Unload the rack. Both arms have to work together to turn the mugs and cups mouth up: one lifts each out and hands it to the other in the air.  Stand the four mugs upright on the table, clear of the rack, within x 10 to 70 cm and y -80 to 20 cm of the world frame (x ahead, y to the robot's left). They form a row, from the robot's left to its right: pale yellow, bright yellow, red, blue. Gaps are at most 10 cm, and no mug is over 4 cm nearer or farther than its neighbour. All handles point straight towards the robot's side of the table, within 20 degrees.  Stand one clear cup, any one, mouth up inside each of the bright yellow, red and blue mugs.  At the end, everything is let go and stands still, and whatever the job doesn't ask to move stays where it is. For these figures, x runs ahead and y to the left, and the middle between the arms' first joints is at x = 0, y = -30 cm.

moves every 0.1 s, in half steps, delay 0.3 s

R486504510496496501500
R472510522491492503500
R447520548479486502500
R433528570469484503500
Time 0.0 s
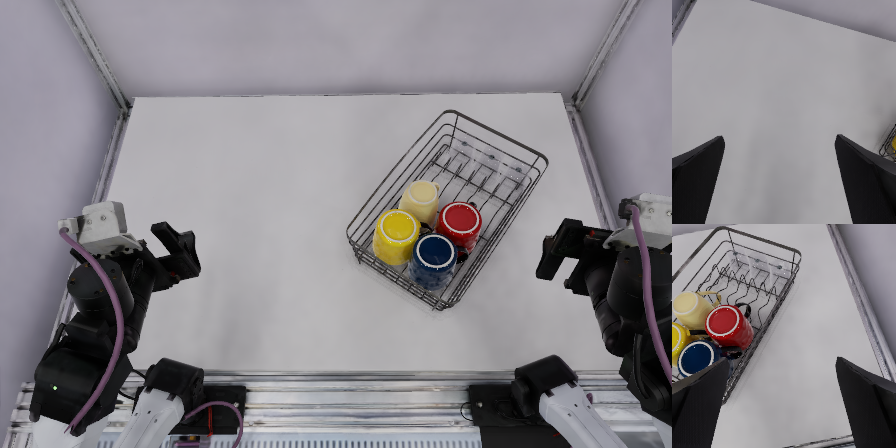C560 R589659336515532594598506483087 L434665346493526596597479513086

R416536595461484501500
R400534610459480503500
R388530619464476506493
R381526623468474509493
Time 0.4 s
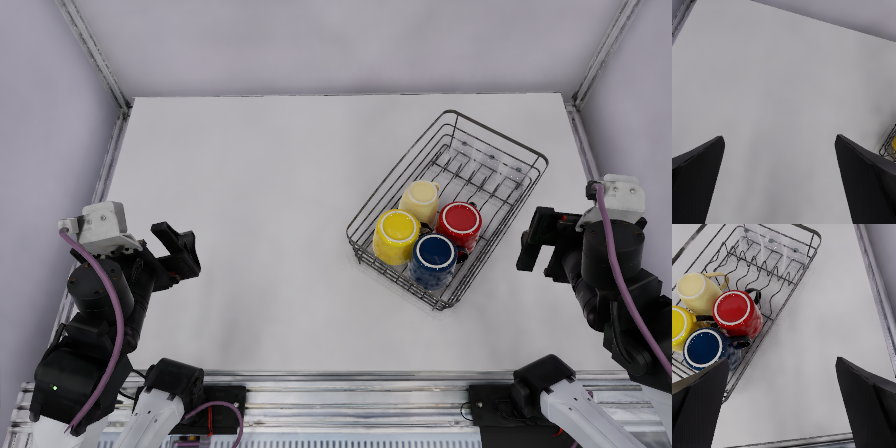C560 R581665343509545589599502489087 L434665346493526596597479513086

R381528623472474511495
R379528623474474512500
R384538618474472512500
R389546613474472512500
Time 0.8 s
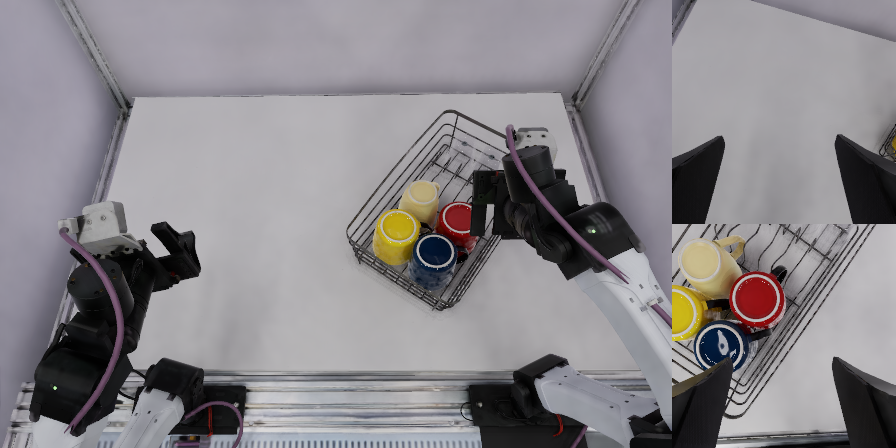C560 R567677361503570571600496499081 L434665346493526596597479513086

R408556598474476510500
R425560582477478506500
R452542557483484505500
R469524537489488502500
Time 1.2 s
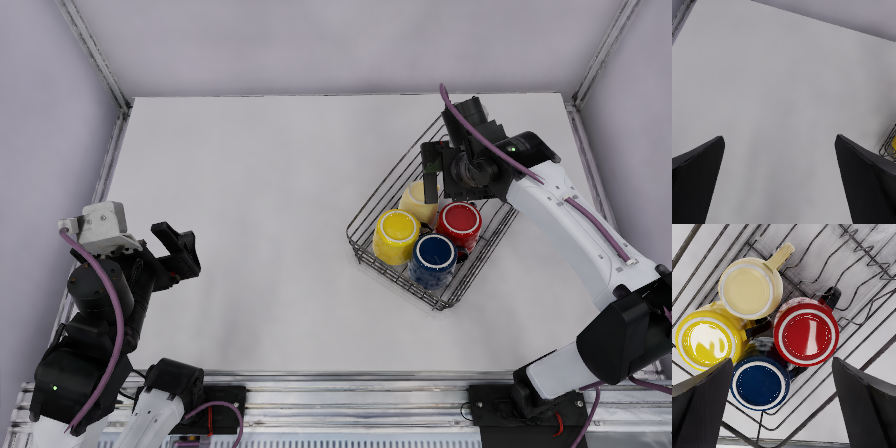C560 R551689379495584554600499509080 L434665346493526596597479513086

R484498520497492504500
R492482511502494502500
R495478505
R497478506
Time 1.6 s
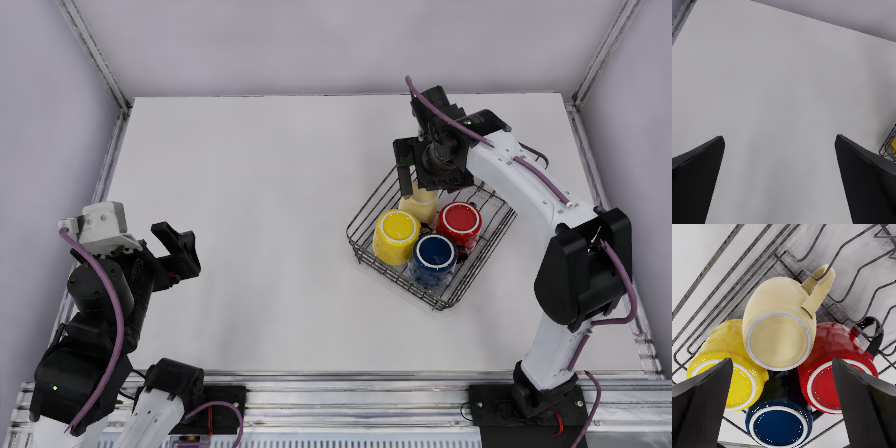C560 R544700387492590543599502515080 L434665346493526596597479513086

R497480506
R497480506
R497482506
R500490502
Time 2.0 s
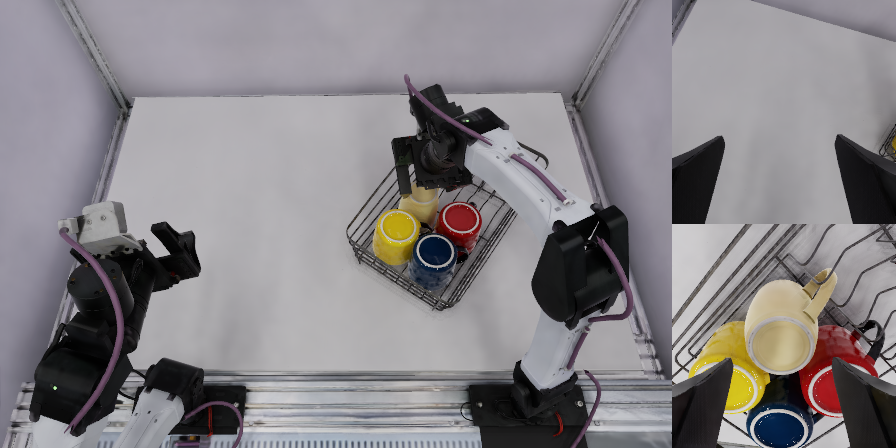C560 R543700388491590543599502516080 L434665346493526596597479513086

hold
hold
hold
hold
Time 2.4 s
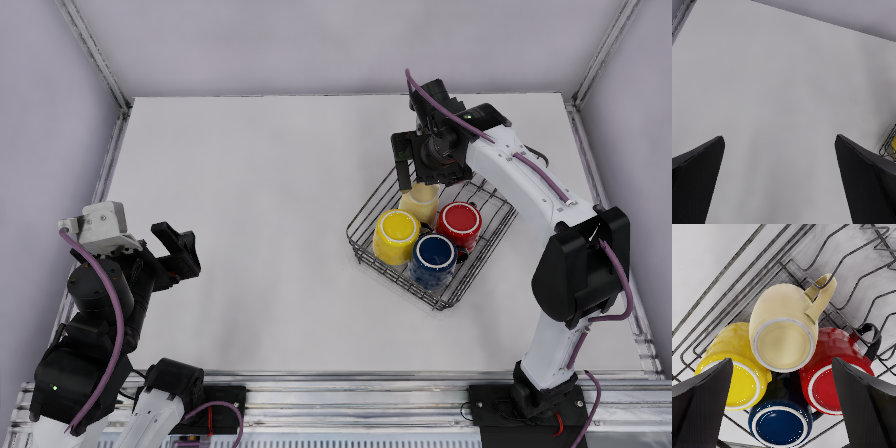C560 R542698389490589544598502518080 L434665346493526596597479513086

hold
R502512502498502500500
R502522502494502499500
R501538504490502496500
R501552504487502494500
R502560502485502493500
R502558502485502493500
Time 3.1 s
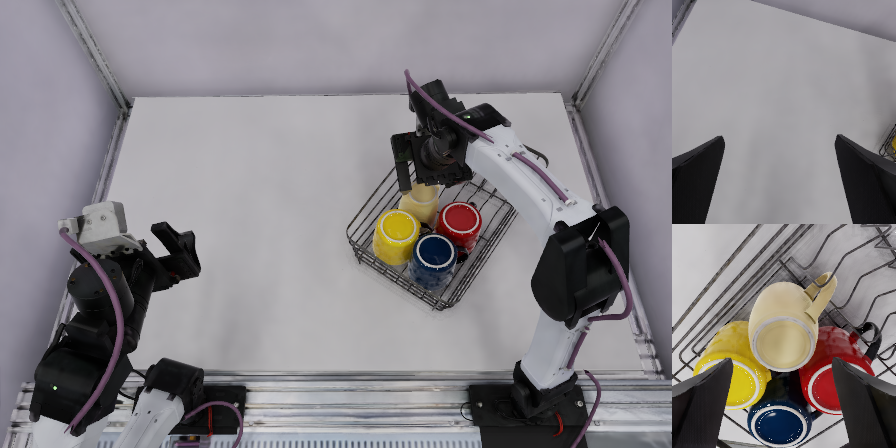C560 R542699389490590543598502518080 L434665346493526596597479513086

R502548500489502494500
R502542500490502496500
R502524500
R502512500
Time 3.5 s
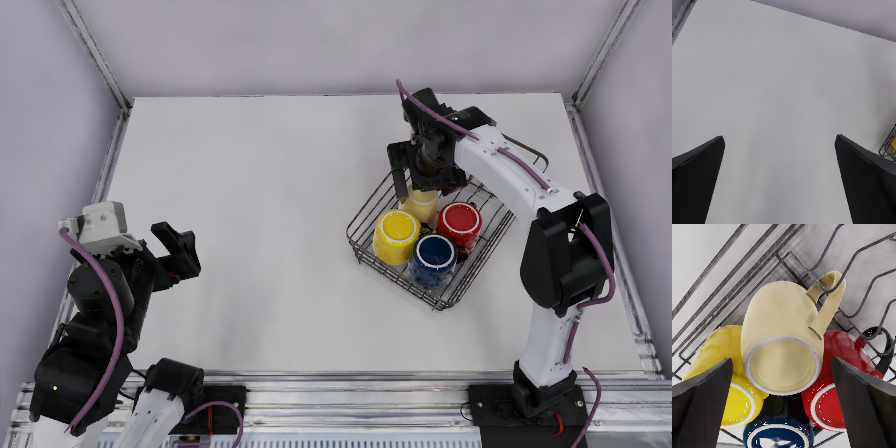C560 R542707389494593536598500518080 L434665346493526596597479513086

R502506500500502500474 L524500504503514496461
R502506500500502500474 L550498507503530492461
R502504500500502500480 L580494516511548486471
R502506500500502500485 L605488524518562481500
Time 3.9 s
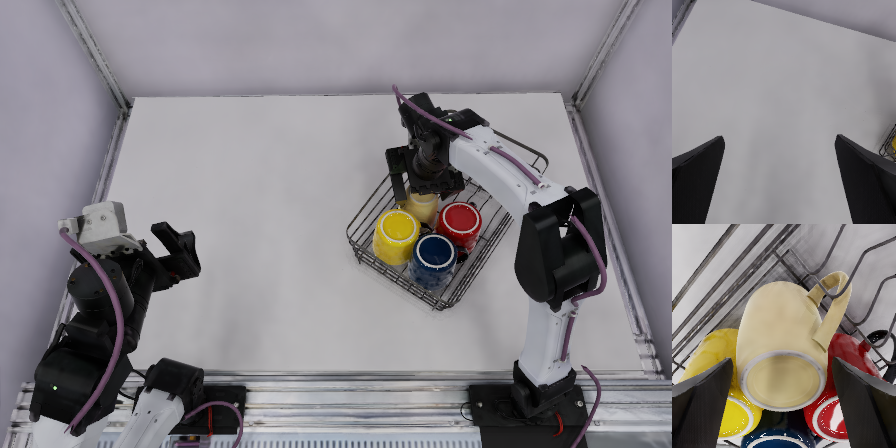C560 R542710389495594533598499518077 L434665346493526596597479513082

R502496500500502500485 L616478532526570476500
R502488500500502500485 L624464534535576474500
R502462500 L624454534539578472500
R500434502 L622450533541580473500
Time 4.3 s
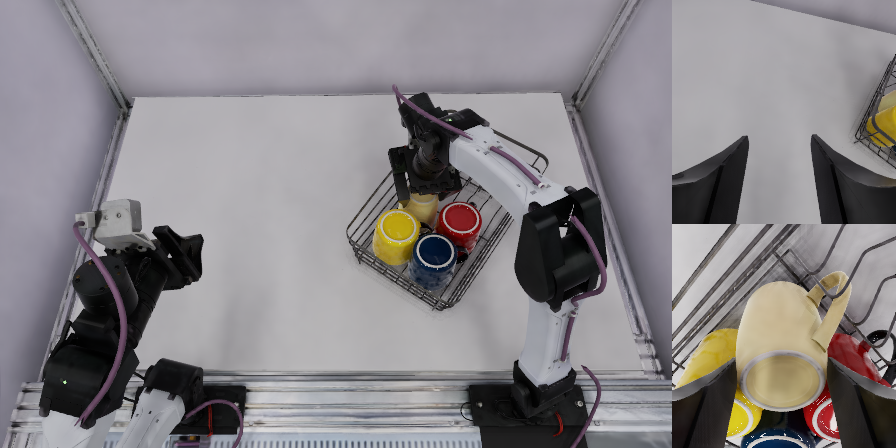C560 R542710389495594533598499518070 L444667348513525596596473494048

R496396501500502502490 L615450530539580474500
R492370501501502506490 L603448524539578474500
R483364491499506518490 L591446514539574476500
R471368481496508532490 L584446506540572479500
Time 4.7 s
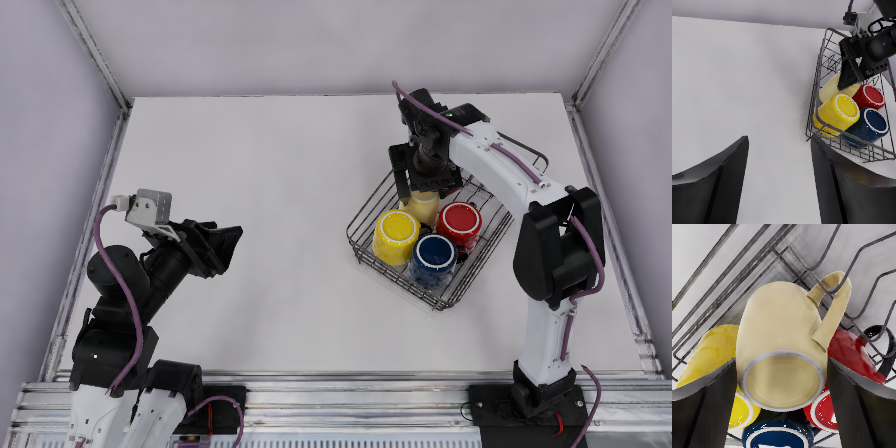C560 R542707389496595532598499518070 L460667353547512588584464460048

R458384472495514552490 L576448497538570480500
R456400460489518565490 L568450494537566484500
R455420456483522576490 L563454489537564486500
R451410455487524585490 L559458486539560488500
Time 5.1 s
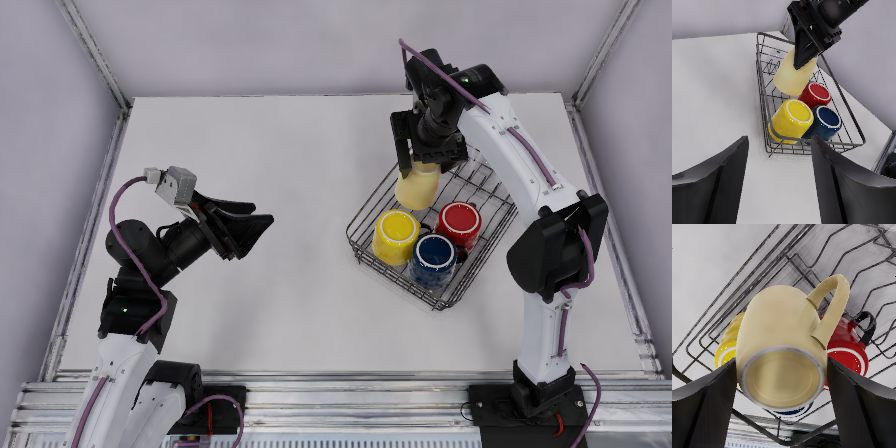C560 R540687391488593535598507516069 L474665358573497568562461432048

R441404455488524591490 L551460487538552490500
R429398463491524596490 L547458486540544493500
R421404474489522600490 L533450485540532493500
R419412478485518599490 L522446488540522493500
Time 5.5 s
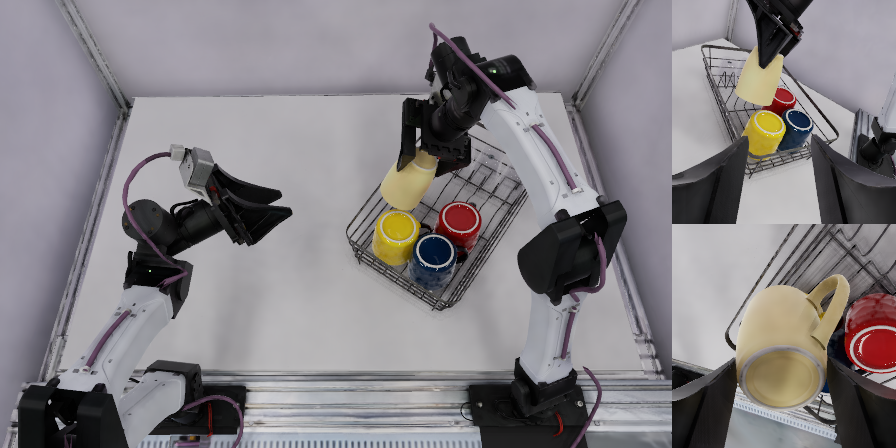C560 R537681386466590527594535501069 L484664361589488544537464414048

R422416480479516600490 L512458488529512495500
R424412481479512600490 L508470489519506495500
R428408479479508598490 L506474491511504496500
R433404478479504596490 L505480495507502497500
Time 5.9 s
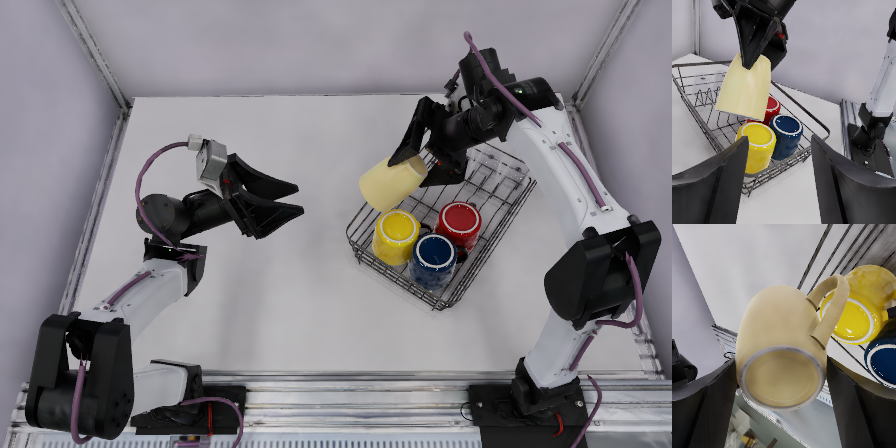C560 R530677380439575525573566482069 L489662361594481528523475406048

R439400477483498588490 L505484497
R447400477485492585490 L504486499
R454404474498486573490 L502488500
R461410469509482565490 L500490500
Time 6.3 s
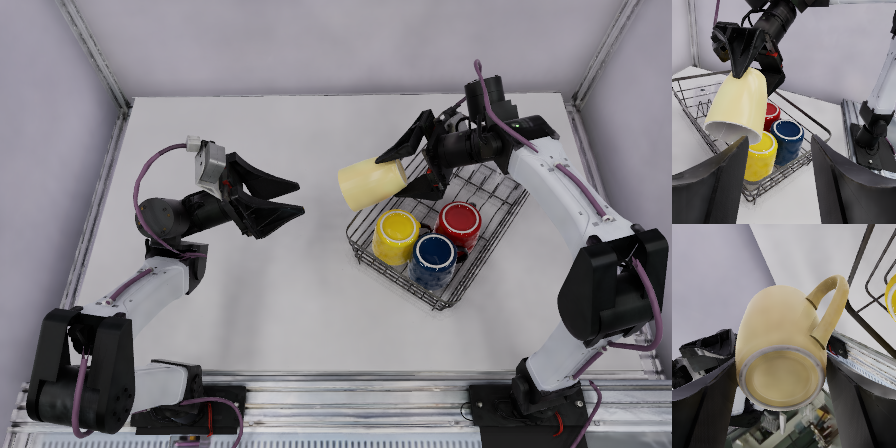C560 R521677378418553522542582461069 L489660360594479525521481404048

R469414468520480550490 L500494500
R475416467530480540490
R481420466530482527490
R487432467527484521490
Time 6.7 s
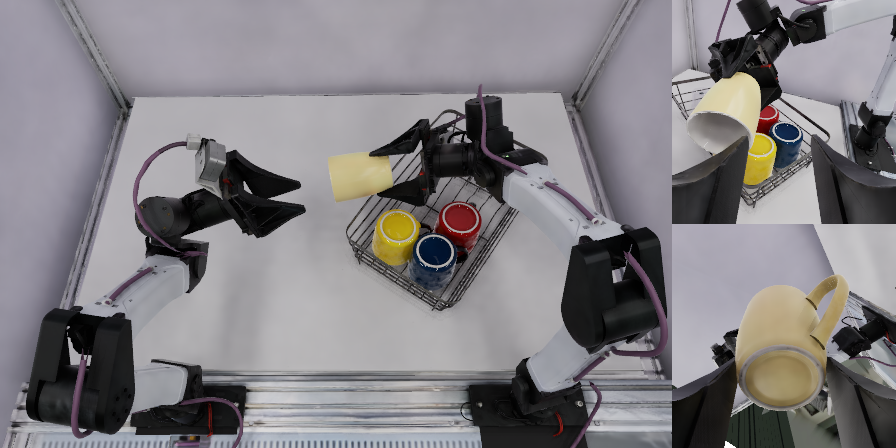C560 R516675378407531521517585450069 L490659359595478524520482404048

R491444468520486516490
R491452468516486513490
R493454468516488511490
R493456468514488511490
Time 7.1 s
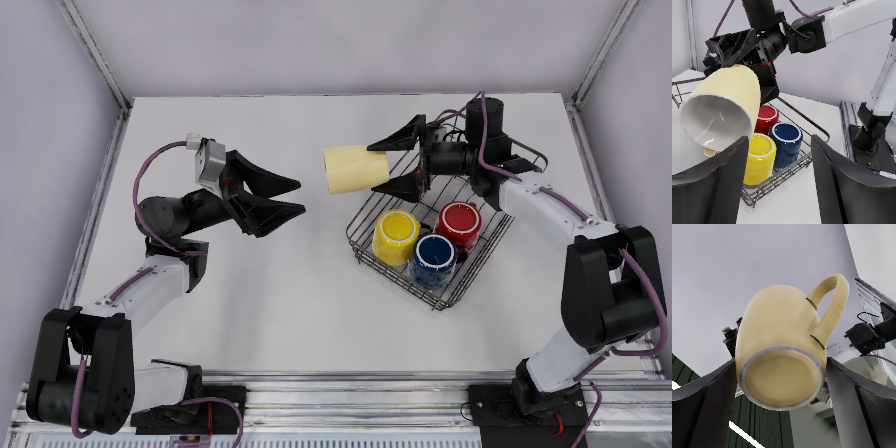C560 R514671378404521520510589455069 L490659359595478524520482404048

R495460471515490509490
R496468479511492506490
R497484491508496503490
hold
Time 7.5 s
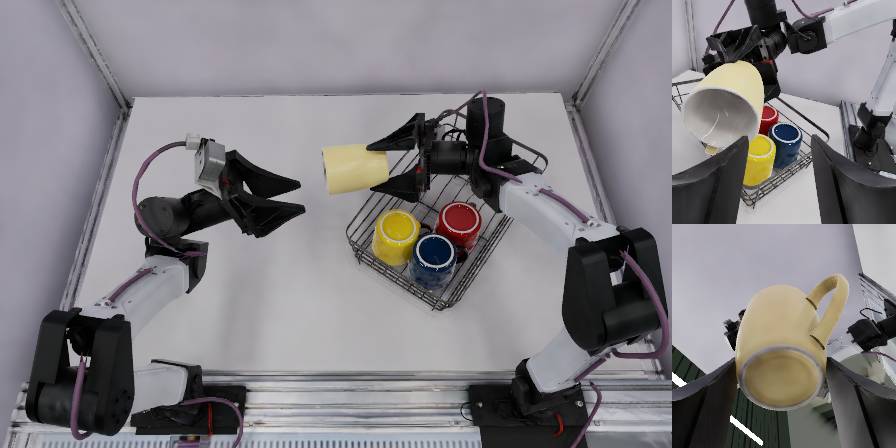C560 R514668376403517518508591459069 L490659359595478524520482404048

R501508508
R501510508
R501510508
R501510508
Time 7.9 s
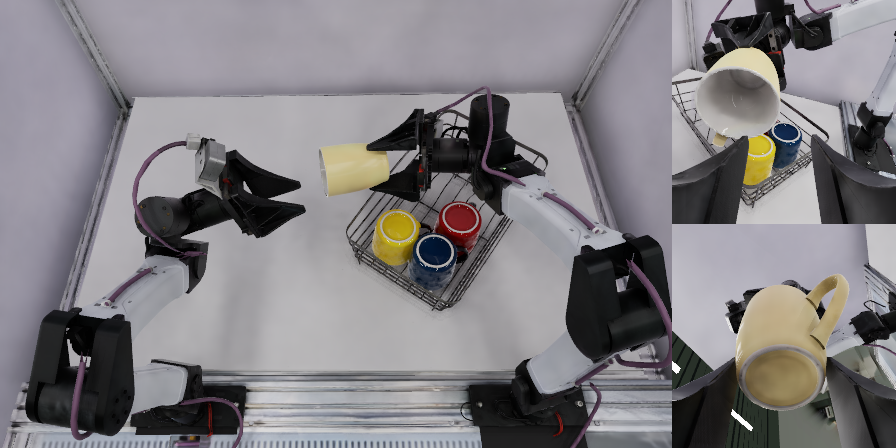C560 R513664373402513515507593464069 L490659359595478524520481404048

R501510508
R501510506
R501510506
R499510506
R501508506
R499508506
R499508506
R499506504
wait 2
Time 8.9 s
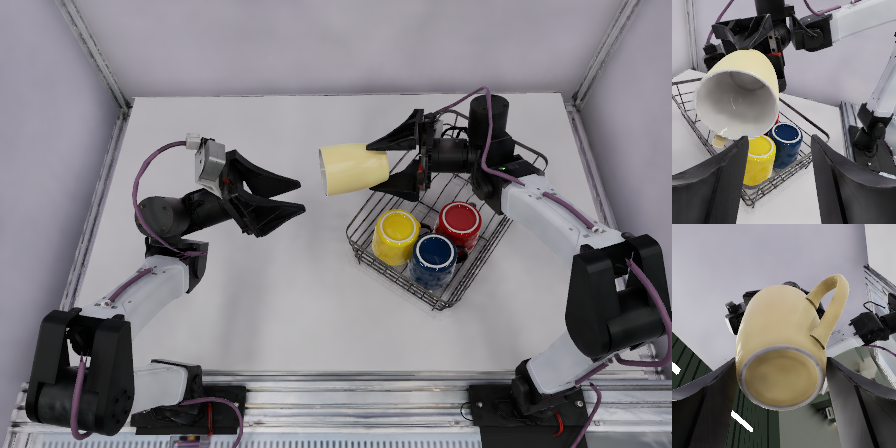C560 R513664374402513516507593463069 L490659359594478524520481404048

hold
hold
L504498511504494499500
L510496522509488495500
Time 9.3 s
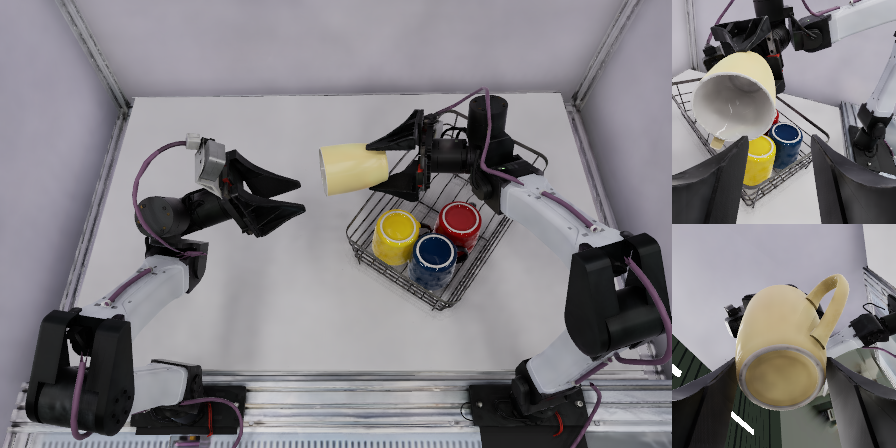C560 R513665374402514516507592463069 L490659359594478524520481404048

L525500529507488495500
L539506531505490497500
L549514533500492498500
L551520531498494500500
L550520527
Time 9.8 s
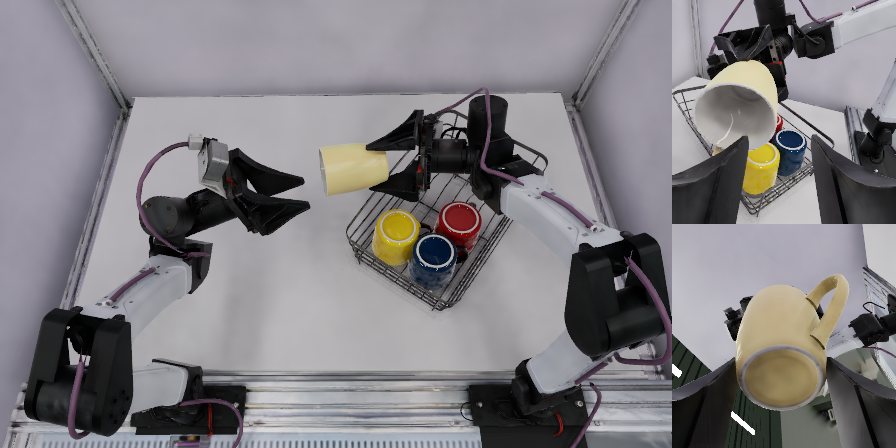C560 R513665374402514516507592462069 L492657360593475526522484404048

L547518520498498502500
L538514515497500504488
L529512511497500504488
L517512509497500504475
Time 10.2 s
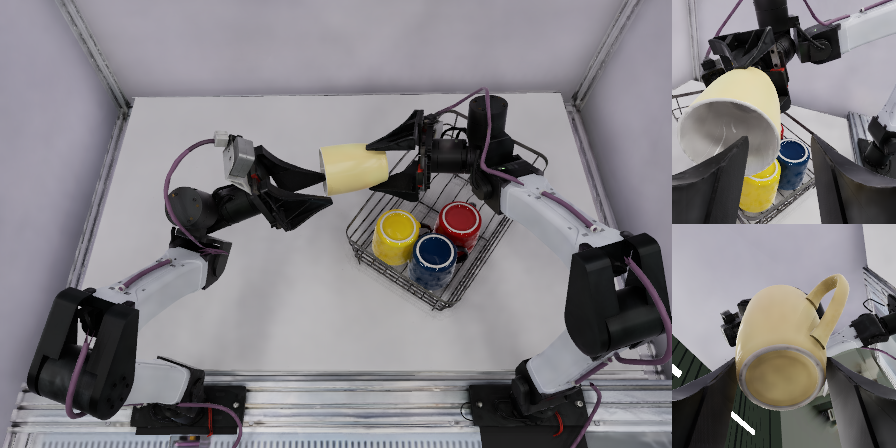C560 R513665374402514516507592462069 L501659363593474526522482404048

L509514508500498502483
L503514507500500502488
L501512506
L501510504
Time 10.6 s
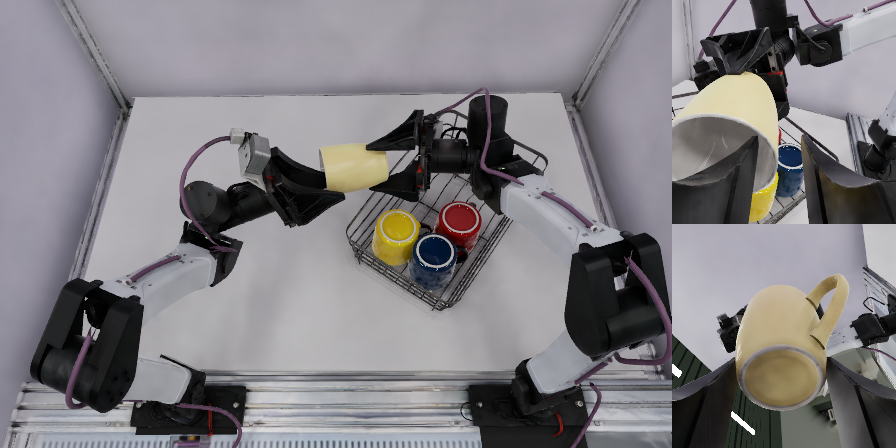C560 R513665374402514516507592462069 L505659363593475525521481404026

L501508504
L502508502
L500504500502500500479
L498498498504500501479
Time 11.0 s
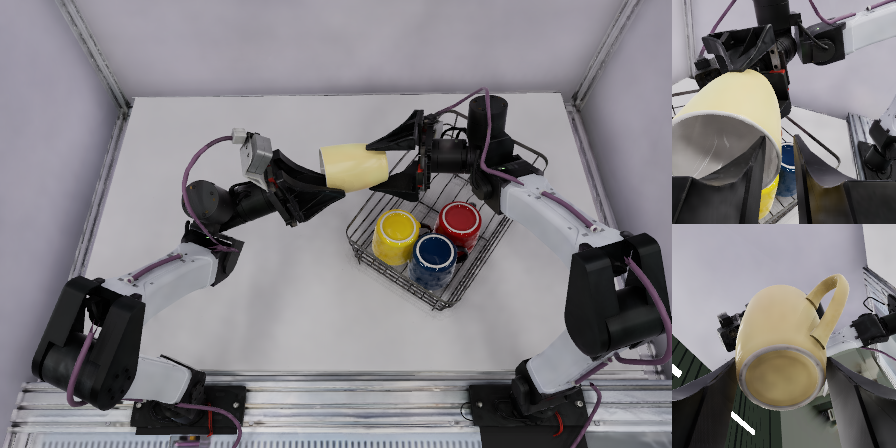C560 R513665374402514516507592462069 L505660364593476526521481404020

L498496498504500501487
L498500500498500500493
L498500500496500499493
L498500500496500499493
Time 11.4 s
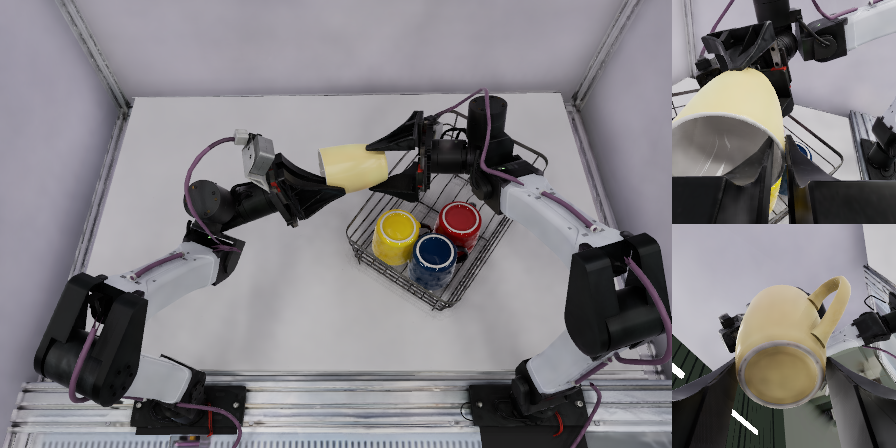C560 R513665374402514516507592461069 L506661364594476525521482404007

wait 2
R500496500504500501518
R500496500504500501518
R500496500504500501516
L498492498
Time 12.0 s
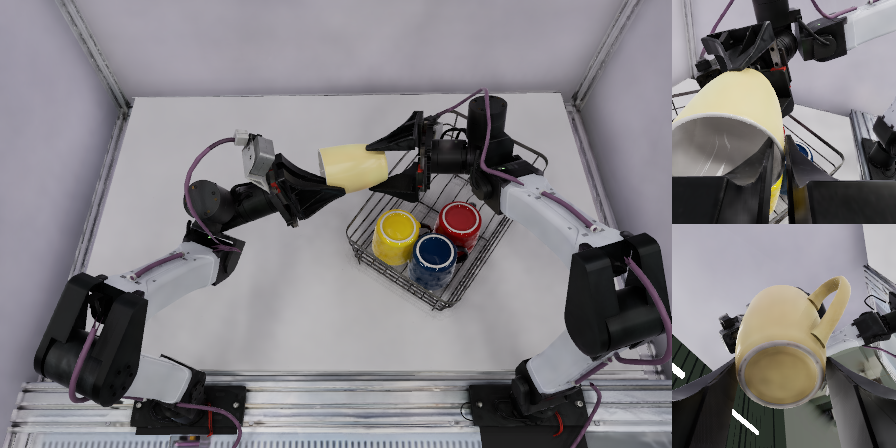C560 R513665374402515516507592461069 L506661364594476525521483404007

L498492498506500499494
L498492498508500499494
L500492498508500499494
R509502495498496500500 L501492496506500499494
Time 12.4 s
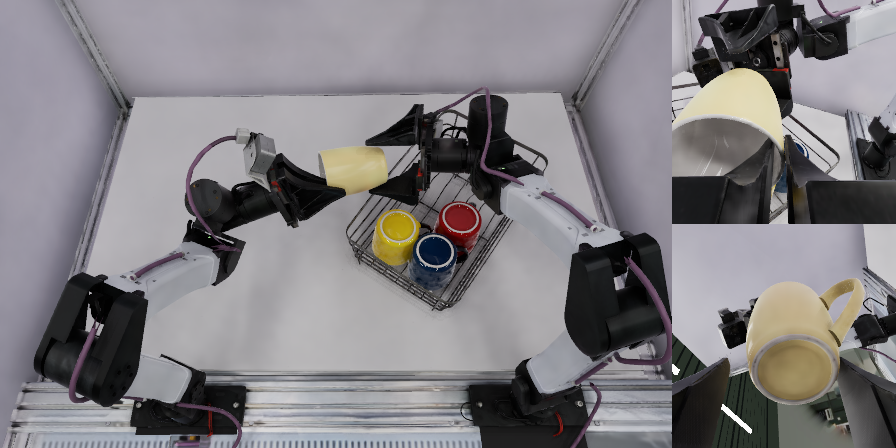C560 R513665374402513516507593464086 L506662364594477526521479405007

R518502491502492500500 L501492496506500499494
R539504497513494498500 L498492498506500499494
R556508504521496496500 L498492498506498499494
R568518516535502486500 L489494494506500499494
R568522520544506479500 L483494491504502501494
R553526513556504469500 L456496494499494504494
R541532507561500462500 L435498499495488505494
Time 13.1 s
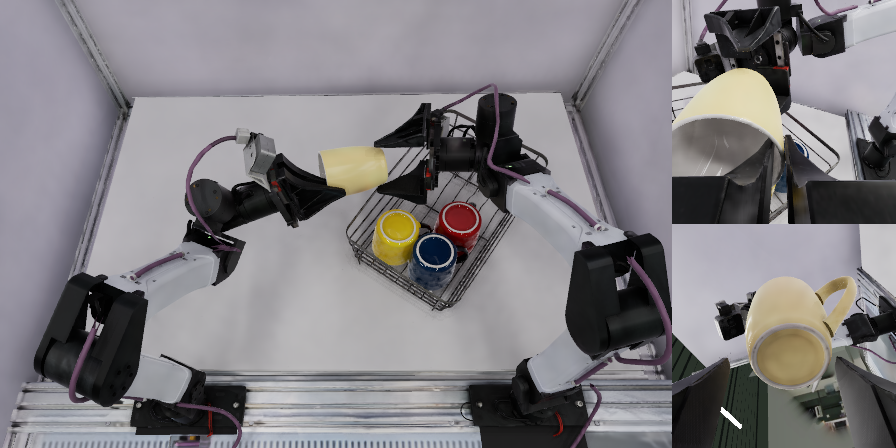C560 R518666375402513515508595471086 L506662364594477526521479405007

R530544503563498452500 L407506510486472510494
R526552502562496446500 L395518520475462514494
R524562500559494439500 L387542531460452517494
R523566496558490435500 L384562539450446520494
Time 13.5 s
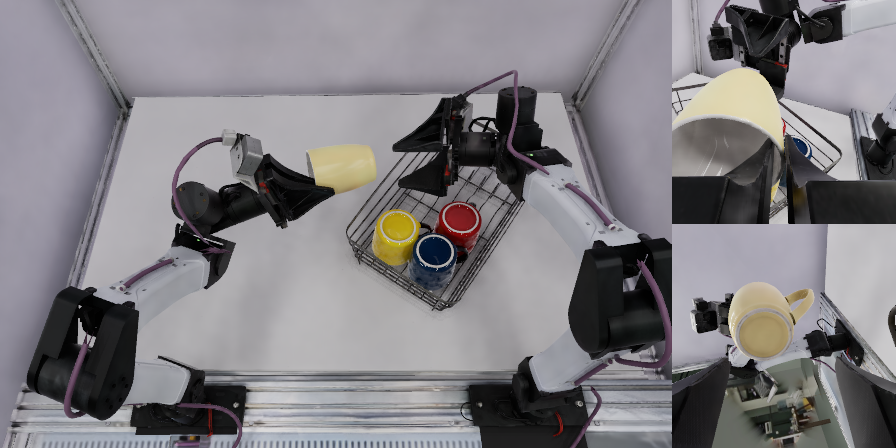C560 R526669378404520521519598496086 L499660364593477529525481405007

R523568494554486432500 L378586550439440522494
R520568491553480430500 L372600557433434523494
R520566489551476428500 L364606558429432522494
R520566489547474427500 L359596553431430523494
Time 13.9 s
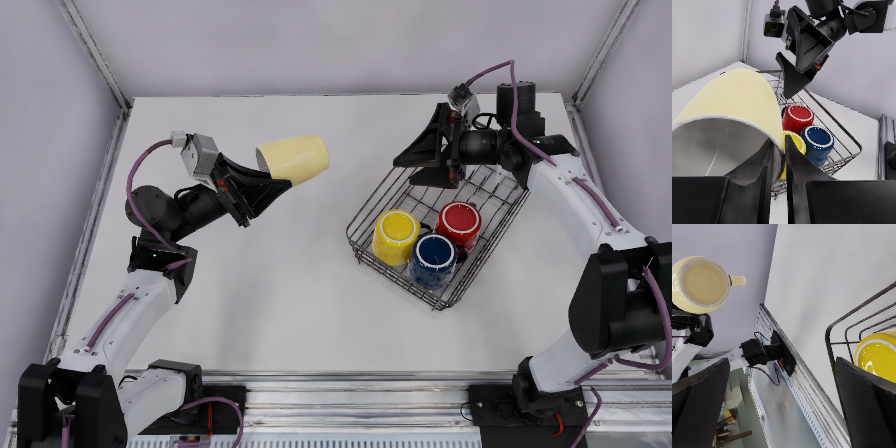C560 R529675380411536528543587526086 L482658367585485551547477415007

R522566492546470425500 L357586540435432525494
R523566494542470424500 L357584530435434525494
R521566498542468424500 L358584520432438527494
R518568499538468423500 L359590516430438526494
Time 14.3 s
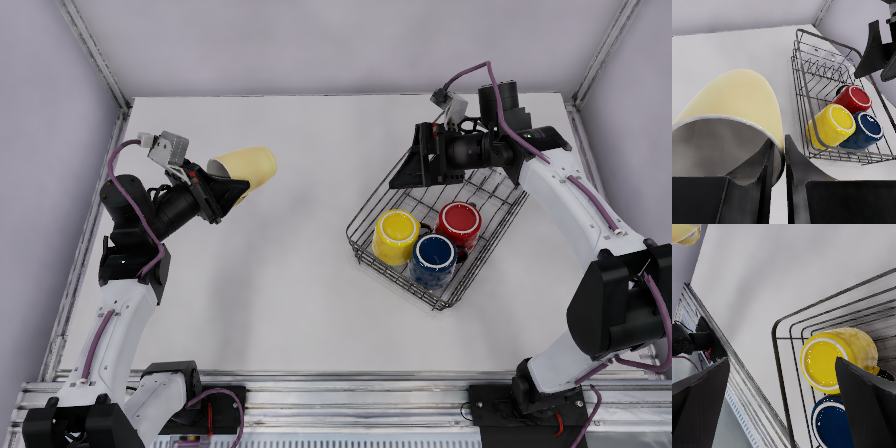C560 R530682379421554530561560552086 L461671376562512578575461446006

R511574498534468423500 L361594508427440526494
R502574498532468422500 L362590500427442526494
R493570495524470431500 L367586495427444524494
R485566491520474441500 L370584490429446524494
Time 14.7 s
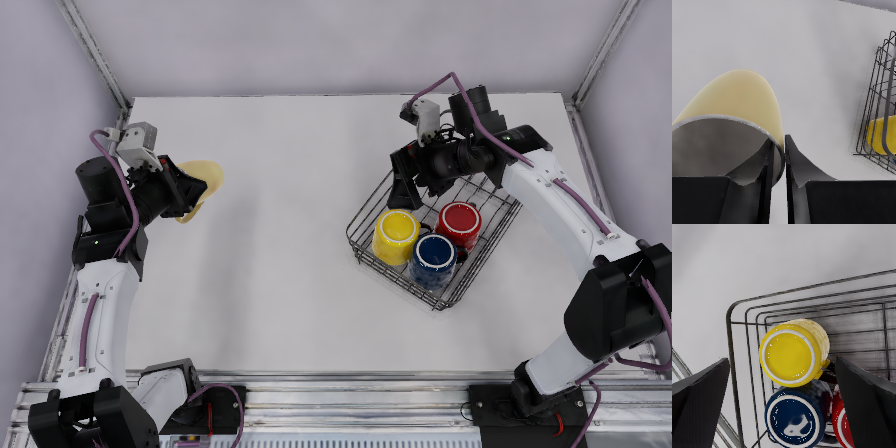C560 R529688378436570532564526573086 L439682382530542585592462486006

R487554492512482455500 L385586486429450524494
R489542492505486468500 L396588482427452522494
R499530496502494478500 L420584482434462519494
R506522501498498486500 L440580482439468514494
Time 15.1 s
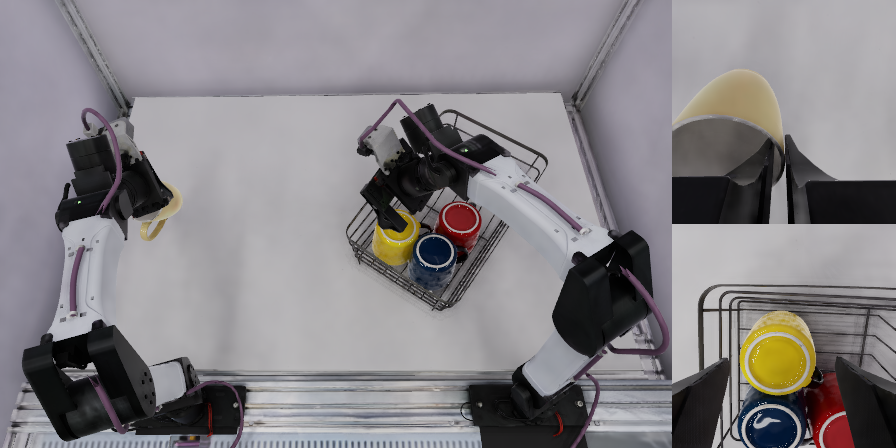C560 R524697376452581532553498585086 L419694384501570571594475523006

R508514501498502489500 L465562478452478508494
R508512501497502491500 L485546479461484501494
R508512499497502491500 L496526479474490499494
R506512499497502491500 L501512480482492499494
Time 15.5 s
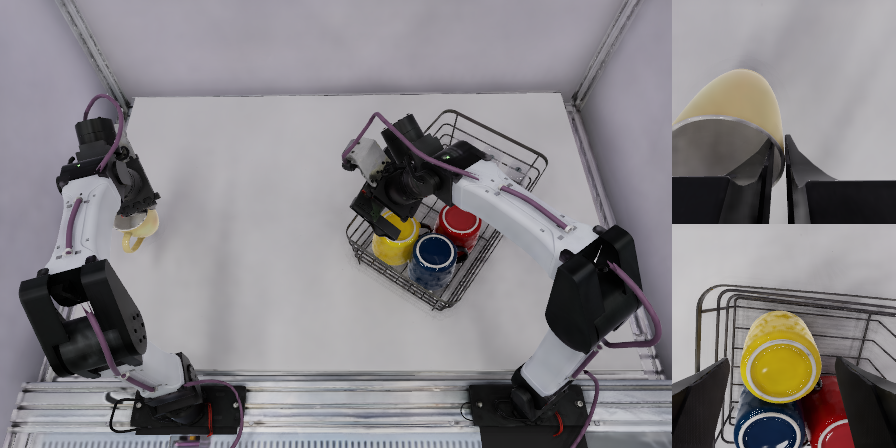C560 R522700375456584532548492587086 L407707384484587547591494542006

R506512499497502493500 L503508482486494498494
R505508497497500493500 L505508483488496498494
R503504496 L505506485488496498494
L507506485490496498494
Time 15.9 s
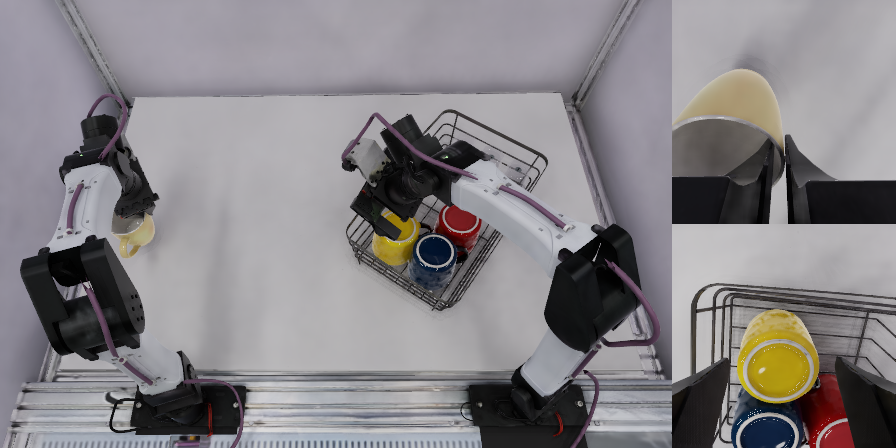C560 R523701376458585532549491587086 L404711383481590538589499546007

L506506487490496498494
L506508489492498497494
L504508490494498497494
L501504496
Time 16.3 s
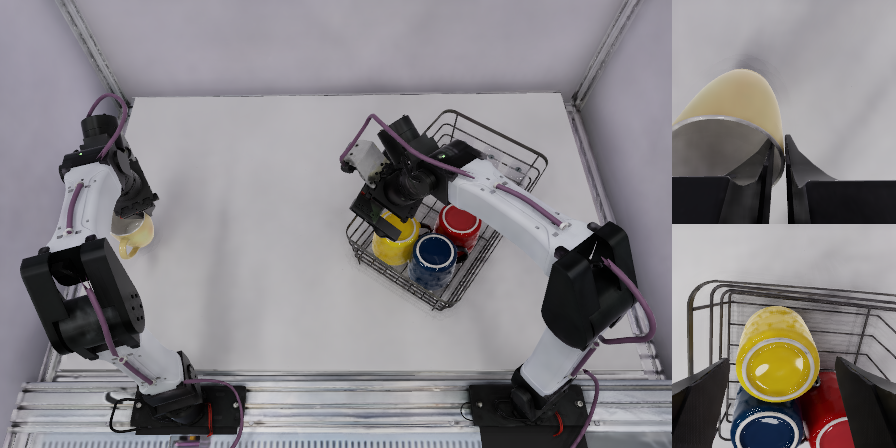C560 R523701375460586532549491587086 L404710382481591537588500547007

hold
hold
hold
hold
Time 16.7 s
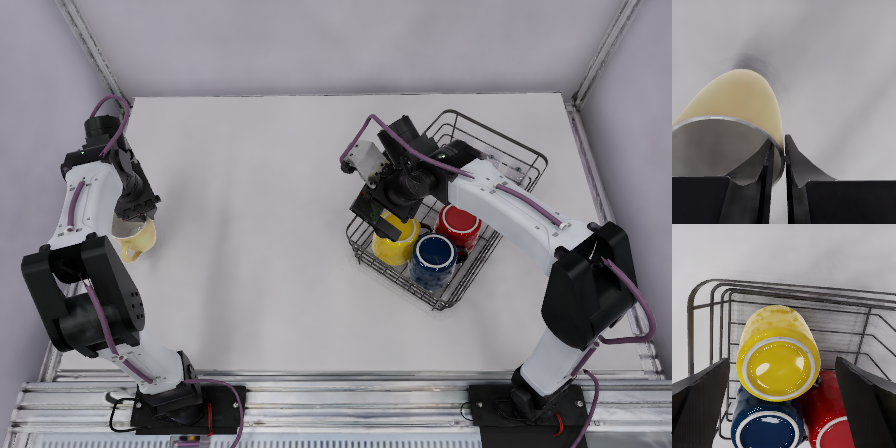C560 R523702375460586531548491587086 L405711380481592533588501548007

R496510499498500500500 L498508502498500500494
R494520497494500497500 L498518502494500499494
R494536499491500494500 L498528500490500498494
R496550499489500494500 L498536500489500496494
R498554500487500492500 L501536496489500496494
R500552500487500492500 L501532496490500498494
R511548496485502491500 L501524496492500499494
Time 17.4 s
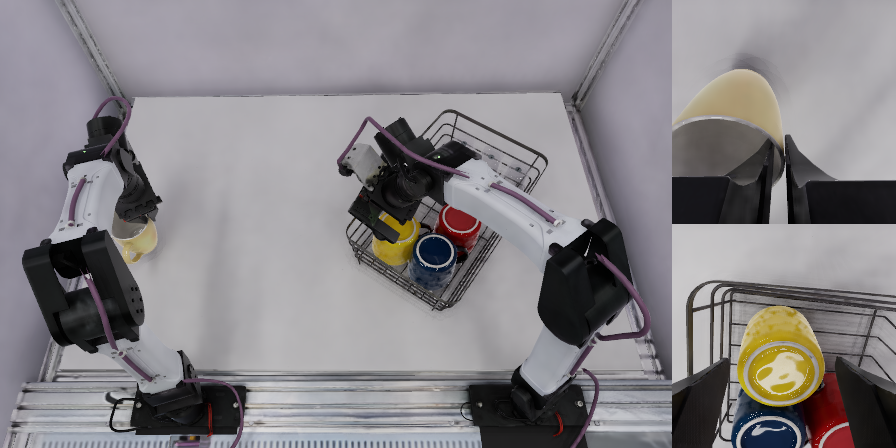C560 R523705375462588529548492588086 L405714381482594531588501548007

R520542491484504489500 L498520498494500499494
R533526483484506489500 L498514498
R545514477482508489500 L498508498
R540510479483508491500 L498504498500500500528
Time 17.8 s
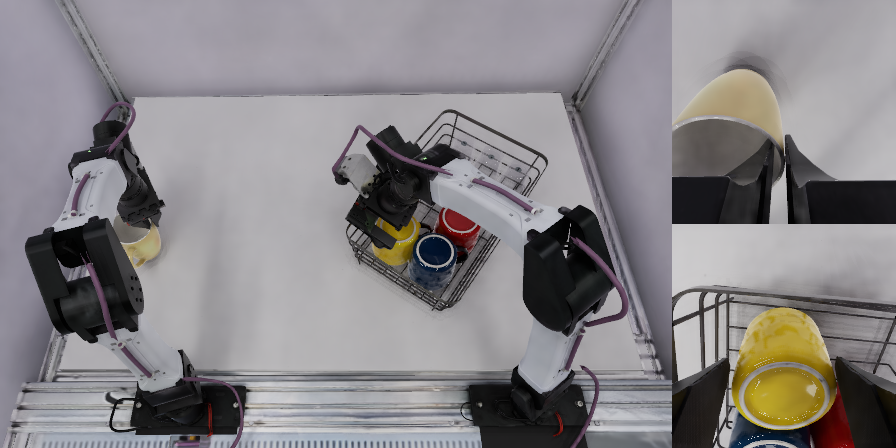C560 R523712375466591523547495588086 L405718380483595526588502548007

R534508481487506494500 L498504498500500500528
R525506484489506494500 L500504498498500500525
R525506484489506494500 L501504496
R525506484489506494500 L501504496
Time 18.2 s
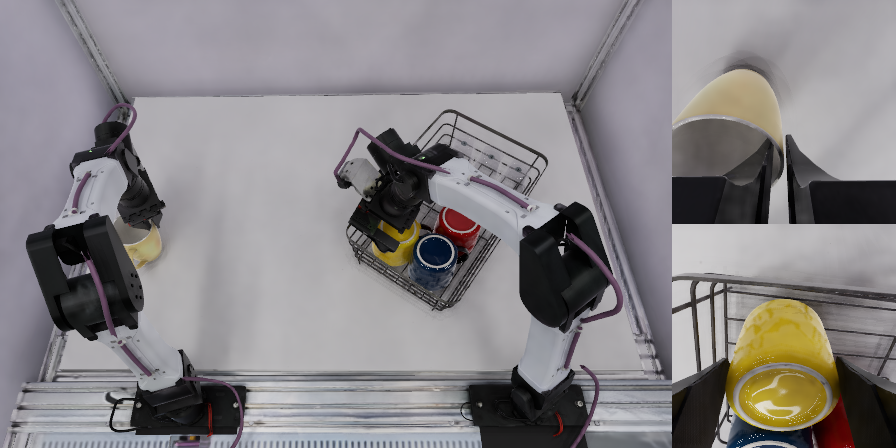C560 R525715373469593519548498588086 L405720380484596525588503548020

R525506484491506494500 L501506494
R522506488491504494500 L503506494
R516504489494504497500 L503506494
R510500492 L503506494
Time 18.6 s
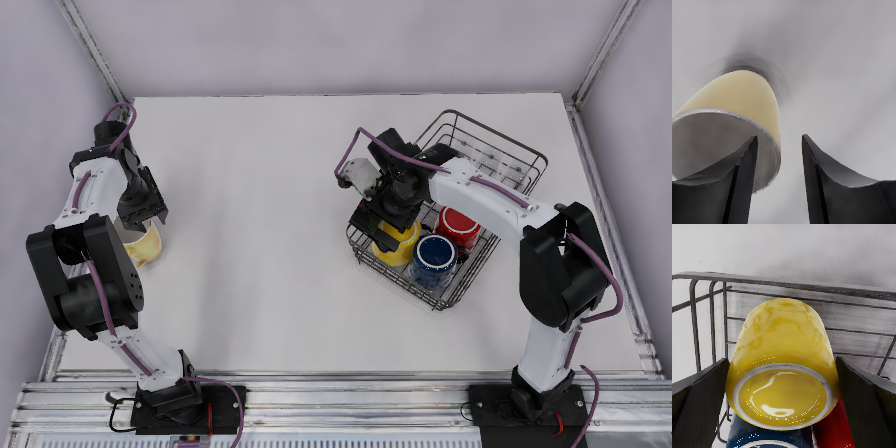C560 R525715373469593519548498588086 L405719380483595525588503548033

R505500493498502498483 L503498494
R505500493498500498483 L503488496
R505500493498500498484 L509466497501502494500
R505500493 L514444502504504490500
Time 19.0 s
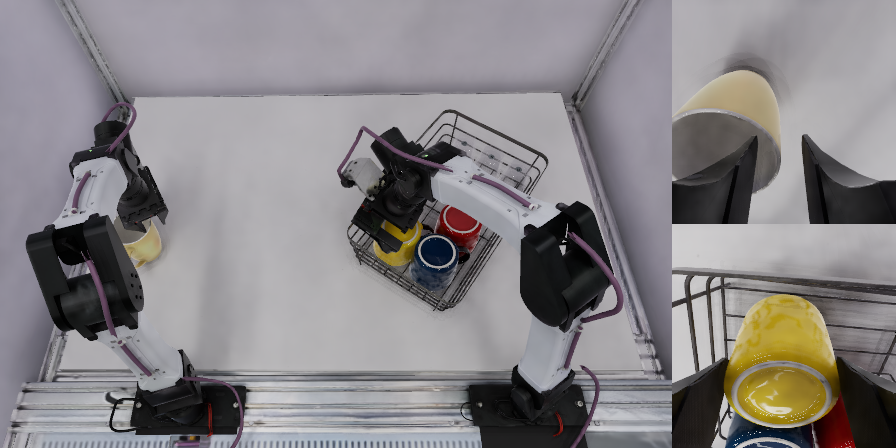C560 R527715373470594518549499587087 L405719380483595525588503548033

R505492493 L532420505512506480500
R505484495 L550402505520508467500
R505456495 L573392499535508453500
R502430498 L588384495546508443500
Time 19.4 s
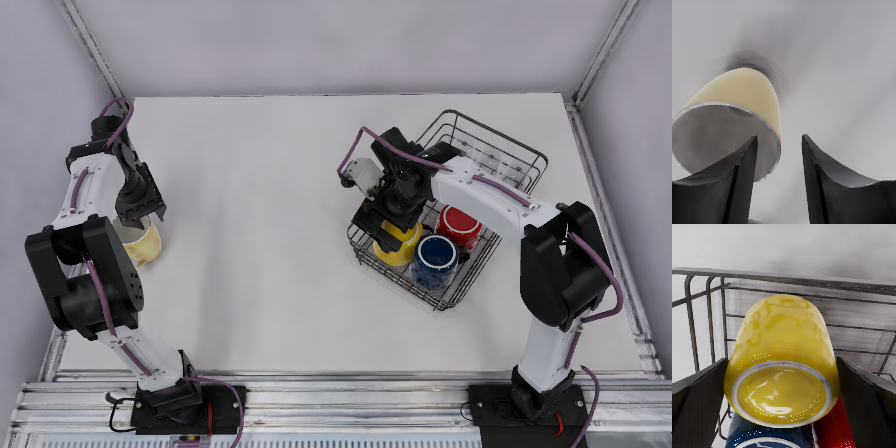C560 R527715373470594518549499587086 L405716381484595525588502547033

R493394503502502502490 L603384491554508436514
R489374504503504507490 L617394490555510430514
R480366499499512518490 L631412492553516426511
R473368491493520527490 L636418497552518424500
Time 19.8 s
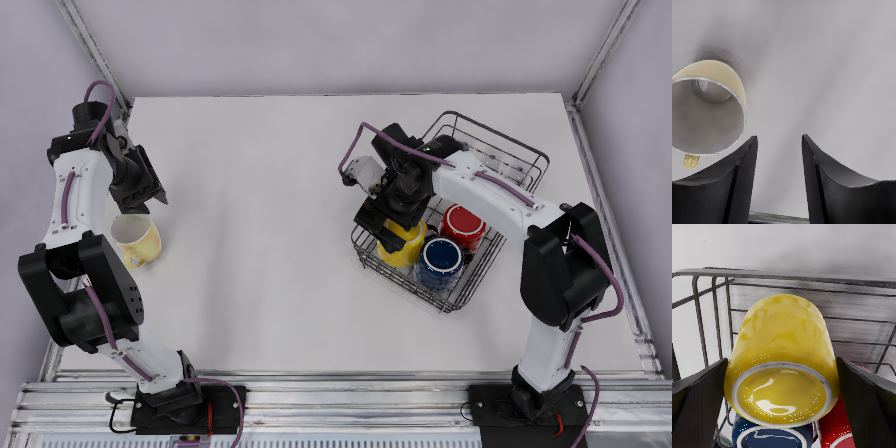C560 R528710371472595514549501587086 L413702383501592540588480543035

R464386488486532544490 L638416500552522424500
R452398486482538560490 L642408498552526424500
R443416490477542571490 L643404496549530425500
R438412497478544579490 L645402493547536427500
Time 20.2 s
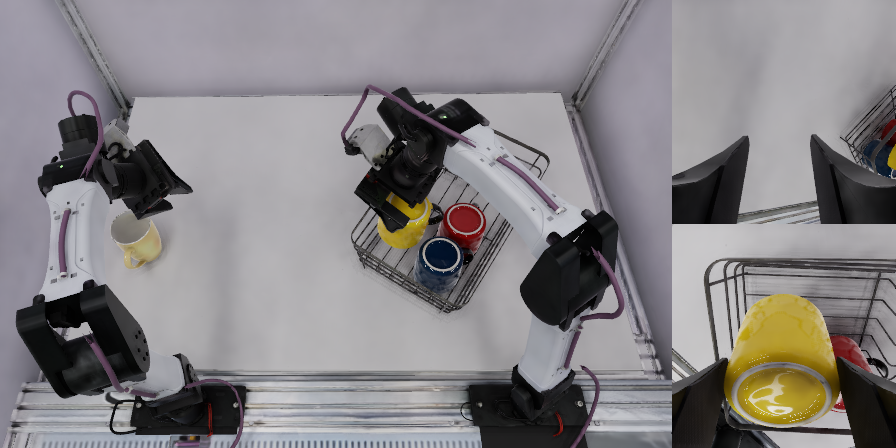C560 R528690371468594516555504584086 L430691380528577558578446533047

R430408504479542586490 L640404488545540431500
R423410509480540590490 L633404484544544437500
R420416517478538592490 L623406479542546442500
R417420522474536593490 L616404475543546449500
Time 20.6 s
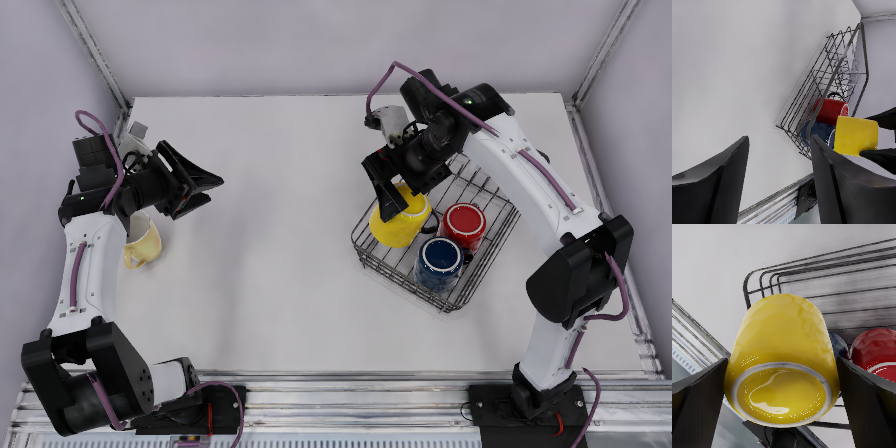C560 R526684369453587511570529565086 L449682380555551566558420514047

R418418528472532593490 L609406468543546453500
R422414531471530595490 L602406465544546459500
R425412532474526593490 L590418463543542465500
R432408531474522591490 L575432464541538473500
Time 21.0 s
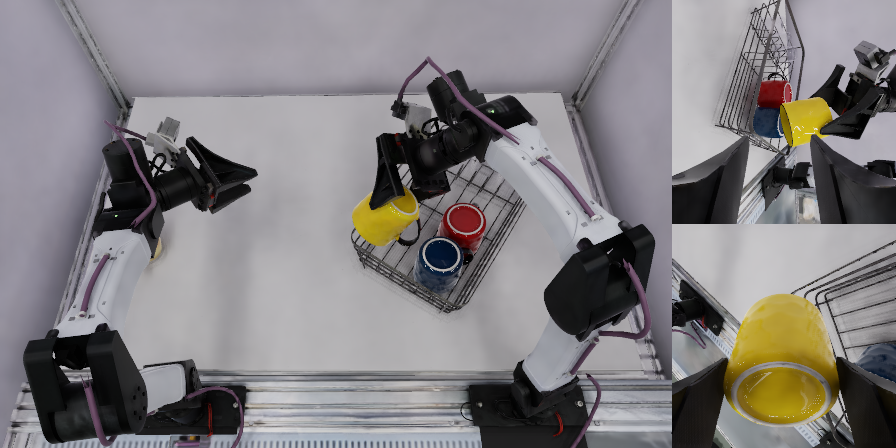C560 R522682369432573511571560537086 L468673378576525560536407494047

R438400532479516588490 L555450465536528480500
R444396531483512584490 L538460468533522487500
R451396526488508581490 L521472473526514492500
R458398521489504577490 L512484480519510497500
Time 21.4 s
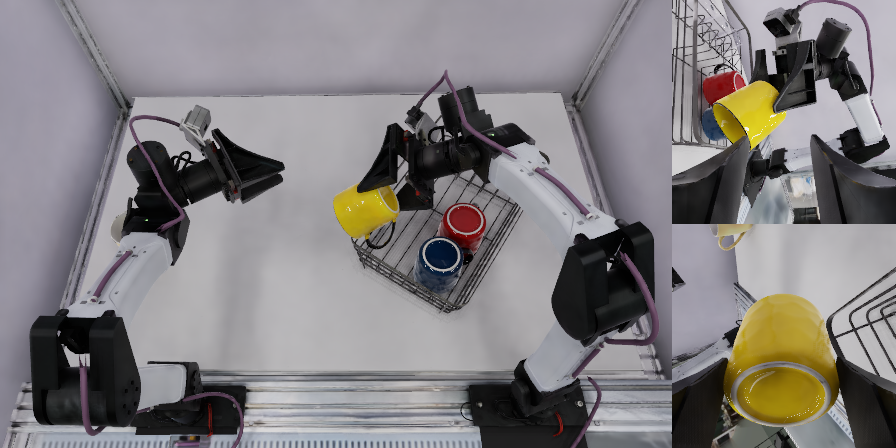C560 R515684373417553514554584503086 L481663375588503548517405474047

R465402514500498569490 L507494483511508498500
R470408511511494563490 L507502485506508499500
R477424504524490551490 L507504485504508499500
R483436495532488540490 L507506485502508500500
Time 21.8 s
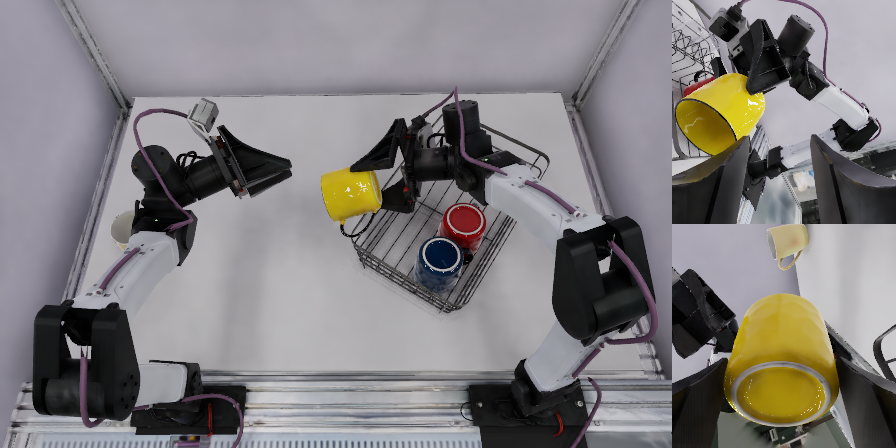C560 R510681378407532520528594479086 L484658373590494543512408463047

R486440487533486530490 L506506487502506500500
R489440482534486524490 L504502490
R491444480531488520490 L503502494
R491454480528488515490 L500500498
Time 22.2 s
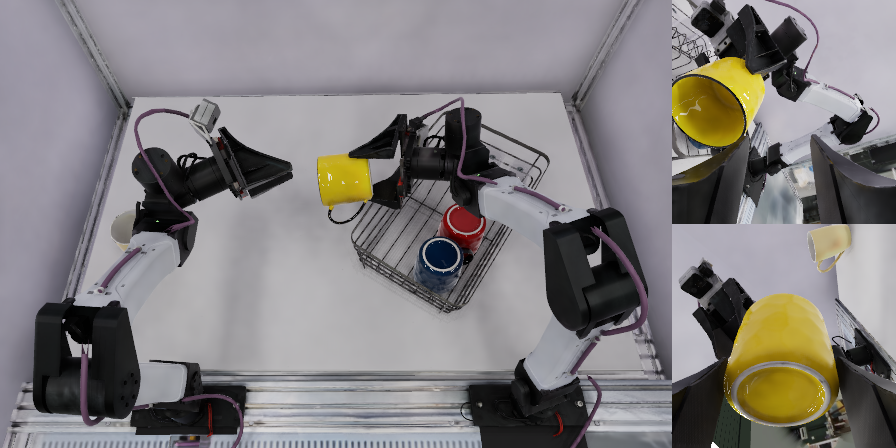C560 R507679381404517522511596475086 L485659372591493541511408461047

R493460481526488513490
R493462483524490512490
R496466489525494510490
R497470493521496508490
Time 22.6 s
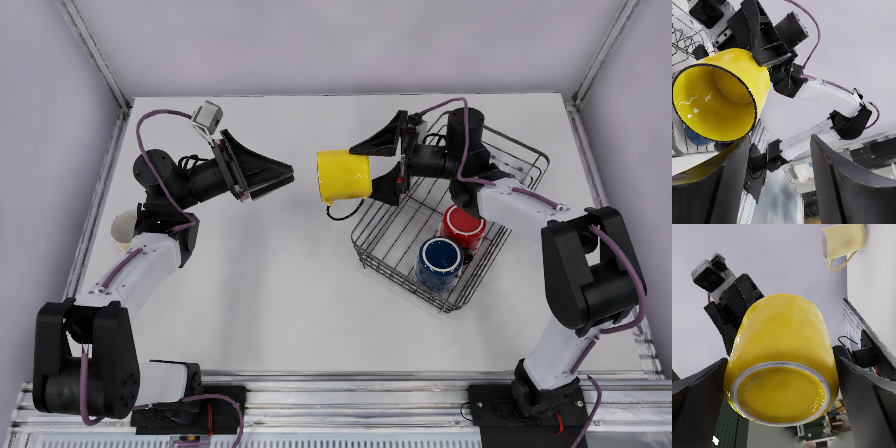C560 R507676381403512522507597479086 L485659371592493539510409460047

R498474500519500507490
R498478502515500505490
R498482502511502504490
R498490502508502501490
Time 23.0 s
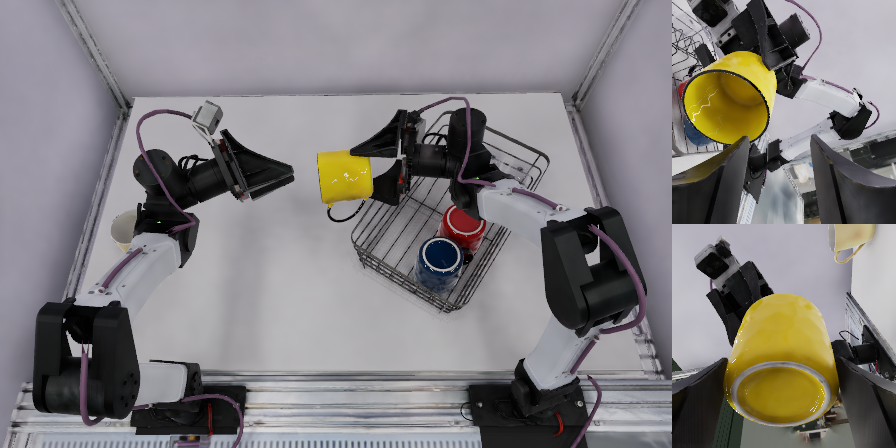C560 R507674379402508518505599483086 L485659371592493539510409460047

R498492502
R498496502
hold
hold
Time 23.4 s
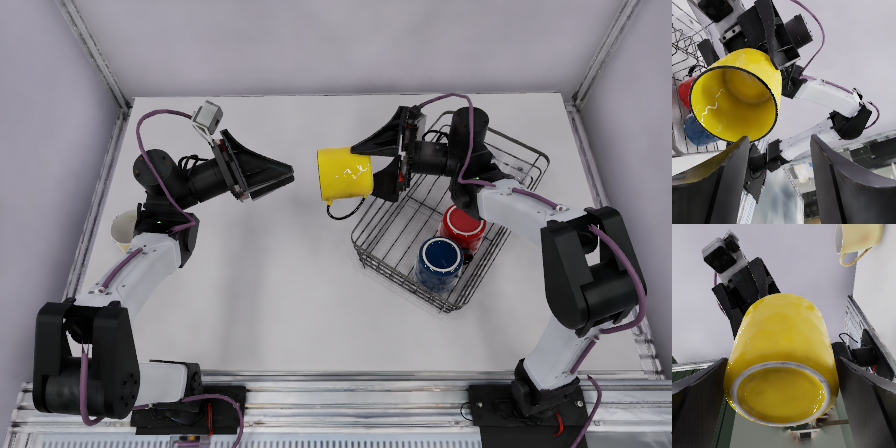C560 R507672380402505518503599489086 L485659371592493539510409460047

R500496502
R501496504
R502498502
hold
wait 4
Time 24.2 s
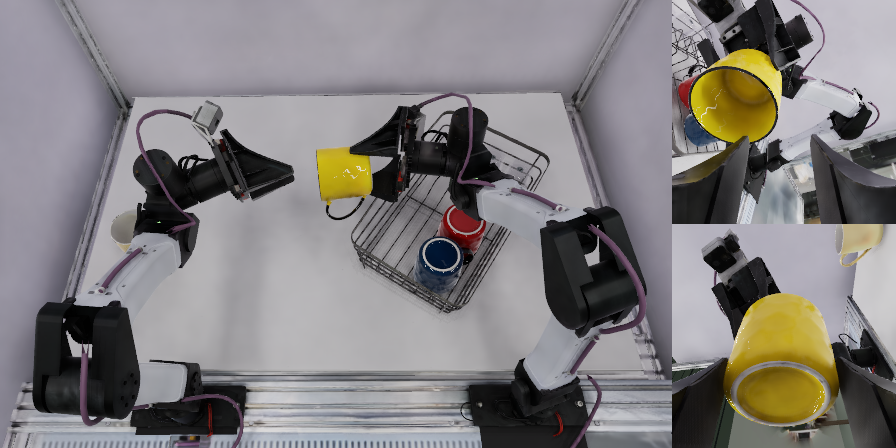C560 R506672380402505518503599489086 L485659371592493539510409460047

hold
hold
hold
hold
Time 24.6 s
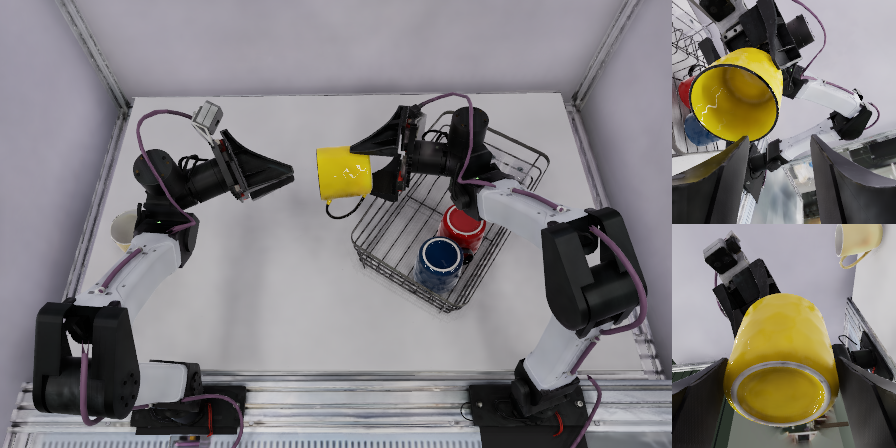C560 R506671380402505519503599490086 L485659371592493539510409461047

L506498503498502498500
L513500504
L529502509501508496500
L544504518505510495500
L550504527507508495500
L552494529509502495500
L549478523513500496500
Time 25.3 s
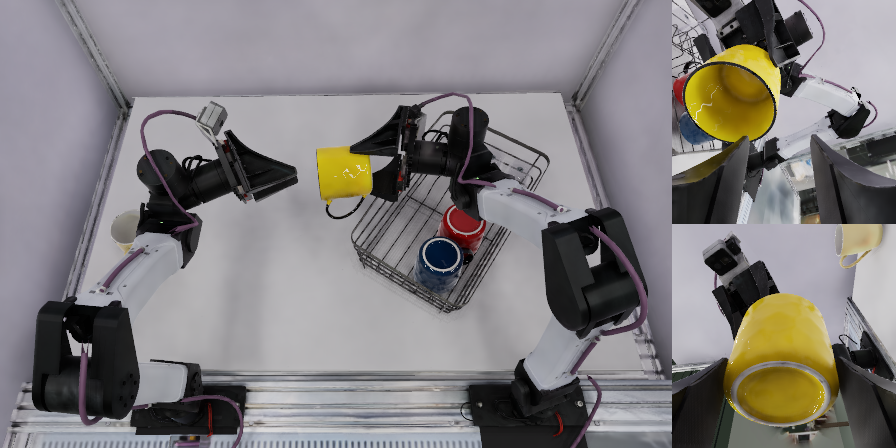C560 R506671380402505519503599490086 L488660370593493537509408462047

L548470516515500496500
L538476513513500498488
L530484513510500500488
L518488513508500499475
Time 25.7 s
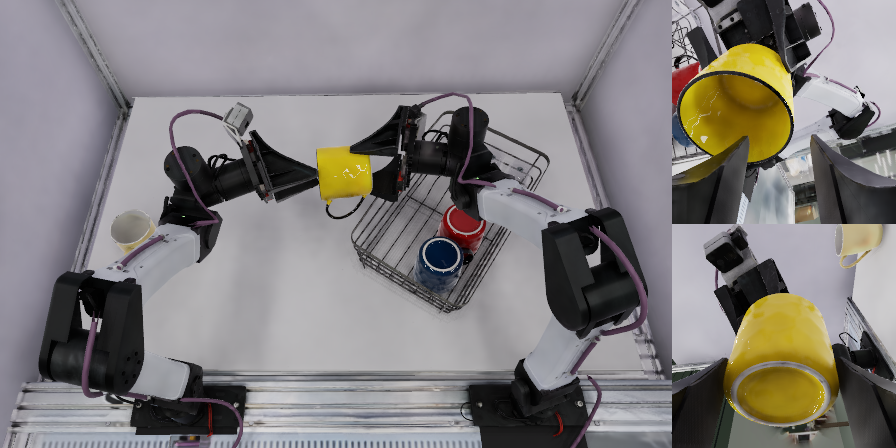C560 R506671380402505519503599490086 L496662372594493533506407464047

L509490516508498499483
L505492517508498499488
L504492515508498499500
L504492515508498499500
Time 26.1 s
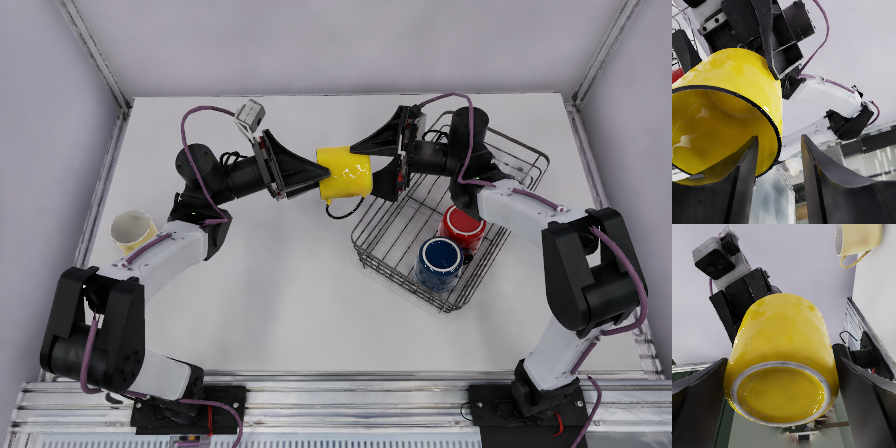C560 R506671380402505519503599490086 L500661371595492531505408462026

L504490513508498499500
L504490511508498499500
L503490507508500499480
L502492502506500499480
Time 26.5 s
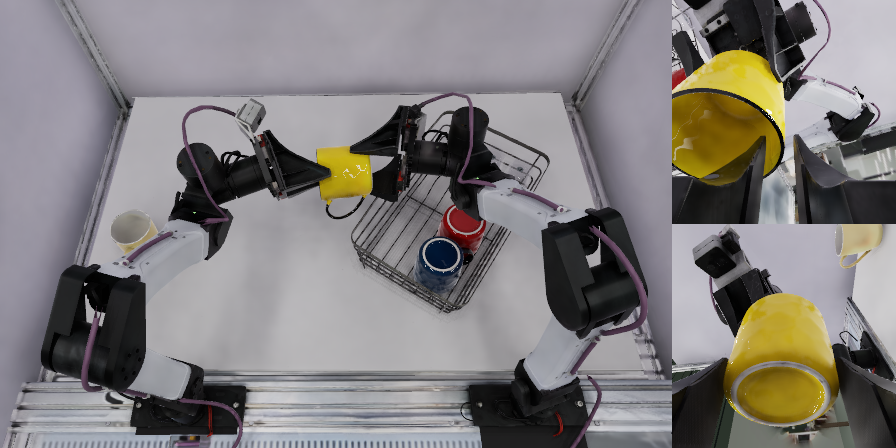C560 R506671380402505519503599490086 L500661372595492532505407462020

L500496500504500501487
L500498500500500500495
L500498500500500500495
L500498500500500500495
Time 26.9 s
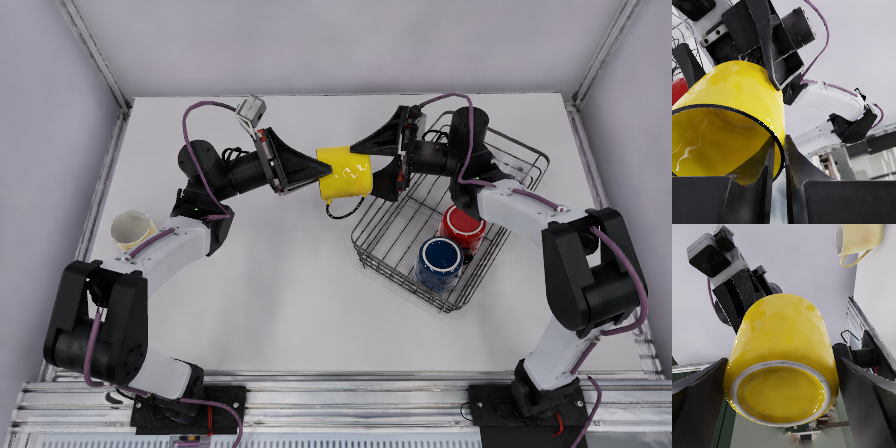C560 R506671380402505519503599489086 L501660373594491532505409459006

hold
hold
R500500500502500500514
hold
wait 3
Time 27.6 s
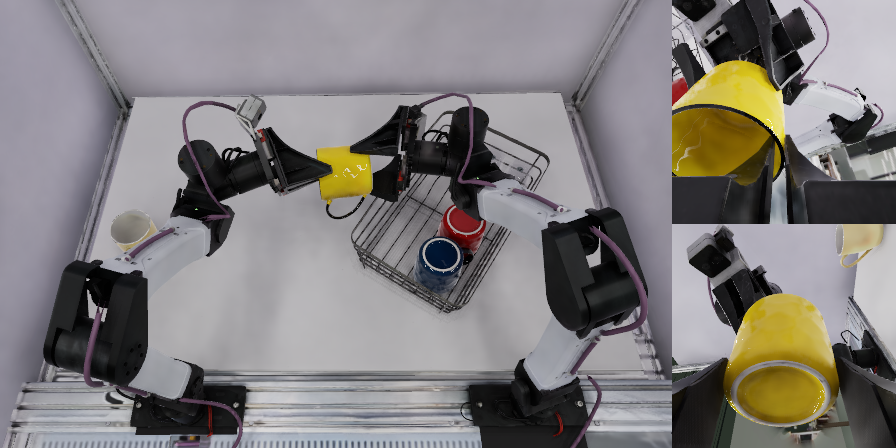C560 R506671380402505519503599489087 L501660373594491532505409459006

R509500497498496500500
R517500495500494500500
R540504503505498497500
R559506510511502496500
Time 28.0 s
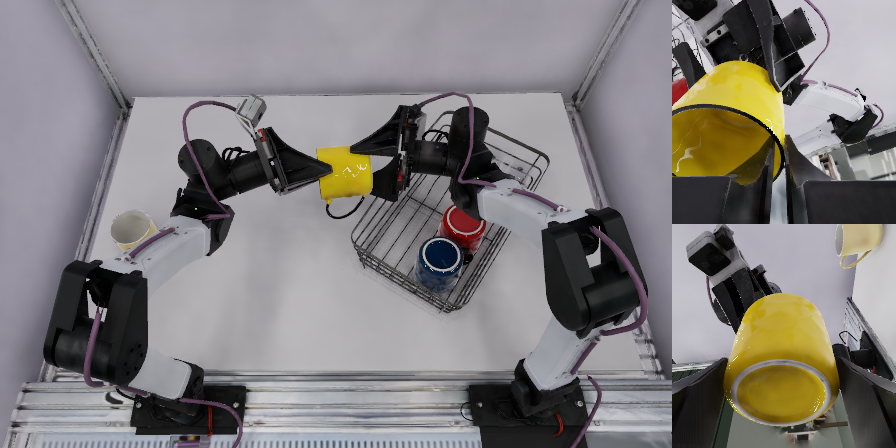C560 R506671380402505519503599490087 L501660373594491532505409459006

R582512529515518486500 L488502498502500502495
R592522540516532476500 L479504494504502503495
R593538538509544461500 L458510497508496510495
R590558534501552449500 L437514501511488516495
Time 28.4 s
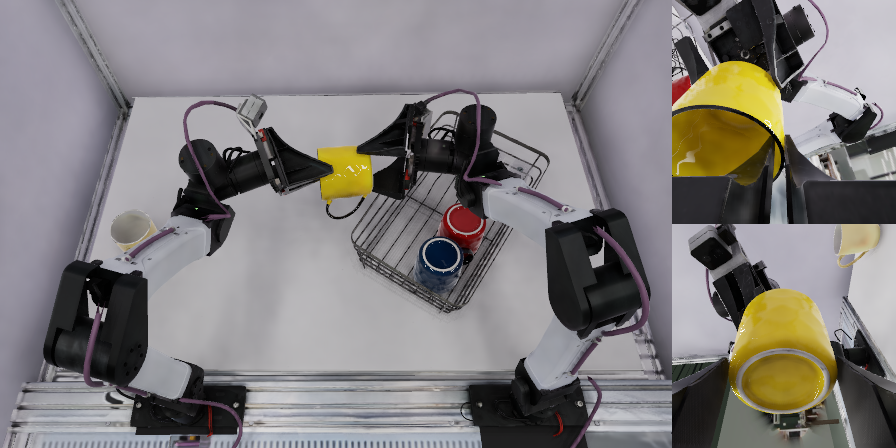C560 R511671380402504519504600496087 L501660373594491532505409459006

R591584526487554435500 L417524508510476526495
R598600521480556426500 L407530508508468534495
R607606515474556418500 L406548506501462543495
R613606503473554412500 L403570512491458549495
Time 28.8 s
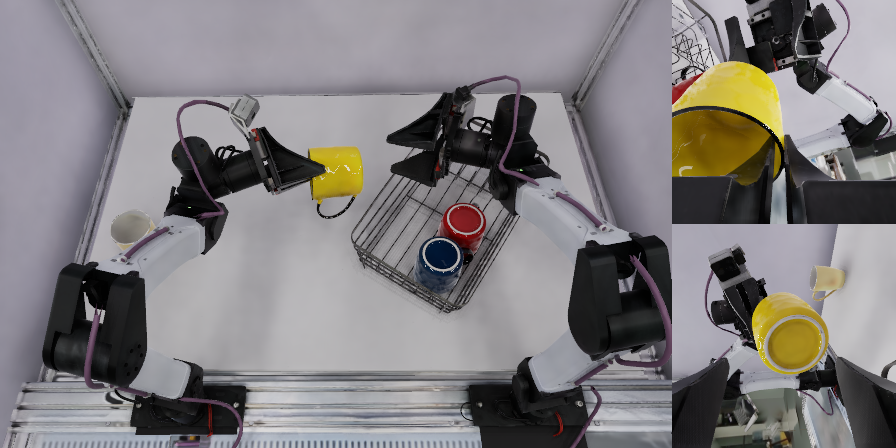C560 R524668385408513538517598508087 L496662375593495535511410459005

R617604494469550409500 L395594518480454557495
R622602487467546407500 L386604523475452563495
R623602481466542405500 L379606518470454570495
R622600475466540405500 L375604507467458575495
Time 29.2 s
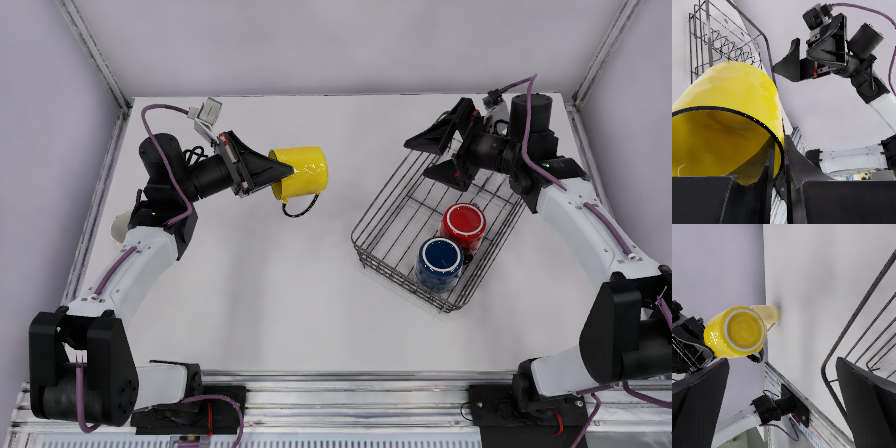C560 R537676388430541559549587497087 L482667378584511552535414462005

R613600469465536407500 L375600495462464579495
R601600467463532408500 L376600489458468580495
R581600467463524419500 L377604485452472579495
R566600471462518428500 L377606483448474578495
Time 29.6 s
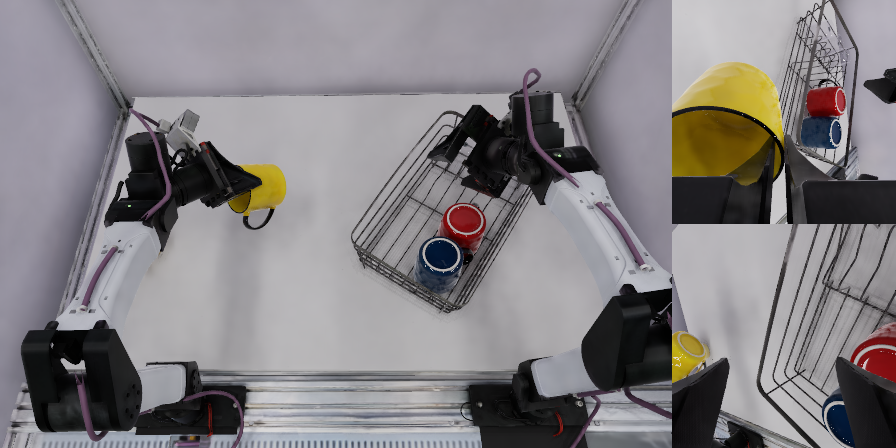C560 R553684388465567565577561479087 L464683383560545566568427488005

R547592474465512445500 L386600480448478576495
R533576475468508460500 L394592480449482574495
R524552480477506472500 L420580480455490563495
R521536483483506481500 L442572482458496554495
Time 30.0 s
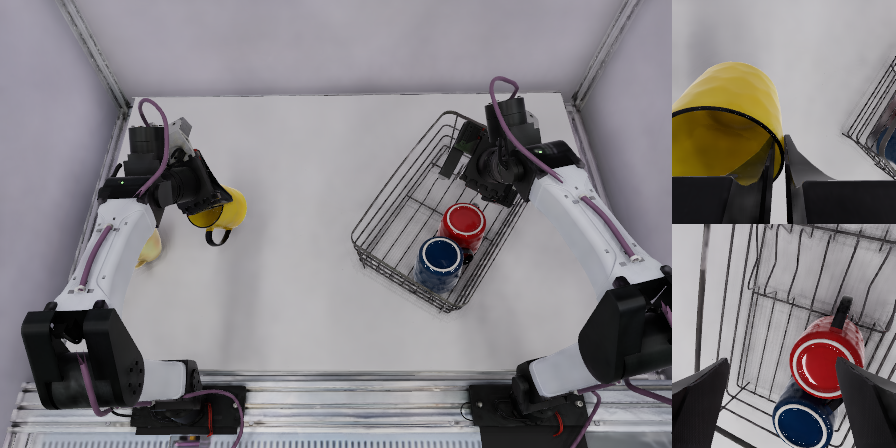C560 R560692385492579561589533468087 L449696383532573561588453510005

R519526485484506485500 L473554481467502537495
R517526485486504487500 L489538484476504524495
R515526484486504487500 L492518486485502516495
R515526484486504487500 L492504488490502508495
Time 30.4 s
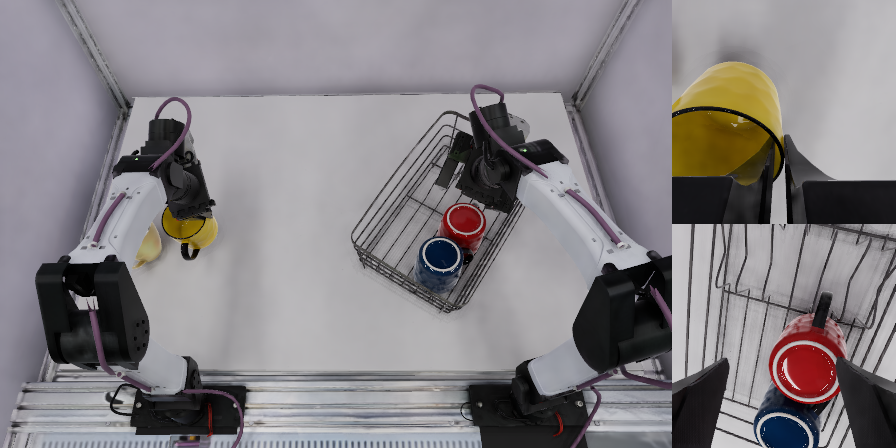C560 R562698384503584555592520465087 L435712381500592540596489524005

R513524486486504489500 L494500489495500507495
R508518489489502492500 L494500489495502505495
R505508493494502497500 L496502487495500503495
L496502487495502503495
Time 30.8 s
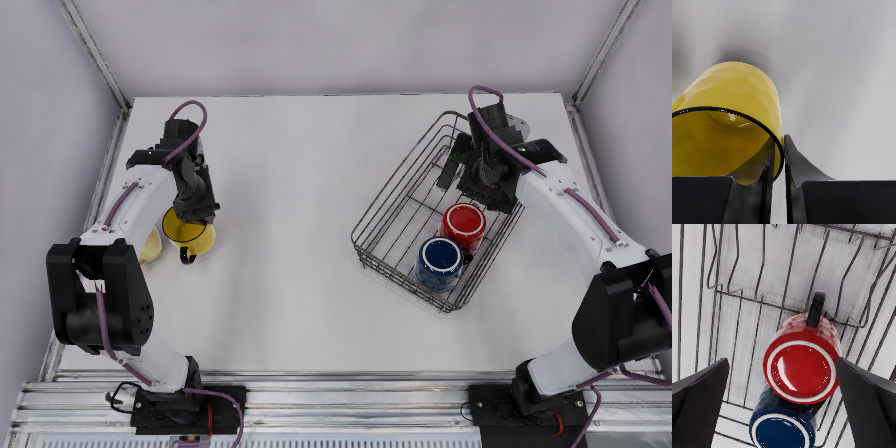C560 R563700383506585553592516464087 L435715380494594534597497524005

L498502487
R498496502 L498502489
R498496502 L499500494
R498496502 L499500496
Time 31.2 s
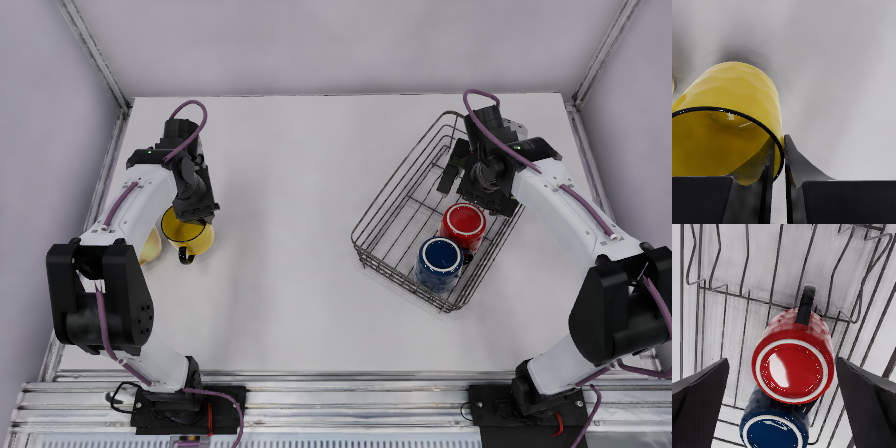C560 R564702381509587549592512463087 L434715380493594533597499524005

hold
R498496502
R498496502
hold
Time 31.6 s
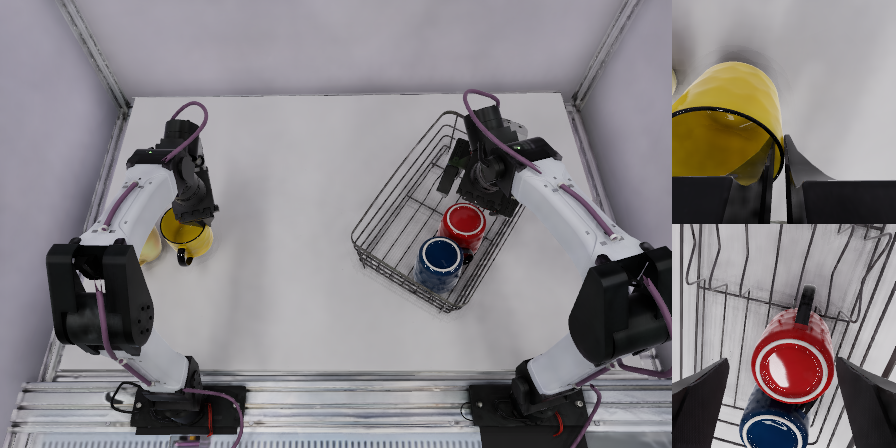C560 R564702381509587549592512463087 L434715379493594532597500523005

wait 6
R508508503498502500500 L500508498496500499495
R515518507494504499500 L500518498494500501495
R515534507490504498500 L501530496488498500495
R509550506485504495500 L501542496484500499495
R509566506481502495500 L501550494482500501495
R508574503477502494500 L501550494482500501495
R502566490477500494500 L501540494486498500495
R494558477475496494500 L501534494488498500495
R487544459473492491500 L501528496490498500495
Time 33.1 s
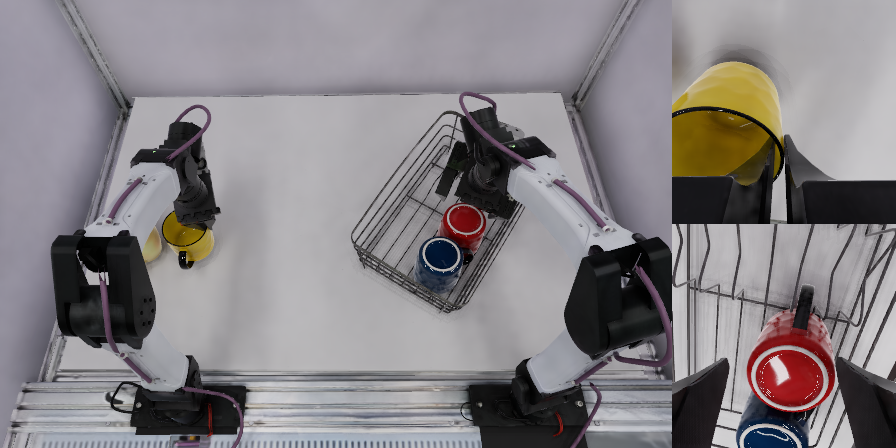C560 R564706382510589544592509462087 L434719378492596527597501523005

R486538443469490491500 L501524496490498500495
R487532447473490493500 L501522496492498501529
R491528458476494496500 L501518496494498501529
R497526471482498497500 L500516498494500499526
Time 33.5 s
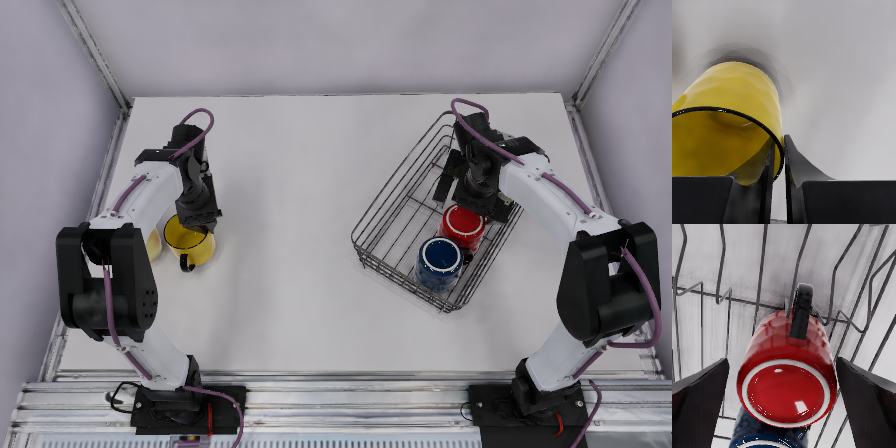C560 R564711380512592538592504462087 L434722378492597524597502523005

R498524475484498497500 L503516496494500499500
R498524479484498497500 L505516497494500497500
R498524479484498497500 L505514497
R499522482486498498500 L504510499
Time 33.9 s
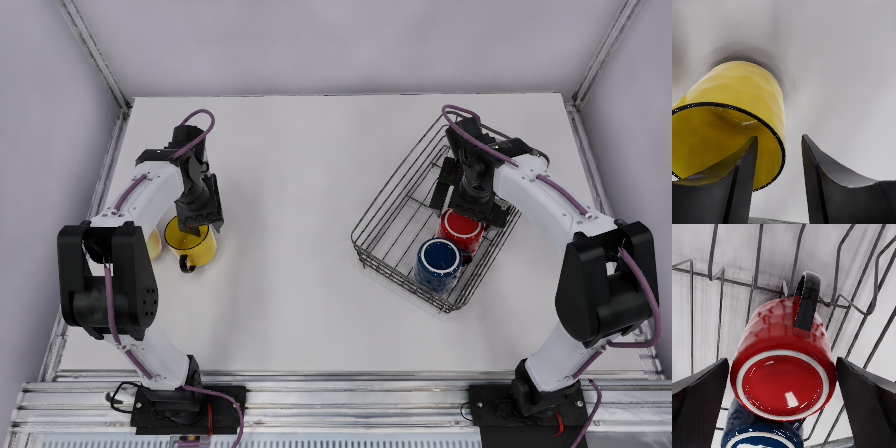C560 R563712377513593535593500464087 L433722378491597524597503523033

R501510492494500501500 L504504499
R505498505502502502500
R505494507504502501483 L504490501
R505494507504502501483 L504482501
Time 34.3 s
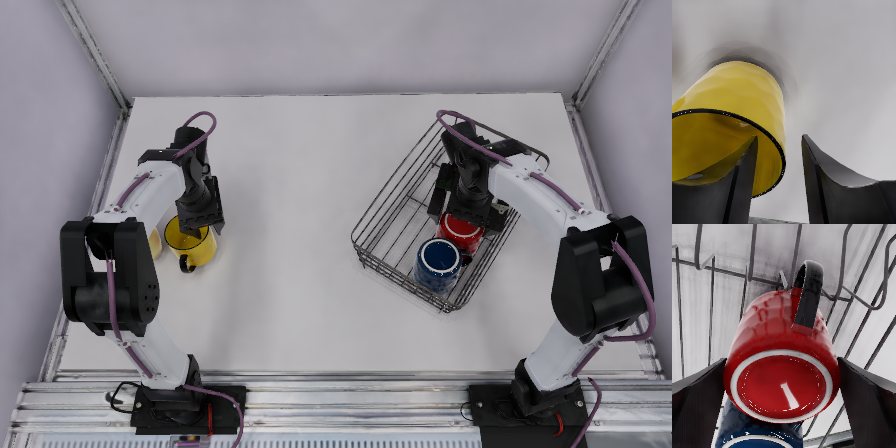C560 R562715375514595529594497465087 L433724377491597521597504523033

R503494507504502501484 L506458501501502496500
R505494507504502501484 L510436500501504492500
R505486507504502501484 L523412498509512483500
R505478507 L532400491516516476500
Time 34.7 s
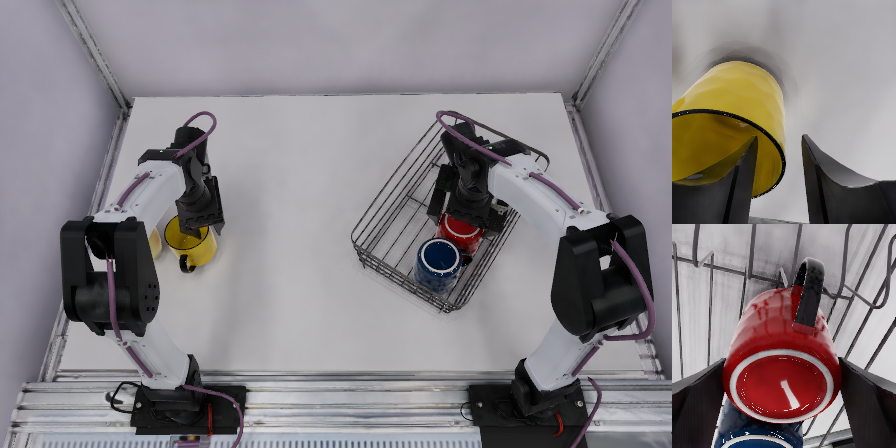C560 R562715375513595529594497465086 L433724378491597521597504523033

R505454507 L543394485532524467500
R503430509 L551388485546528459500
R499398508504500503490 L561396486559534453514
R497380504503500505490 L565410487563536452514
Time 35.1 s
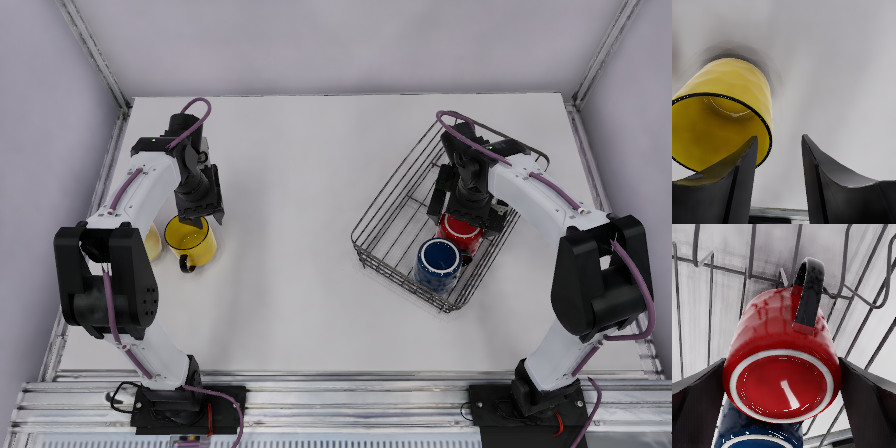C560 R562715375513595528594497465086 L437715379499597525598496519033

R487372494501502516490 L572422492565538450511
R476376484497504528490 L581420502567540451500
R459386481498506548490 L585416503570542449500
R449398477497508562490 L585412501572542450500
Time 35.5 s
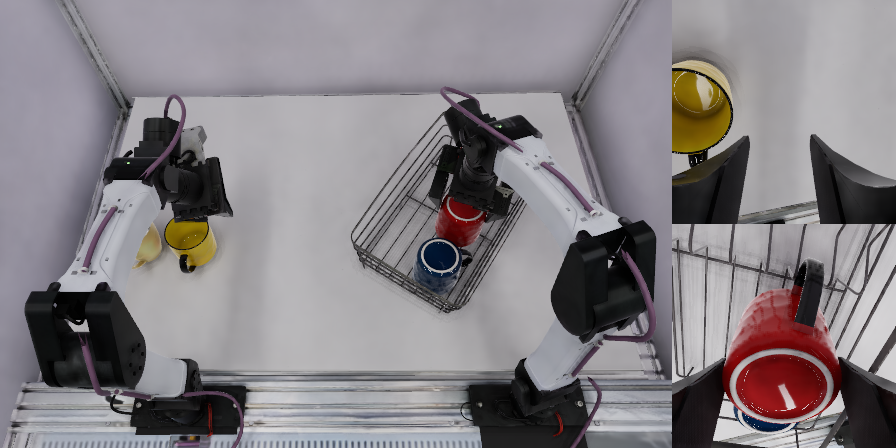C560 R561700377511594531594500466086 L446701376522586547596474502046

R441414478497512575490 L586408497573544452500
R428416479500512581490 L585404492571546451500
R415412485503512588490 L585400488571548453500
R407406488506510592490 L587398481571550455500
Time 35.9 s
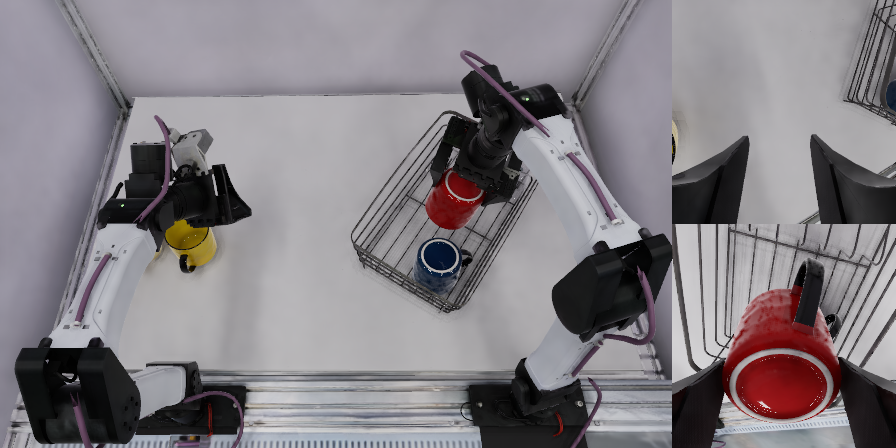C560 R555685376493595530591519463086 L458693374549562561587456476047

R399414495504508596490 L584400472568552459500
R397422498499506597490 L583398464570552461500
R395426506497504599490 L578396461569552465500
R395422508495502599490 L573400456566550469500
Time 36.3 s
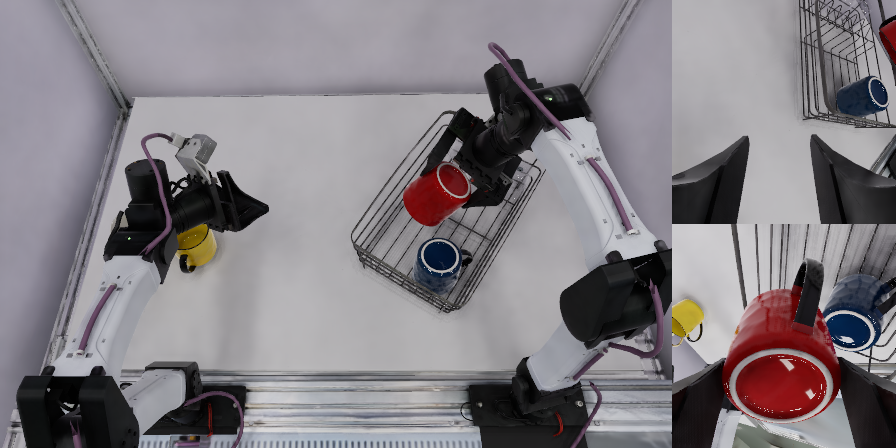C560 R546678373463589528576546454086 L469684372570533563570450448047

R399414509495498599490 L567404453566548473500
R401406507495494599490 L561412450563546474500
R406404504498486595490 L553422450561540478500
R409404498501480589490 L545428453558534480500
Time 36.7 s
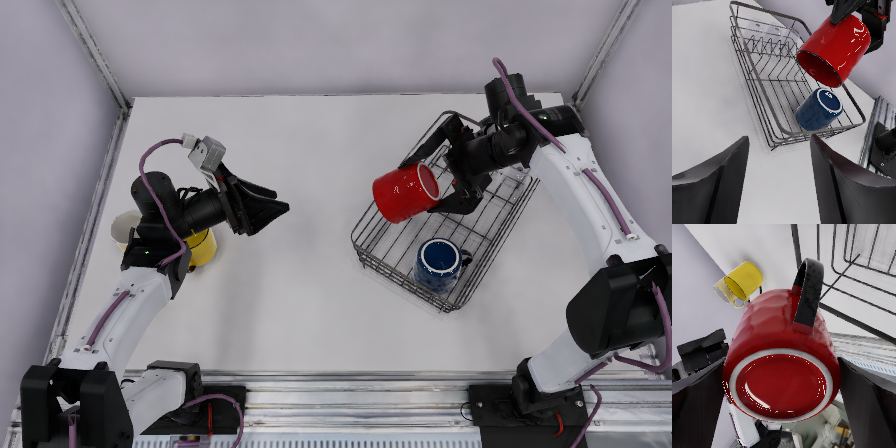C560 R533677372435572523551564443086 L481673368586504550547458422047

R418406494511474579490 L532442459551524485500
R428414492519472568490 L520454467542516489500
R448430493525474553490 L508468475528510493500
R465444494528476539490 L503480482517506495500
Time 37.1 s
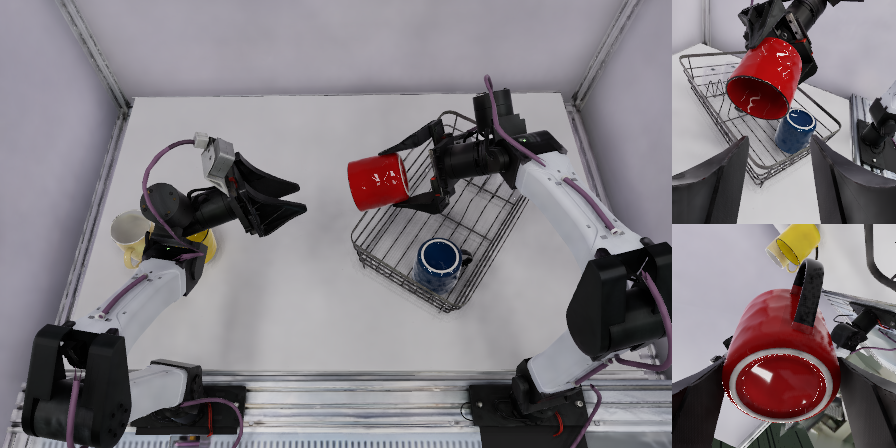C560 R521674374414548520525571435086 L490664362594485530526476407047

R481454493525480529490 L500490490509502497500
R490458488523484520490 L499496494
R495464485519486518490 L499498494
R497470481516486513490 L501498494
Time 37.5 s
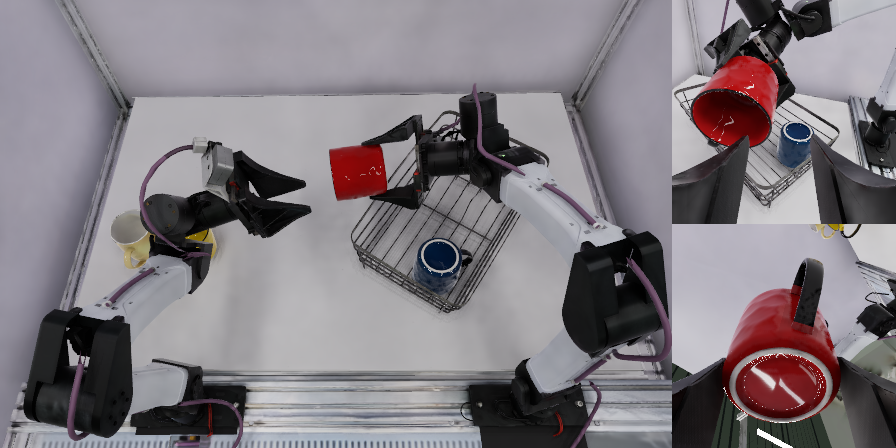C560 R513669376406529516513577438086 L492659359595478523521490403047

R497474481514488513490 L501500496
R497476481514488511490 L501500496
R497478483512490510490
R498480487513492508490
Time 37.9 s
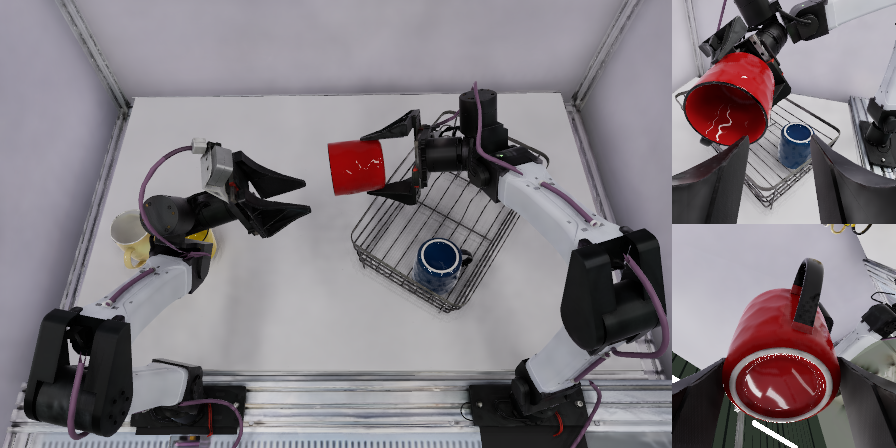C560 R512667376405525516512580441086 L492659359595478522521491403047

R499482492511496506490
R501486496508498503490
R500490498
R502492500
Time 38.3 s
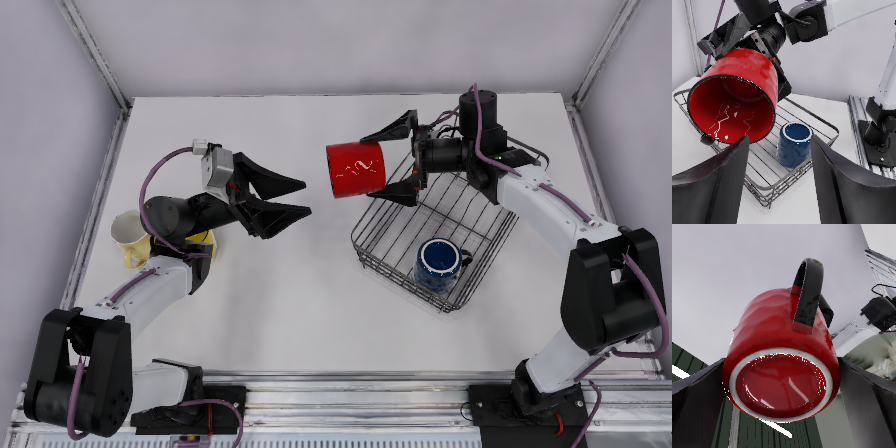C560 R512666374403521512511582444086 L492659359595478522520490403047

R502494500
R502494500
R502494500
R502496500
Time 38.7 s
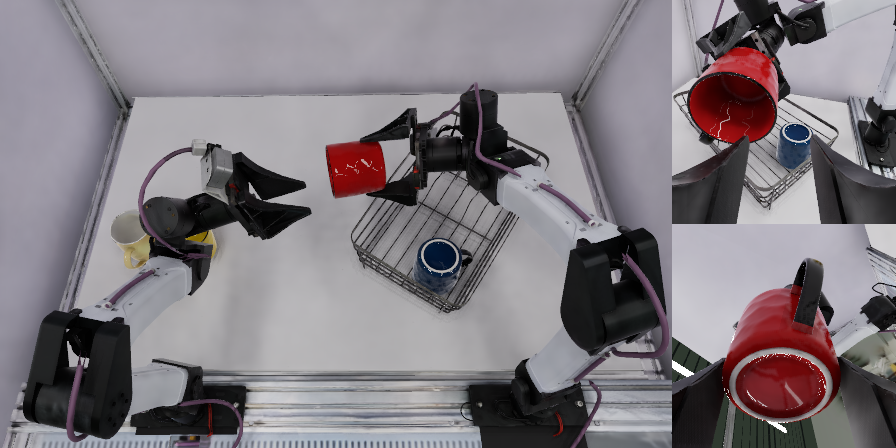C560 R511665374403520511511584446086 L492659358595477522520491403047

hold
hold
hold
hold
hold
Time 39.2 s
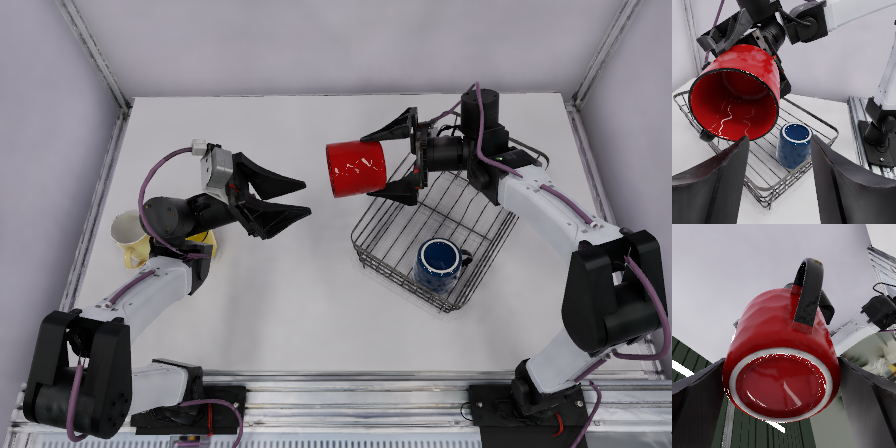C560 R512664374403519511510584447086 L492659358595477522520491403047

hold
hold
hold
hold
hold
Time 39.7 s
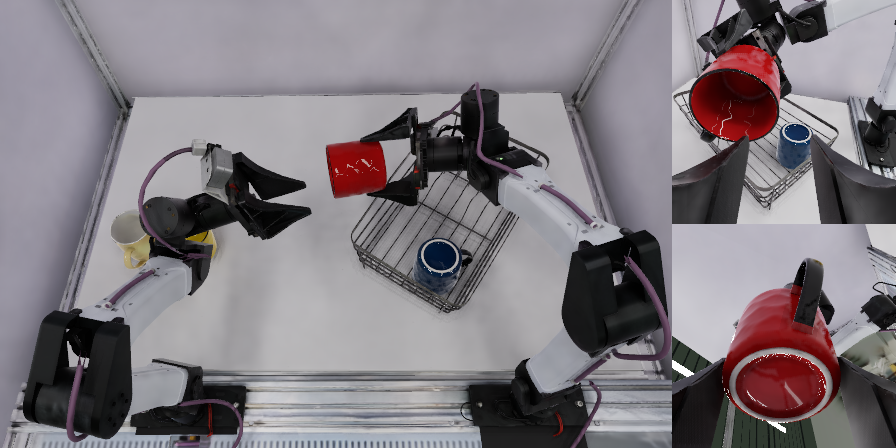C560 R512664374403520511511584446086 L492659358595477522520491402047

L505498509502496498500
L511496518505492497500
L526500523505492497500
L542506526505494497500
L552508529
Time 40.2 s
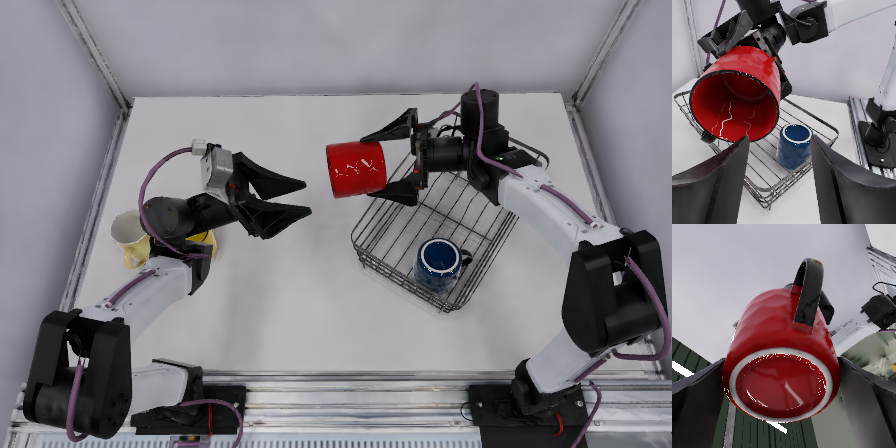C560 R512665374403520511511583446086 L492658358595477522521491403047

L554504530502496500500
L550494527504496501500
L549488523506496501500
L540492517506498501488
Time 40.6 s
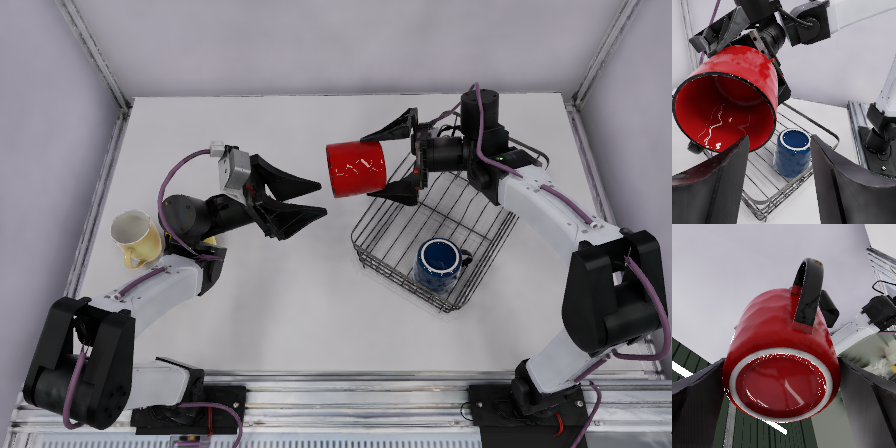C560 R512665374403520512511583446086 L499661359595476522520488403047

L530494513504500503488
L516494513506500501475
L508490514506498501483
L504488511508498499488
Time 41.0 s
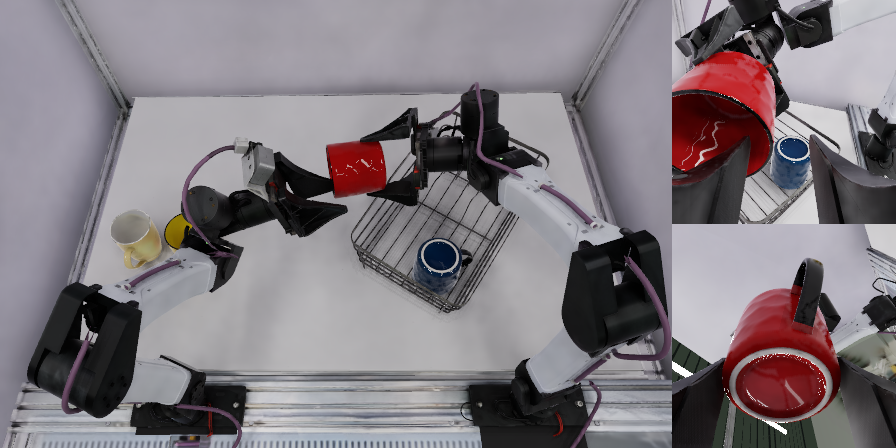C560 R512665374403520512511583446086 L506661360595477522519487403041

L505488507508500501500
L505486505508502501500
L505486505508502501500
L504488503508502499500
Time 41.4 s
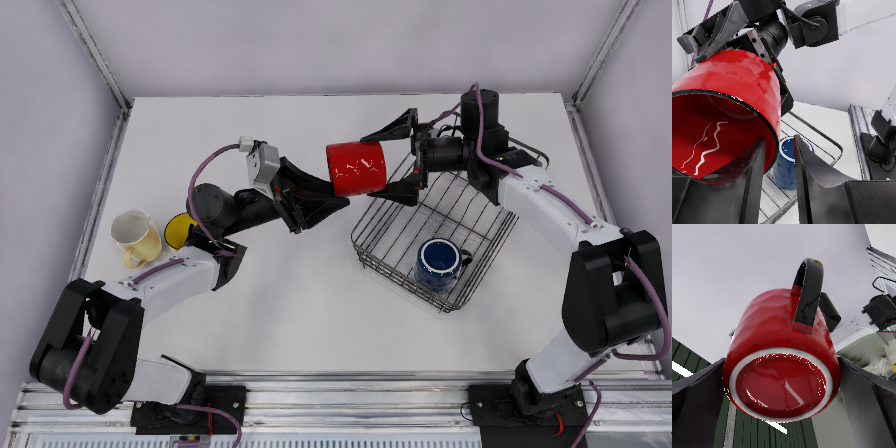C560 R512665374403520512511583446086 L507662361595477523520486403020

L502496500506502501479
L500502498504502501479
L501500496504502501487
L500498498502502500494
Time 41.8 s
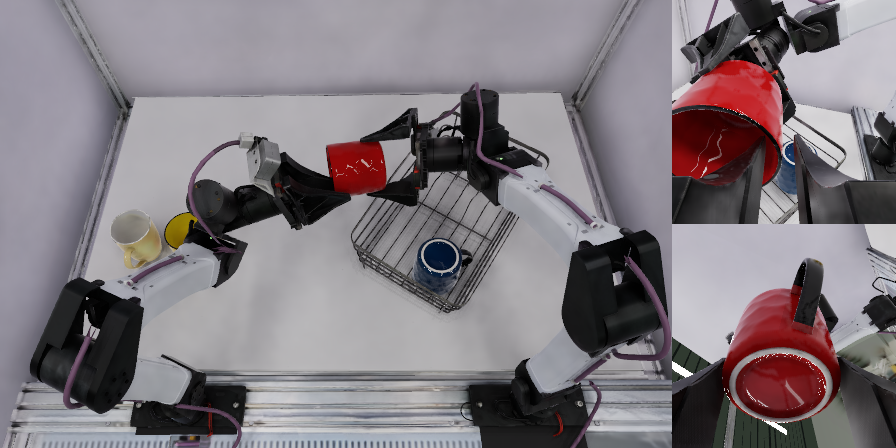C560 R512665374403520512511583446086 L508660362594477523521488403016

L500498498502502500494
L500498498500502500494
hold
hold
R500498500502500500514
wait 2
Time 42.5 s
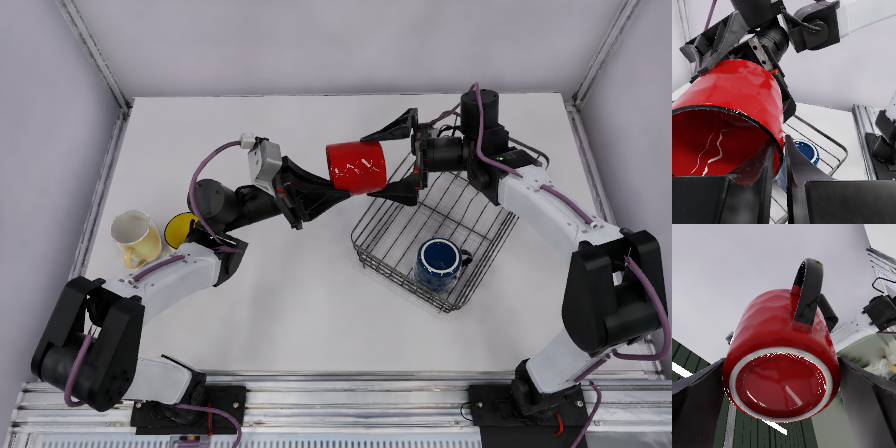C560 R512665374403520512511583446086 L508660362595477522520489403006

hold
hold
R507500495504496501500
R516498493508492501500
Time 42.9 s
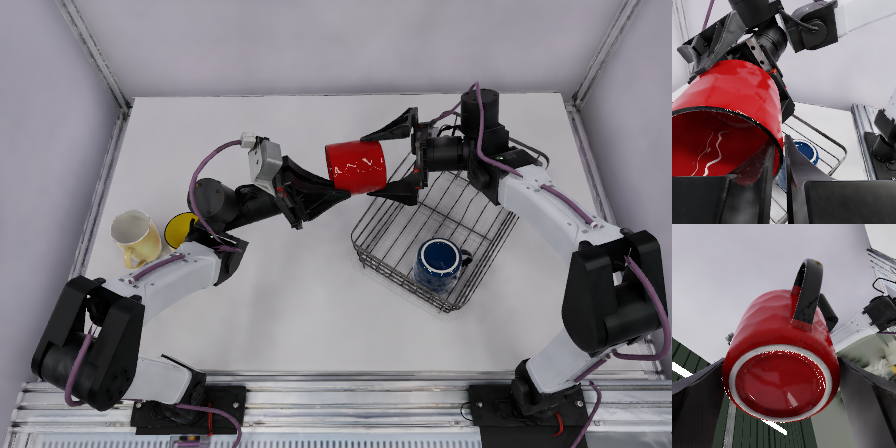C560 R512664374403520512511584446086 L508660362595477521520490402006

R535504496516492499500
R553508501523494496500
R571520510533500487500 L490502498
R580532518542506481500 L482502497494498499494
R572544508552506468500 L463502502488490500494
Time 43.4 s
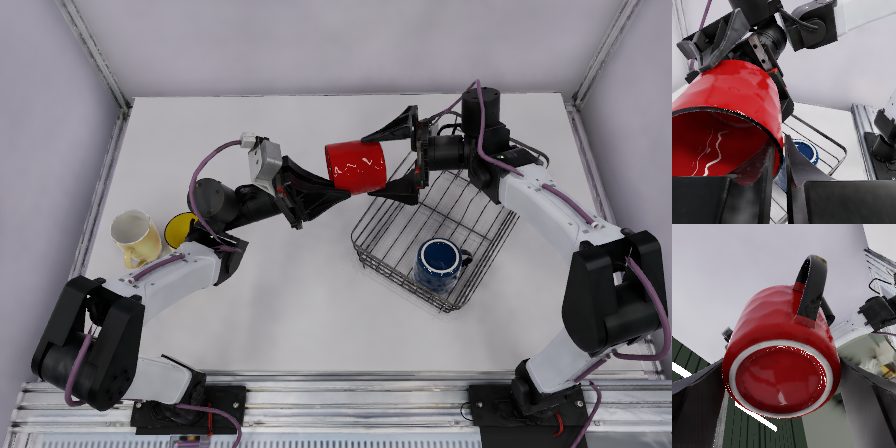C560 R513664373402519510512587452087 L508660362595477521519490402006

R558556496556502461500 L448500509482482499494
R542572479555498451500 L427496524474464498495
R537586474552494444500 L418490530468452496495
R540596470551492440500 L418504539457442501495
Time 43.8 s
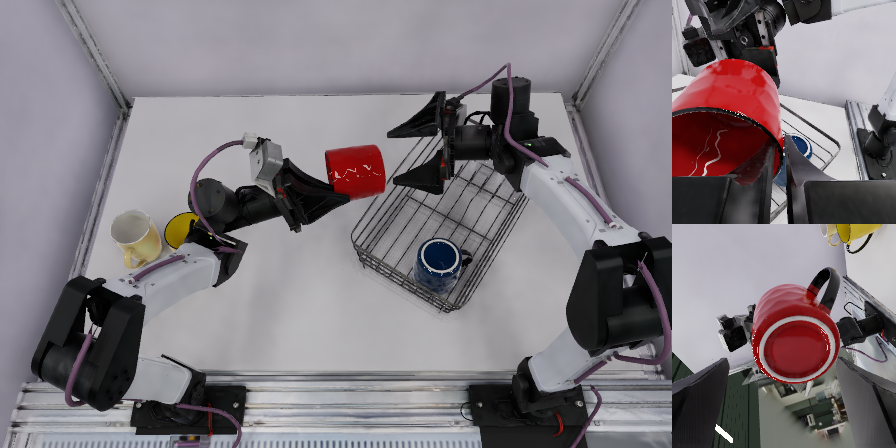C560 R523663378404521518516595474087 L507663362596481522519483403006

R540598468547490437500 L421522547449438503495
R541598464546484435500 L423544556440436508495
R539596460544482433500 L425562560435434511495
R540596458543476430500 L423564560435434513495
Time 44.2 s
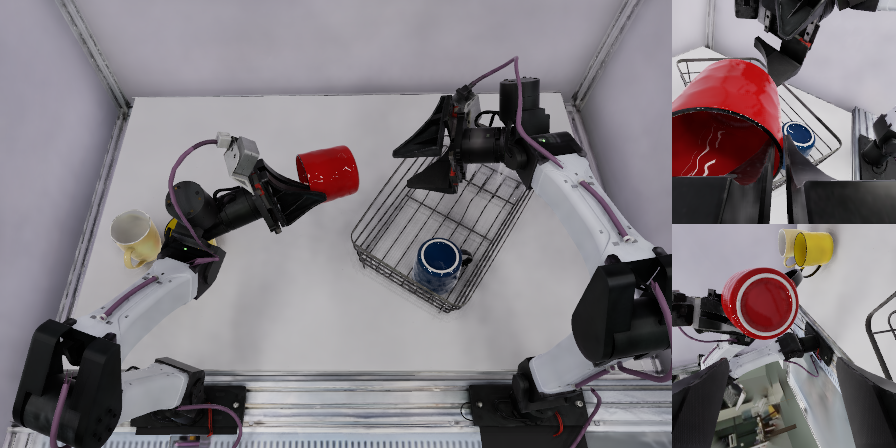C560 R528668376409534525536593506087 L497664364590488541535468412006

R538596454541474428500 L423552556438434516495
R542594455539470428500 L422534551447436515495
R546596455537470427500 L423526547451436516495
R548600456533468425500 L425528546450438518495
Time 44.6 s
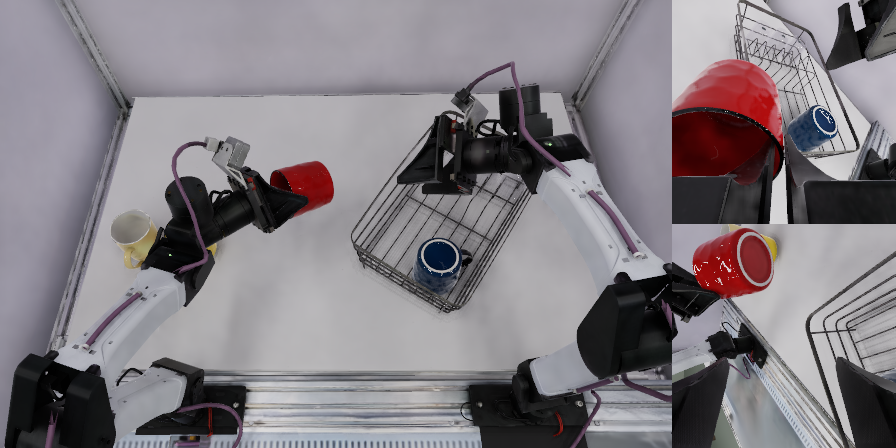C560 R532675373418549531557575534087 L488677371576514563559444442006

R551606454531466424500 L427536544448438517495
R553612452528464422500 L428544542446440519494
R557614453526464421500 L429546536448440519495
R554612457524464423500 L431544533448440521495
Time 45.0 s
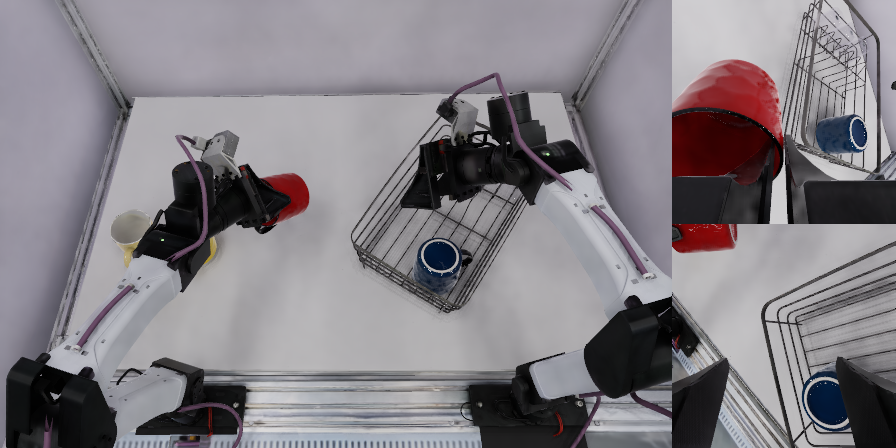C560 R535679370429561536568544559087 L478686376554542573576439478006

R552610458521462425500 L432542531450438522495
R544604459514464431500 L434542529451438524495
R537600460509468439500 L437546524451438524495
R533588463502476454500 L442550516451440526495
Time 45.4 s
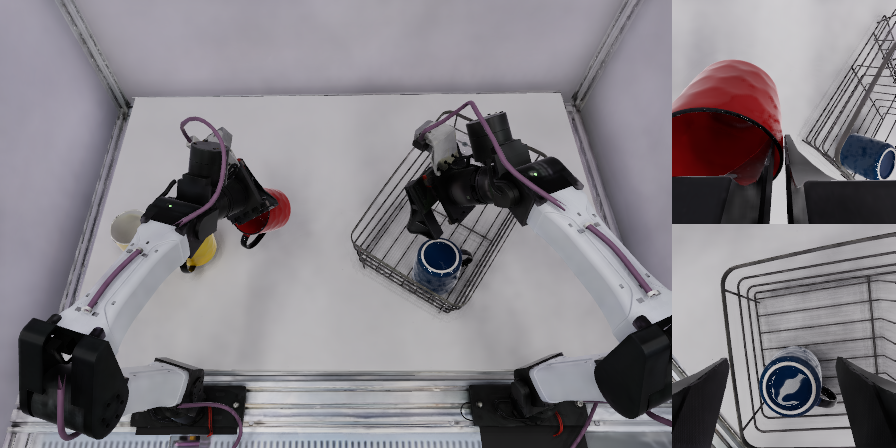C560 R538686366442572539564510576087 L470697381530569566583448517006

R529578464496484465500 L445554511449442528495
R527562472494492475500 L453550502452450528494
R524552478492496478500 L456546494456458529495
R524550480491498482500 L464532486465472524494
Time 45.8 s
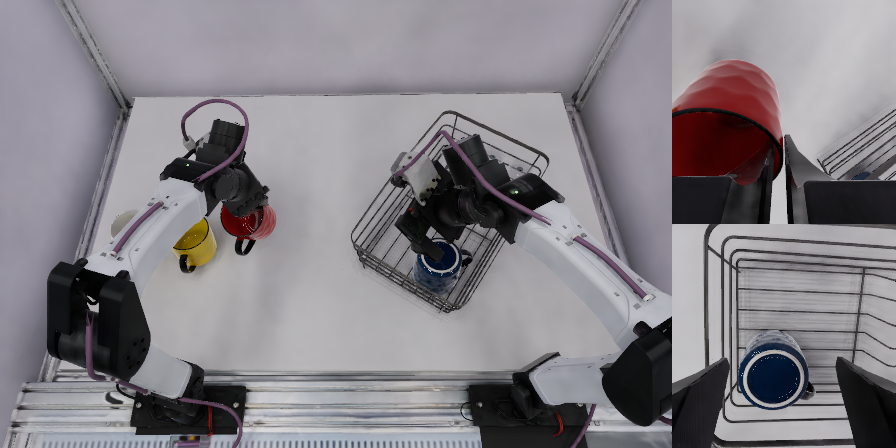C560 R539694363452579538551490585087 L463706385506587549579466550006

R524550478489498482500 L471520481474482520495
R522550477489498484500 L477504480485488516495
R523550475487500483500 L479494482492492513495
R520544477488500486500 L480490486496496511494
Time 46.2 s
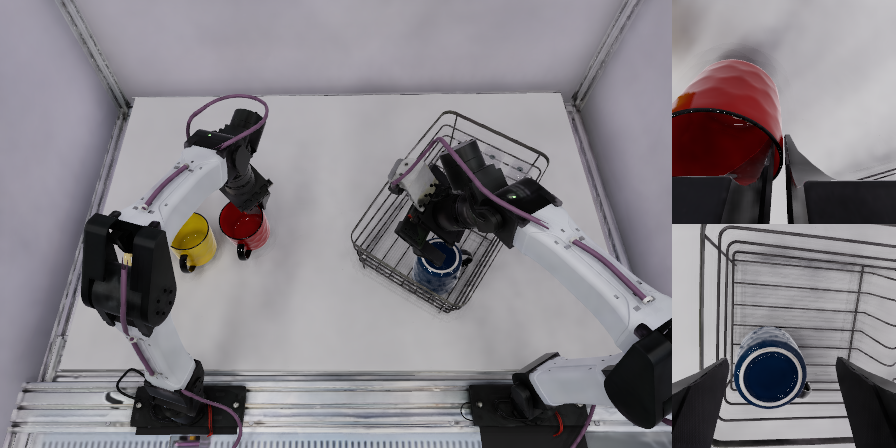C560 R539695363454579539549486586087 L459715386491595529571486569006

R515530482490500490500 L483488491498498512494
R510520488491500492500 L483490493498498512495
R508512491493500495500 L483490493498498510495
R503510494 L487492494498498510495
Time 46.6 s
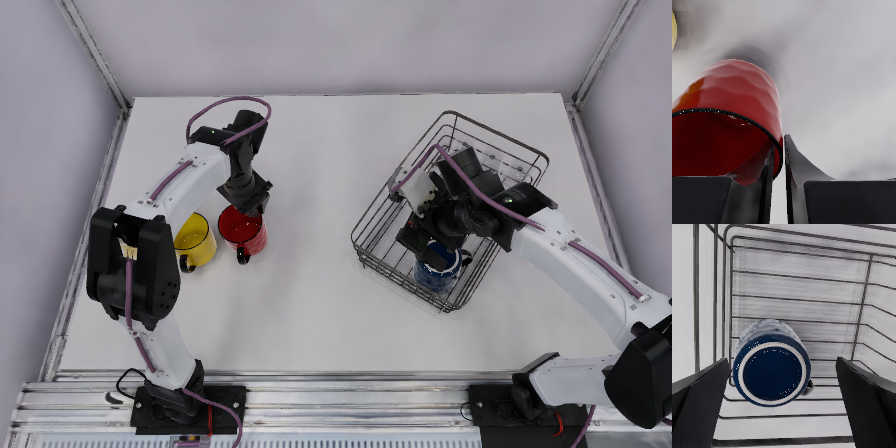C560 R541699361457582537548486587087 L458716384489596524569491571006

R501506496 L489496492499500506495
L493498495
hold
hold
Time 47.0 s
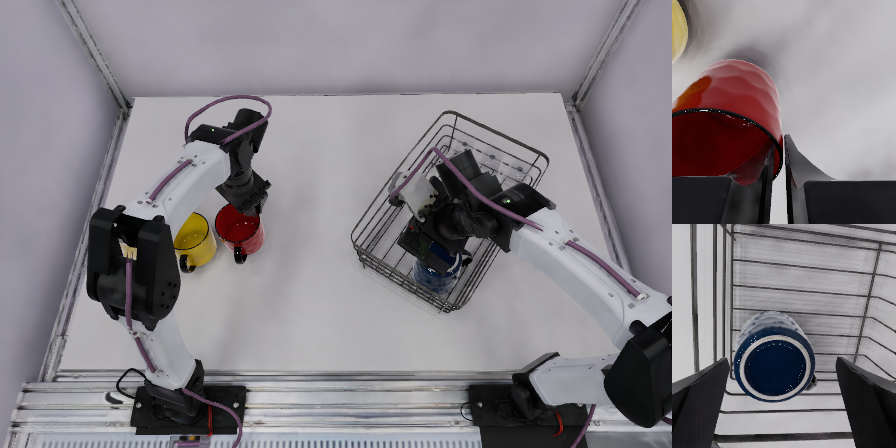C560 R542700360459584535548487587087 L457715384485596523569493572006

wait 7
R498498502
hold
hold
hold
hold
hold
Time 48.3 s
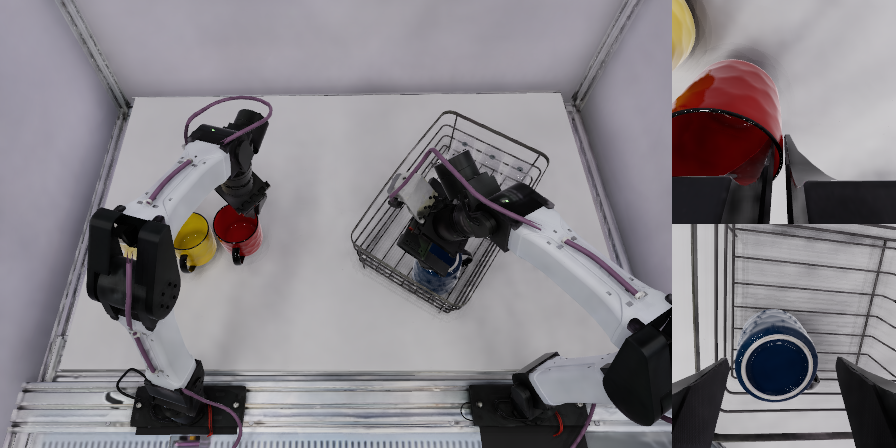C560 R542701359460585534547487587087 L456715383484596523569495572006

hold
hold
hold
R496508501498498500500 L502510498496500501495
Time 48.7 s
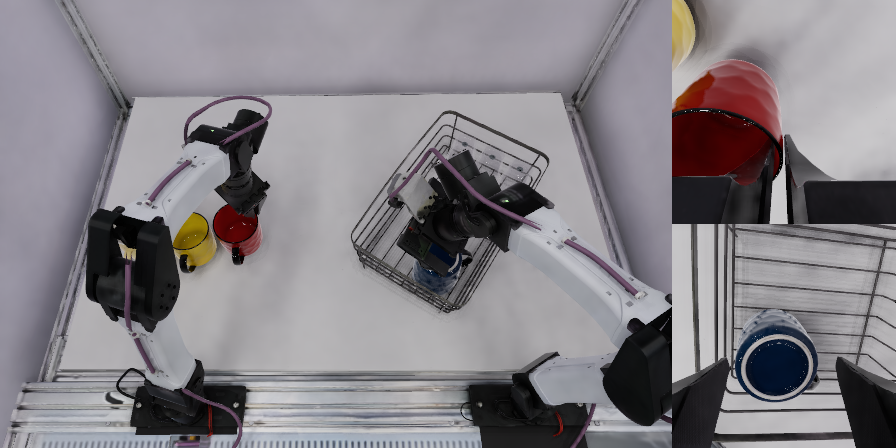C560 R542701359460585534547487587087 L456715383484596523569494572006

R492520501494498497500 L502520498493500503495
R494536501489498494500 L500532498489500504495
R494548501483498491500 L499546496485498505495
R498554502483500491500 L499554496483498505495
R500554500481500491500 L499560494481500507495
R509546495481502491500 L499552494483500505495
R520542491482504489500 L499546494485498505495
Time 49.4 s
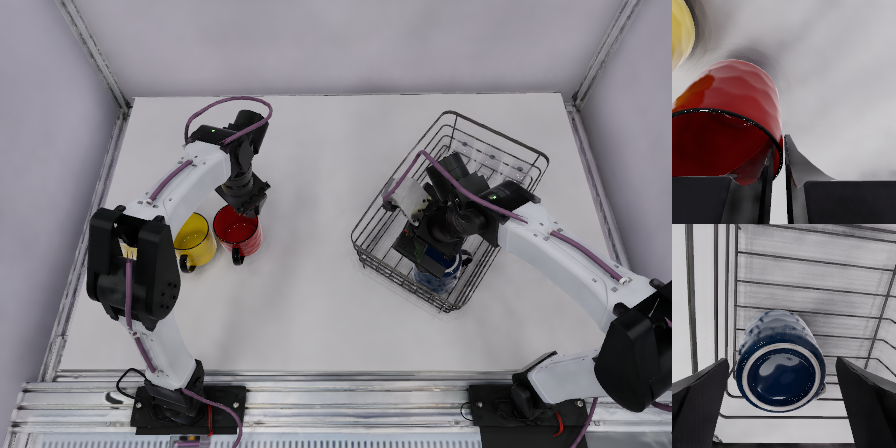C560 R541707359463588528546491588087 L456716383484596522569495572006

R533526483482508489500 L499536496487498504495
R545516475480510488500 L499530496489498502495
R543508477483510491500 L499526496491498503529
R536506480487508494500 L501522496491500503529
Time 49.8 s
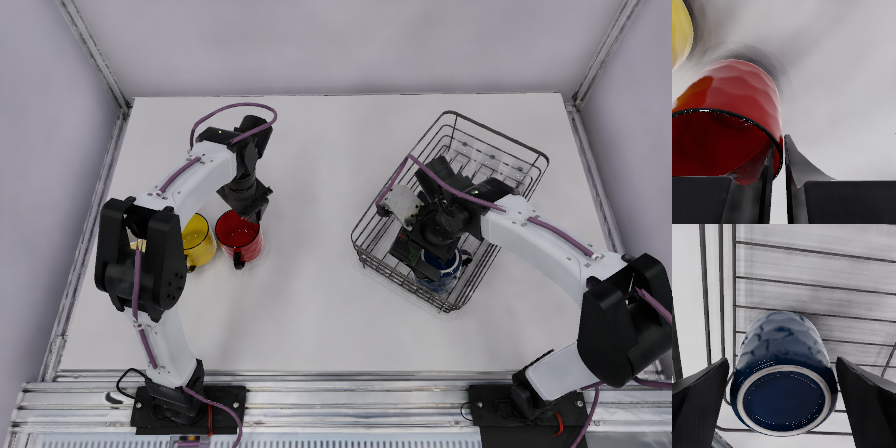C560 R541714359467592520546497589087 L456721383482597517569500572006

R523504484491504494500 L501522496491500503525
R517502485492502497500 L499522496491498503500
R517502485492502497500 L501522496491498503500
R517502485492502497500 L501518496493498503500
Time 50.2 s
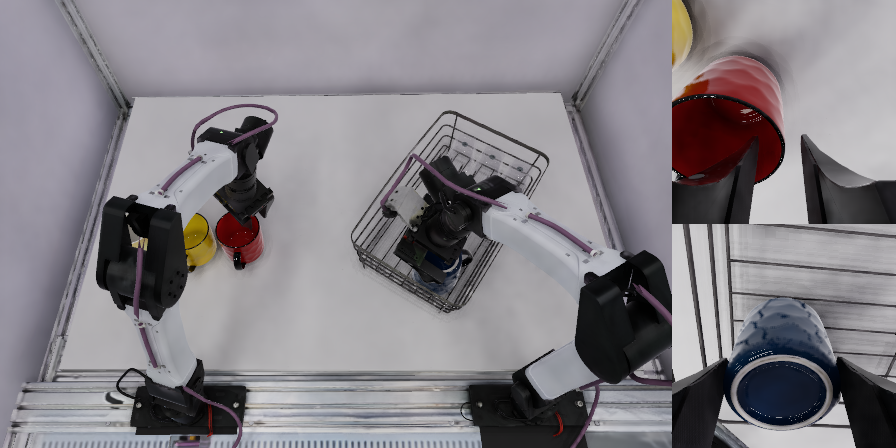C560 R545715358470594517548499588087 L456722383482597517569501572033

R517502485492502497500 L500508498
R512500488494502497500
R506498491498500498500 L500494502
R501496494500500498483 L502484502
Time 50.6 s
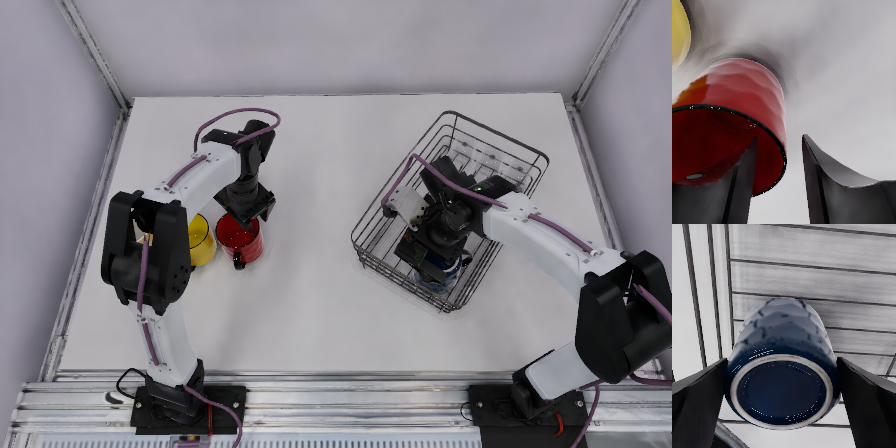C560 R545715357470594517549500587087 L456725382481597513569504572034

R501496496502500498483 L502478502
R500496498502498500484 L506454499501502496500
R500496498 L509438493499506494500
R500488498 L520418487505512481500
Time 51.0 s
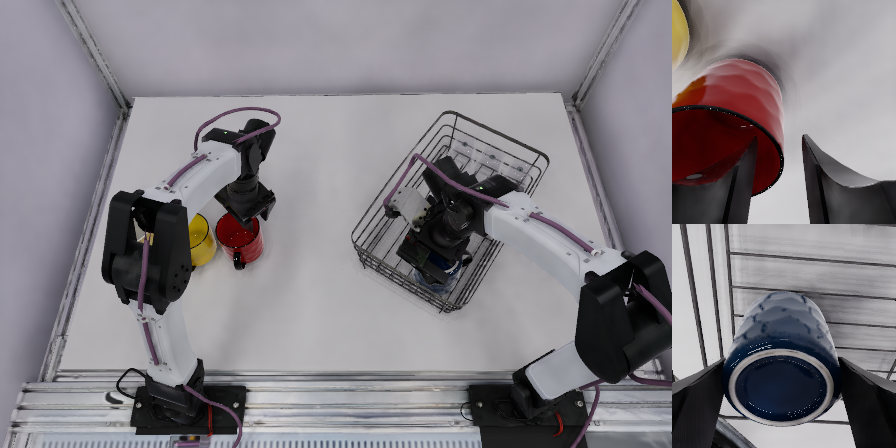C560 R546715357471594515549501587087 L456725383481597513569504572034

R500478498 L530404481509516469500
R498450498 L543396473524524453500
R498420502 L553388475539528442500
R491382507505502505490 L563392476550532434514
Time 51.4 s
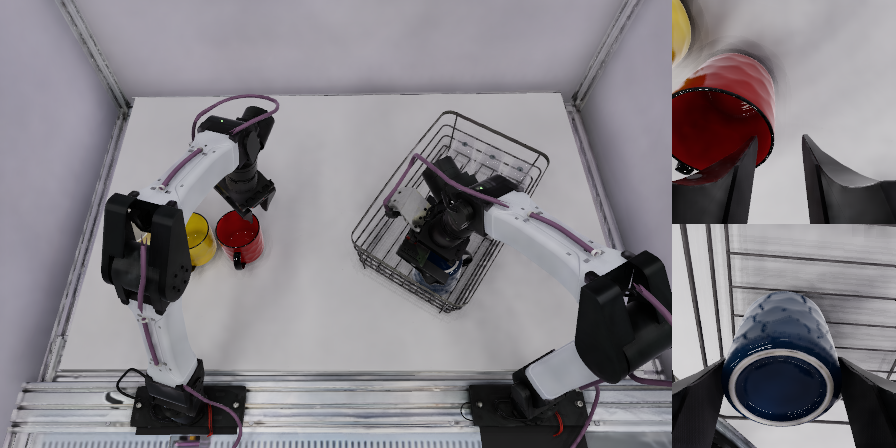C560 R546715357471594515549501587087 L458717384484597515570500571034

R481356513507504509490 L568404481555534430514
R473350503501514520490 L579414491557536431511
R469354491493524531490 L586416495561538429500
R460380485484536548490 L590412493563540430500
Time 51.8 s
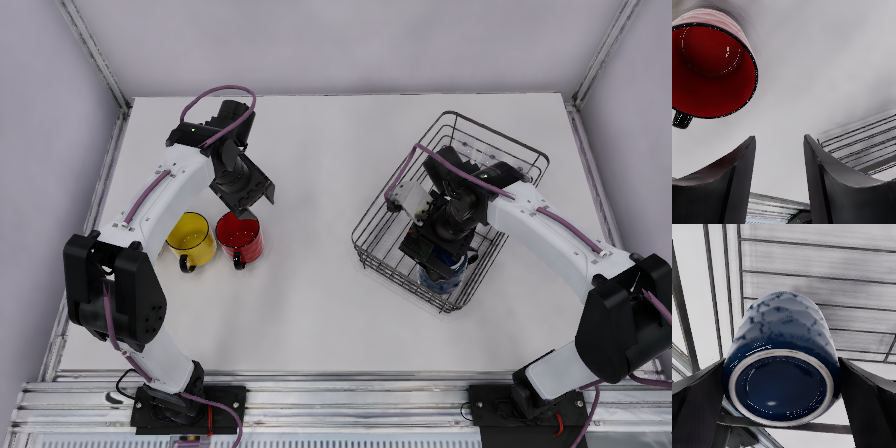C560 R547709355473596512549503587087 L463703379505596528574478564036

R454398486479542561490 L589402491565542428500
R444416496475546573490 L587392489567542428500
R434418505476546579490 L588388487570544427500
R424416515477546585490 L583388480567544428500
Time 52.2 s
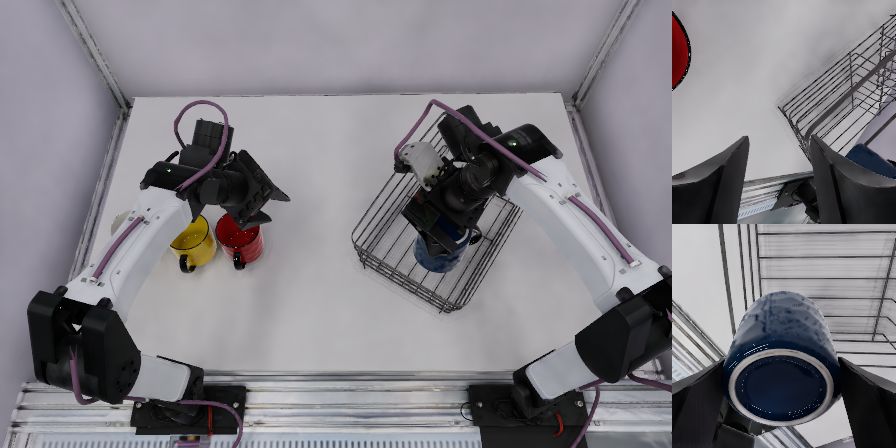C560 R544686356463592515559510580087 L475693375540579547568441543047

R419420524476544589490 L582382474569546431500
R418432530472540591490 L577378467570548435500
R421440535468536592490 L572374460572548437500
R424440542466532592490 L565380452570546445500
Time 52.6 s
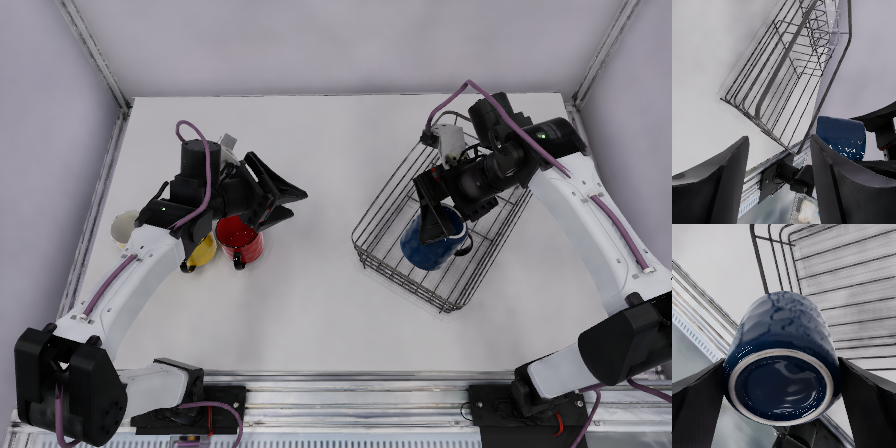C560 R540680355443581515571540558087 L486684372567551554551416516047

R427434546466528592490 L556388449569542451500
R433428547468522590490 L540408456561534464500
R439426546470516588490 L527432464551526474500
R450426544473510583490 L515454472537518484500
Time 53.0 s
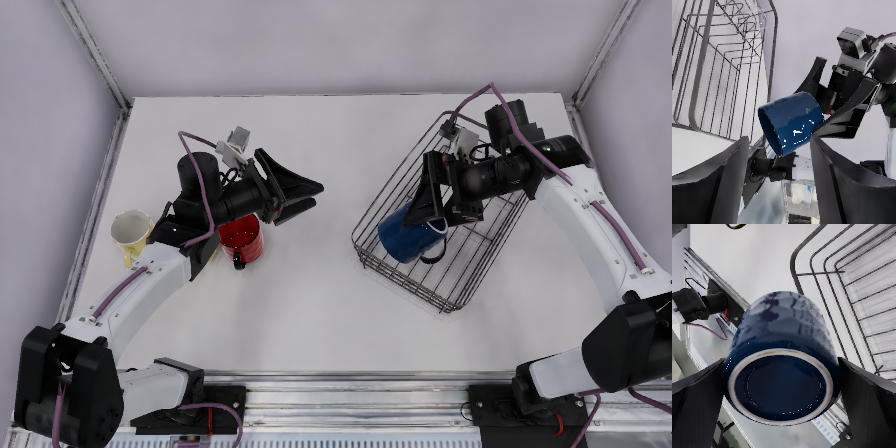C560 R533680358423562516564572527087 L496671369584518551528405487047

R456426541476504577490 L506468475526512488500
R465426541480500570490 L504482476517510493500
R469432537481496564490 L504492478513510496500
R476442530490492555490 L504496478511510498500
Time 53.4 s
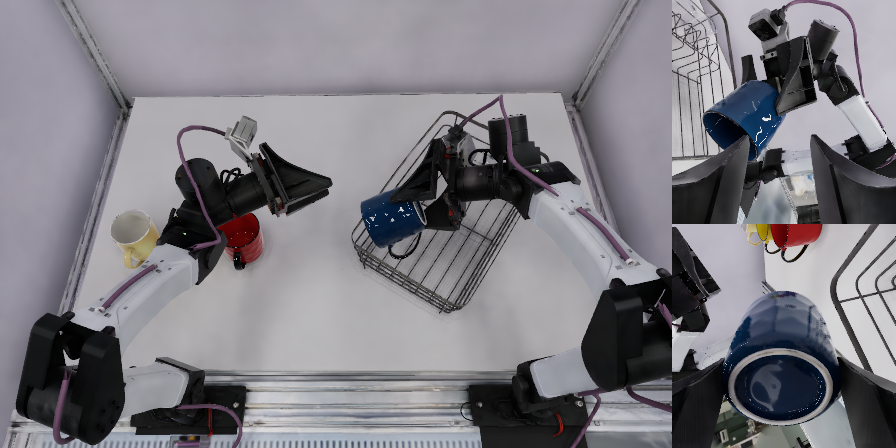C560 R527680364410540520540592498087 L500662367590499545515407467047

R482446523502490547490 L503498480511508498500
R486448512518488538490 L503498482509508497500
R489452502527488529490 L502496488509504497500
R493456495531488520490 L501492494507502497500
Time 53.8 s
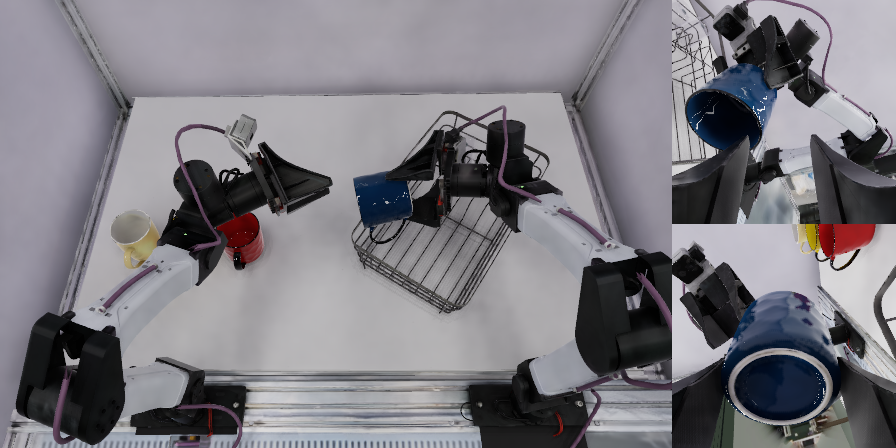C560 R523678370404520521516597479087 L500661366590496543513407464047

R495462491528488513490 L500494498
R496468489523490510490
R496474489521490508490
R497476491519492507490
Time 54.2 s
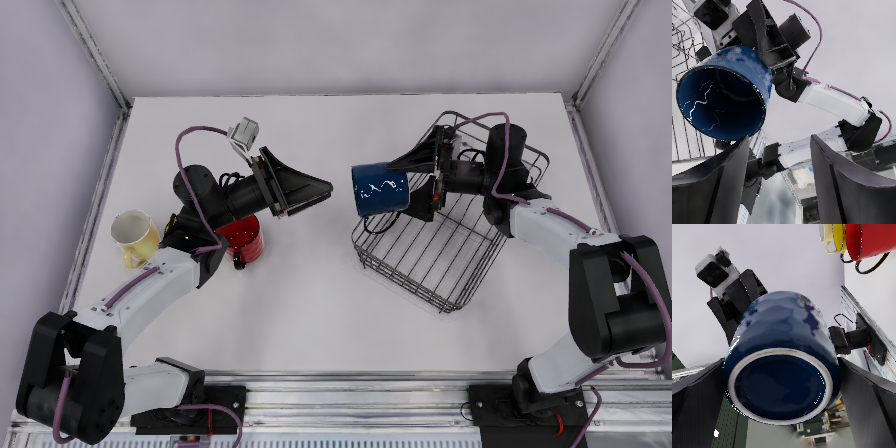C560 R522676373403509521505598481087 L500660364591493540511409461047

R497480491517492507490
R497482493517494505490
R497484495513496504490
R498488498512498502490
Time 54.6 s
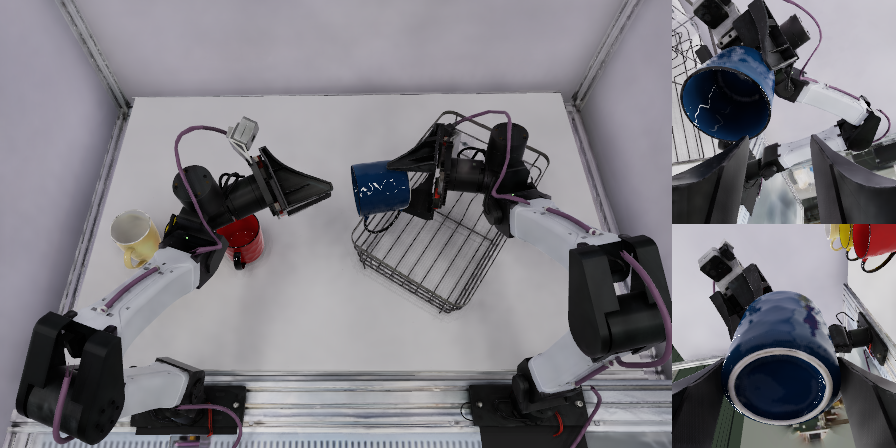C560 R521674372402507519504599483087 L500660364591493540510409460047

R498492500510500502490
R498496502
hold
hold
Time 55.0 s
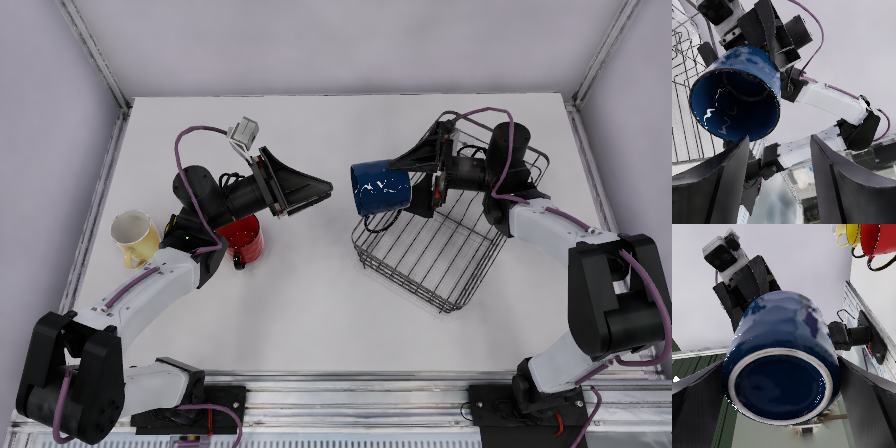C560 R521672372402504517502599488087 L500660364591493540510409460047

R501502504
R501504504
R501504504
hold
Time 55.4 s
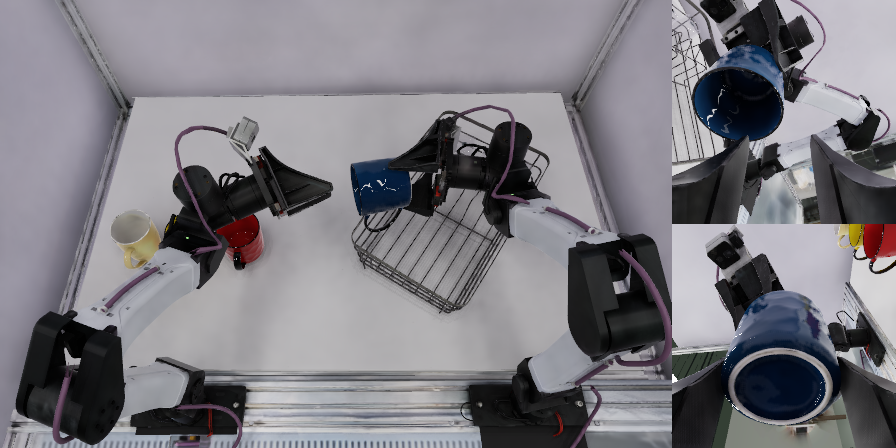C560 R521672372401503517502600491087 L500660364591493540510409460047

hold
hold
hold
hold
L505498509502496500500
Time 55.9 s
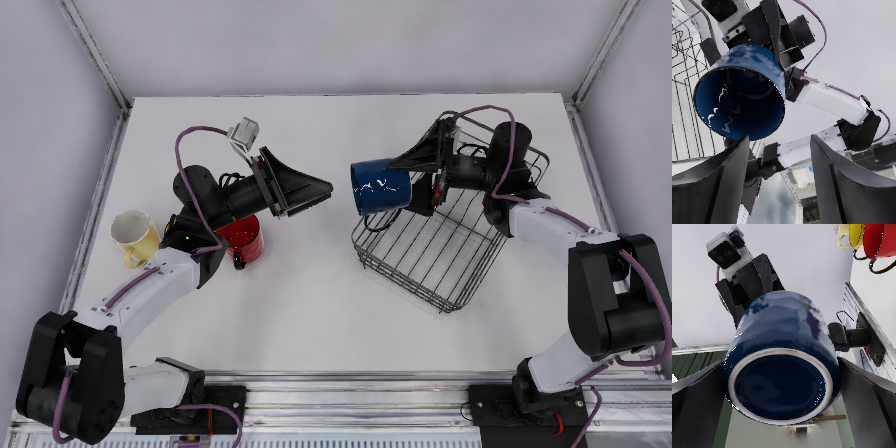C560 R521672372401503517502600491087 L500660364591493540511409461047

L509496518502490498500
L527496519502490498500
L541496521504488499500
L549496523504490499500
L550488525509492497500
L548478529511492498500
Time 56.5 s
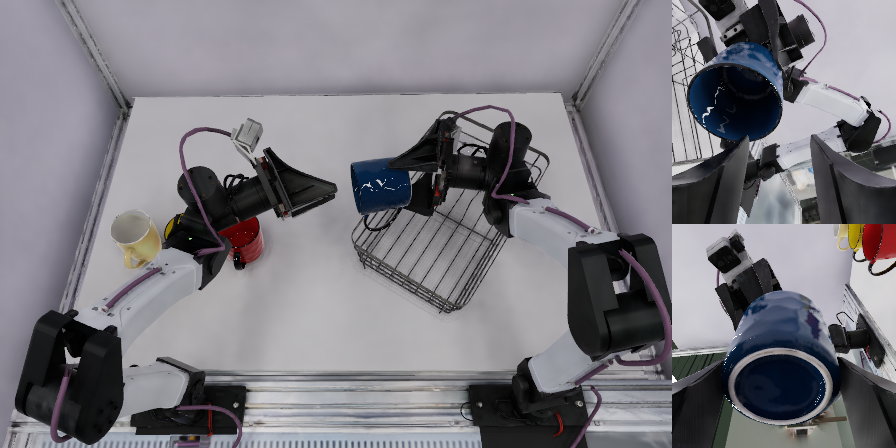C560 R521672372402503518502600491087 L503661363591494540510408462047

L546472526513494496500
L537468523515494496488
L527470519515496496488
L515470519515494496475
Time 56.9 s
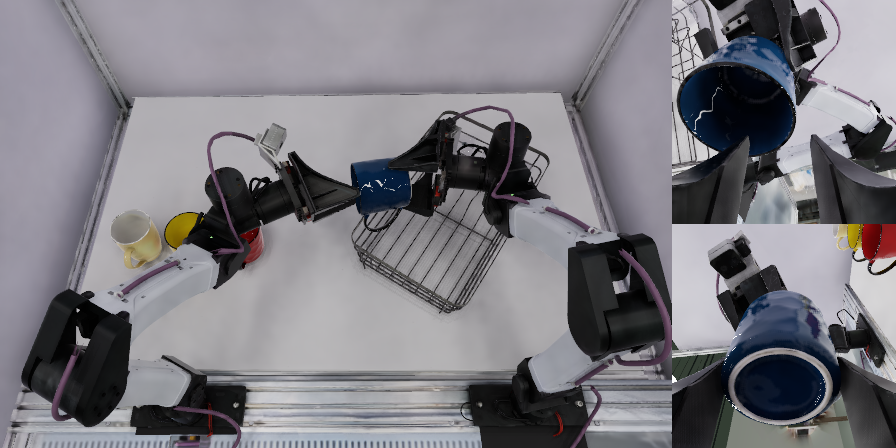C560 R521672372402504518502600490087 L510664363592496540511407465047

L507470519515494495483
L503470517513494494488
L501470516513494494500
L501470516513494496500
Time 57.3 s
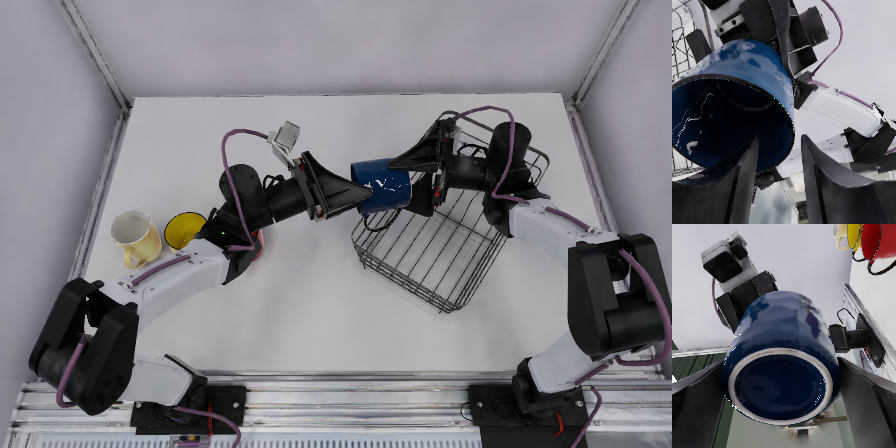C560 R521672372402504518502600490087 L516664364592497539511407465026

L501470516513494496500
L502474514513496496500
L500482510509498497480
L499494504504498499480
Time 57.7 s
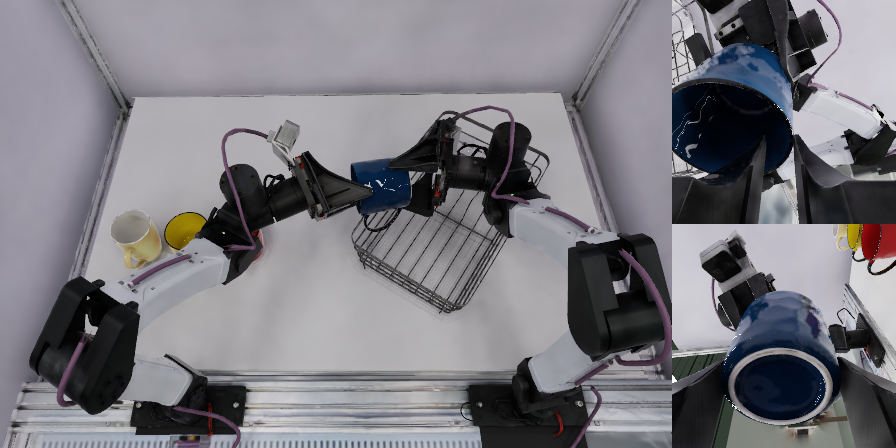C560 R521672372402504518502600490087 L516663365592495540511408464020

L500498502502500500487
L498496500500500500494
L498496500500500500494
L498496500500500500494
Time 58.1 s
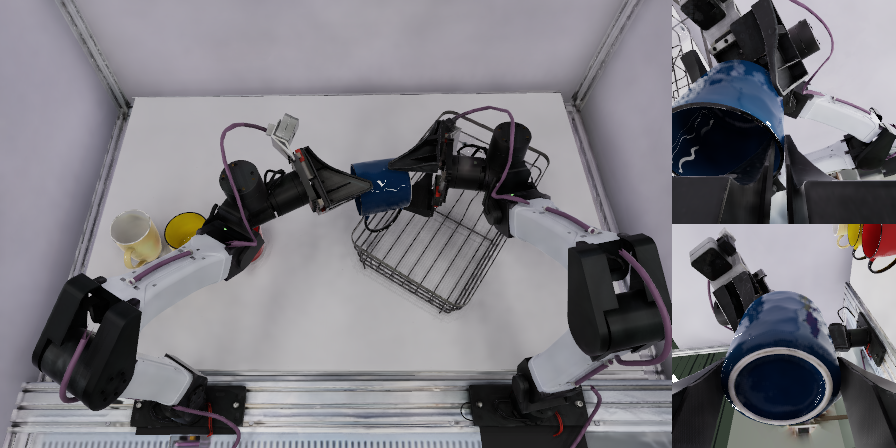C560 R521672372402504517502599490087 L516661366591493541511409460006

L498496500
L498496500
R500498500500500500514
L500496498
L500496498
L500496498
hold
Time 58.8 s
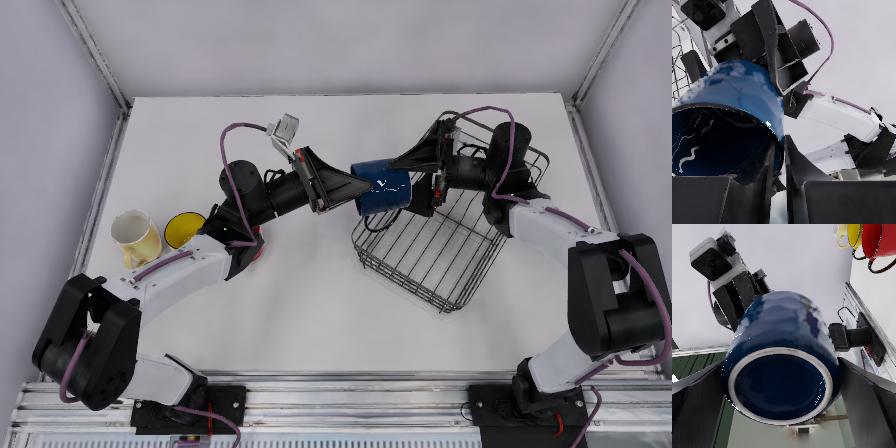C560 R521672372402504517502599490087 L516661366591493541511409460006

R507498495502496500500 L498496498
R516498491502492500500 L498498498
R539502499513494498500 L498498498
R558506506521496496500 L498498498
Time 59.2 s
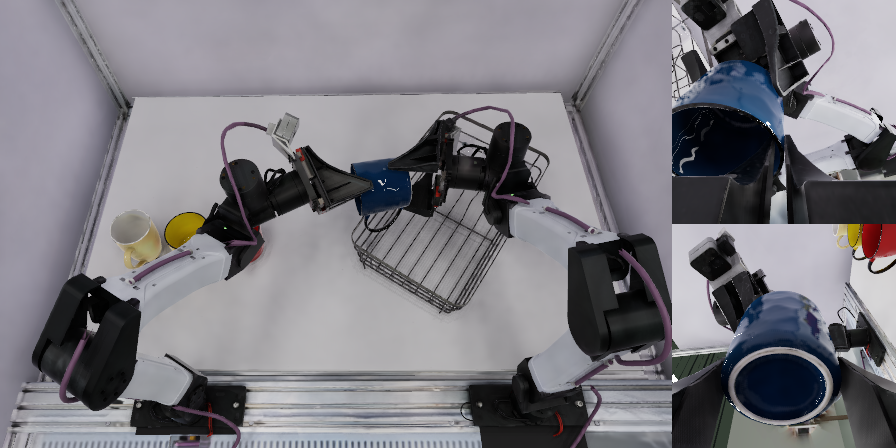C560 R521672372402504517502599490087 L516661366591493541511409460006

R582512530536508490500 L493498495504500499494
R591514548545518484500 L485498491506502501495
R588518564555524475475 L468498496509496506495
R584522576559528466475 L451502502510490512495
R578532587557530455482 L434514515506478523495
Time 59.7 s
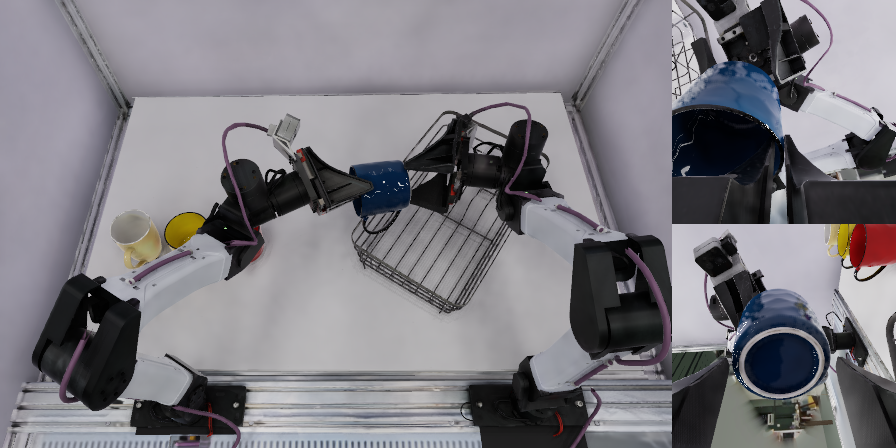C560 R530674375402504521504600500087 L516662366591495541512409461006

R576546599552534448500 L429528524502472535495
R575560606545532441500 L431552533492466547495
R577570607540532434500 L431568545484462556495
R578572603535526429500 L434578553477460563495
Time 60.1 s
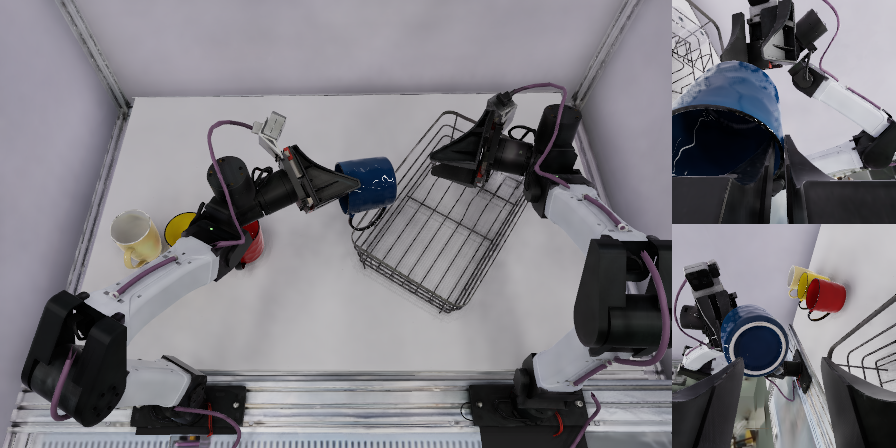C560 R542675385407509535518595524062 L511661367589498545518410460006

R581570597533524425500 L432582555474460569495
R580568589530518420500 L433590547468462569495
R581570583527516417500 L438602544463466573495
R576570576523512415500 L445620535455468571495
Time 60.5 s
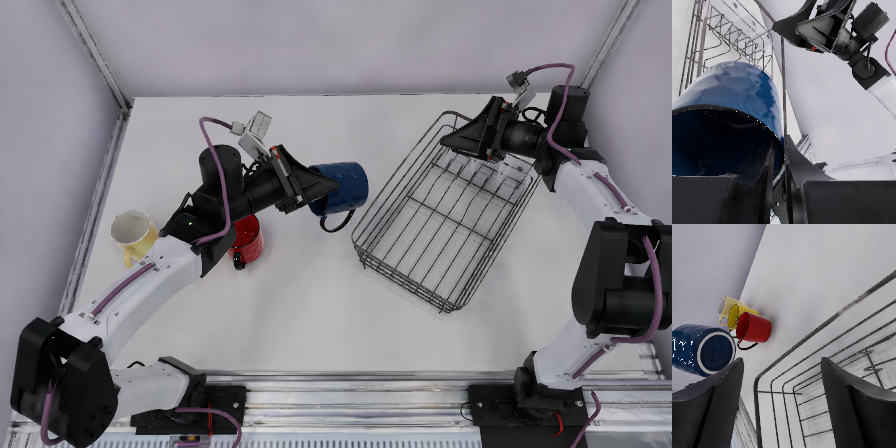C560 R553682403420525555552575541062 L501670373577524559548417472006

R573570572519510414500 L453628526451472571495
R560574563513506415500 L461628516449474570495
R549574555508502416500 L470622507450478568495
R527572541502496427500 L478616500450480566495
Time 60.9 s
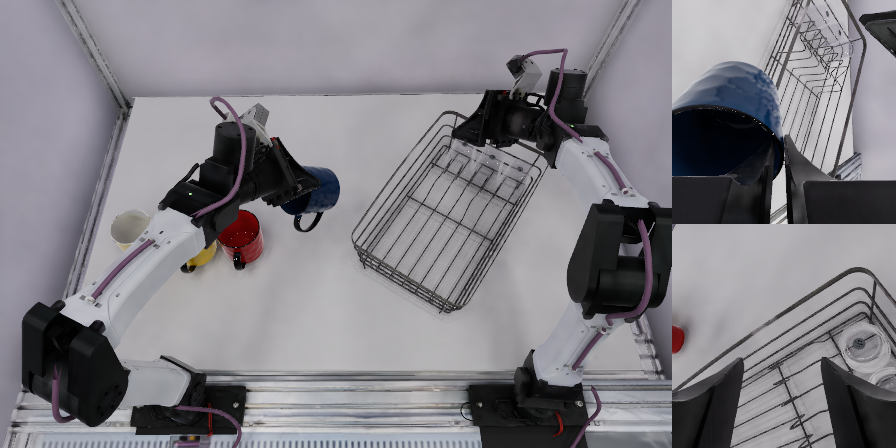C560 R564689416438543566578543545062 L492682380553556564575434496006

R517566531499494437500 L477616494450482566495
R507550517495494457500 L478608484453484561495
R500536510495494471500 L480598476456486555495
R499518504496496485500 L481576470464490544495
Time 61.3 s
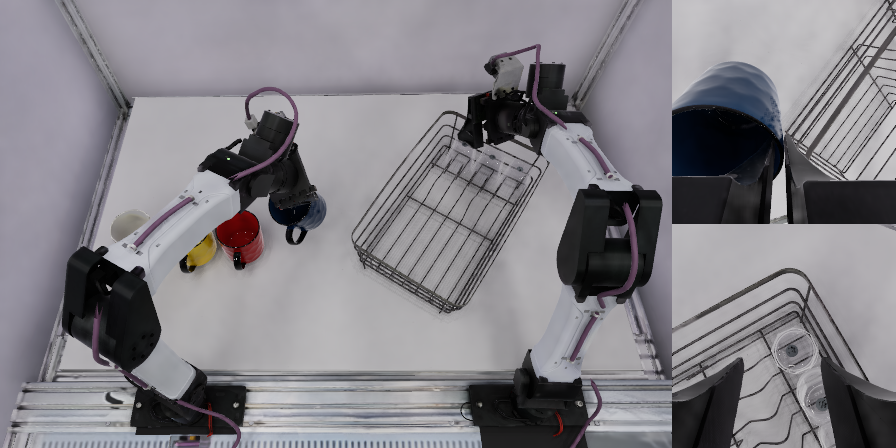C560 R570699424457559569588510546062 L489699383526582551591462515006

R501506504497498491500 L481556470471492536495
L478536474481494525495
R497498504 L478524476487494518495
R495500503 L479518480489496514495
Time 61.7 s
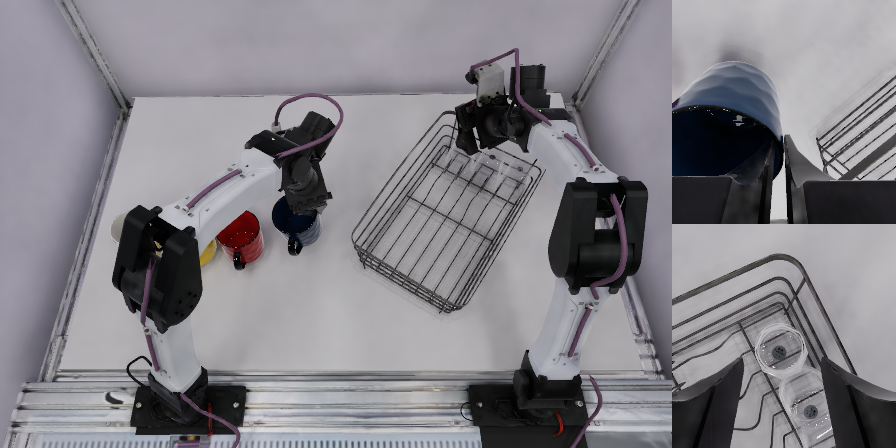C560 R570705426465566567587497549062 L489712382505593535596486522006

R494502501 L481516482492496513495
R494502501 L483516483492496511495
R494502499 L484516485492496511495
L486514485492496511495
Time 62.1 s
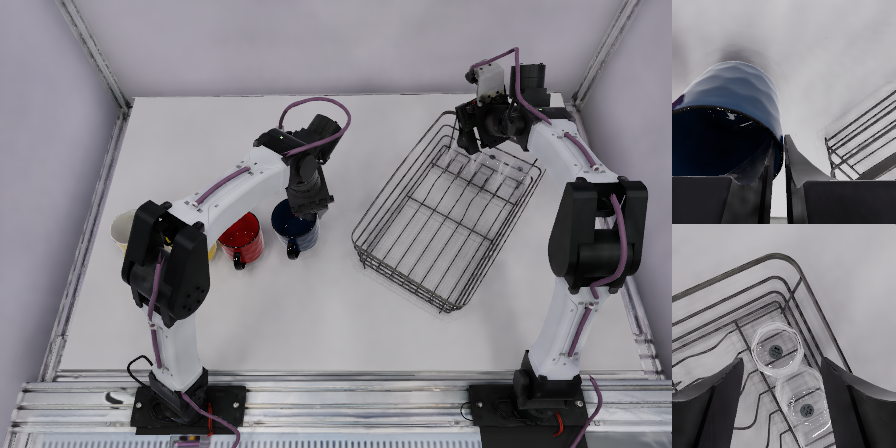C560 R571705426466566567587496549062 L489713381501595532597491523006

L490514488492498509495
L493510493495498505495
L496504497
hold
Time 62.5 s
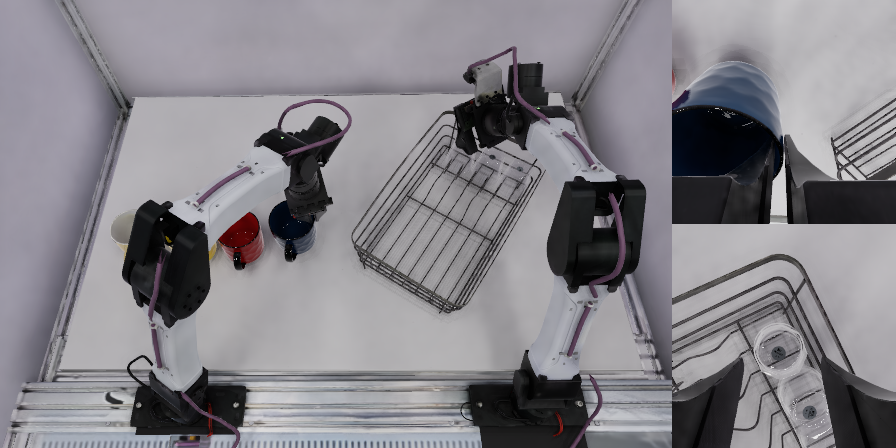C560 R570705426465567566587496549062 L487714380498595531597494525006

hold
hold
R496508501 L500508500498500500495
R492516501498498502500 L500516500496500501495
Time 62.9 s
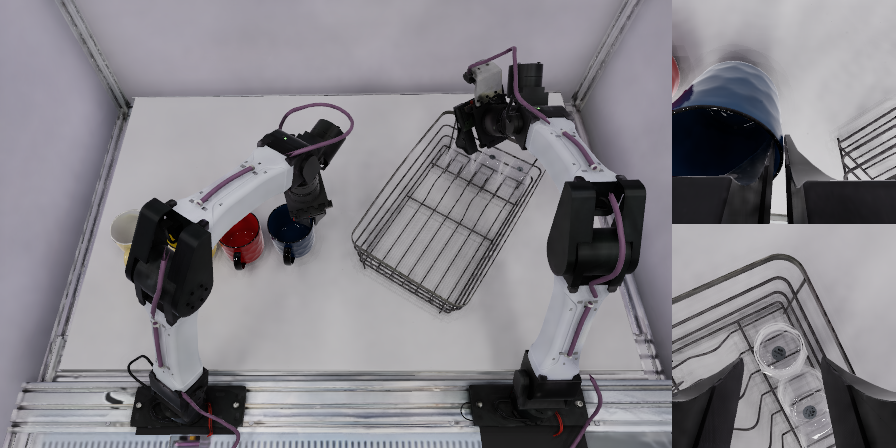C560 R570705426465567566587497549062 L486716379495596528597497526006

R492532501494498501500 L500530500493500505495
R494544501492500501500 L498542498491500507495
R496550501490500500500 L498544498489500506495
R498548500490500500500 L498538498491500507495
R500540500492500501500 L498530498493500505495
R502534500494502501500 L498524498493500503495
R502518500 L500516498
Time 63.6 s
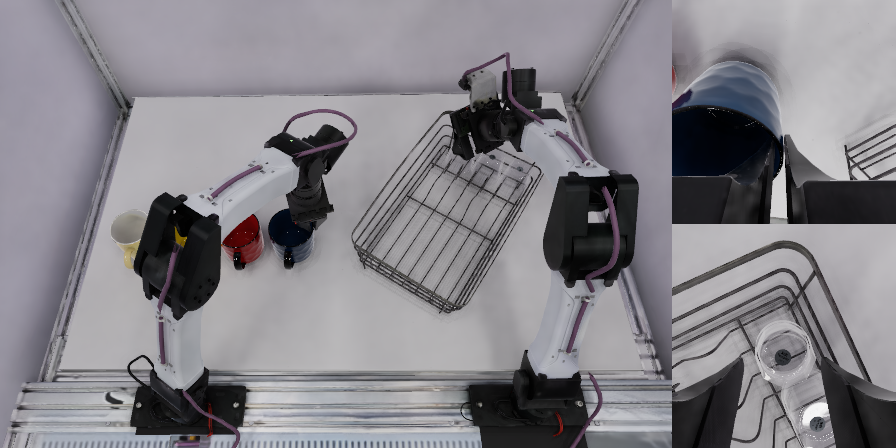C560 R569712426465570562587499550062 L486721378492597524597501526006

R502514498 L498516498
R503512496496502501474 L498516498496500501529
R503512496496500501474 L498516498498500502529
R503512496496500501480 L500516498498500502525
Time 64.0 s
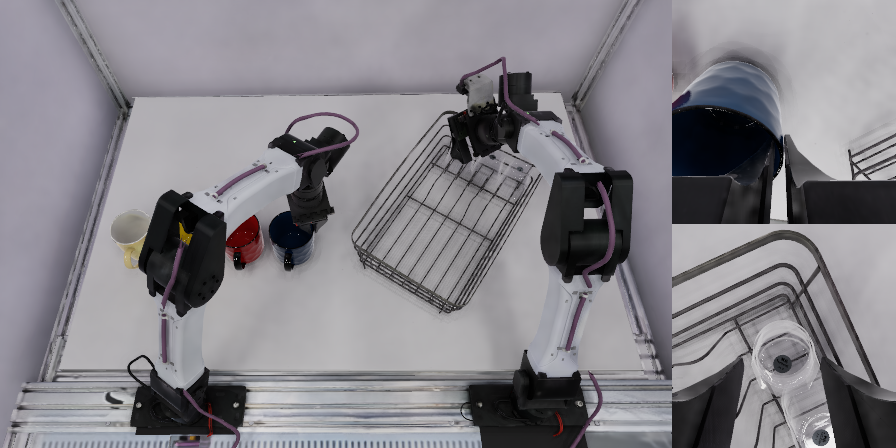C560 R569715426465571561586500550062 L486723378491597522597503526006

R501512494496500501484 L500516498
R501512494496502501484 L500516498
R501512494496502501484 L500512498
R501512494 L501508496
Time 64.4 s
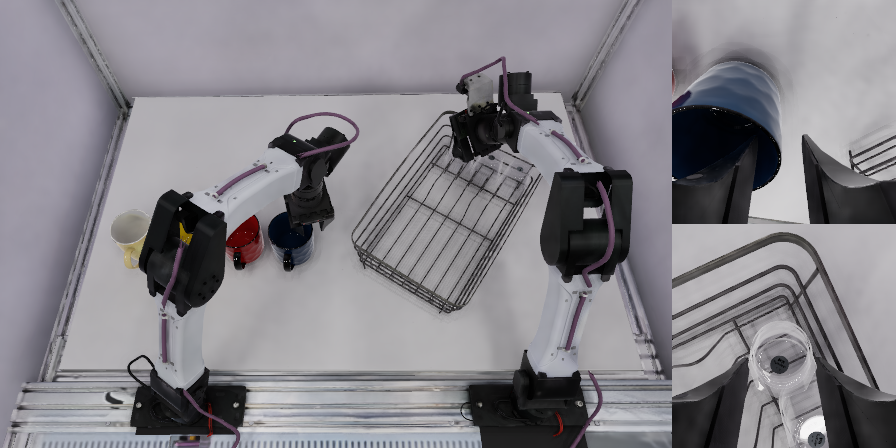C560 R569715427465571561586500550053 L486723378491597522597503526033

R501512494 L501504496
R501512494 L499504496
R499502494 L499496494
R499494494 L499486494
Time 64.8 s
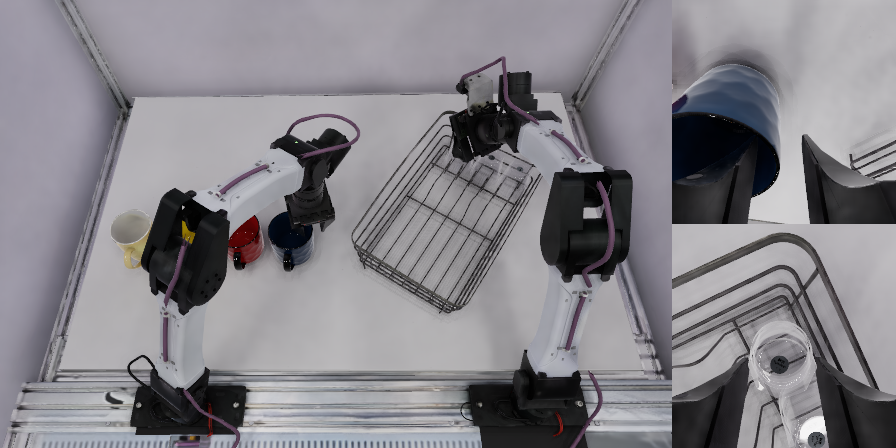C560 R569715427465571561586500550053 L486724379490597522597504526033

R499466494 L503464492495502495500
R501440494 L508442489493504493500
R497400495497502504490 L513414486492504476500
R494364499501502506490 L511400482490504464500
R481342495502510521490 L500396478490502443500
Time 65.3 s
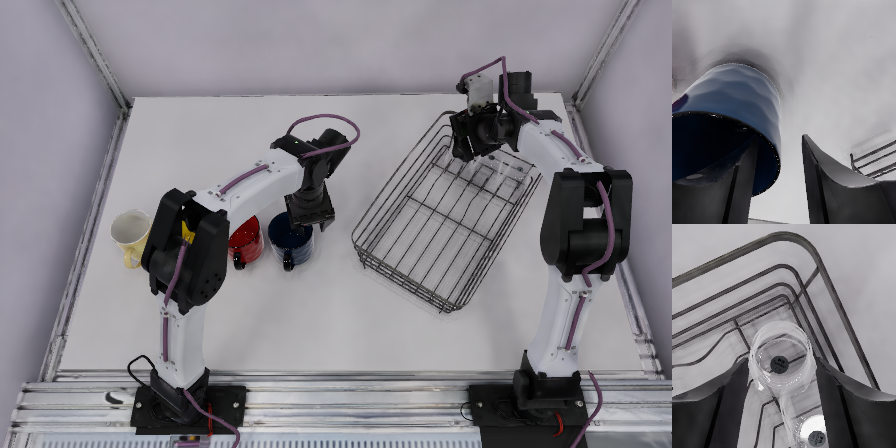C560 R569715426465572560587501550053 L486723378490597521597504526033

R470340485500516536490 L489382484496498428500
R450362463496522556490 L479374492505494414514
R434368448498528571490 L481382495510494408514
R414368434502530582490 L492390499514496405511
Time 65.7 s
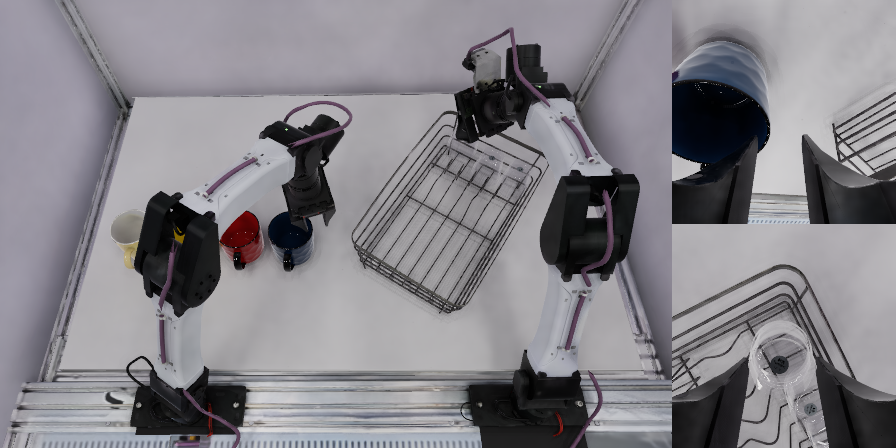C560 R568700427464572560588505547053 L488714377505598517596491527033

R401366430507530587490 L503394507517496403500
R387368436511530589490 L511390508519498402500
R373376439515526590490 L517382509519498400500
R365386438515524592490 L521372508519500400500
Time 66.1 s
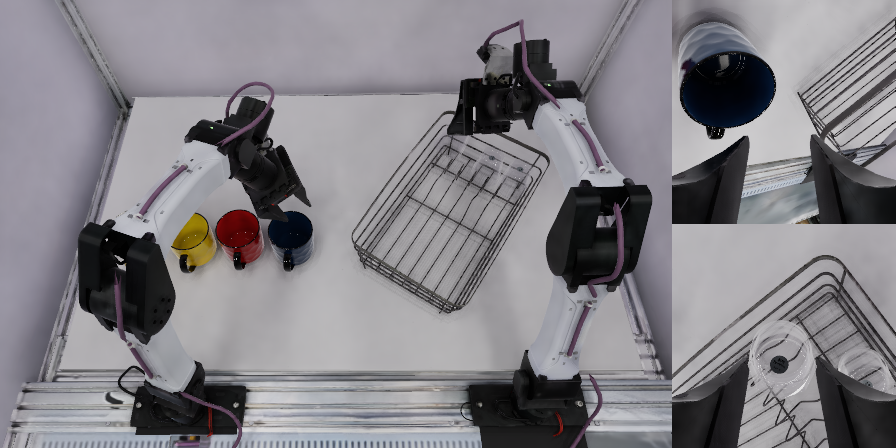C560 R561692419455567559589534529053 L481701377538590521583457536047

R369390437515522592490 L524366504517502400500
R374384440518522594490 L526364502517508403500
R380378441522522595490 L522364500516514407500
R387376438524522596490 L521366498518520418500
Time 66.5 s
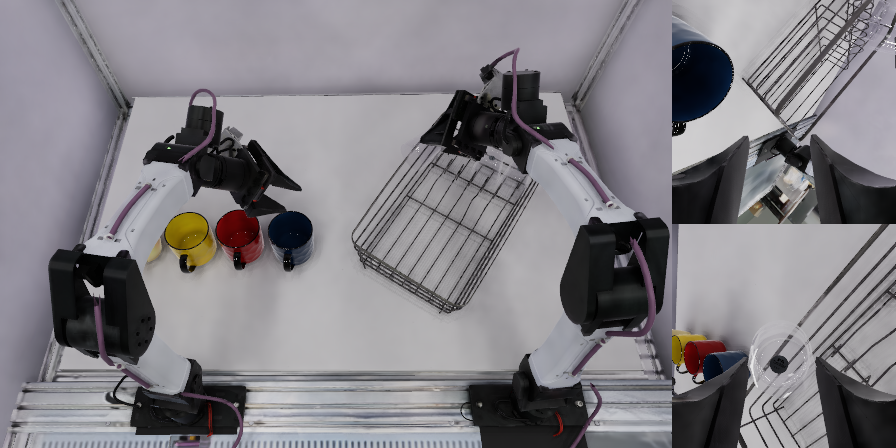C560 R544688405443552564574567511053 L481691379568567529555427540047

R393374437526522596490 L517370495523524427500
R402372430529516592490 L514382492530526442500
R411372426534508587490 L510396488534526455500
R438374436536504571490 L504420489534524469500
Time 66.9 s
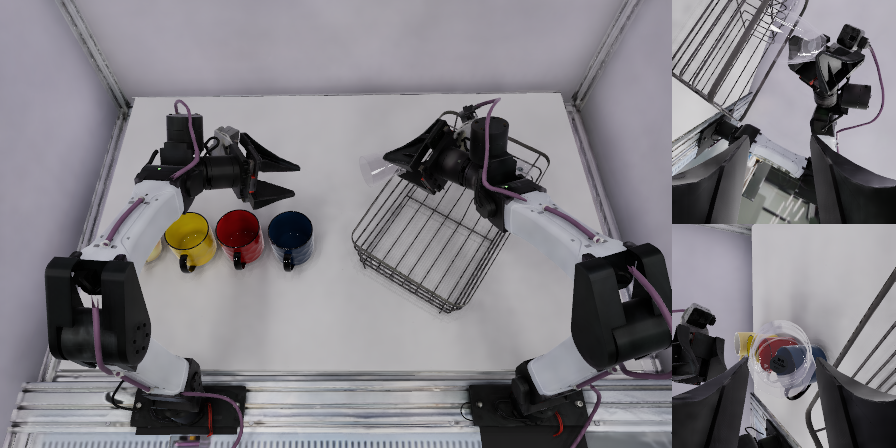C560 R527687394434535567548588501053 L484681381586540531526412541047

R460376448539502556490 L502442488532520479500
R488388476536504541490 L498464487524516488500
R502408488530506527490 L496478487517512493500
R511426498525506521490 L496484485513510496500
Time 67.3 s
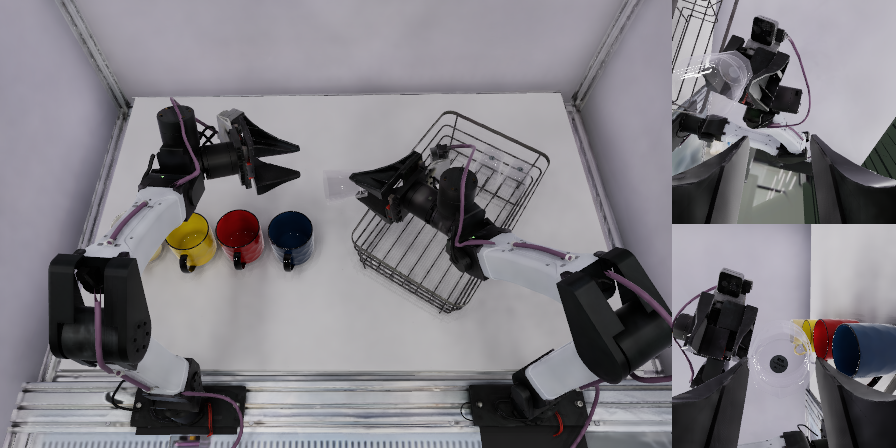C560 R509685380428513568518598500053 L487667382595516528507405530047

R511442496522506514490 L496488487509508497500
R509448495518504511490 L496492487507508497500
R509452495518504511490 L496492487507508497500
R507456495517504509490 L496494489507506497500
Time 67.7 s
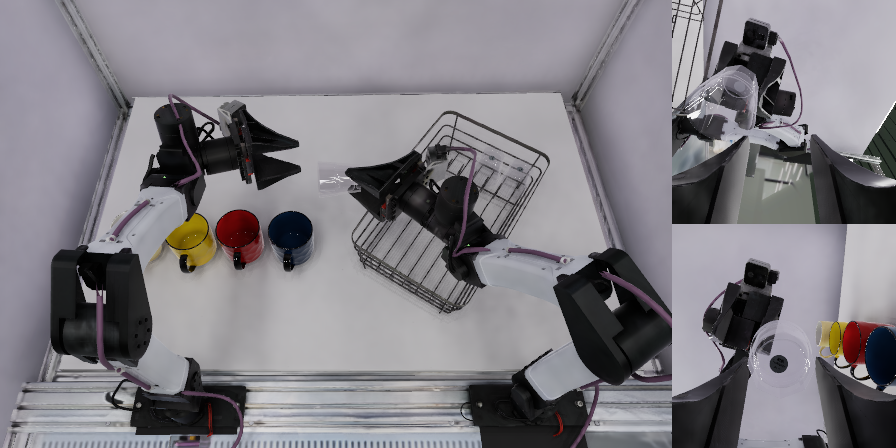C560 R506677378427499569505600508053 L488664382596510526504403522047

R507460493515504509490 L495496493
R505468495511502506490 L494498497
R503476494508500503490 L496498501
R501488496
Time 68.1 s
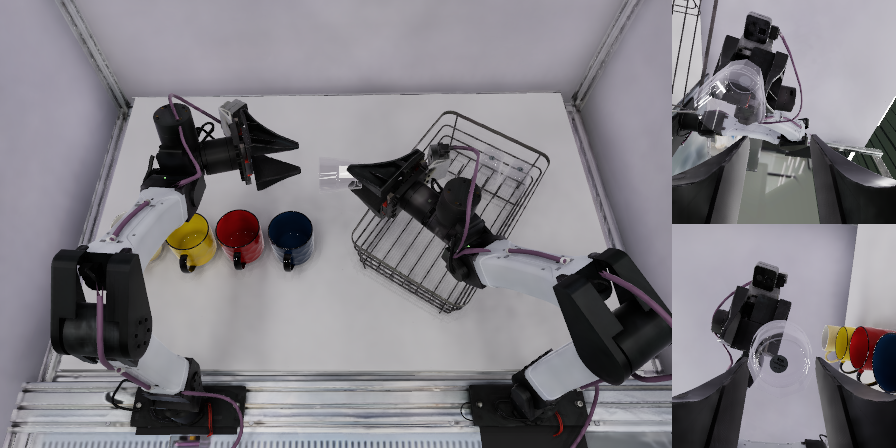C560 R507674379429494570503599512053 L488663380597508524503402520047

hold
R498504500
R498506500
R498504500
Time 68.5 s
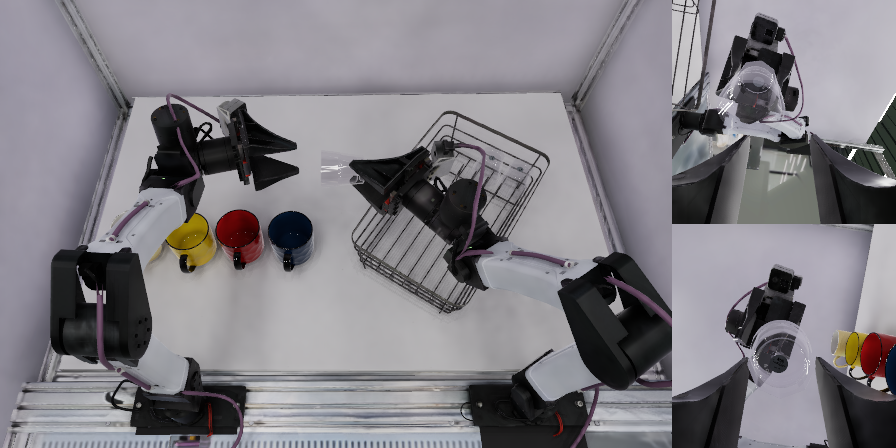C560 R508670378429489570500599516053 L487662380597507523503402518047

R498504500
R498506500
R498504500
R498504500
R498504500
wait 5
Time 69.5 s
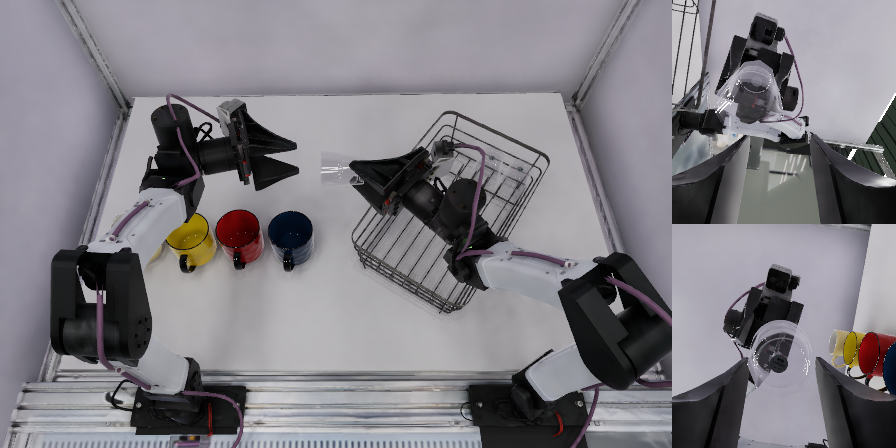C560 R508671378429490570501599516053 L487662380597507523503402519047

hold
L509502508498496502500
L518504513496492501500
L538506513496494499500
L555506510
L571504502500502500500
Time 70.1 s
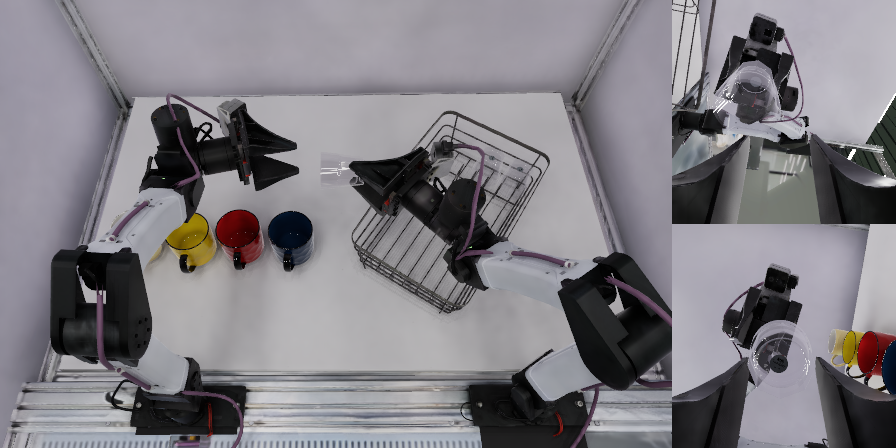C560 R508671378429490570501599515053 L487663380597507524503402519047

L571502498
L557498498506504499489
L545490500508504499489
L528488501509502497475
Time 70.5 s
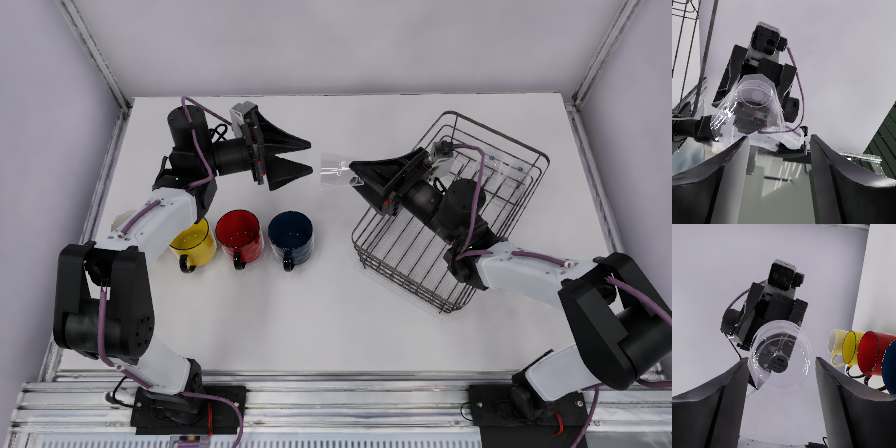C560 R508671378429490570501599515053 L492664381596508525503402522047

L518484503509502497482
L512482502511502498487
R500496502 L510482500511502498500
R500494502 L510484500509502497500
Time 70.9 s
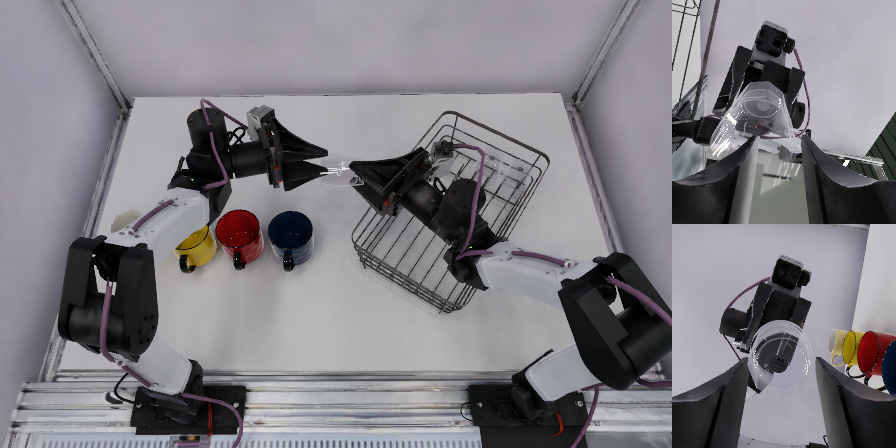C560 R508671378429490570501599515053 L499666381597510524504403524027

R500496502 L510484500509502497500
R500494500 L510484500509502497500
R500494502 L508488499506502499480
R500494502 L504492499504502501480
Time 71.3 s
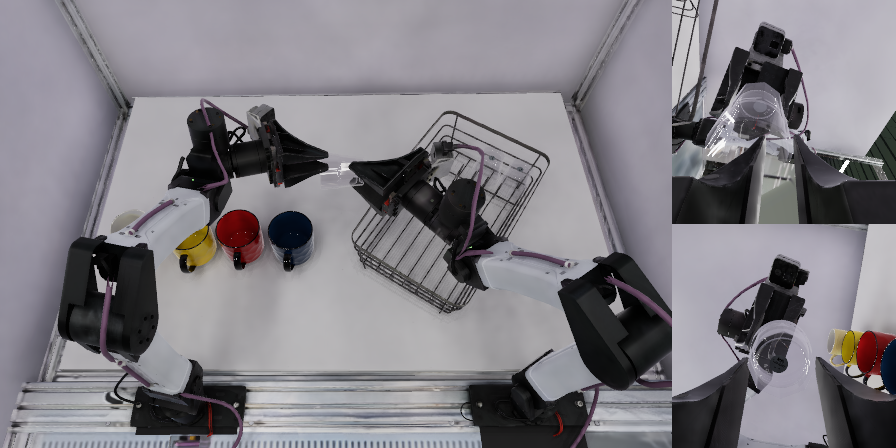C560 R508672378429491570501599515053 L499665381597509524503403523020

R500496502 L502498500502500500487
L500500500498500500494
L500502498498500500494
L500502498498500500494
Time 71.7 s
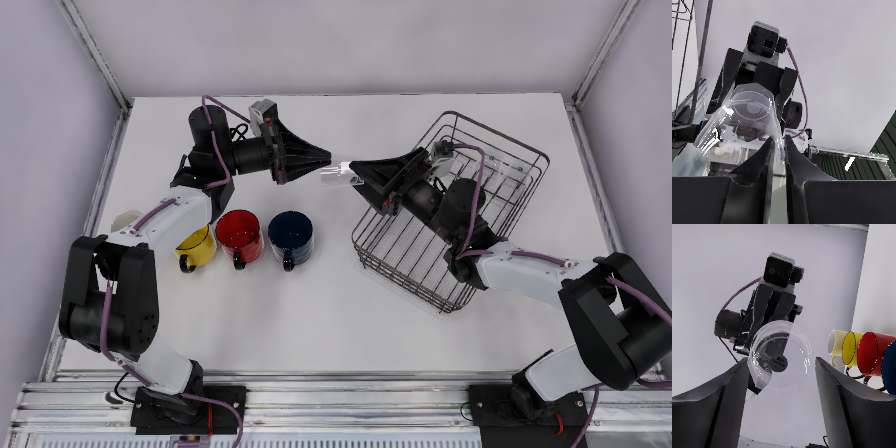C560 R508671378430490570501599515053 L501664381597507524503402519006

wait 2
R500498500500500500518
R500498500500500500518
R498500500500500500516
R500506498
R500512498
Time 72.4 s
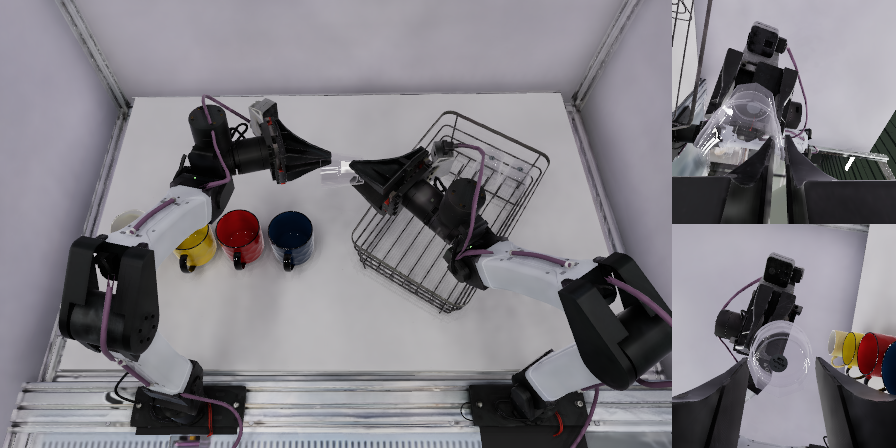C560 R508671378430490570501599516060 L501663381597507524503402519006

R500512498
R500512498
R505512493496496497500
R510512488496490497500
R533516485502490490500
R555520485507490483500
R589530503516498464500 L490504498506502503495
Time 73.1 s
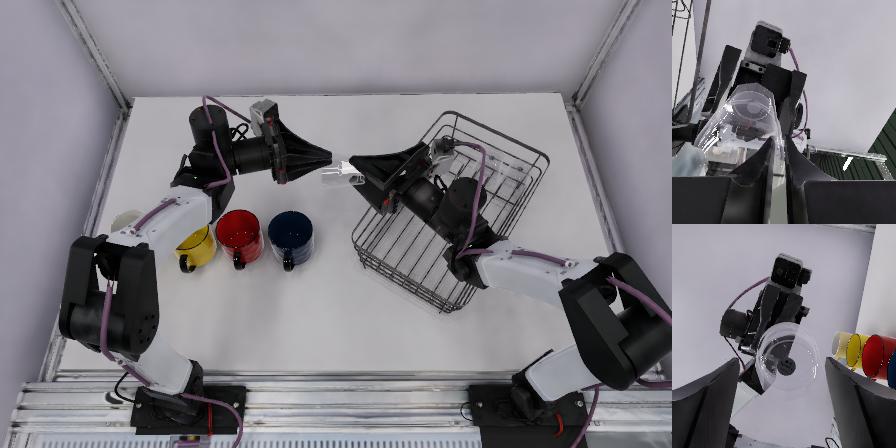C560 R507669378429488569500599517069 L501663381597507523503402520006

R607540517523502447500 L480506497511502504495
R617556539523508427492 L459510501518496511495
R621572551517510414492 L440516506523490520495
R620576568512508407494 L419520510523482530495
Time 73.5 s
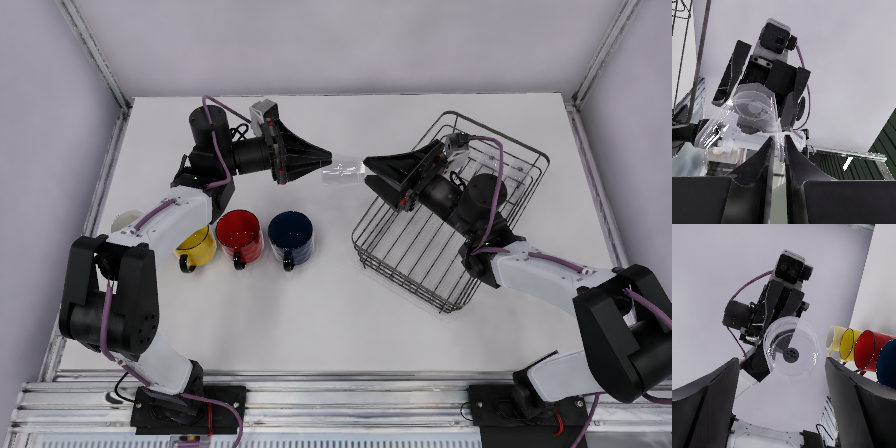C560 R516668378427488567506597524069 L501663381597507523503402519006

R625578575509508402500 L410520507521478540495
R629590577501506401500 L404526502519474552495
R632610580493504399500 L400532503516472562495
R635626576485502400500 L389544497510474573495
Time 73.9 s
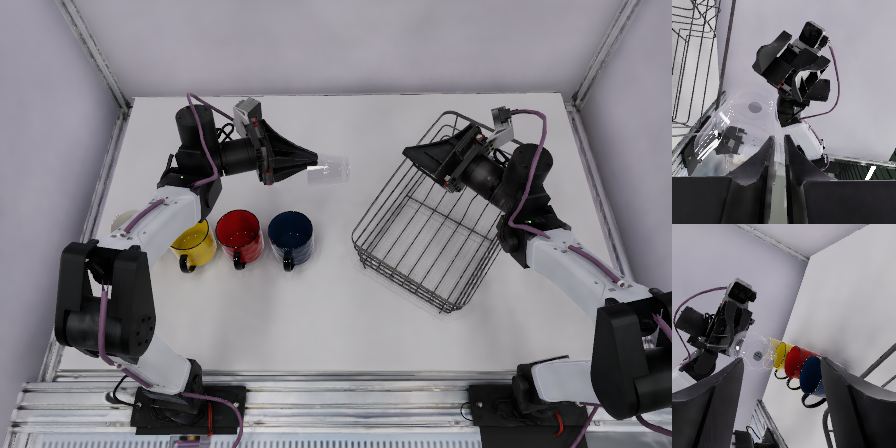C560 R536670388432504573541585534062 L493668383594514531511401512006

R638628569481500399500 L380558491502476580495
R636622560479496401500 L370566479493480588495
R636616556479494401500 L364570466486484593495
R628618545474490404500 L360566455479490596495
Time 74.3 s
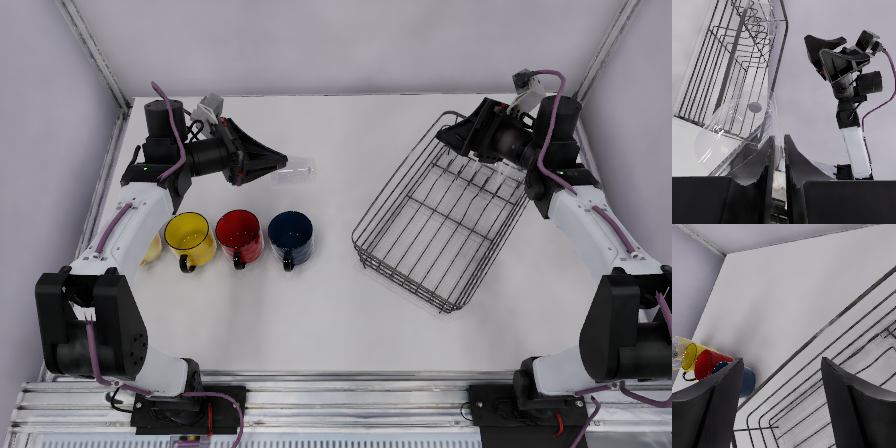C560 R555677403443529577575557534062 L478672386582535546535407508006

R622622535469488407500 L358564451475496597495
R596618519465486421500 L358564451467500596495
R578610507465484433500 L360566451464502593495
R554590493467488454500 L370566453460506590495
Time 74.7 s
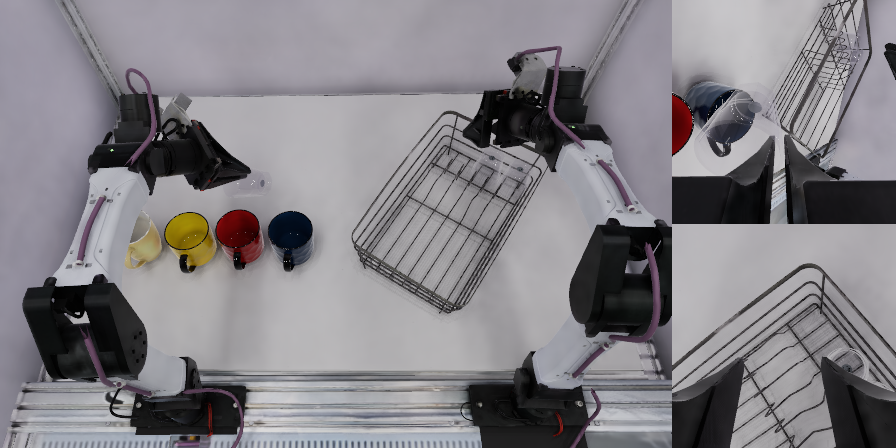C560 R571688415459553574591521535062 L459681386555565552569429515006

R533570485471490469500 L378560452459510586495
R523548482477496482500 L405550461461512574495
R517534483484498489500 L431544468463516563495
R513528484487500492500 L462532471470514544495
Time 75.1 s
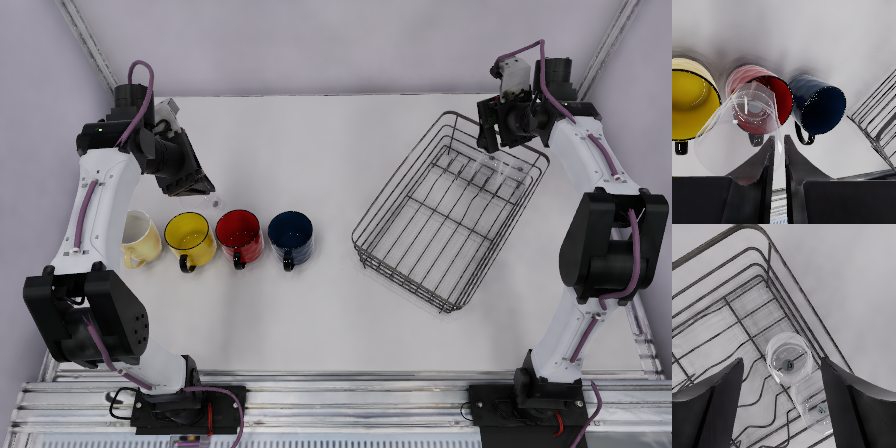C560 R580700420472571565592499540062 L440691382522588542592467523006

R511526486489500494500 L482520477477514528495
R511526486489502496500 L487504480485508518495
R509524485489502496500 L489496484490506510495
R508524487489502496500 L492492486493504507495
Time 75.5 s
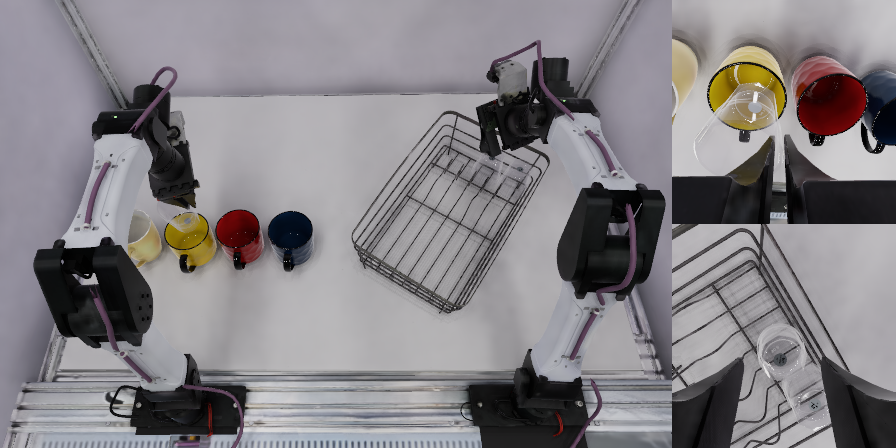C560 R582702419475574562591496542062 L431699379499596527598496520006

R508520491492500499500 L494492489493504505495
R505512495 L496492489493502503495
L498492489493502503495
L498492489493502503495
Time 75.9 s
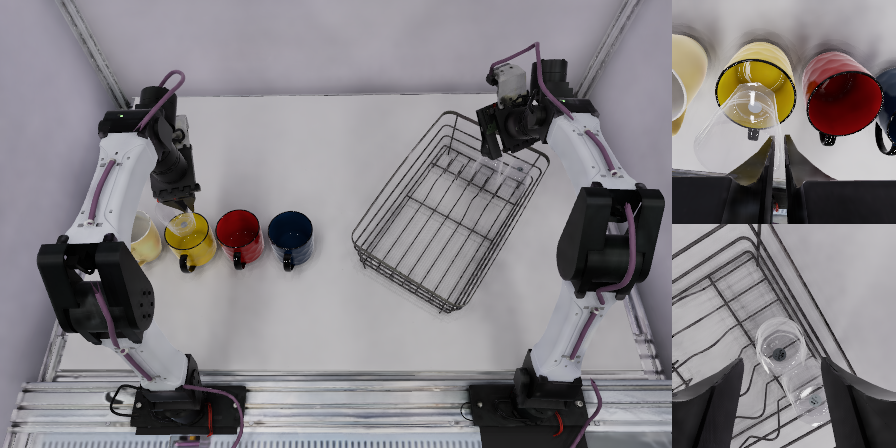C560 R582704418476577559591496541062 L430700378495597524598501518006

R498496502 L500496490
R498496502 L499500492
R498496502 L501502496
R498496502
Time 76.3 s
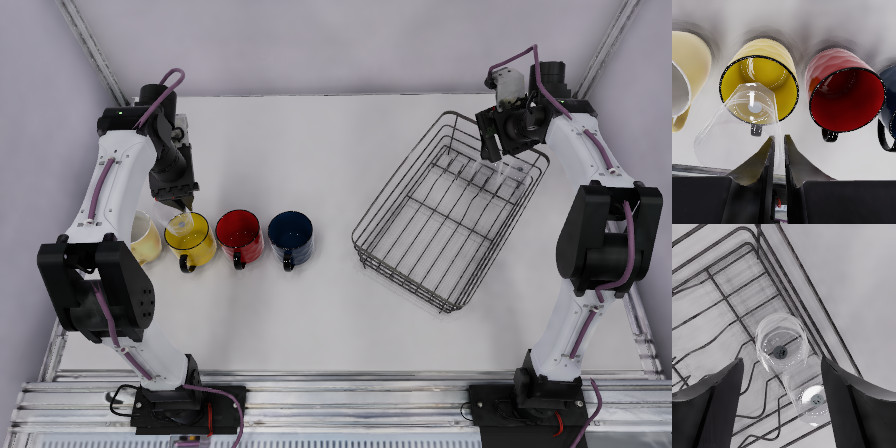C560 R583705417476578558591496542062 L429699377494597523598502517006

R498496502
R498496502
R498496502
hold
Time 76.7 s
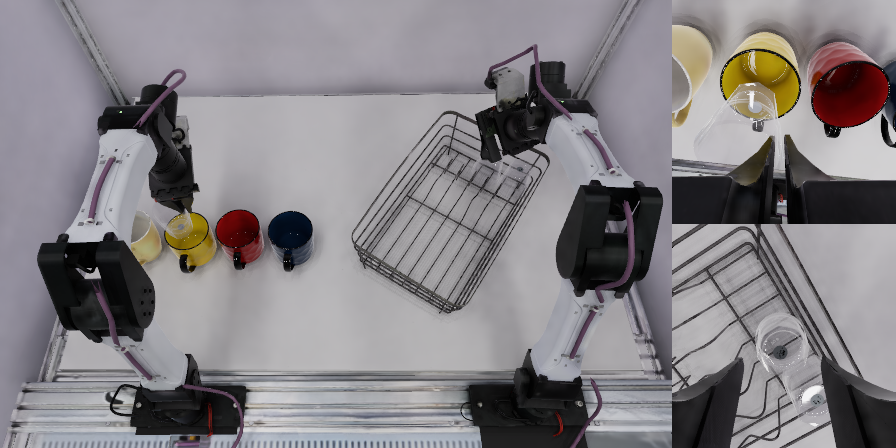C560 R582705417476578558591497542062 L429699376493598521599503517006

R498496502
R498496502
R498496502
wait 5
R504506503498502500500 L499504504
R506516501 L499510506
R506530501492502499500 L498530510
R506544501490502500500 L496548510
R504560499484502499500 L497574504
R504570499482502499500 L498588502
R502564498484502499500 L498592502
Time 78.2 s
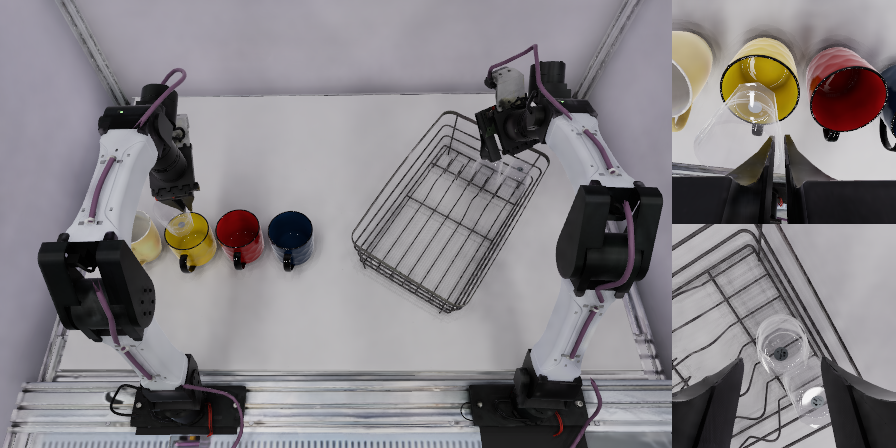C560 R582706417476578558591497542062 L429700377493597522599503517006

R503554496486502500500 L497590506
R502534498492502499500 L496578510
R504522499494502499500 L496566510
R504518499494502499474 L496548510
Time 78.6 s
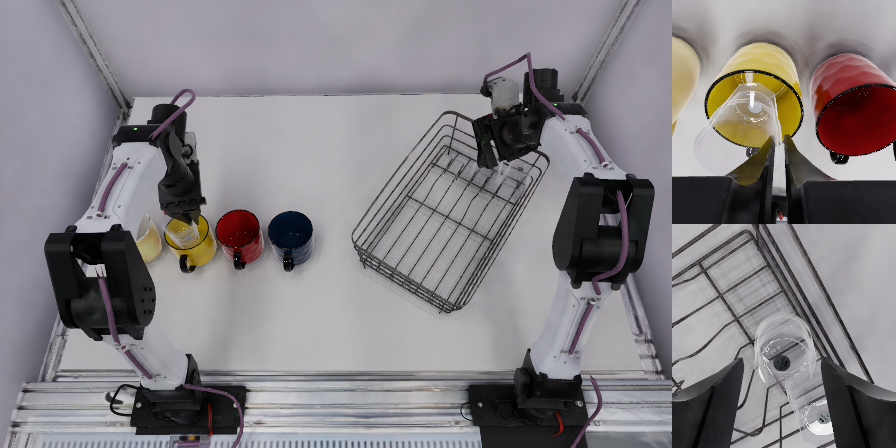C560 R582713417476581553591500542062 L430710376493598520599503517006

R504518499494502499474 L497534506
R502518498494502499480 L496522501
R502518498494502499486 L496516497
R504510499494502499486 L493514493498500500514
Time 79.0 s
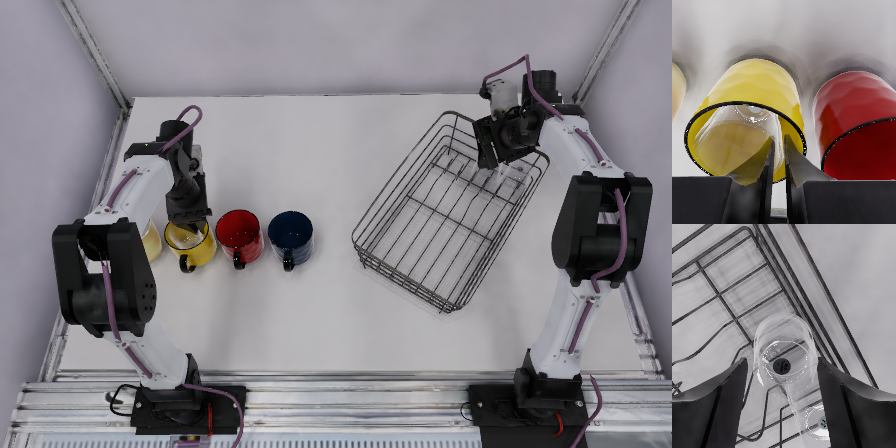C560 R582714417475582552591500542053 L430721377494598521599503517006

R504502499494502499486 L490512490498500500507
R505476497 L488512488496500499506
R503450492494502499490 L492512486
R499414492496502501490 L494504487
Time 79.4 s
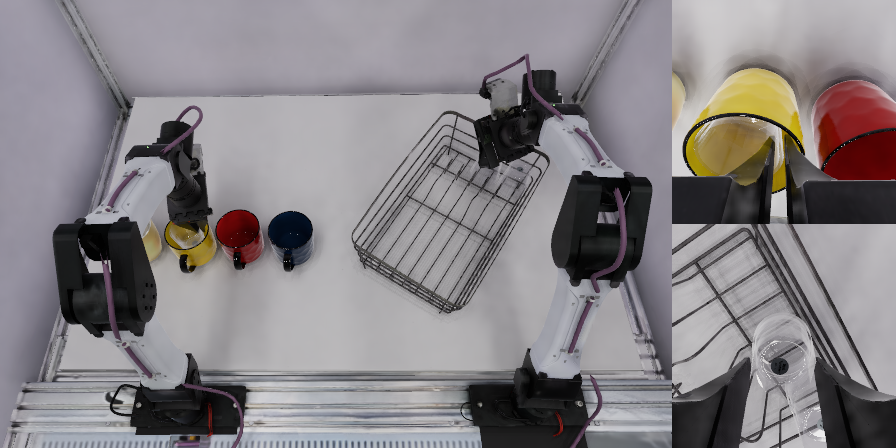C560 R582714418475582552591500542051 L430721379493597523599503517010

R495390491495504503490 L494494487
R482378485495508517490 L502470488497500493500
R470380476495514530490 L508444489498500489500
R447406456489520551490 L524416492502496474500
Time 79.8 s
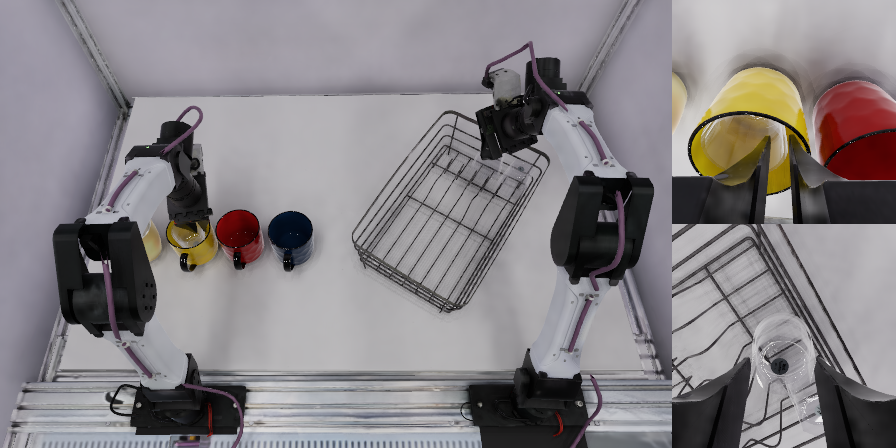C560 R582709418475582552591501542051 L429722379493597523599503516013

R431424443488524567490 L539400488505492460500
R410428434490526580490 L556396481511488439500
R399416430495528586490 L569394477513482425500
R383412435499528589490 L585396480515480413535
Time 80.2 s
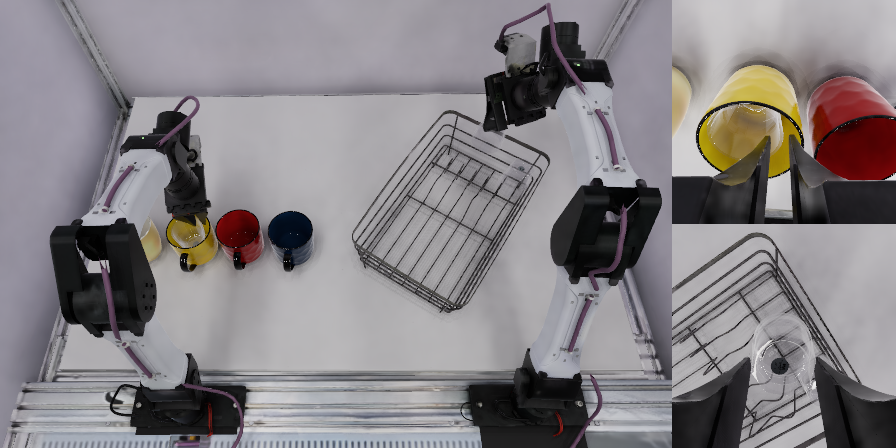C560 R578689420469577556592511537051 L431715381496597525599500516013

R370416443501526589490 L598398487516478407535
R359432445499520589490 L609400493515482401526
R349440445499516589490 L613404493512484398500
R351440448501512585490 L615408494508488396500
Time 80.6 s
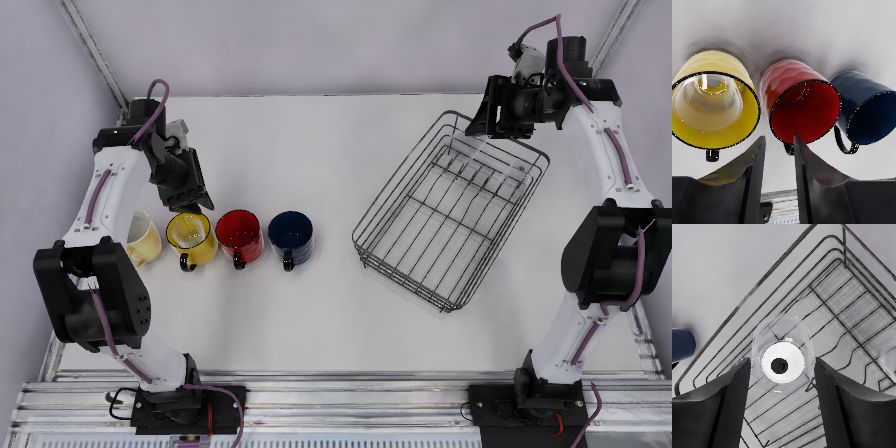C560 R566683409451566558586546520051 L439702380522592532593470522033

R359436449504510584490 L612406497504490395500
R368430453506508582490 L609400501500496396500
R374428454508508581490 L608392500499502398500
R382426453509506579490 L604390500498512404500
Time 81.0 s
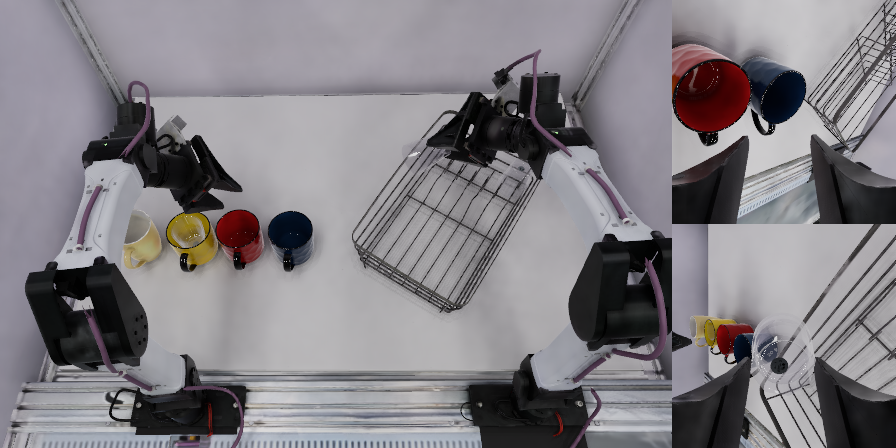C560 R545682398435548559564576509051 L454691380554574540570435528047

R389426450511506577490 L601392493497520410500
R401424448514504571490 L591392489500528421500
R412424444519500566490 L581396488502530429500
R437428455523500553490 L568410485508532443500
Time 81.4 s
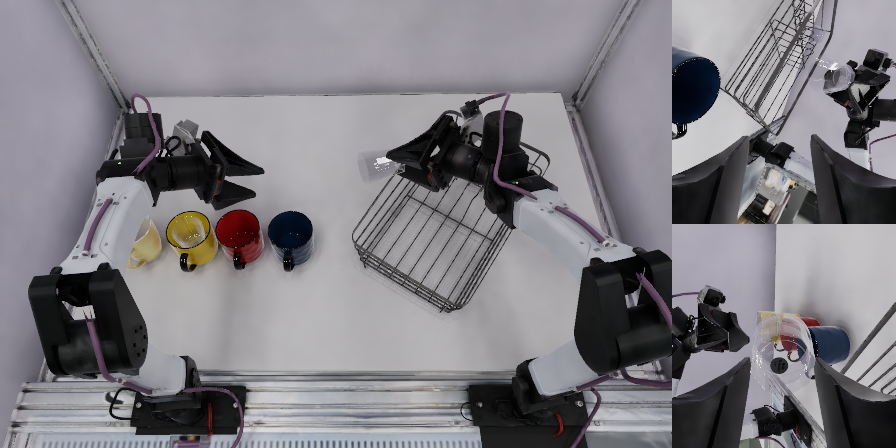C560 R524681389423526558535594504051 L469681382578548541536413532047

R457440464523500541490 L557430486512532455500
R484458485518504525490 L539452486515528470500
R498474498511506516490 L527466484520522481500
R506484503508508510490 L513478482514516488500
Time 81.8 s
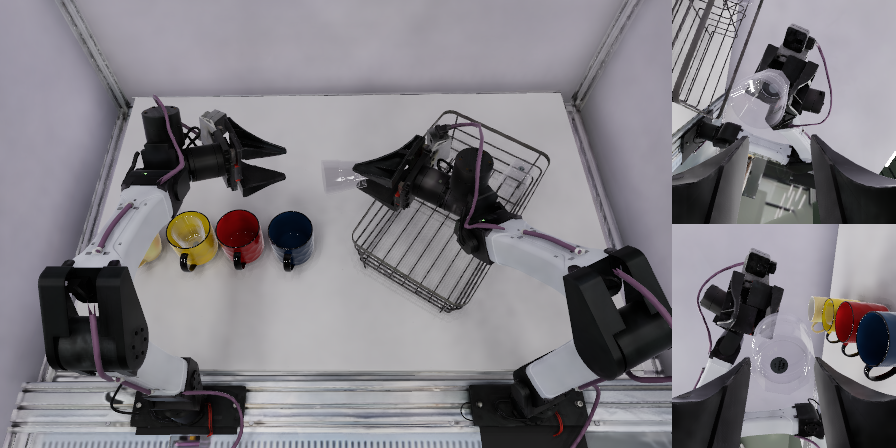C560 R508675379416503555509599508051 L482668382592521533511405528047

R506492503505508507490 L505488481510512492500
R506500503503508505490 L501498484503510494500
R506504503502506502490 L501506484499508496500
R504504503 L500508486498508498500
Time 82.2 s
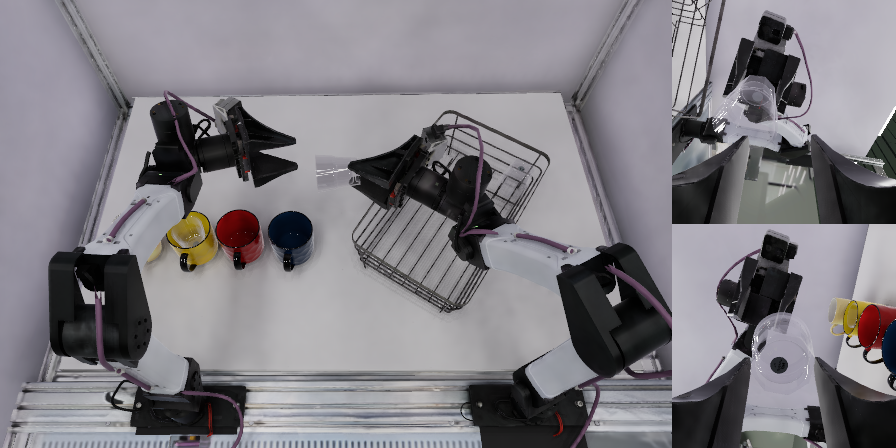C560 R507671378416494554502599514051 L486662383596510528504402520047

L500510486496508497500
L500508488498506498500
L499506492
L499502496
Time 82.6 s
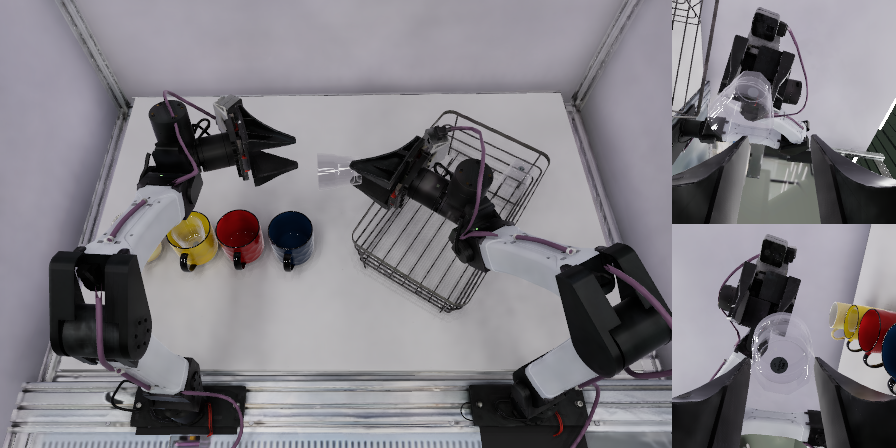C560 R507671378418493556501599514051 L486662382596508527503402518047

hold
hold
hold
hold
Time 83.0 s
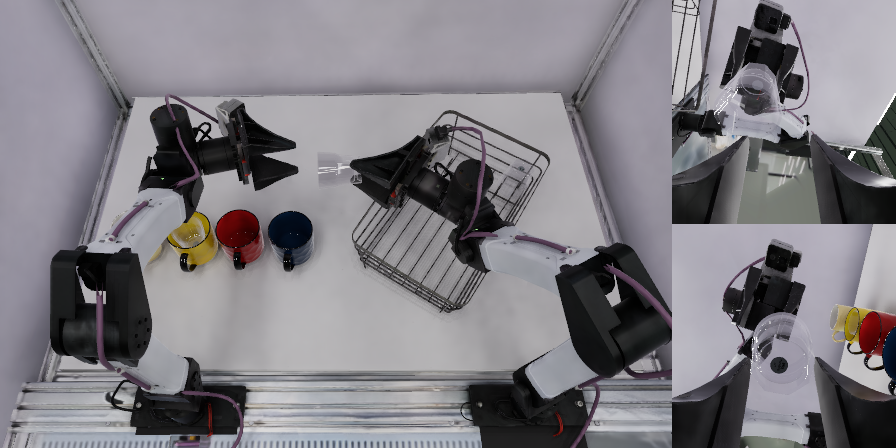C560 R507671378418492557501599515051 L487662380597507524502402519047

L509502508498496502500
L518502513498492502500
L538504513498492502500
L555504512498494502500
L561502511
L561500511502496500500
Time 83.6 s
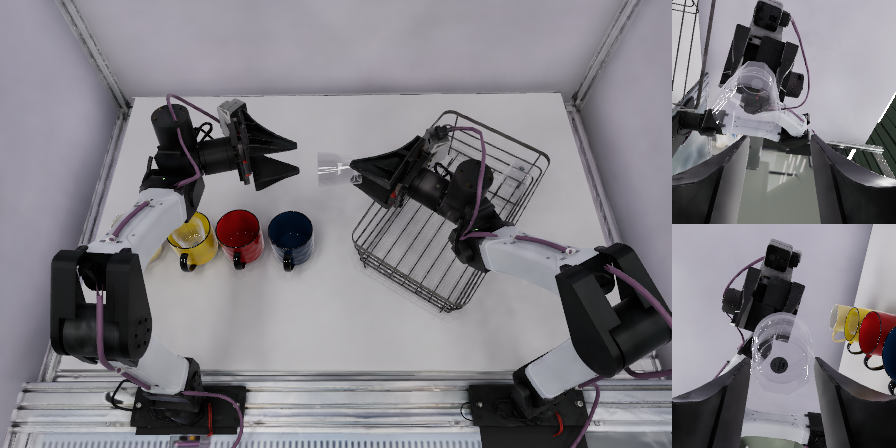C560 R507671378418492557501599515051 L488662380597507523503402519047

L547494510504494501488
L537490510506496499488
L520486512506494499475
L510484514506494499483
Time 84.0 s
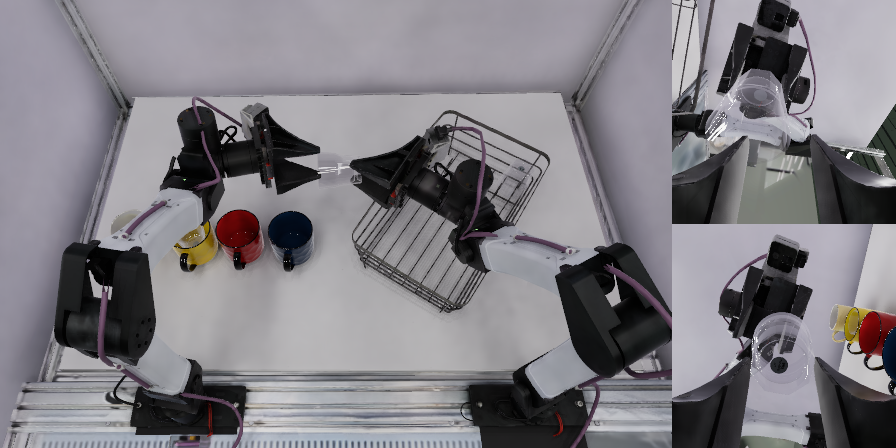C560 R507671378418492557501599515051 L497664379597508521504402521046

L504484515506494499488
L502484514506494499500
L502484513506494499500
L502484513506494499500
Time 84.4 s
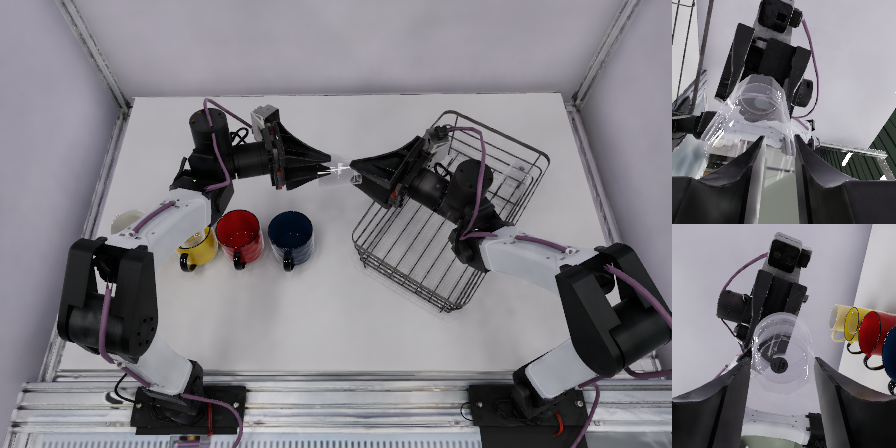C560 R507671378418492557501599515051 L500665378598508520504402521020

L502486513506496499500
L503488509504496499479
L501492504502498500480
L502498500500500500487
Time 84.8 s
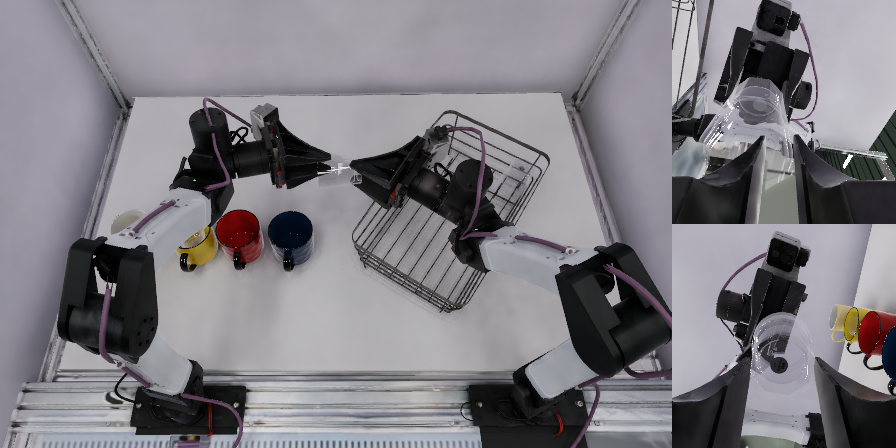C560 R507671378418492557501599515051 L500664379597508522504402520020

L500498498500500500494
L500498498500500500494
L500498498500500500494
hold
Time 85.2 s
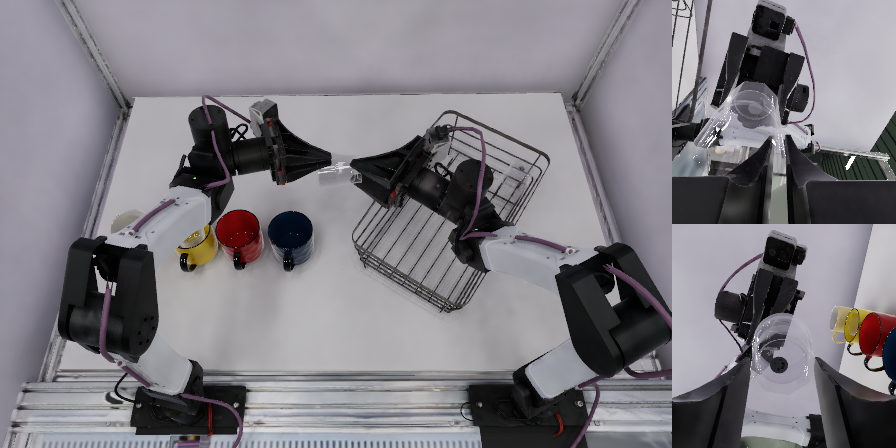C560 R507671378418492557501599515051 L501663380597508523503402519007

hold
R500502498500500500520
R500502498500500500520
R500502498500500500518
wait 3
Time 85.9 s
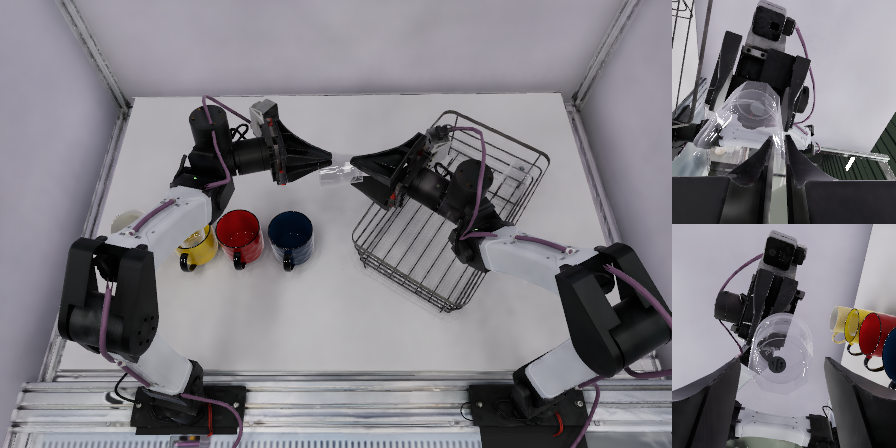C560 R507671378418492557501599515068 L501663380597508523503402519006

hold
R507502493500496500500
R512500488500492500500
R538498494502496498500
R560494502505504497500
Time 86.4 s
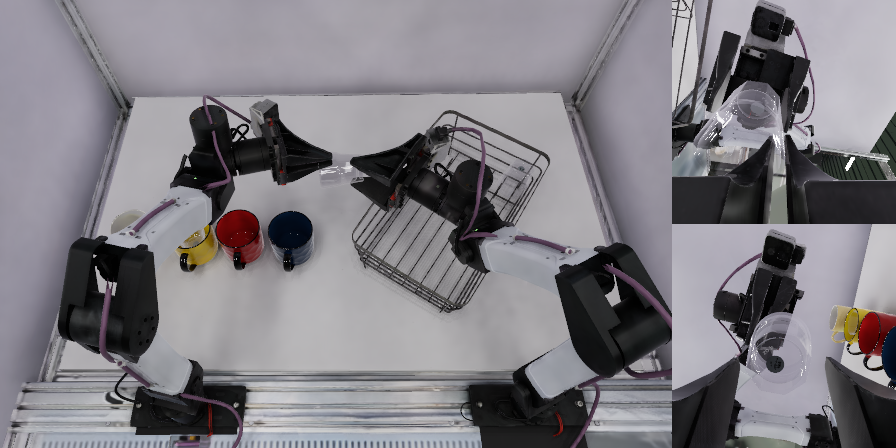C560 R507671378418492557501599514069 L501663380597508523503402519006

R597490525502522490500 L490500498506500501494
R615488538501536484500 L482502497511502504494
R624500546493548472492 L465508500520498512494
R627518551482556464492 L451512504527494519494
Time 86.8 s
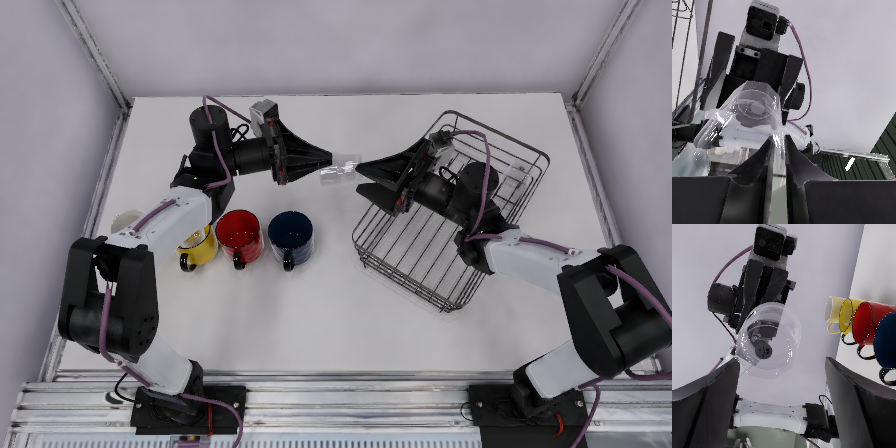C560 R512673377417495556502599513069 L501664380597508524503402519006

R630542557469564456494 L437520509531486532494
R637550564462570453500 L433526511531482542494
R643546567458570448500 L434542507525480555494
R649542564457572446500 L432560504519480566494
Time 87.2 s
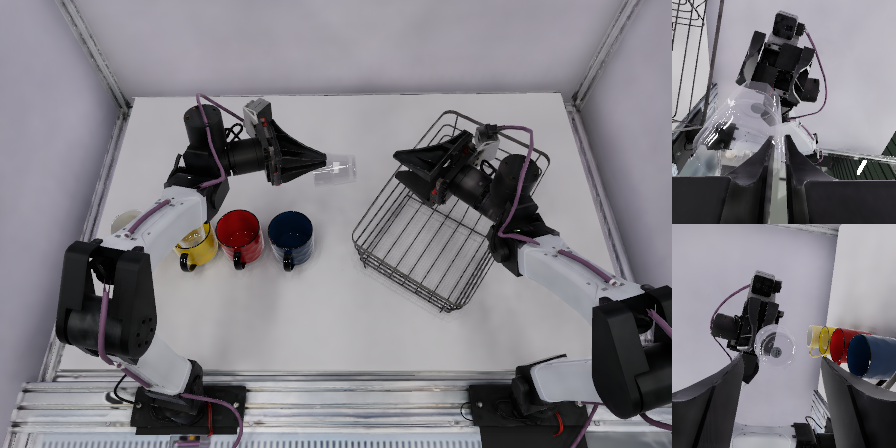C560 R529672382430504571515598509062 L497665381596511527508401513006

R653544557455570443500 L427580500509482577494
R654548549453570443500 L420594492503484586494
R655558545449568442500 L414600483496490593494
R655562541447568442500 L407600474491494596494
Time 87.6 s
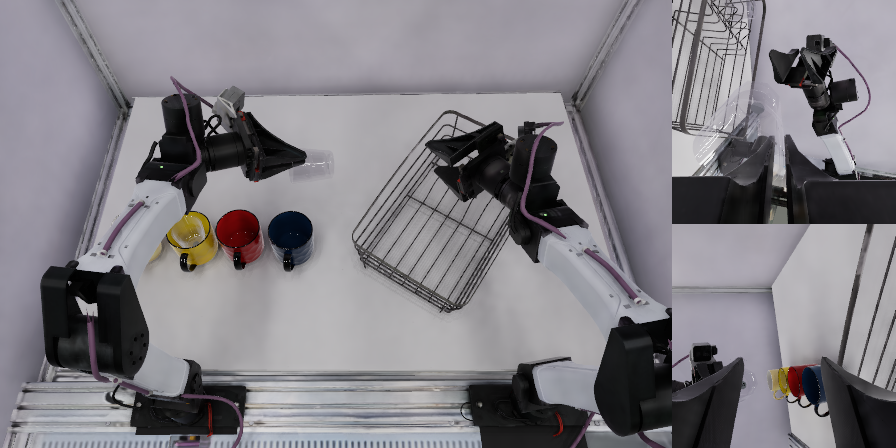C560 R547677391458531585535592484062 L488667384588527538529404501006

R656556535447566440500 L402594469489500600494
R655548531449566440500 L402596467485504599494
R652544524452566439500 L405598465479510600494
R649544520454566439500 L409598464475514599494
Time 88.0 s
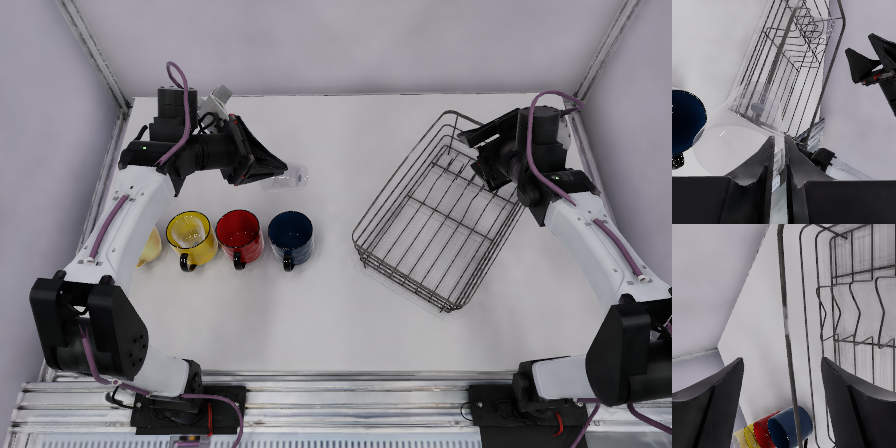C560 R565684399493556582547574453062 L477676384568557546564423502006

R638550512454564439500 L419590464473518597494
R630552508454562439500 L425582467472522593494
R607554502457552444500 L440572469472522580494
R588552497460544450500 L454566472472522570494
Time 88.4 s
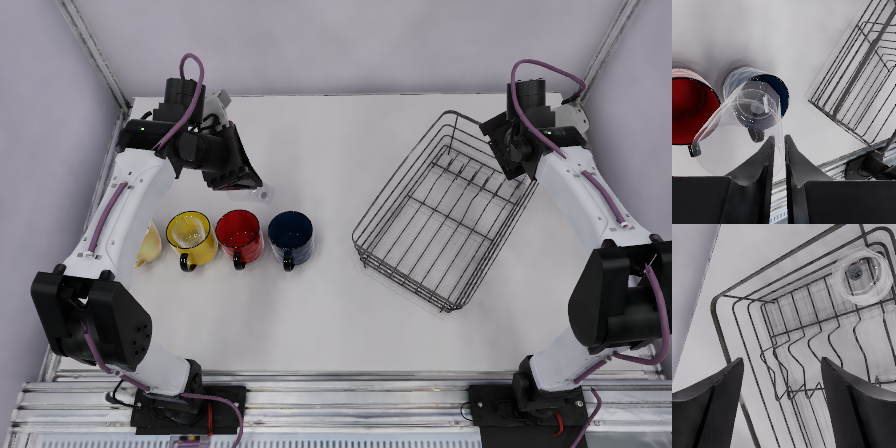C560 R579691405524570567548552429062 L466684382542580543588452504006

R561538488468530460500 L468556472475518552494
R547522486475522469500 L480544474479516537494
R535498486486516477500 L483528481486510524494
R526484490495512483500 L486518487489506516494
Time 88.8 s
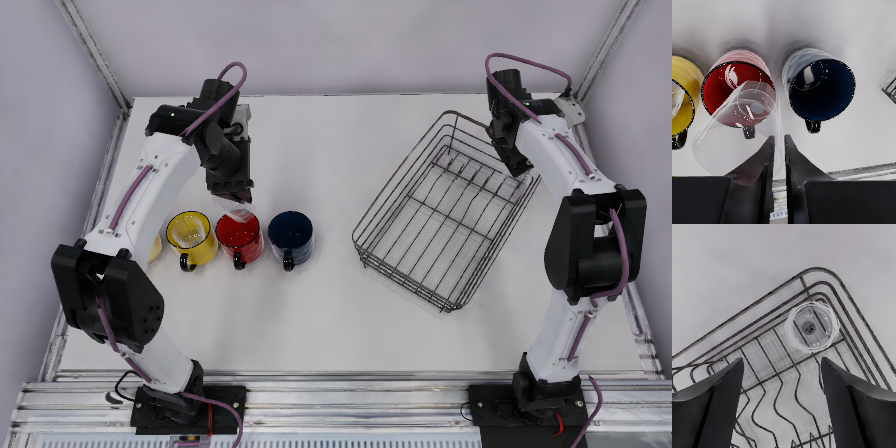C560 R591702409553573543541523412062 L459693378513594532599487498006

R524478492498510486500 L488516490490506512494
R521480494500510488500 L490516490490504510494
R521480496500508488500 L492518490490504508494
R521478498502508488500 L492518490490504508494
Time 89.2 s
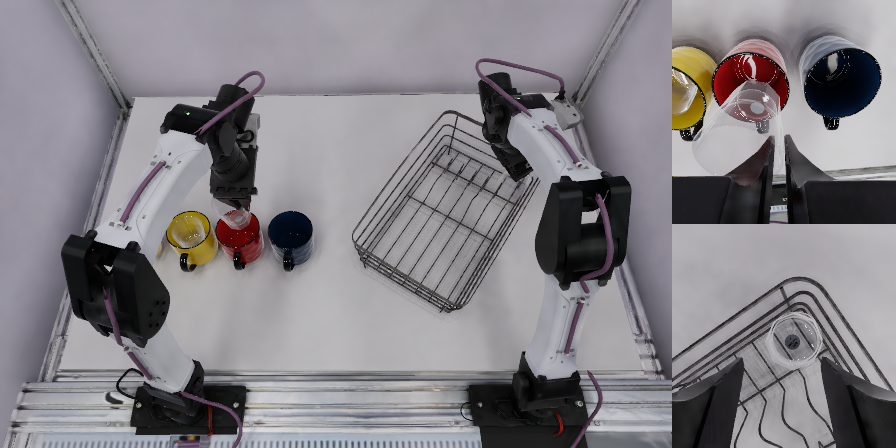C560 R595708408561573532537509408062 L457697376503596527600499493006

R518482499502508488500 L493516491491504507494
R514490498501506492500 L495512493493504505494
R509496497499504494500 L499504496
R505502497
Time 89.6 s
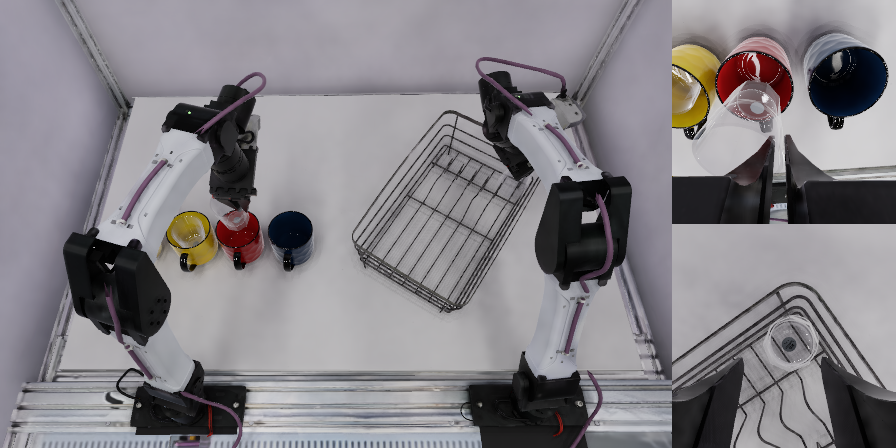C560 R596706407563571531536509407062 L457698376501597525600501492006

hold
hold
hold
hold
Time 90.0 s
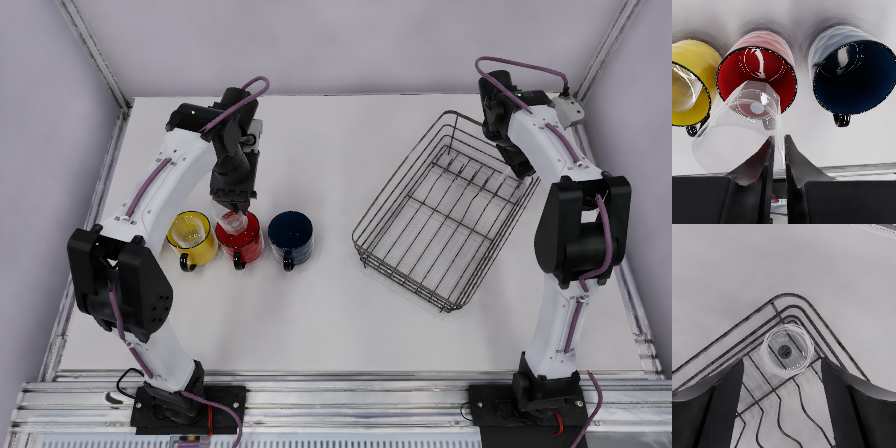C560 R597705407567569529534507406062 L456699375499598522600503491006

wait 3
R496510501498498502500 L499506504
R495520503 L499510508
R496534501492498501500 L498528514
R496548501490498500500 L495544517
R496556501486498500500 L495570517
R496556501486498500500 L496590511
R496548499488500500500 L496598510
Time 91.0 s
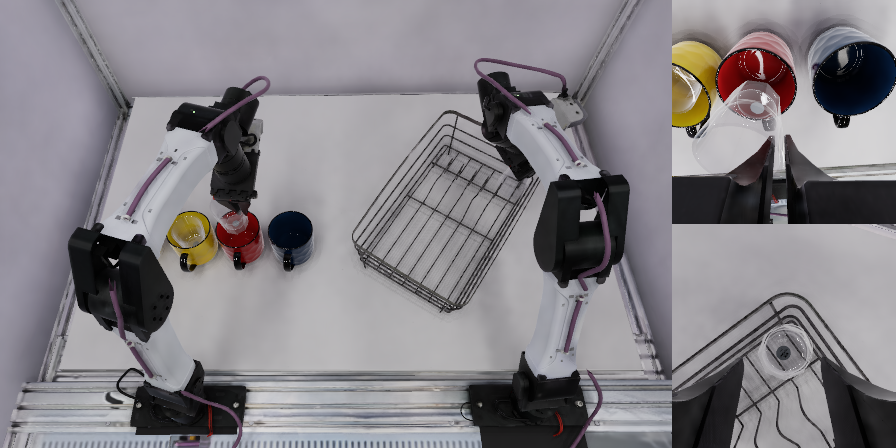C560 R597707407567569528534505406062 L456700376499597522599503490006

R498540500492500501500 L498596512
R498520500 L497584516507498497494
R498506500 L499572518507498497494
R498502502500500502474 L499552518507498497494
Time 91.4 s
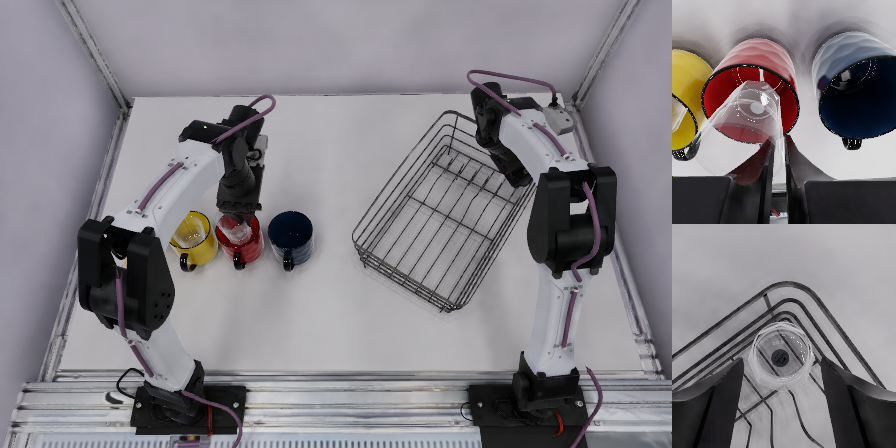C560 R597715406567570523534498406062 L456711375499598520599504489006

R498502502500500502474 L498538514507498497494
R498502502502500502480 L494526509
R498502500500500502484 L493518505
R498494500500500502484 L489512502502498498514
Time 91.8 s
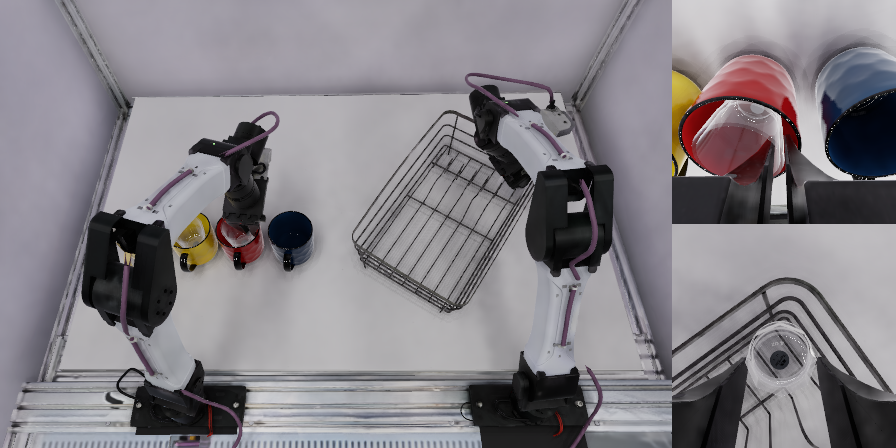C560 R597716406568570522534497406054 L457721376499598521599503489006

R498484500500500502484 L487512504502498498506
R498458502 L487512502500498498505
R498432502 L490512500
R494404501499498504490 L492502499
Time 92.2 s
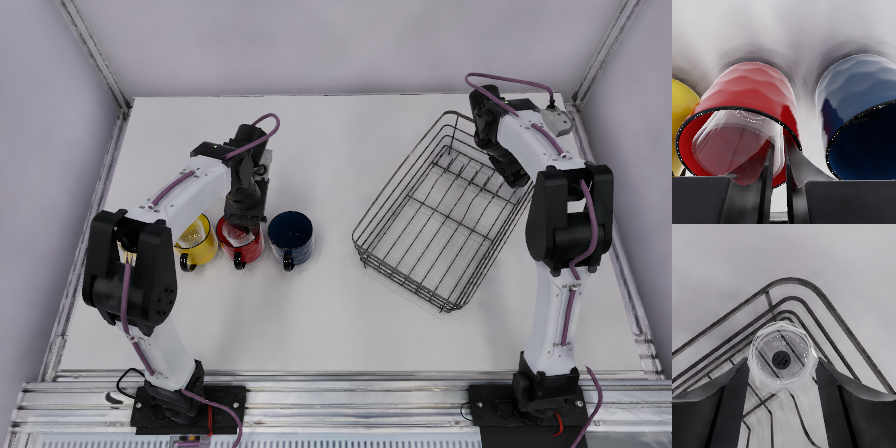C560 R597716407568570522534497406053 L456722377499598522599503489011

R492388499499498508490 L492494499
R475386490502496521490 L499470496499498494500
R462398475500494535490 L505446495498498489500
R437420455503492555490 L517420493498494475500
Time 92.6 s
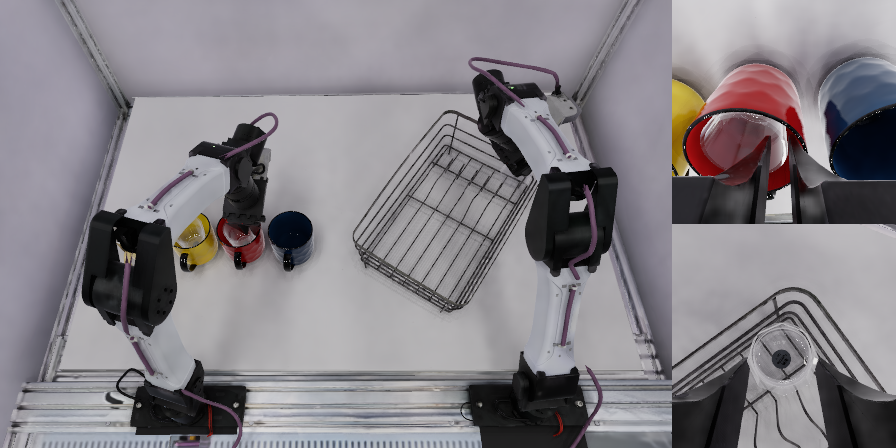C560 R597708408567571523534498406053 L456722377499597523599504489012

R416424445510492571490 L529404487499490461500
R394430431516492584490 L543402477502486441500
R377420424521494591490 L553398473505480426500
R365426414520496595490 L568400473507478414536
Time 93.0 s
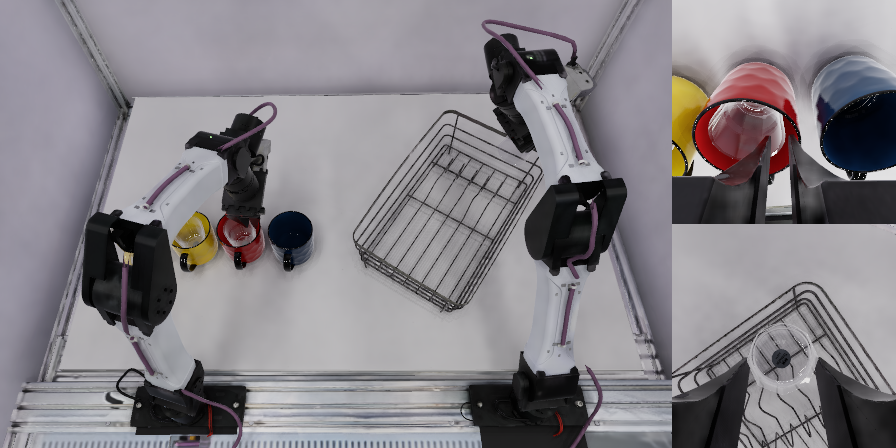C560 R591690409556578529536508407053 L458715379502597523599500489012

R352438417518496596490 L577406477506476408535
R341456422511494599490 L587418479500480405527
R334460429511492599490 L592420485499482400500
R325456431509490601490 L595414490497486400500
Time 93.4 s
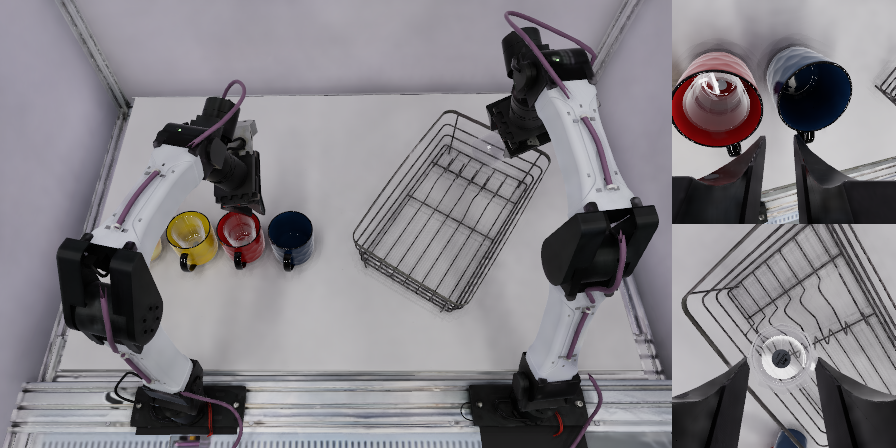C560 R577681398524590536531528409053 L464701377528592529596472497033

R324450429509490601490 L595408492497488398500
R328442429507490603490 L592398494497492400500
R332440428505488602490 L588394495497496402500
R347442435506484592490 L582392494498504406500
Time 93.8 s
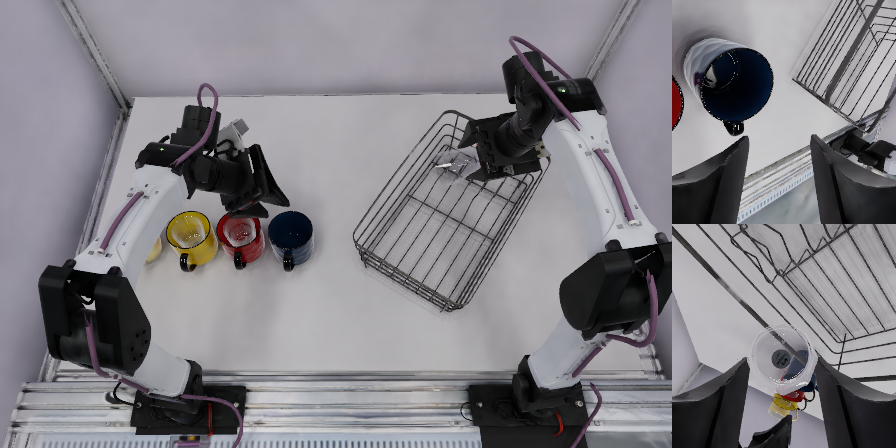C560 R559680386491593536519537409053 L474694374554578531581441506047

R360446441510480583490 L576392493499508413500
R391450459513480563490 L571392488504514419500
R419452474518482550490 L568390481509520426500
R449452489516488535490 L557398477517522438500
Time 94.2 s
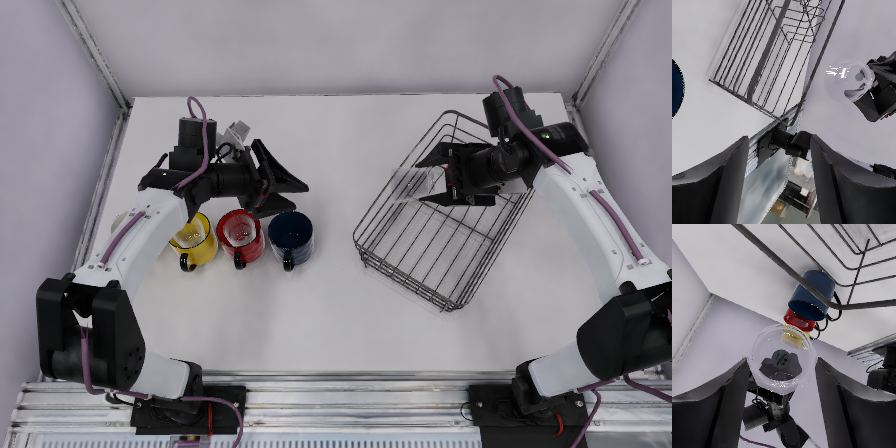C560 R535678373452581533505541409053 L488683375581548534546412516047

R468458495516490527490 L547410476521522447500
R479462492510492522490 L532436477521520461500
R484468489509490518490 L522458479521518473500
R486472485507490516490 L511472482515514482500
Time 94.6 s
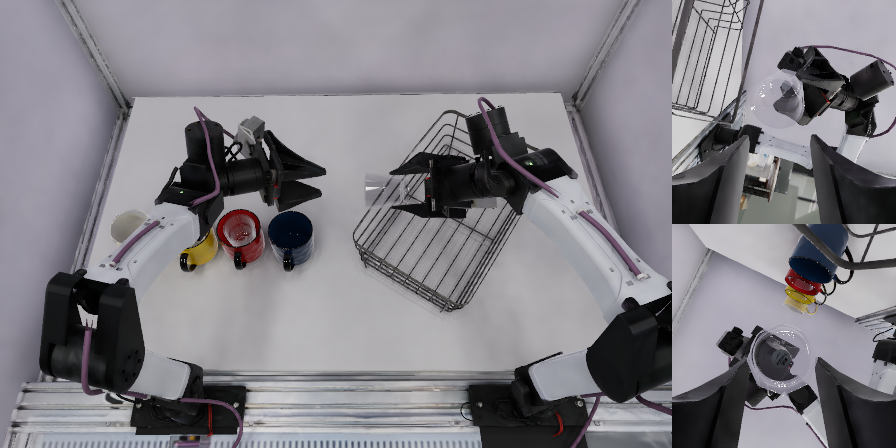C560 R525676369438571533502544410053 L498671374593521532517402513047

R486474485507490516490 L505484481512510490500
R488476486506492513490 L501494480507508493500
R492482490504494511490 L501500482505508497500
R495488495503496507490 L499504482503508496500
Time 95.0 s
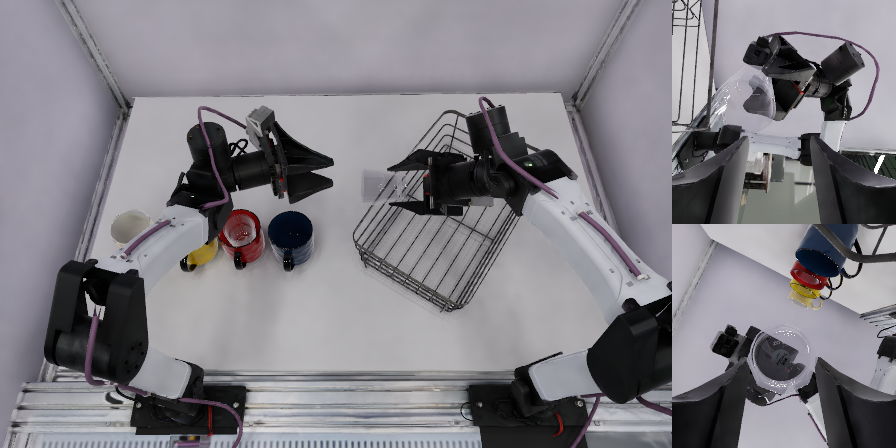C560 R524675370435568534501546411053 L501664374596507528506400504047

R496498499 L499504484500508498500
L500504486500506498500
R502504500 L500502490
R502506500 L499500494
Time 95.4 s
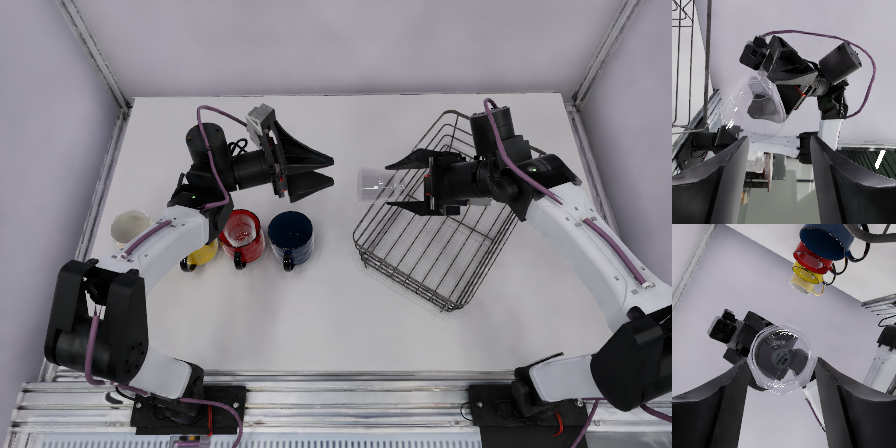C560 R522672368430563534501549413053 L502663374596505527504400502047

R502506500
R502504500
hold
hold
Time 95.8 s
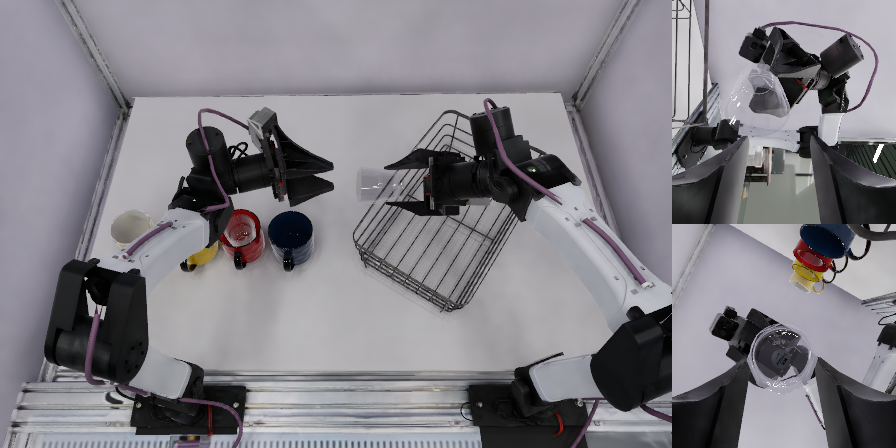C560 R522672368430562534501549413052 L502664372597504525503400502047

hold
hold
hold
hold
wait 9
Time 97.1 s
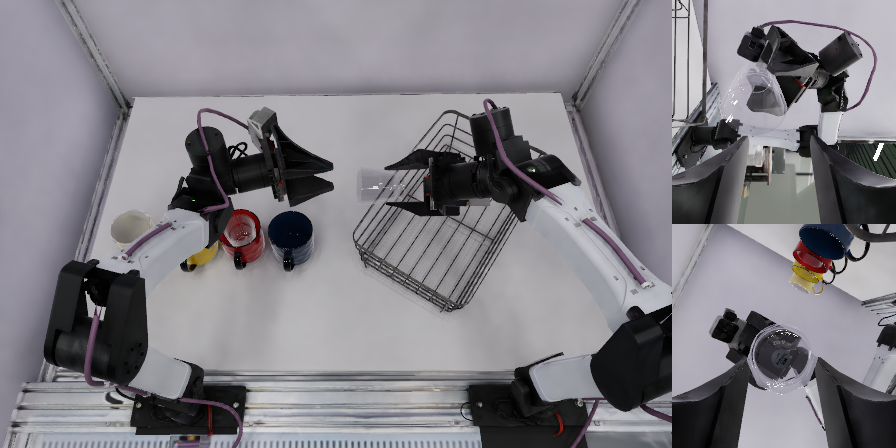C560 R522672368430563534501549413052 L501663371597504524503400502047

hold
L507502507500496500500
L514502515502492500500
L530502513502492500500
L542504513502492500500
L553504513502494500500
L554504517
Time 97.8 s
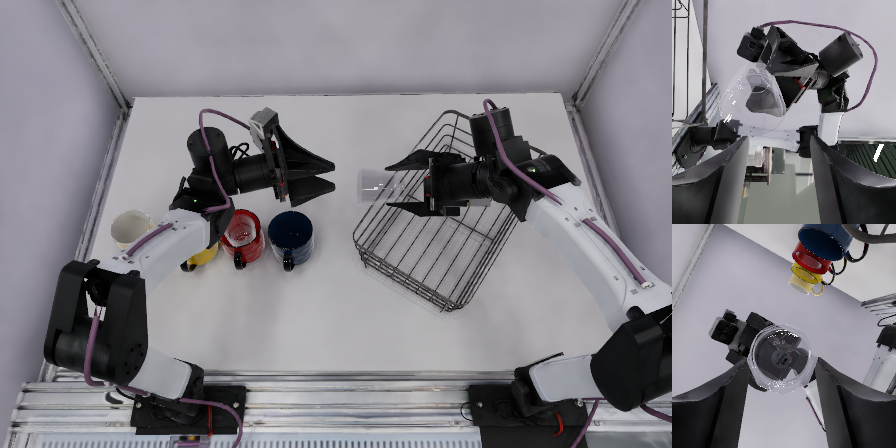C560 R522672368430563534501549413052 L503663371597504525503400502047

L551502521502496500500
L549498523
L539494519504498499488
L532494516504498499488
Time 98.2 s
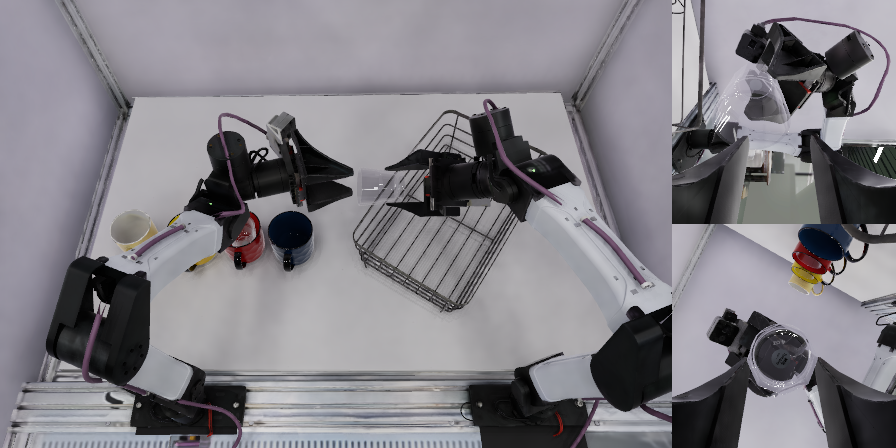C560 R522672368430563534501549413052 L510664369597505524504400503047

L519494518504498499475
L511494520504496499483
L507494519504496499488
L505496519504496499500
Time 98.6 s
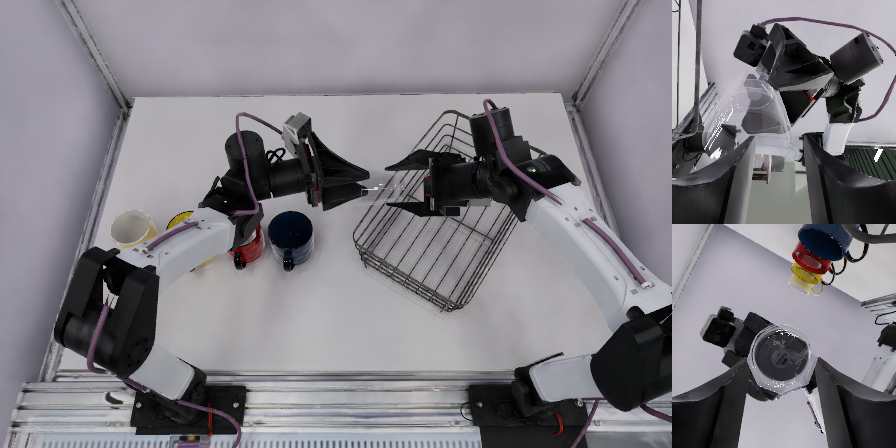C560 R522672368430563534501549413052 L516665369597505523505400503034

L505496519
L505496517
L505496515
L502494511504498499479
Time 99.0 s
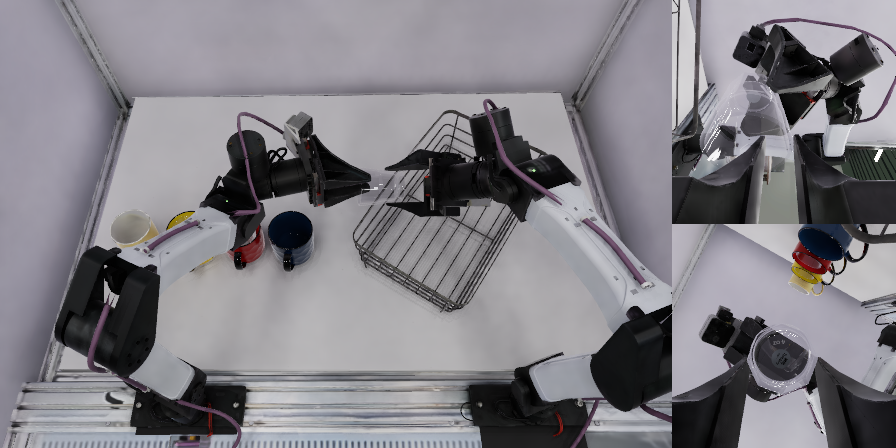C560 R522672368430563534501549413052 L516665369597505523504400503020

L501494504504498499480
L500498502502500500487
R496496501 L500500500500500500494
R496496501 L500500500500500500494
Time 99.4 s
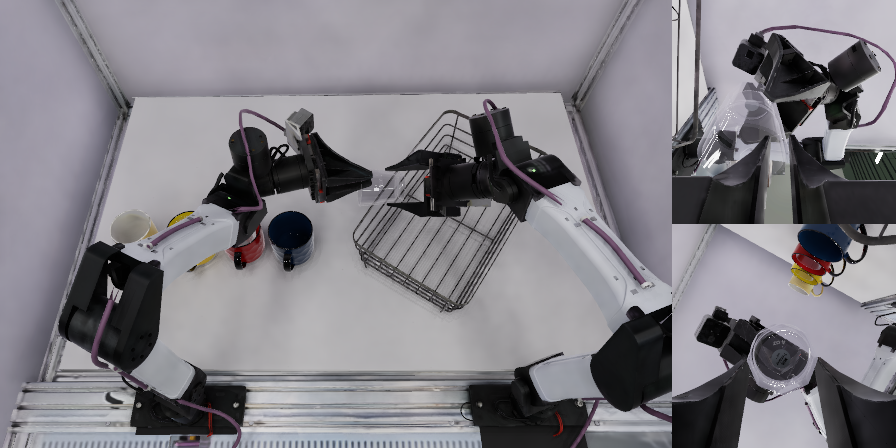C560 R523672368431564534501548412052 L517664371597505524504400503013

R496496501 L500500500500500500494
R496496501
R496496501
R498496502500498502519
R498496502500498502519
R498496502500498502516
R500506500
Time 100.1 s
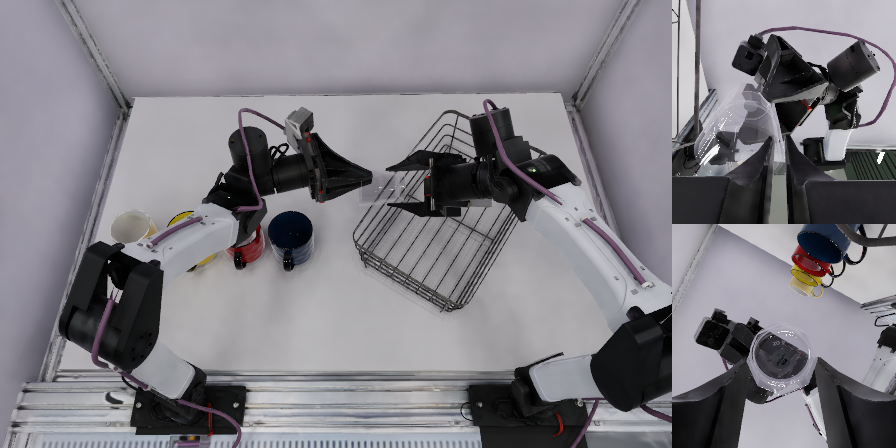C560 R523673368431564534501548412053 L517664371597504524504400501006

R502510498
R502508498
R504508499
R511506494502496498517
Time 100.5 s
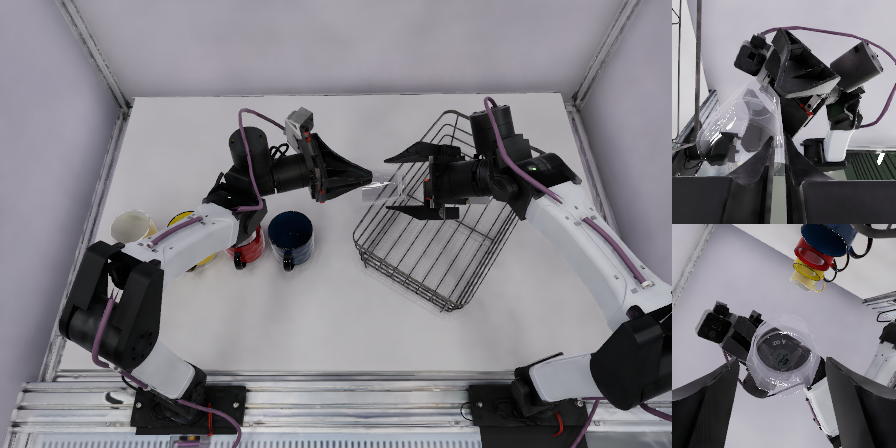C560 R522671368429562534501549413070 L517664372597505525504400502005

R519502487504490499517
R547500484508484499513
R576498483511482498500
R610492489507490497500 L492500497504502501495
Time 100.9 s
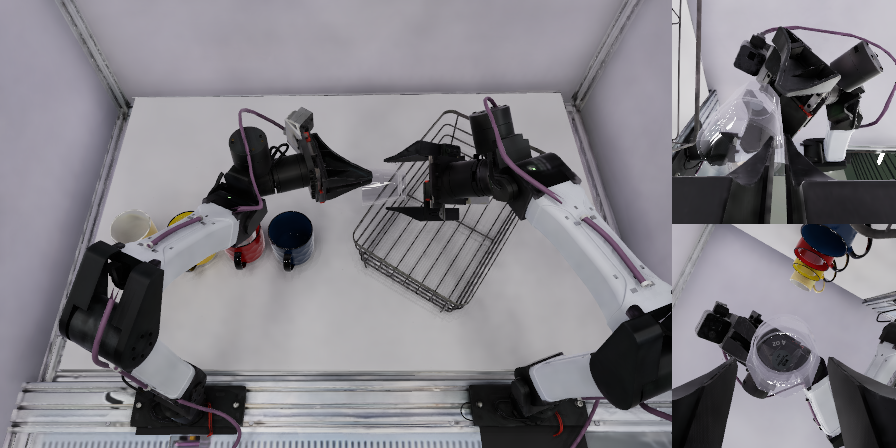C560 R522671368429562534502549413079 L517664372597505525504400502005

R624484487501496496500 L483502493510504504495
R604478484494502499500 L468508498516500511495
R581482480490504500500 L457512503523498518495
R539498474486500502500 L444520508525492533495
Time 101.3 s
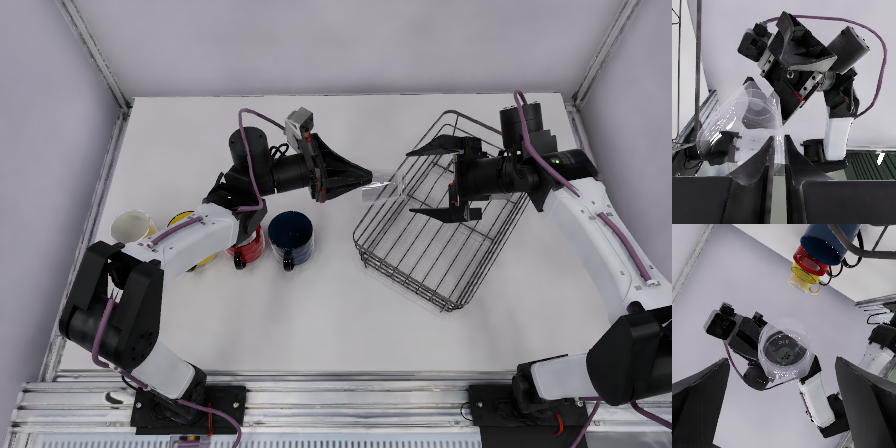C560 R534671370429561534504552415086 L517664372597505525504400501005

R515506474486496502500 L439522512525488543495
R502506478490494500500 L441528510523488555495
R501502484494496501500 L443542510520488562495
R502500488 L439564512514488573495
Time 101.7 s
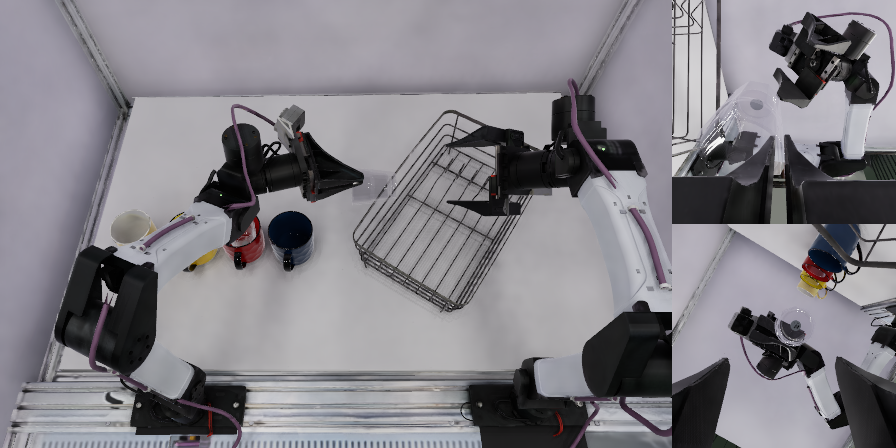C560 R547668370431562537500551414086 L513667373596511527513401494005

R502500488 L432584508508488583495
R502500490 L424592503502492592495
R503498494 L419598498497494597495
L418602492493500600495
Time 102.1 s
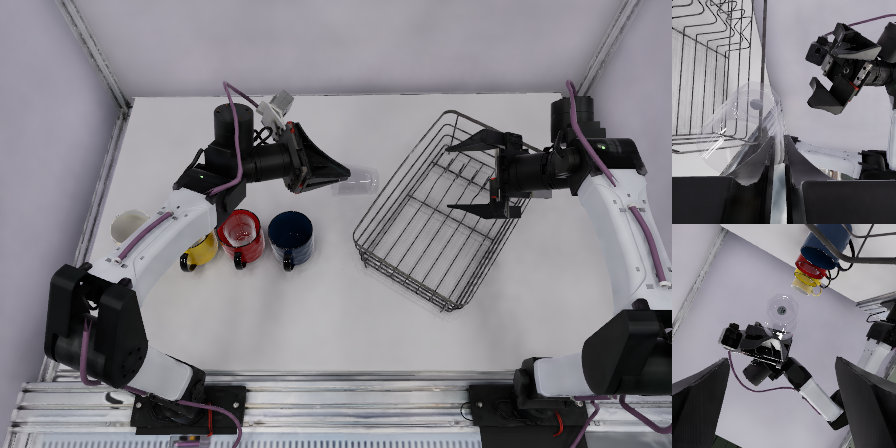C560 R547668369430563535501549413086 L507668376590527534534407483005

L415610485486504603495
L419606476484510603495
L418596471484512603495
L422586470485516599495
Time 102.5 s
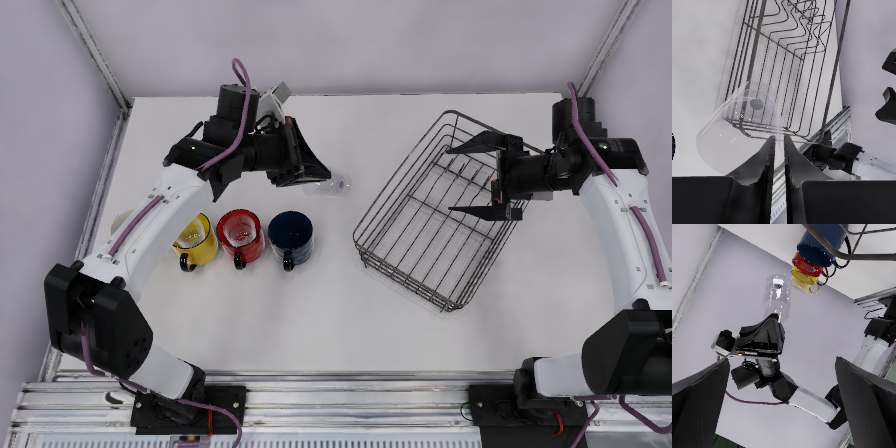C560 R547668368430563533502548412086 L497677380568560541571432482005

L424580471483518597495
L438570471481518586495
L447564468479518575495
L457550466480516557495
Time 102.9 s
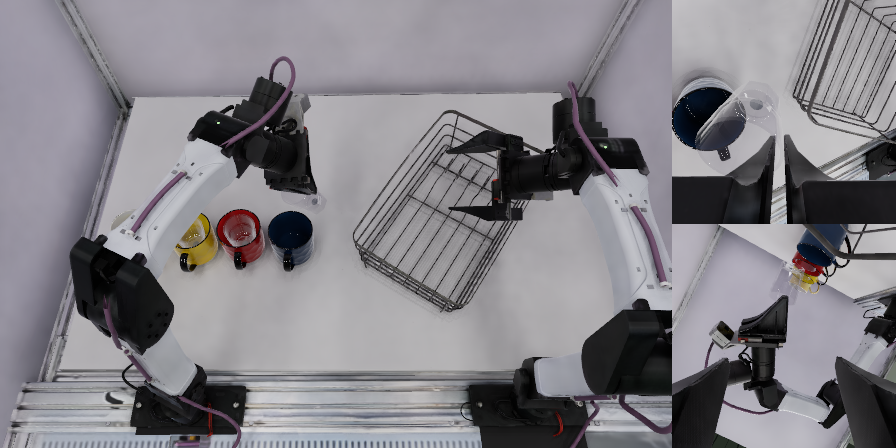C560 R547668368430563533502548412086 L491687379542583537591463480005

L465536466481512541495
L469520470485508528495
L472510477489504518495
L475508481491502515495
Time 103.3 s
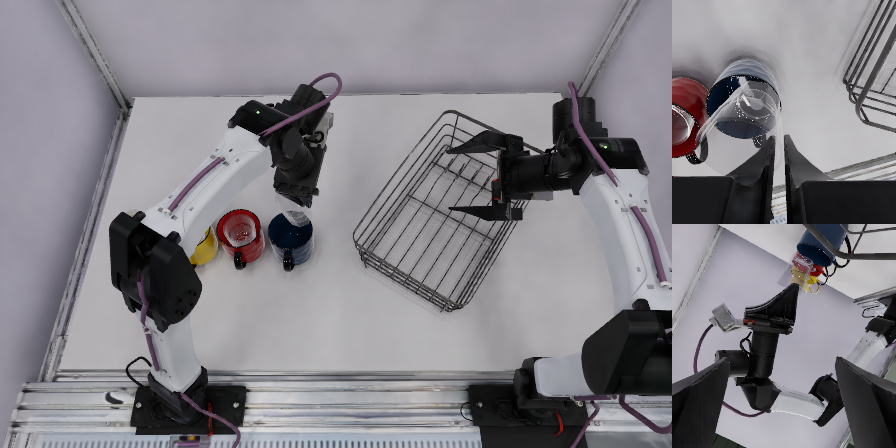C560 R547668368430563533502548412086 L487697377514595527596495471005

L477508482492502513495
L480508484492502511495
L480508484492502511495
L484506485494502509495
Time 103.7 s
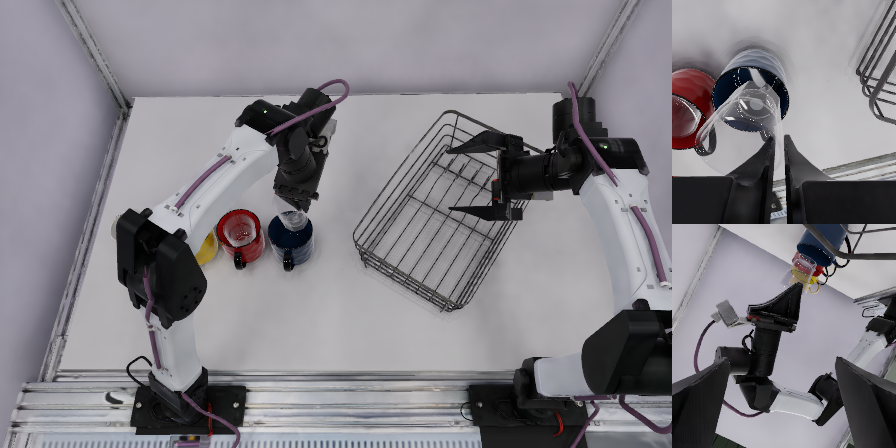C560 R547668368430563533502548412086 L485698376509596525595499470005

L488506490495500507495
L493504495
L498504498
hold
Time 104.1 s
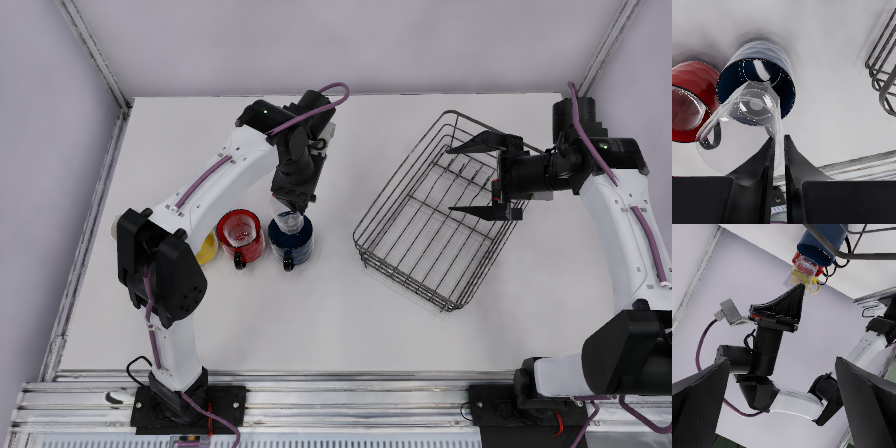C560 R547668368430563533502548412086 L483698374506597523595502469005

hold
L504498501
L502498502
L502498500
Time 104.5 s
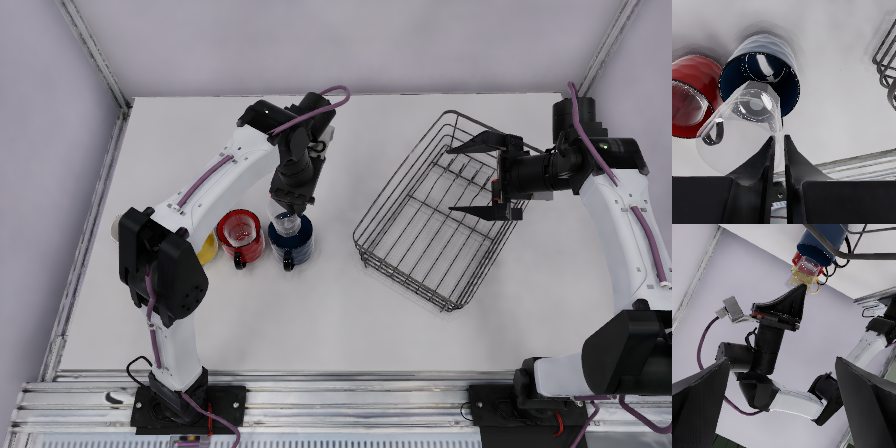C560 R547668368430563533502548412086 L482699374504598521595503469005

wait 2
L502504502
L501508504
L501528506
L501548508
L499572506
L499584506
L501584508
L502582513507500495495
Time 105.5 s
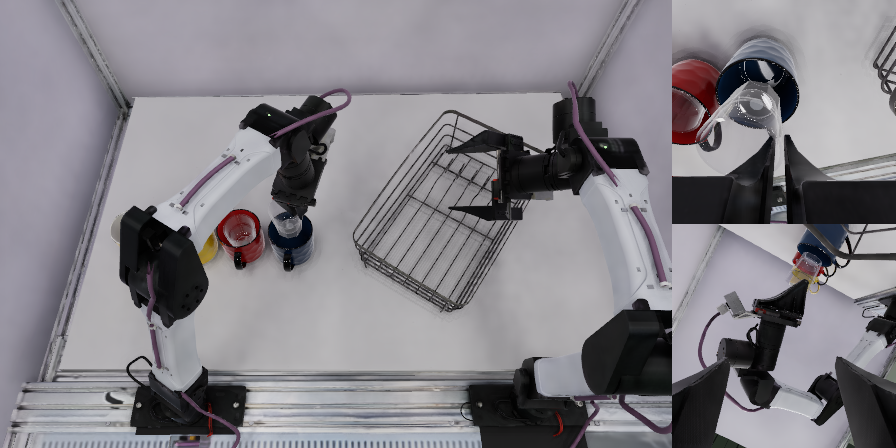C560 R547668368430563533502548412086 L482703374503598521595503469005

L504568515507500495495
L504558515507500495495
L504540515507500495495
L500534510505500497495
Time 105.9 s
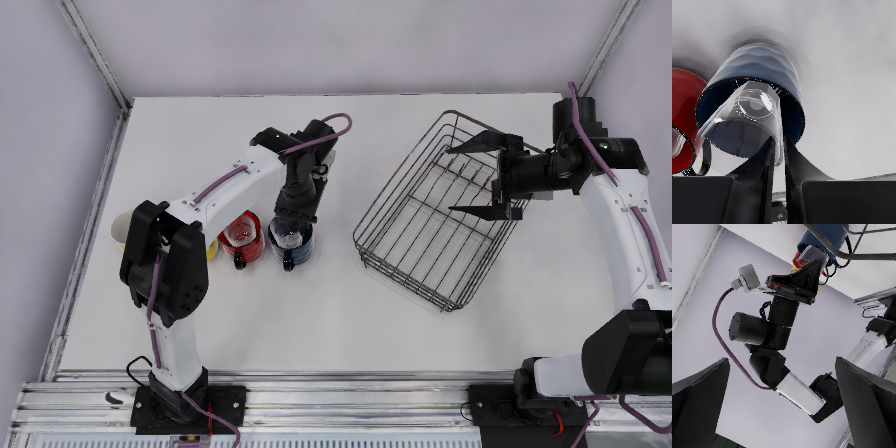C560 R547668368430563533502548412086 L482716373502598519595504469005

L497524506
L495518503
L491514503500500500514
L486516502498500500507
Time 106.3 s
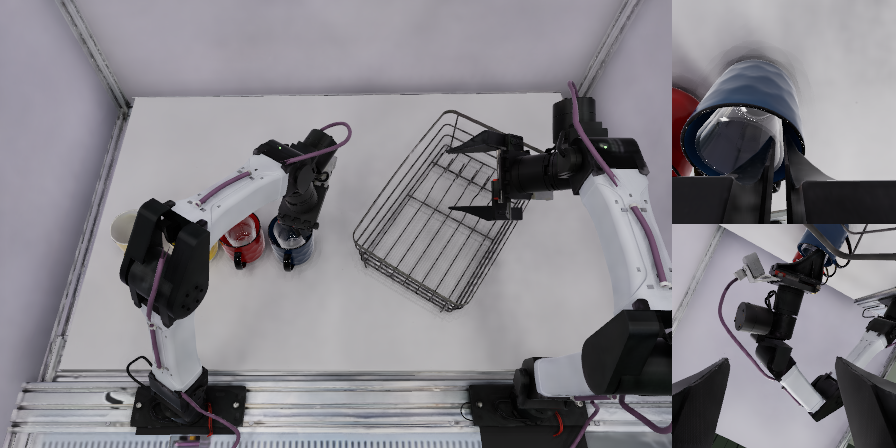C560 R547668368430563533502548412086 L483721374504598522595503469005

L486516500498500502506
L489516496
L490506496
L490496496
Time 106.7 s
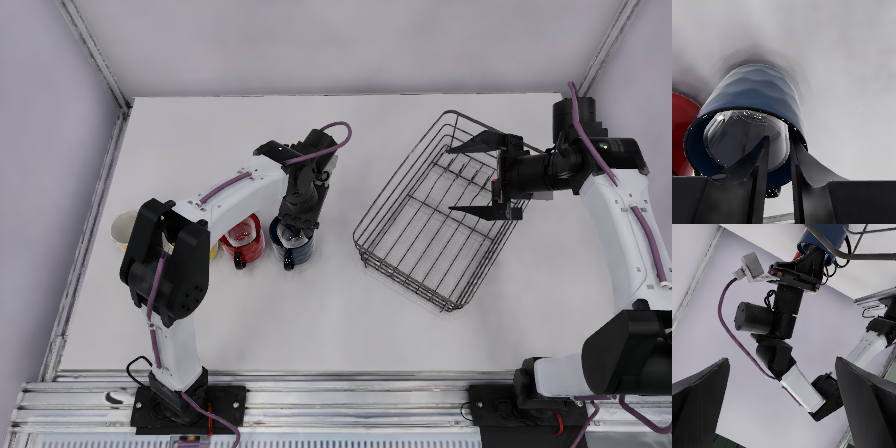C560 R547668368430563533502548412086 L483721375504597523595503468013

L490472496
L490448498
L480416499502496498500
L466400496504494499500
L429392486509488497500
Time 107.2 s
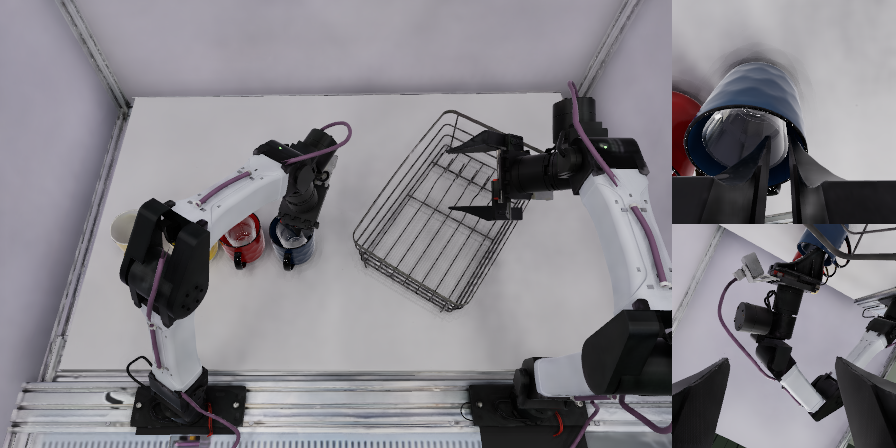C560 R547668368430563533502548412086 L483720375504597523595503468012

L401378483515484496500
L370378479519478495540
L355386479521476498540
L358412475518476499540
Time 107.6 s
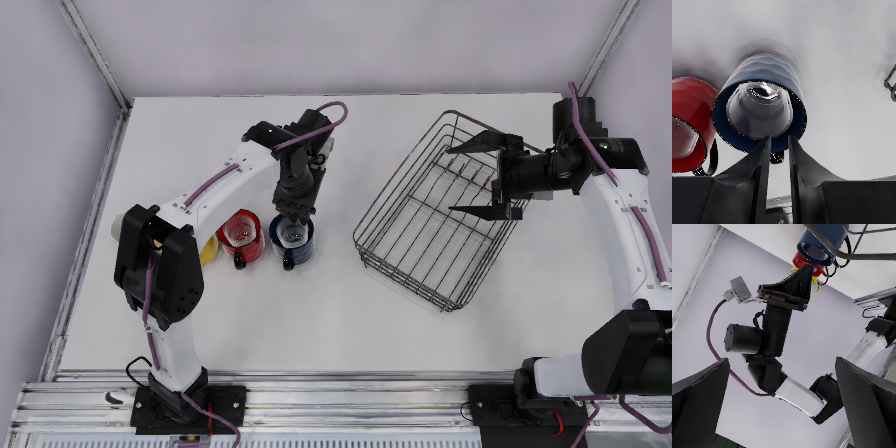C560 R547668368430563533502548412086 L481707376505596526595503470012

L365436470514476500536
L398466470508480501532
L425480475504484501518
L459496481502492502500
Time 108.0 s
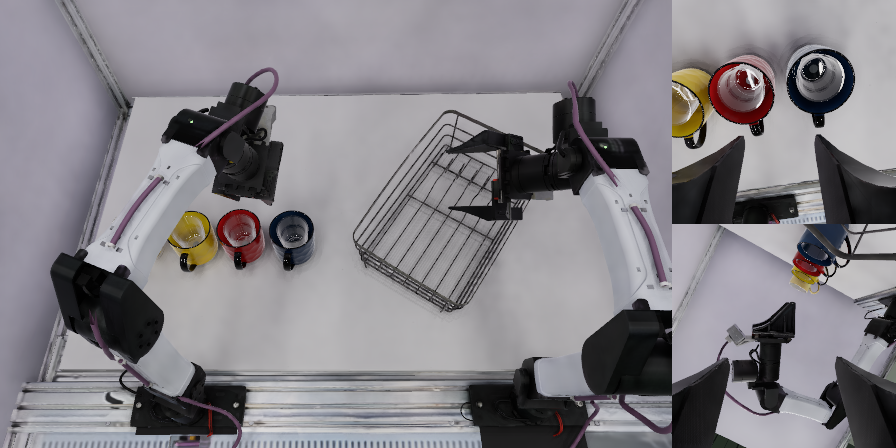C560 R547668368430563533502548412086 L461688376505591541599502484060

L478506486
L486510489
L487508492
L487508492
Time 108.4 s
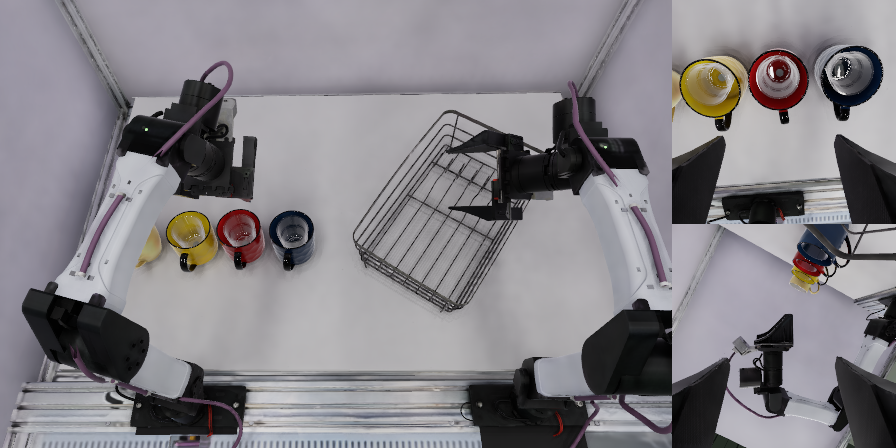C560 R547668368430563533502548412086 L451682374502589545600502492085

L487508492
L489506492
L492500497
L496498499
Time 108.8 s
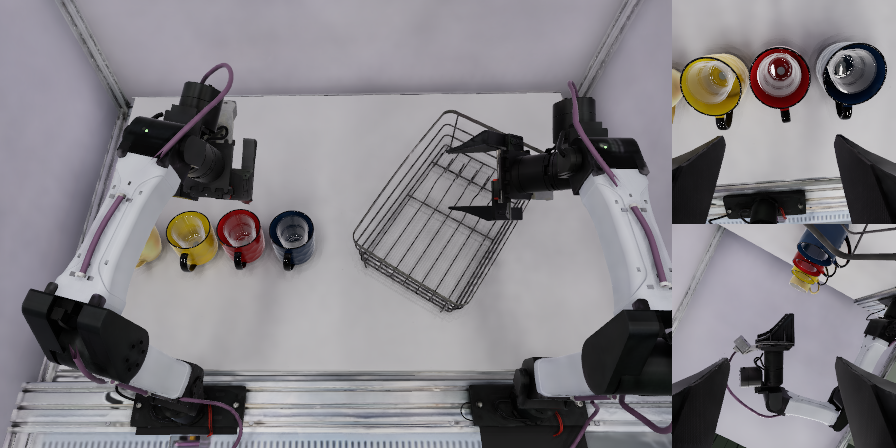C560 R547668368430563533502548412086 L450684373501590544600503492085

hold
hold
hold
hold
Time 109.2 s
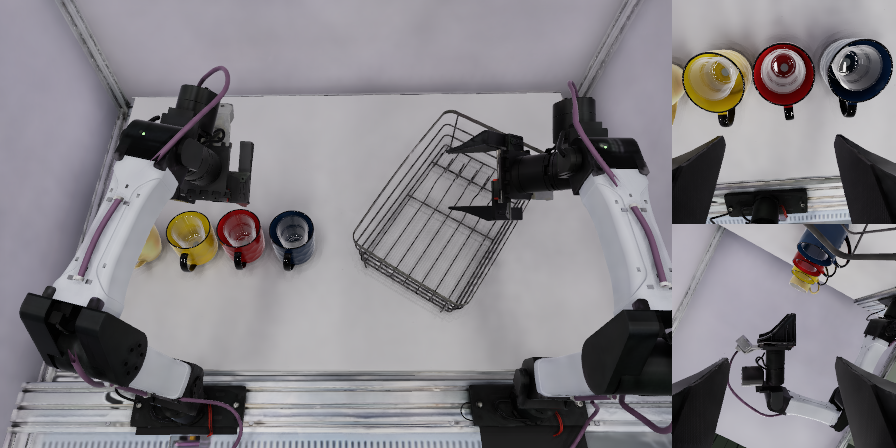C560 R547668368430563533502548412086 L449684372501590544600503492085

hold
hold
hold
hold
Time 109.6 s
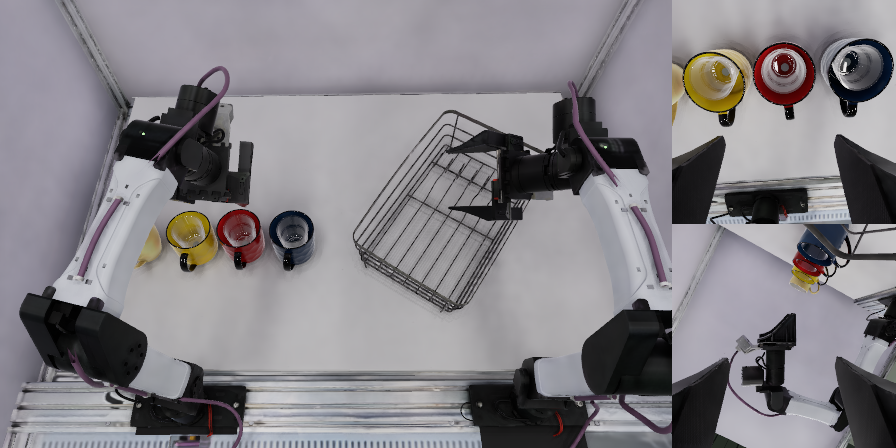C560 R547668368430563533502548412086 L449684372501590544600503492085

hold
hold
hold
hold
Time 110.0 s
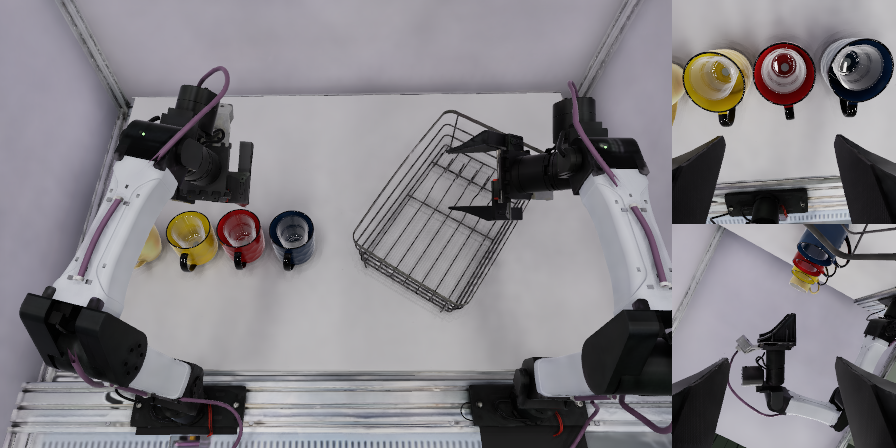C560 R547668368430563533502548412086 L449684372501590544600503492085

hold
hold
hold
hold
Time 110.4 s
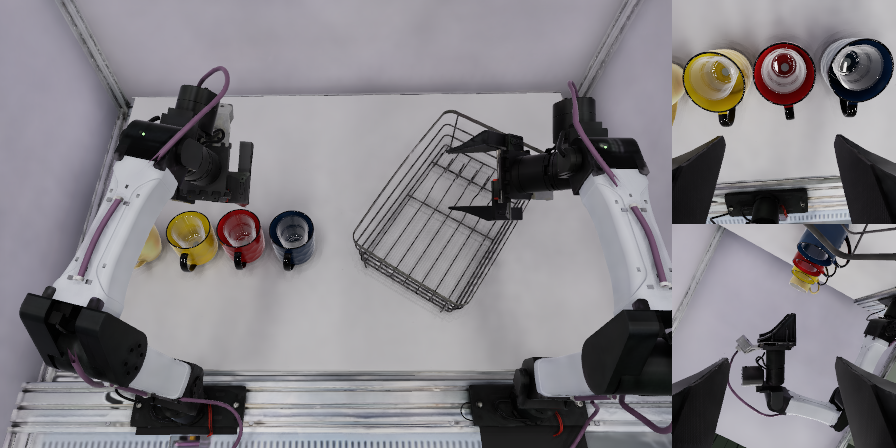C560 R547668368430563533502548412086 L449684372501590544600503492085

done
